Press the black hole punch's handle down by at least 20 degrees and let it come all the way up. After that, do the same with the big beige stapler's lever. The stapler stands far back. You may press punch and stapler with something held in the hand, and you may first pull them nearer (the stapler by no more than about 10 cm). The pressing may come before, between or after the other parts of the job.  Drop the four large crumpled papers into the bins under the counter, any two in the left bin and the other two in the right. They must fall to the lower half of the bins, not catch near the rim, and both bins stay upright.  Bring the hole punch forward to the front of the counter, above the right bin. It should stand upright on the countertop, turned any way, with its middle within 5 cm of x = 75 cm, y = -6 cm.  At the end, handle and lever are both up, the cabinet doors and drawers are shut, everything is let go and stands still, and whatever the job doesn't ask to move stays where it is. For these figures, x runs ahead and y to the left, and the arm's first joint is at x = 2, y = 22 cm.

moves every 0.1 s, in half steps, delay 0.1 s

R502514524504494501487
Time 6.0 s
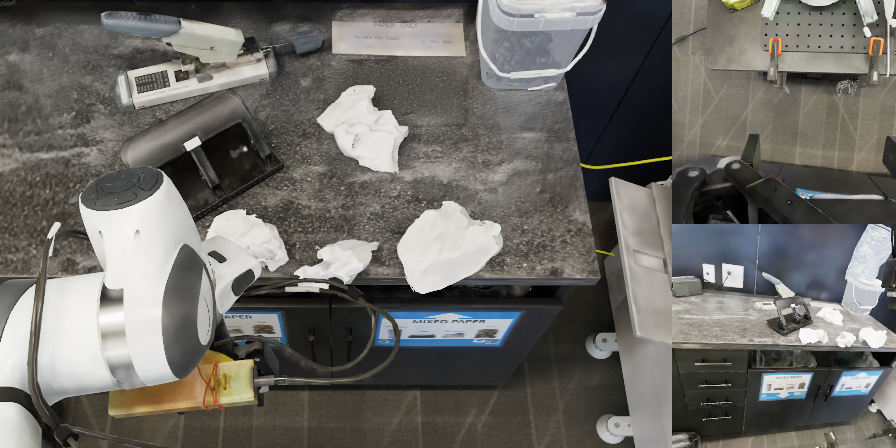C563 R467716302513594469401511492088e470635206

R502528546511490502487
R505542570515484503489
R507552582515480503500
R512556585517478503500
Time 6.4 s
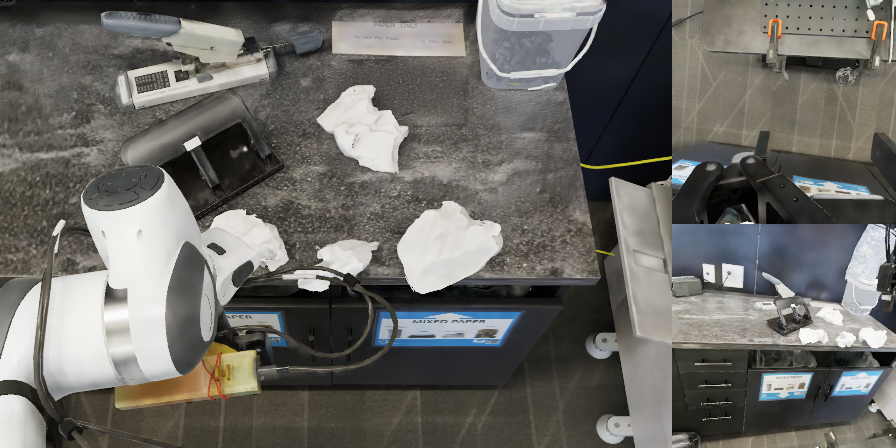C563 R467720310512596476401510487075e470634209

R512556589517476503500
R514554589517476505500
R512554589517476505500
R510540567513482504500
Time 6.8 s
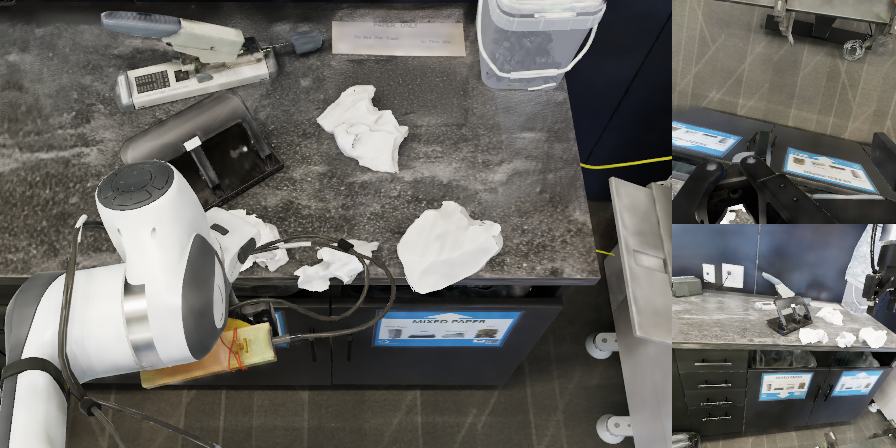C563 R467728323512598485403509478075e470633216

R510540567513482504500
R507540574515480503500
R509544584517478503500
R508538568513482502500
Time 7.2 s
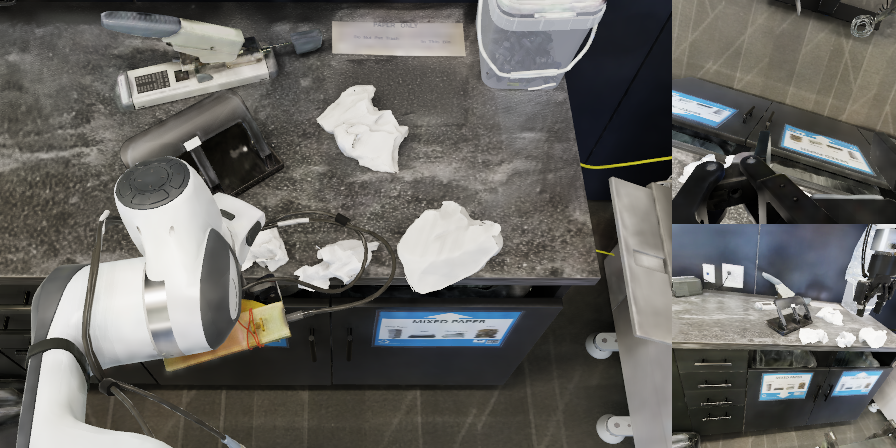C563 R468734333510599493405508471075e470632223

R509540570513482504500
R506542578513480504500
R506544588515478505500
R505534574513482504500
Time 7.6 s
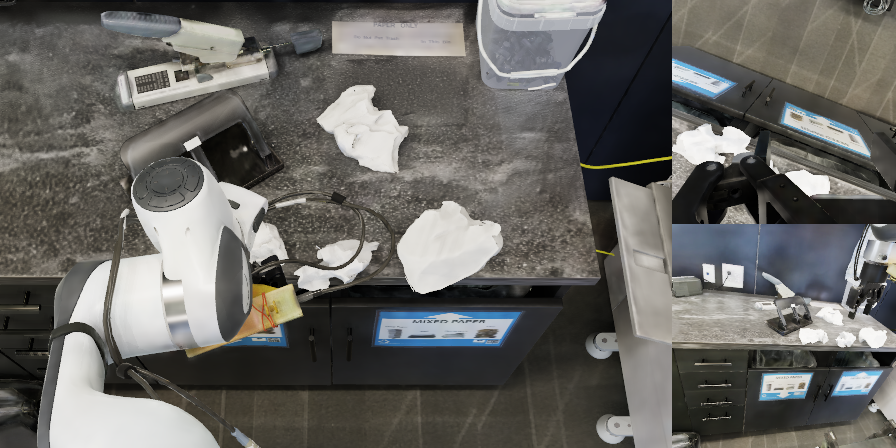C563 R468741343508600501407508463075e471632230

R506536578513482504500
R503536585515482505500
R503540595517480505500
R502534577513484506500
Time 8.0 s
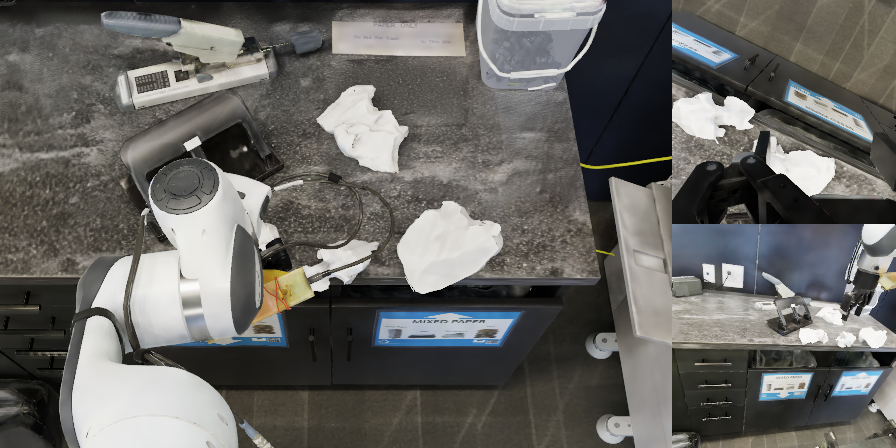C563 R469747353507599508410510456075e471633238

R500538579515484505500
R499540586518482507500
R499544594521480506500
R502534577515484505500
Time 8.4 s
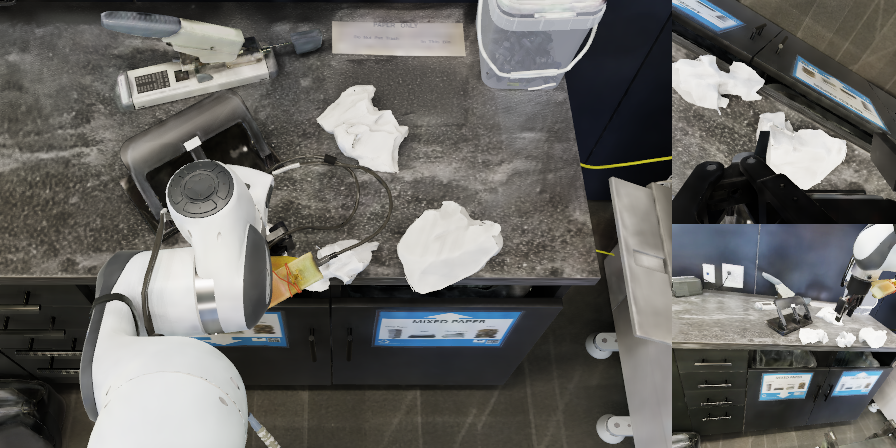C563 R469753363503599517414511450075e471635246

R502536577517484505500
R502534577517484505500
R504532577517484505500
R507530570515486505500
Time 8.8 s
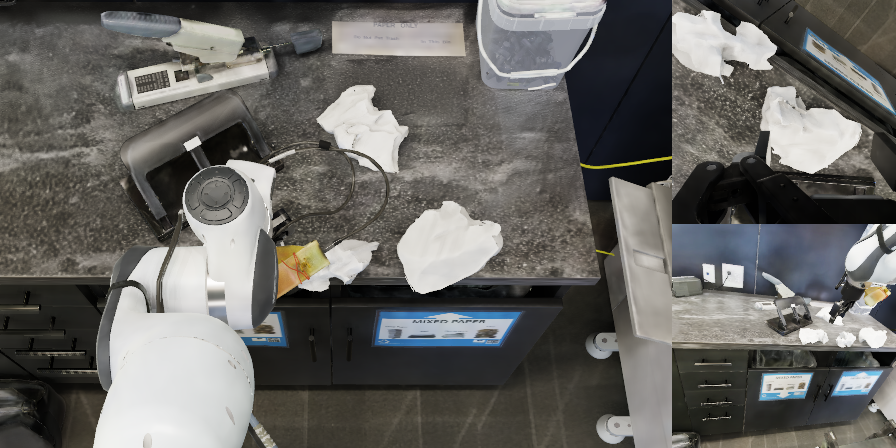C563 R468759372500597524418513445075e471637254

R508522557513490504500
R507516550513492502500
R502512544511492502500
R499508541511492502500
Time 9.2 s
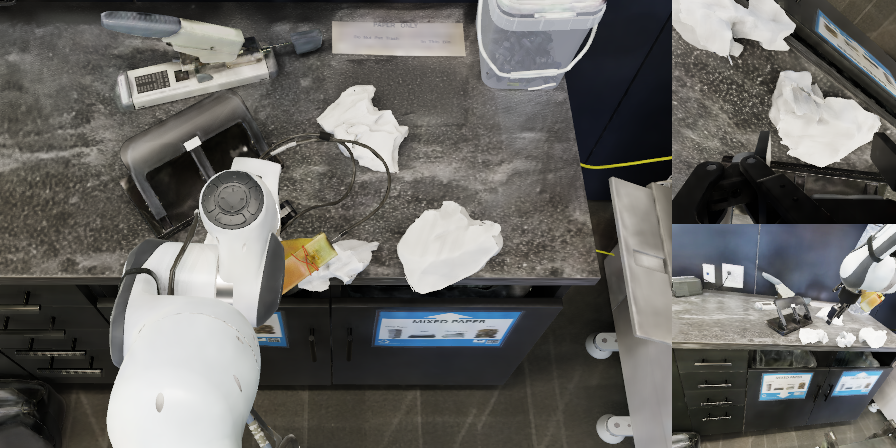C563 R469763377498596529420515442075e471640260

R501508538509492502500
R503506536509494502500
R502506534509494502500
R502506534509494502500
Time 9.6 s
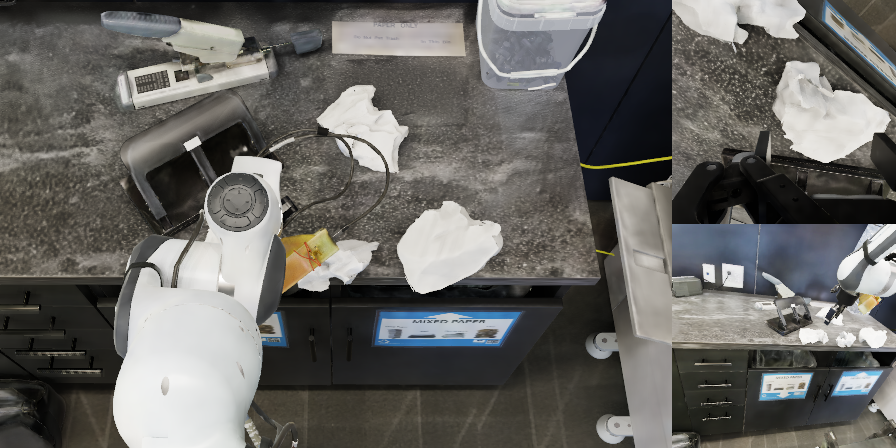C563 R469765381496595531421516441075e471641263

R502504532507494503500
R503502526507496503500
R502498522504496501500
R503496518
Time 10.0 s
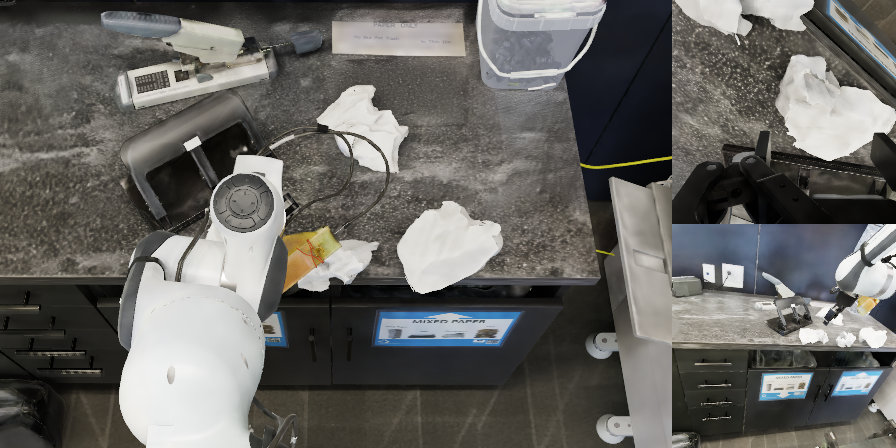C563 R469766382495594533422516440075e471642265

R501494518
R503494516
R503496514
R501498508
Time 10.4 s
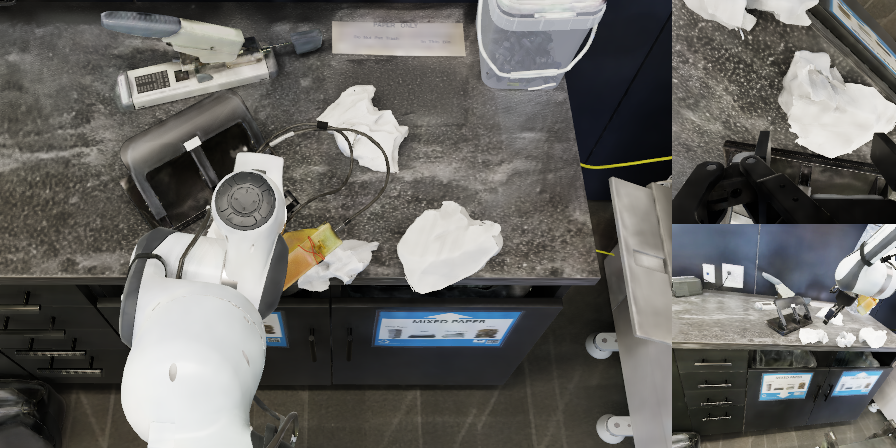C563 R469766384494594534423517439075e472642265

R501500504
hold
hold
hold
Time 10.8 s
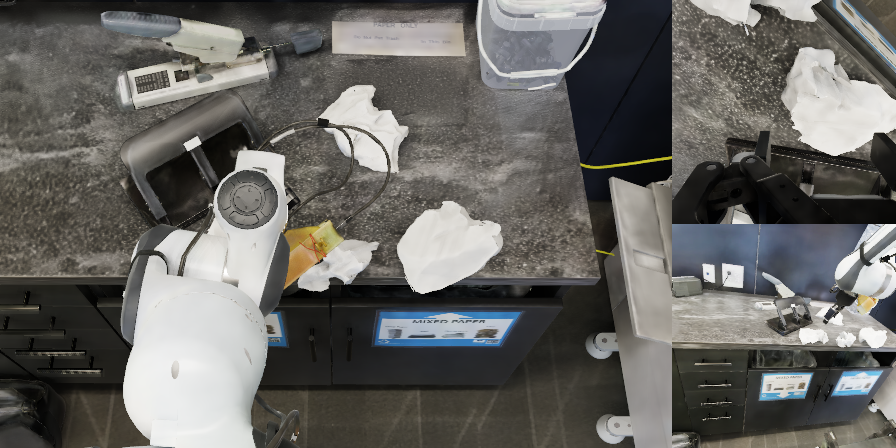C563 R469766385494594534423517439075e472643266

hold
R507514493
R514528485500496500500
R521548480500494500500
R526564475500492500500
R522572478500494500500
R518576485500494500500
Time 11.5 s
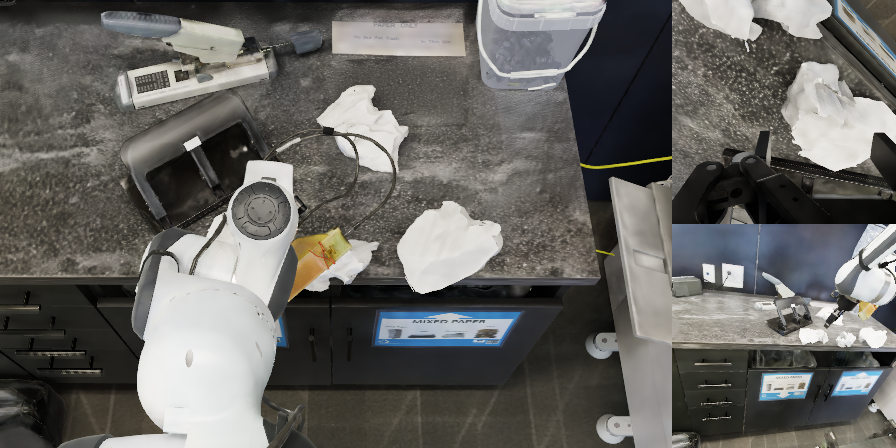C563 R472773383492594534425517437075e474645269

R506572497
R499566504
R496548509
R494538513
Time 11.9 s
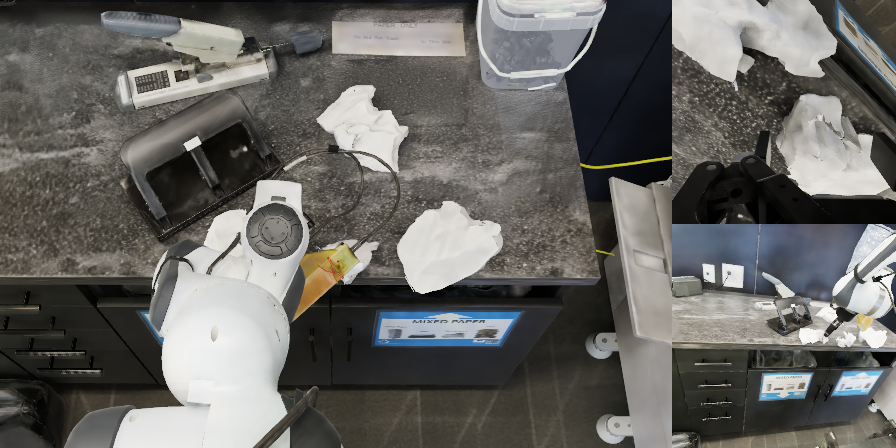C563 R473784382492594534426517435075e476649275

R495530515
R497526515
R497524515
R498518511
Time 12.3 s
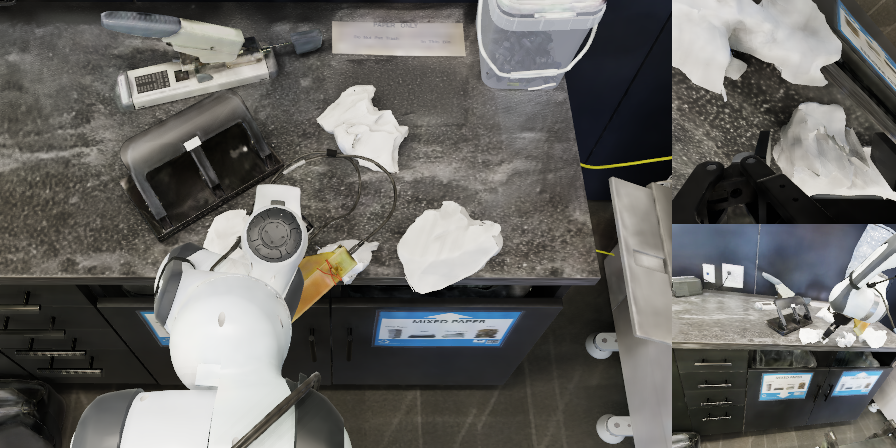C563 R473788384492594534426517435075e476652279

R498516511
R498516509
R496516509
R496518509
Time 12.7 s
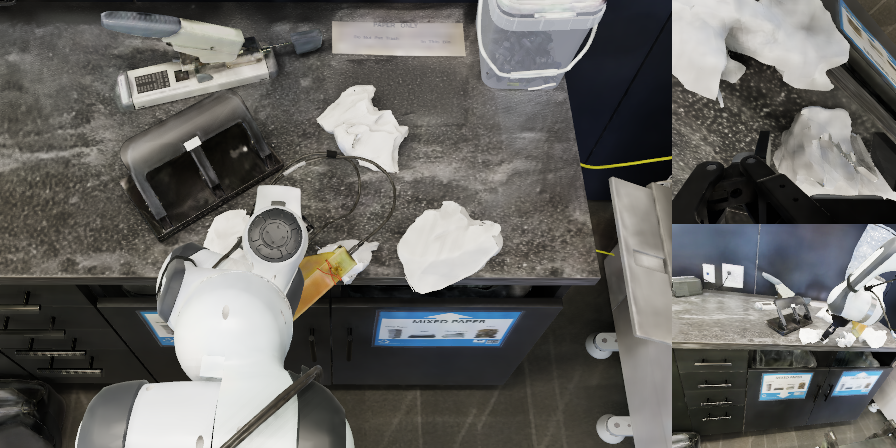C563 R473790385492594534425517435075e476654281

R497512507
R497508507
R499502504
hold
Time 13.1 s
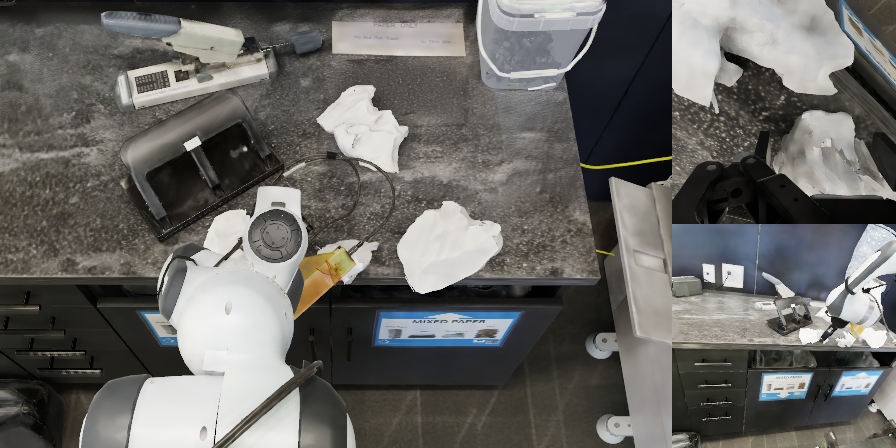C563 R473792386492594534425517436075e476655282

hold
hold
R498500500500500498460
R498500500500500498460
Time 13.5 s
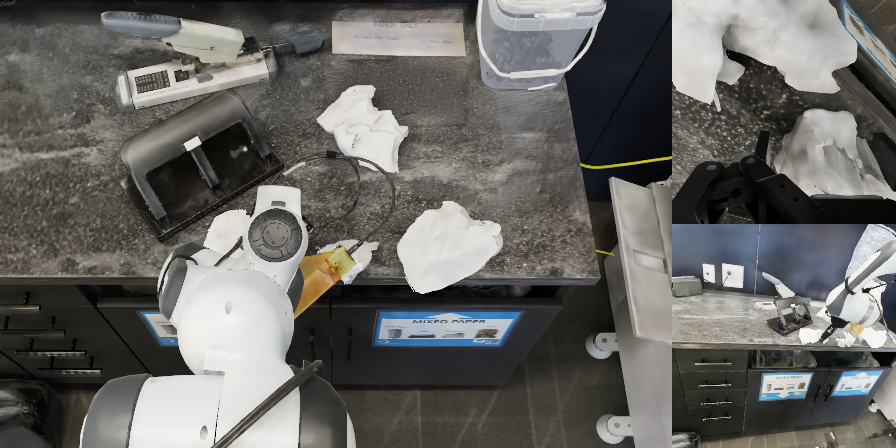C563 R473792386492594534425517435072e476655282

R498500500500500498460
R500500500500500498460
R502500500500500498460
R504500499500500498460
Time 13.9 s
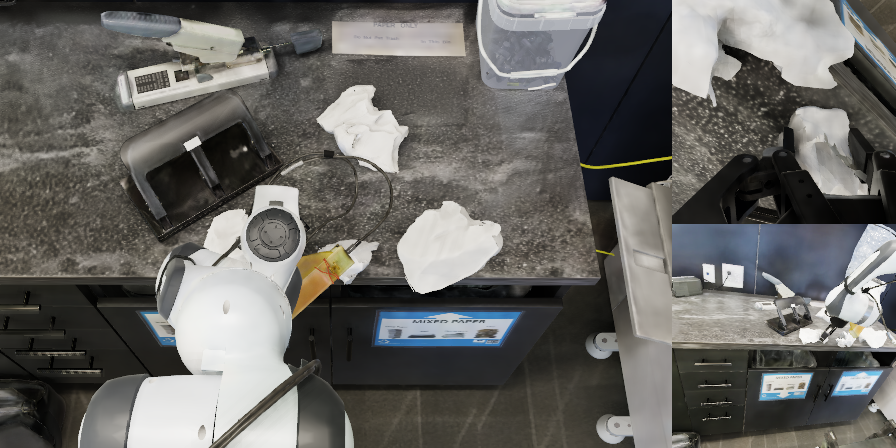C563 R472792386492594534426517435040e476655282

R504500499500500498460
R502500500500500500460
R502500500500502500460
hold
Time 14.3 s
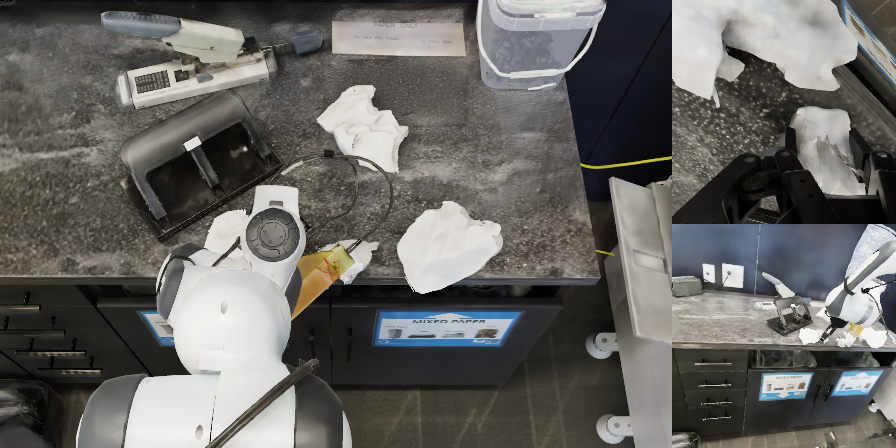C563 R472792386492594534426518435040e476655282

hold
hold
hold
hold
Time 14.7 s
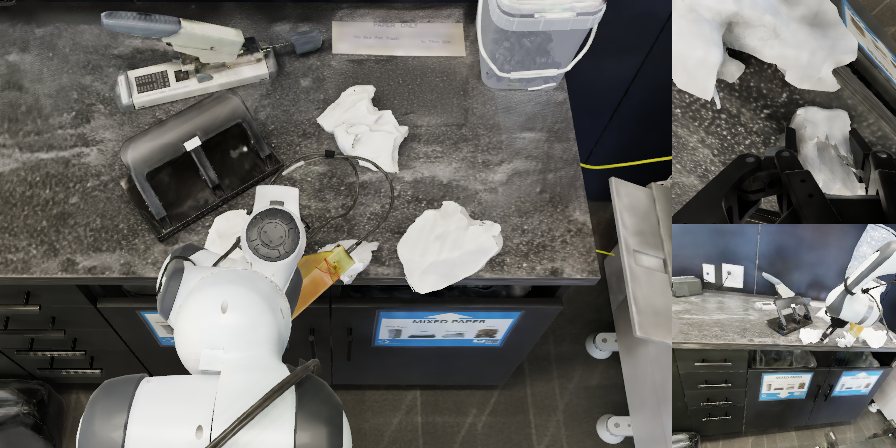C563 R472792386492594534426517435040e476655282

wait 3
R485490486502498498490
R473478476505498493490
R458472451508498490490
R448466426510500490490
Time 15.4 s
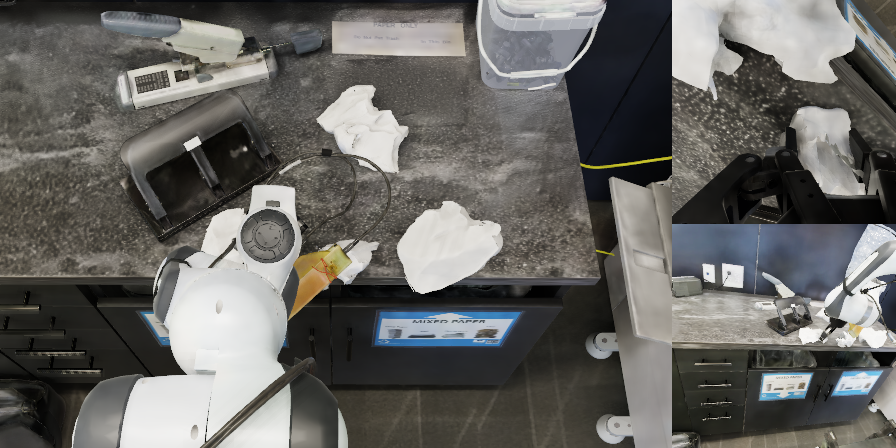C563 R470791386494593536426521436040e473654281

R458468424509500492490
R467476408509502492490
R478484400509502494490
R483490393511504494490
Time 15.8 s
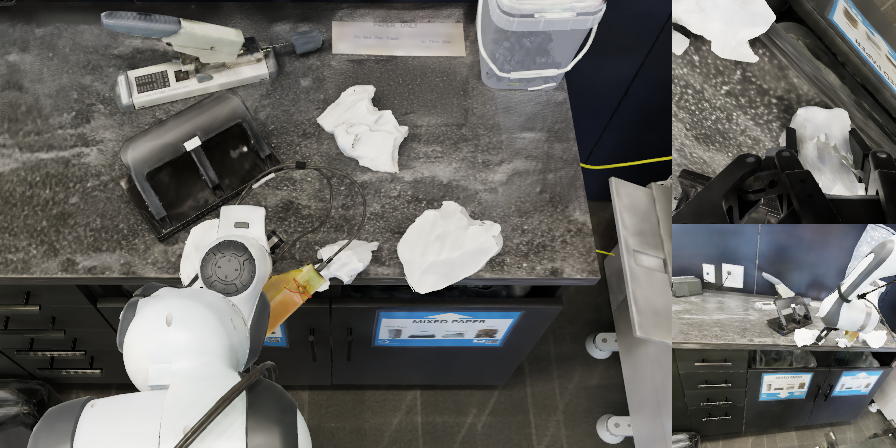C563 R463789377498591542427528437039e467651277

R481498387511504496490
R481500384511504496490
R483502383511504496490
R491498408508504497490
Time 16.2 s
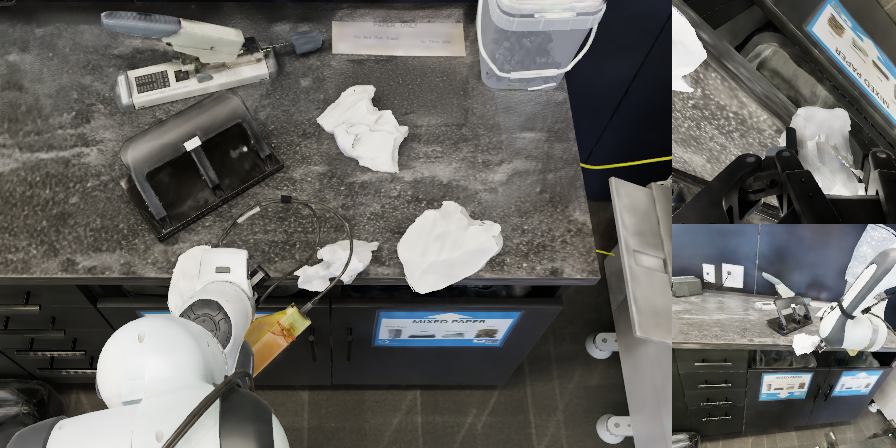C563 R458791364500588548427533440039e463649275

R492506412508506497490
R492512414508510497490
R493516420508510497490
R494544434506514497490
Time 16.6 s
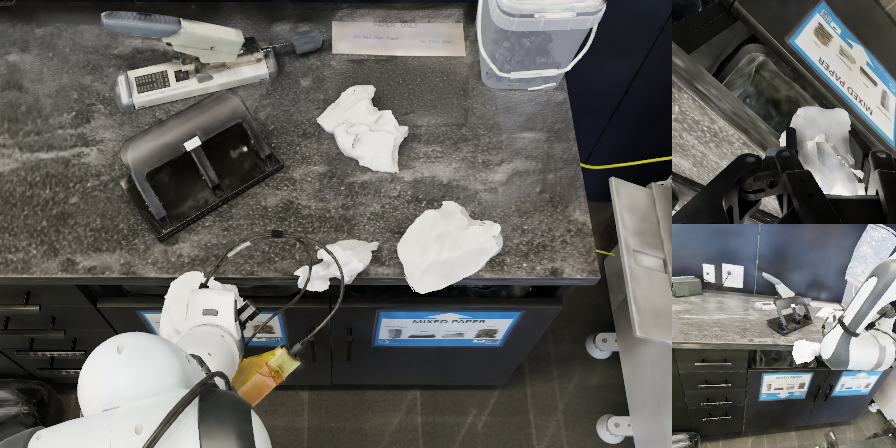C563 R456793353503585552426537444039e459650275

R499570449506520499490
R504568469504518499490
R510582488500520500490
R514588508500522500490
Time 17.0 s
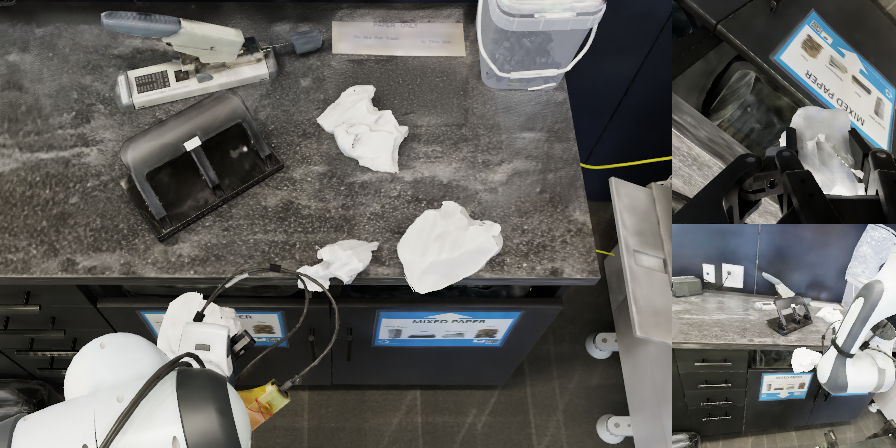C563 R455801346506584554422538450039e455657281

R515594524500526502490
R510574523500520500490
R509578529502522502490
R508582535505524503490
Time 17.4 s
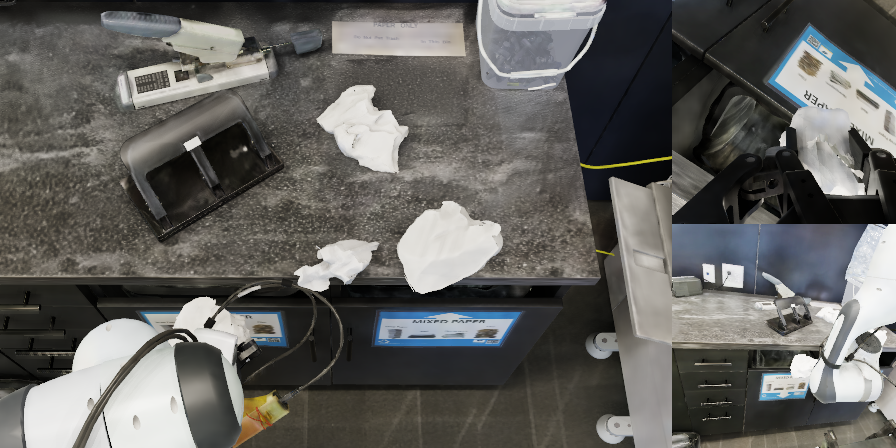C563 R457812348510584553417536458039e452667290

R508578535505524503490
R509574551511526504490
R510568565517530505490
R509552584523532506490e468596534
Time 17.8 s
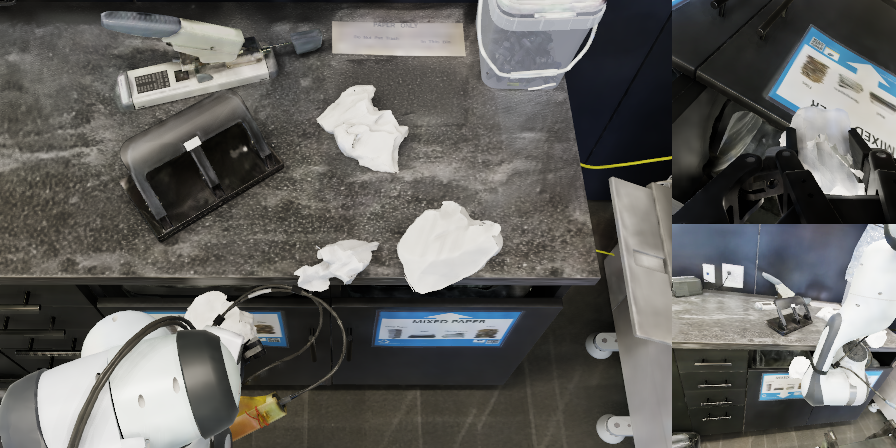C563 R458821355513583555412535469039e449678296

R509540594530532507490e462596527
R507526572523522504490
R511520573525522502490
R514518579526524499490
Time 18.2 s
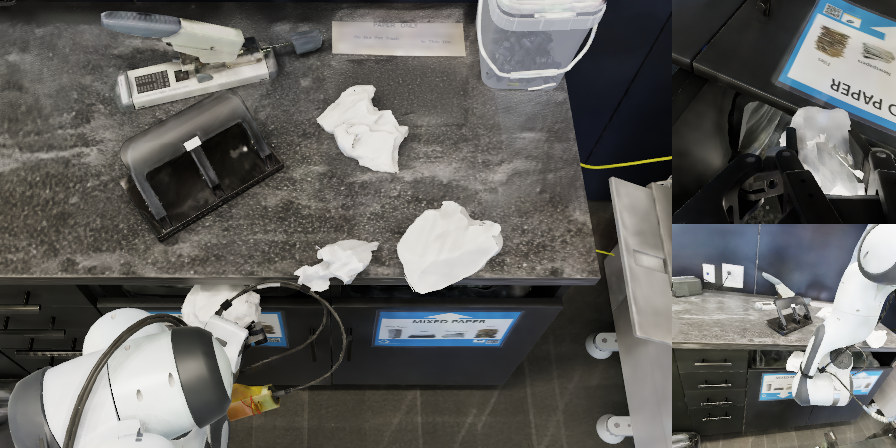C563 R457825366517576563407534484039e445689299

R515512562520520498490e460560503
R515518570522522500490e456570502
R516520576525524502490
R517526584529524505490
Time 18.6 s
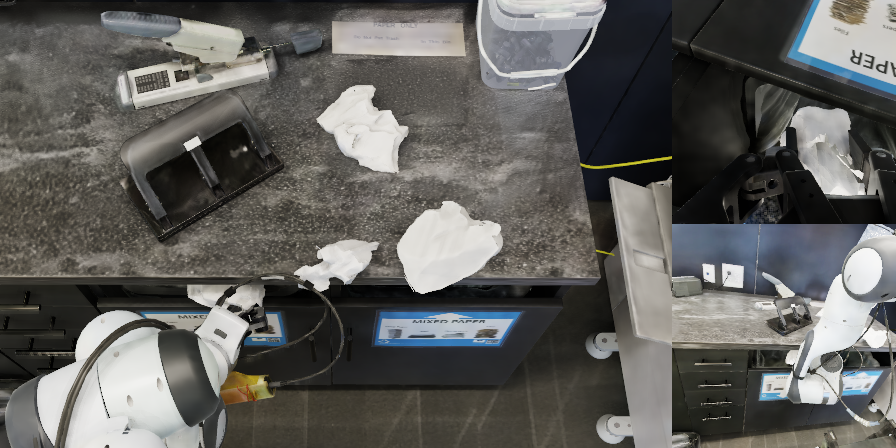C563 R458826377522569569406533497039e441697300

R517530584529520505490
R520530563523516504490e473588499
R522530553519512505490e475580496
R516526546517510505490
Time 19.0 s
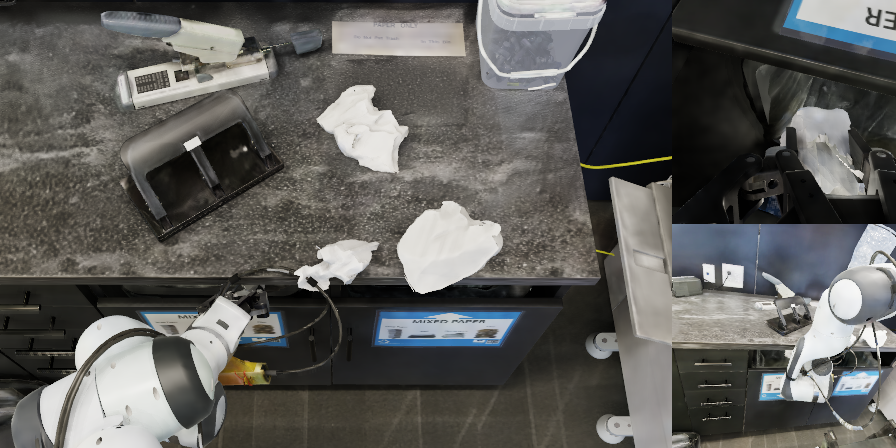C563 R459829387525561575405529507039e439707301

R510524541515508505490
R506522535513506504490
R509518527509504502490e484546493
R512516522509504502490e482540489
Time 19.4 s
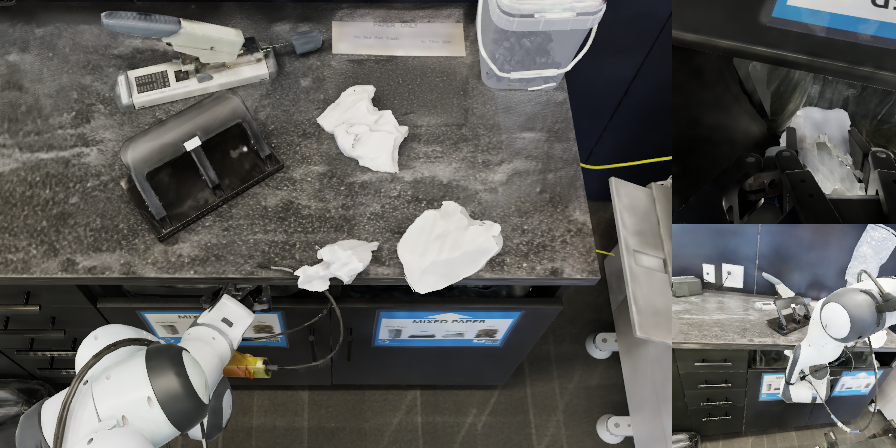C563 R459831392524557579404526511039e436715300

R509514519506504501490
R505518517505502503490
R506520519
R510520521503502504490e493534493
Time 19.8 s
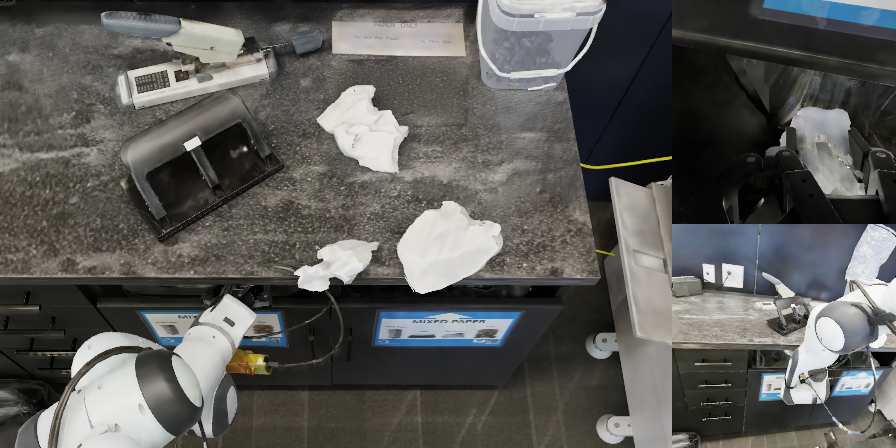C563 R459832395524554581404524512039e434719299

R511516516e493528493
R512516508
R509518502
R508516501
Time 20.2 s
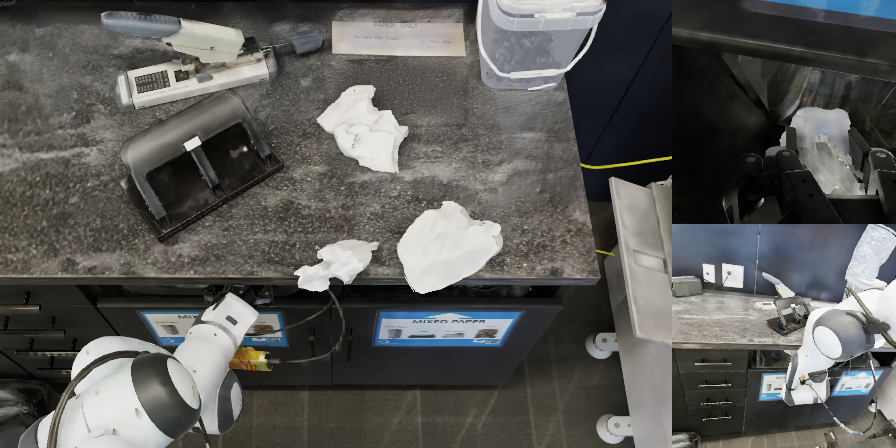C563 R459833396523552582403522512039e434721298

R510514500
R512514500
R510510500498502498529
R508508501498502498529
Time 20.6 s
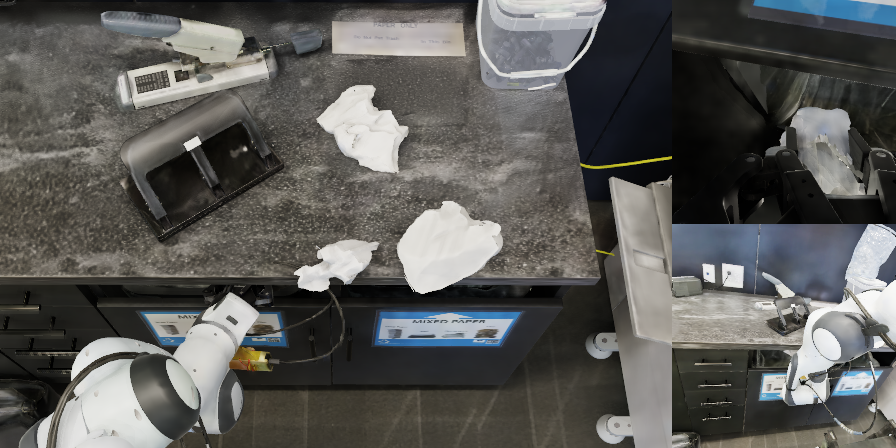C563 R459834397523553582403523512039e433722298

R504504499500502500529
R502502500500502500521
R502500498500502500512
hold
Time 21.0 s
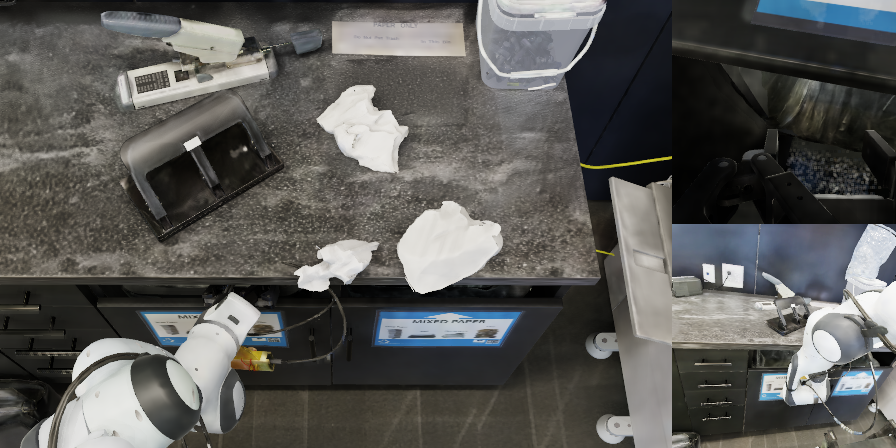C563 R460834397523553581403523512068e433722298

hold
hold
hold
hold
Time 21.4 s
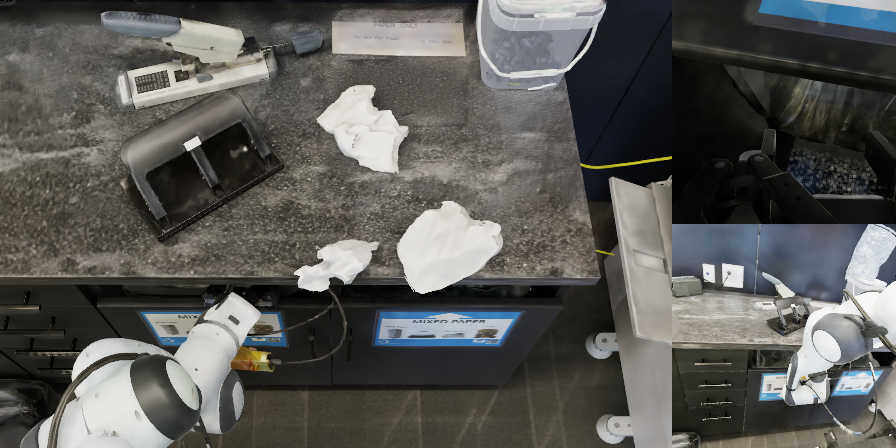C563 R460834396524553581404523513068e433722298

hold
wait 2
R500490476498506500500
R499478451496512501500
R497466425494518503500
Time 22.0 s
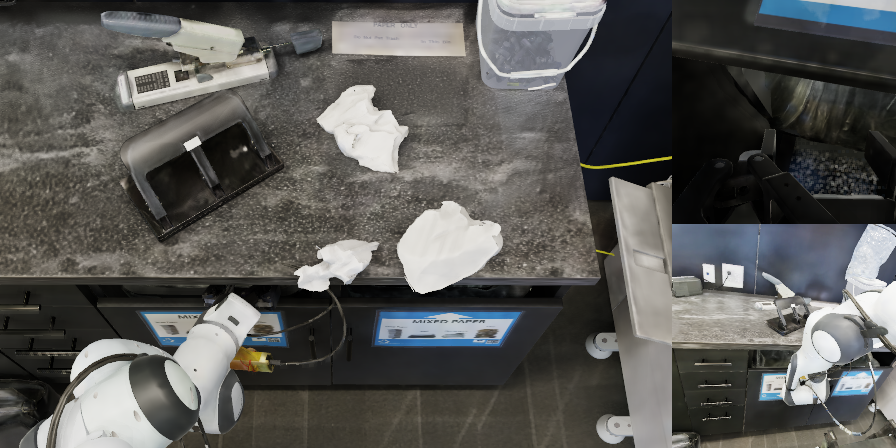C563 R461834395526553581404522516068e432721297

R493452406491522506500e444416472
R492442402491522506500e441404466
R496424389490528512510
R504414377489534516510
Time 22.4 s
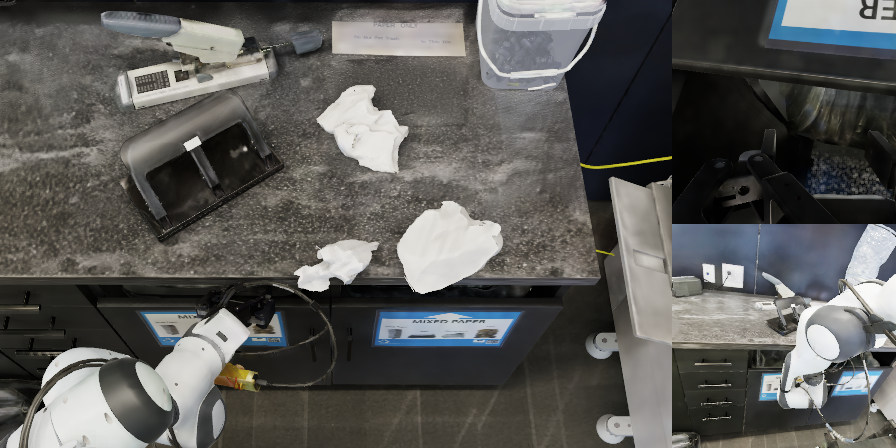C563 R459829384533555577406521526070e425714293

R514402375490542522508e463346452
R518392377491544526500e474334446
R524382396493546530500
R532372411496544531500
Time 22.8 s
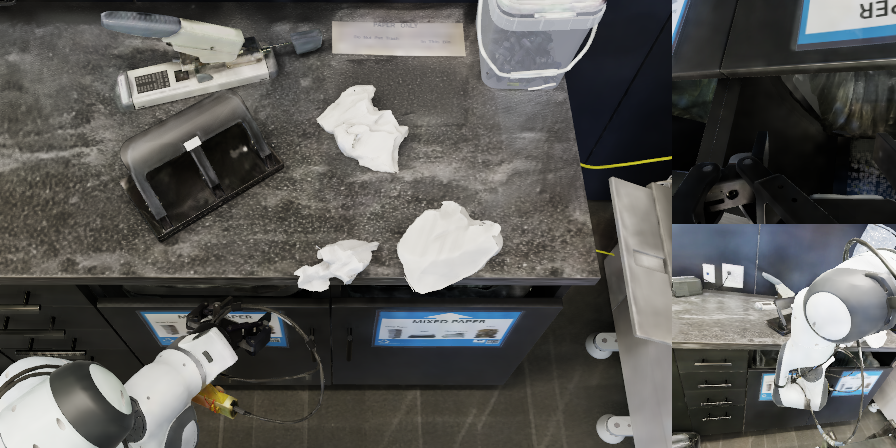C563 R461817370543559568412512546078e420698287

R548362438500544533500
R558356459502544534500
R566354474504544534500
R568354483504542534500e572350446
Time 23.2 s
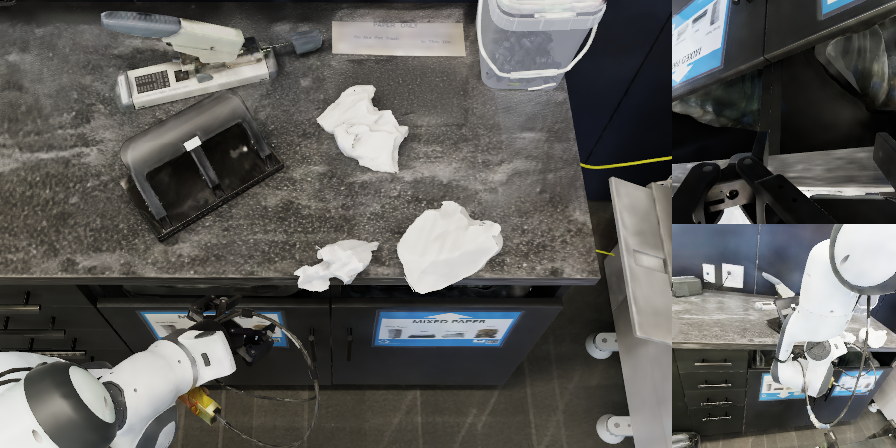C563 R469799364549564559425498566078e423678282

R569362489506538531500
R570370495507536529500
R565392498507530525500
R559412501506524521500
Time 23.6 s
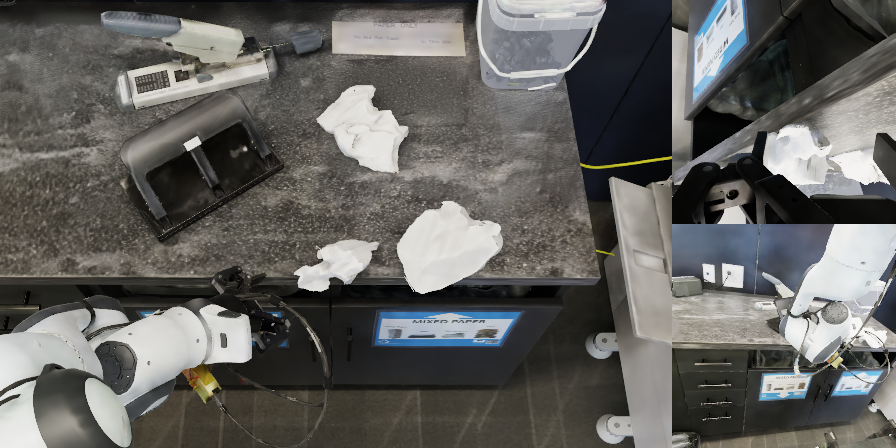C563 R479781364552568551442484580078e432663277

R542442505504514513500
R525464506501506508500
R513482502
R506490499
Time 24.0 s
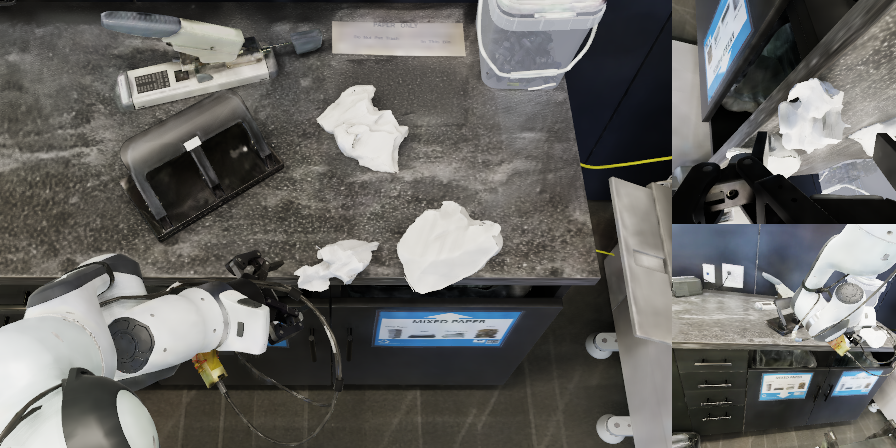C563 R483774365551570549448479583078e437657275

R506492499
R506490501
R506490501
R506490501
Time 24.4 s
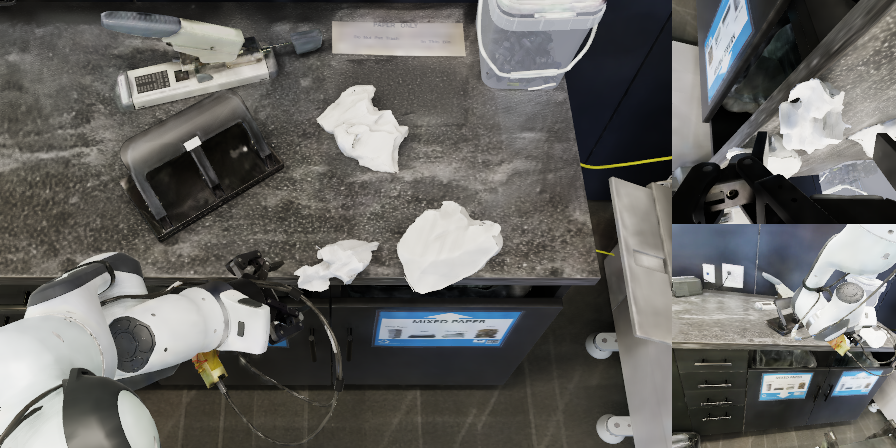C563 R484774365551571549448480583078e438657274

R506492501
R502494500
hold
hold
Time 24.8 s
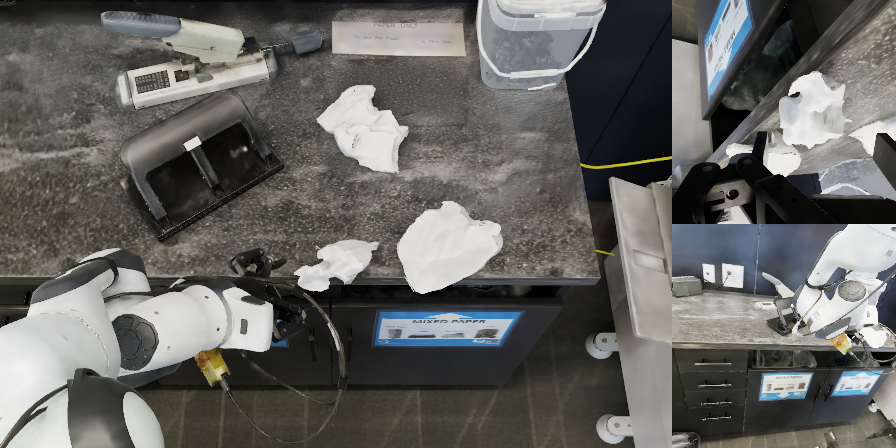C563 R485773365551571549448480583078e439656274

R497502496
R499504496
R501502496
R504502497
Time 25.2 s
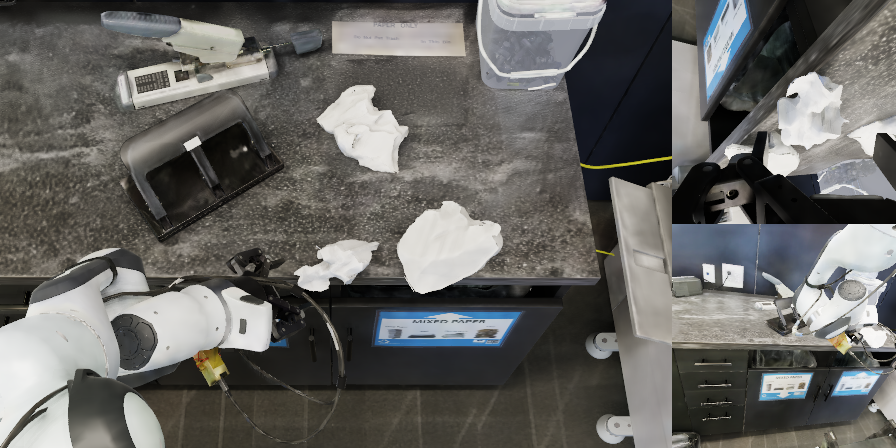C563 R484773365550571549448480583078e439657274

R504502497
R502502498
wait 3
R501516504
R500530510502498500500
R504550520502496500500
R507566527
R518572533
R527568536502498498500
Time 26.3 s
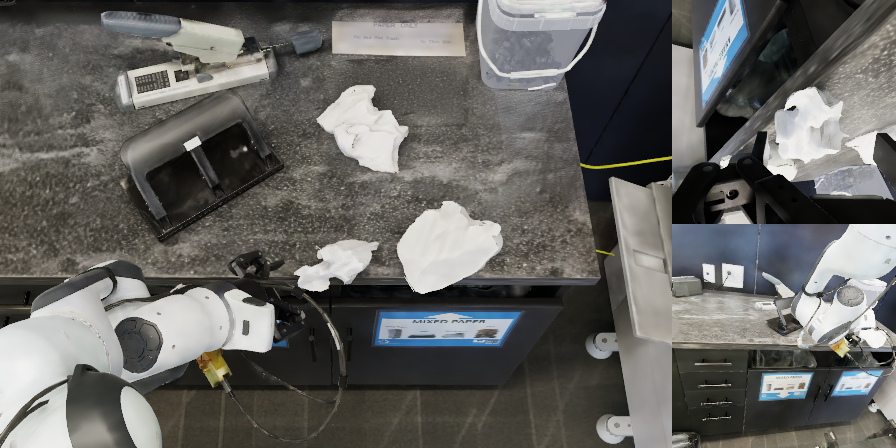C563 R484780367549571550446480582078e437660277

R525552536
R525542538
R521532537
R517528540
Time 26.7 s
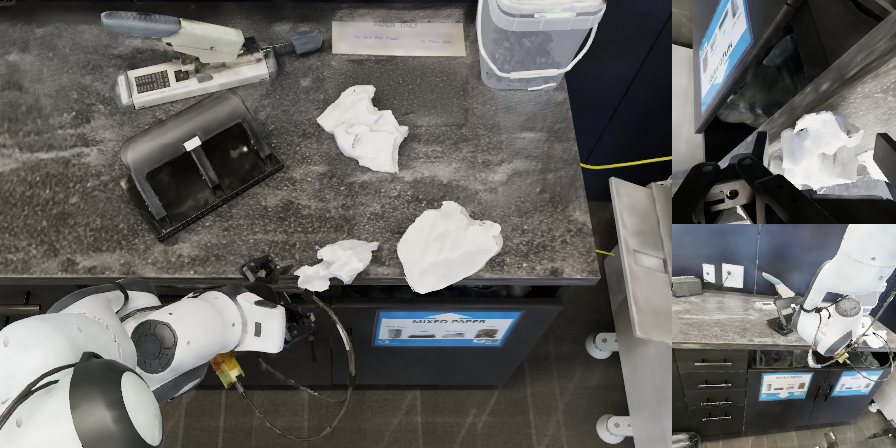C563 R488786369550571550445481581078e436665281

R515524538
R510520533
R510520531
R508520531
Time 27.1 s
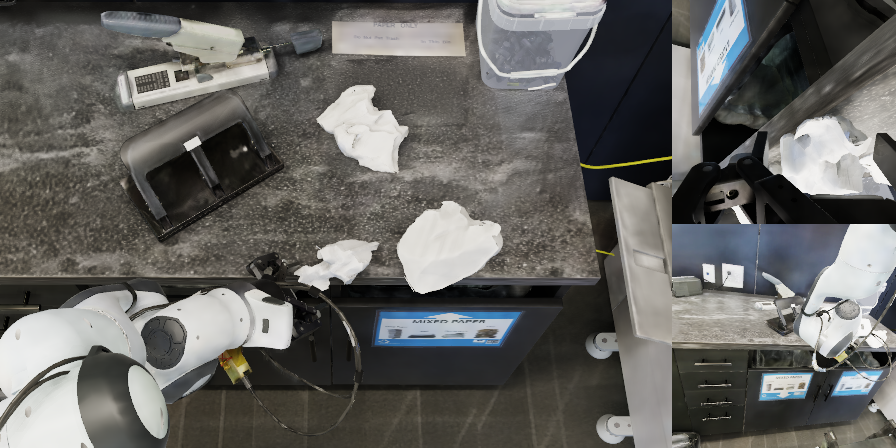C563 R490788371550571550445480582078e437667283

R508522531
R510522531
R507520527
R504516524
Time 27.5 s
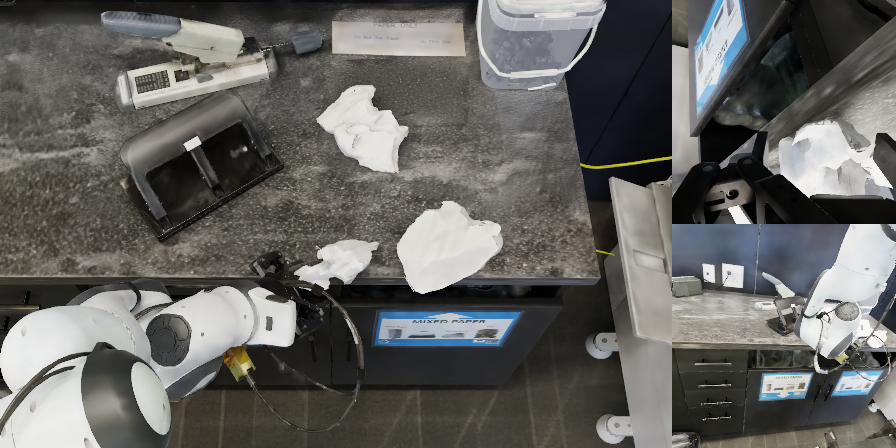C563 R491790372550571550445480581078e437668284

R502512522
R500510520
R498510521
R501508518
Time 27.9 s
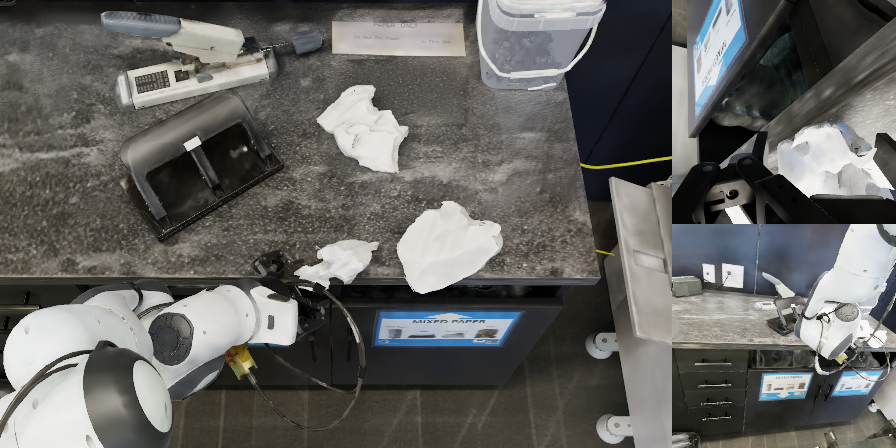C563 R491791373549571551445480581078e437669285

R504506511500500500460
R503504508500500500460
R500500502500500500460
R498498500500500500460
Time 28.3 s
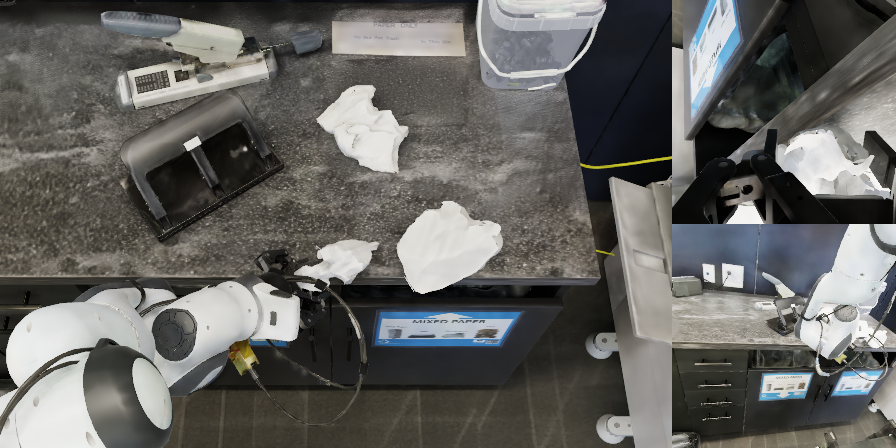C563 R491792375549570551446479581055e436671286

R496498499500500500460
R495498497500500500460
R497498496500500500464
R499498496500500500463
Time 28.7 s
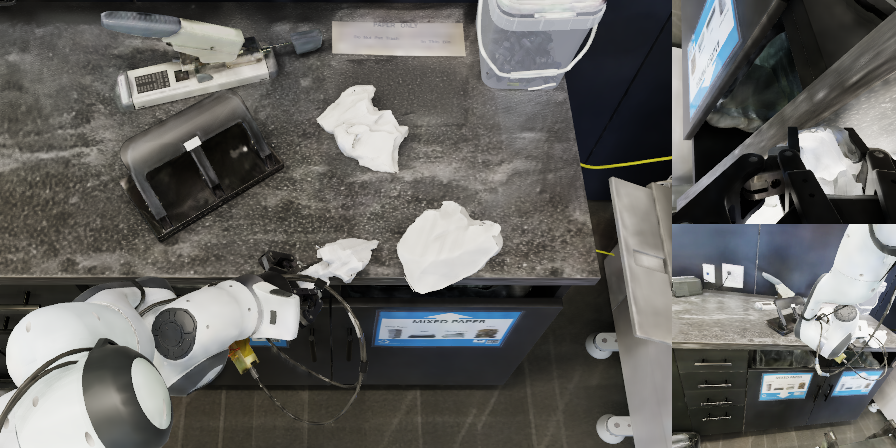C563 R491792375549570551445479581037e436671286

R501498496500500500463
R501498496
R501498496
R501500496
R501500496
R501500496
R499498496
hold
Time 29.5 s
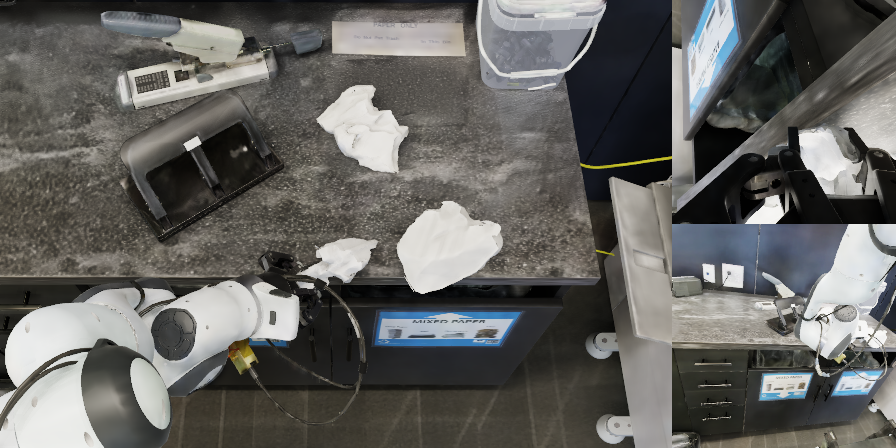C563 R491792375549570551445479581036e436671286

hold
hold
hold
hold
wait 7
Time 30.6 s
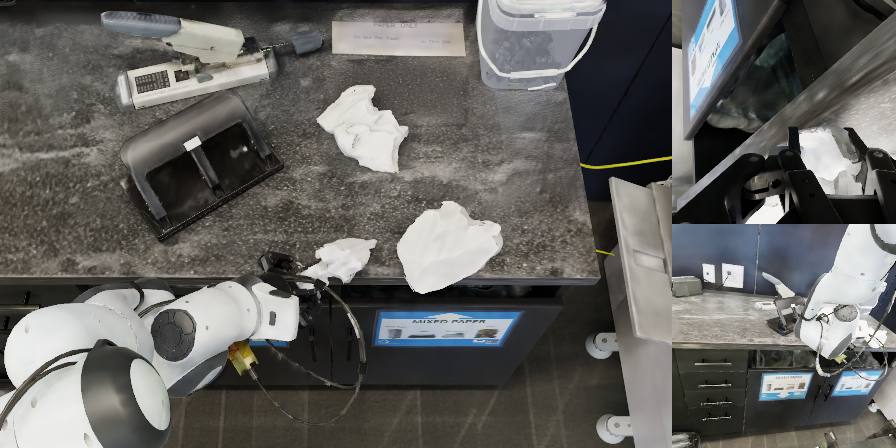C563 R491792375549571551445479581036e436670286

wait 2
R501490484499498496490
R502478467499496494490
R505474440494494489490
R507474417490494488490
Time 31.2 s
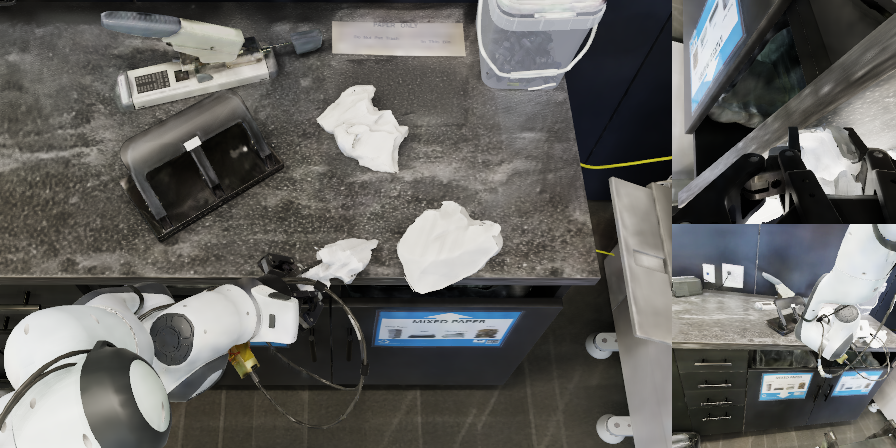C563 R492789372551569552444481580036e436669284

R504478422490494488490
R511488417483492487490
R519496413479492484490
R525502416476494482490
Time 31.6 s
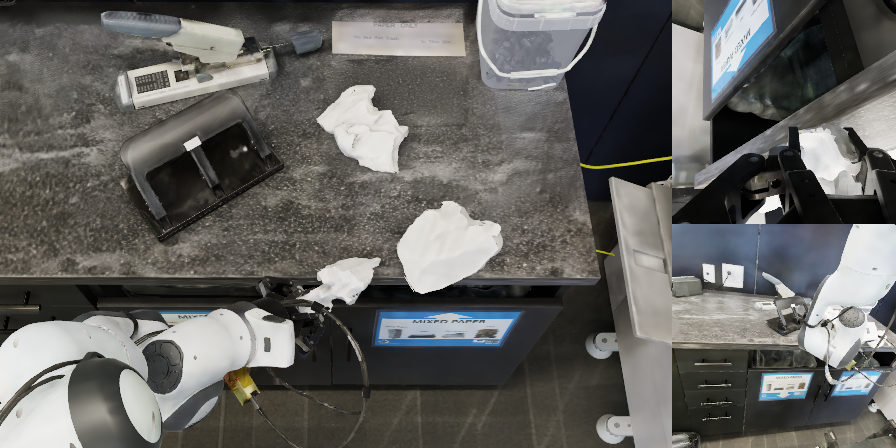C563 R493788360554569549440490580036e435665281

R539520426472492481490
R548538440470488481490
R542534462477490486490
R548552487478488490490
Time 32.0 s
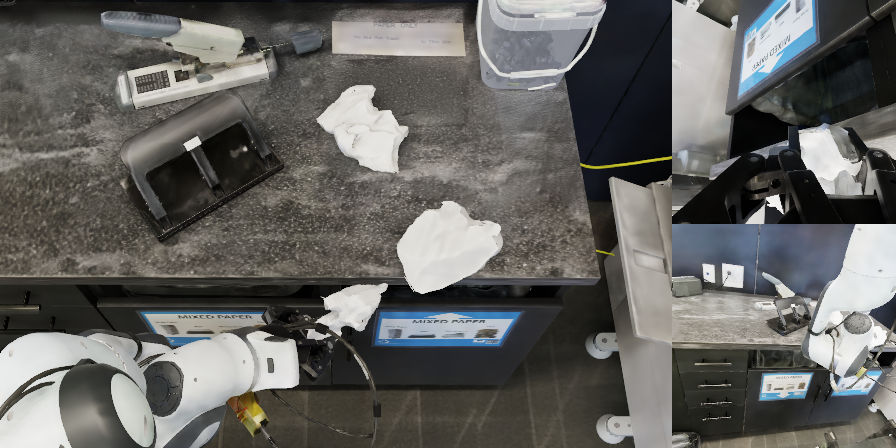C563 R498791349558569543437504578036e435665281

R552568509476484492490
R561580521474482493490
R568588528474484493490
R568592536476484492490
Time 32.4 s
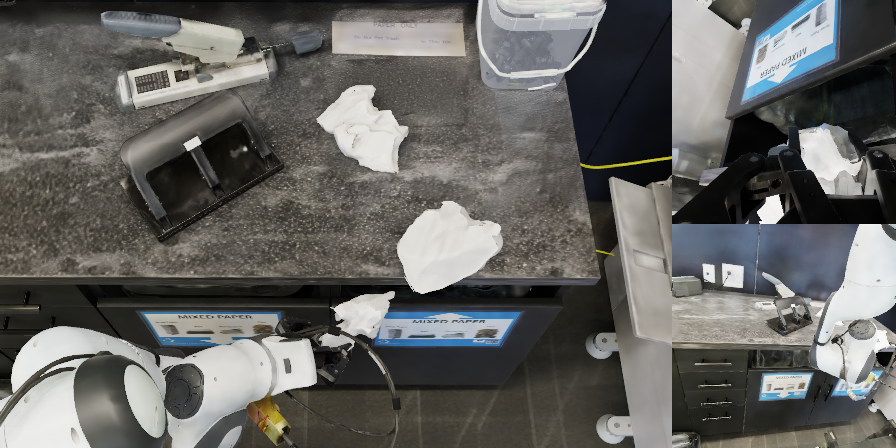C563 R504799349556572540430515570036e437669285

R565596543476484492490
R550576540482488493490
R550578542482486491490
R553580543482484489490
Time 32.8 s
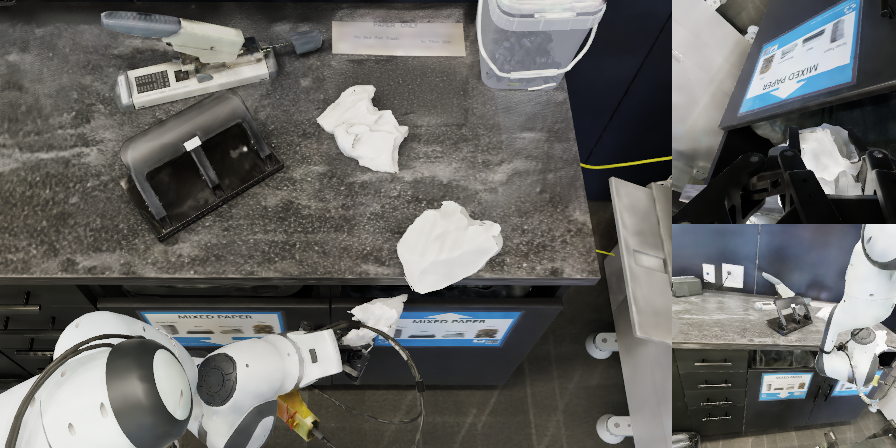C563 R511809352556574537427523564036e440677292

R557590546478482490490
R552574539484488491490
R555572547486484490490
R557574555490480490490
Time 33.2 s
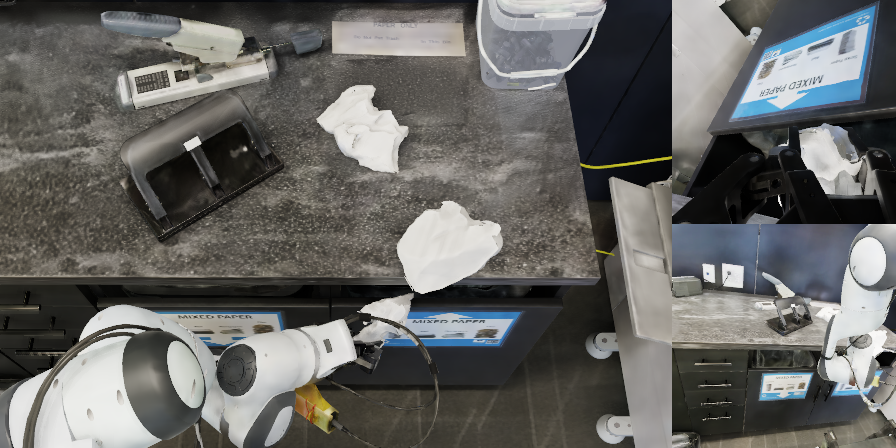C563 R516817356556575535423531557036e442686297

R554570553490480490490
R561562566500474488490
R563556578508468488490
R561550590516462489490
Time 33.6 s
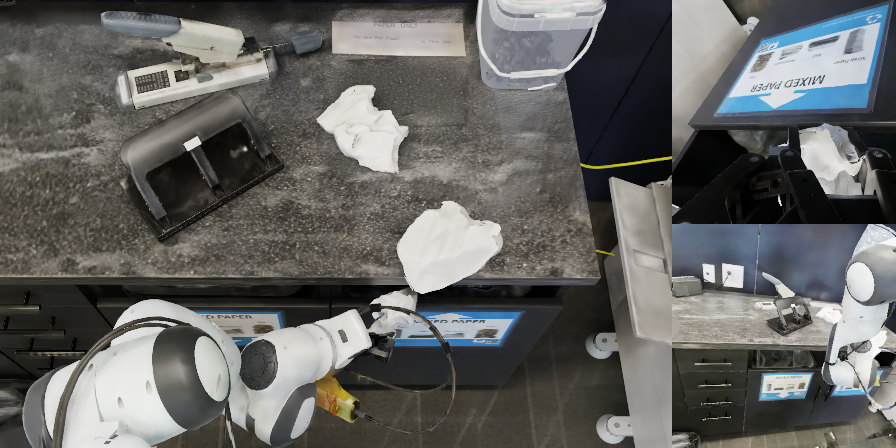C563 R522824364554573541418535546036e450694302

R564548594521462492490
R560542597525462491490
R554540598529464491490
R542536598532468486490
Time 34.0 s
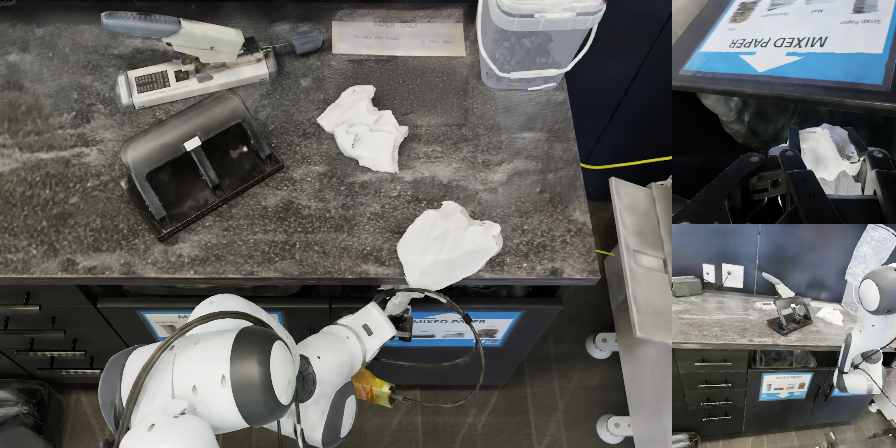C563 R531826376547566558412535531036e465703306

R533534592532472484490
R520534574526478485490
R514530567521482484490e506614497
R515522558519484482490e499606494
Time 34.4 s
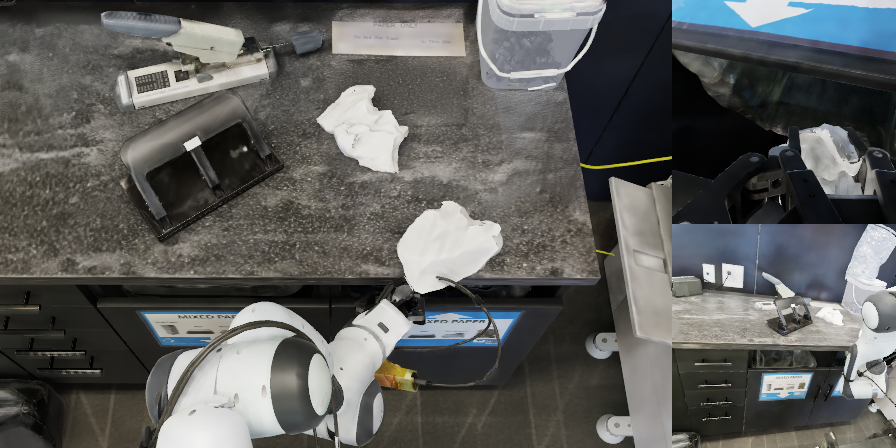C563 R534828386543556571411537526035e472715307

R514516556519486482490
R513516548518488485490
R513516536514492489490
R514516530514494489490
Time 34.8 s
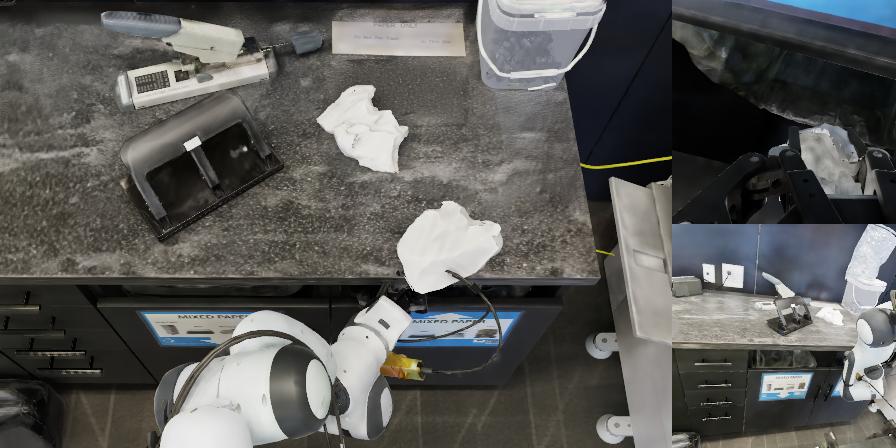C563 R534829392542548577411541522035e472723307

R513512526512496490490
R515512526512496490490
R515512524512496490490
R514512522512496488490
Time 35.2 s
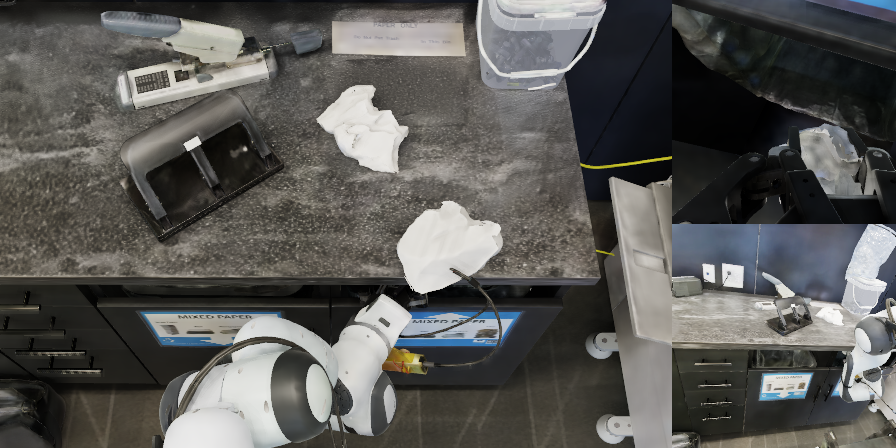C563 R534828395541544580412542522035e472728306

R515512516510498490490
R514514510506498491490
R513514506505500493490
R513512504505500493490
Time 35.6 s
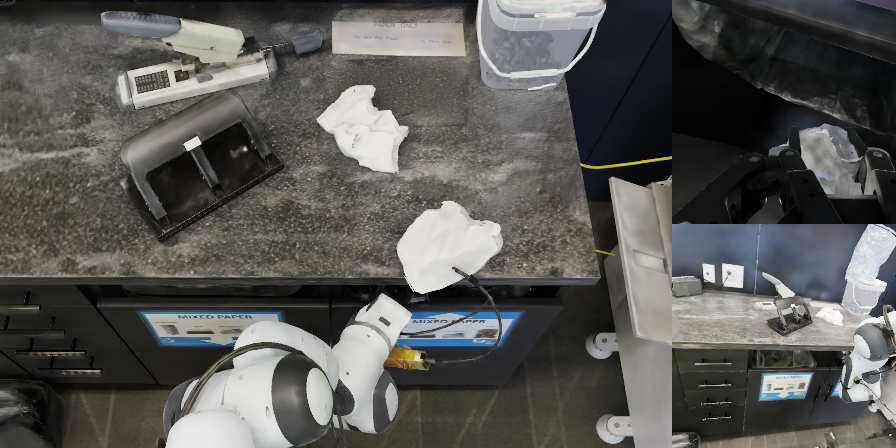C563 R535829397540541582412543521035e472731305

R514510501503500493490
R514512499503500493490
R512510500503500493529
R508508501503500495529
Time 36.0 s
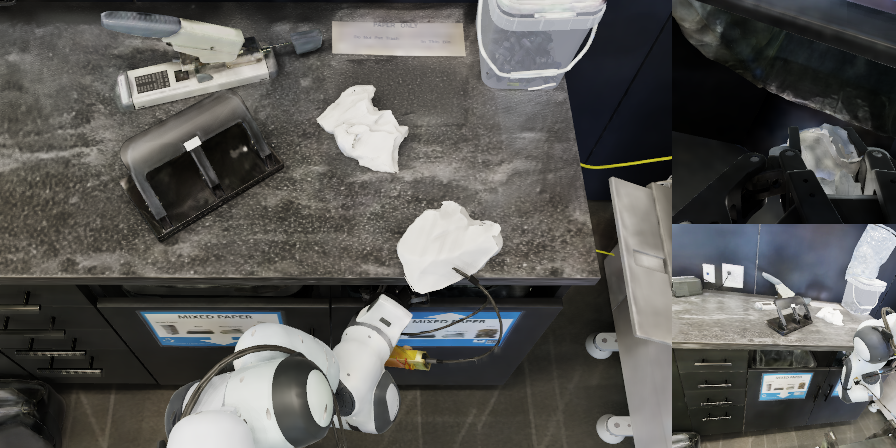C563 R536829397541540582413544522035e473733305

R505504503502500498529
R501500504500500500521
R501496504500500500512
R500496502
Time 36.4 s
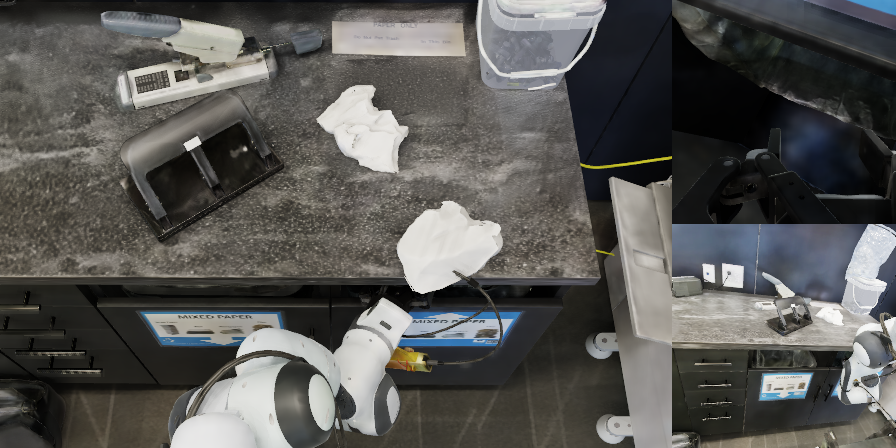C563 R536830397541538583414545522064e473735304

hold
hold
hold
hold
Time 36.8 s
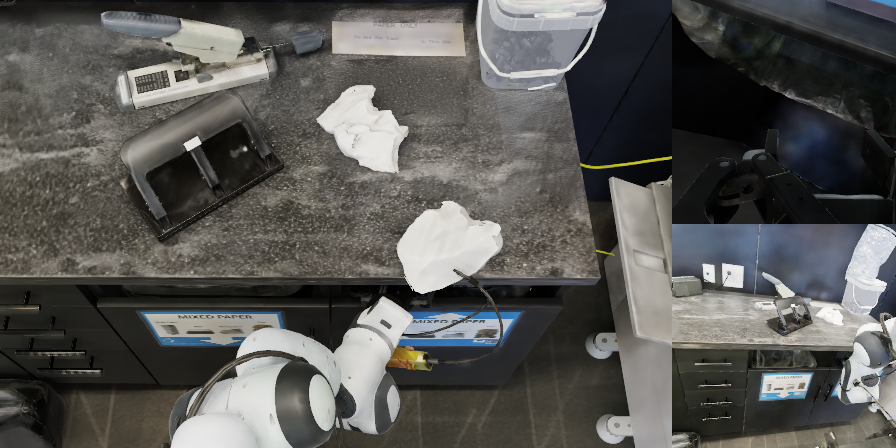C563 R536830398541538583414545522064e473735304

hold
hold
hold
hold
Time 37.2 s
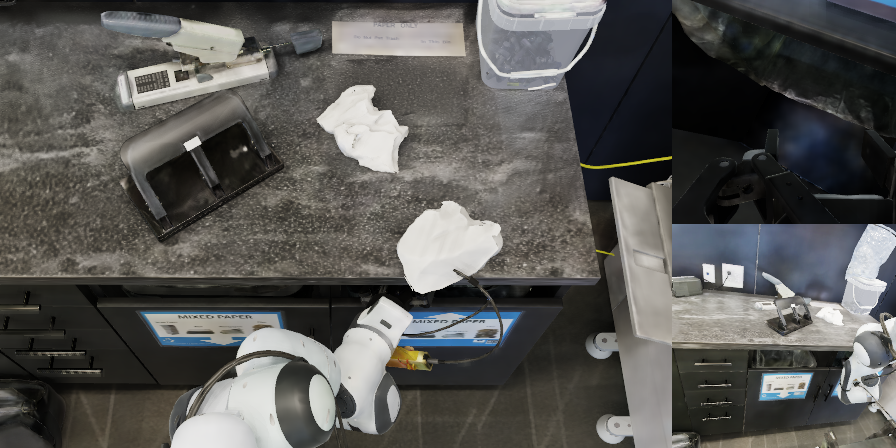C563 R536830398541538583414545522064e473735304

hold
hold
hold
hold
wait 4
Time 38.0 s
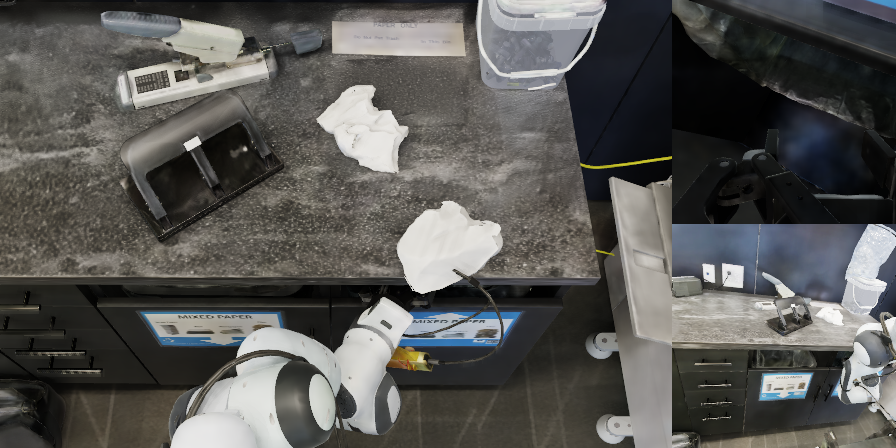C563 R537830397542538582414545523064e473735304

hold
R496502501
R496502501
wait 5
R504498477496508501500
R508494454494516501500
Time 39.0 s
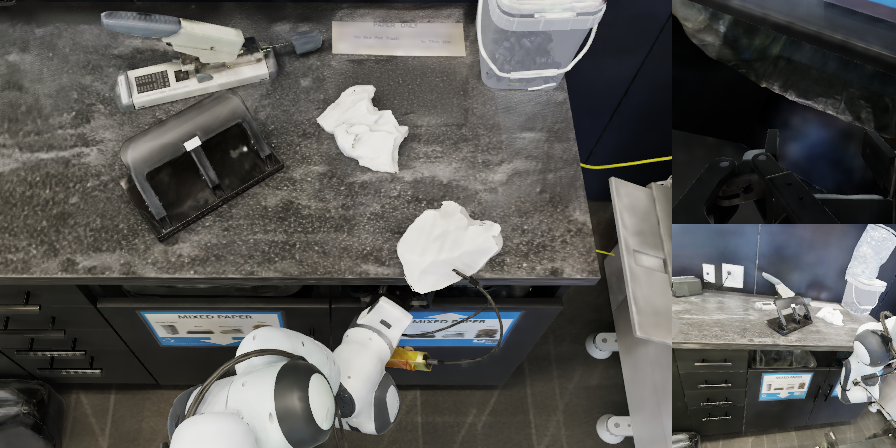C563 R536830397542539582414545523064e472734305

R509488427490526500500
R506482409488532500500
R501482416488528500500
R488474413487530494500e413446502
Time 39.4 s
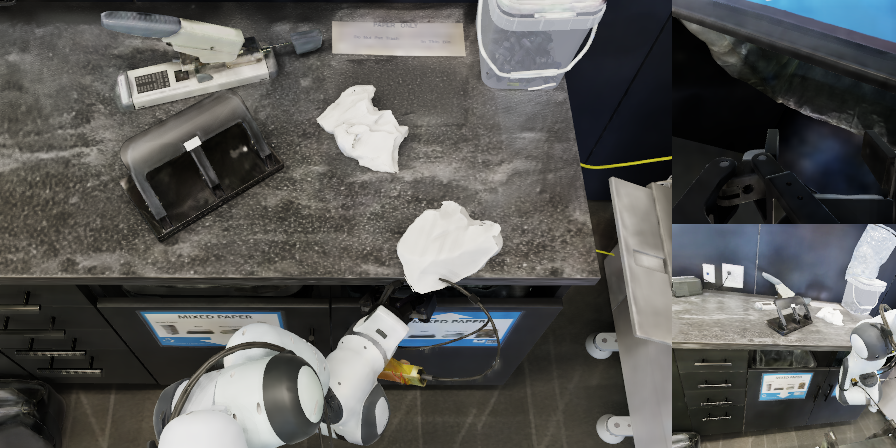C563 R537829387551543575417546531064e466729306

R481468410484532489500e391452493
R482468424488526488500
R463462433487522482524
R460456438485522476524e363488464
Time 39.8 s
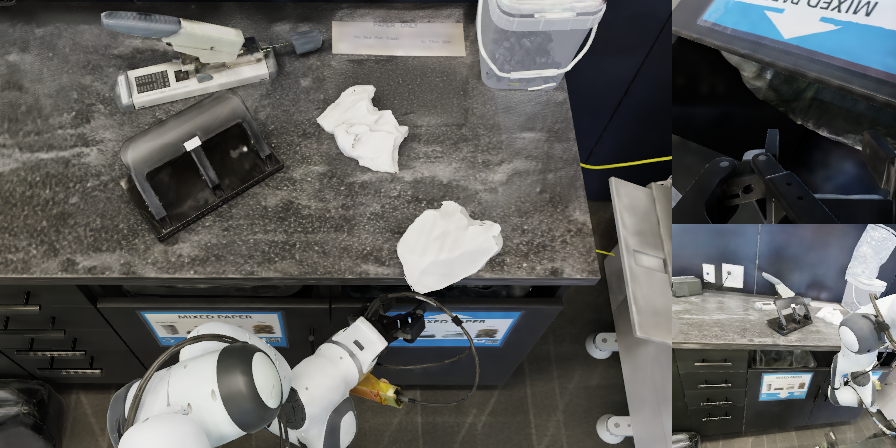C563 R532827376562545564423552537067e452723304

R466456447487520476521e368498457
R451444454483518473512
R443434456480516469500
R455412467474510470500
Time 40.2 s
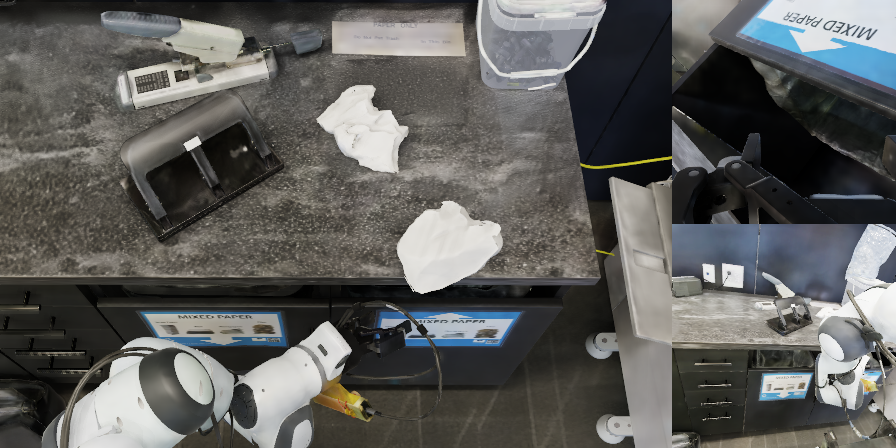C563 R524821366574542552436566539088e435720298

R465396484469504473500
R489374504465498476500e459410475
R511354514463496476500e481388485
R520344523463494478500
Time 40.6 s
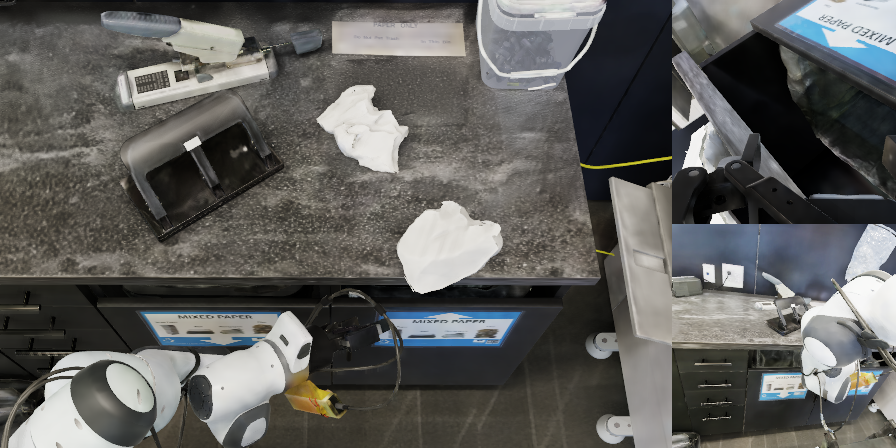C563 R518807364579539547446581524088e424712293

R520344523463494478500
R518352529464492480500
R515360536464492482500
R511382539469492487500
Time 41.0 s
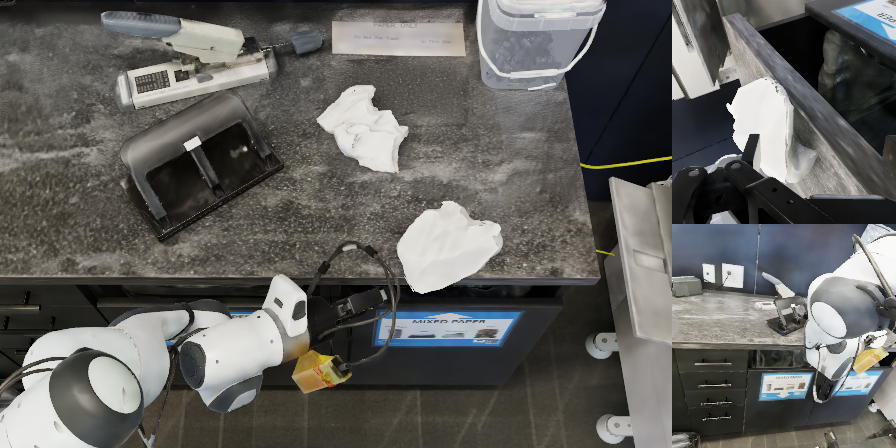C563 R521786368582538543457590503088e425697291

R514400542474494491500
R514432534485496497500
R513458528
R512476520
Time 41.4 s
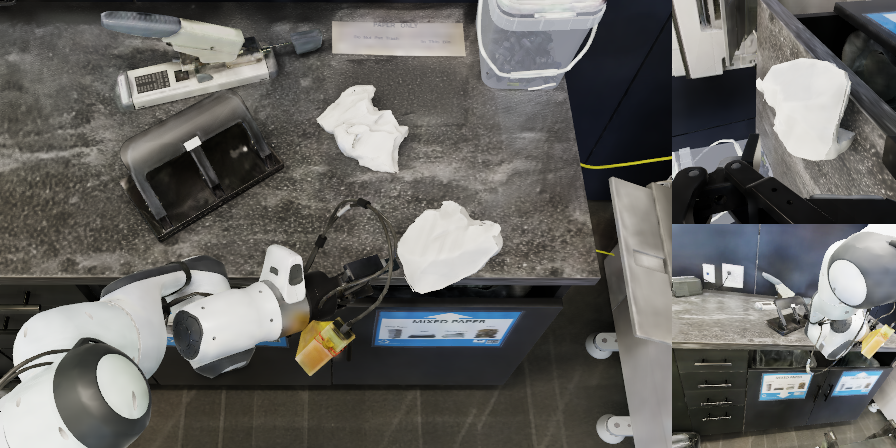C563 R521775371581541542459591490088e429686291

R509488517
R507490515506504497500
R507490515506504497500
R507490515506504497500
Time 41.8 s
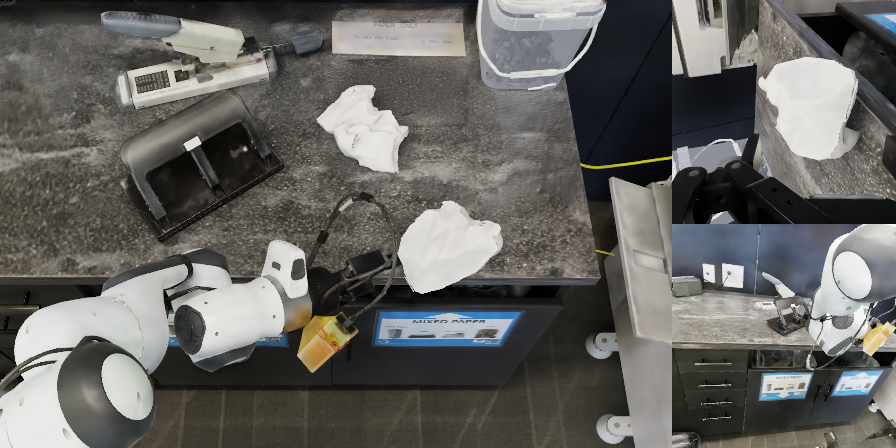C563 R521774371581542541459591489088e430685291

R507490515506502497500
R508492511506502497500
R507496505
R506496499
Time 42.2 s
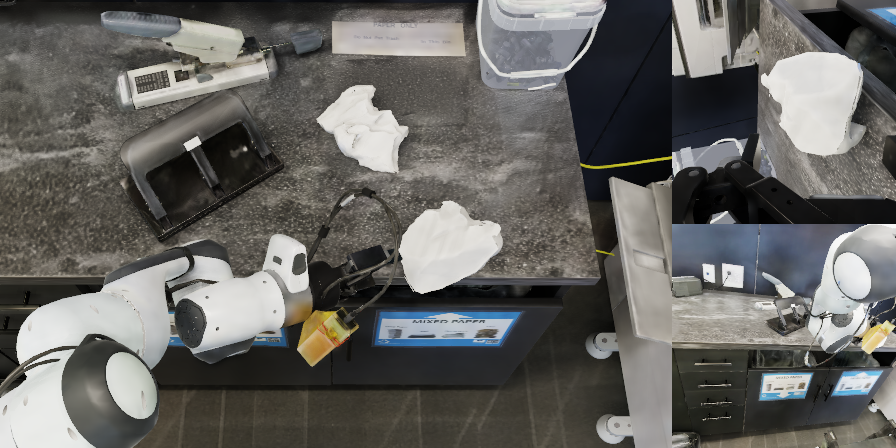C563 R522774373581541541459591492088e431685291

hold
hold
hold
R496498501
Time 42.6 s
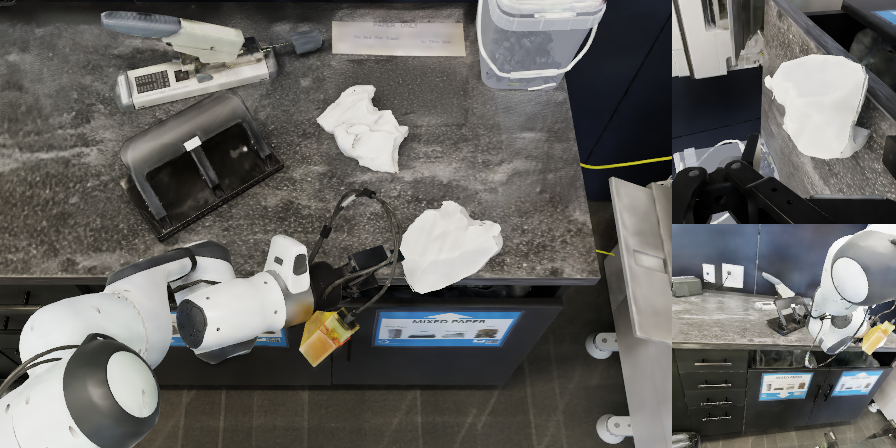C563 R523774373582540541460591492088e431686292

R496498501
R496498501
hold
hold
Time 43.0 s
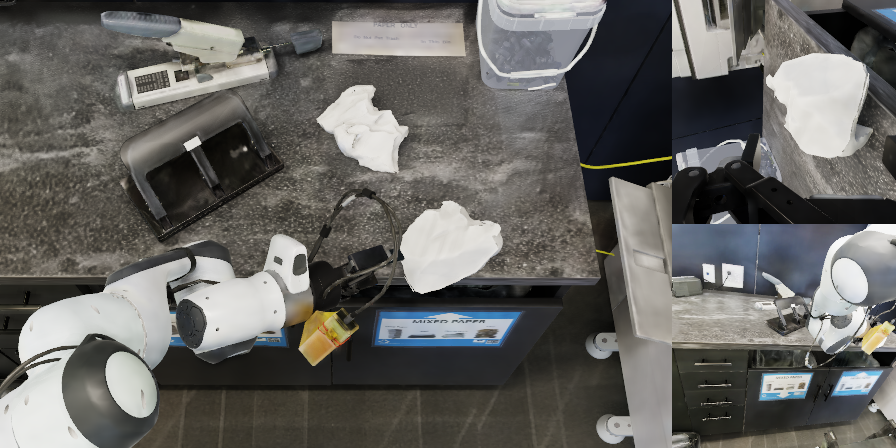C563 R522773373582539541460591493088e431687292

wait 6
R511514502
R521526506498502500500
R539540515
R553552525
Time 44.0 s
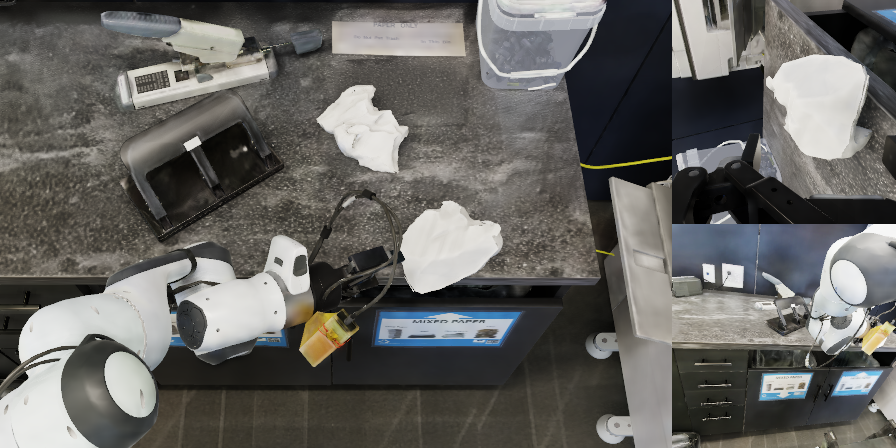C563 R524775373583539540460591493088e431689293

R564550537500502500500
R562544541
R550532542
R542524541
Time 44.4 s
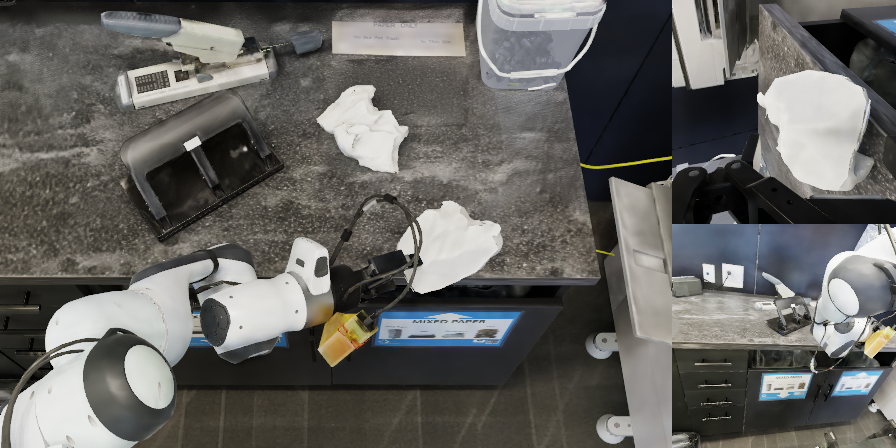C563 R533781375584539538461592493088e434694296

R532516539
R527514538
R525512534
R520512529
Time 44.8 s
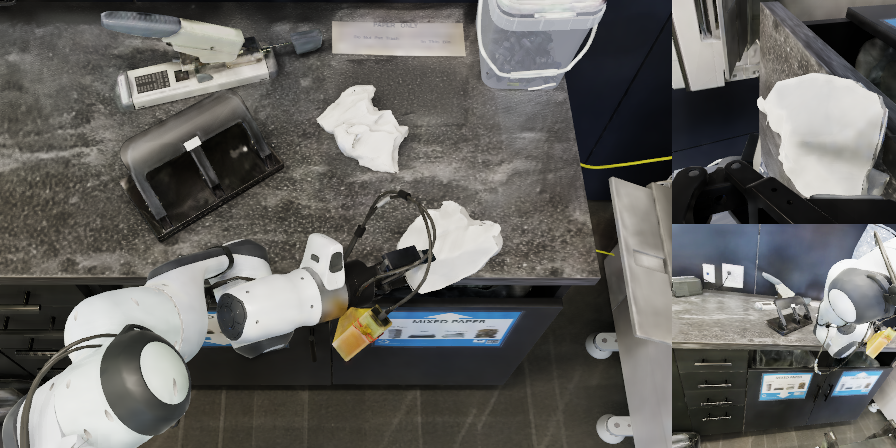C563 R537782377584539539461592493088e437698298

R519510527
R519512525
R519512525
R521512525
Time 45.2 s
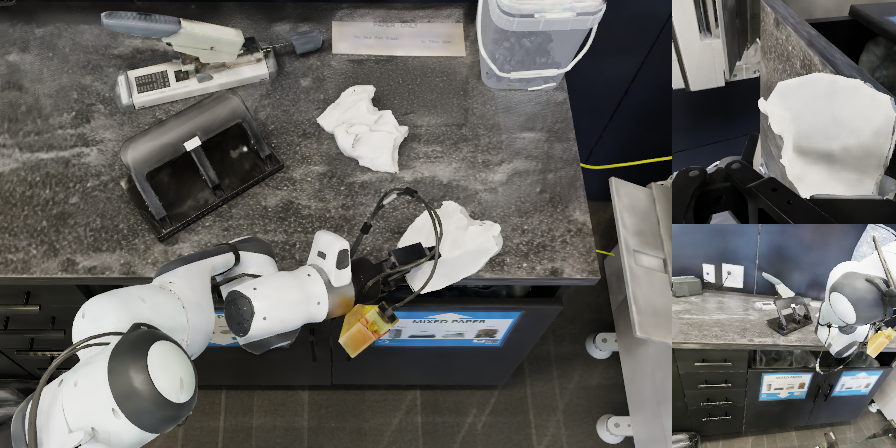C563 R539782379584539539461592493088e438699299

R516510523
R512508520
R508508519
R503508518
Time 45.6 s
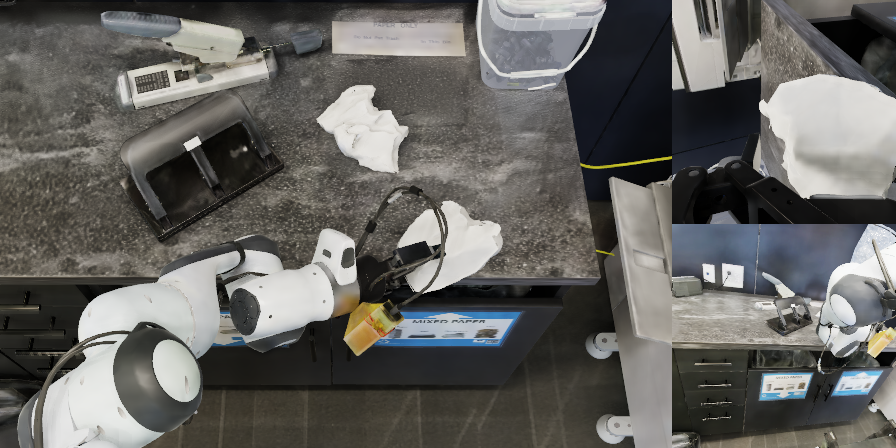C563 R541783379584538539461592493088e439700300

R503508518
R503508518
R504508513500500502460
R504506509500500502460
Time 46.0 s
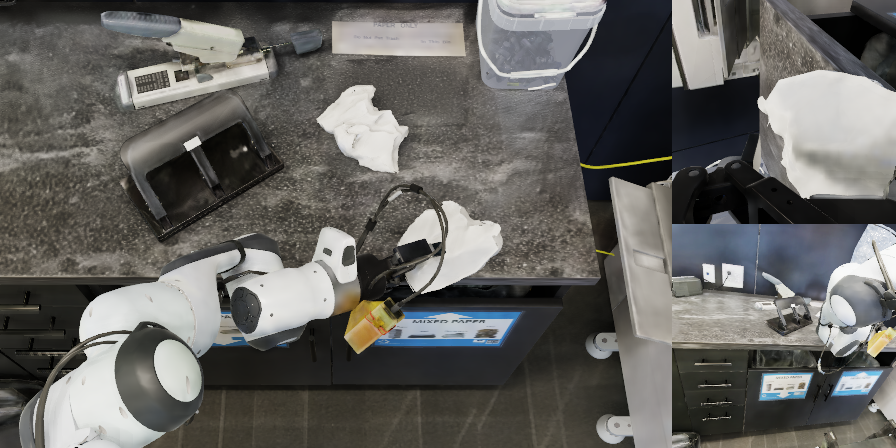C563 R541783381583539540460592494085e439700300

R503504504498500502460
R498504500498500500460
R496502499498500500460
R494502499498500500460
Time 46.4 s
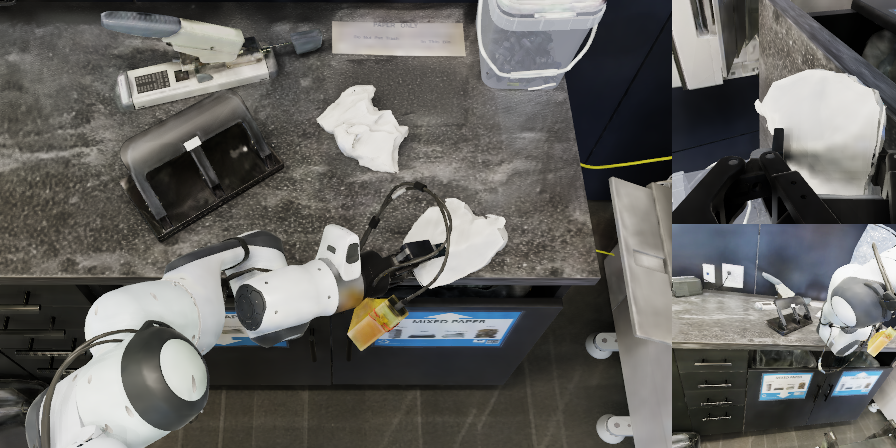C563 R542784382583539540460591494049e440701300

R495500497498500500460
R499498496500502500460
R501496494500502500460
R501496494
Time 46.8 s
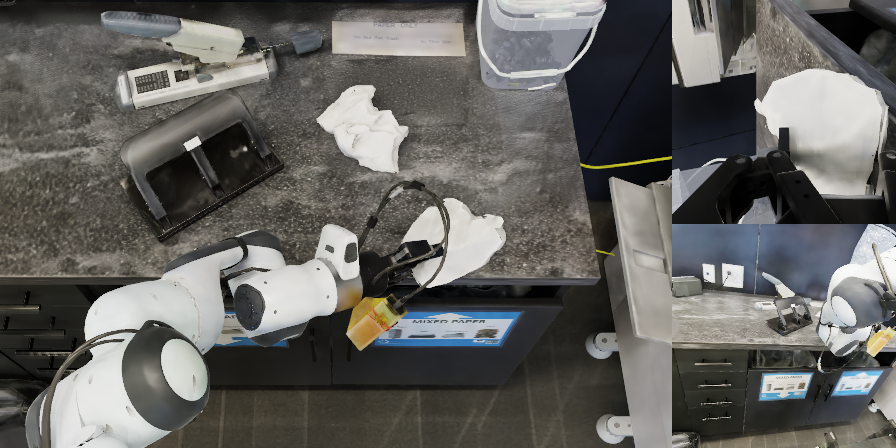C563 R541784382583540540460591493049e440701301

R501496494
R499496494
R499496496
R500496498
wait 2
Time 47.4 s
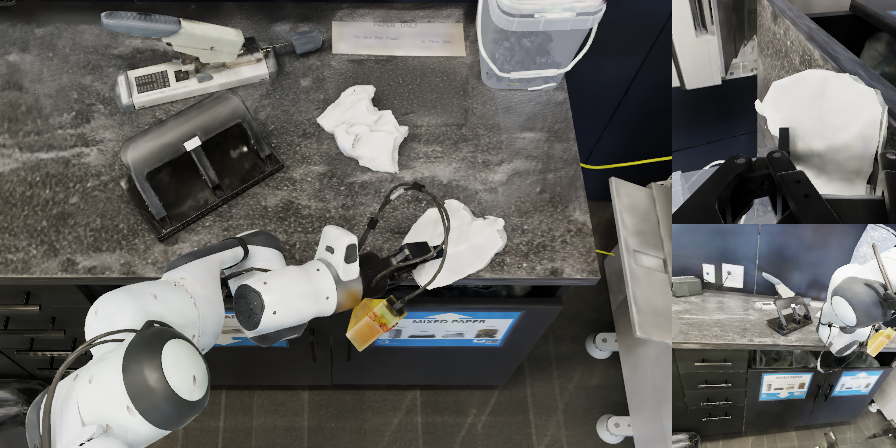C563 R541784381583539539460591493049e441701301

hold
hold
hold
hold
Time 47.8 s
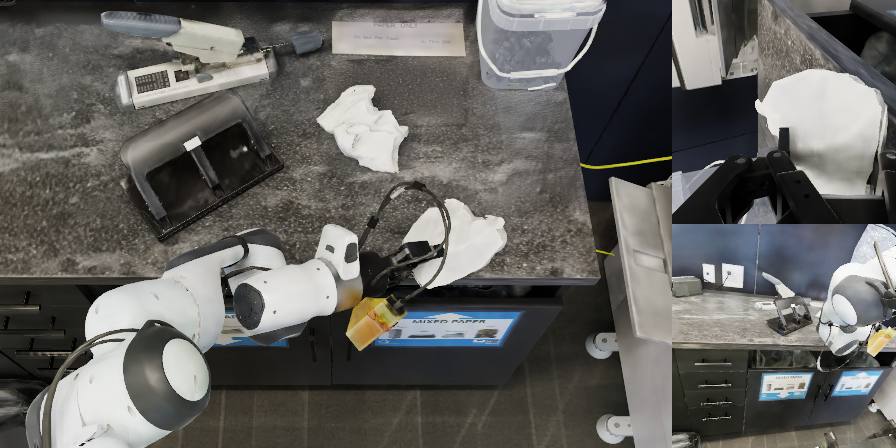C563 R541784382583540539460591493049e441700300

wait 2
R503486485502498500490
R507470472
R512462445504500501490
R514464420505504503490
R511474417505506505490
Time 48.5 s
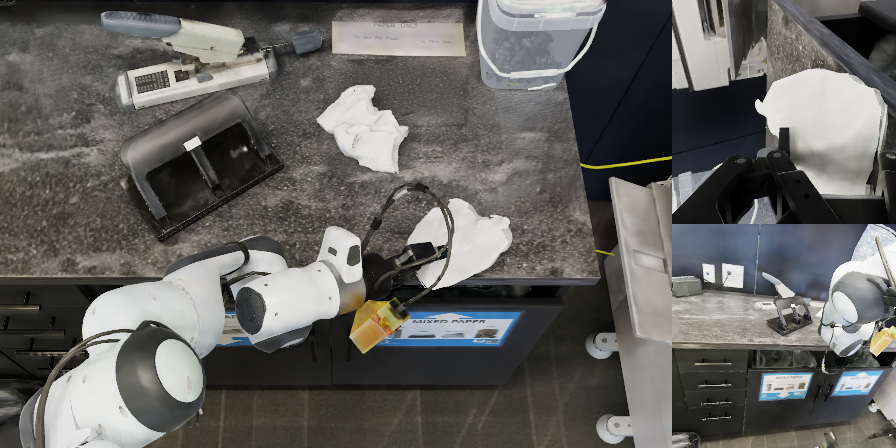C563 R543779378584537540461592495049e439697299

R511488404506510509490
R512496400506514509490
R517498395508518509490
R513496416507514507490
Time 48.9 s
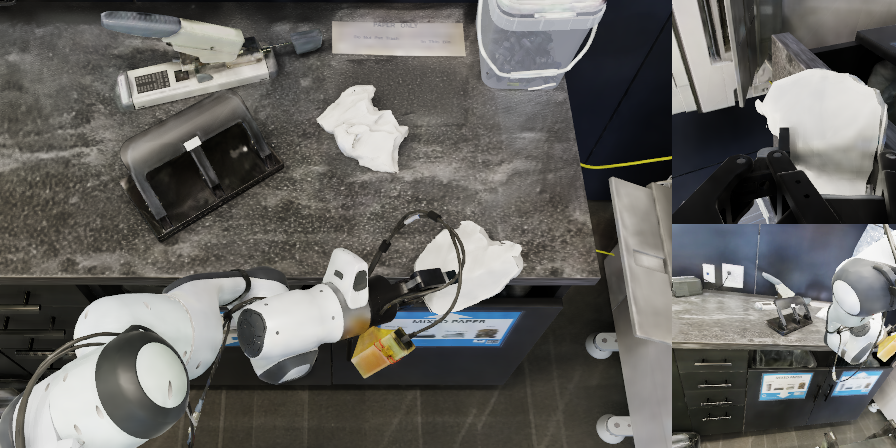C563 R546779364585539534458591500048e437692297

R514498418509514504490
R513500414511516504490
R513504406513518504490
R508528411516518507490
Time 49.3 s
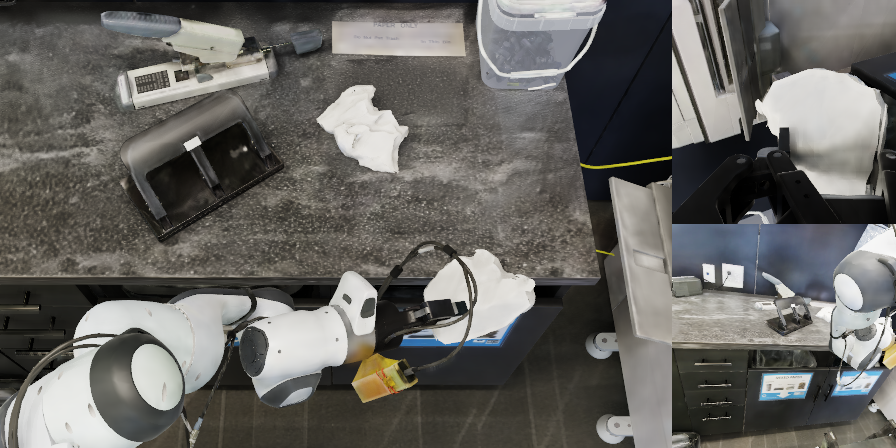C563 R549780352587540528457590507048e436691296

R502548420518518511490
R498542445514512510490
R495554472516508509490
R495564495516504511490
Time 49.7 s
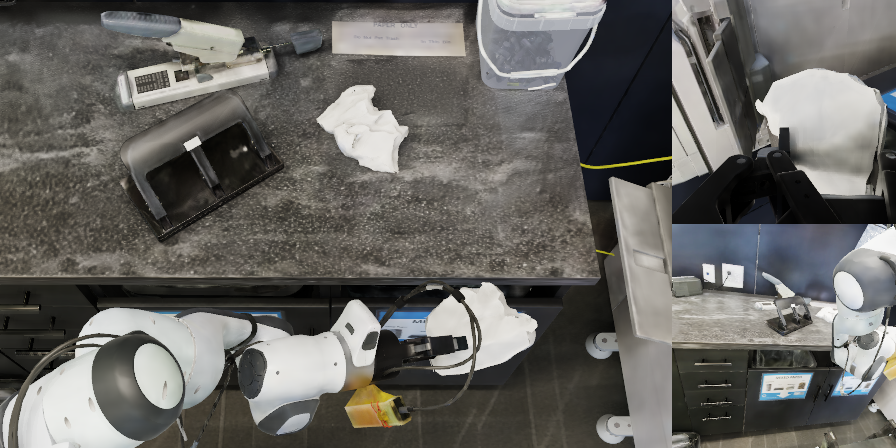C563 R547787343587543524452586516048e436691296

R493582507518504511490e514548520
R501564506516502507490
R502570512515502505490
R503576518518502507490
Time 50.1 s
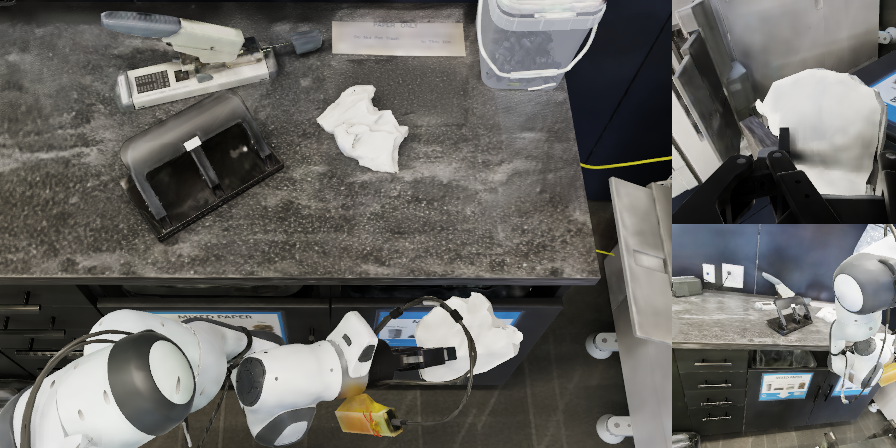C563 R544797343584548525447582522048e438695298

R498588523520502509490
R502576520517502505490
R500578524519500505490
R500582533519498505490
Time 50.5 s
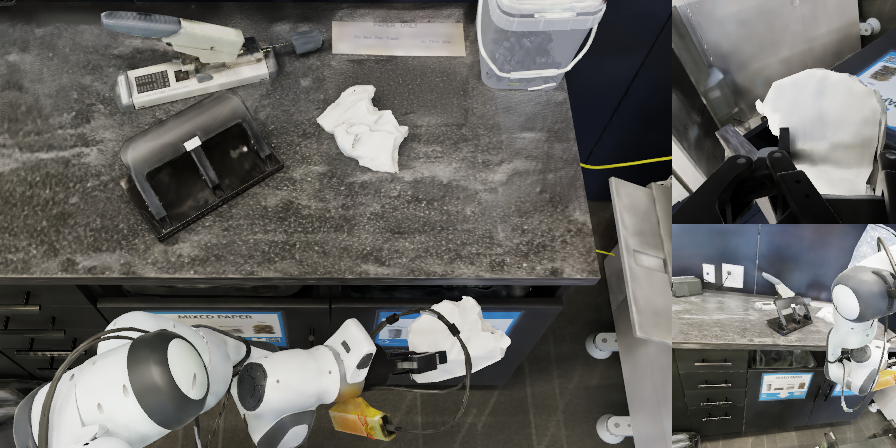C563 R541808346582551528443577529048e440701300

R500580535519496503490
R503568550516488497490e497596507
R504556566513480492490e494600501
R505536584512470488490
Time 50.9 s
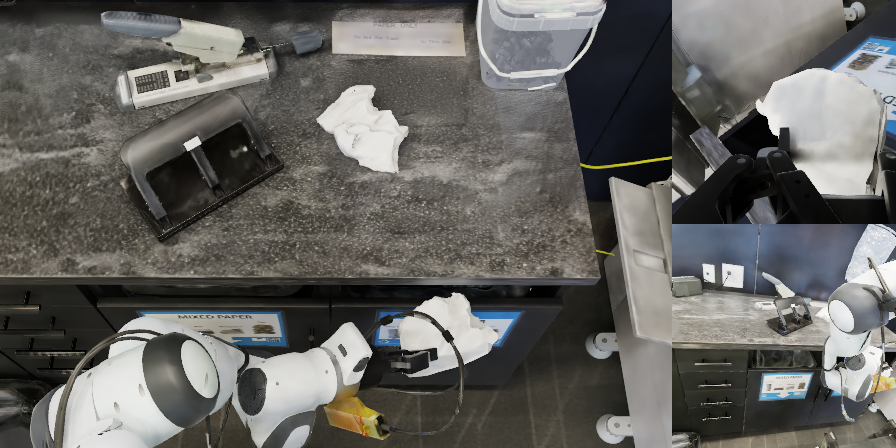C563 R538817352579551534439573531048e441709302

R507518596509464484490
R513508571508472486490
R513504569513476492490e504560499
R507504574518476499490e510554500
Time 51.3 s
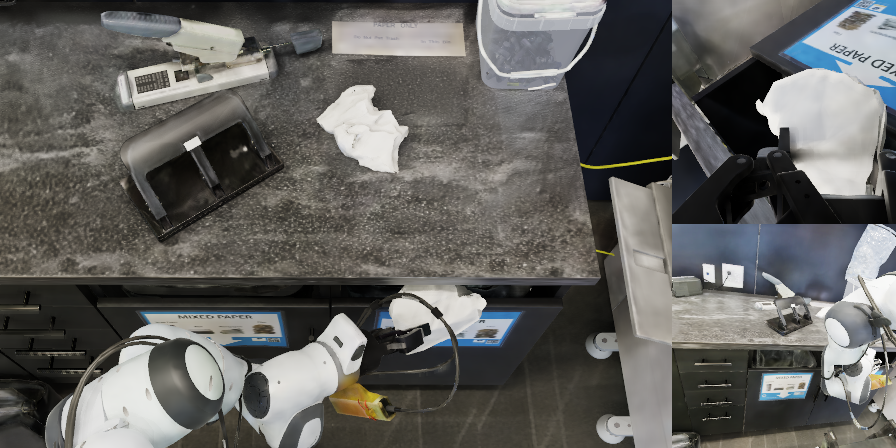C563 R537818364576545547439575526048e442716302

R499508584530478507490
R497512584537480516490
R497524582541482523490
R498532576539484525490e550566507
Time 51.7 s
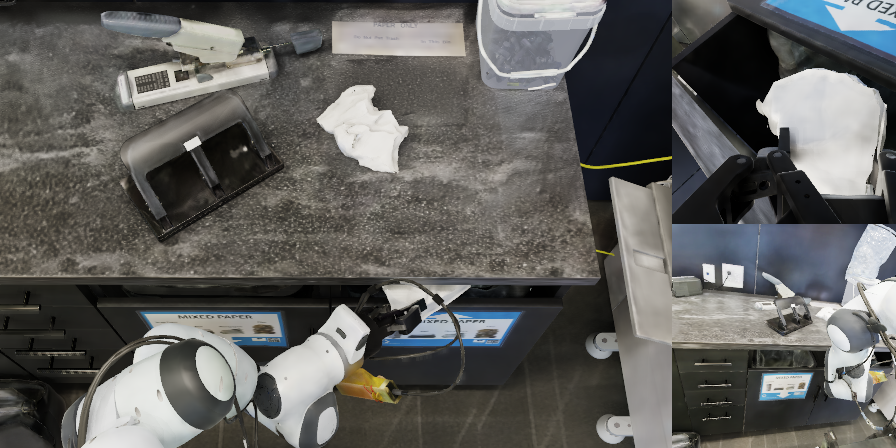C563 R535817377568540562432567531048e446719303

R501534553530488521490e533564500
R498540543524488518490
R493542540521486516490
R493542538519486517490
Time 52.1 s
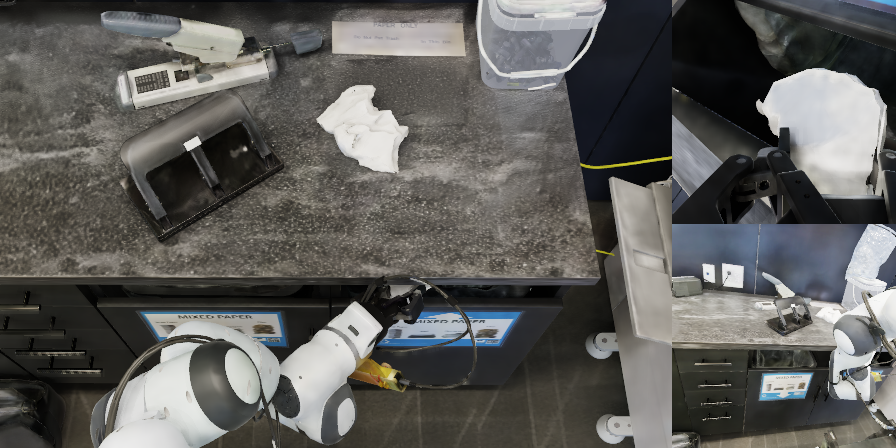C563 R534818385561537570425554537048e453724305

R498540533515486516490
R502536522510488510490e513554492
R501536518508490509490e506552491
R497534515508490509490
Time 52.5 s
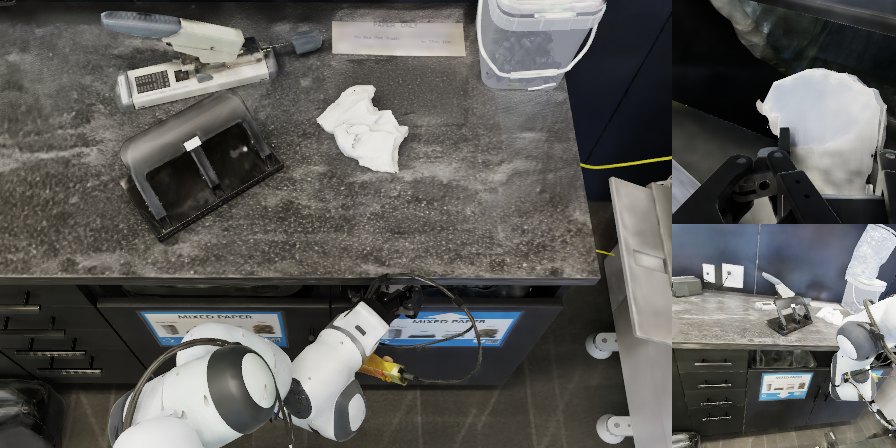C563 R534820389557535575421547539048e456728305

R493536516508490509490
R493536516508490509490
R497536515506490509490
R498534511503490508490
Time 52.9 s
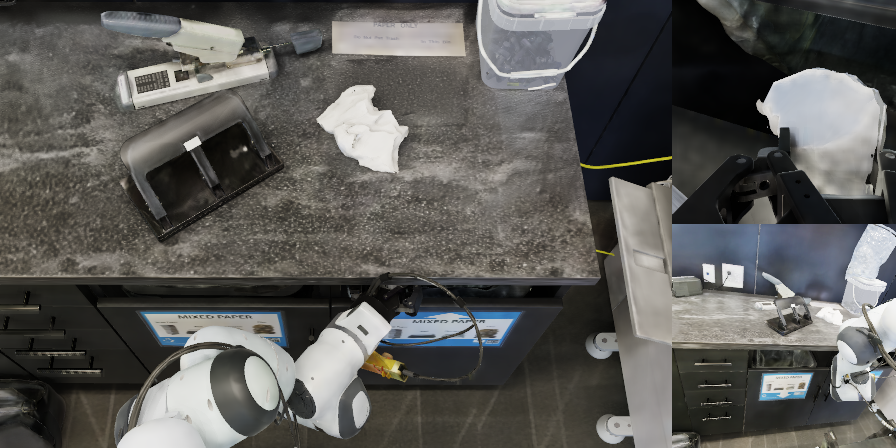C563 R533821392554533577418542540044e457730305

R501532504501490504460
R500532500498492502460
R497532496498492502460
R497530496496492503490
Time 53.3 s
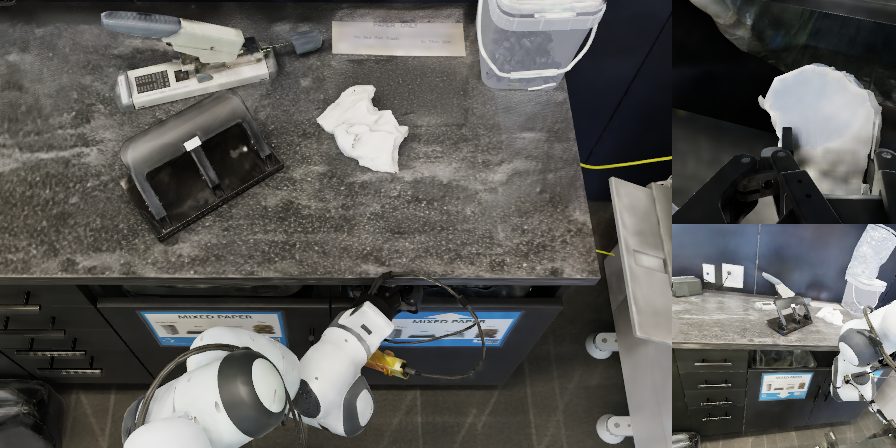C563 R534821393553533578417540540044e459732304

R497530494496494503490
R499526494498494502532
R499518496498496500532
R496510499500498500532
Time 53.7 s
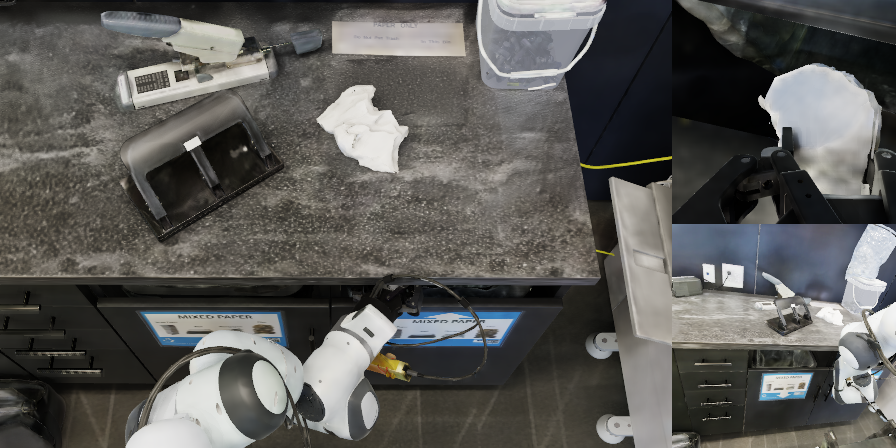C563 R534825392551534579416540537051e459734304

R494500501500500500525
R494496503500500500516
R498494502500502500507
R502496500
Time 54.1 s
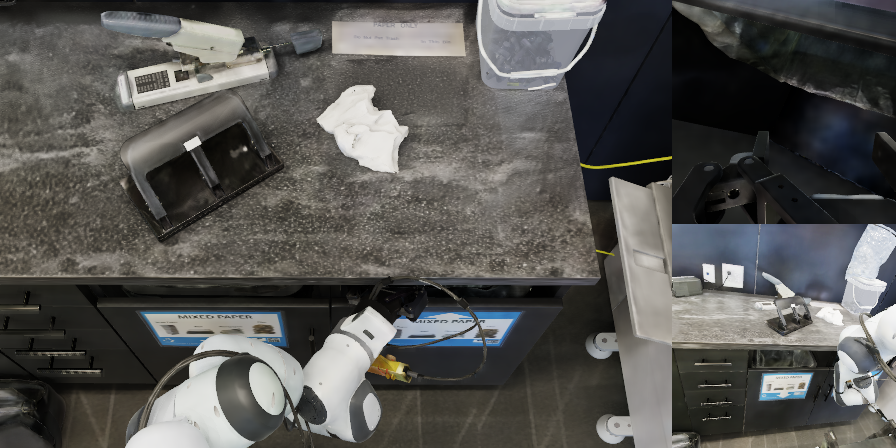C563 R532825393550534580416540536077e458735304

R506496497
R506498497
R506498497
R506498497
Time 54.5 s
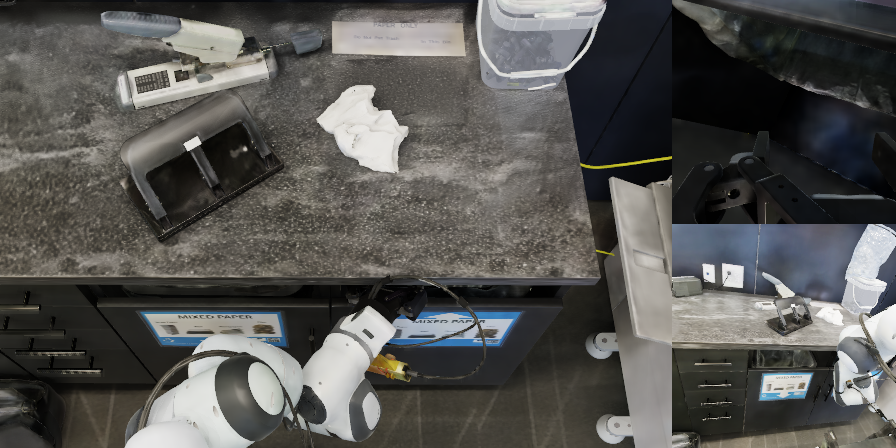C563 R533825393550534580416540536077e458735303

R504500497
hold
hold
hold
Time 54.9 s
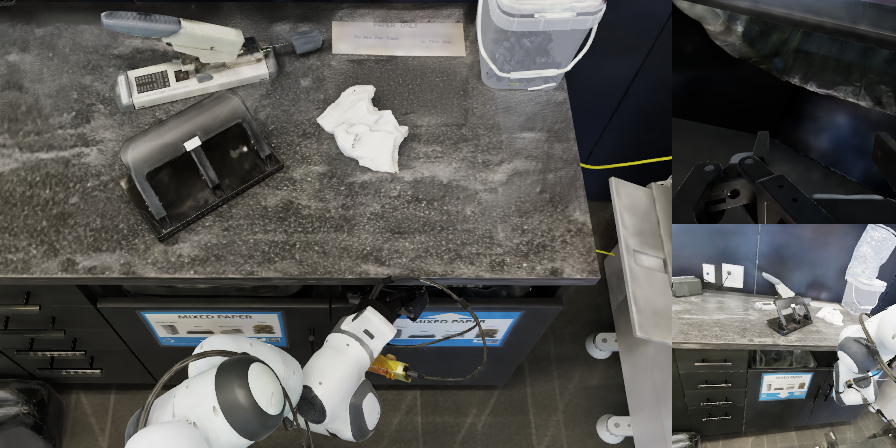C563 R533825393551533579416540537077e458735303

hold
hold
hold
hold
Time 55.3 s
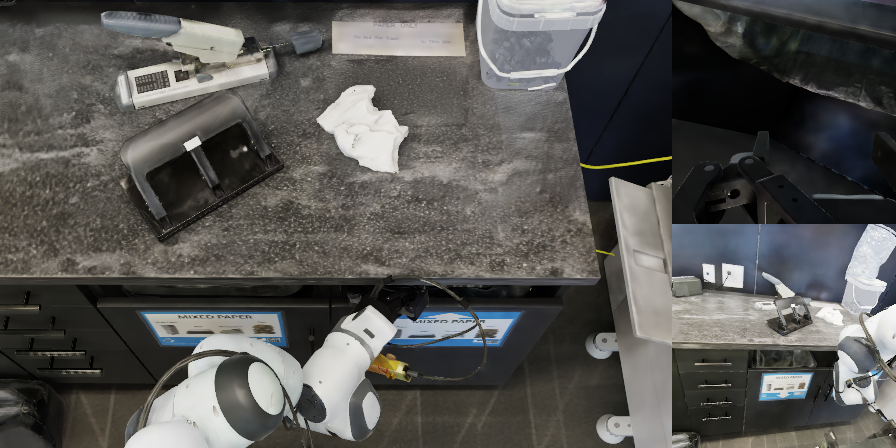C563 R533825393551534579416540537077e458735304

hold
hold
hold
hold
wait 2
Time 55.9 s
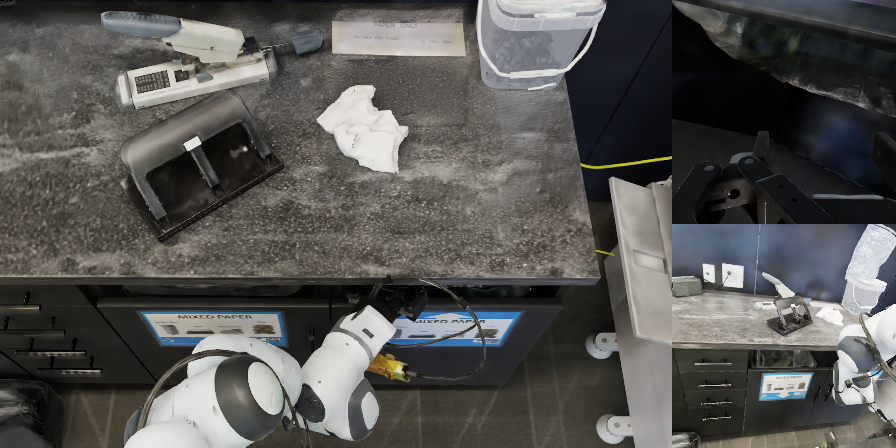C563 R533825393551534579416540537077e458734304

hold
R499486474494504503500
R497474452491510506500
R491452416484516511500
R484436391478520514500
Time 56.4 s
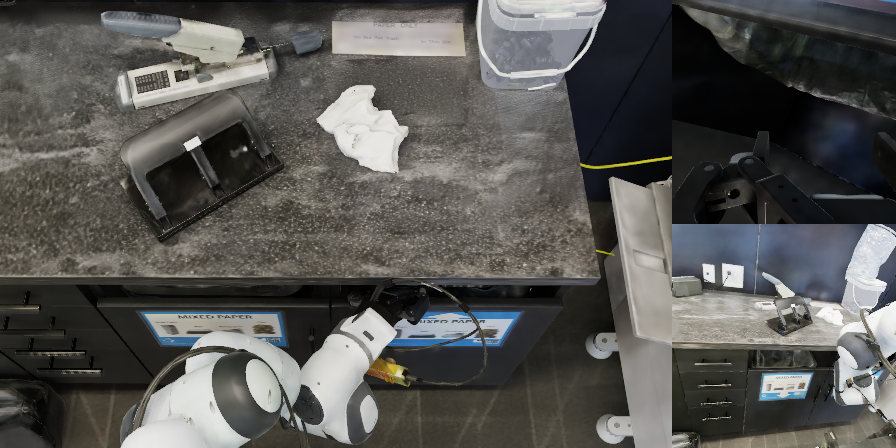C563 R534823388554537576417541539077e456728304

R477418372475520517500e434328496
R473408361471518520500e436314483
R472396369473514521500
R476384380477512520500
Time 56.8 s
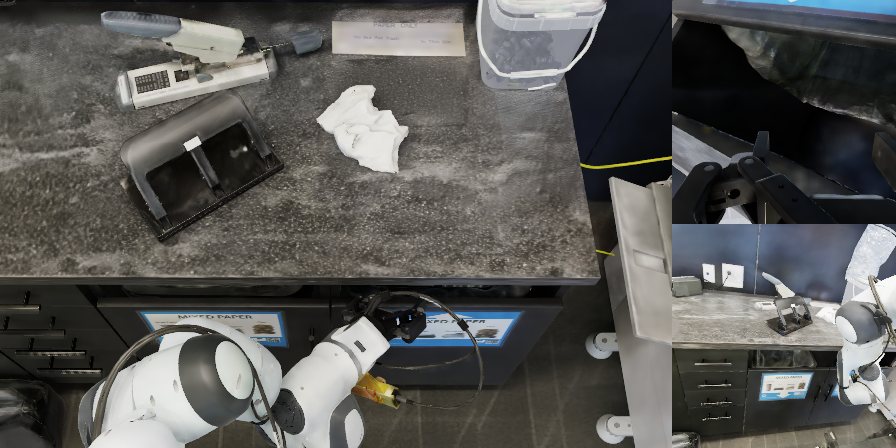C563 R530812372557548567418541540077e450708304

R486372423488510525500
R492364465499508529500
R497362517508508533460
R504364554515506536460
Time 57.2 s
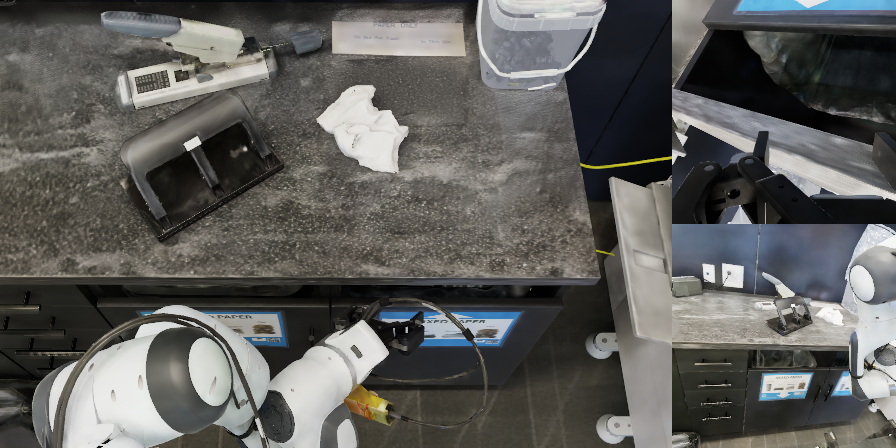C563 R528794365554555563416535541074e449684298

R504390579514504532460
R508414588513500528460e557420465
R511436592510498523460
R510458602509496517460
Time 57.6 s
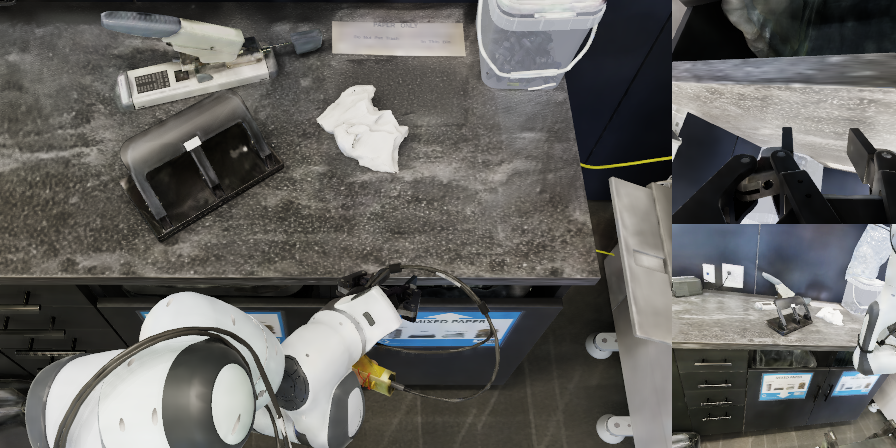C563 R526780375546559566412521542035e456669292

R512470610508494513468
R513478616506492511478
R514486597506494509488
R516488599506494509500
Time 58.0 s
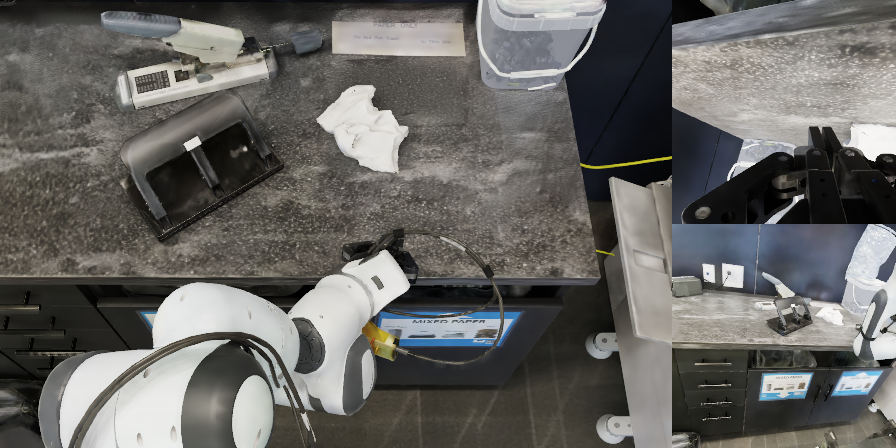C563 R525777388540561569409515539003e461666291

R513488603506494509500
R510488612506492509500
R514490597505494507500
R516492599505494507497
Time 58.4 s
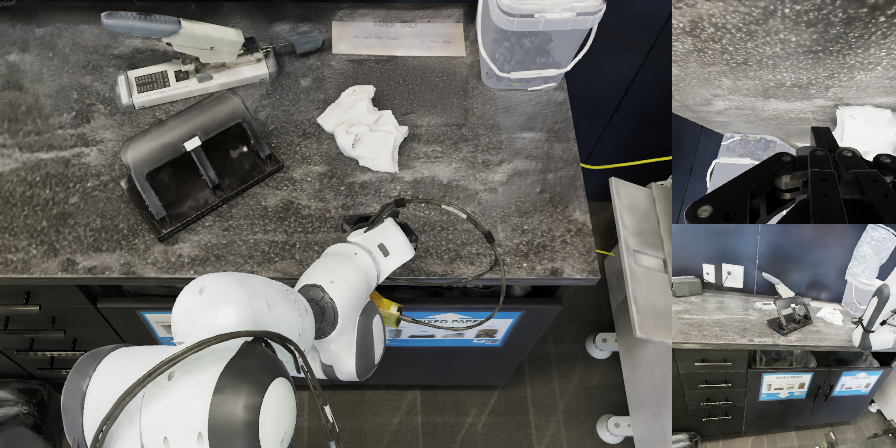C563 R524774400534562571407511535003e466667292

R517496603504494509514
R517498613504494509500
R520502596505496507500
R522502600505496507491
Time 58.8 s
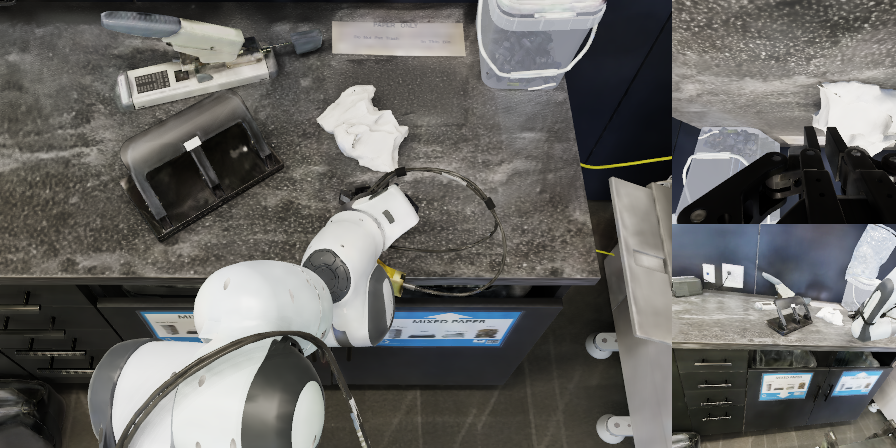C563 R523772412529563572405507531017e472668293

R518508596503494508486
R517510594503494508490
R522508587503496508500
R525512569505498505500
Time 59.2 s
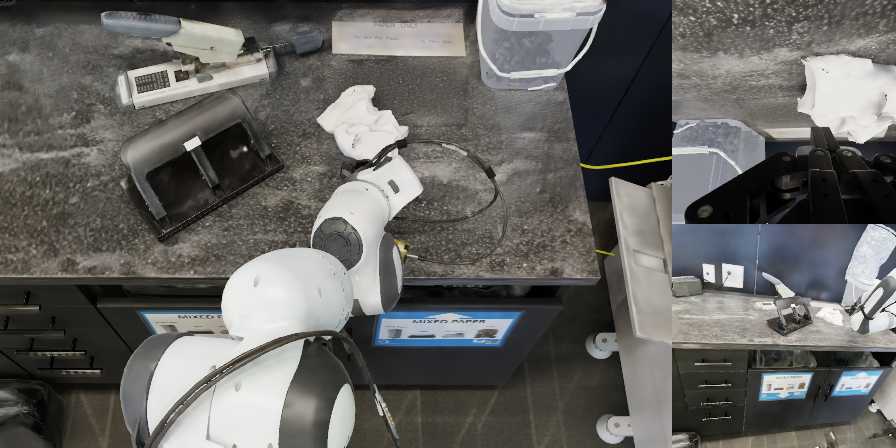C563 R522770422523564574404504527004e479671294

R523514559
R522518551503500504500
R519520547
R520518545
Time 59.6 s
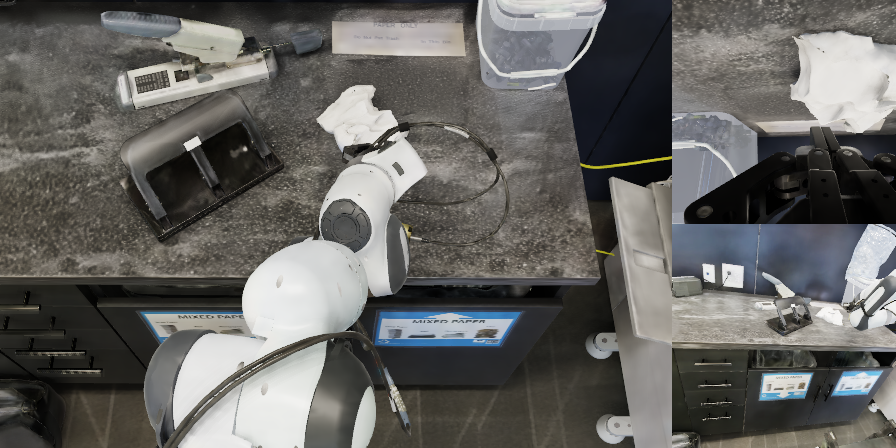C563 R521769428521563575403503525004e483673295

R524516540503502504496
R523518538503502504514
R525518536
R526520532503502504500
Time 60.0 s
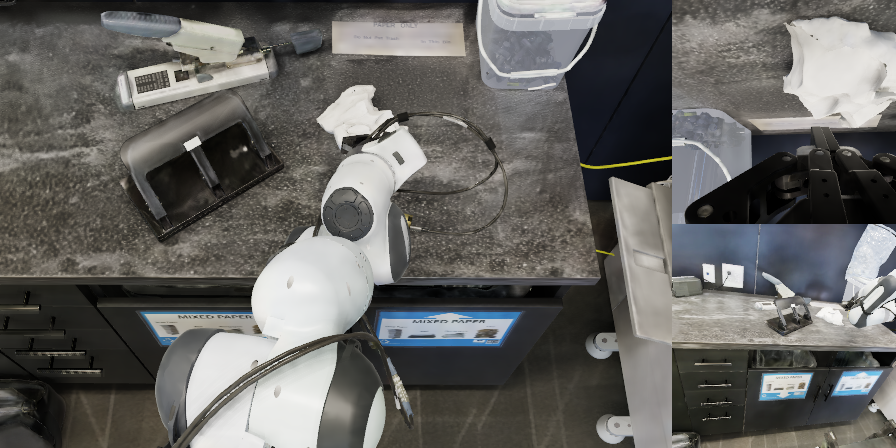C563 R521769432520563575403502524012e485675296

R525520526501502504491
R524522520500502502486
R525522516500504502489
R525522514
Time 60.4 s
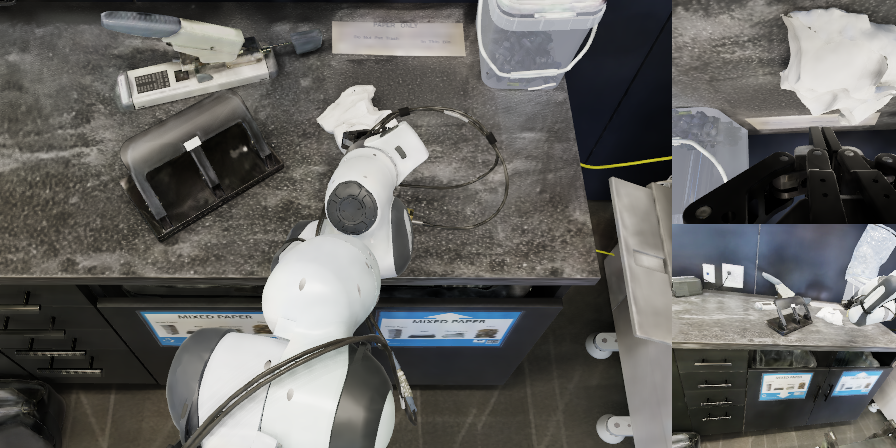C563 R521768434518563575403501523003e487677296

R525522512
R525522512
R522518510
R516512511
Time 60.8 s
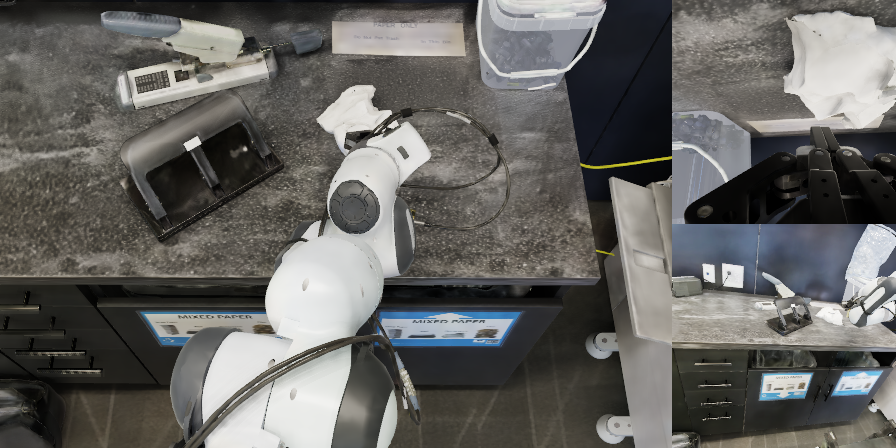C563 R523771434519564574403500524003e488678297

R510504508
R503496506
R498494502
R498494498
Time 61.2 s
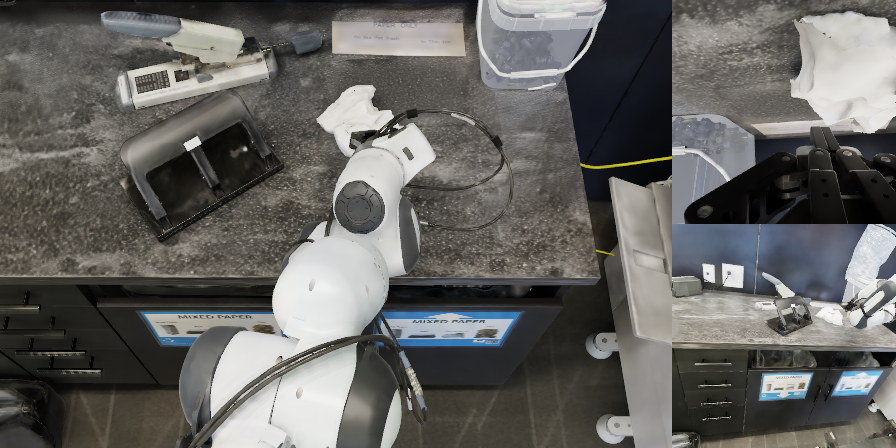C563 R524772436519563575403500525003e489681298

R499496496
R499498494
R499498494
R497498494
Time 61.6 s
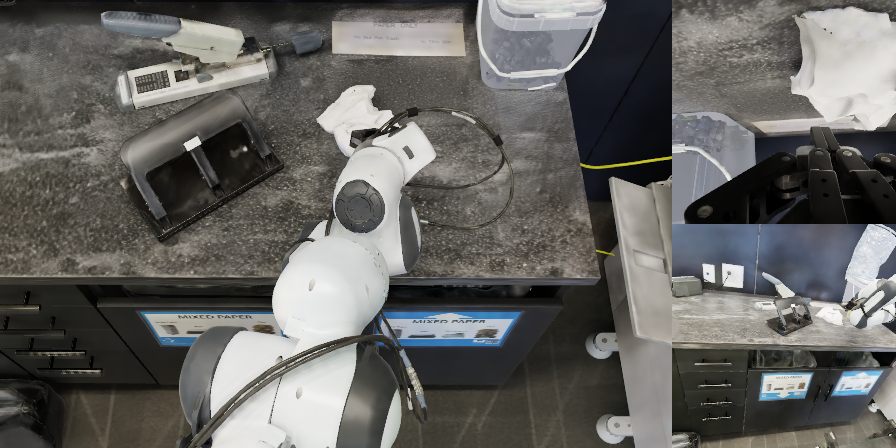C563 R525771436519563575403500525003e489681298

R497498494
R497500494
R499500494
R499500494
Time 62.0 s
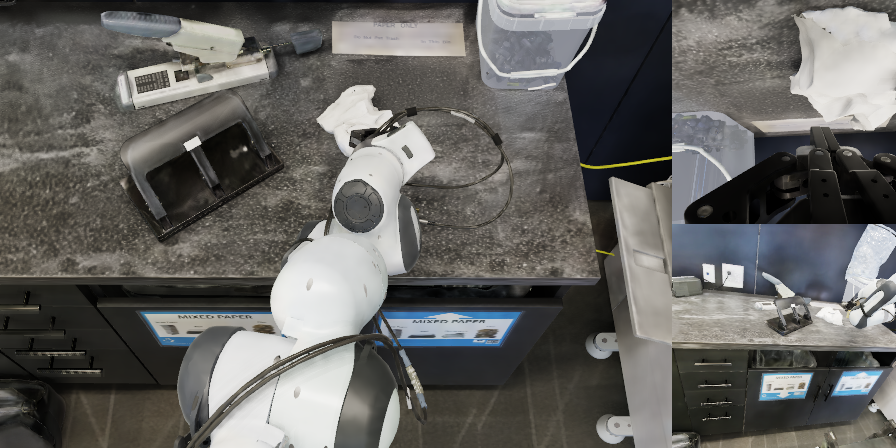C563 R524772436520563575403500525003e488680298

R499500494
R499500494
R499498494
R499498496
R499496496
R500498498
hold
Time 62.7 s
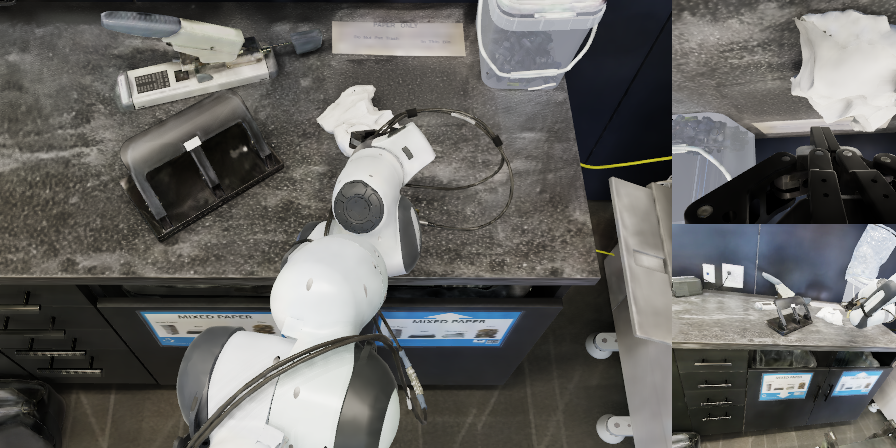C563 R524771435520564575403500525003e488680298

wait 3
R506508521
R513518540
R524530565502500500496
R534540587504500499514
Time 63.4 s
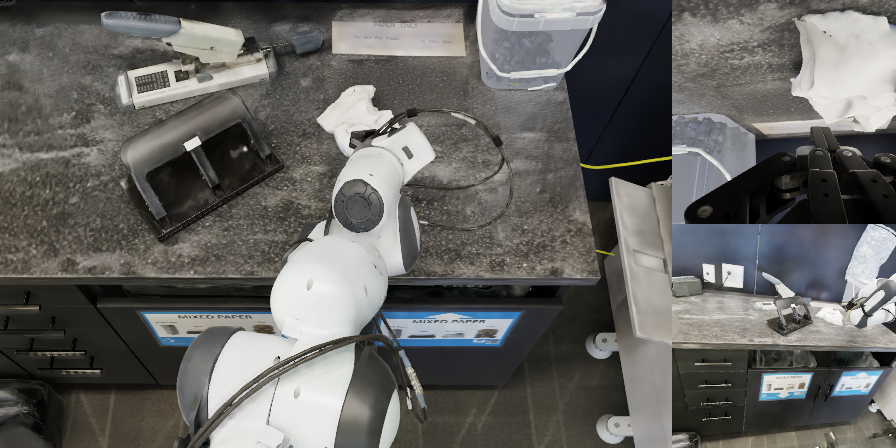C563 R525772437520564574403500526003e489682298

R539542589
R542548596506498497500
R545552602508498497491
R541544590508498497486
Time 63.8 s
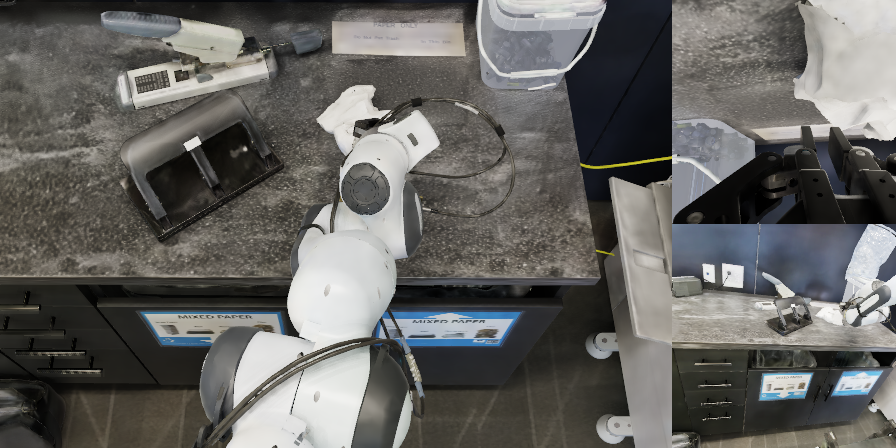C563 R527778446519565574403499526015e493694301

R536546585508498497489
R534550575508498497500
R527548560508500497500
R524544544508502497500
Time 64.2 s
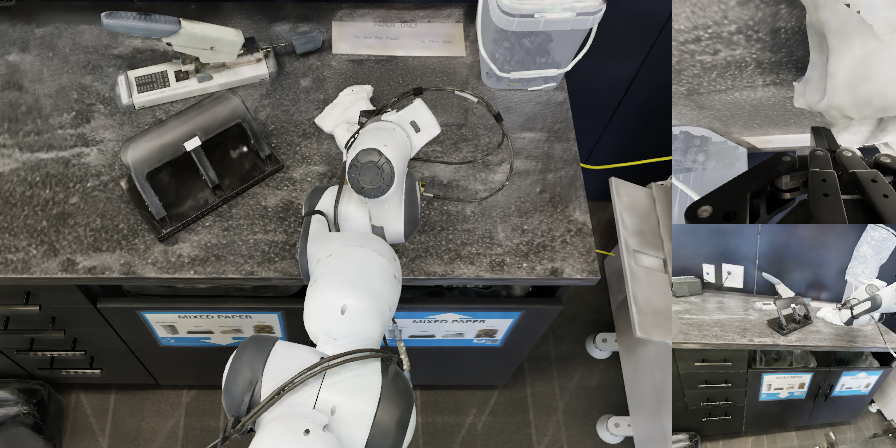C563 R528784456518565574403500524003e495710303

R529534523506502497500
R525528506501500496496
R521526480493496495514
R521526460485494495500
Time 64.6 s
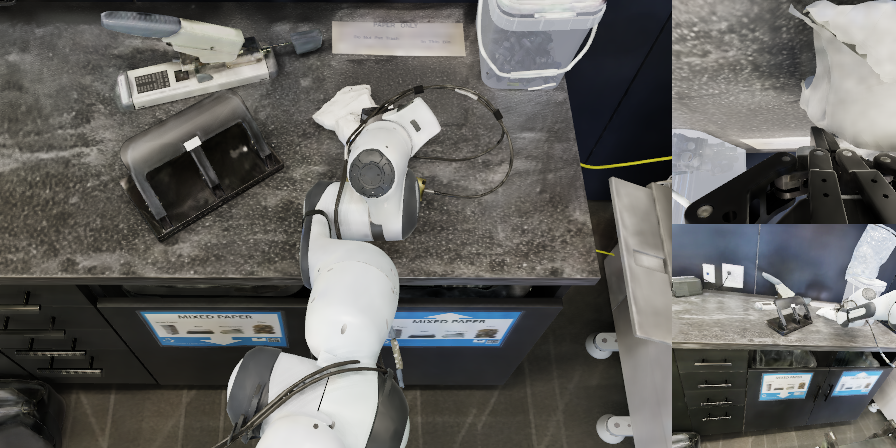C563 R530787458519563575403501524003e495719303

R523526435478492492500
R519530415472488491491
R508524401469482487486
R501516392469476483489
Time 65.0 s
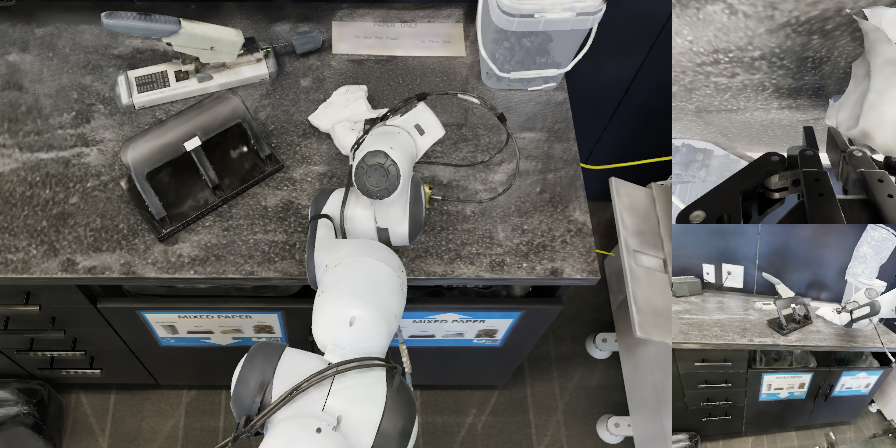C563 R532790451519569570402507520005e497710302

R486508389470470481500
R475502387472466479500
R465498386474462478500
R459496388475460476500
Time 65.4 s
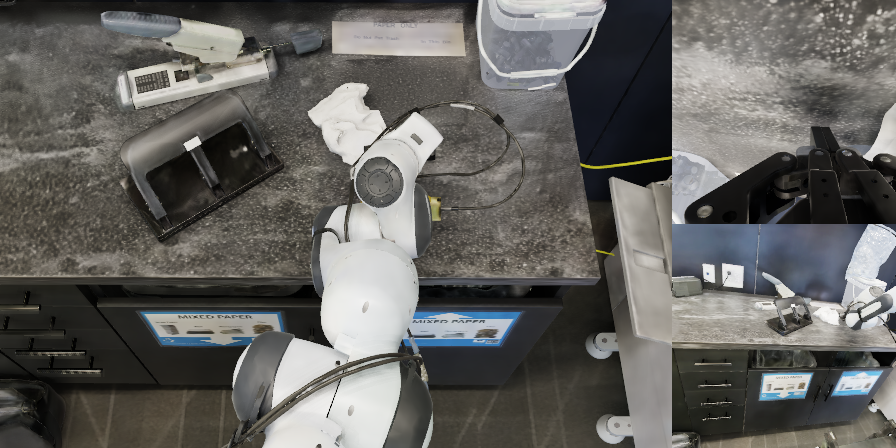C563 R529792438518576563402520504003e499695300

R452494393477458476496
R449494400479456475514
R443492411481454475500
R441492419484454477500
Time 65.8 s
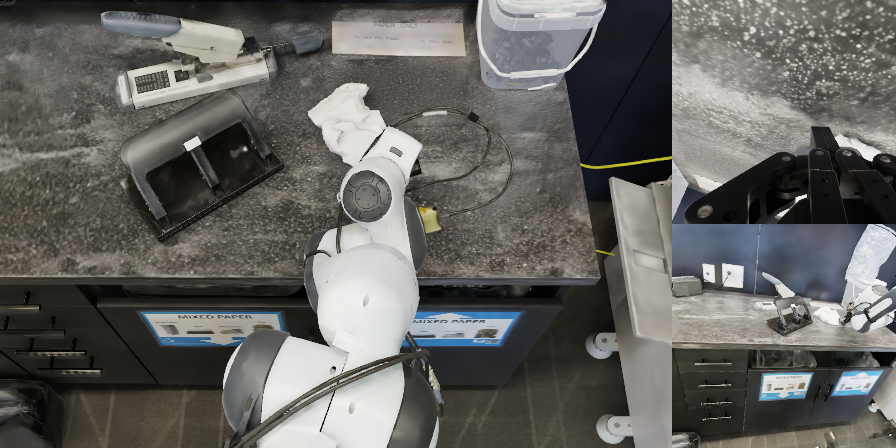C563 R521792426515581557407531481012e498683296

R436492430485452476491
R430490438487452476486
R431486445489450476489
R434480449491452475500
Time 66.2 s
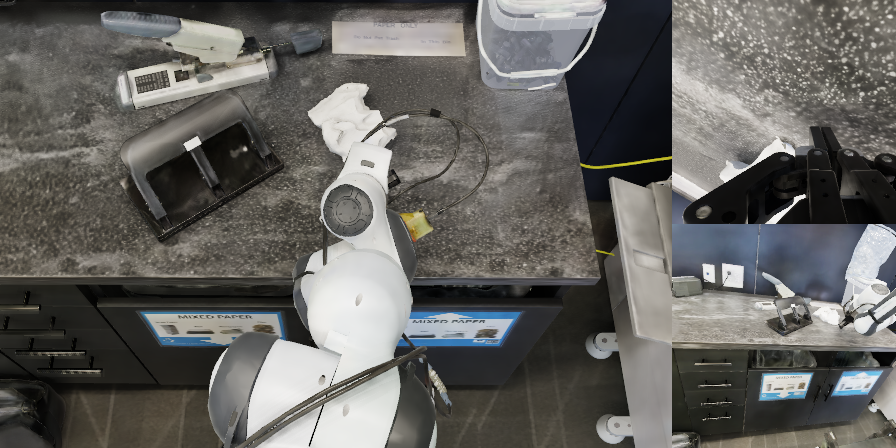C563 R511792416511583554418539457003e496675293

R460462457493452475500
R481444463495452474500
R509422472497450474540
R531410478497450474540
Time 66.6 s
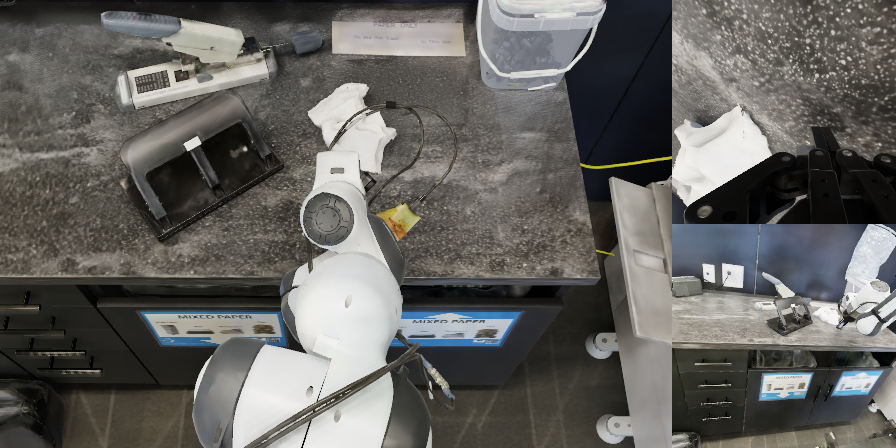C563 R504787411509584554436546439006e497669288

R540414487499450474540
R538424495501450473540
R525442504503448473540
R514458512504448475540
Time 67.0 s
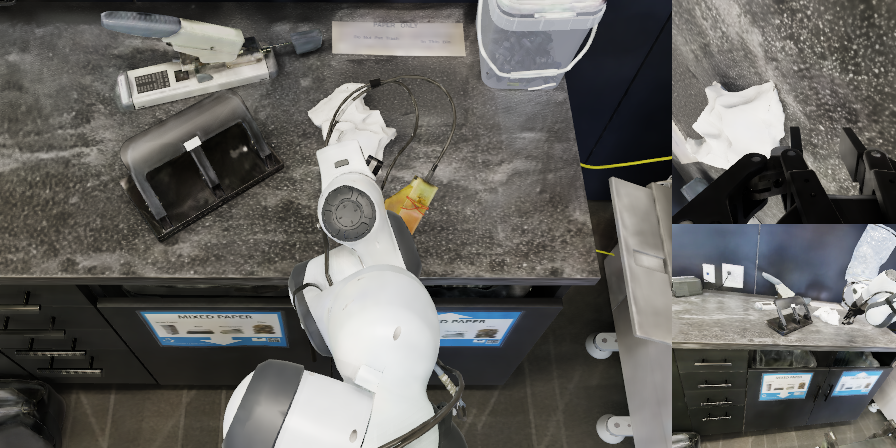C563 R509776409506583556459553426043e504664281

R509466519506448477540
R511468524508448478532
R514470530513450479523
R518472533515452481514
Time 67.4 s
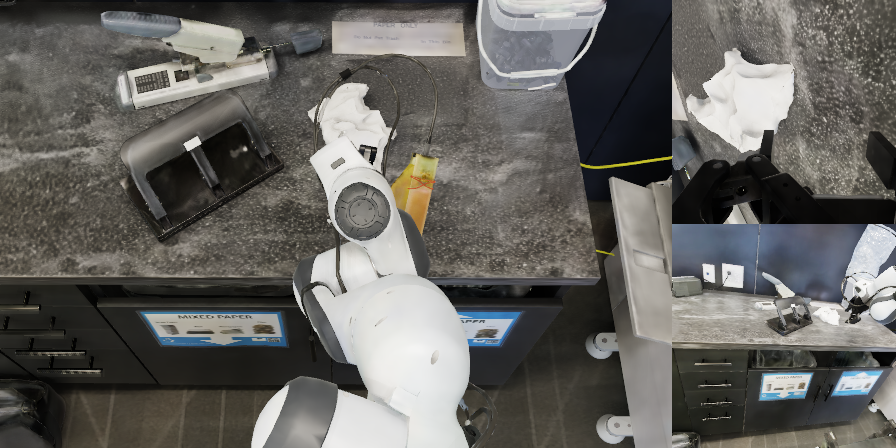C563 R509771410501581558487558420079e510664276

R520476533516458485505
R521476535514464489500
R521480535513478496500
R523484535510488498500
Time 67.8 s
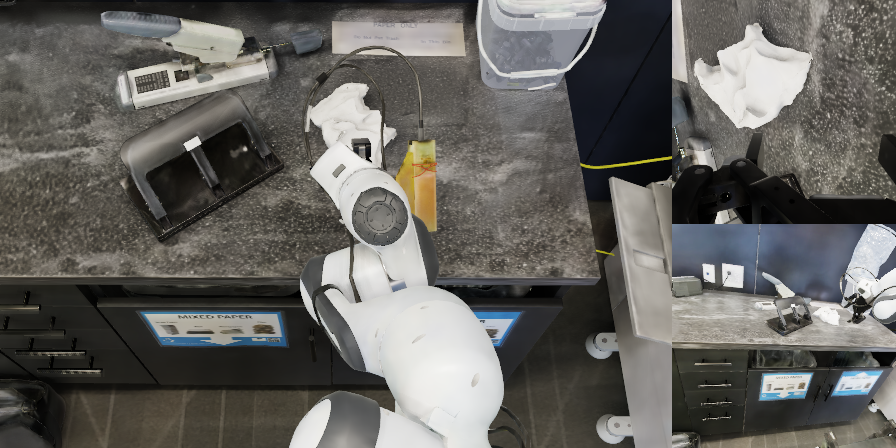C563 R508769411495579561506562421084e516666274

R522486533508496501500
R522486531506498501500
R522484531506500501500
R525484528506500501500
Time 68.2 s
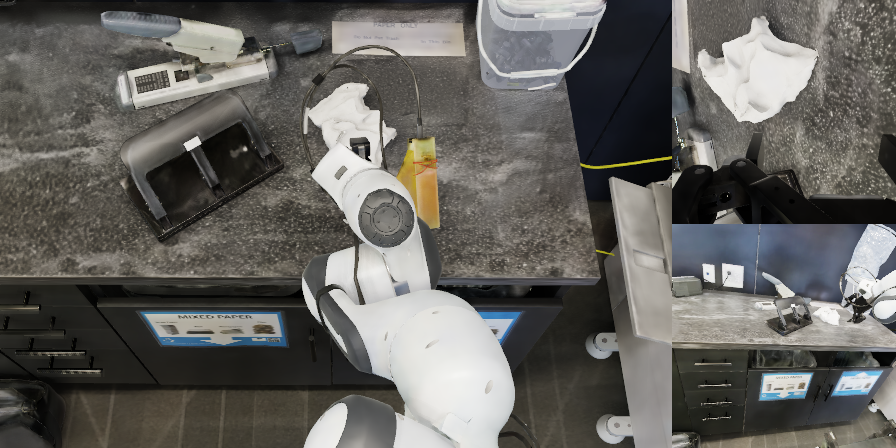C563 R508769412493578562508562422084e518668273

R525488524
R517494517
R508500509
R499502504
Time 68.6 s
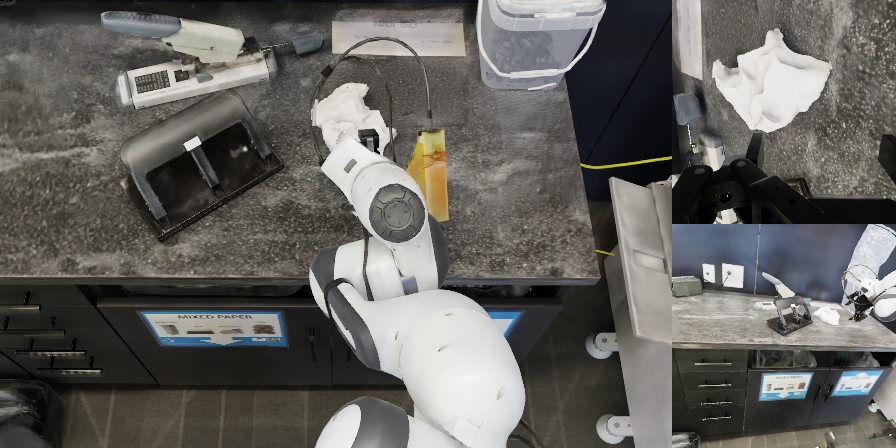C563 R512767415493577564508564424084e520670273

R496500501
R496498499
R497498496
R499498496
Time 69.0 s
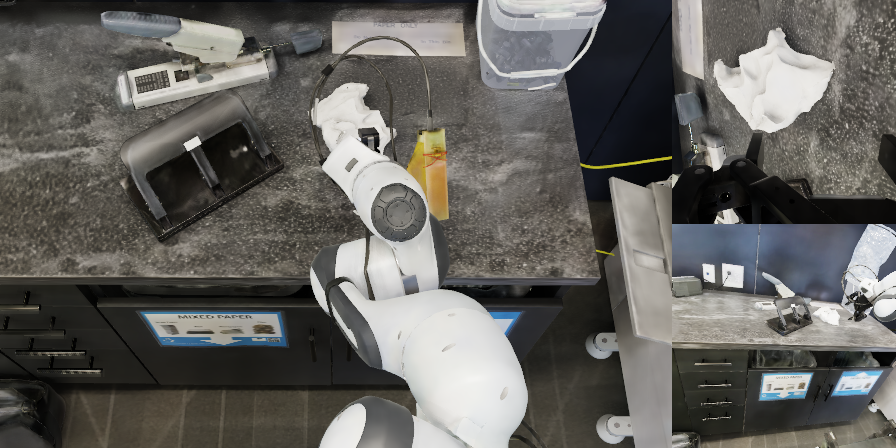C563 R511767415492576564508565424084e521671274

R501498496
R501498496
R501498496
R501498496
R501498496
R501498496
R501498496
R499500496
R499500496
R499502496
R497502496
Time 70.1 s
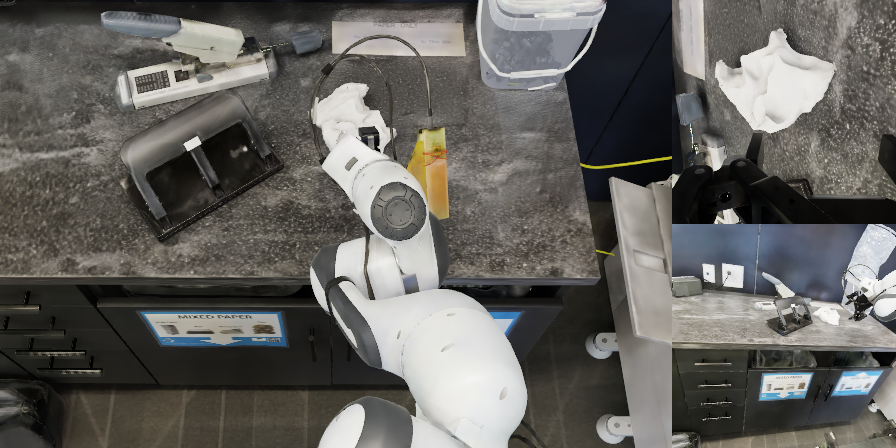C563 R511767415493577564508564424084e520671274

R499502496
R499502496
hold
hold
hold
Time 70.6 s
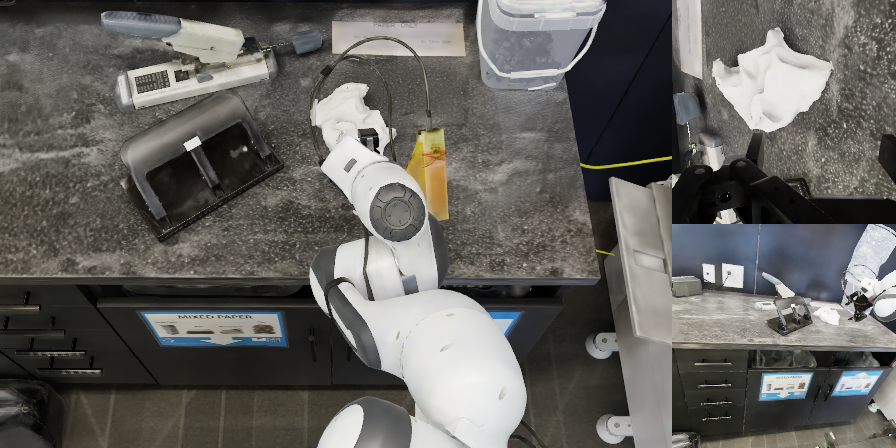C563 R511767414493577564509564424084e520670273

hold
hold
R502502522502504502460
R506504542504506501460
R511504571508510501460
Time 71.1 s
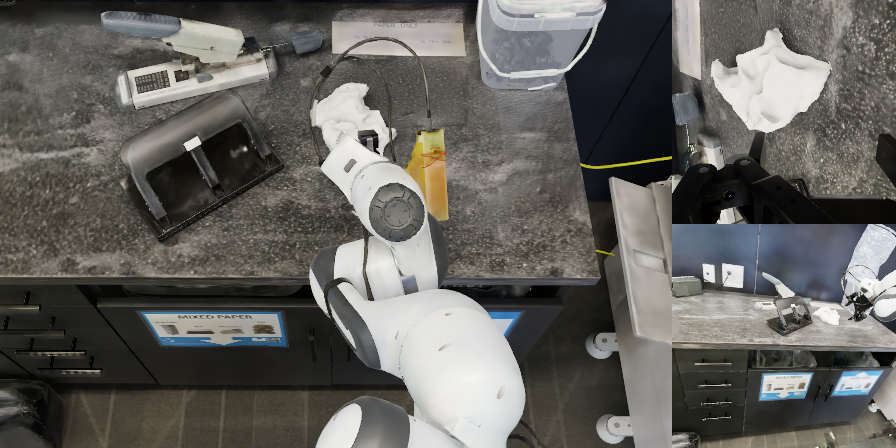C563 R511768415494577563508564423071e519671275

R514502597513512502460
R511504592513510504460
R510512600513510506460
R513520605513510506460
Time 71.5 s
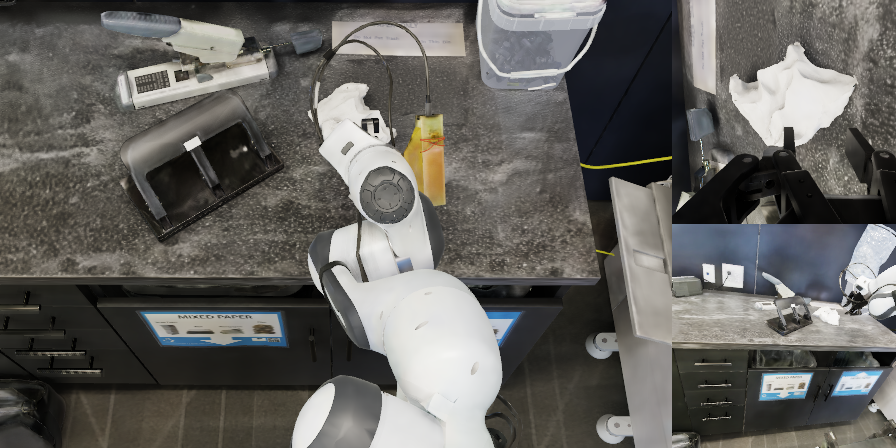C563 R513766424499575566506566425033e515674281

R516524599513510506469
R517528607513512506479
R518532611513512506488
R518530598513512506500
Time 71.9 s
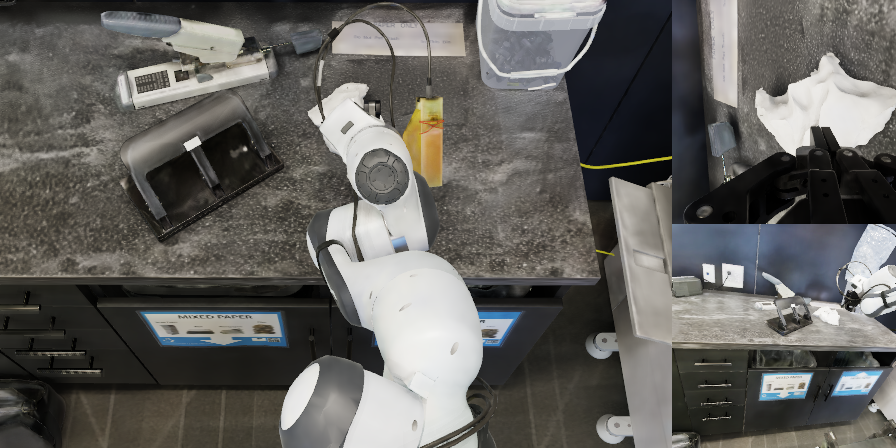C563 R514766436501572570502570428002e512681288

R520538598511512506500
R523544593511512504500
R525544583509512504500
R526546575507510503498
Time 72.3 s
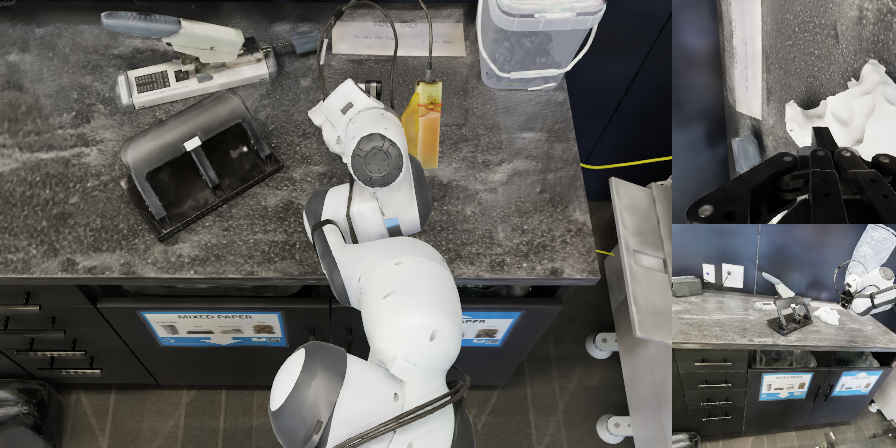C563 R515768448503568573498573432002e508691294

R524548565506510501498
R527546556504508501498
R525546548504508499498
R525544536502506500498
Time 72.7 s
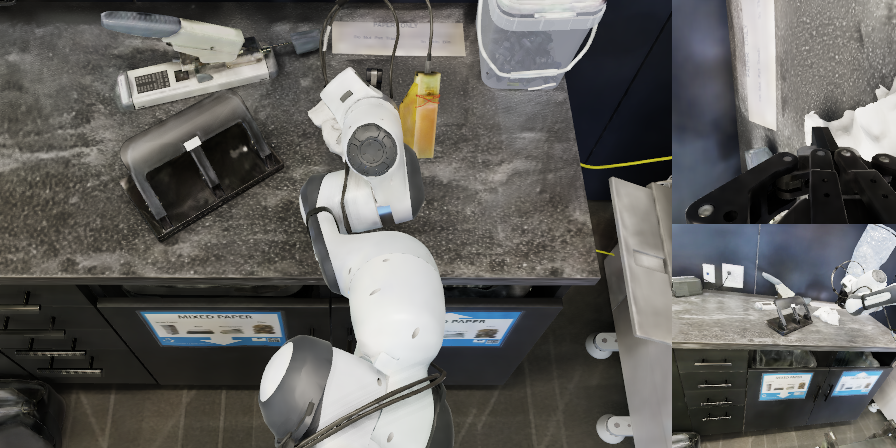C563 R515769455506566575495575434002e505700298

R526544530
R527544526502504500498
R527542524
R525544524
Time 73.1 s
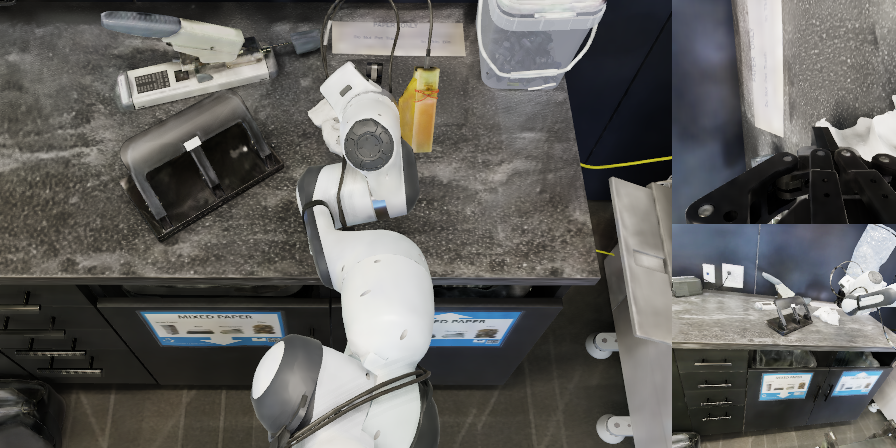C563 R516770459507564576495576436002e502706300

R522544522500504502498
R521544516
R522542510
R525542504
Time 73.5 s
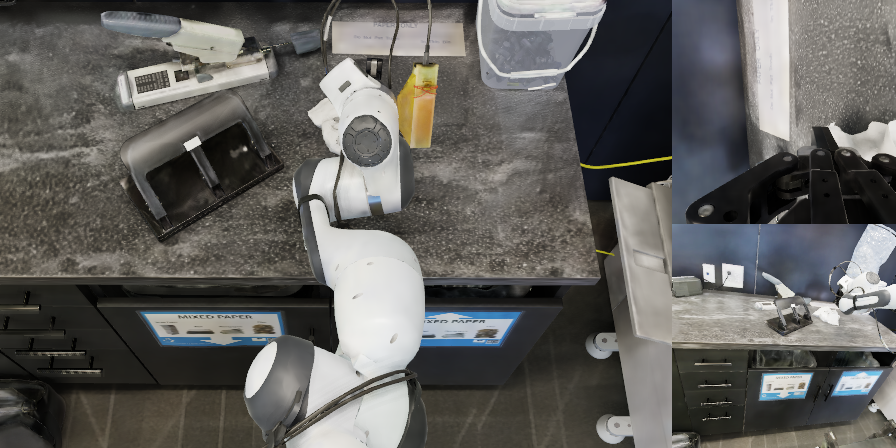C563 R516771462508564577495577437002e500711302

R526540499
R524540498
R522540496
R520536496
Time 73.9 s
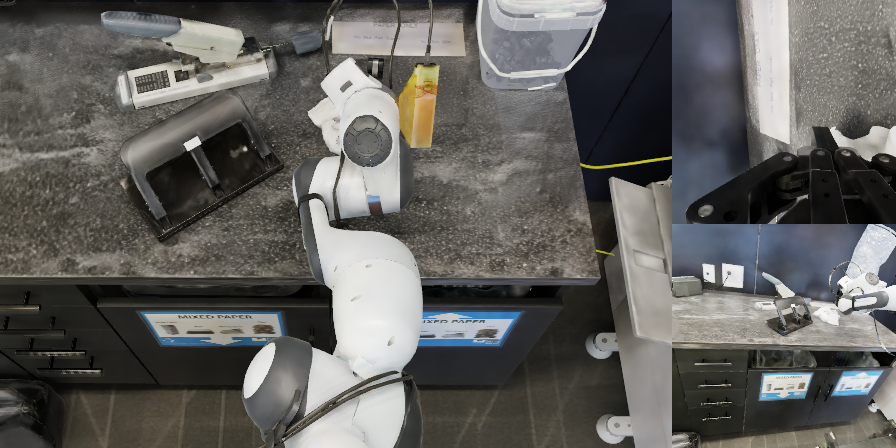C563 R517773462508564576495577436002e499714302

R516526497
R512514498
R506504499
R502496500
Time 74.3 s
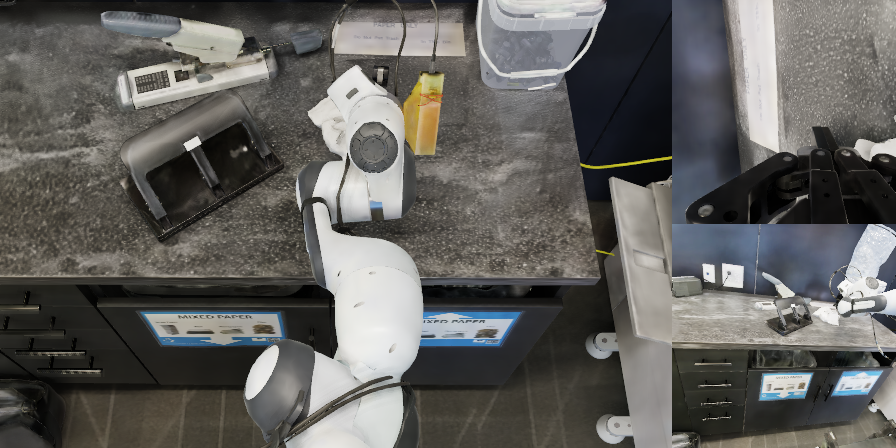C563 R519777462508564576493577436002e499717302

R498494500
R496496501
R498498498
hold
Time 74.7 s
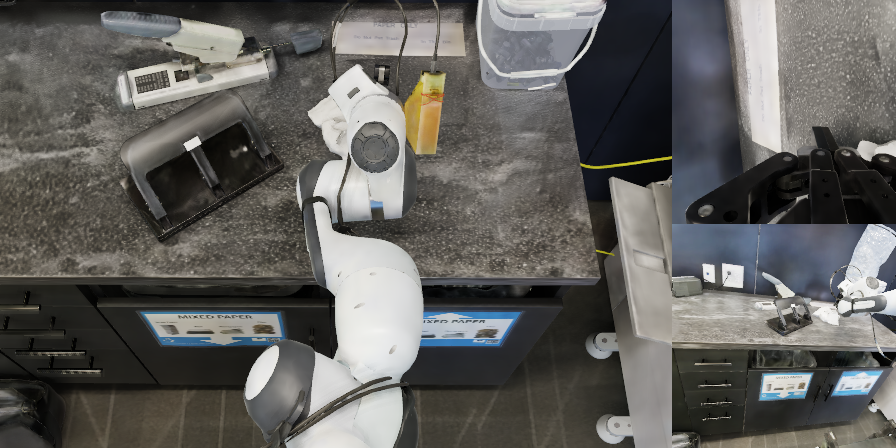C563 R519776462508564576493577436002e499718302

hold
hold
hold
hold
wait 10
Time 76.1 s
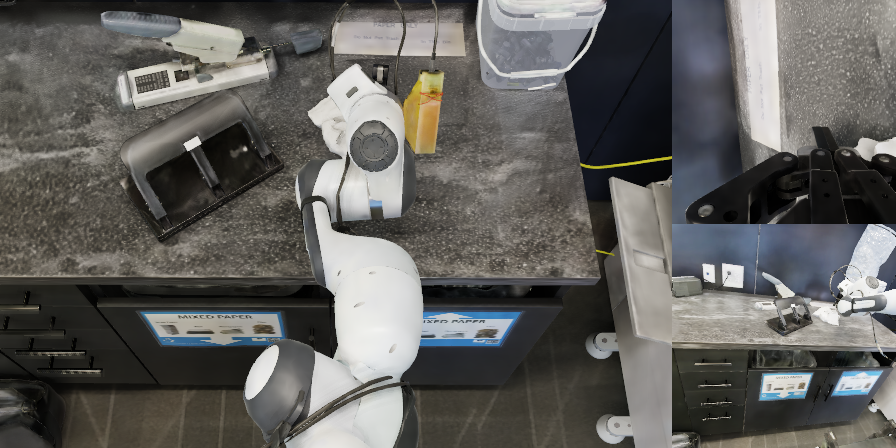C563 R518776462508564576494576436002e499717302

hold
hold
hold
hold
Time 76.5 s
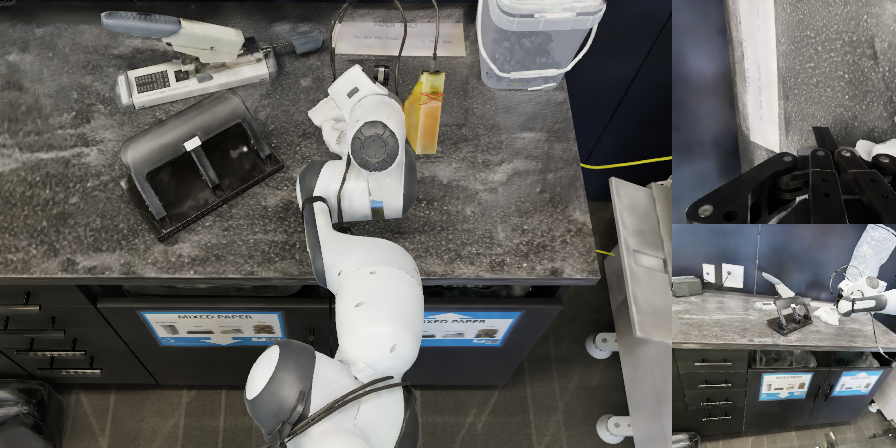C563 R519776462508565576494576436002e499717302

hold
R494504501
R490508502
R488512500
R488510502
R491512504
R493512505
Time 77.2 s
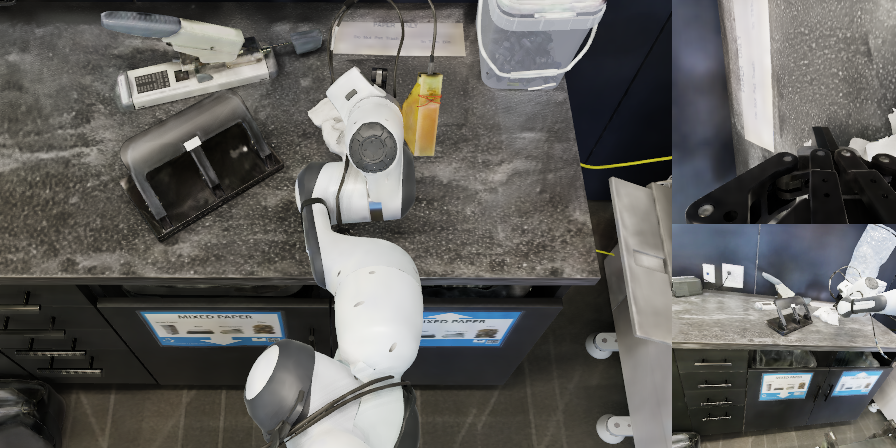C563 R518778461507565575494576435002e499717302

R495514505
R495518505
R495522507
R495524507
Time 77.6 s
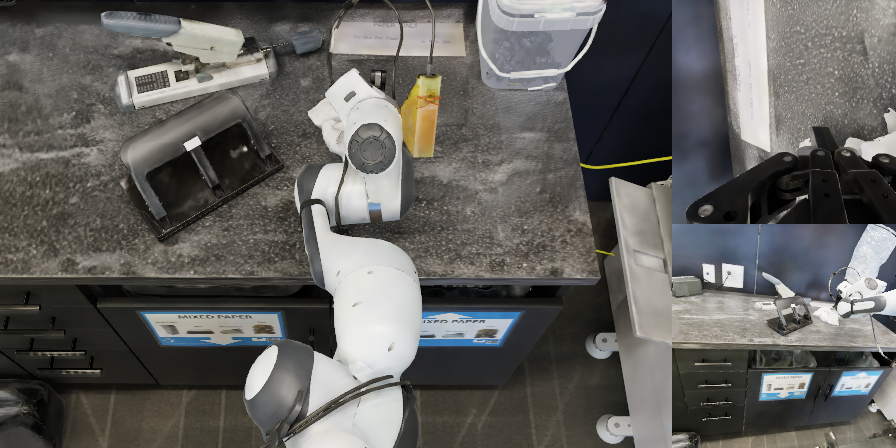C563 R518779461507566575494575434002e499717302

R498524509
R498522511506502499498
R500518512506502499498
R501516514508502499498
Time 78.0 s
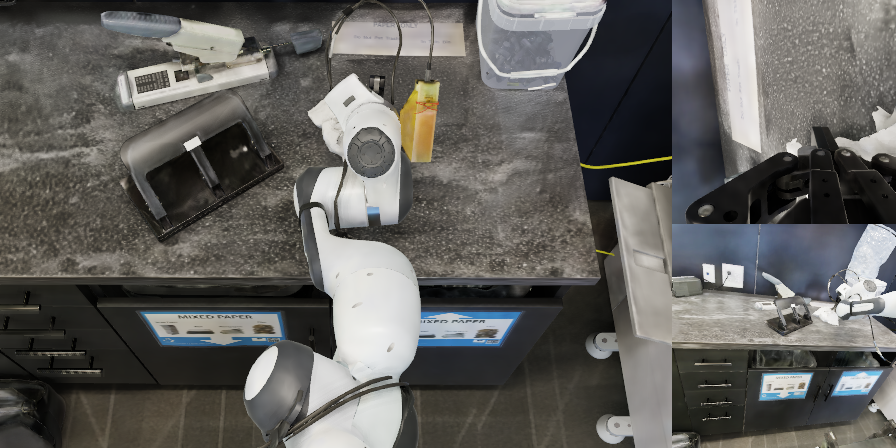C563 R517783460507567574493574433002e499719302

R503518514508502499498
R503514514508502497498
R504510513508502497498
R502506512508500497498
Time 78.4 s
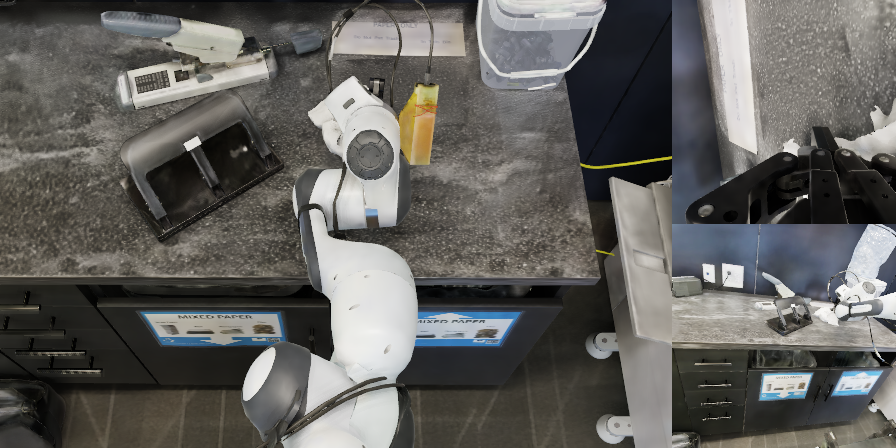C563 R517784460507567574493574434002e498720302

R502506512508500497498
R502506512506500499498
R502506512506500499498
R504504509506502499498
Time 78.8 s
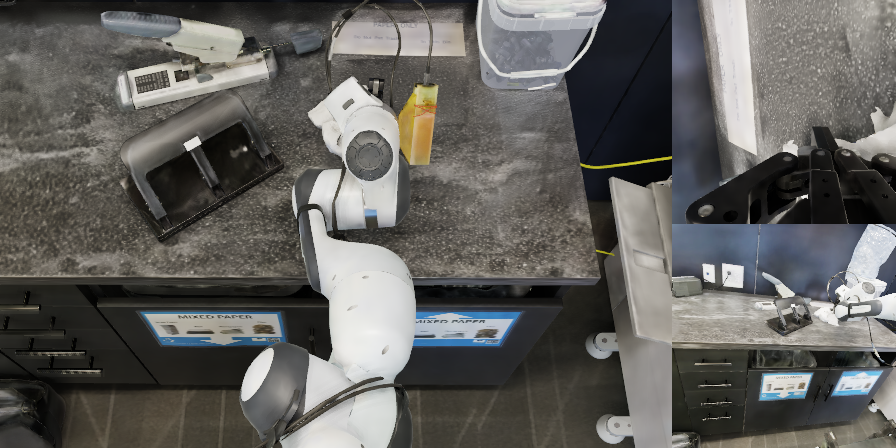C563 R517785461507566574494575434002e497722302

R505500507506502499498
R500500500500500500498
R500500500500500500498
hold
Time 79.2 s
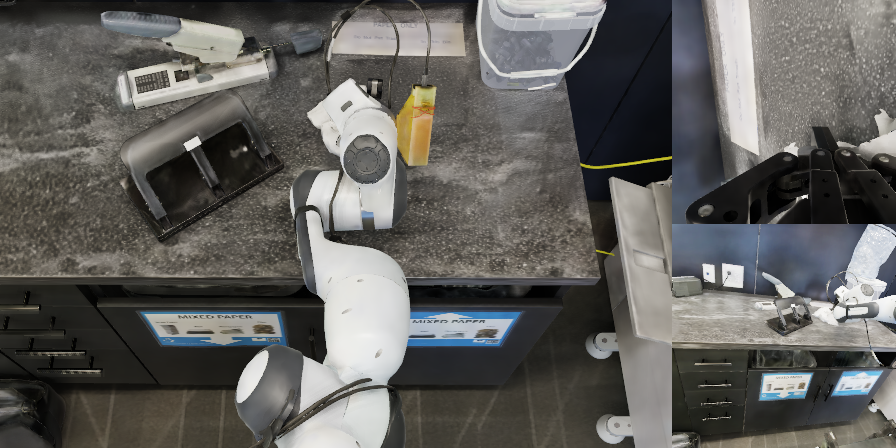C563 R516785462508565576494576435002e495725303

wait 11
R500500488
R502500479
R503502463
R506504446
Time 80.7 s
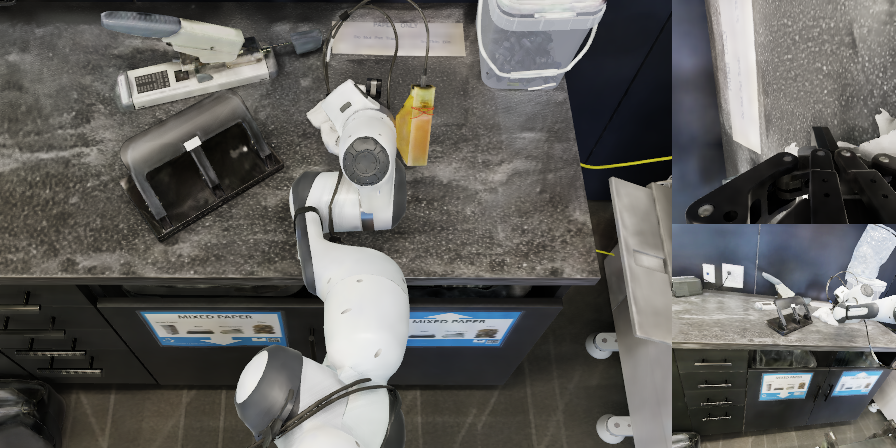C563 R516785462508563577494578437002e496723302

R509506429492500501498
R513508414490500502498
R520508401488502502498
R527510389486502503498
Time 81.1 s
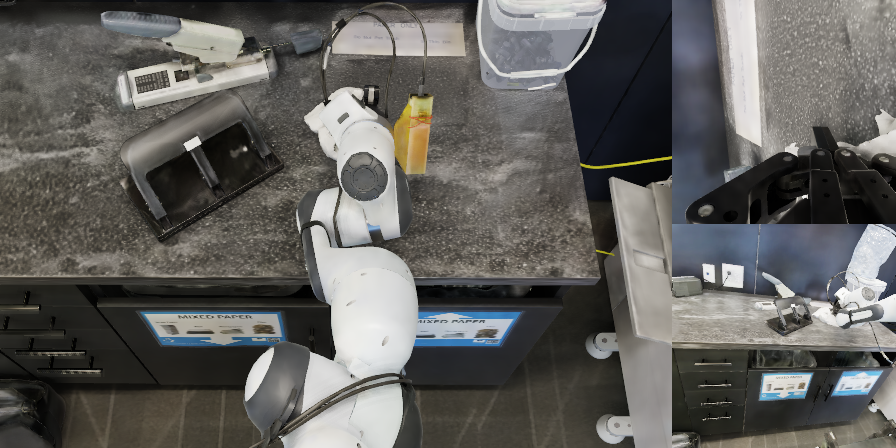C563 R515784457507560579495580440002e500715301

R533508378486504503498
R537508369484504503498
R538508363484504503498
R538508365484506503498
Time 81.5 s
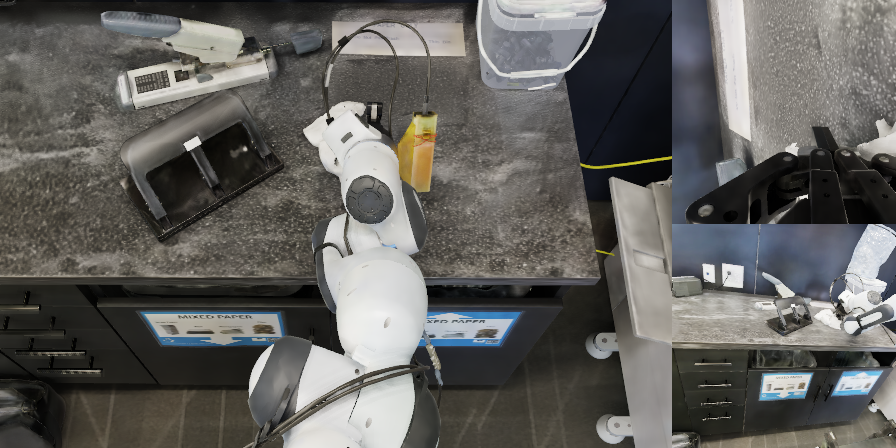C563 R517785448506560580496580440002e502704300

R531506382484506503498
R529506391486506503498
R526502400487506504498
R524500408489506504498
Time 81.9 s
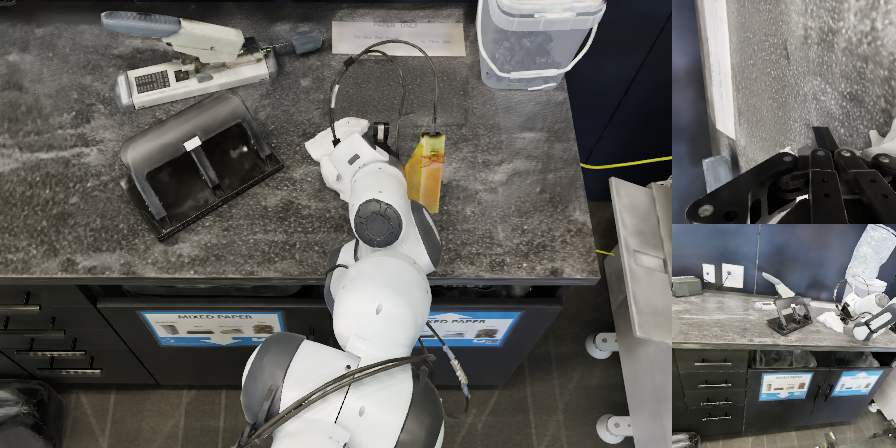C563 R519785438506561579497579439002e501695299

R525500414489508504498
R523500425491508504498
R520498431491508504498
R521498435491508506498
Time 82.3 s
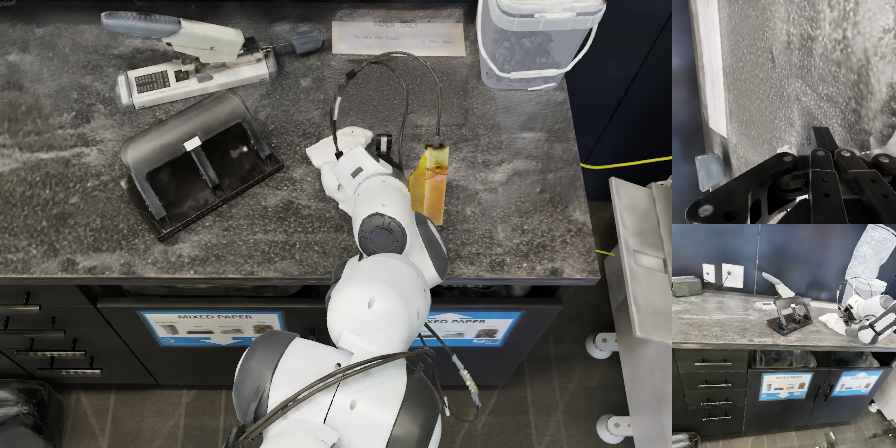C563 R520786433506562578498578438002e500691298

R521498435491508506498
R523498435491508506498
R523496437493508505498
R520496443493508505498
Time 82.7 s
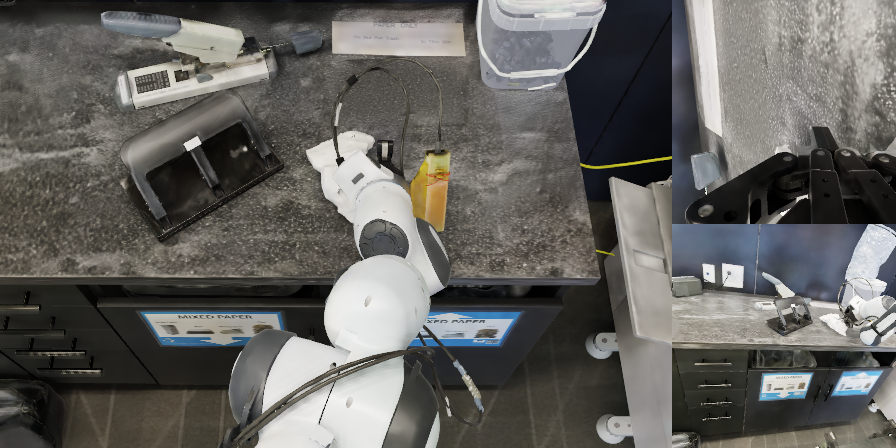C563 R521786430506563578498578437002e499689298

R517494450493508505498
R514492455493508505498
R514492457493508505498
R515492459493508505498
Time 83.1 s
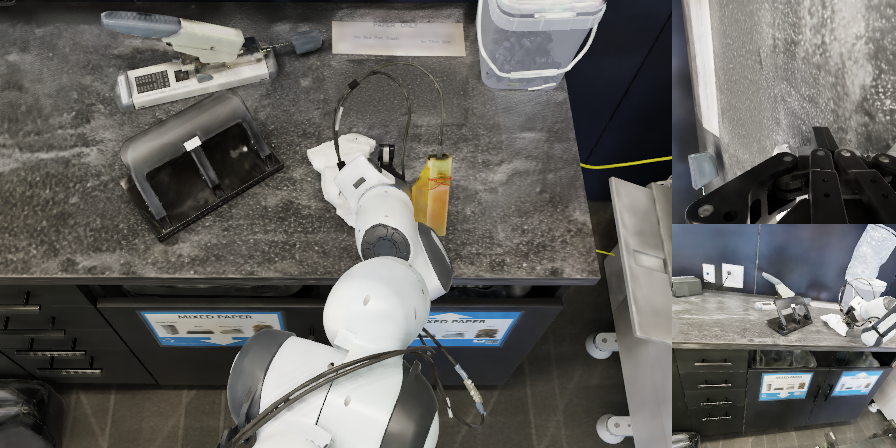C563 R521786429506563577498578437002e499688298

R517492458493508505498
R514492463495508505498
R509494470494506503498
R500498478
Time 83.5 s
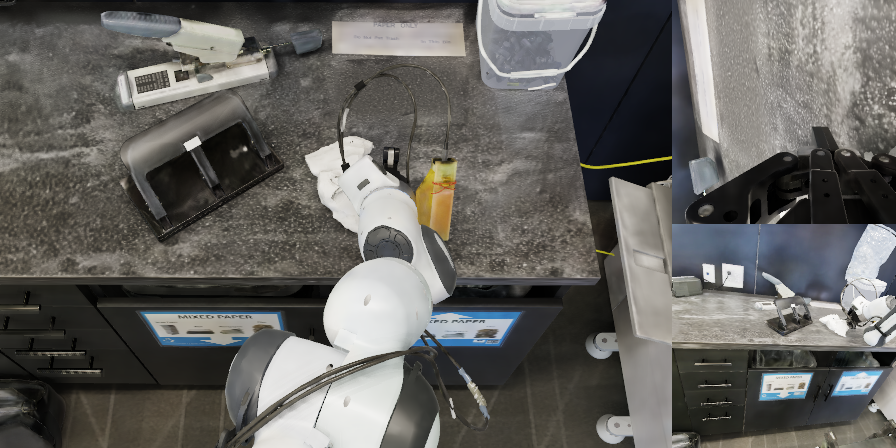C563 R524785426508564576494577436002e499685297

R494504487
R493508493
R496508501
R501506504
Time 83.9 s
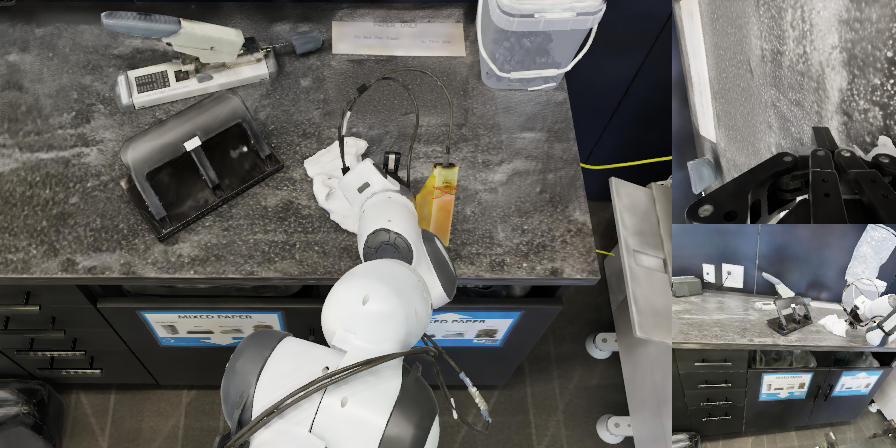C563 R522785423507566575493575435002e498683296

R503502506
R505502507
R503502508
R503502508
R503502508
R503502508
R503502508
R503502506
R501504506
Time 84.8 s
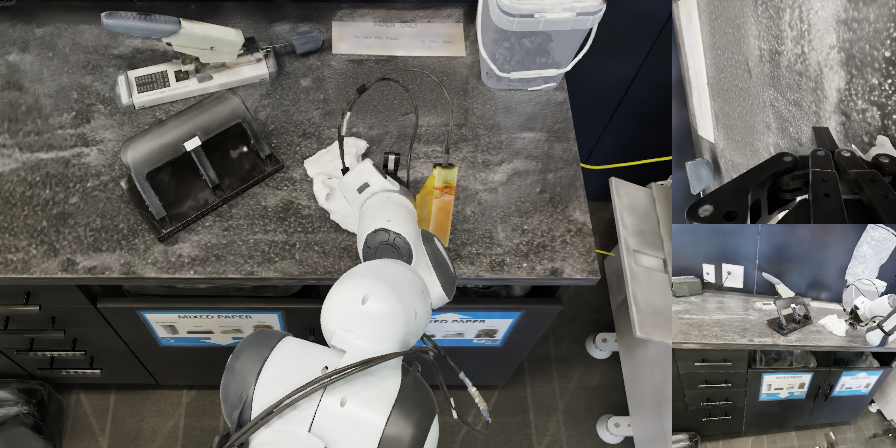C563 R523785423508566575493575435002e498683296

R501504504
R500504502
hold
hold
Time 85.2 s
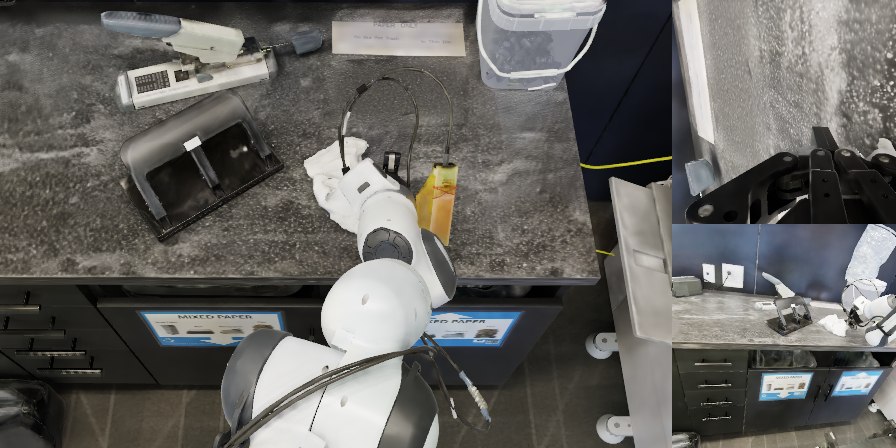C563 R523786424508566575494575435002e498683296

hold
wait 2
R500502498492496503498
R500506498485494505498
R499514496477492506498
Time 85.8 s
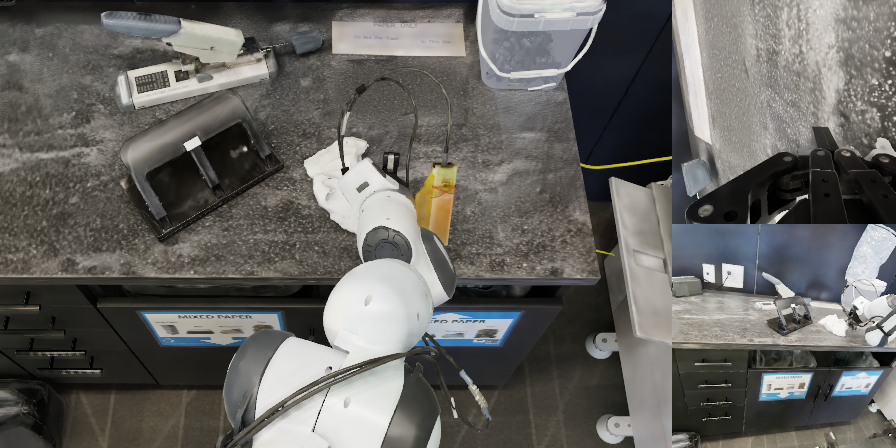C563 R521788424506569572494572431002e503684294

R514496499481494506498
R514494501475490507498
R505504503467484510498
R493510505460480513498
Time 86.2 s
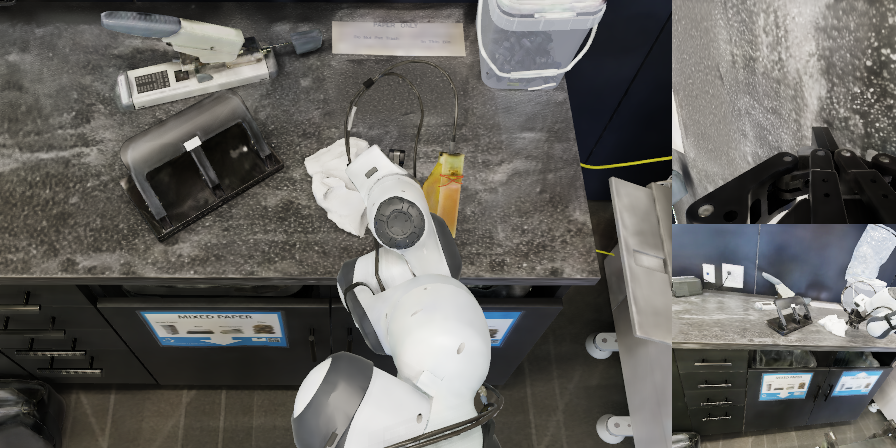C563 R525789422504580560493560420002e517686286

R487512508458480516498
R487516508456480514498
R488516510458482514498
R488514512462482513498
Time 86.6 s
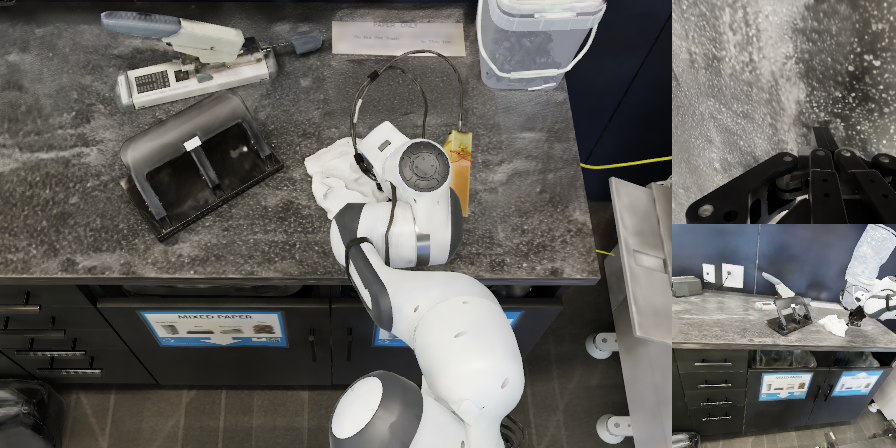C563 R525792420494592538495538408002e521692285

R490510514471486509498
R490506514479488508498
R488502502489490504498
R484498491494492503498
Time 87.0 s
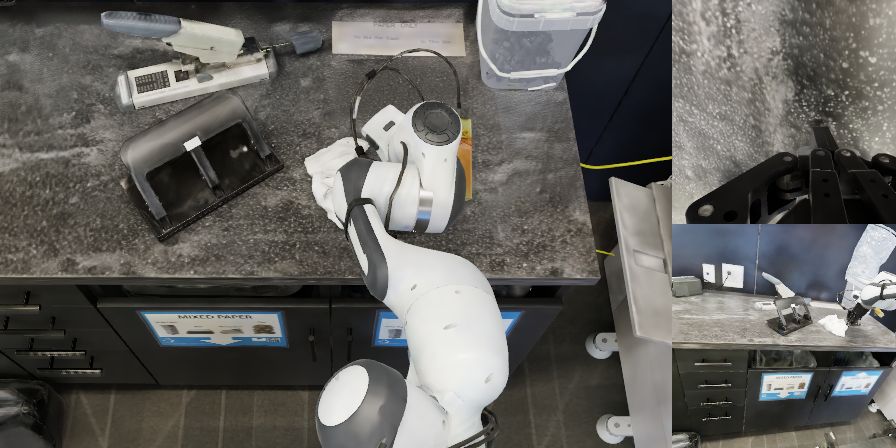C563 R523794420490597524497524403002e518698290

R478492469498494500498
R471488450
R461484432
R456484416501496496498
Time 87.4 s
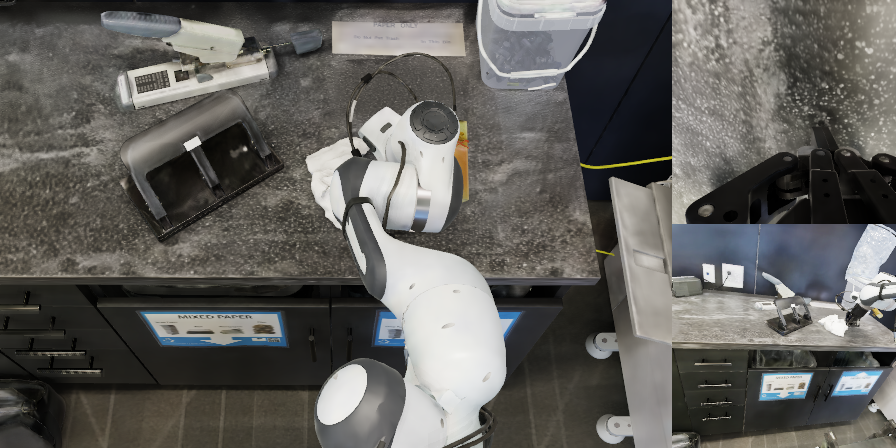C563 R521795418488597523498523403002e519696289

R453484407501498494498
R452484403499498492498
R449484401498498490498
R450484405498498490498
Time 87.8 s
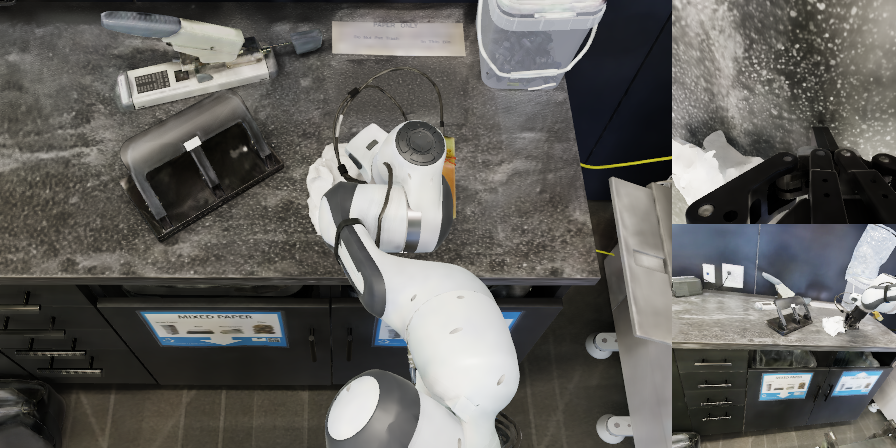C563 R514795409488596523498523403002e521688284

R447484412500498488498
R446484416501498486498
R443484423501498486498
R440484428501500486498
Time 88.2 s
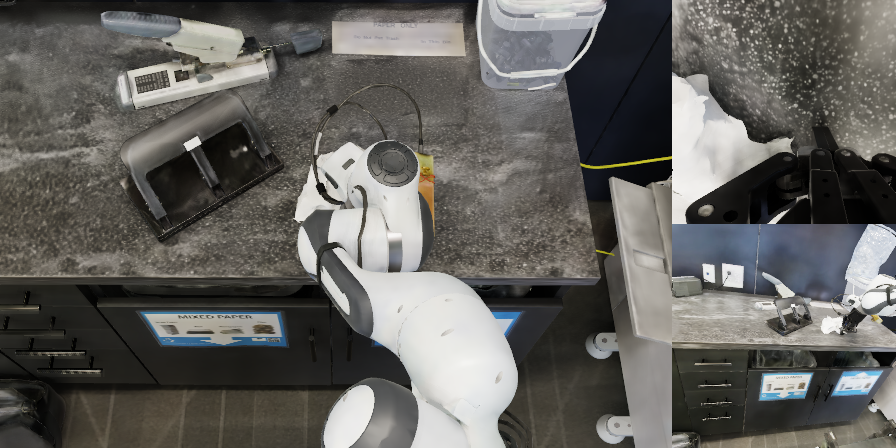C563 R505795401490597523498523403002e520680280

R439482434501500486498
R440478440501500486498
R449462444508498486498
R462444446512496486498
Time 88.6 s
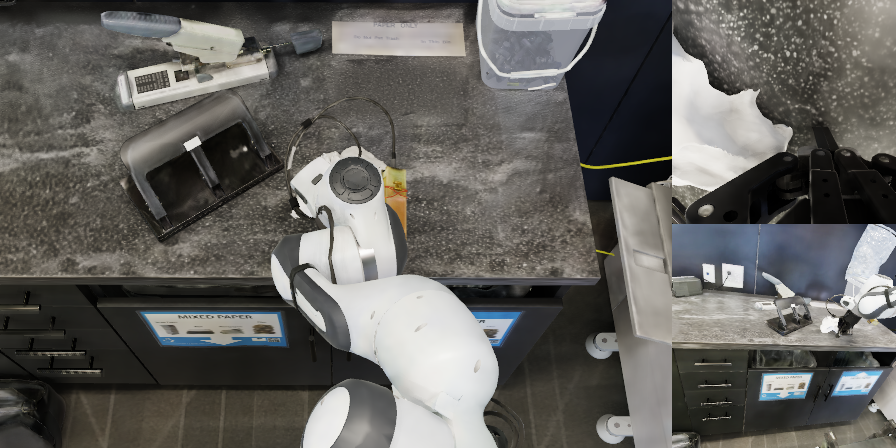C563 R495794394492597523498523403002e517673278

R487418452522494488498
R506398452528492487498e472400424
R522392463535492490540
R527396471539490491540
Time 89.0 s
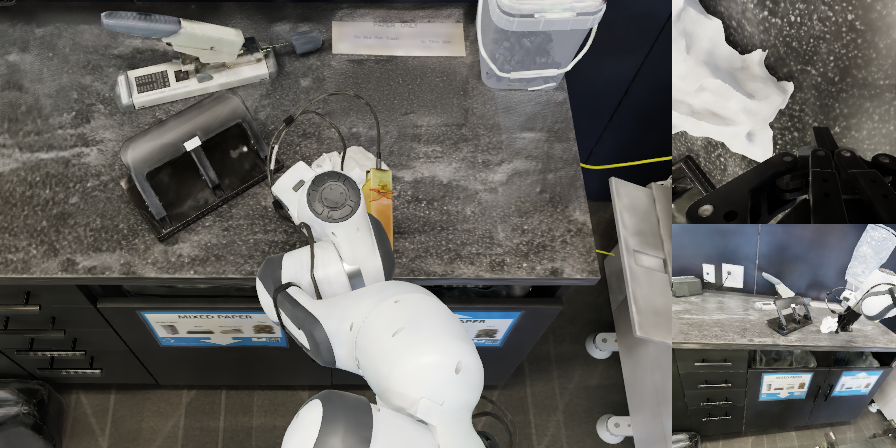C563 R493783393494593535501535406005e514664274

R526412487543488492540
R521424502546488494540
R513440506542488496540
R508450509536490497540
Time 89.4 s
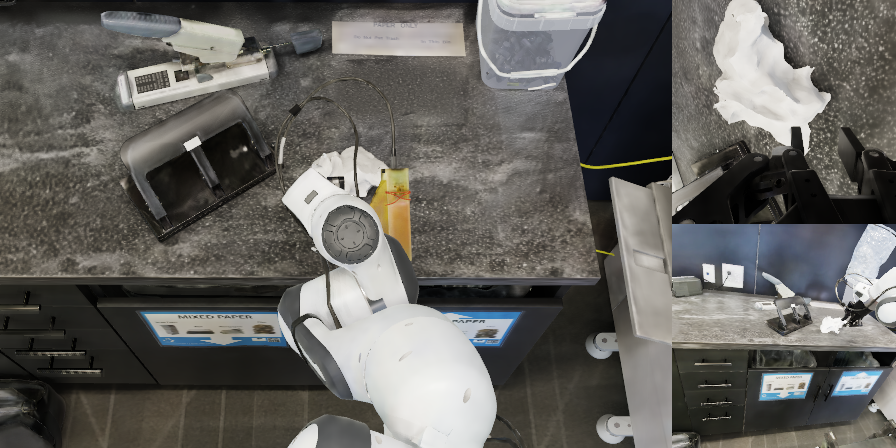C563 R499771396494583556505556417041e513659268

R498466500522492498540
R489474494511494496534
R486476492505496495525
R488478492503496495516
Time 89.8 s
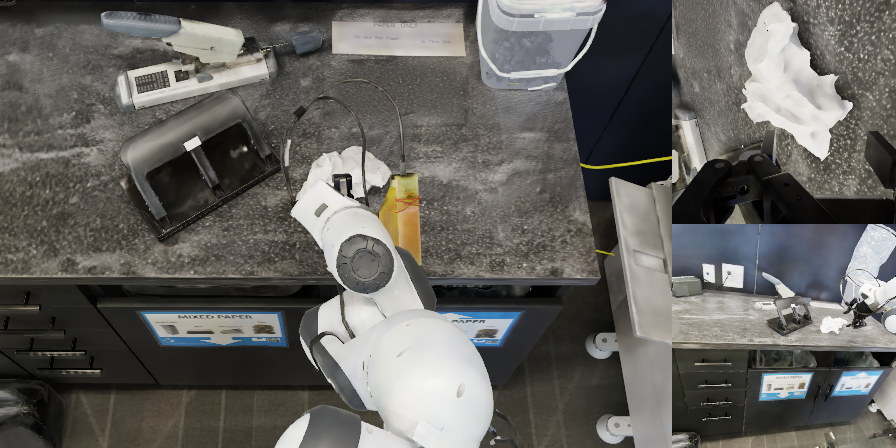C563 R500770397492578562506563422077e512659269

R490480492503496495507
R492484489
R494488489
R494494487
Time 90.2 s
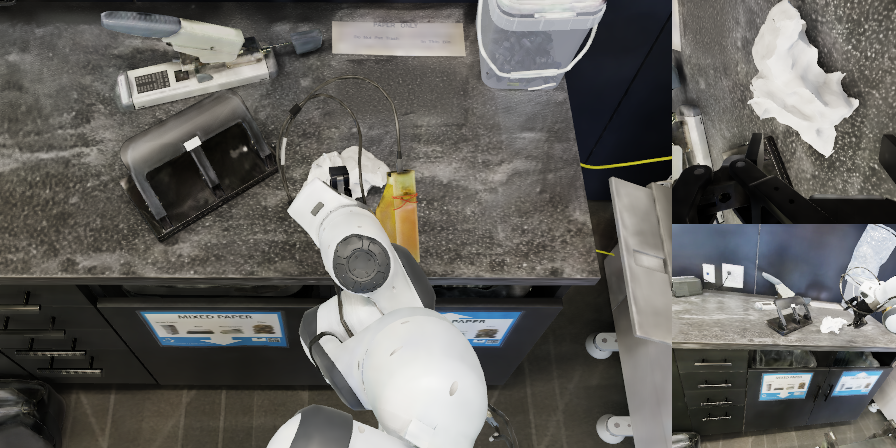C563 R500767397493577564508564424084e510657269

R496498489
R496500491
R499502494
hold
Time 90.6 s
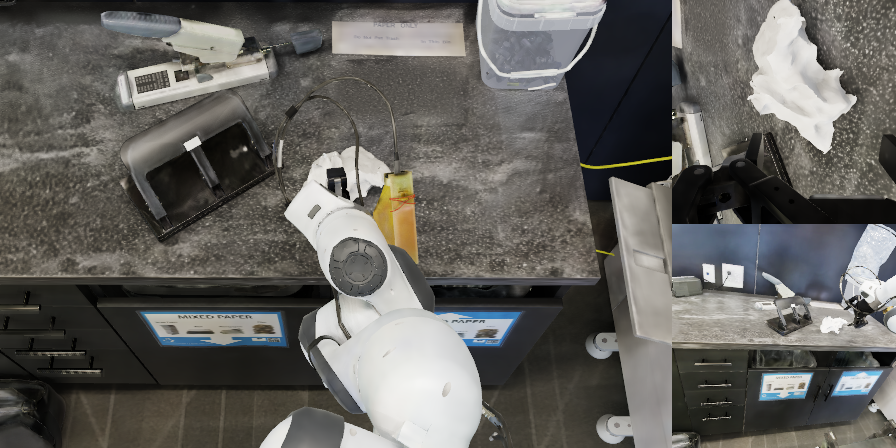C563 R499767396493577563509564423084e509656268

hold
hold
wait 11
R513504516496500501500
R528510529
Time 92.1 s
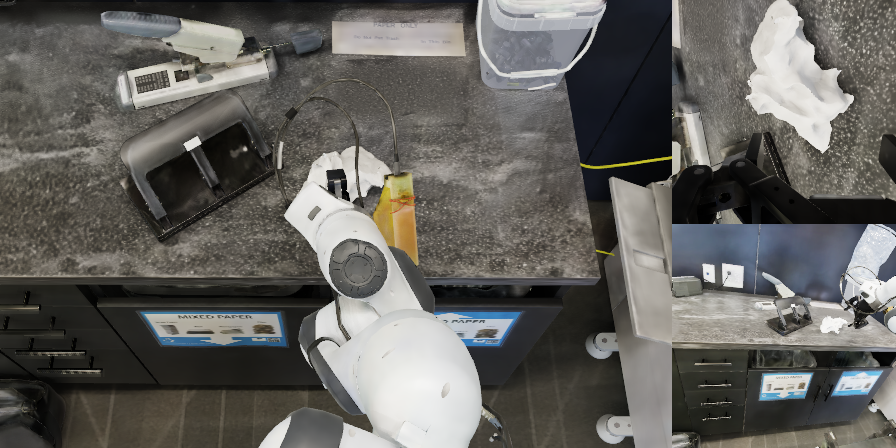C563 R499767395493577563509564423084e511657268

R549518548490500500500
R565526565488498500500
R554524561488498502500
R551528568490496502500
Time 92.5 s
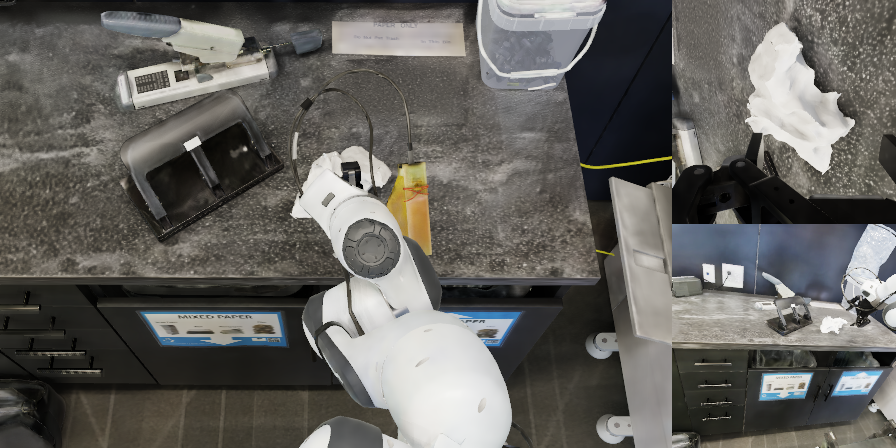C563 R507769401495580559509559420084e517662268

R551534570488496502500
R537528558490496502500
R527536560492496503500
R521546559492496503500
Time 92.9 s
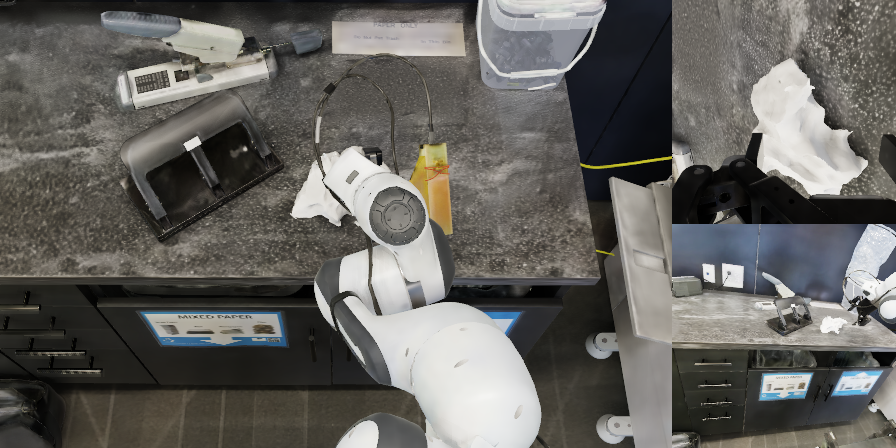C563 R514772408495583556509556418084e523671271

R509558561492496501500
R501564559494496501500
R496554547
R497552541
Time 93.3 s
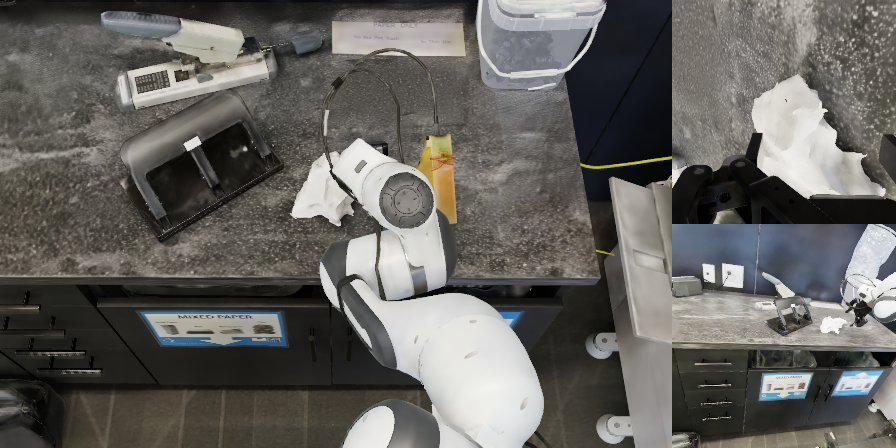C563 R515779414494584555509555417084e525679275

R503544536
R506538531
R505534528
R504528522
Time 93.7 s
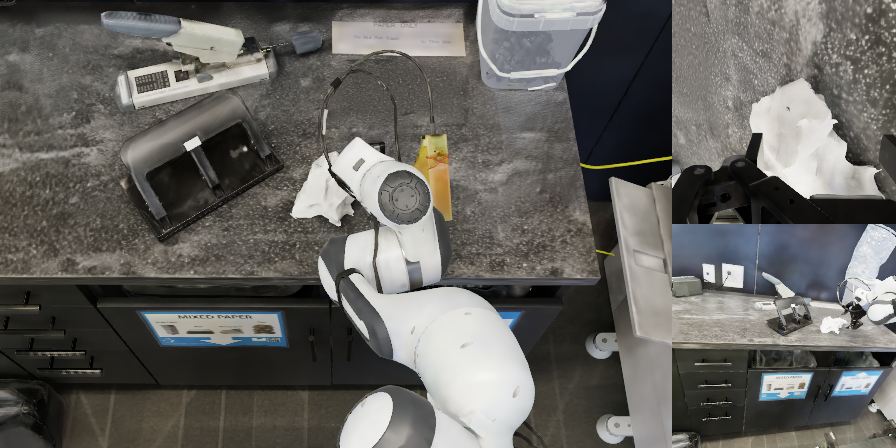C563 R515784418493583555508555417084e524684279

R504526520
R503524518
R505526517
R505526517
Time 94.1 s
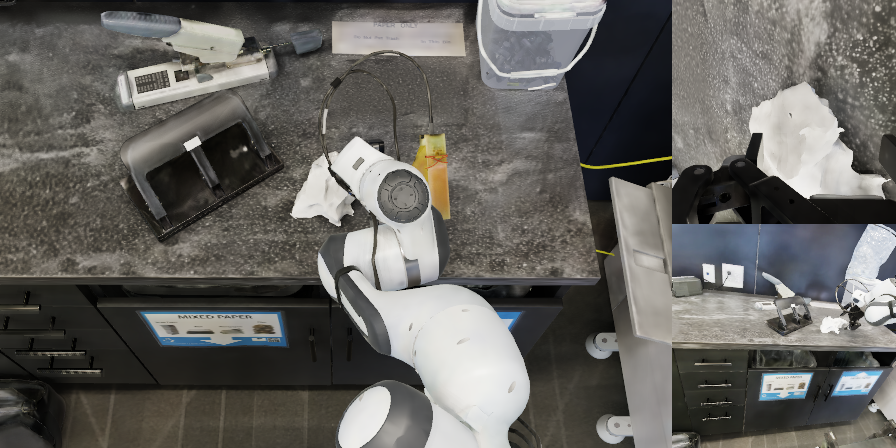C563 R514786420493583555508555417084e524687281

R505526515
R504520513
R504516511
R505512507
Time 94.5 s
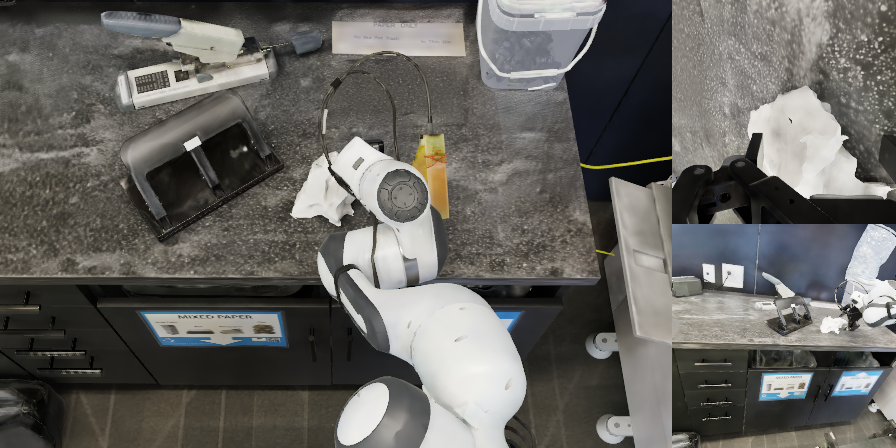C563 R514788421493583555508555417084e524689282

R505510505
R505510505495498497500
R505510505495498497500
R503508506497498496460
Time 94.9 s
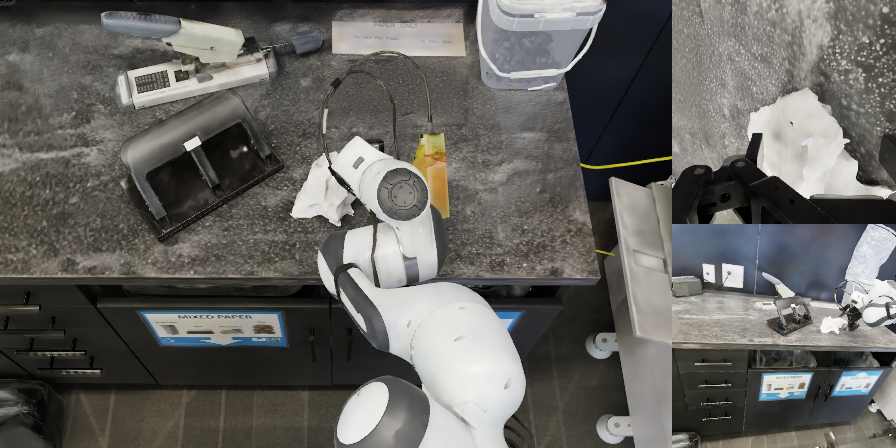C563 R515789421493584554509554417084e523689282

R501506504498498498460
R500504502500500500460
R500502500500500500460
R500500500500500500460
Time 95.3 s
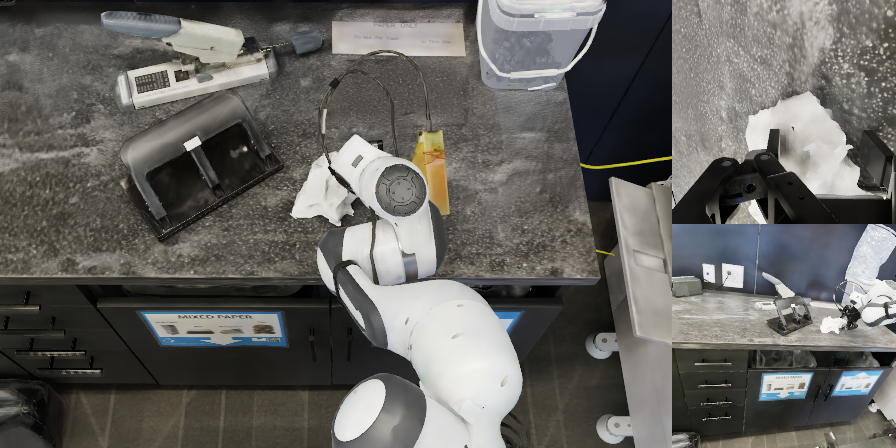C563 R515790422494584553510554416052e523690283

R500500498500500502460
R498500498500500502460
R498500498500500502460
R498500498500500500460
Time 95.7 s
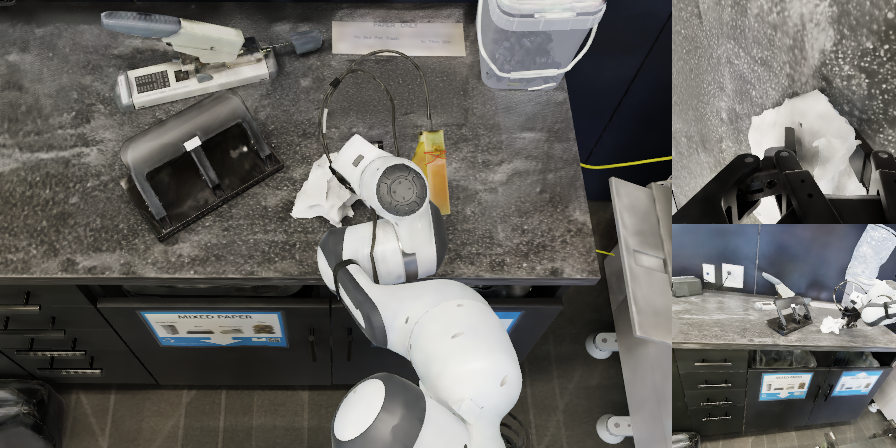C563 R515790422494584553510554416041e523690283

R498500498500500500460
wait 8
R495486483504502501490
R492472469507506503490
R487464439507510505490
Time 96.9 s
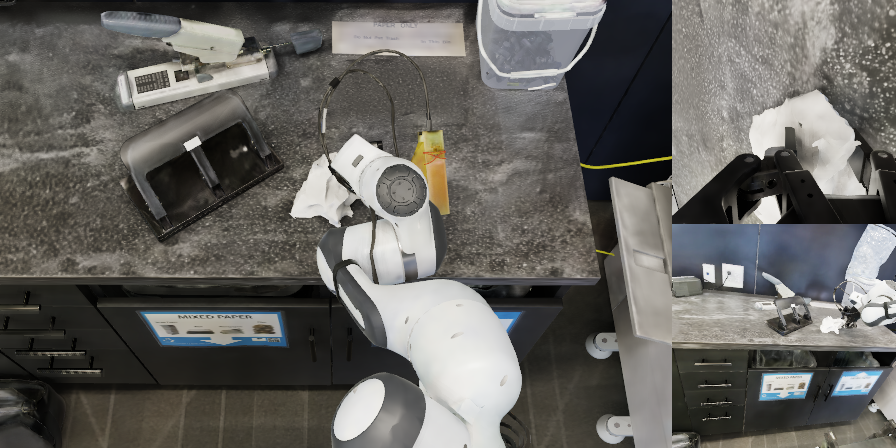C563 R514789422493583555509555417040e523688282

R488456413505516507490
R492458412503514506490
R492466398499516508490
R488474390496518511490
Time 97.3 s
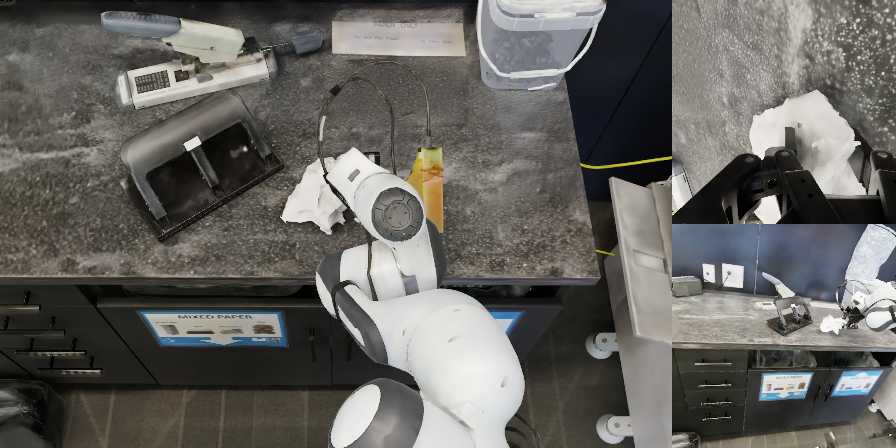C563 R512786414493581558501558419040e523681279

R482482381494520513490
R485484405496514509490
R484484403496514509490
R482484402496516511490
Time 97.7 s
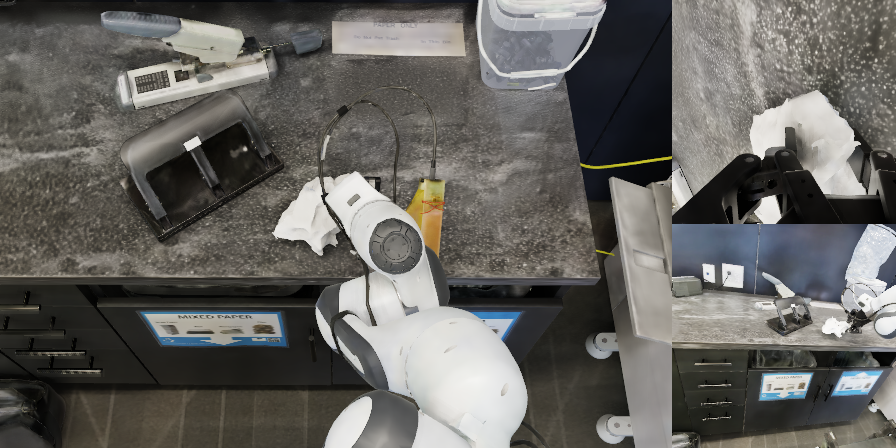C563 R510785401492582557491556418040e521672274

R478486392497518515490
R484486411498514511490
R481484408498516511490
R480484404498516513490
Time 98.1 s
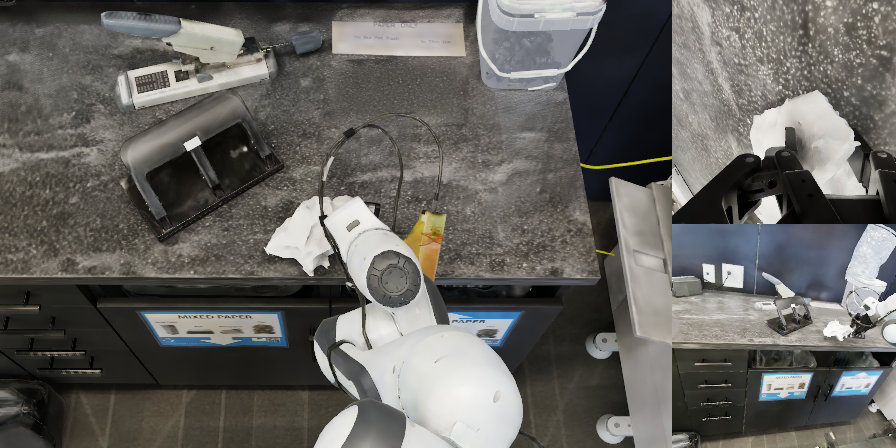C563 R508786390490582557481554418040e518666270

R474484393499518514490
R476484415498514511490
R474484411498514511490
R471484410498516513490
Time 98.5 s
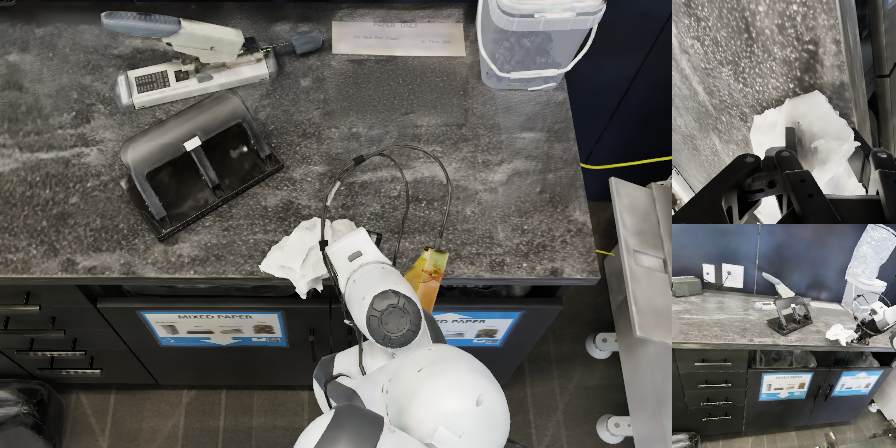C563 R506786378489581557471553420040e514660268

R468486400499520516490
R473486418500516512490
R472486414501516514490
R469488410501518514490
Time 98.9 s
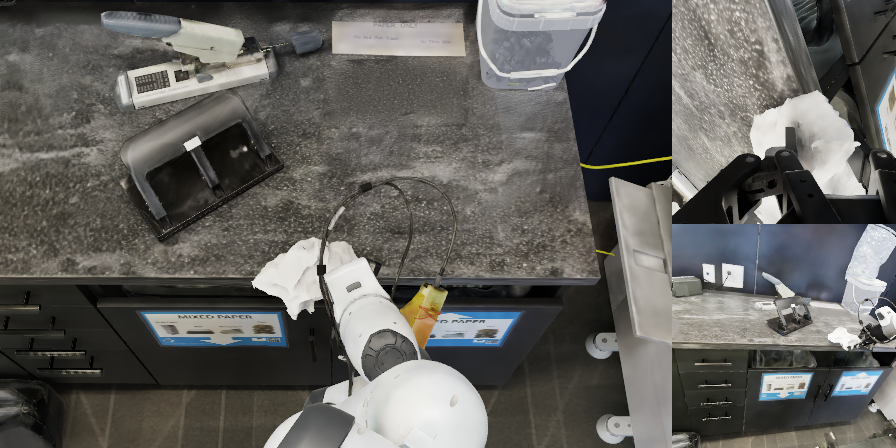C563 R504786367488580559461551423040e509655267

R468490400501520518490
R471492420500514512490
R463504421500516510490
R457514422502520510490
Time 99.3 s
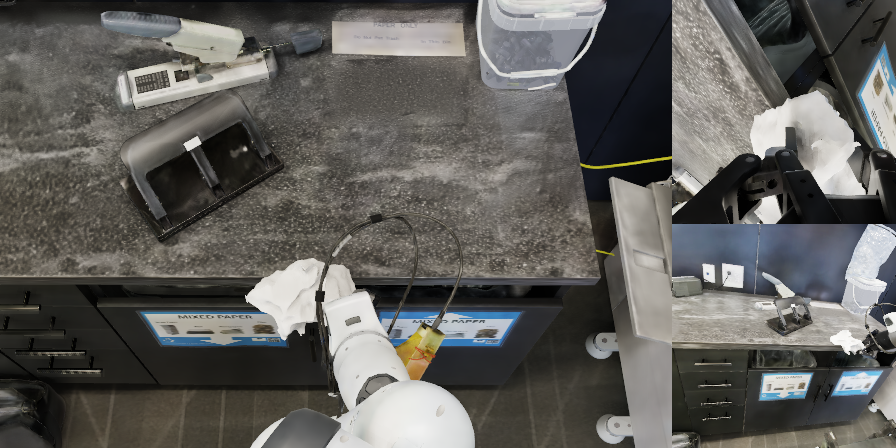C563 R501786356487578561449548429040e506652266

R455516433502516510490
R443536445497518507490
R443554464495522505490
R443560478492522503490
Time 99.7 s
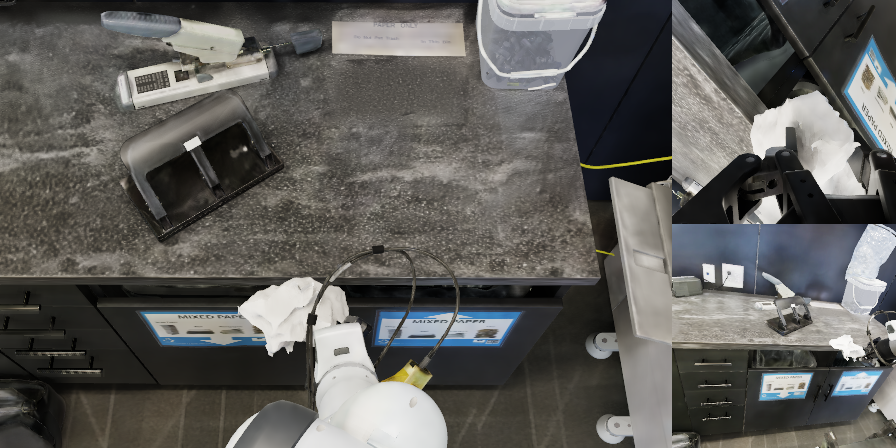C563 R497790348493578562438545436040e501653270

R435574490492520503490
R436582497492520503490
R438590503491522504490
R450570507494514503490
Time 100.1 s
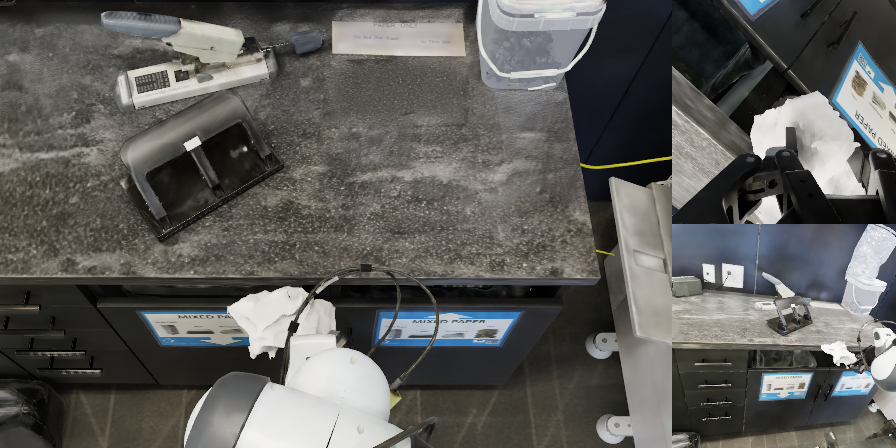C563 R489800346500581559429541443039e495658279

R450572515495514505490
R449576520495518505490
R443586521493524507490
R443568521497518507490
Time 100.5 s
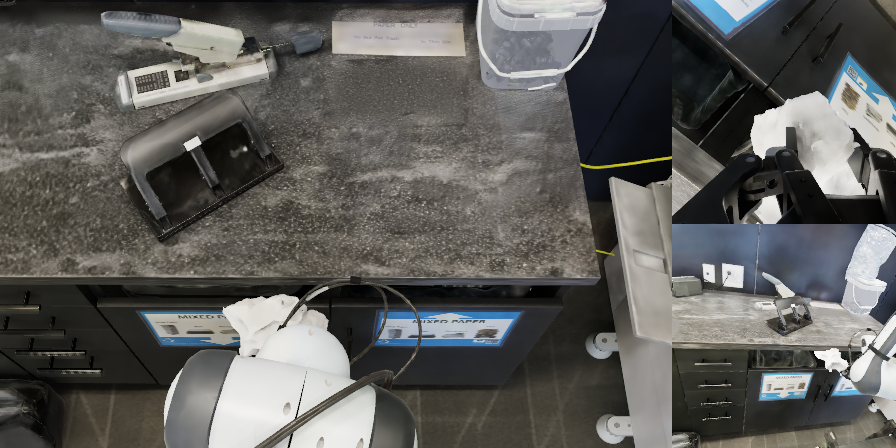C563 R485809346506584555424539448039e488665288

R437572522498520509490e447568556
R437578522496522509490
R435586522494526509490
R431590535497530507490
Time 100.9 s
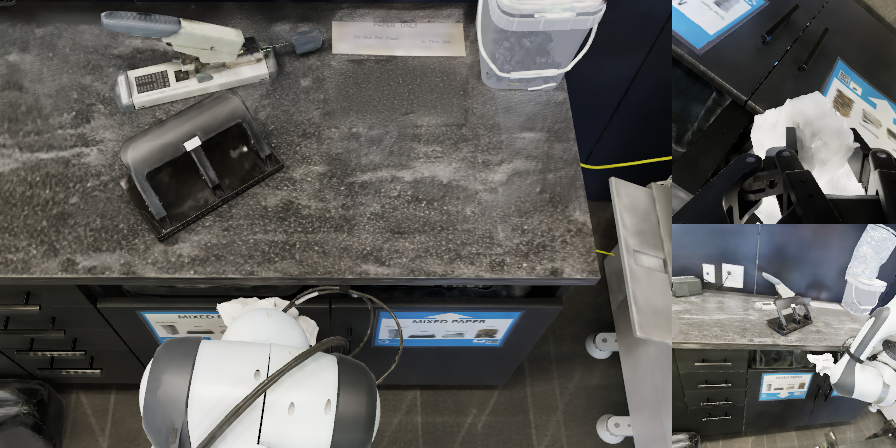C563 R478818347510585551418537456039e480674296

R429592545501534506490
R440574541501526506490
R447556556509526502490e409570527
R456538571516528497490e395566517
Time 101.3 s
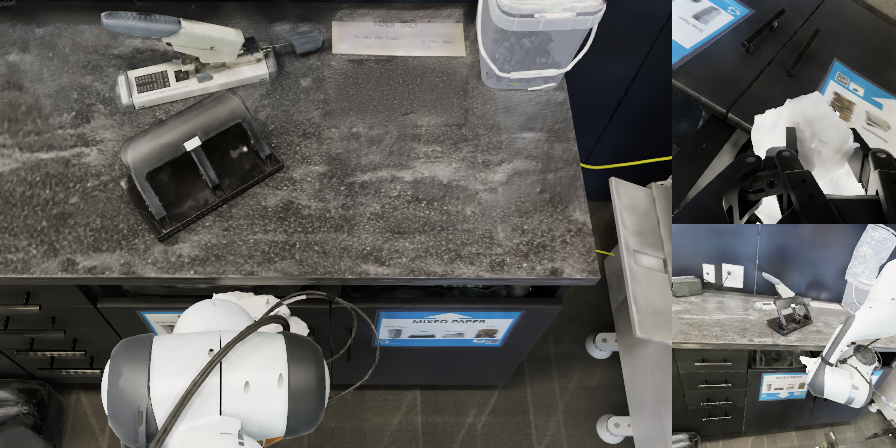C563 R471827352518585550413537468039e467683301

R464522590521530490490
R459514601524530485490
R463514578519520491490
R468518579518518489490e397572490
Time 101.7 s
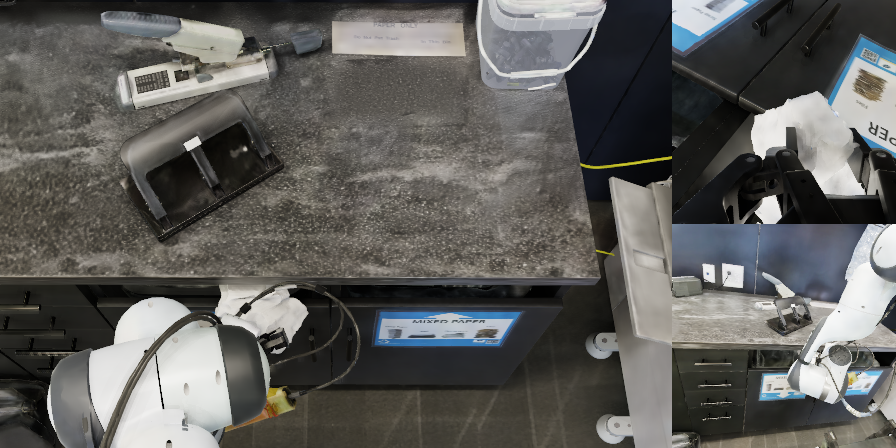C563 R467826364532577555412546486039e452690301

R479520583520518486490e398584486
R482524593524516489490
R471530599529512493490
R473542598535506500490e446622494
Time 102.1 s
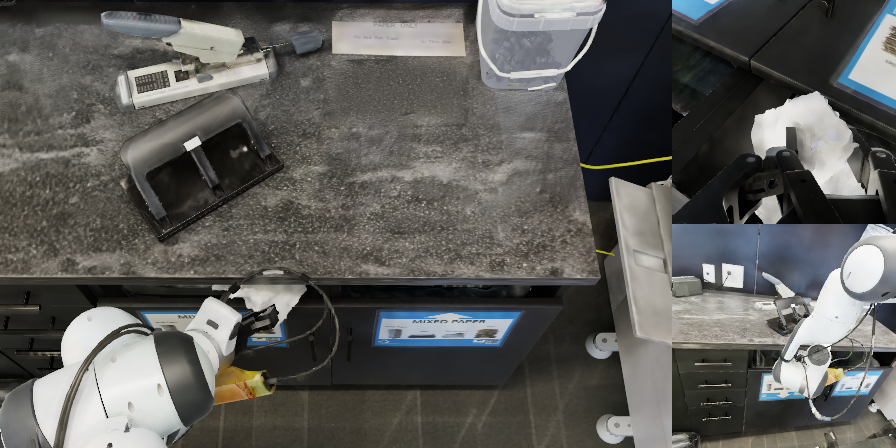C563 R465825375541568561415552499039e439698299

R484544590537502503490e460624495
R490544569531500504490
R486544557530494507490
R483540550526492507490
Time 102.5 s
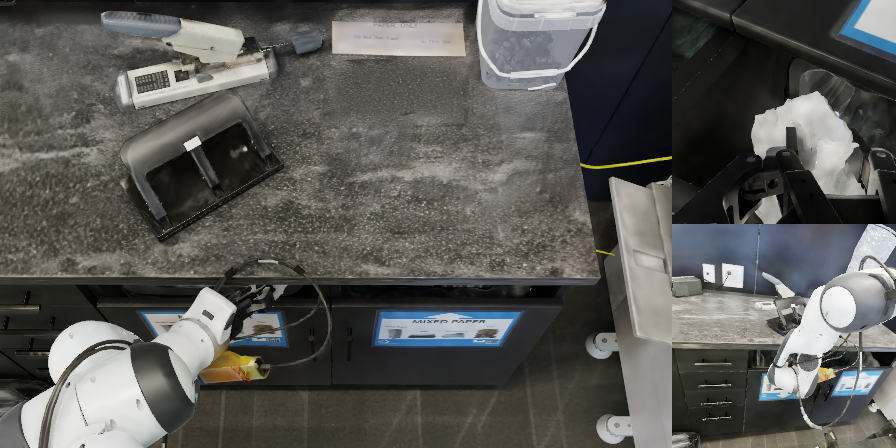C563 R465827386542558570415552509039e433710298

R484536546522492508490e484580491
R487534539520492509490e479572486
R483532530514492508490
R478536522510492508490
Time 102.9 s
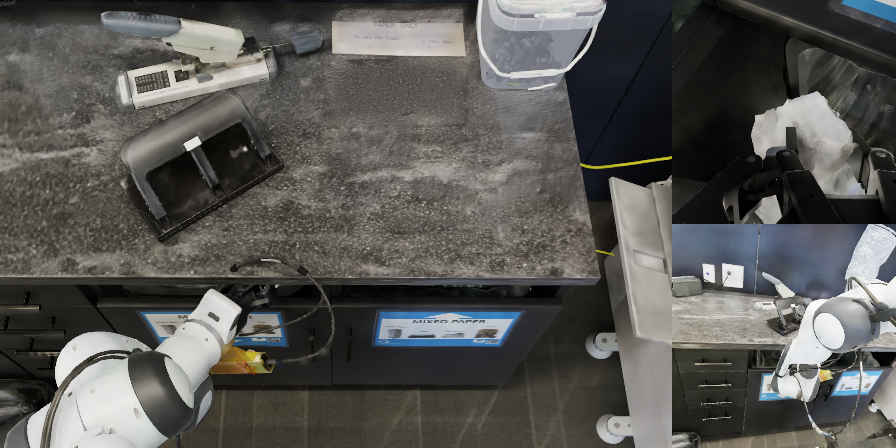C563 R465827392540550577414549513039e432718298

R479538520508492509490
R484536521508494509490e487552486
R487534521509494506490e487554484
R487536519507492507490
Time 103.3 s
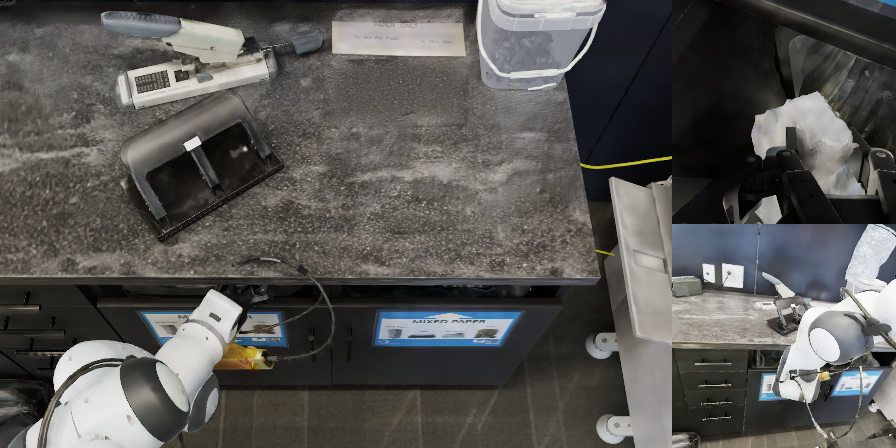C563 R464828396538546580413547514039e430722296

R486540511503494508490
R487536506501494506490e497534492
R489532504499496506490
R490532500497496505490
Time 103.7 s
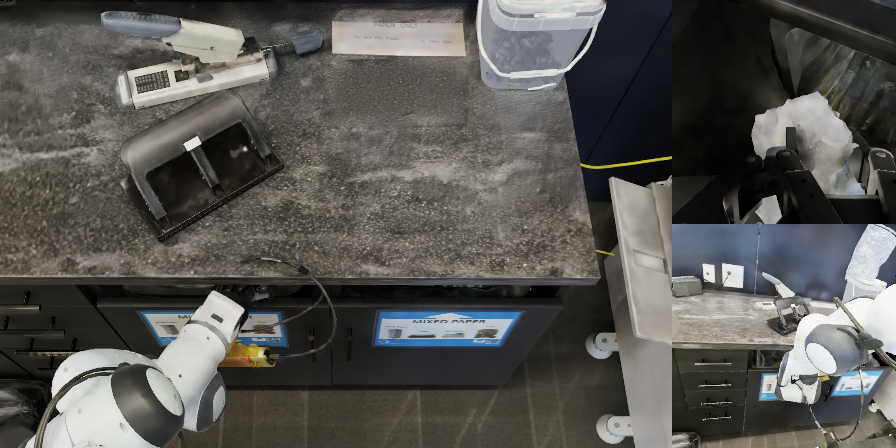C563 R463828397536544582412546514039e429726295

R489534498497496505490
R489534498495496505490
R491530498495498505530
R497524496496500503530
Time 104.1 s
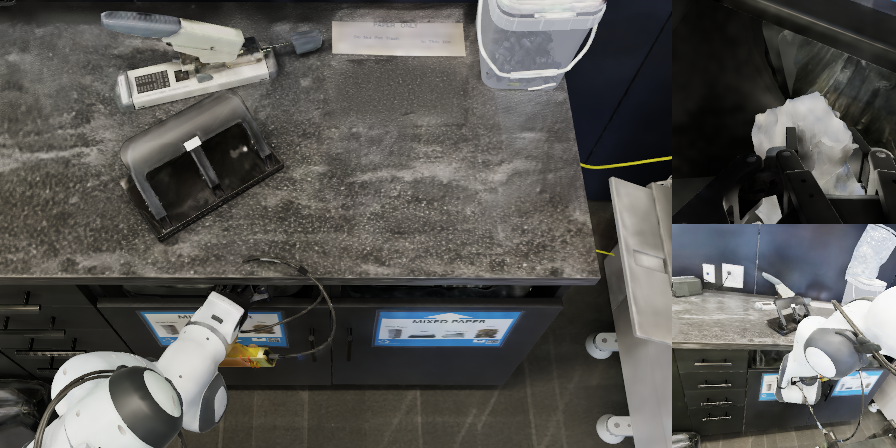C563 R462831397534545582412545512039e428727294

R500514498498500502530
R500506500500500502522
R500500500500500500513
Re493498497
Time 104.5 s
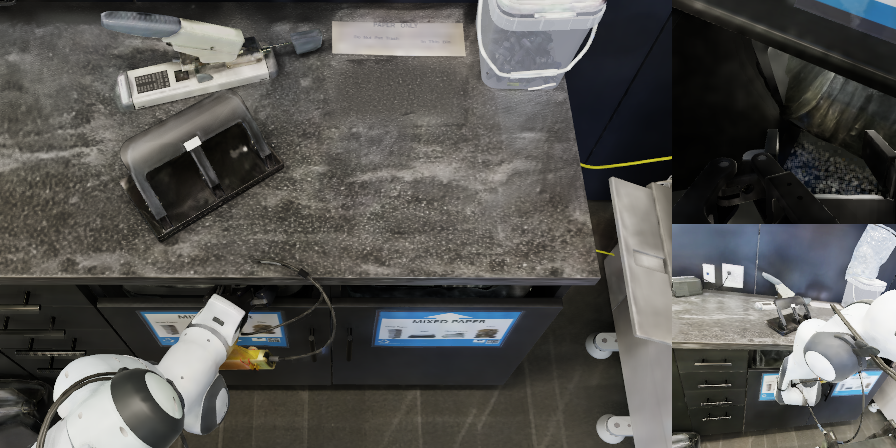C563 R462833397534546582411544512068e428729294

R502496502
hold
hold
R499500496
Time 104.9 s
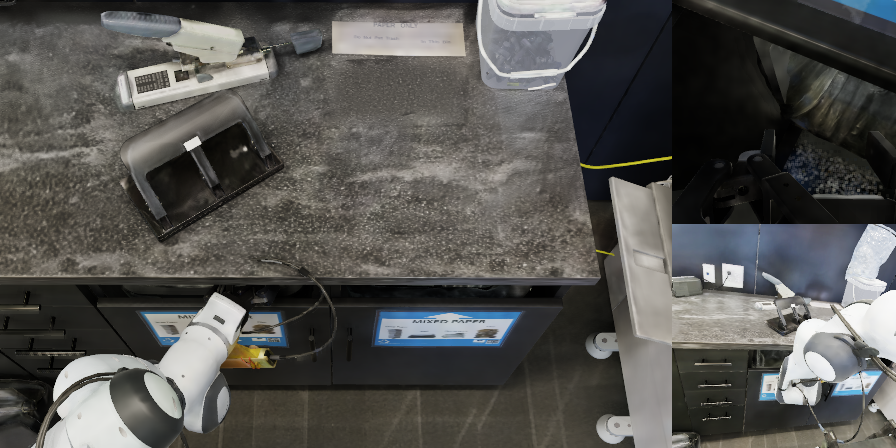C563 R462833397534546582411544512068e428729294

R499500496
R501500496
R503500495
R503500495
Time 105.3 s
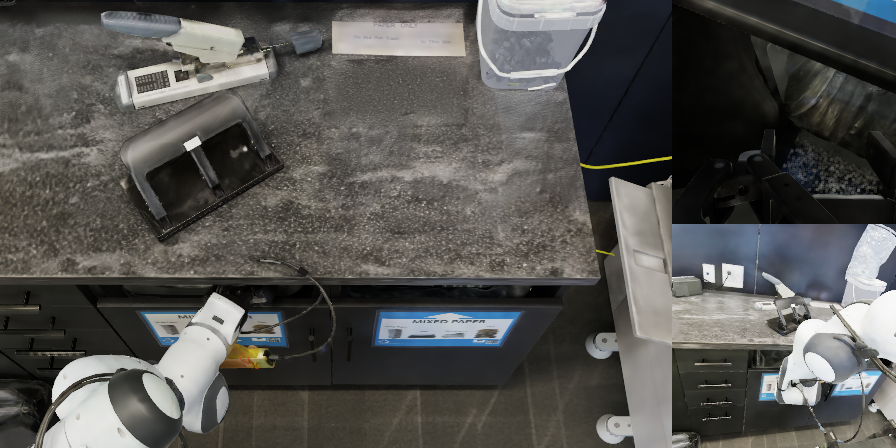C563 R461833397534546582411544512068e428729294

R504500497
R504498497
hold
hold
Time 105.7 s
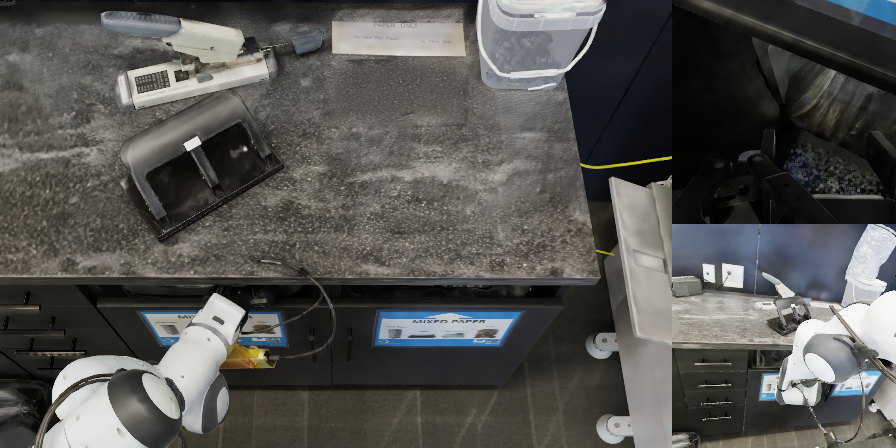C563 R462833397534546582411544512068e428729294

hold
hold
R495492472492504501500
R490486447486508503500
R484474424481510506500
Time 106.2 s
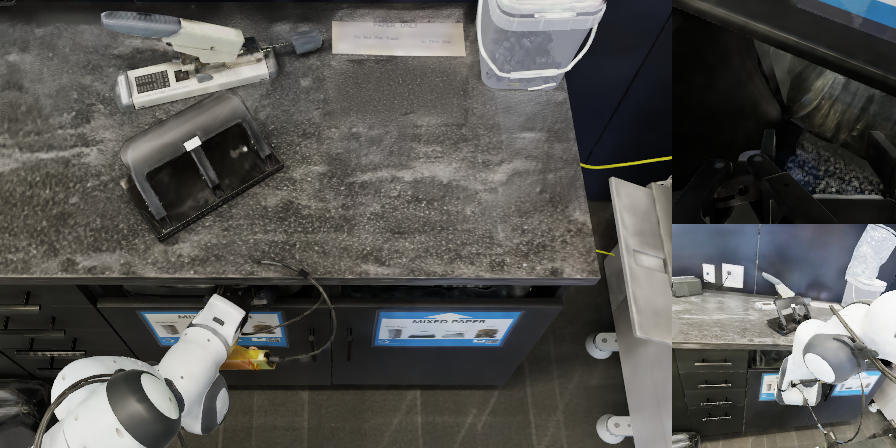C563 R462833395535546581412545513068e426726293

R473462407475510509500e451382476
R470454404473510509500e450370472
R464432395465506510500
R461412387459500511500
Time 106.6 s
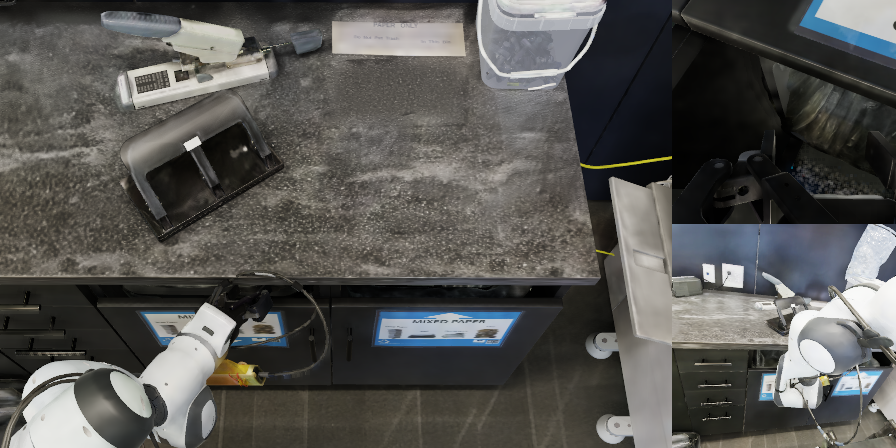C563 R458829384537555575411544511068e421714290

R457390386454492513486
R449376385448484514486
R444366403446476514489
R439360420448470516500
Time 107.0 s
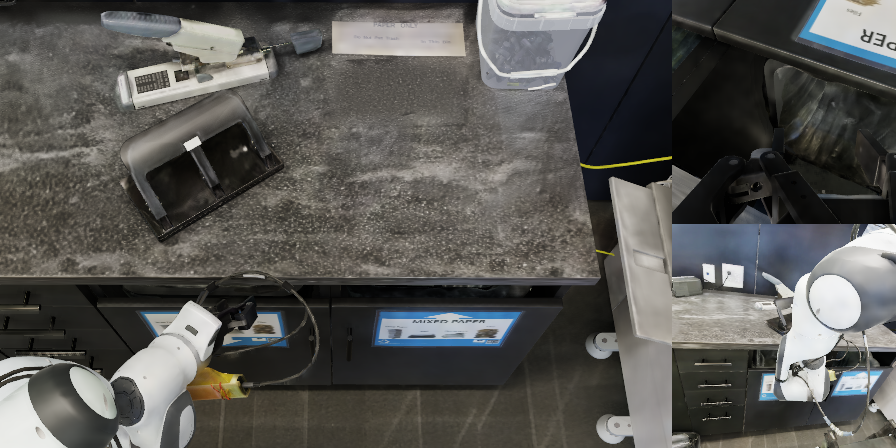C563 R454816372533570563409541501054e421688284

R444354461455466520500
R453352496462462525500
R463352531469458528500
R473350554473456529500
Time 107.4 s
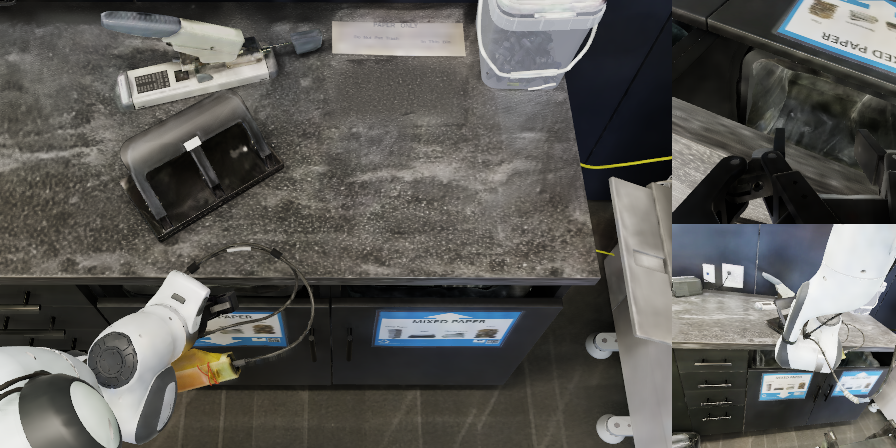C563 R446798369516585550406529481054e432662275

R478348569475456529500
R480344579477456529500
R476348592483456528500
R478356600488458525500
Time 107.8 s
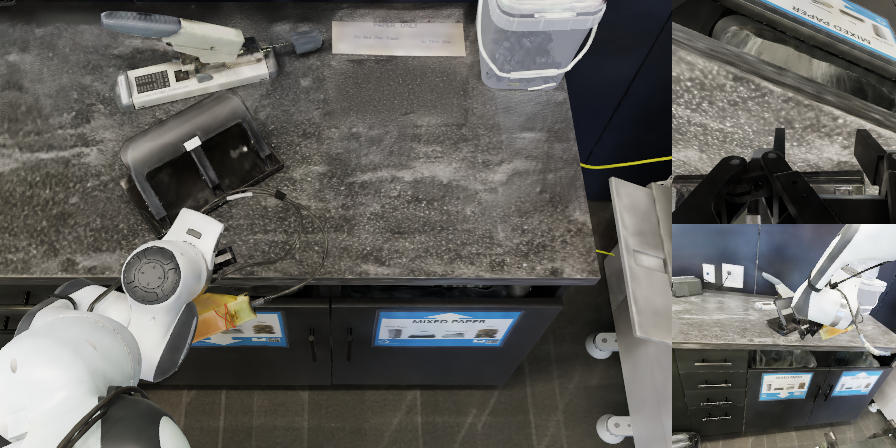C563 R443778378493592537408509461054e449648269

R483384607502464520500
R490410610513470518500
R492438599517476515500e535514534
R494454603525482516500
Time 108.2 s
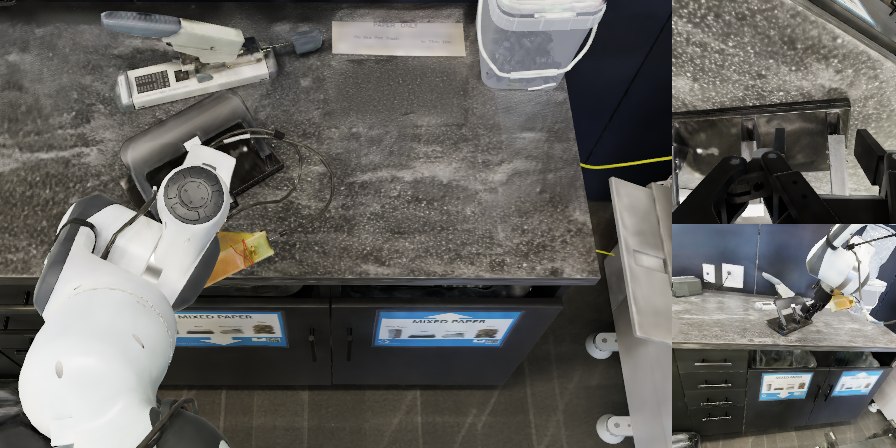C563 R441763390477591536414498450054e457646268

R500462612531484517500
R504466611533488514500
R510468612535490514500
R512468608535492512500
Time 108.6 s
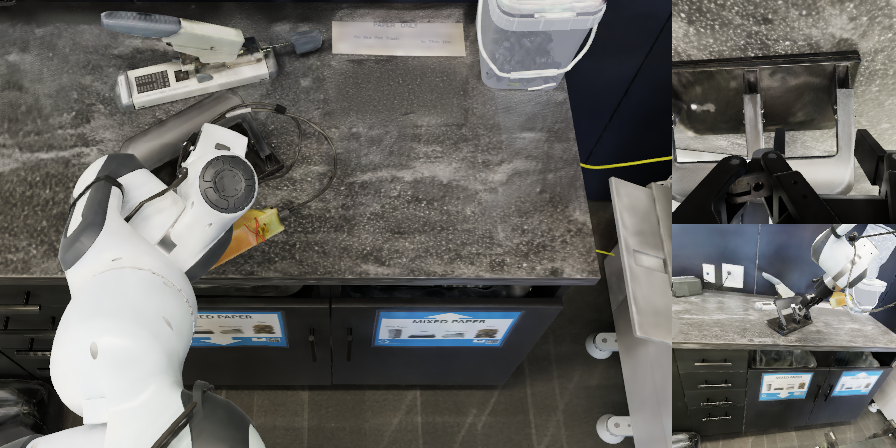C563 R440760400466583544417495445054e461648273

R512468601532494508500
R513470591530496507500
R512474577525496502500
R512476567523496502500
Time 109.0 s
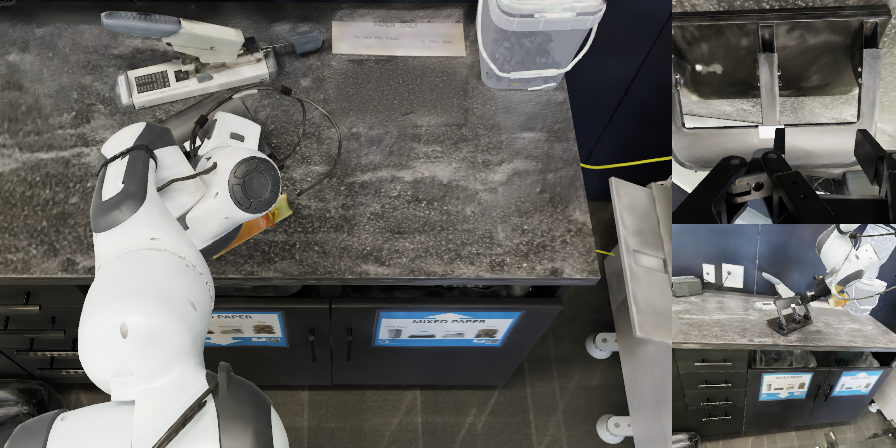C563 R440757409459575551418495442054e464651277

R513478561520498500500
R515476558518498501500
R516476556516498499500
R516476554516498499500
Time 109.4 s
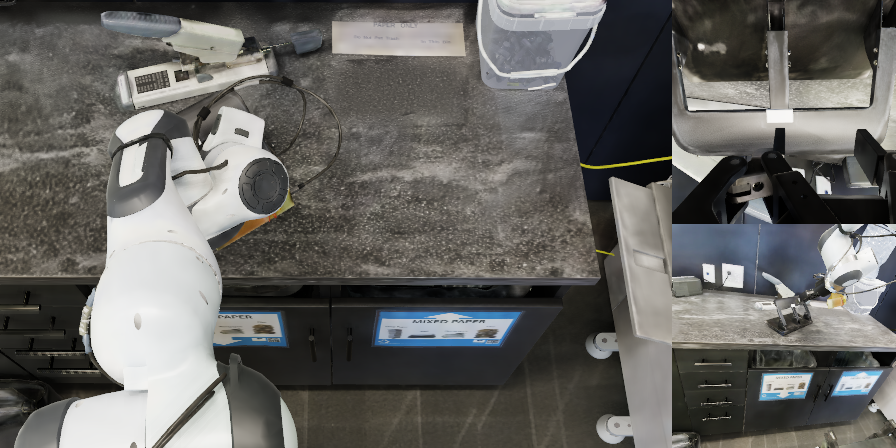C563 R440756413457572555419495442054e465653280

R516478552516498501500
R515478548516498501500
R516482542514498499500
R515482536512498498500
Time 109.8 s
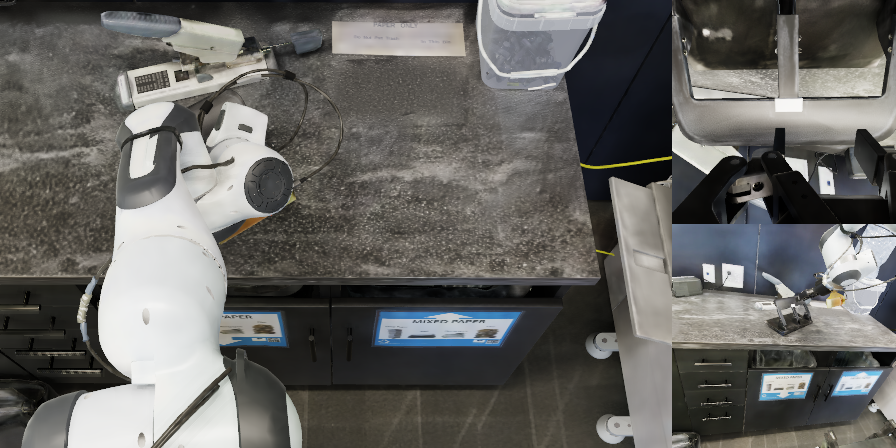C563 R440756416455569557419496442054e466654281

R514482530509498496500
R511482528509498496500
R513482528509498496500
R513482528509498496500
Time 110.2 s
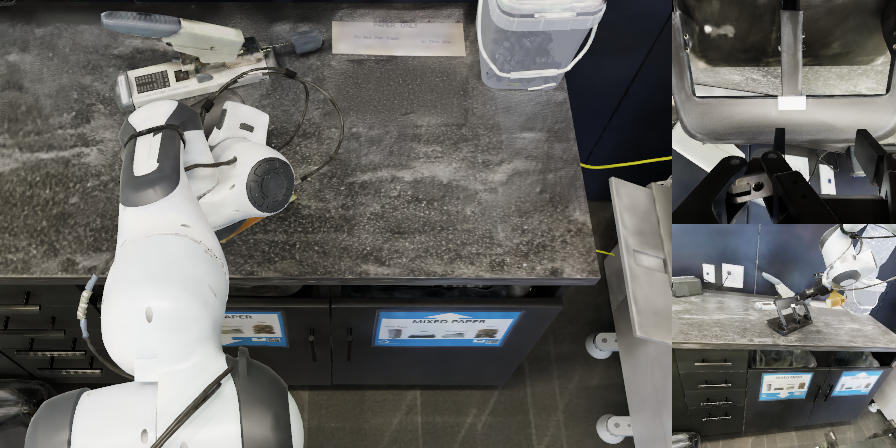C563 R440755417455569557419496441054e466655282

R515486524508498497500
R511492516
R506498509
hold
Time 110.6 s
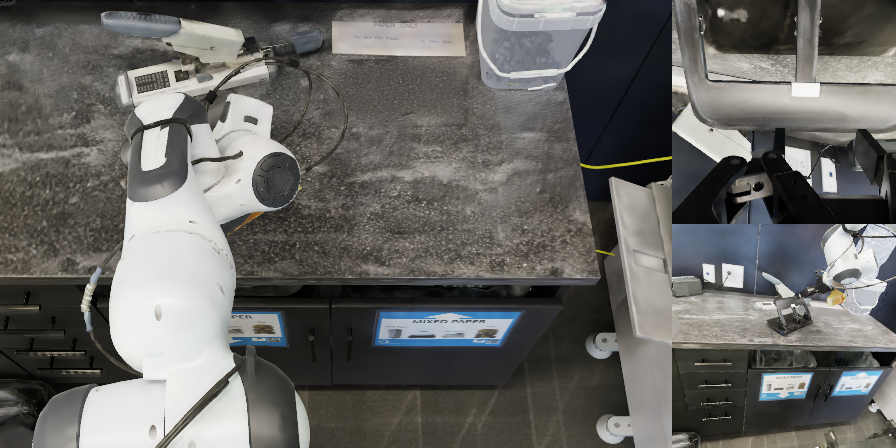C563 R442753420455567559420499440054e467655282

hold
hold
hold
hold
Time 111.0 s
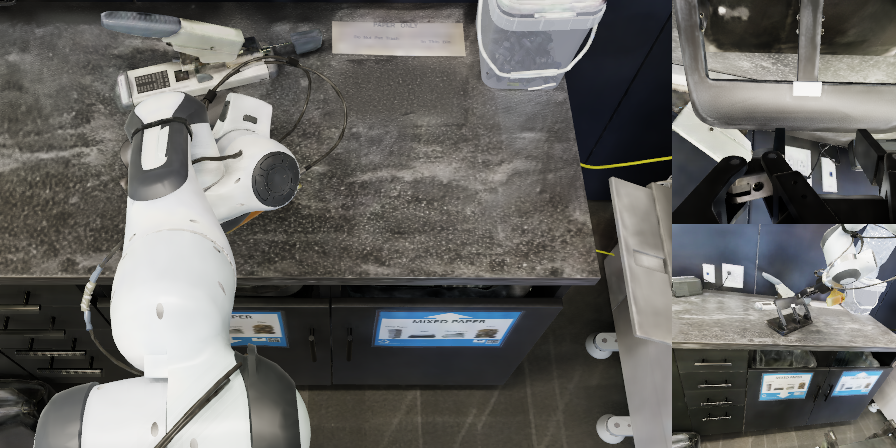C563 R441753420455567560420499440054e467656283

hold
R490508512500502500500
R481516528
R467528551502502502500
R456540569505502503500
R464534557
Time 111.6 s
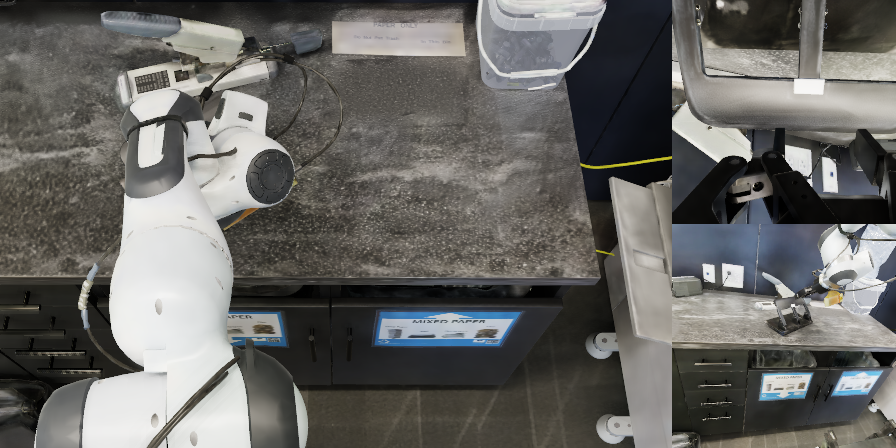C563 R438755424455566560420500440054e466659286

R468540559503504504500
R472540556503504504500
R478530547503504504500
R481532540
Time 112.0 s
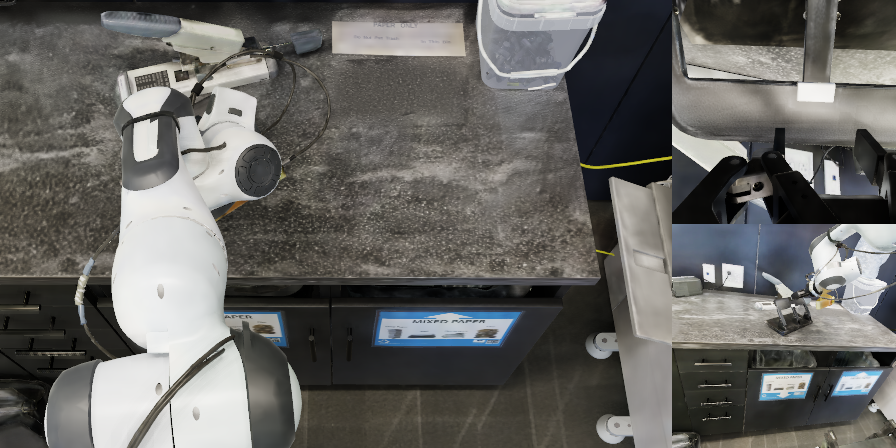C563 R434762431455565561420501440054e465666292

R484534533
R485530527
R486528523
R487528521
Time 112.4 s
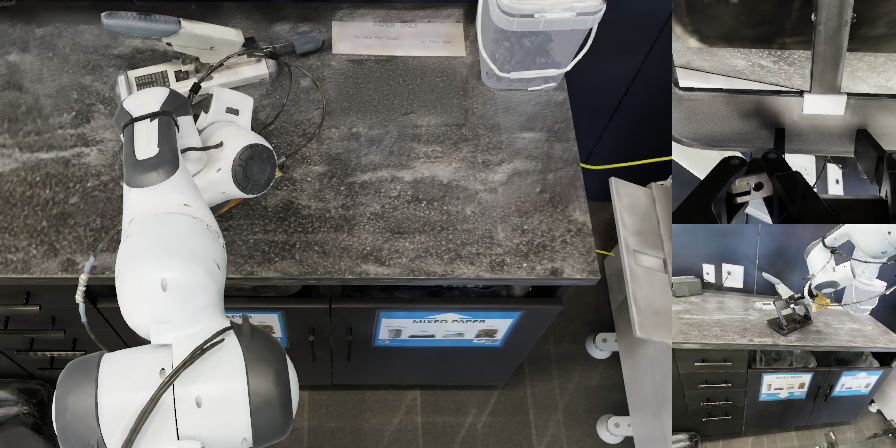C563 R432766434455565561420500441054e464671295

R489528518
R489528516
R490524514
R492524512
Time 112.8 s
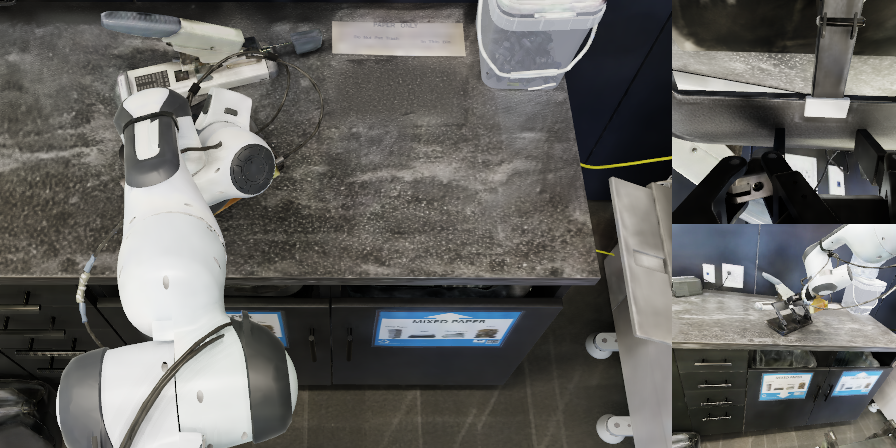C563 R431768436455564562419500441054e463674297

R492524512
R492524512
R492520510
R493516507
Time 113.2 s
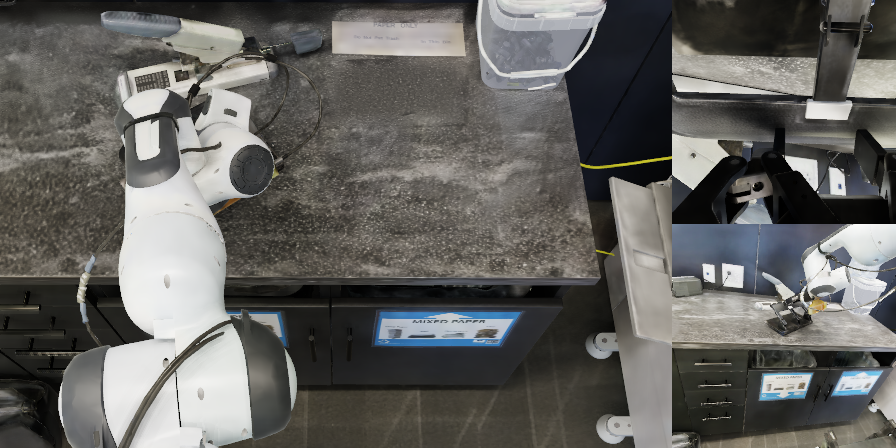C563 R431770437455564562419500441054e463676298

R495512505
R494510503
R494510503
R496508503
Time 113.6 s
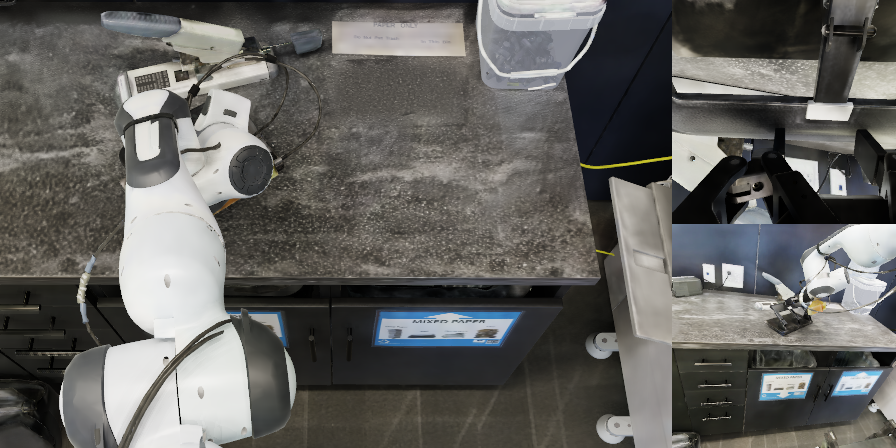C563 R431771437455564562419500441054e463677298

R496506501
R496504501
hold
hold
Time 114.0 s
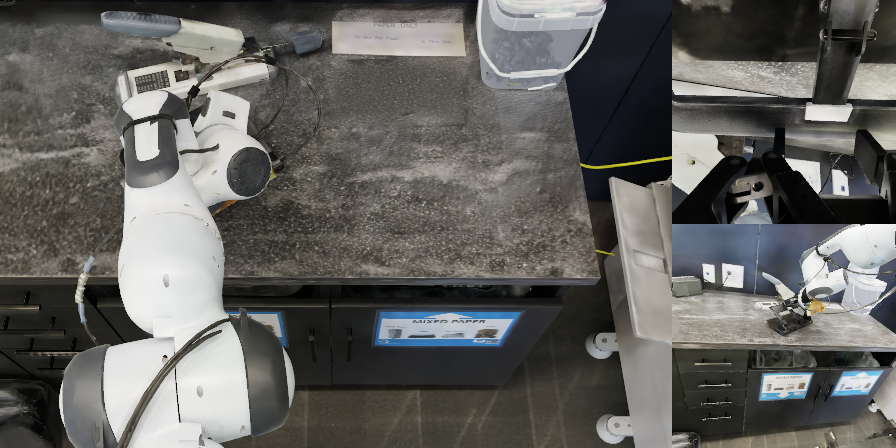C563 R430772438455564562419500442054e462678298

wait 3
R507488493
R510476488
R518458476
R526442465
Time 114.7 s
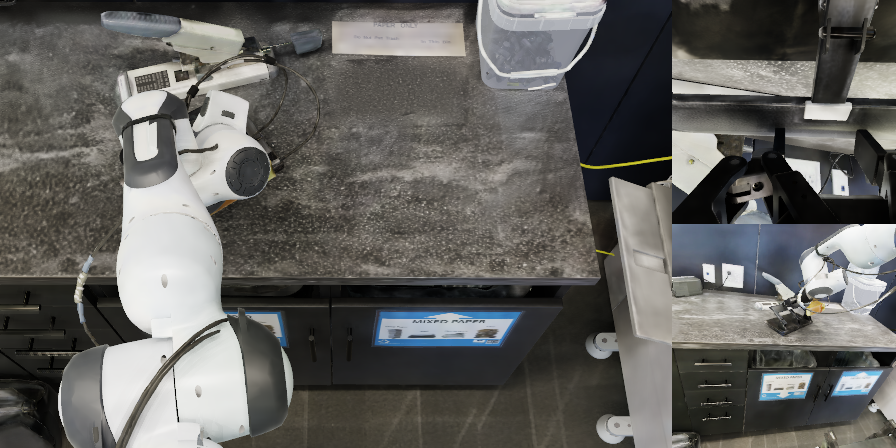C563 R430771438456564563418500442054e462676298

R536440443
R545444423496498499500
R553468403491498498500
R559492390489496498500
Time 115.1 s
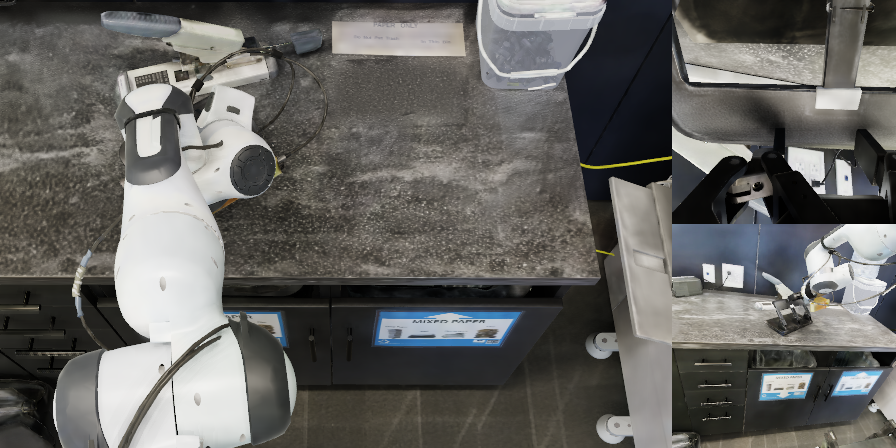C563 R435763435457564564417501444054e464671294

R545504402489496498500
R536516410491494498500
R526518420492494499500
R510522441494494501500
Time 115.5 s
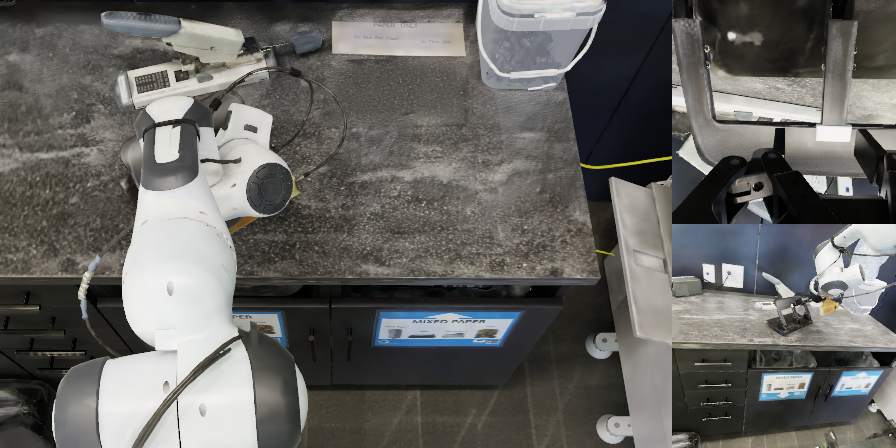C563 R443768425459567562417501444054e466665291

R499522462494494503500
R483520485496494503500
R474520503499494504500
R475516509
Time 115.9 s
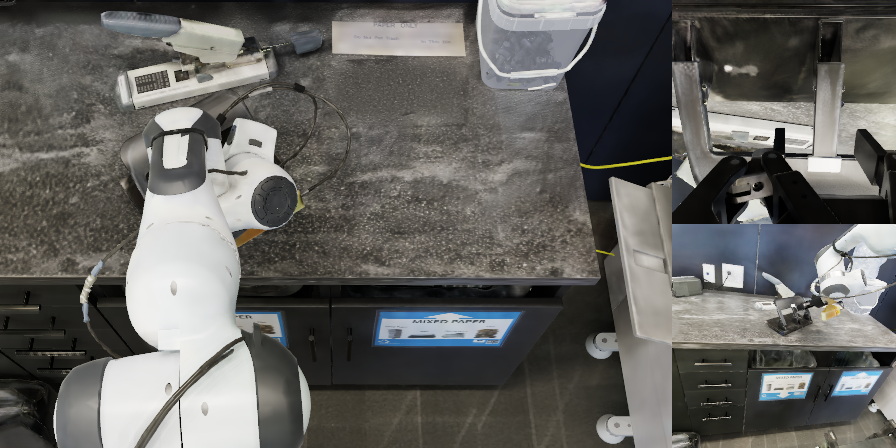C563 R443773422459569560418500443054e467665291

R477514516
R480510522
R480506524
R482504522
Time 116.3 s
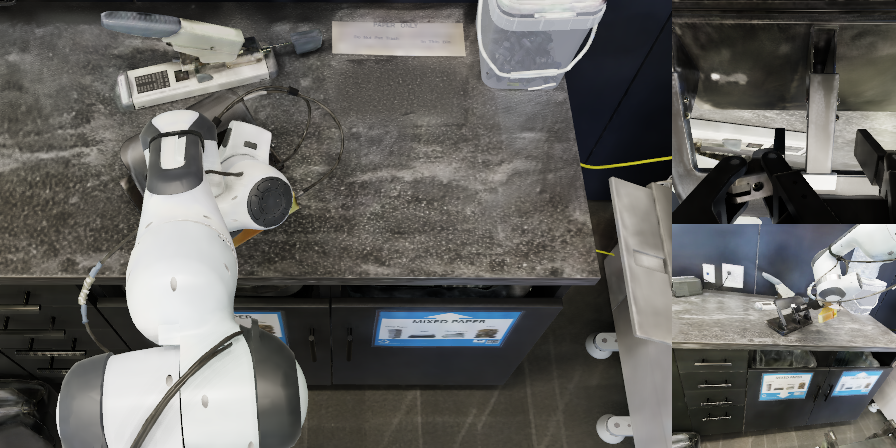C563 R440776424458569559418500443054e466668293

R487502517
R489502516
R489502516
R489502518
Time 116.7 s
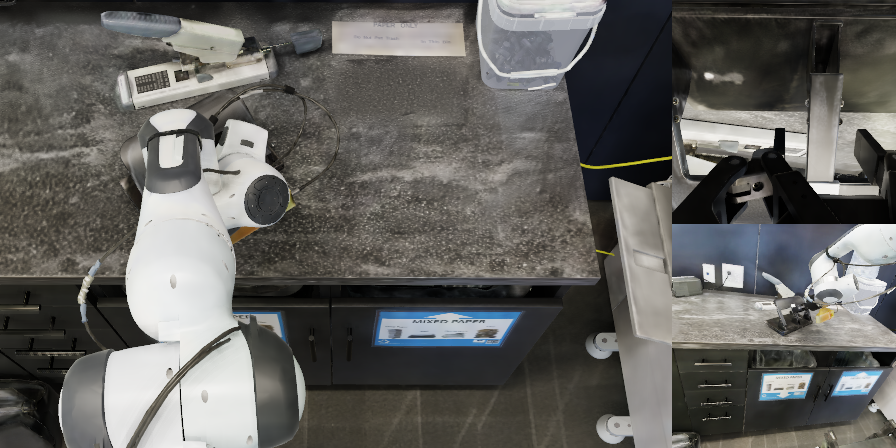C563 R438777426458568559418500442054e465671295

R489500516
R492498512
R496496509
R497494505
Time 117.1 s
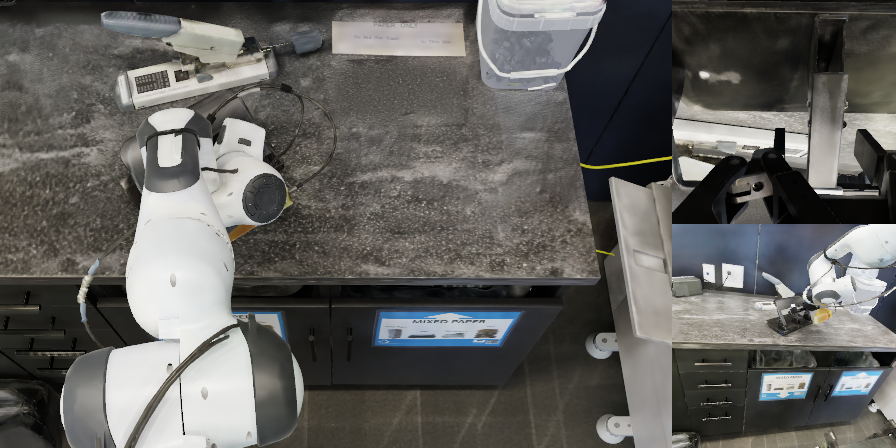C563 R437779427457568560419500442054e465672296

R499492504
R498492502
R498492502
R498494500
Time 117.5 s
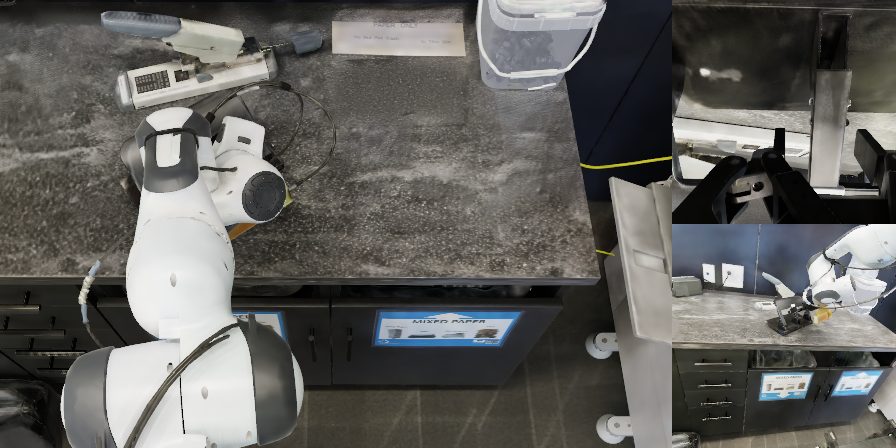C563 R437778428457568559419500442054e465673296

R500496498
hold
hold
hold
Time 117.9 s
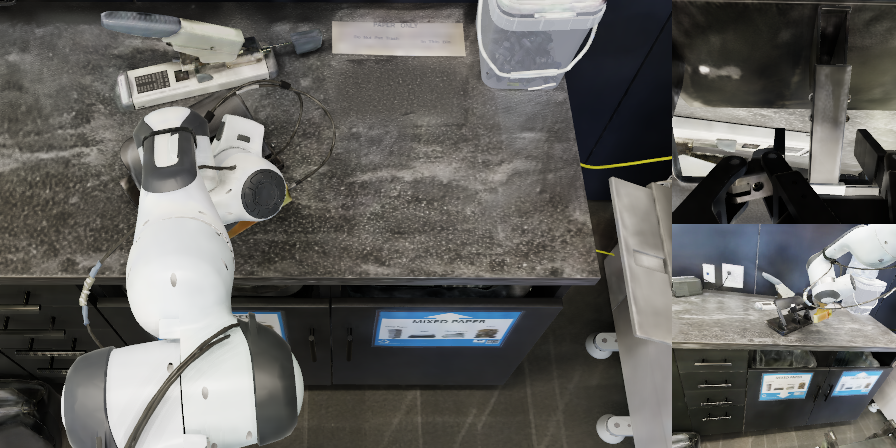C563 R437778428457568559419499442054e465673296

hold
hold
hold
hold
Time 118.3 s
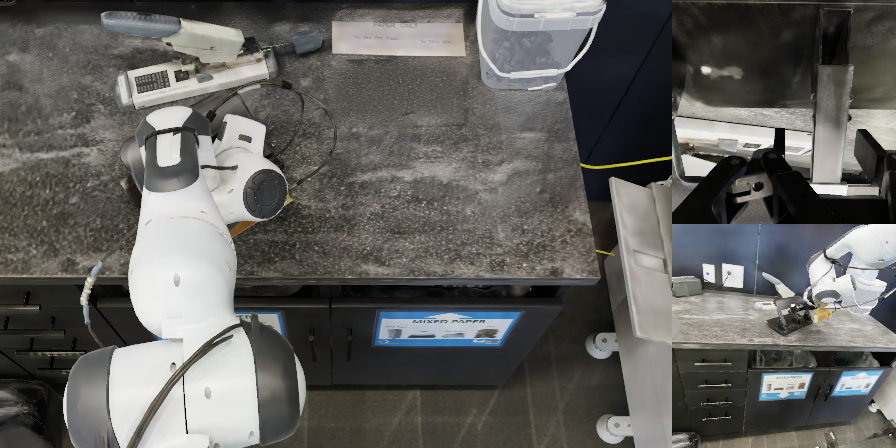C563 R437778428457568559419499442054e465673296

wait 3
R498500502
R495502507
R497502507
R497502507
R497502507
R499502506
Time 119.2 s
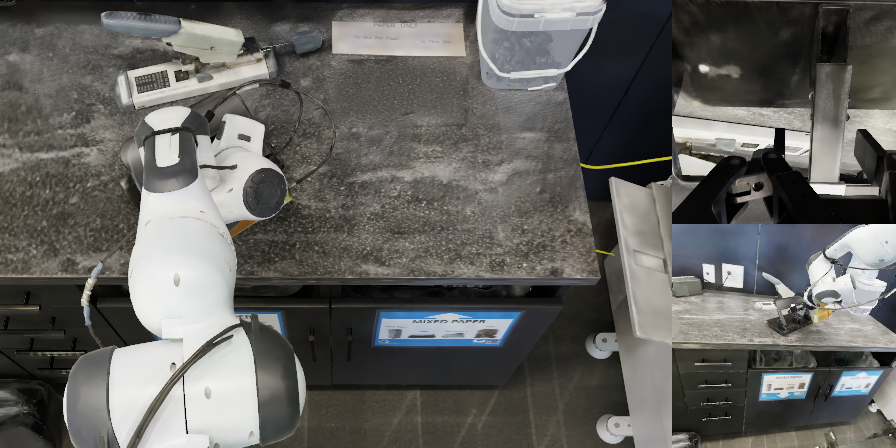C563 R437778428457568559419499441054e465673296

R499502506
R499502506
R499502506500502500460
R499502506500502500460
R499502506500502498460
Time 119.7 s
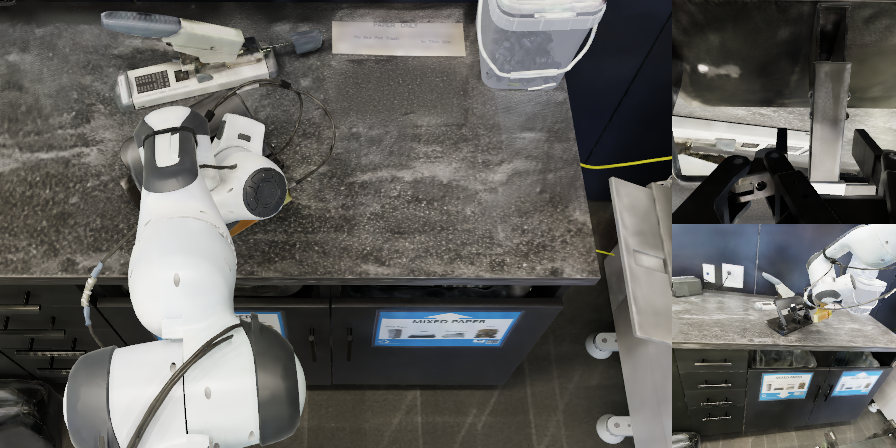C563 R437777428457568559419499442042e465673296

R501504506500500498460
R501504504500500498468
R502504502502500498477
R502502502502500498479
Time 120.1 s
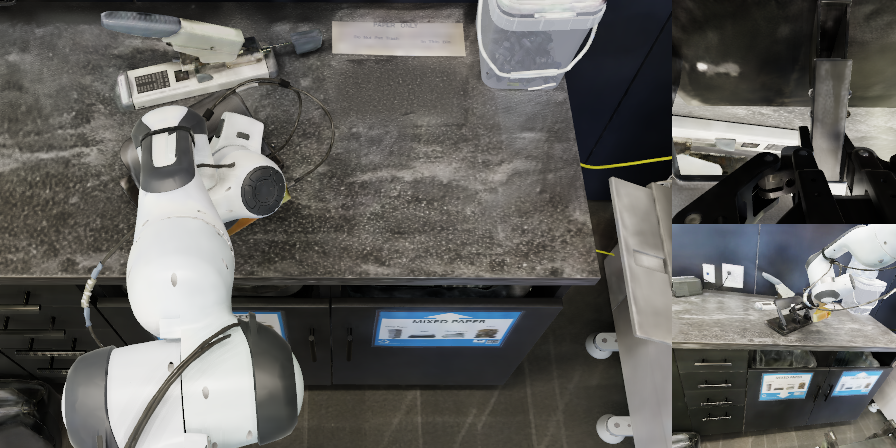C563 R436778429457568559419499442021e465673296

R502502502502500500479
R502502502502500500479
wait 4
R502484498500502498490
R499464496
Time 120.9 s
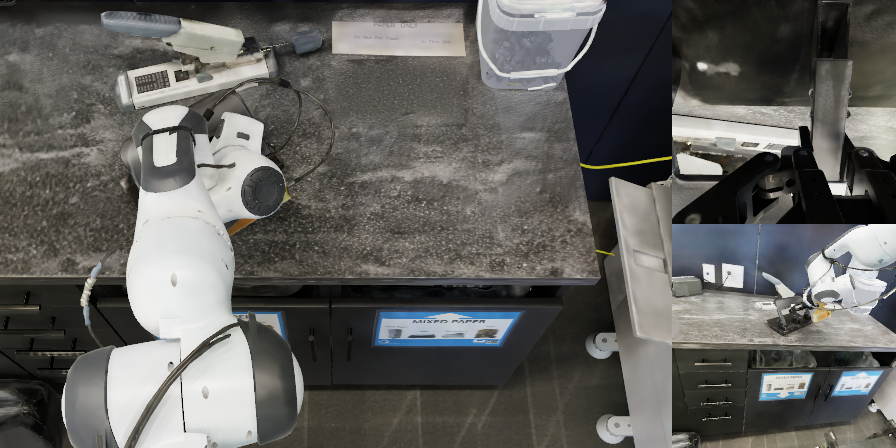C563 R436777429457568559419499442021e465673296

R497432492
R492398491498504498490
R483360497500508500490
R474324501503512504490
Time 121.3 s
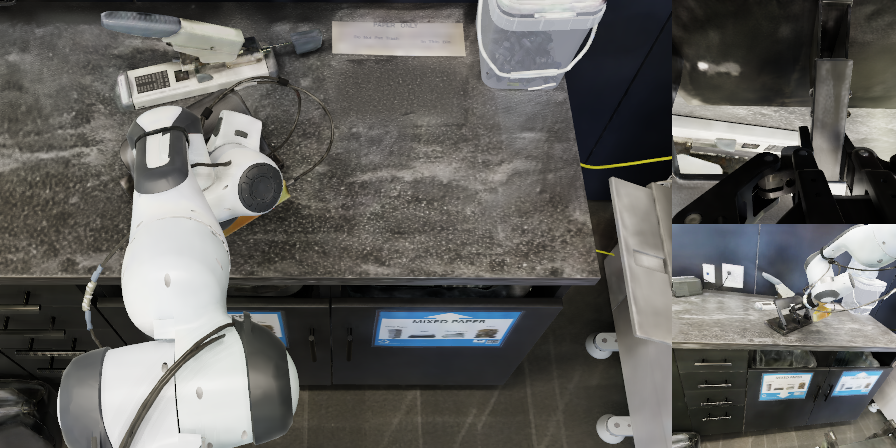C563 R436777429459570558419500442021e463672295

R476330500505510505490
R481352495505508507490
R474342503510512508490
R470328514512518510490
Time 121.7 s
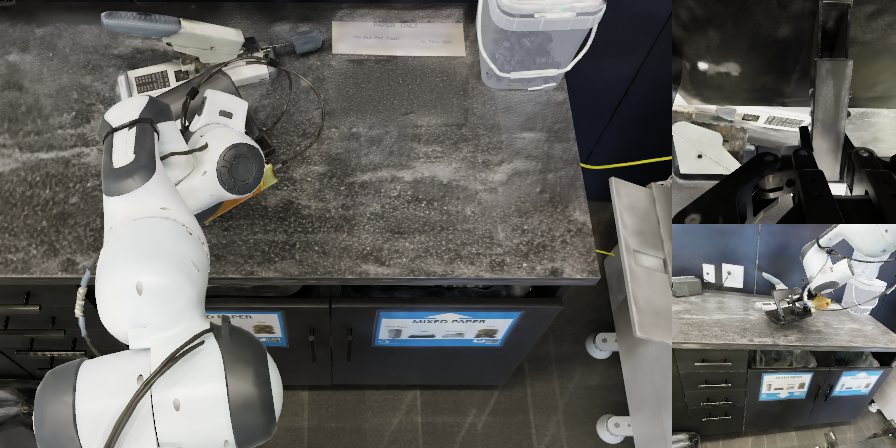C563 R432764431460569561417500445021e460668292

R474344511510516508490
R459320522514518510490
R469342518512514510490
R465322529516518511490
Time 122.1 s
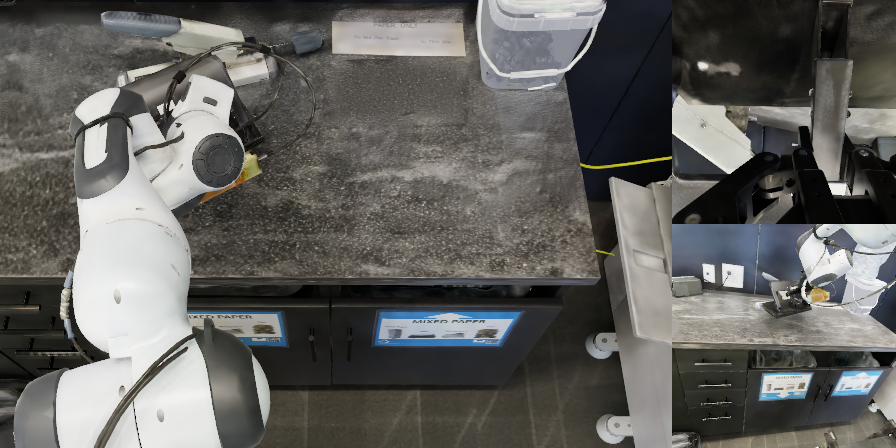C563 R428754433463566565413501450021e457665290

R476346525514514510490
R470324534516518511490
R478346526514514510490
R468322534518518511490
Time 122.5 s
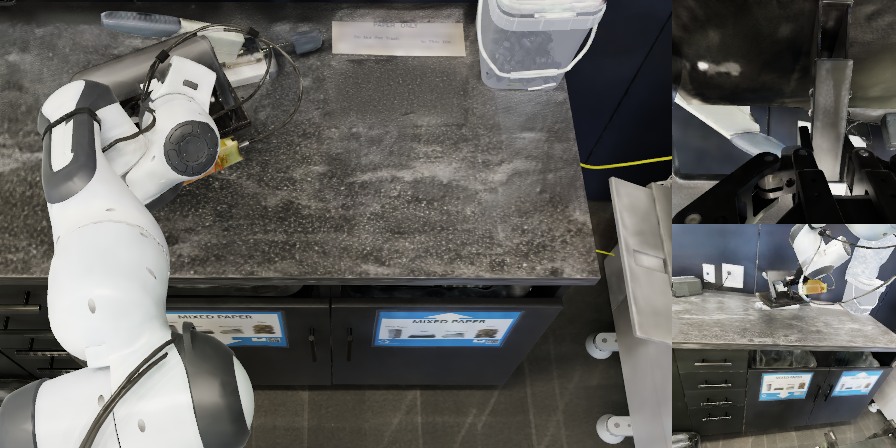C563 R423743437466563569411500455021e454664288

R476344527516514509490
R468320534518518511490
R476342527516514509490
R470320536520518511490
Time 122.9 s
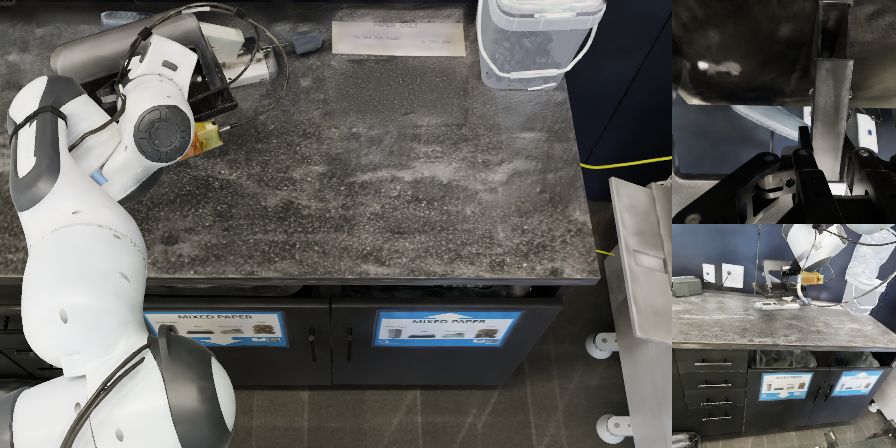C563 R419733441469560573408501460021e450664287

R479344528518516511490
R471340540520516511490
R460340550523518512490
R470360546520516511490
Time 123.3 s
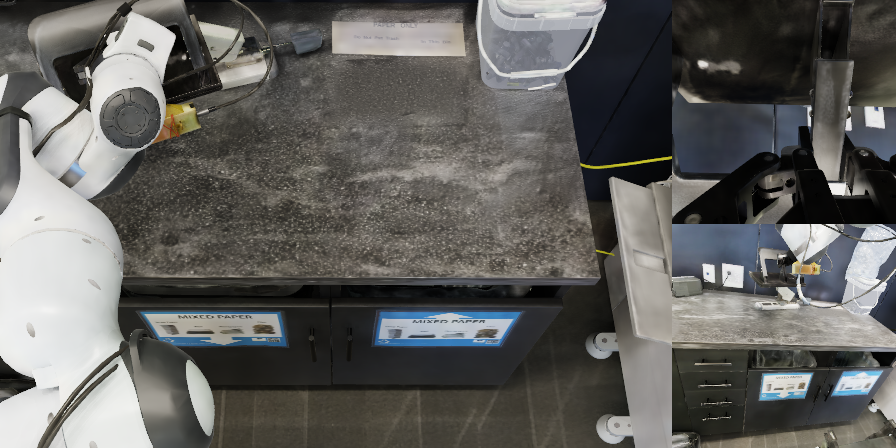C563 R414722444472557577406501465021e445665286

R457382557522512510490
R449402566522510510490
R445422579524510510490
R441434586524508510490
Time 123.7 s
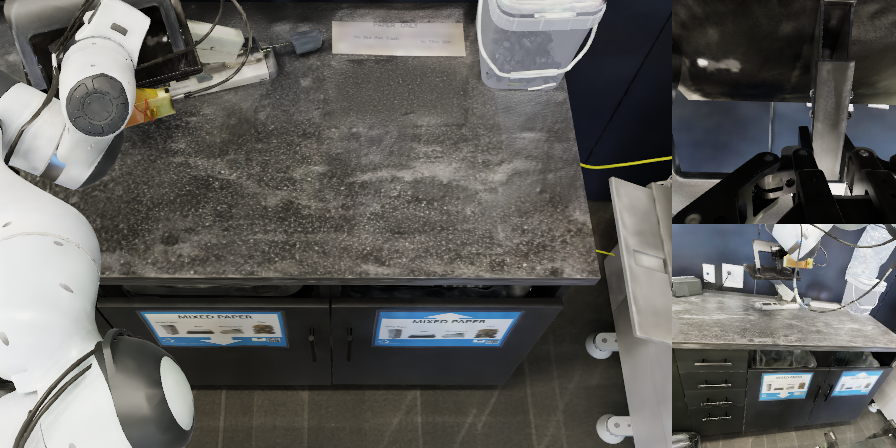C563 R406718450473553580405501468021e440672288

R453434576524506510490
R456436573524504510490
R458436573524504510490
R471436564522506510490
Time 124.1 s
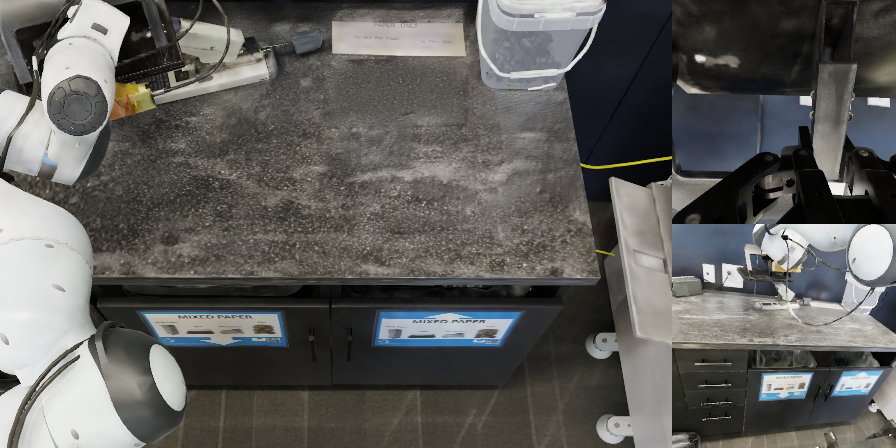C563 R397724457473550582405501468021e436686294

R480440557520504511490
R491450542518504511490
R504460532514504510490
R513466526512504510490
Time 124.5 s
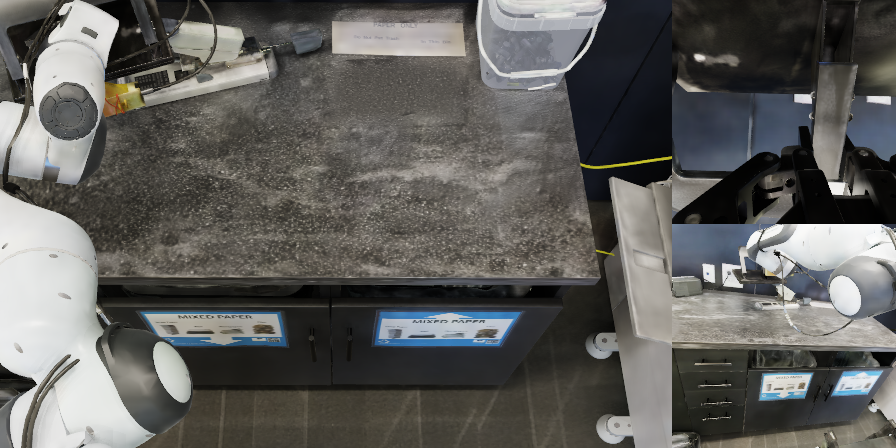C563 R393729461472547584405502468021e436698298

R520468523512506510490
R522472522512506512490
R524474522514506512490
R524478522514506510490
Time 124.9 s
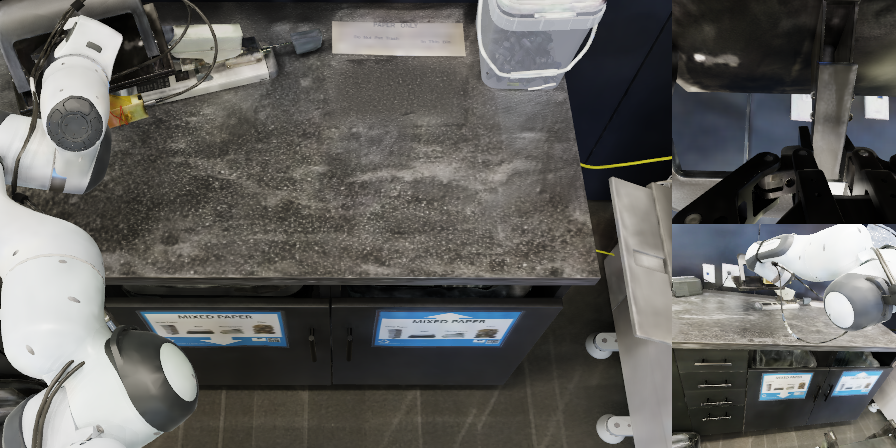C563 R392739461472547583405501468021e436705299

R524476522514506510490
R522460522514506510490
R522456520514504510490
R522452520512504510490
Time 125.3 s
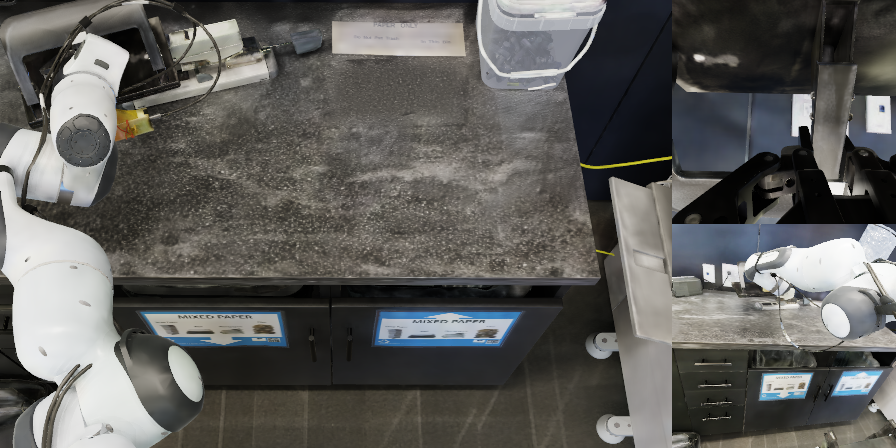C563 R392746461473547584405503468021e436710300

R522452520512506512490
R524452520510506512490
R524450520510506512490
R524452520508506513490
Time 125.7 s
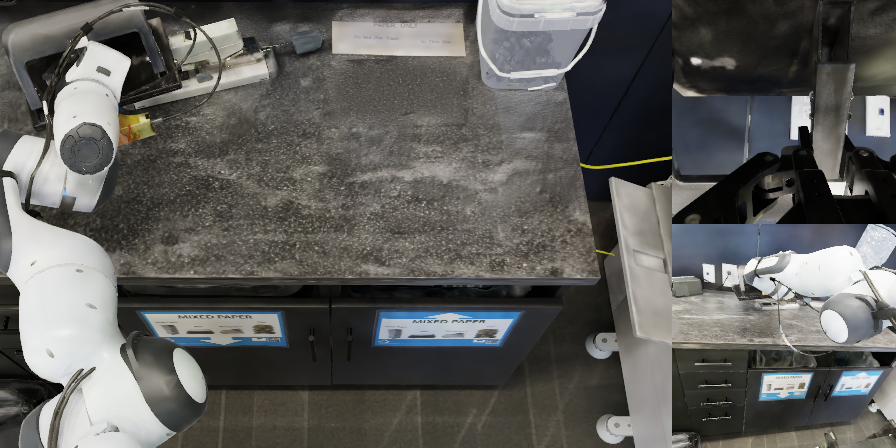C563 R392749462472545585406503467021e437713300

R526452520508506511490
R526456520508506511490
R528462519506506511490
R528460519506506511490
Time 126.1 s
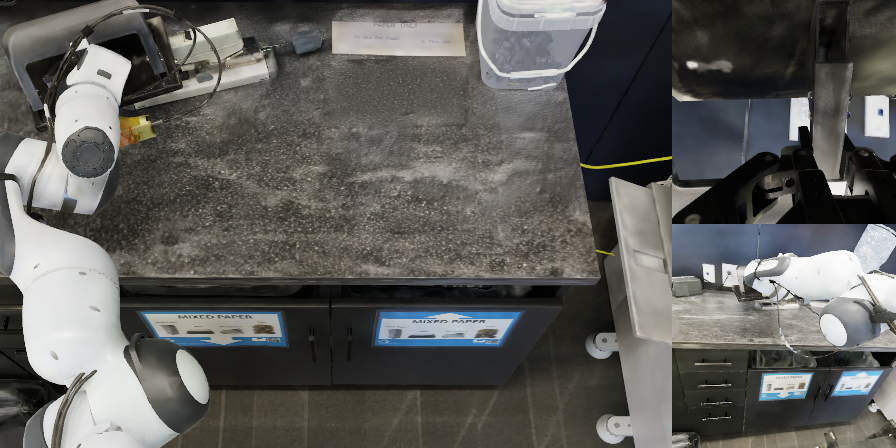C563 R392749462472544585406504467021e437715300

R528458517506506511490
R530456517506508511490
R530456517504508511490
R530456517504508511490
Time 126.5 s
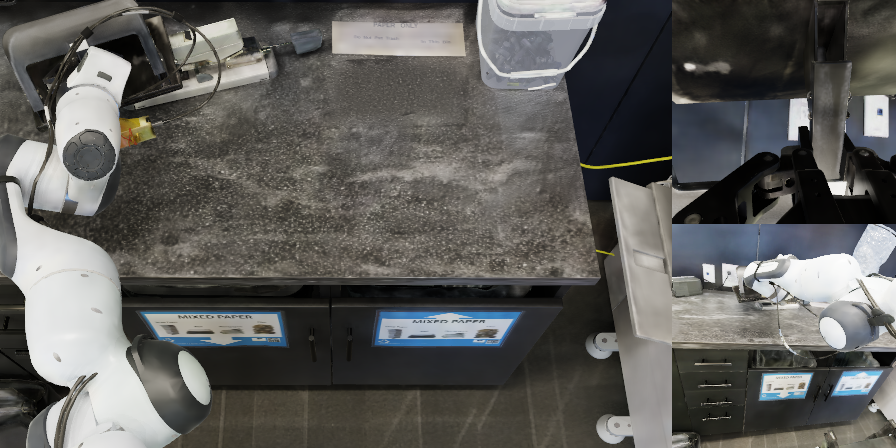C563 R391750462472544585406504467021e438717300

R530454517504508511490
R528456517504506509490
R521460513505504507490
R507466507
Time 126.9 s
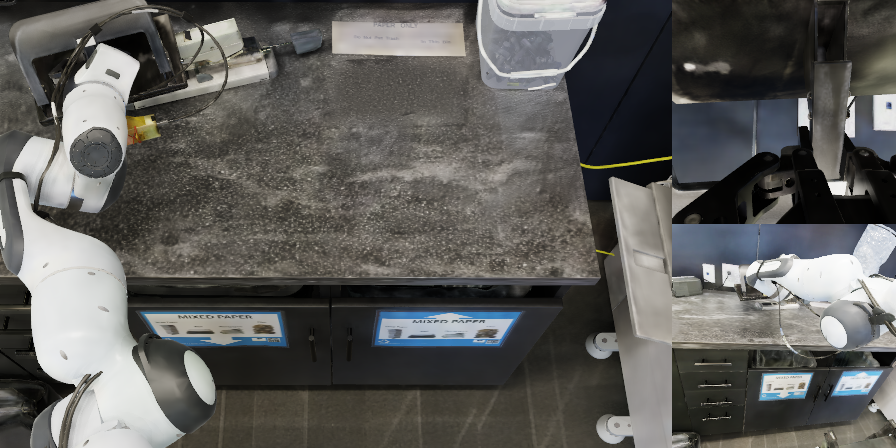C563 R396747464473542586405500470021e439717301

R494474501
R485484497
R485490497
R487494496
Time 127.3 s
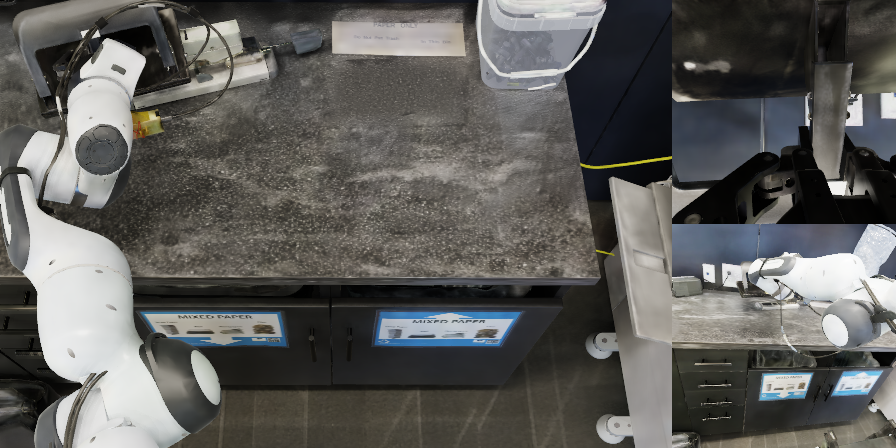C563 R396745464472540587405499470021e440717301

R491496498
R496498499
hold
Re502488502
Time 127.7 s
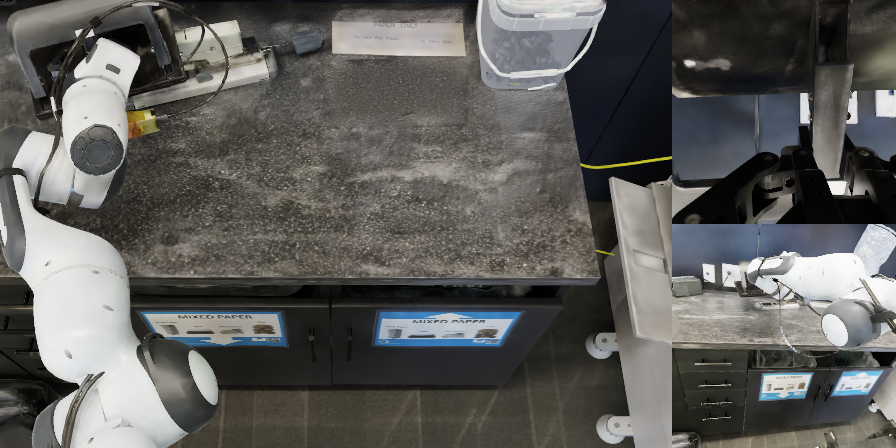C563 R394744464472540587405499469021e439717301

R504502499e502488502
R506502501
R508504501
R508504499
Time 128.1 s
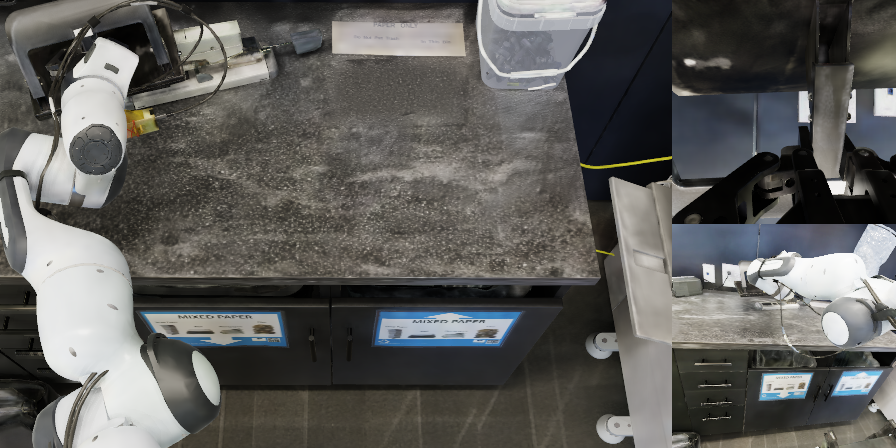C563 R394744464472540587405500469021e440716301

R508486499
R506466499
R504436499
R500412500
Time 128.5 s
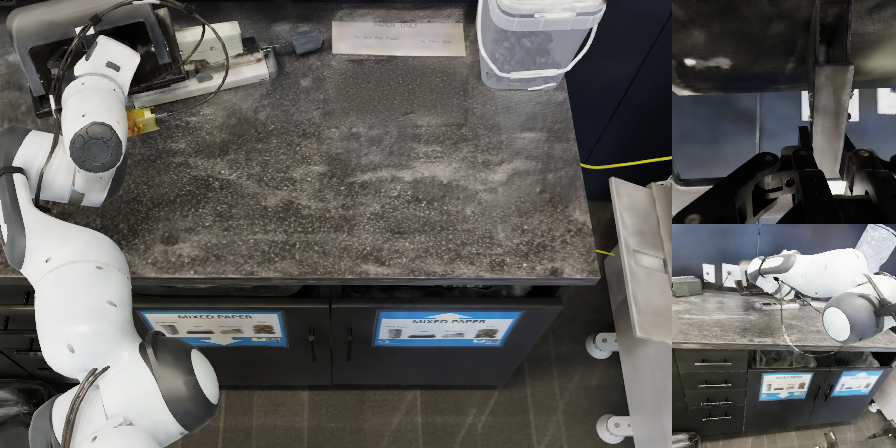C563 R396741464472540587405499470021e439712301

R495394497
R493388495
R498390488495502497490
R505396483495504497490
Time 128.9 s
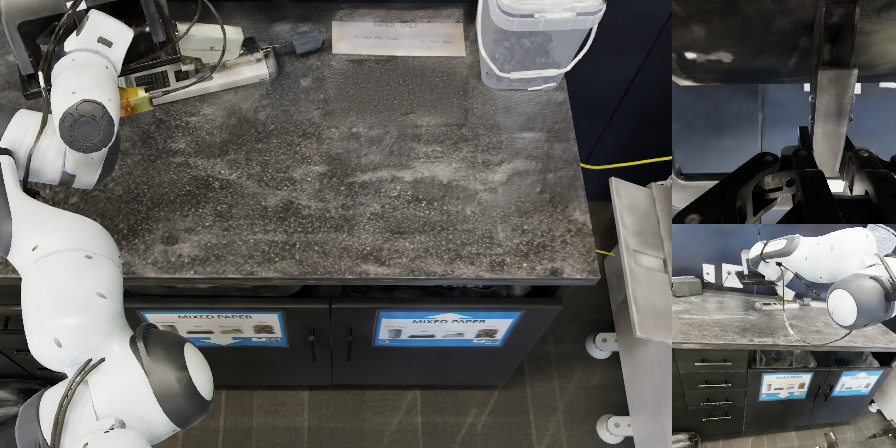C563 R396724465472538588405499470021e439703300

R522412465495514497490
R538424450497522496490
R556442437500528498490
R570454426502530498490
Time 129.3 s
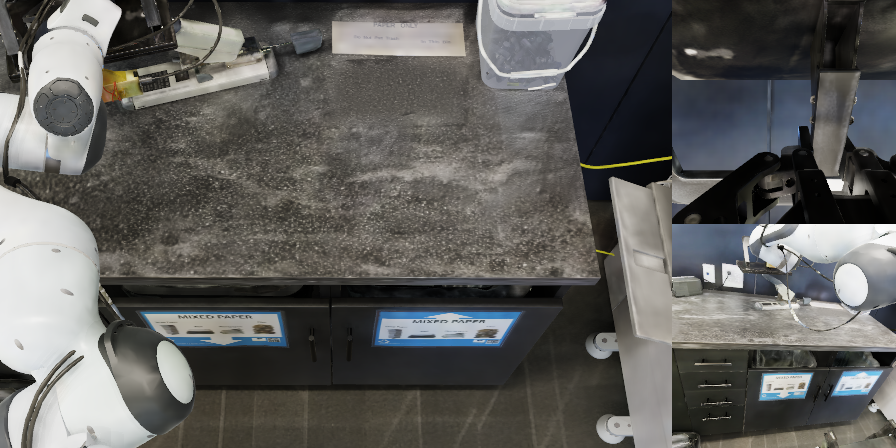C563 R399713461479539590402499478021e435689295

R569466431502528500490
R580484435500524500490
R585494442500520500490
R584496450502516498490
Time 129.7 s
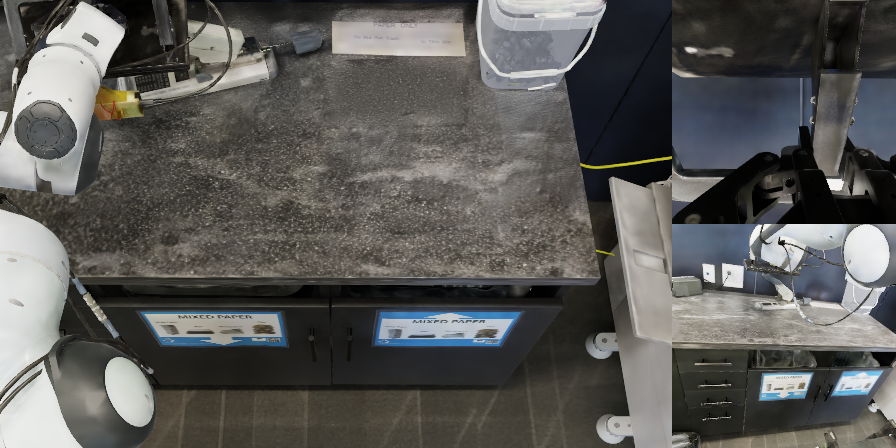C563 R409713452490540591400498490021e432677288

R587500456501512496490
R584502460501508496490
R581504463
R558494475
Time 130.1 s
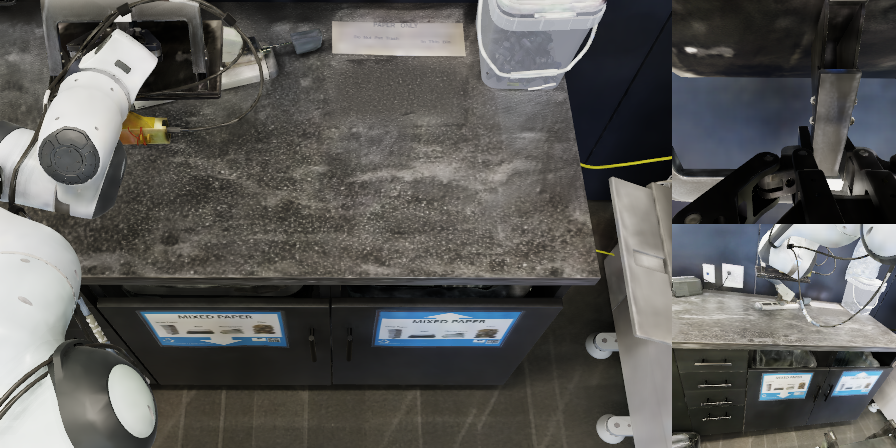C563 R423719446497542591400497498021e435670285

R561490479503500495490
R565486480505500493490
R573492478505500493490
R560490485505500493490
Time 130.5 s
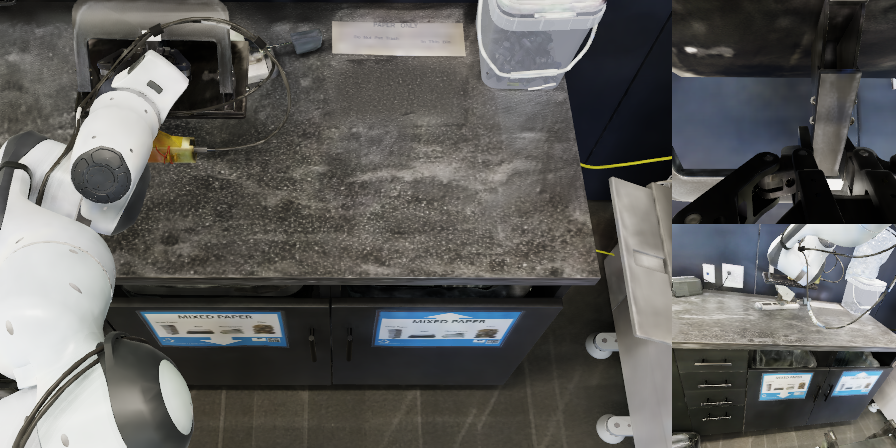C563 R432723442499542591400497500021e444666286

R568494483503500493490
R572496483503500493490
R580500481503500495490
R569494487
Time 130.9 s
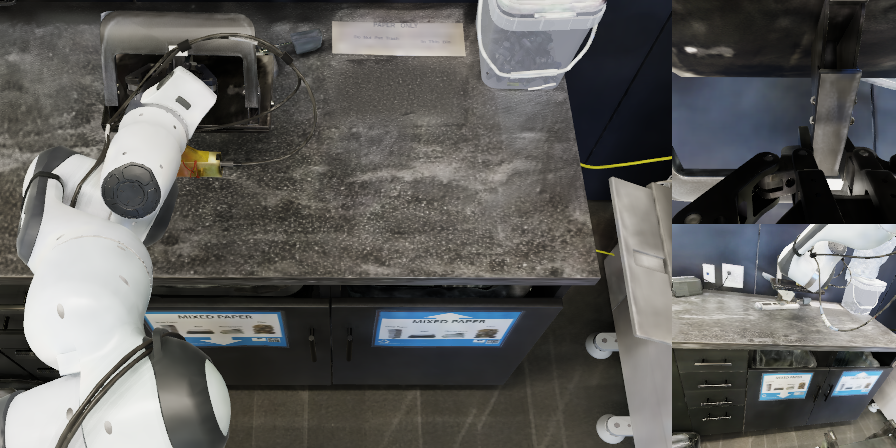C563 R442728439500544590400499501021e452663286

R575496486504504497490e542482494
R577498486504504499490e540484495
R582502483504504499490
R569498487
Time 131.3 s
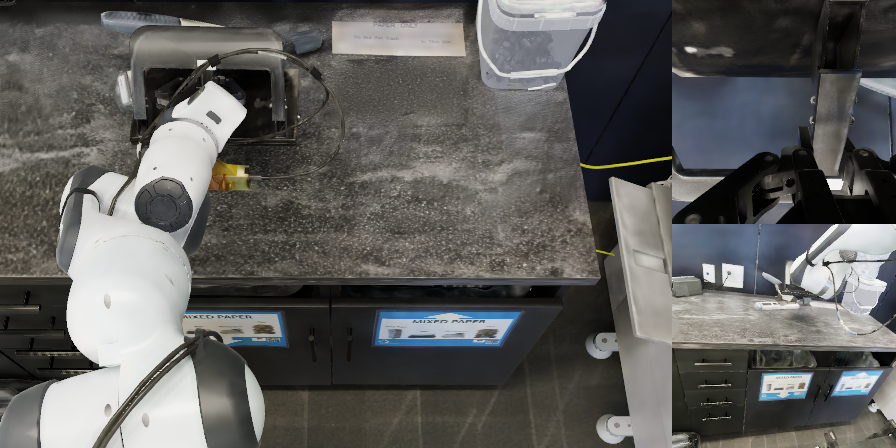C563 R452732436502544590400500502021e459661287

R577500486504506499490
R581500485504506499490
R585502485504506501490
R572496491
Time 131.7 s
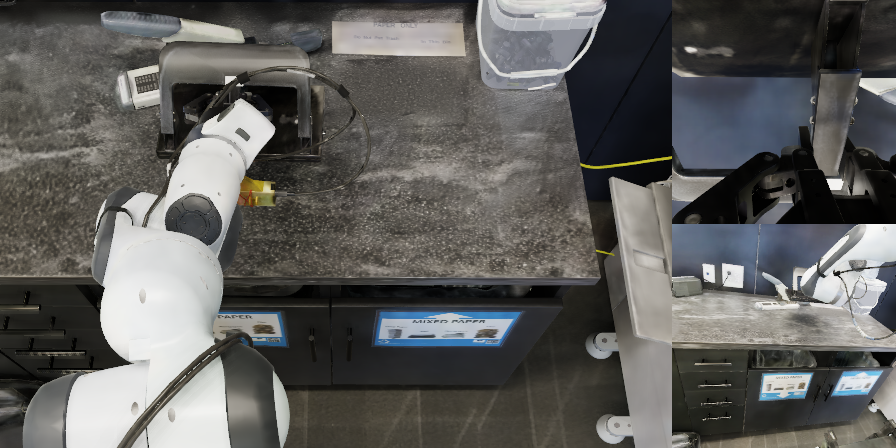C563 R463738432504546589400500504021e464660287

R577498490504504499490
R583500489504506499490
R589502488504506499490
R576496492504506501490
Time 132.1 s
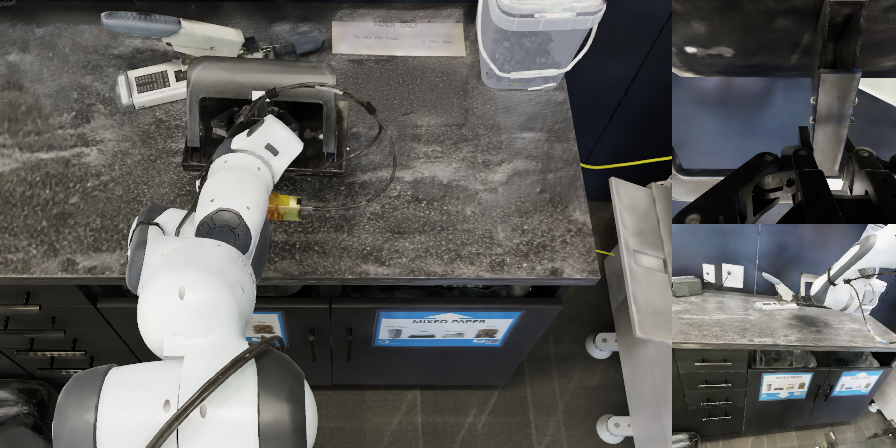C563 R473743428506547588400500506021e470660287

R580498492504506501490
R582500491504506501490
R590506490506506501490
R577500496506504499490
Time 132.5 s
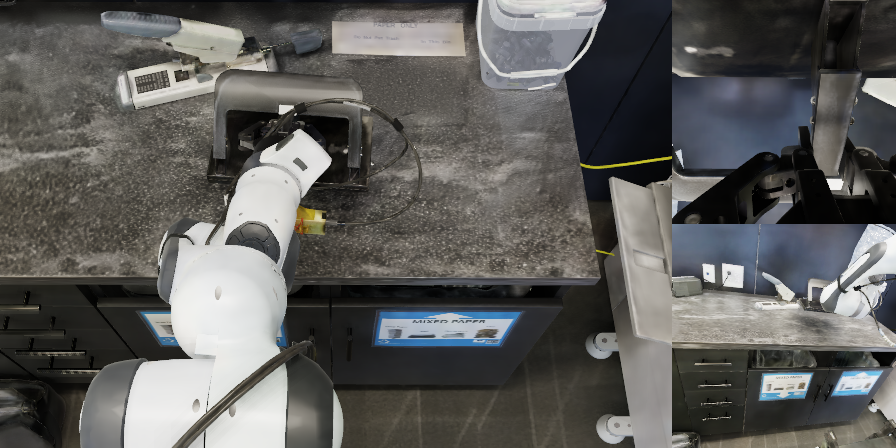C563 R483747425507548587400500509021e475660287

R582504495506506499490
R587508496506506501490
R593514495506506501490
R580508502506506501490
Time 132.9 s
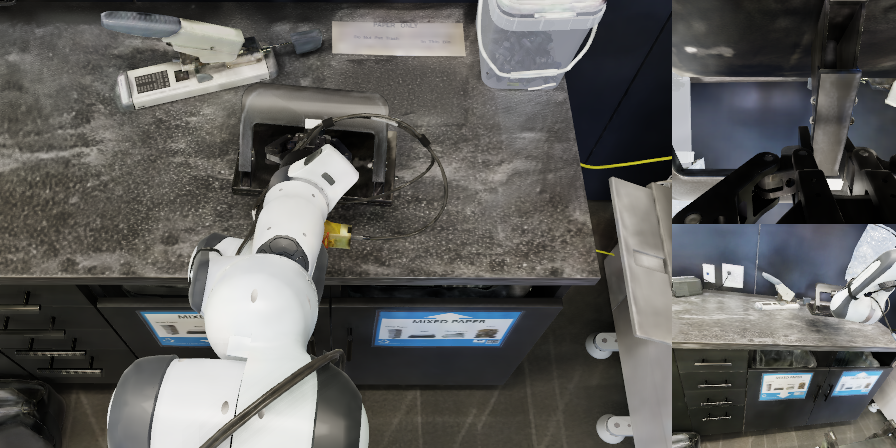C563 R493751421509549587401500510021e481661287

R586512501506506501490
R587514500506506501490
R593516499506506501490
R582510503506506501490
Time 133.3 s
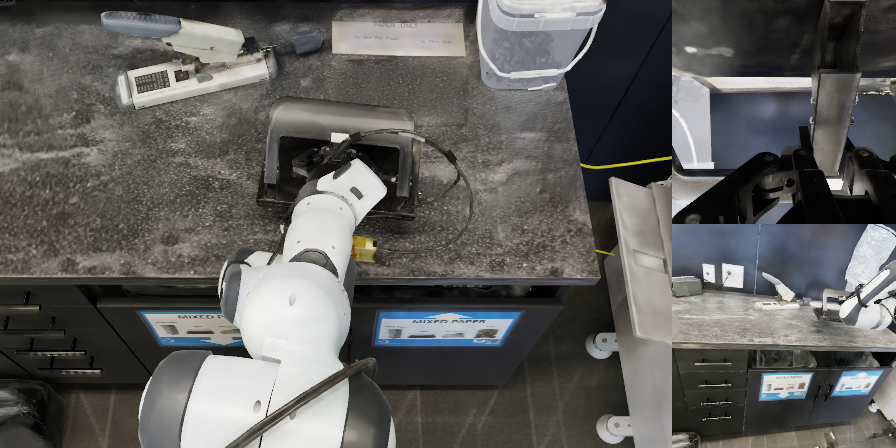C563 R504756418510551586401500512021e487662287

R586512501506508501490
R587512500506508501490
R593516499508508501490
R582508503508506501490
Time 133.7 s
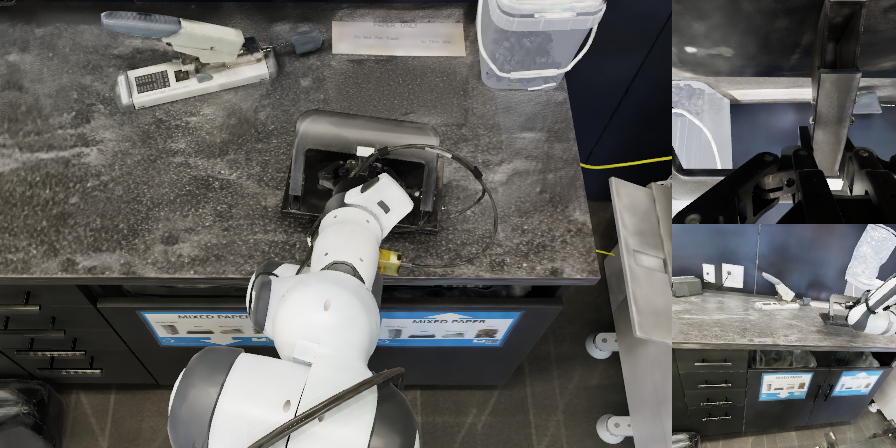C563 R514761414513552585401500515021e492664287

R588512502508506499490
R592514504508506501490
R600518504508508501490
R585508511508506501490
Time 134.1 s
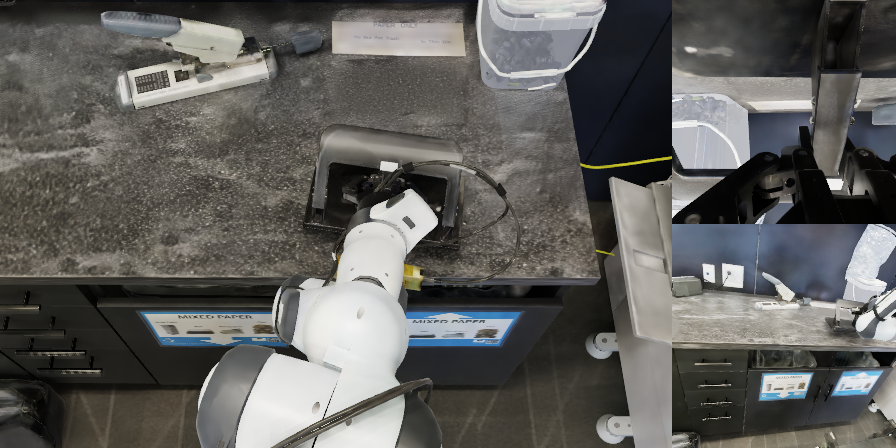C563 R523766410514553584401500517021e498667286

R584514513508506499490
R579514518508506499490
R571512520510506500490
R559516524510504500490
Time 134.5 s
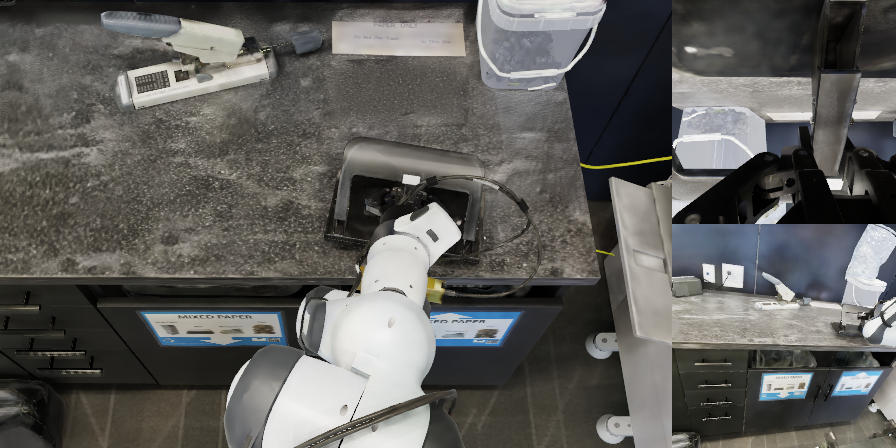C563 R532771407516554583402500519021e502670286

R549518526510504500490
R542512527510504500490
R534510528510502498490
R529512527510502498490
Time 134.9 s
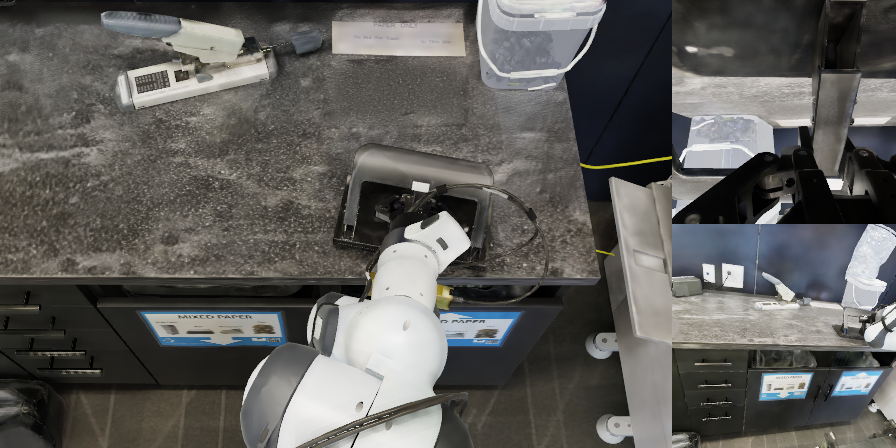C563 R534775407516553583402499520021e505673287

R529516525508502499490
R531520523506502499490
R530524521
R530526519
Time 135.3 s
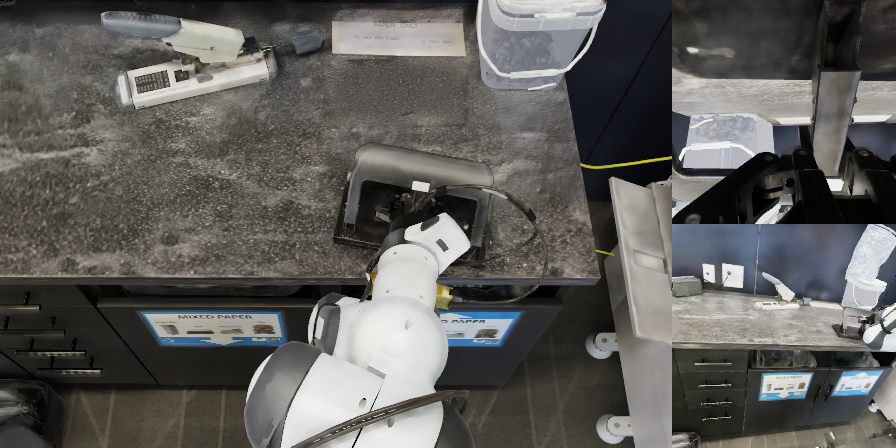C563 R535776408516552584402499519021e505675288

R528528519
R528526517
R528522517
R527520515
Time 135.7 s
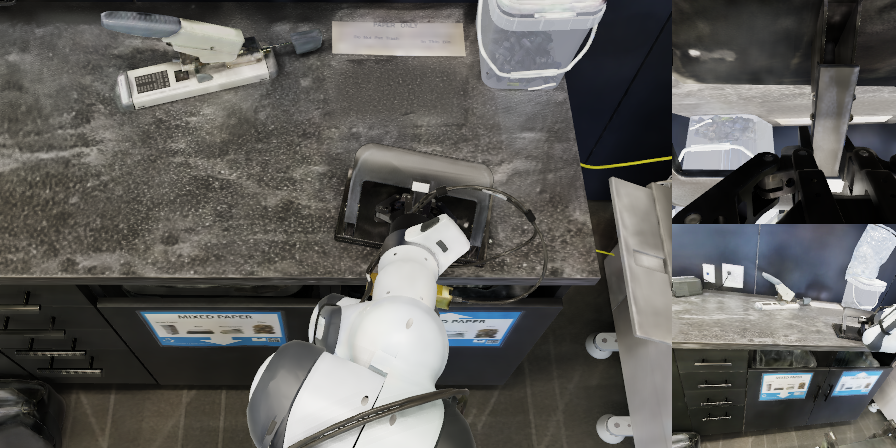C563 R535776409516551584402499519021e506676289

R527520515
R527522515
R527520515
R527520513
R522520508
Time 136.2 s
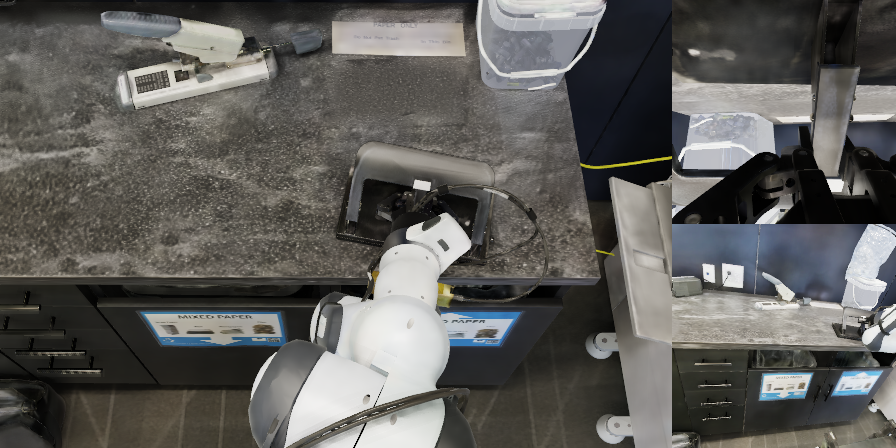C563 R536776410516550585402499520021e506678289

R517522503500502498534
R509522496498502498534
R503522493496500501533
R498518490496500501525
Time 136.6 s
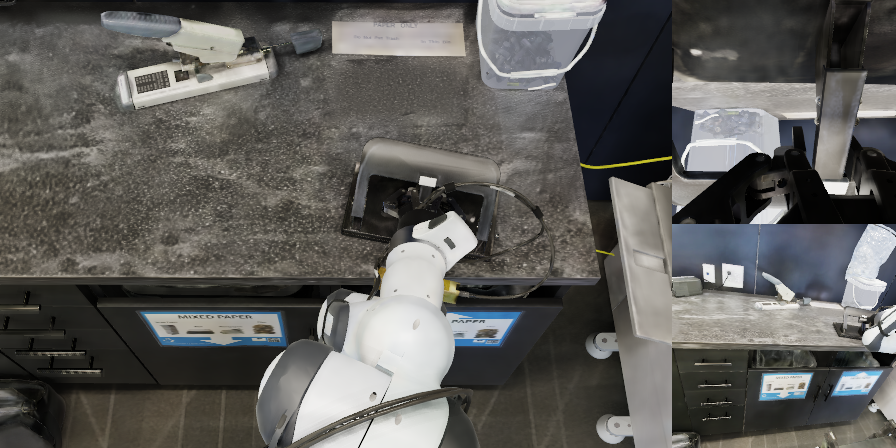C563 R539778412517549586402499521039e507680290

R494512491496500499516
R493506493496498499507
R493502493
R493502495
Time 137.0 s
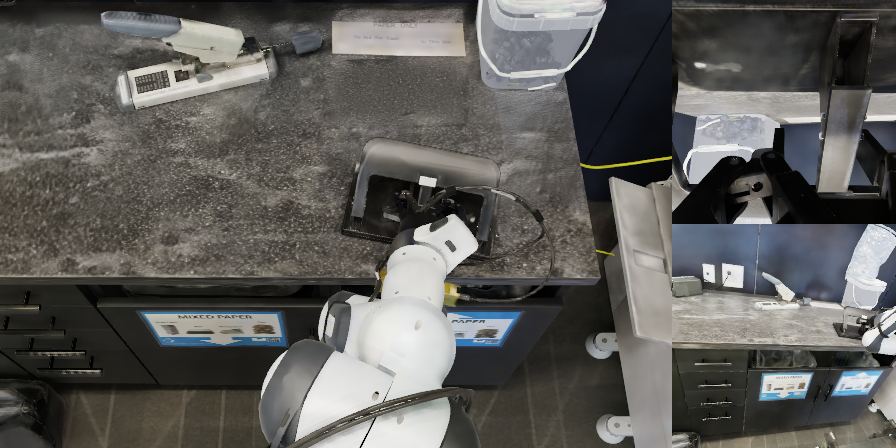C563 R539779411517549585402499520055e508681290

R493502495
R493502493
R497500492
R499500494
R499498494
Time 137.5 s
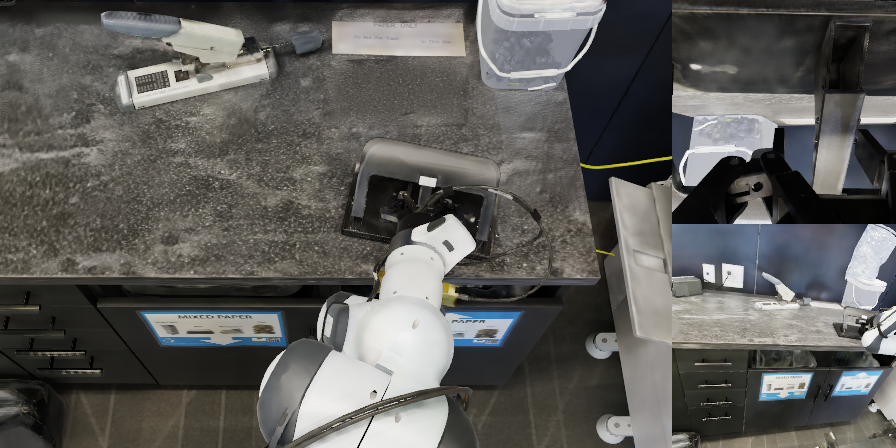C563 R538780411517550585402500520055e507681291

R499496496
R499496496
R500496498
hold
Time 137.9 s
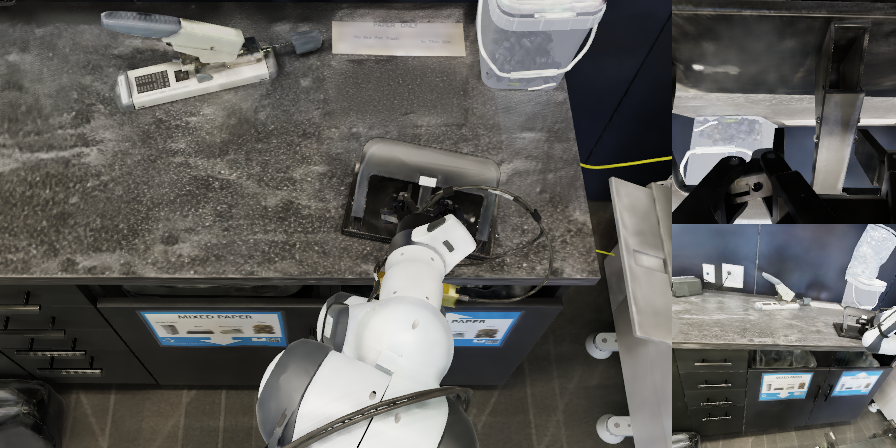C563 R538779410517550585402500520055e507680290

hold
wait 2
R498494488
R495486474
R490470455
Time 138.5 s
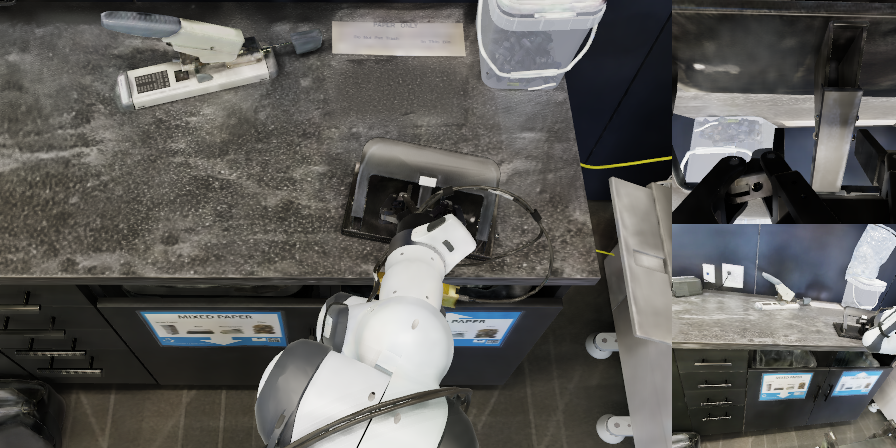C563 R538779409517551584402500520055e507678289

R487456437
R484436424498502502500
R482422414492502503500
R482404412485502505500
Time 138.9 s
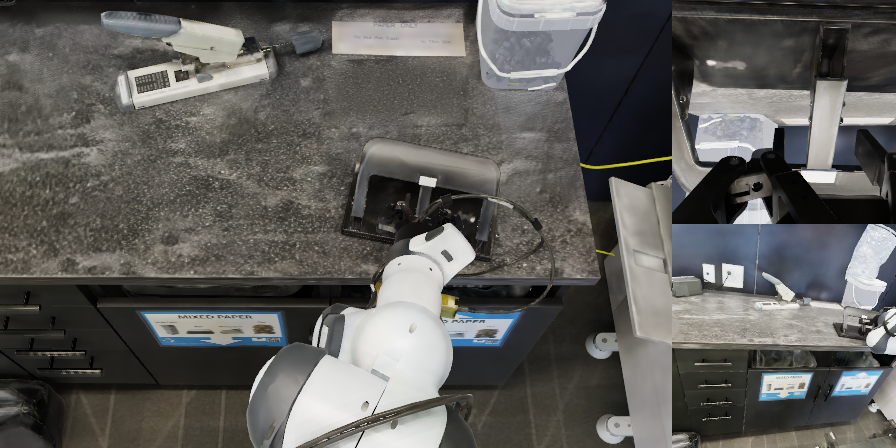C563 R536773402517552584402501520055e505670284

R480392410479502508500
R481396418475502509500
R482402424477502508500
R484434446483502507500
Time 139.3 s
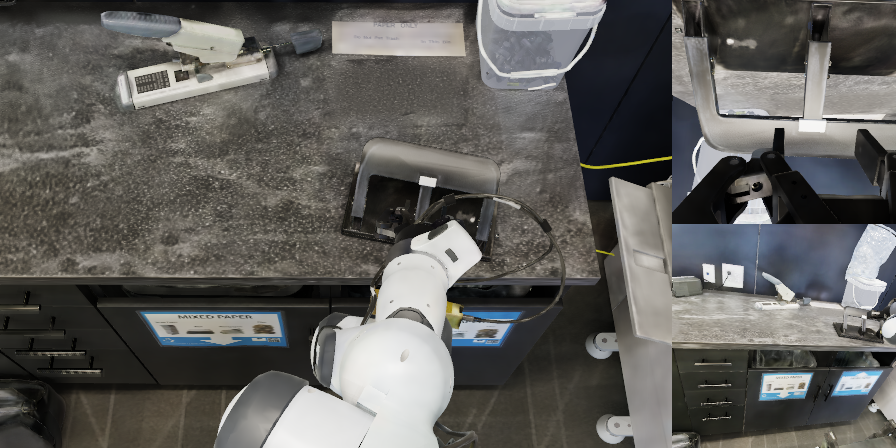C563 R535759391516561578402501519055e501655273

R488464466491502506500
R489488486497502505500
R490500500
R493502507503502506500
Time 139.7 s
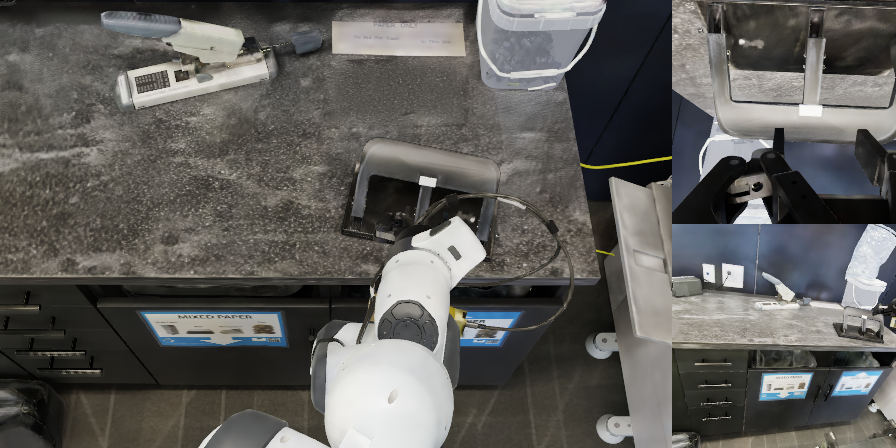C563 R534754386516565574402502520055e498648265

R496498511503502506500
R498496511
R502498510
R503498508
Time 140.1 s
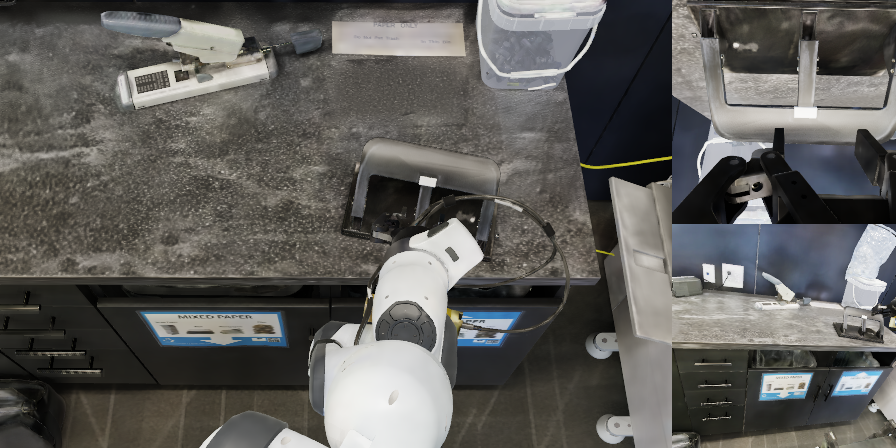C563 R533754386515565575402500520055e498648265

R503500508
R503500508
R503500508
R501500508
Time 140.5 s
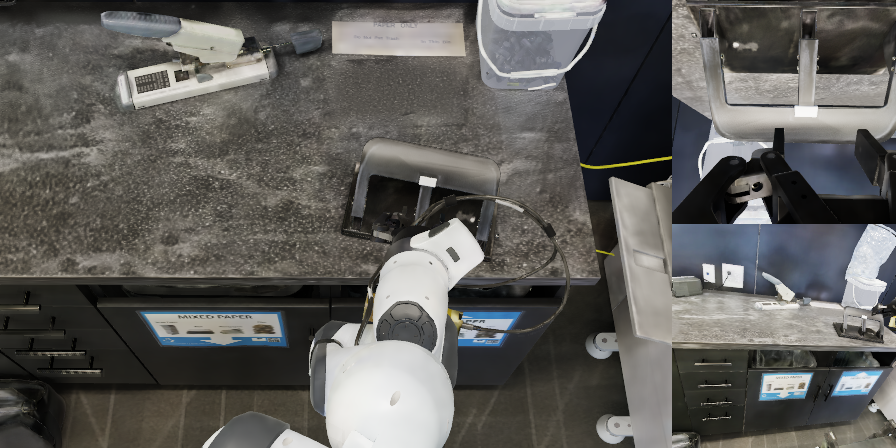C563 R533754386515565575402499521055e498648265

R501502506
hold
hold
hold
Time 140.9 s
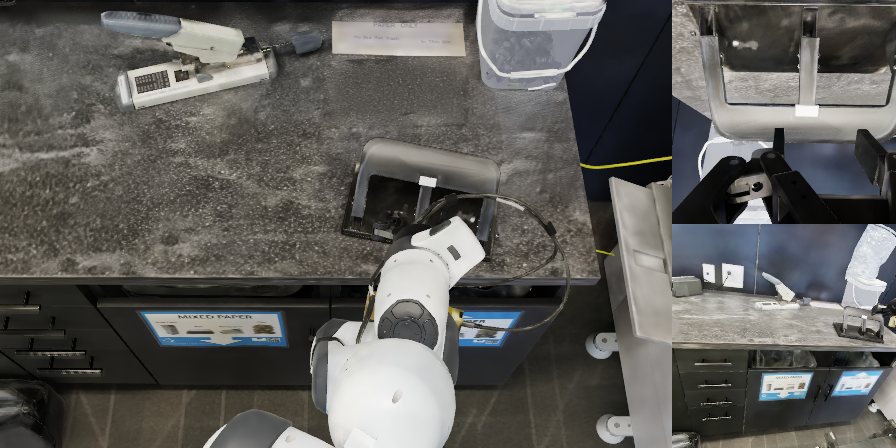C563 R533755387515565575402499521055e498648265

hold
hold
hold
hold
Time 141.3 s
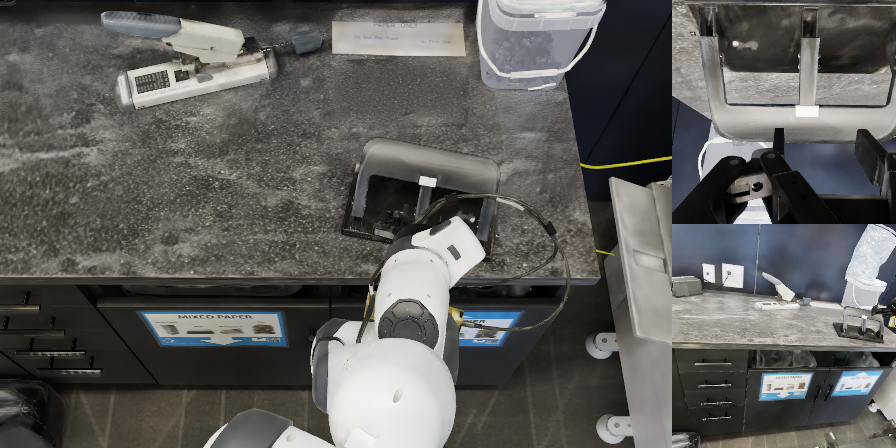C563 R533755387515565575402499521055e499648265

hold
hold
hold
hold
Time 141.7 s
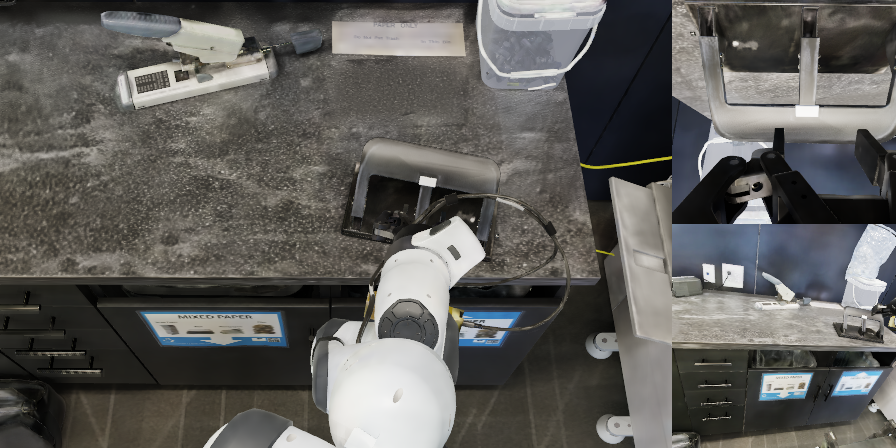C563 R533755387515565575402499521055e499648265

hold
hold
hold
hold
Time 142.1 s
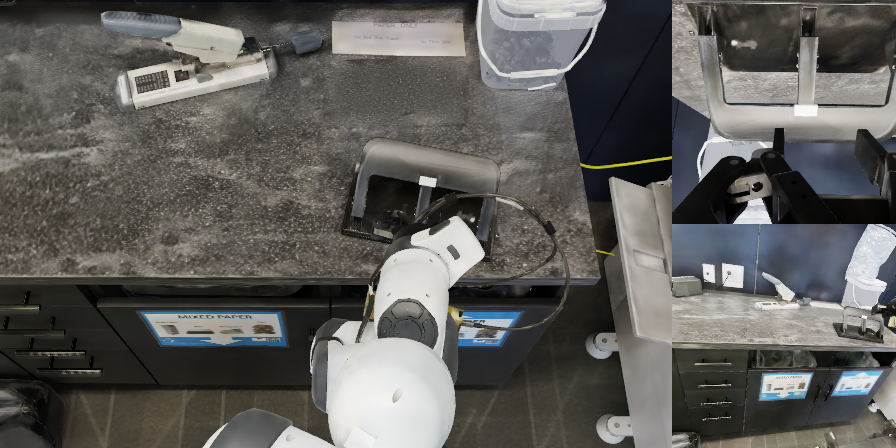C563 R533754387515564575402499520055e498648265

done
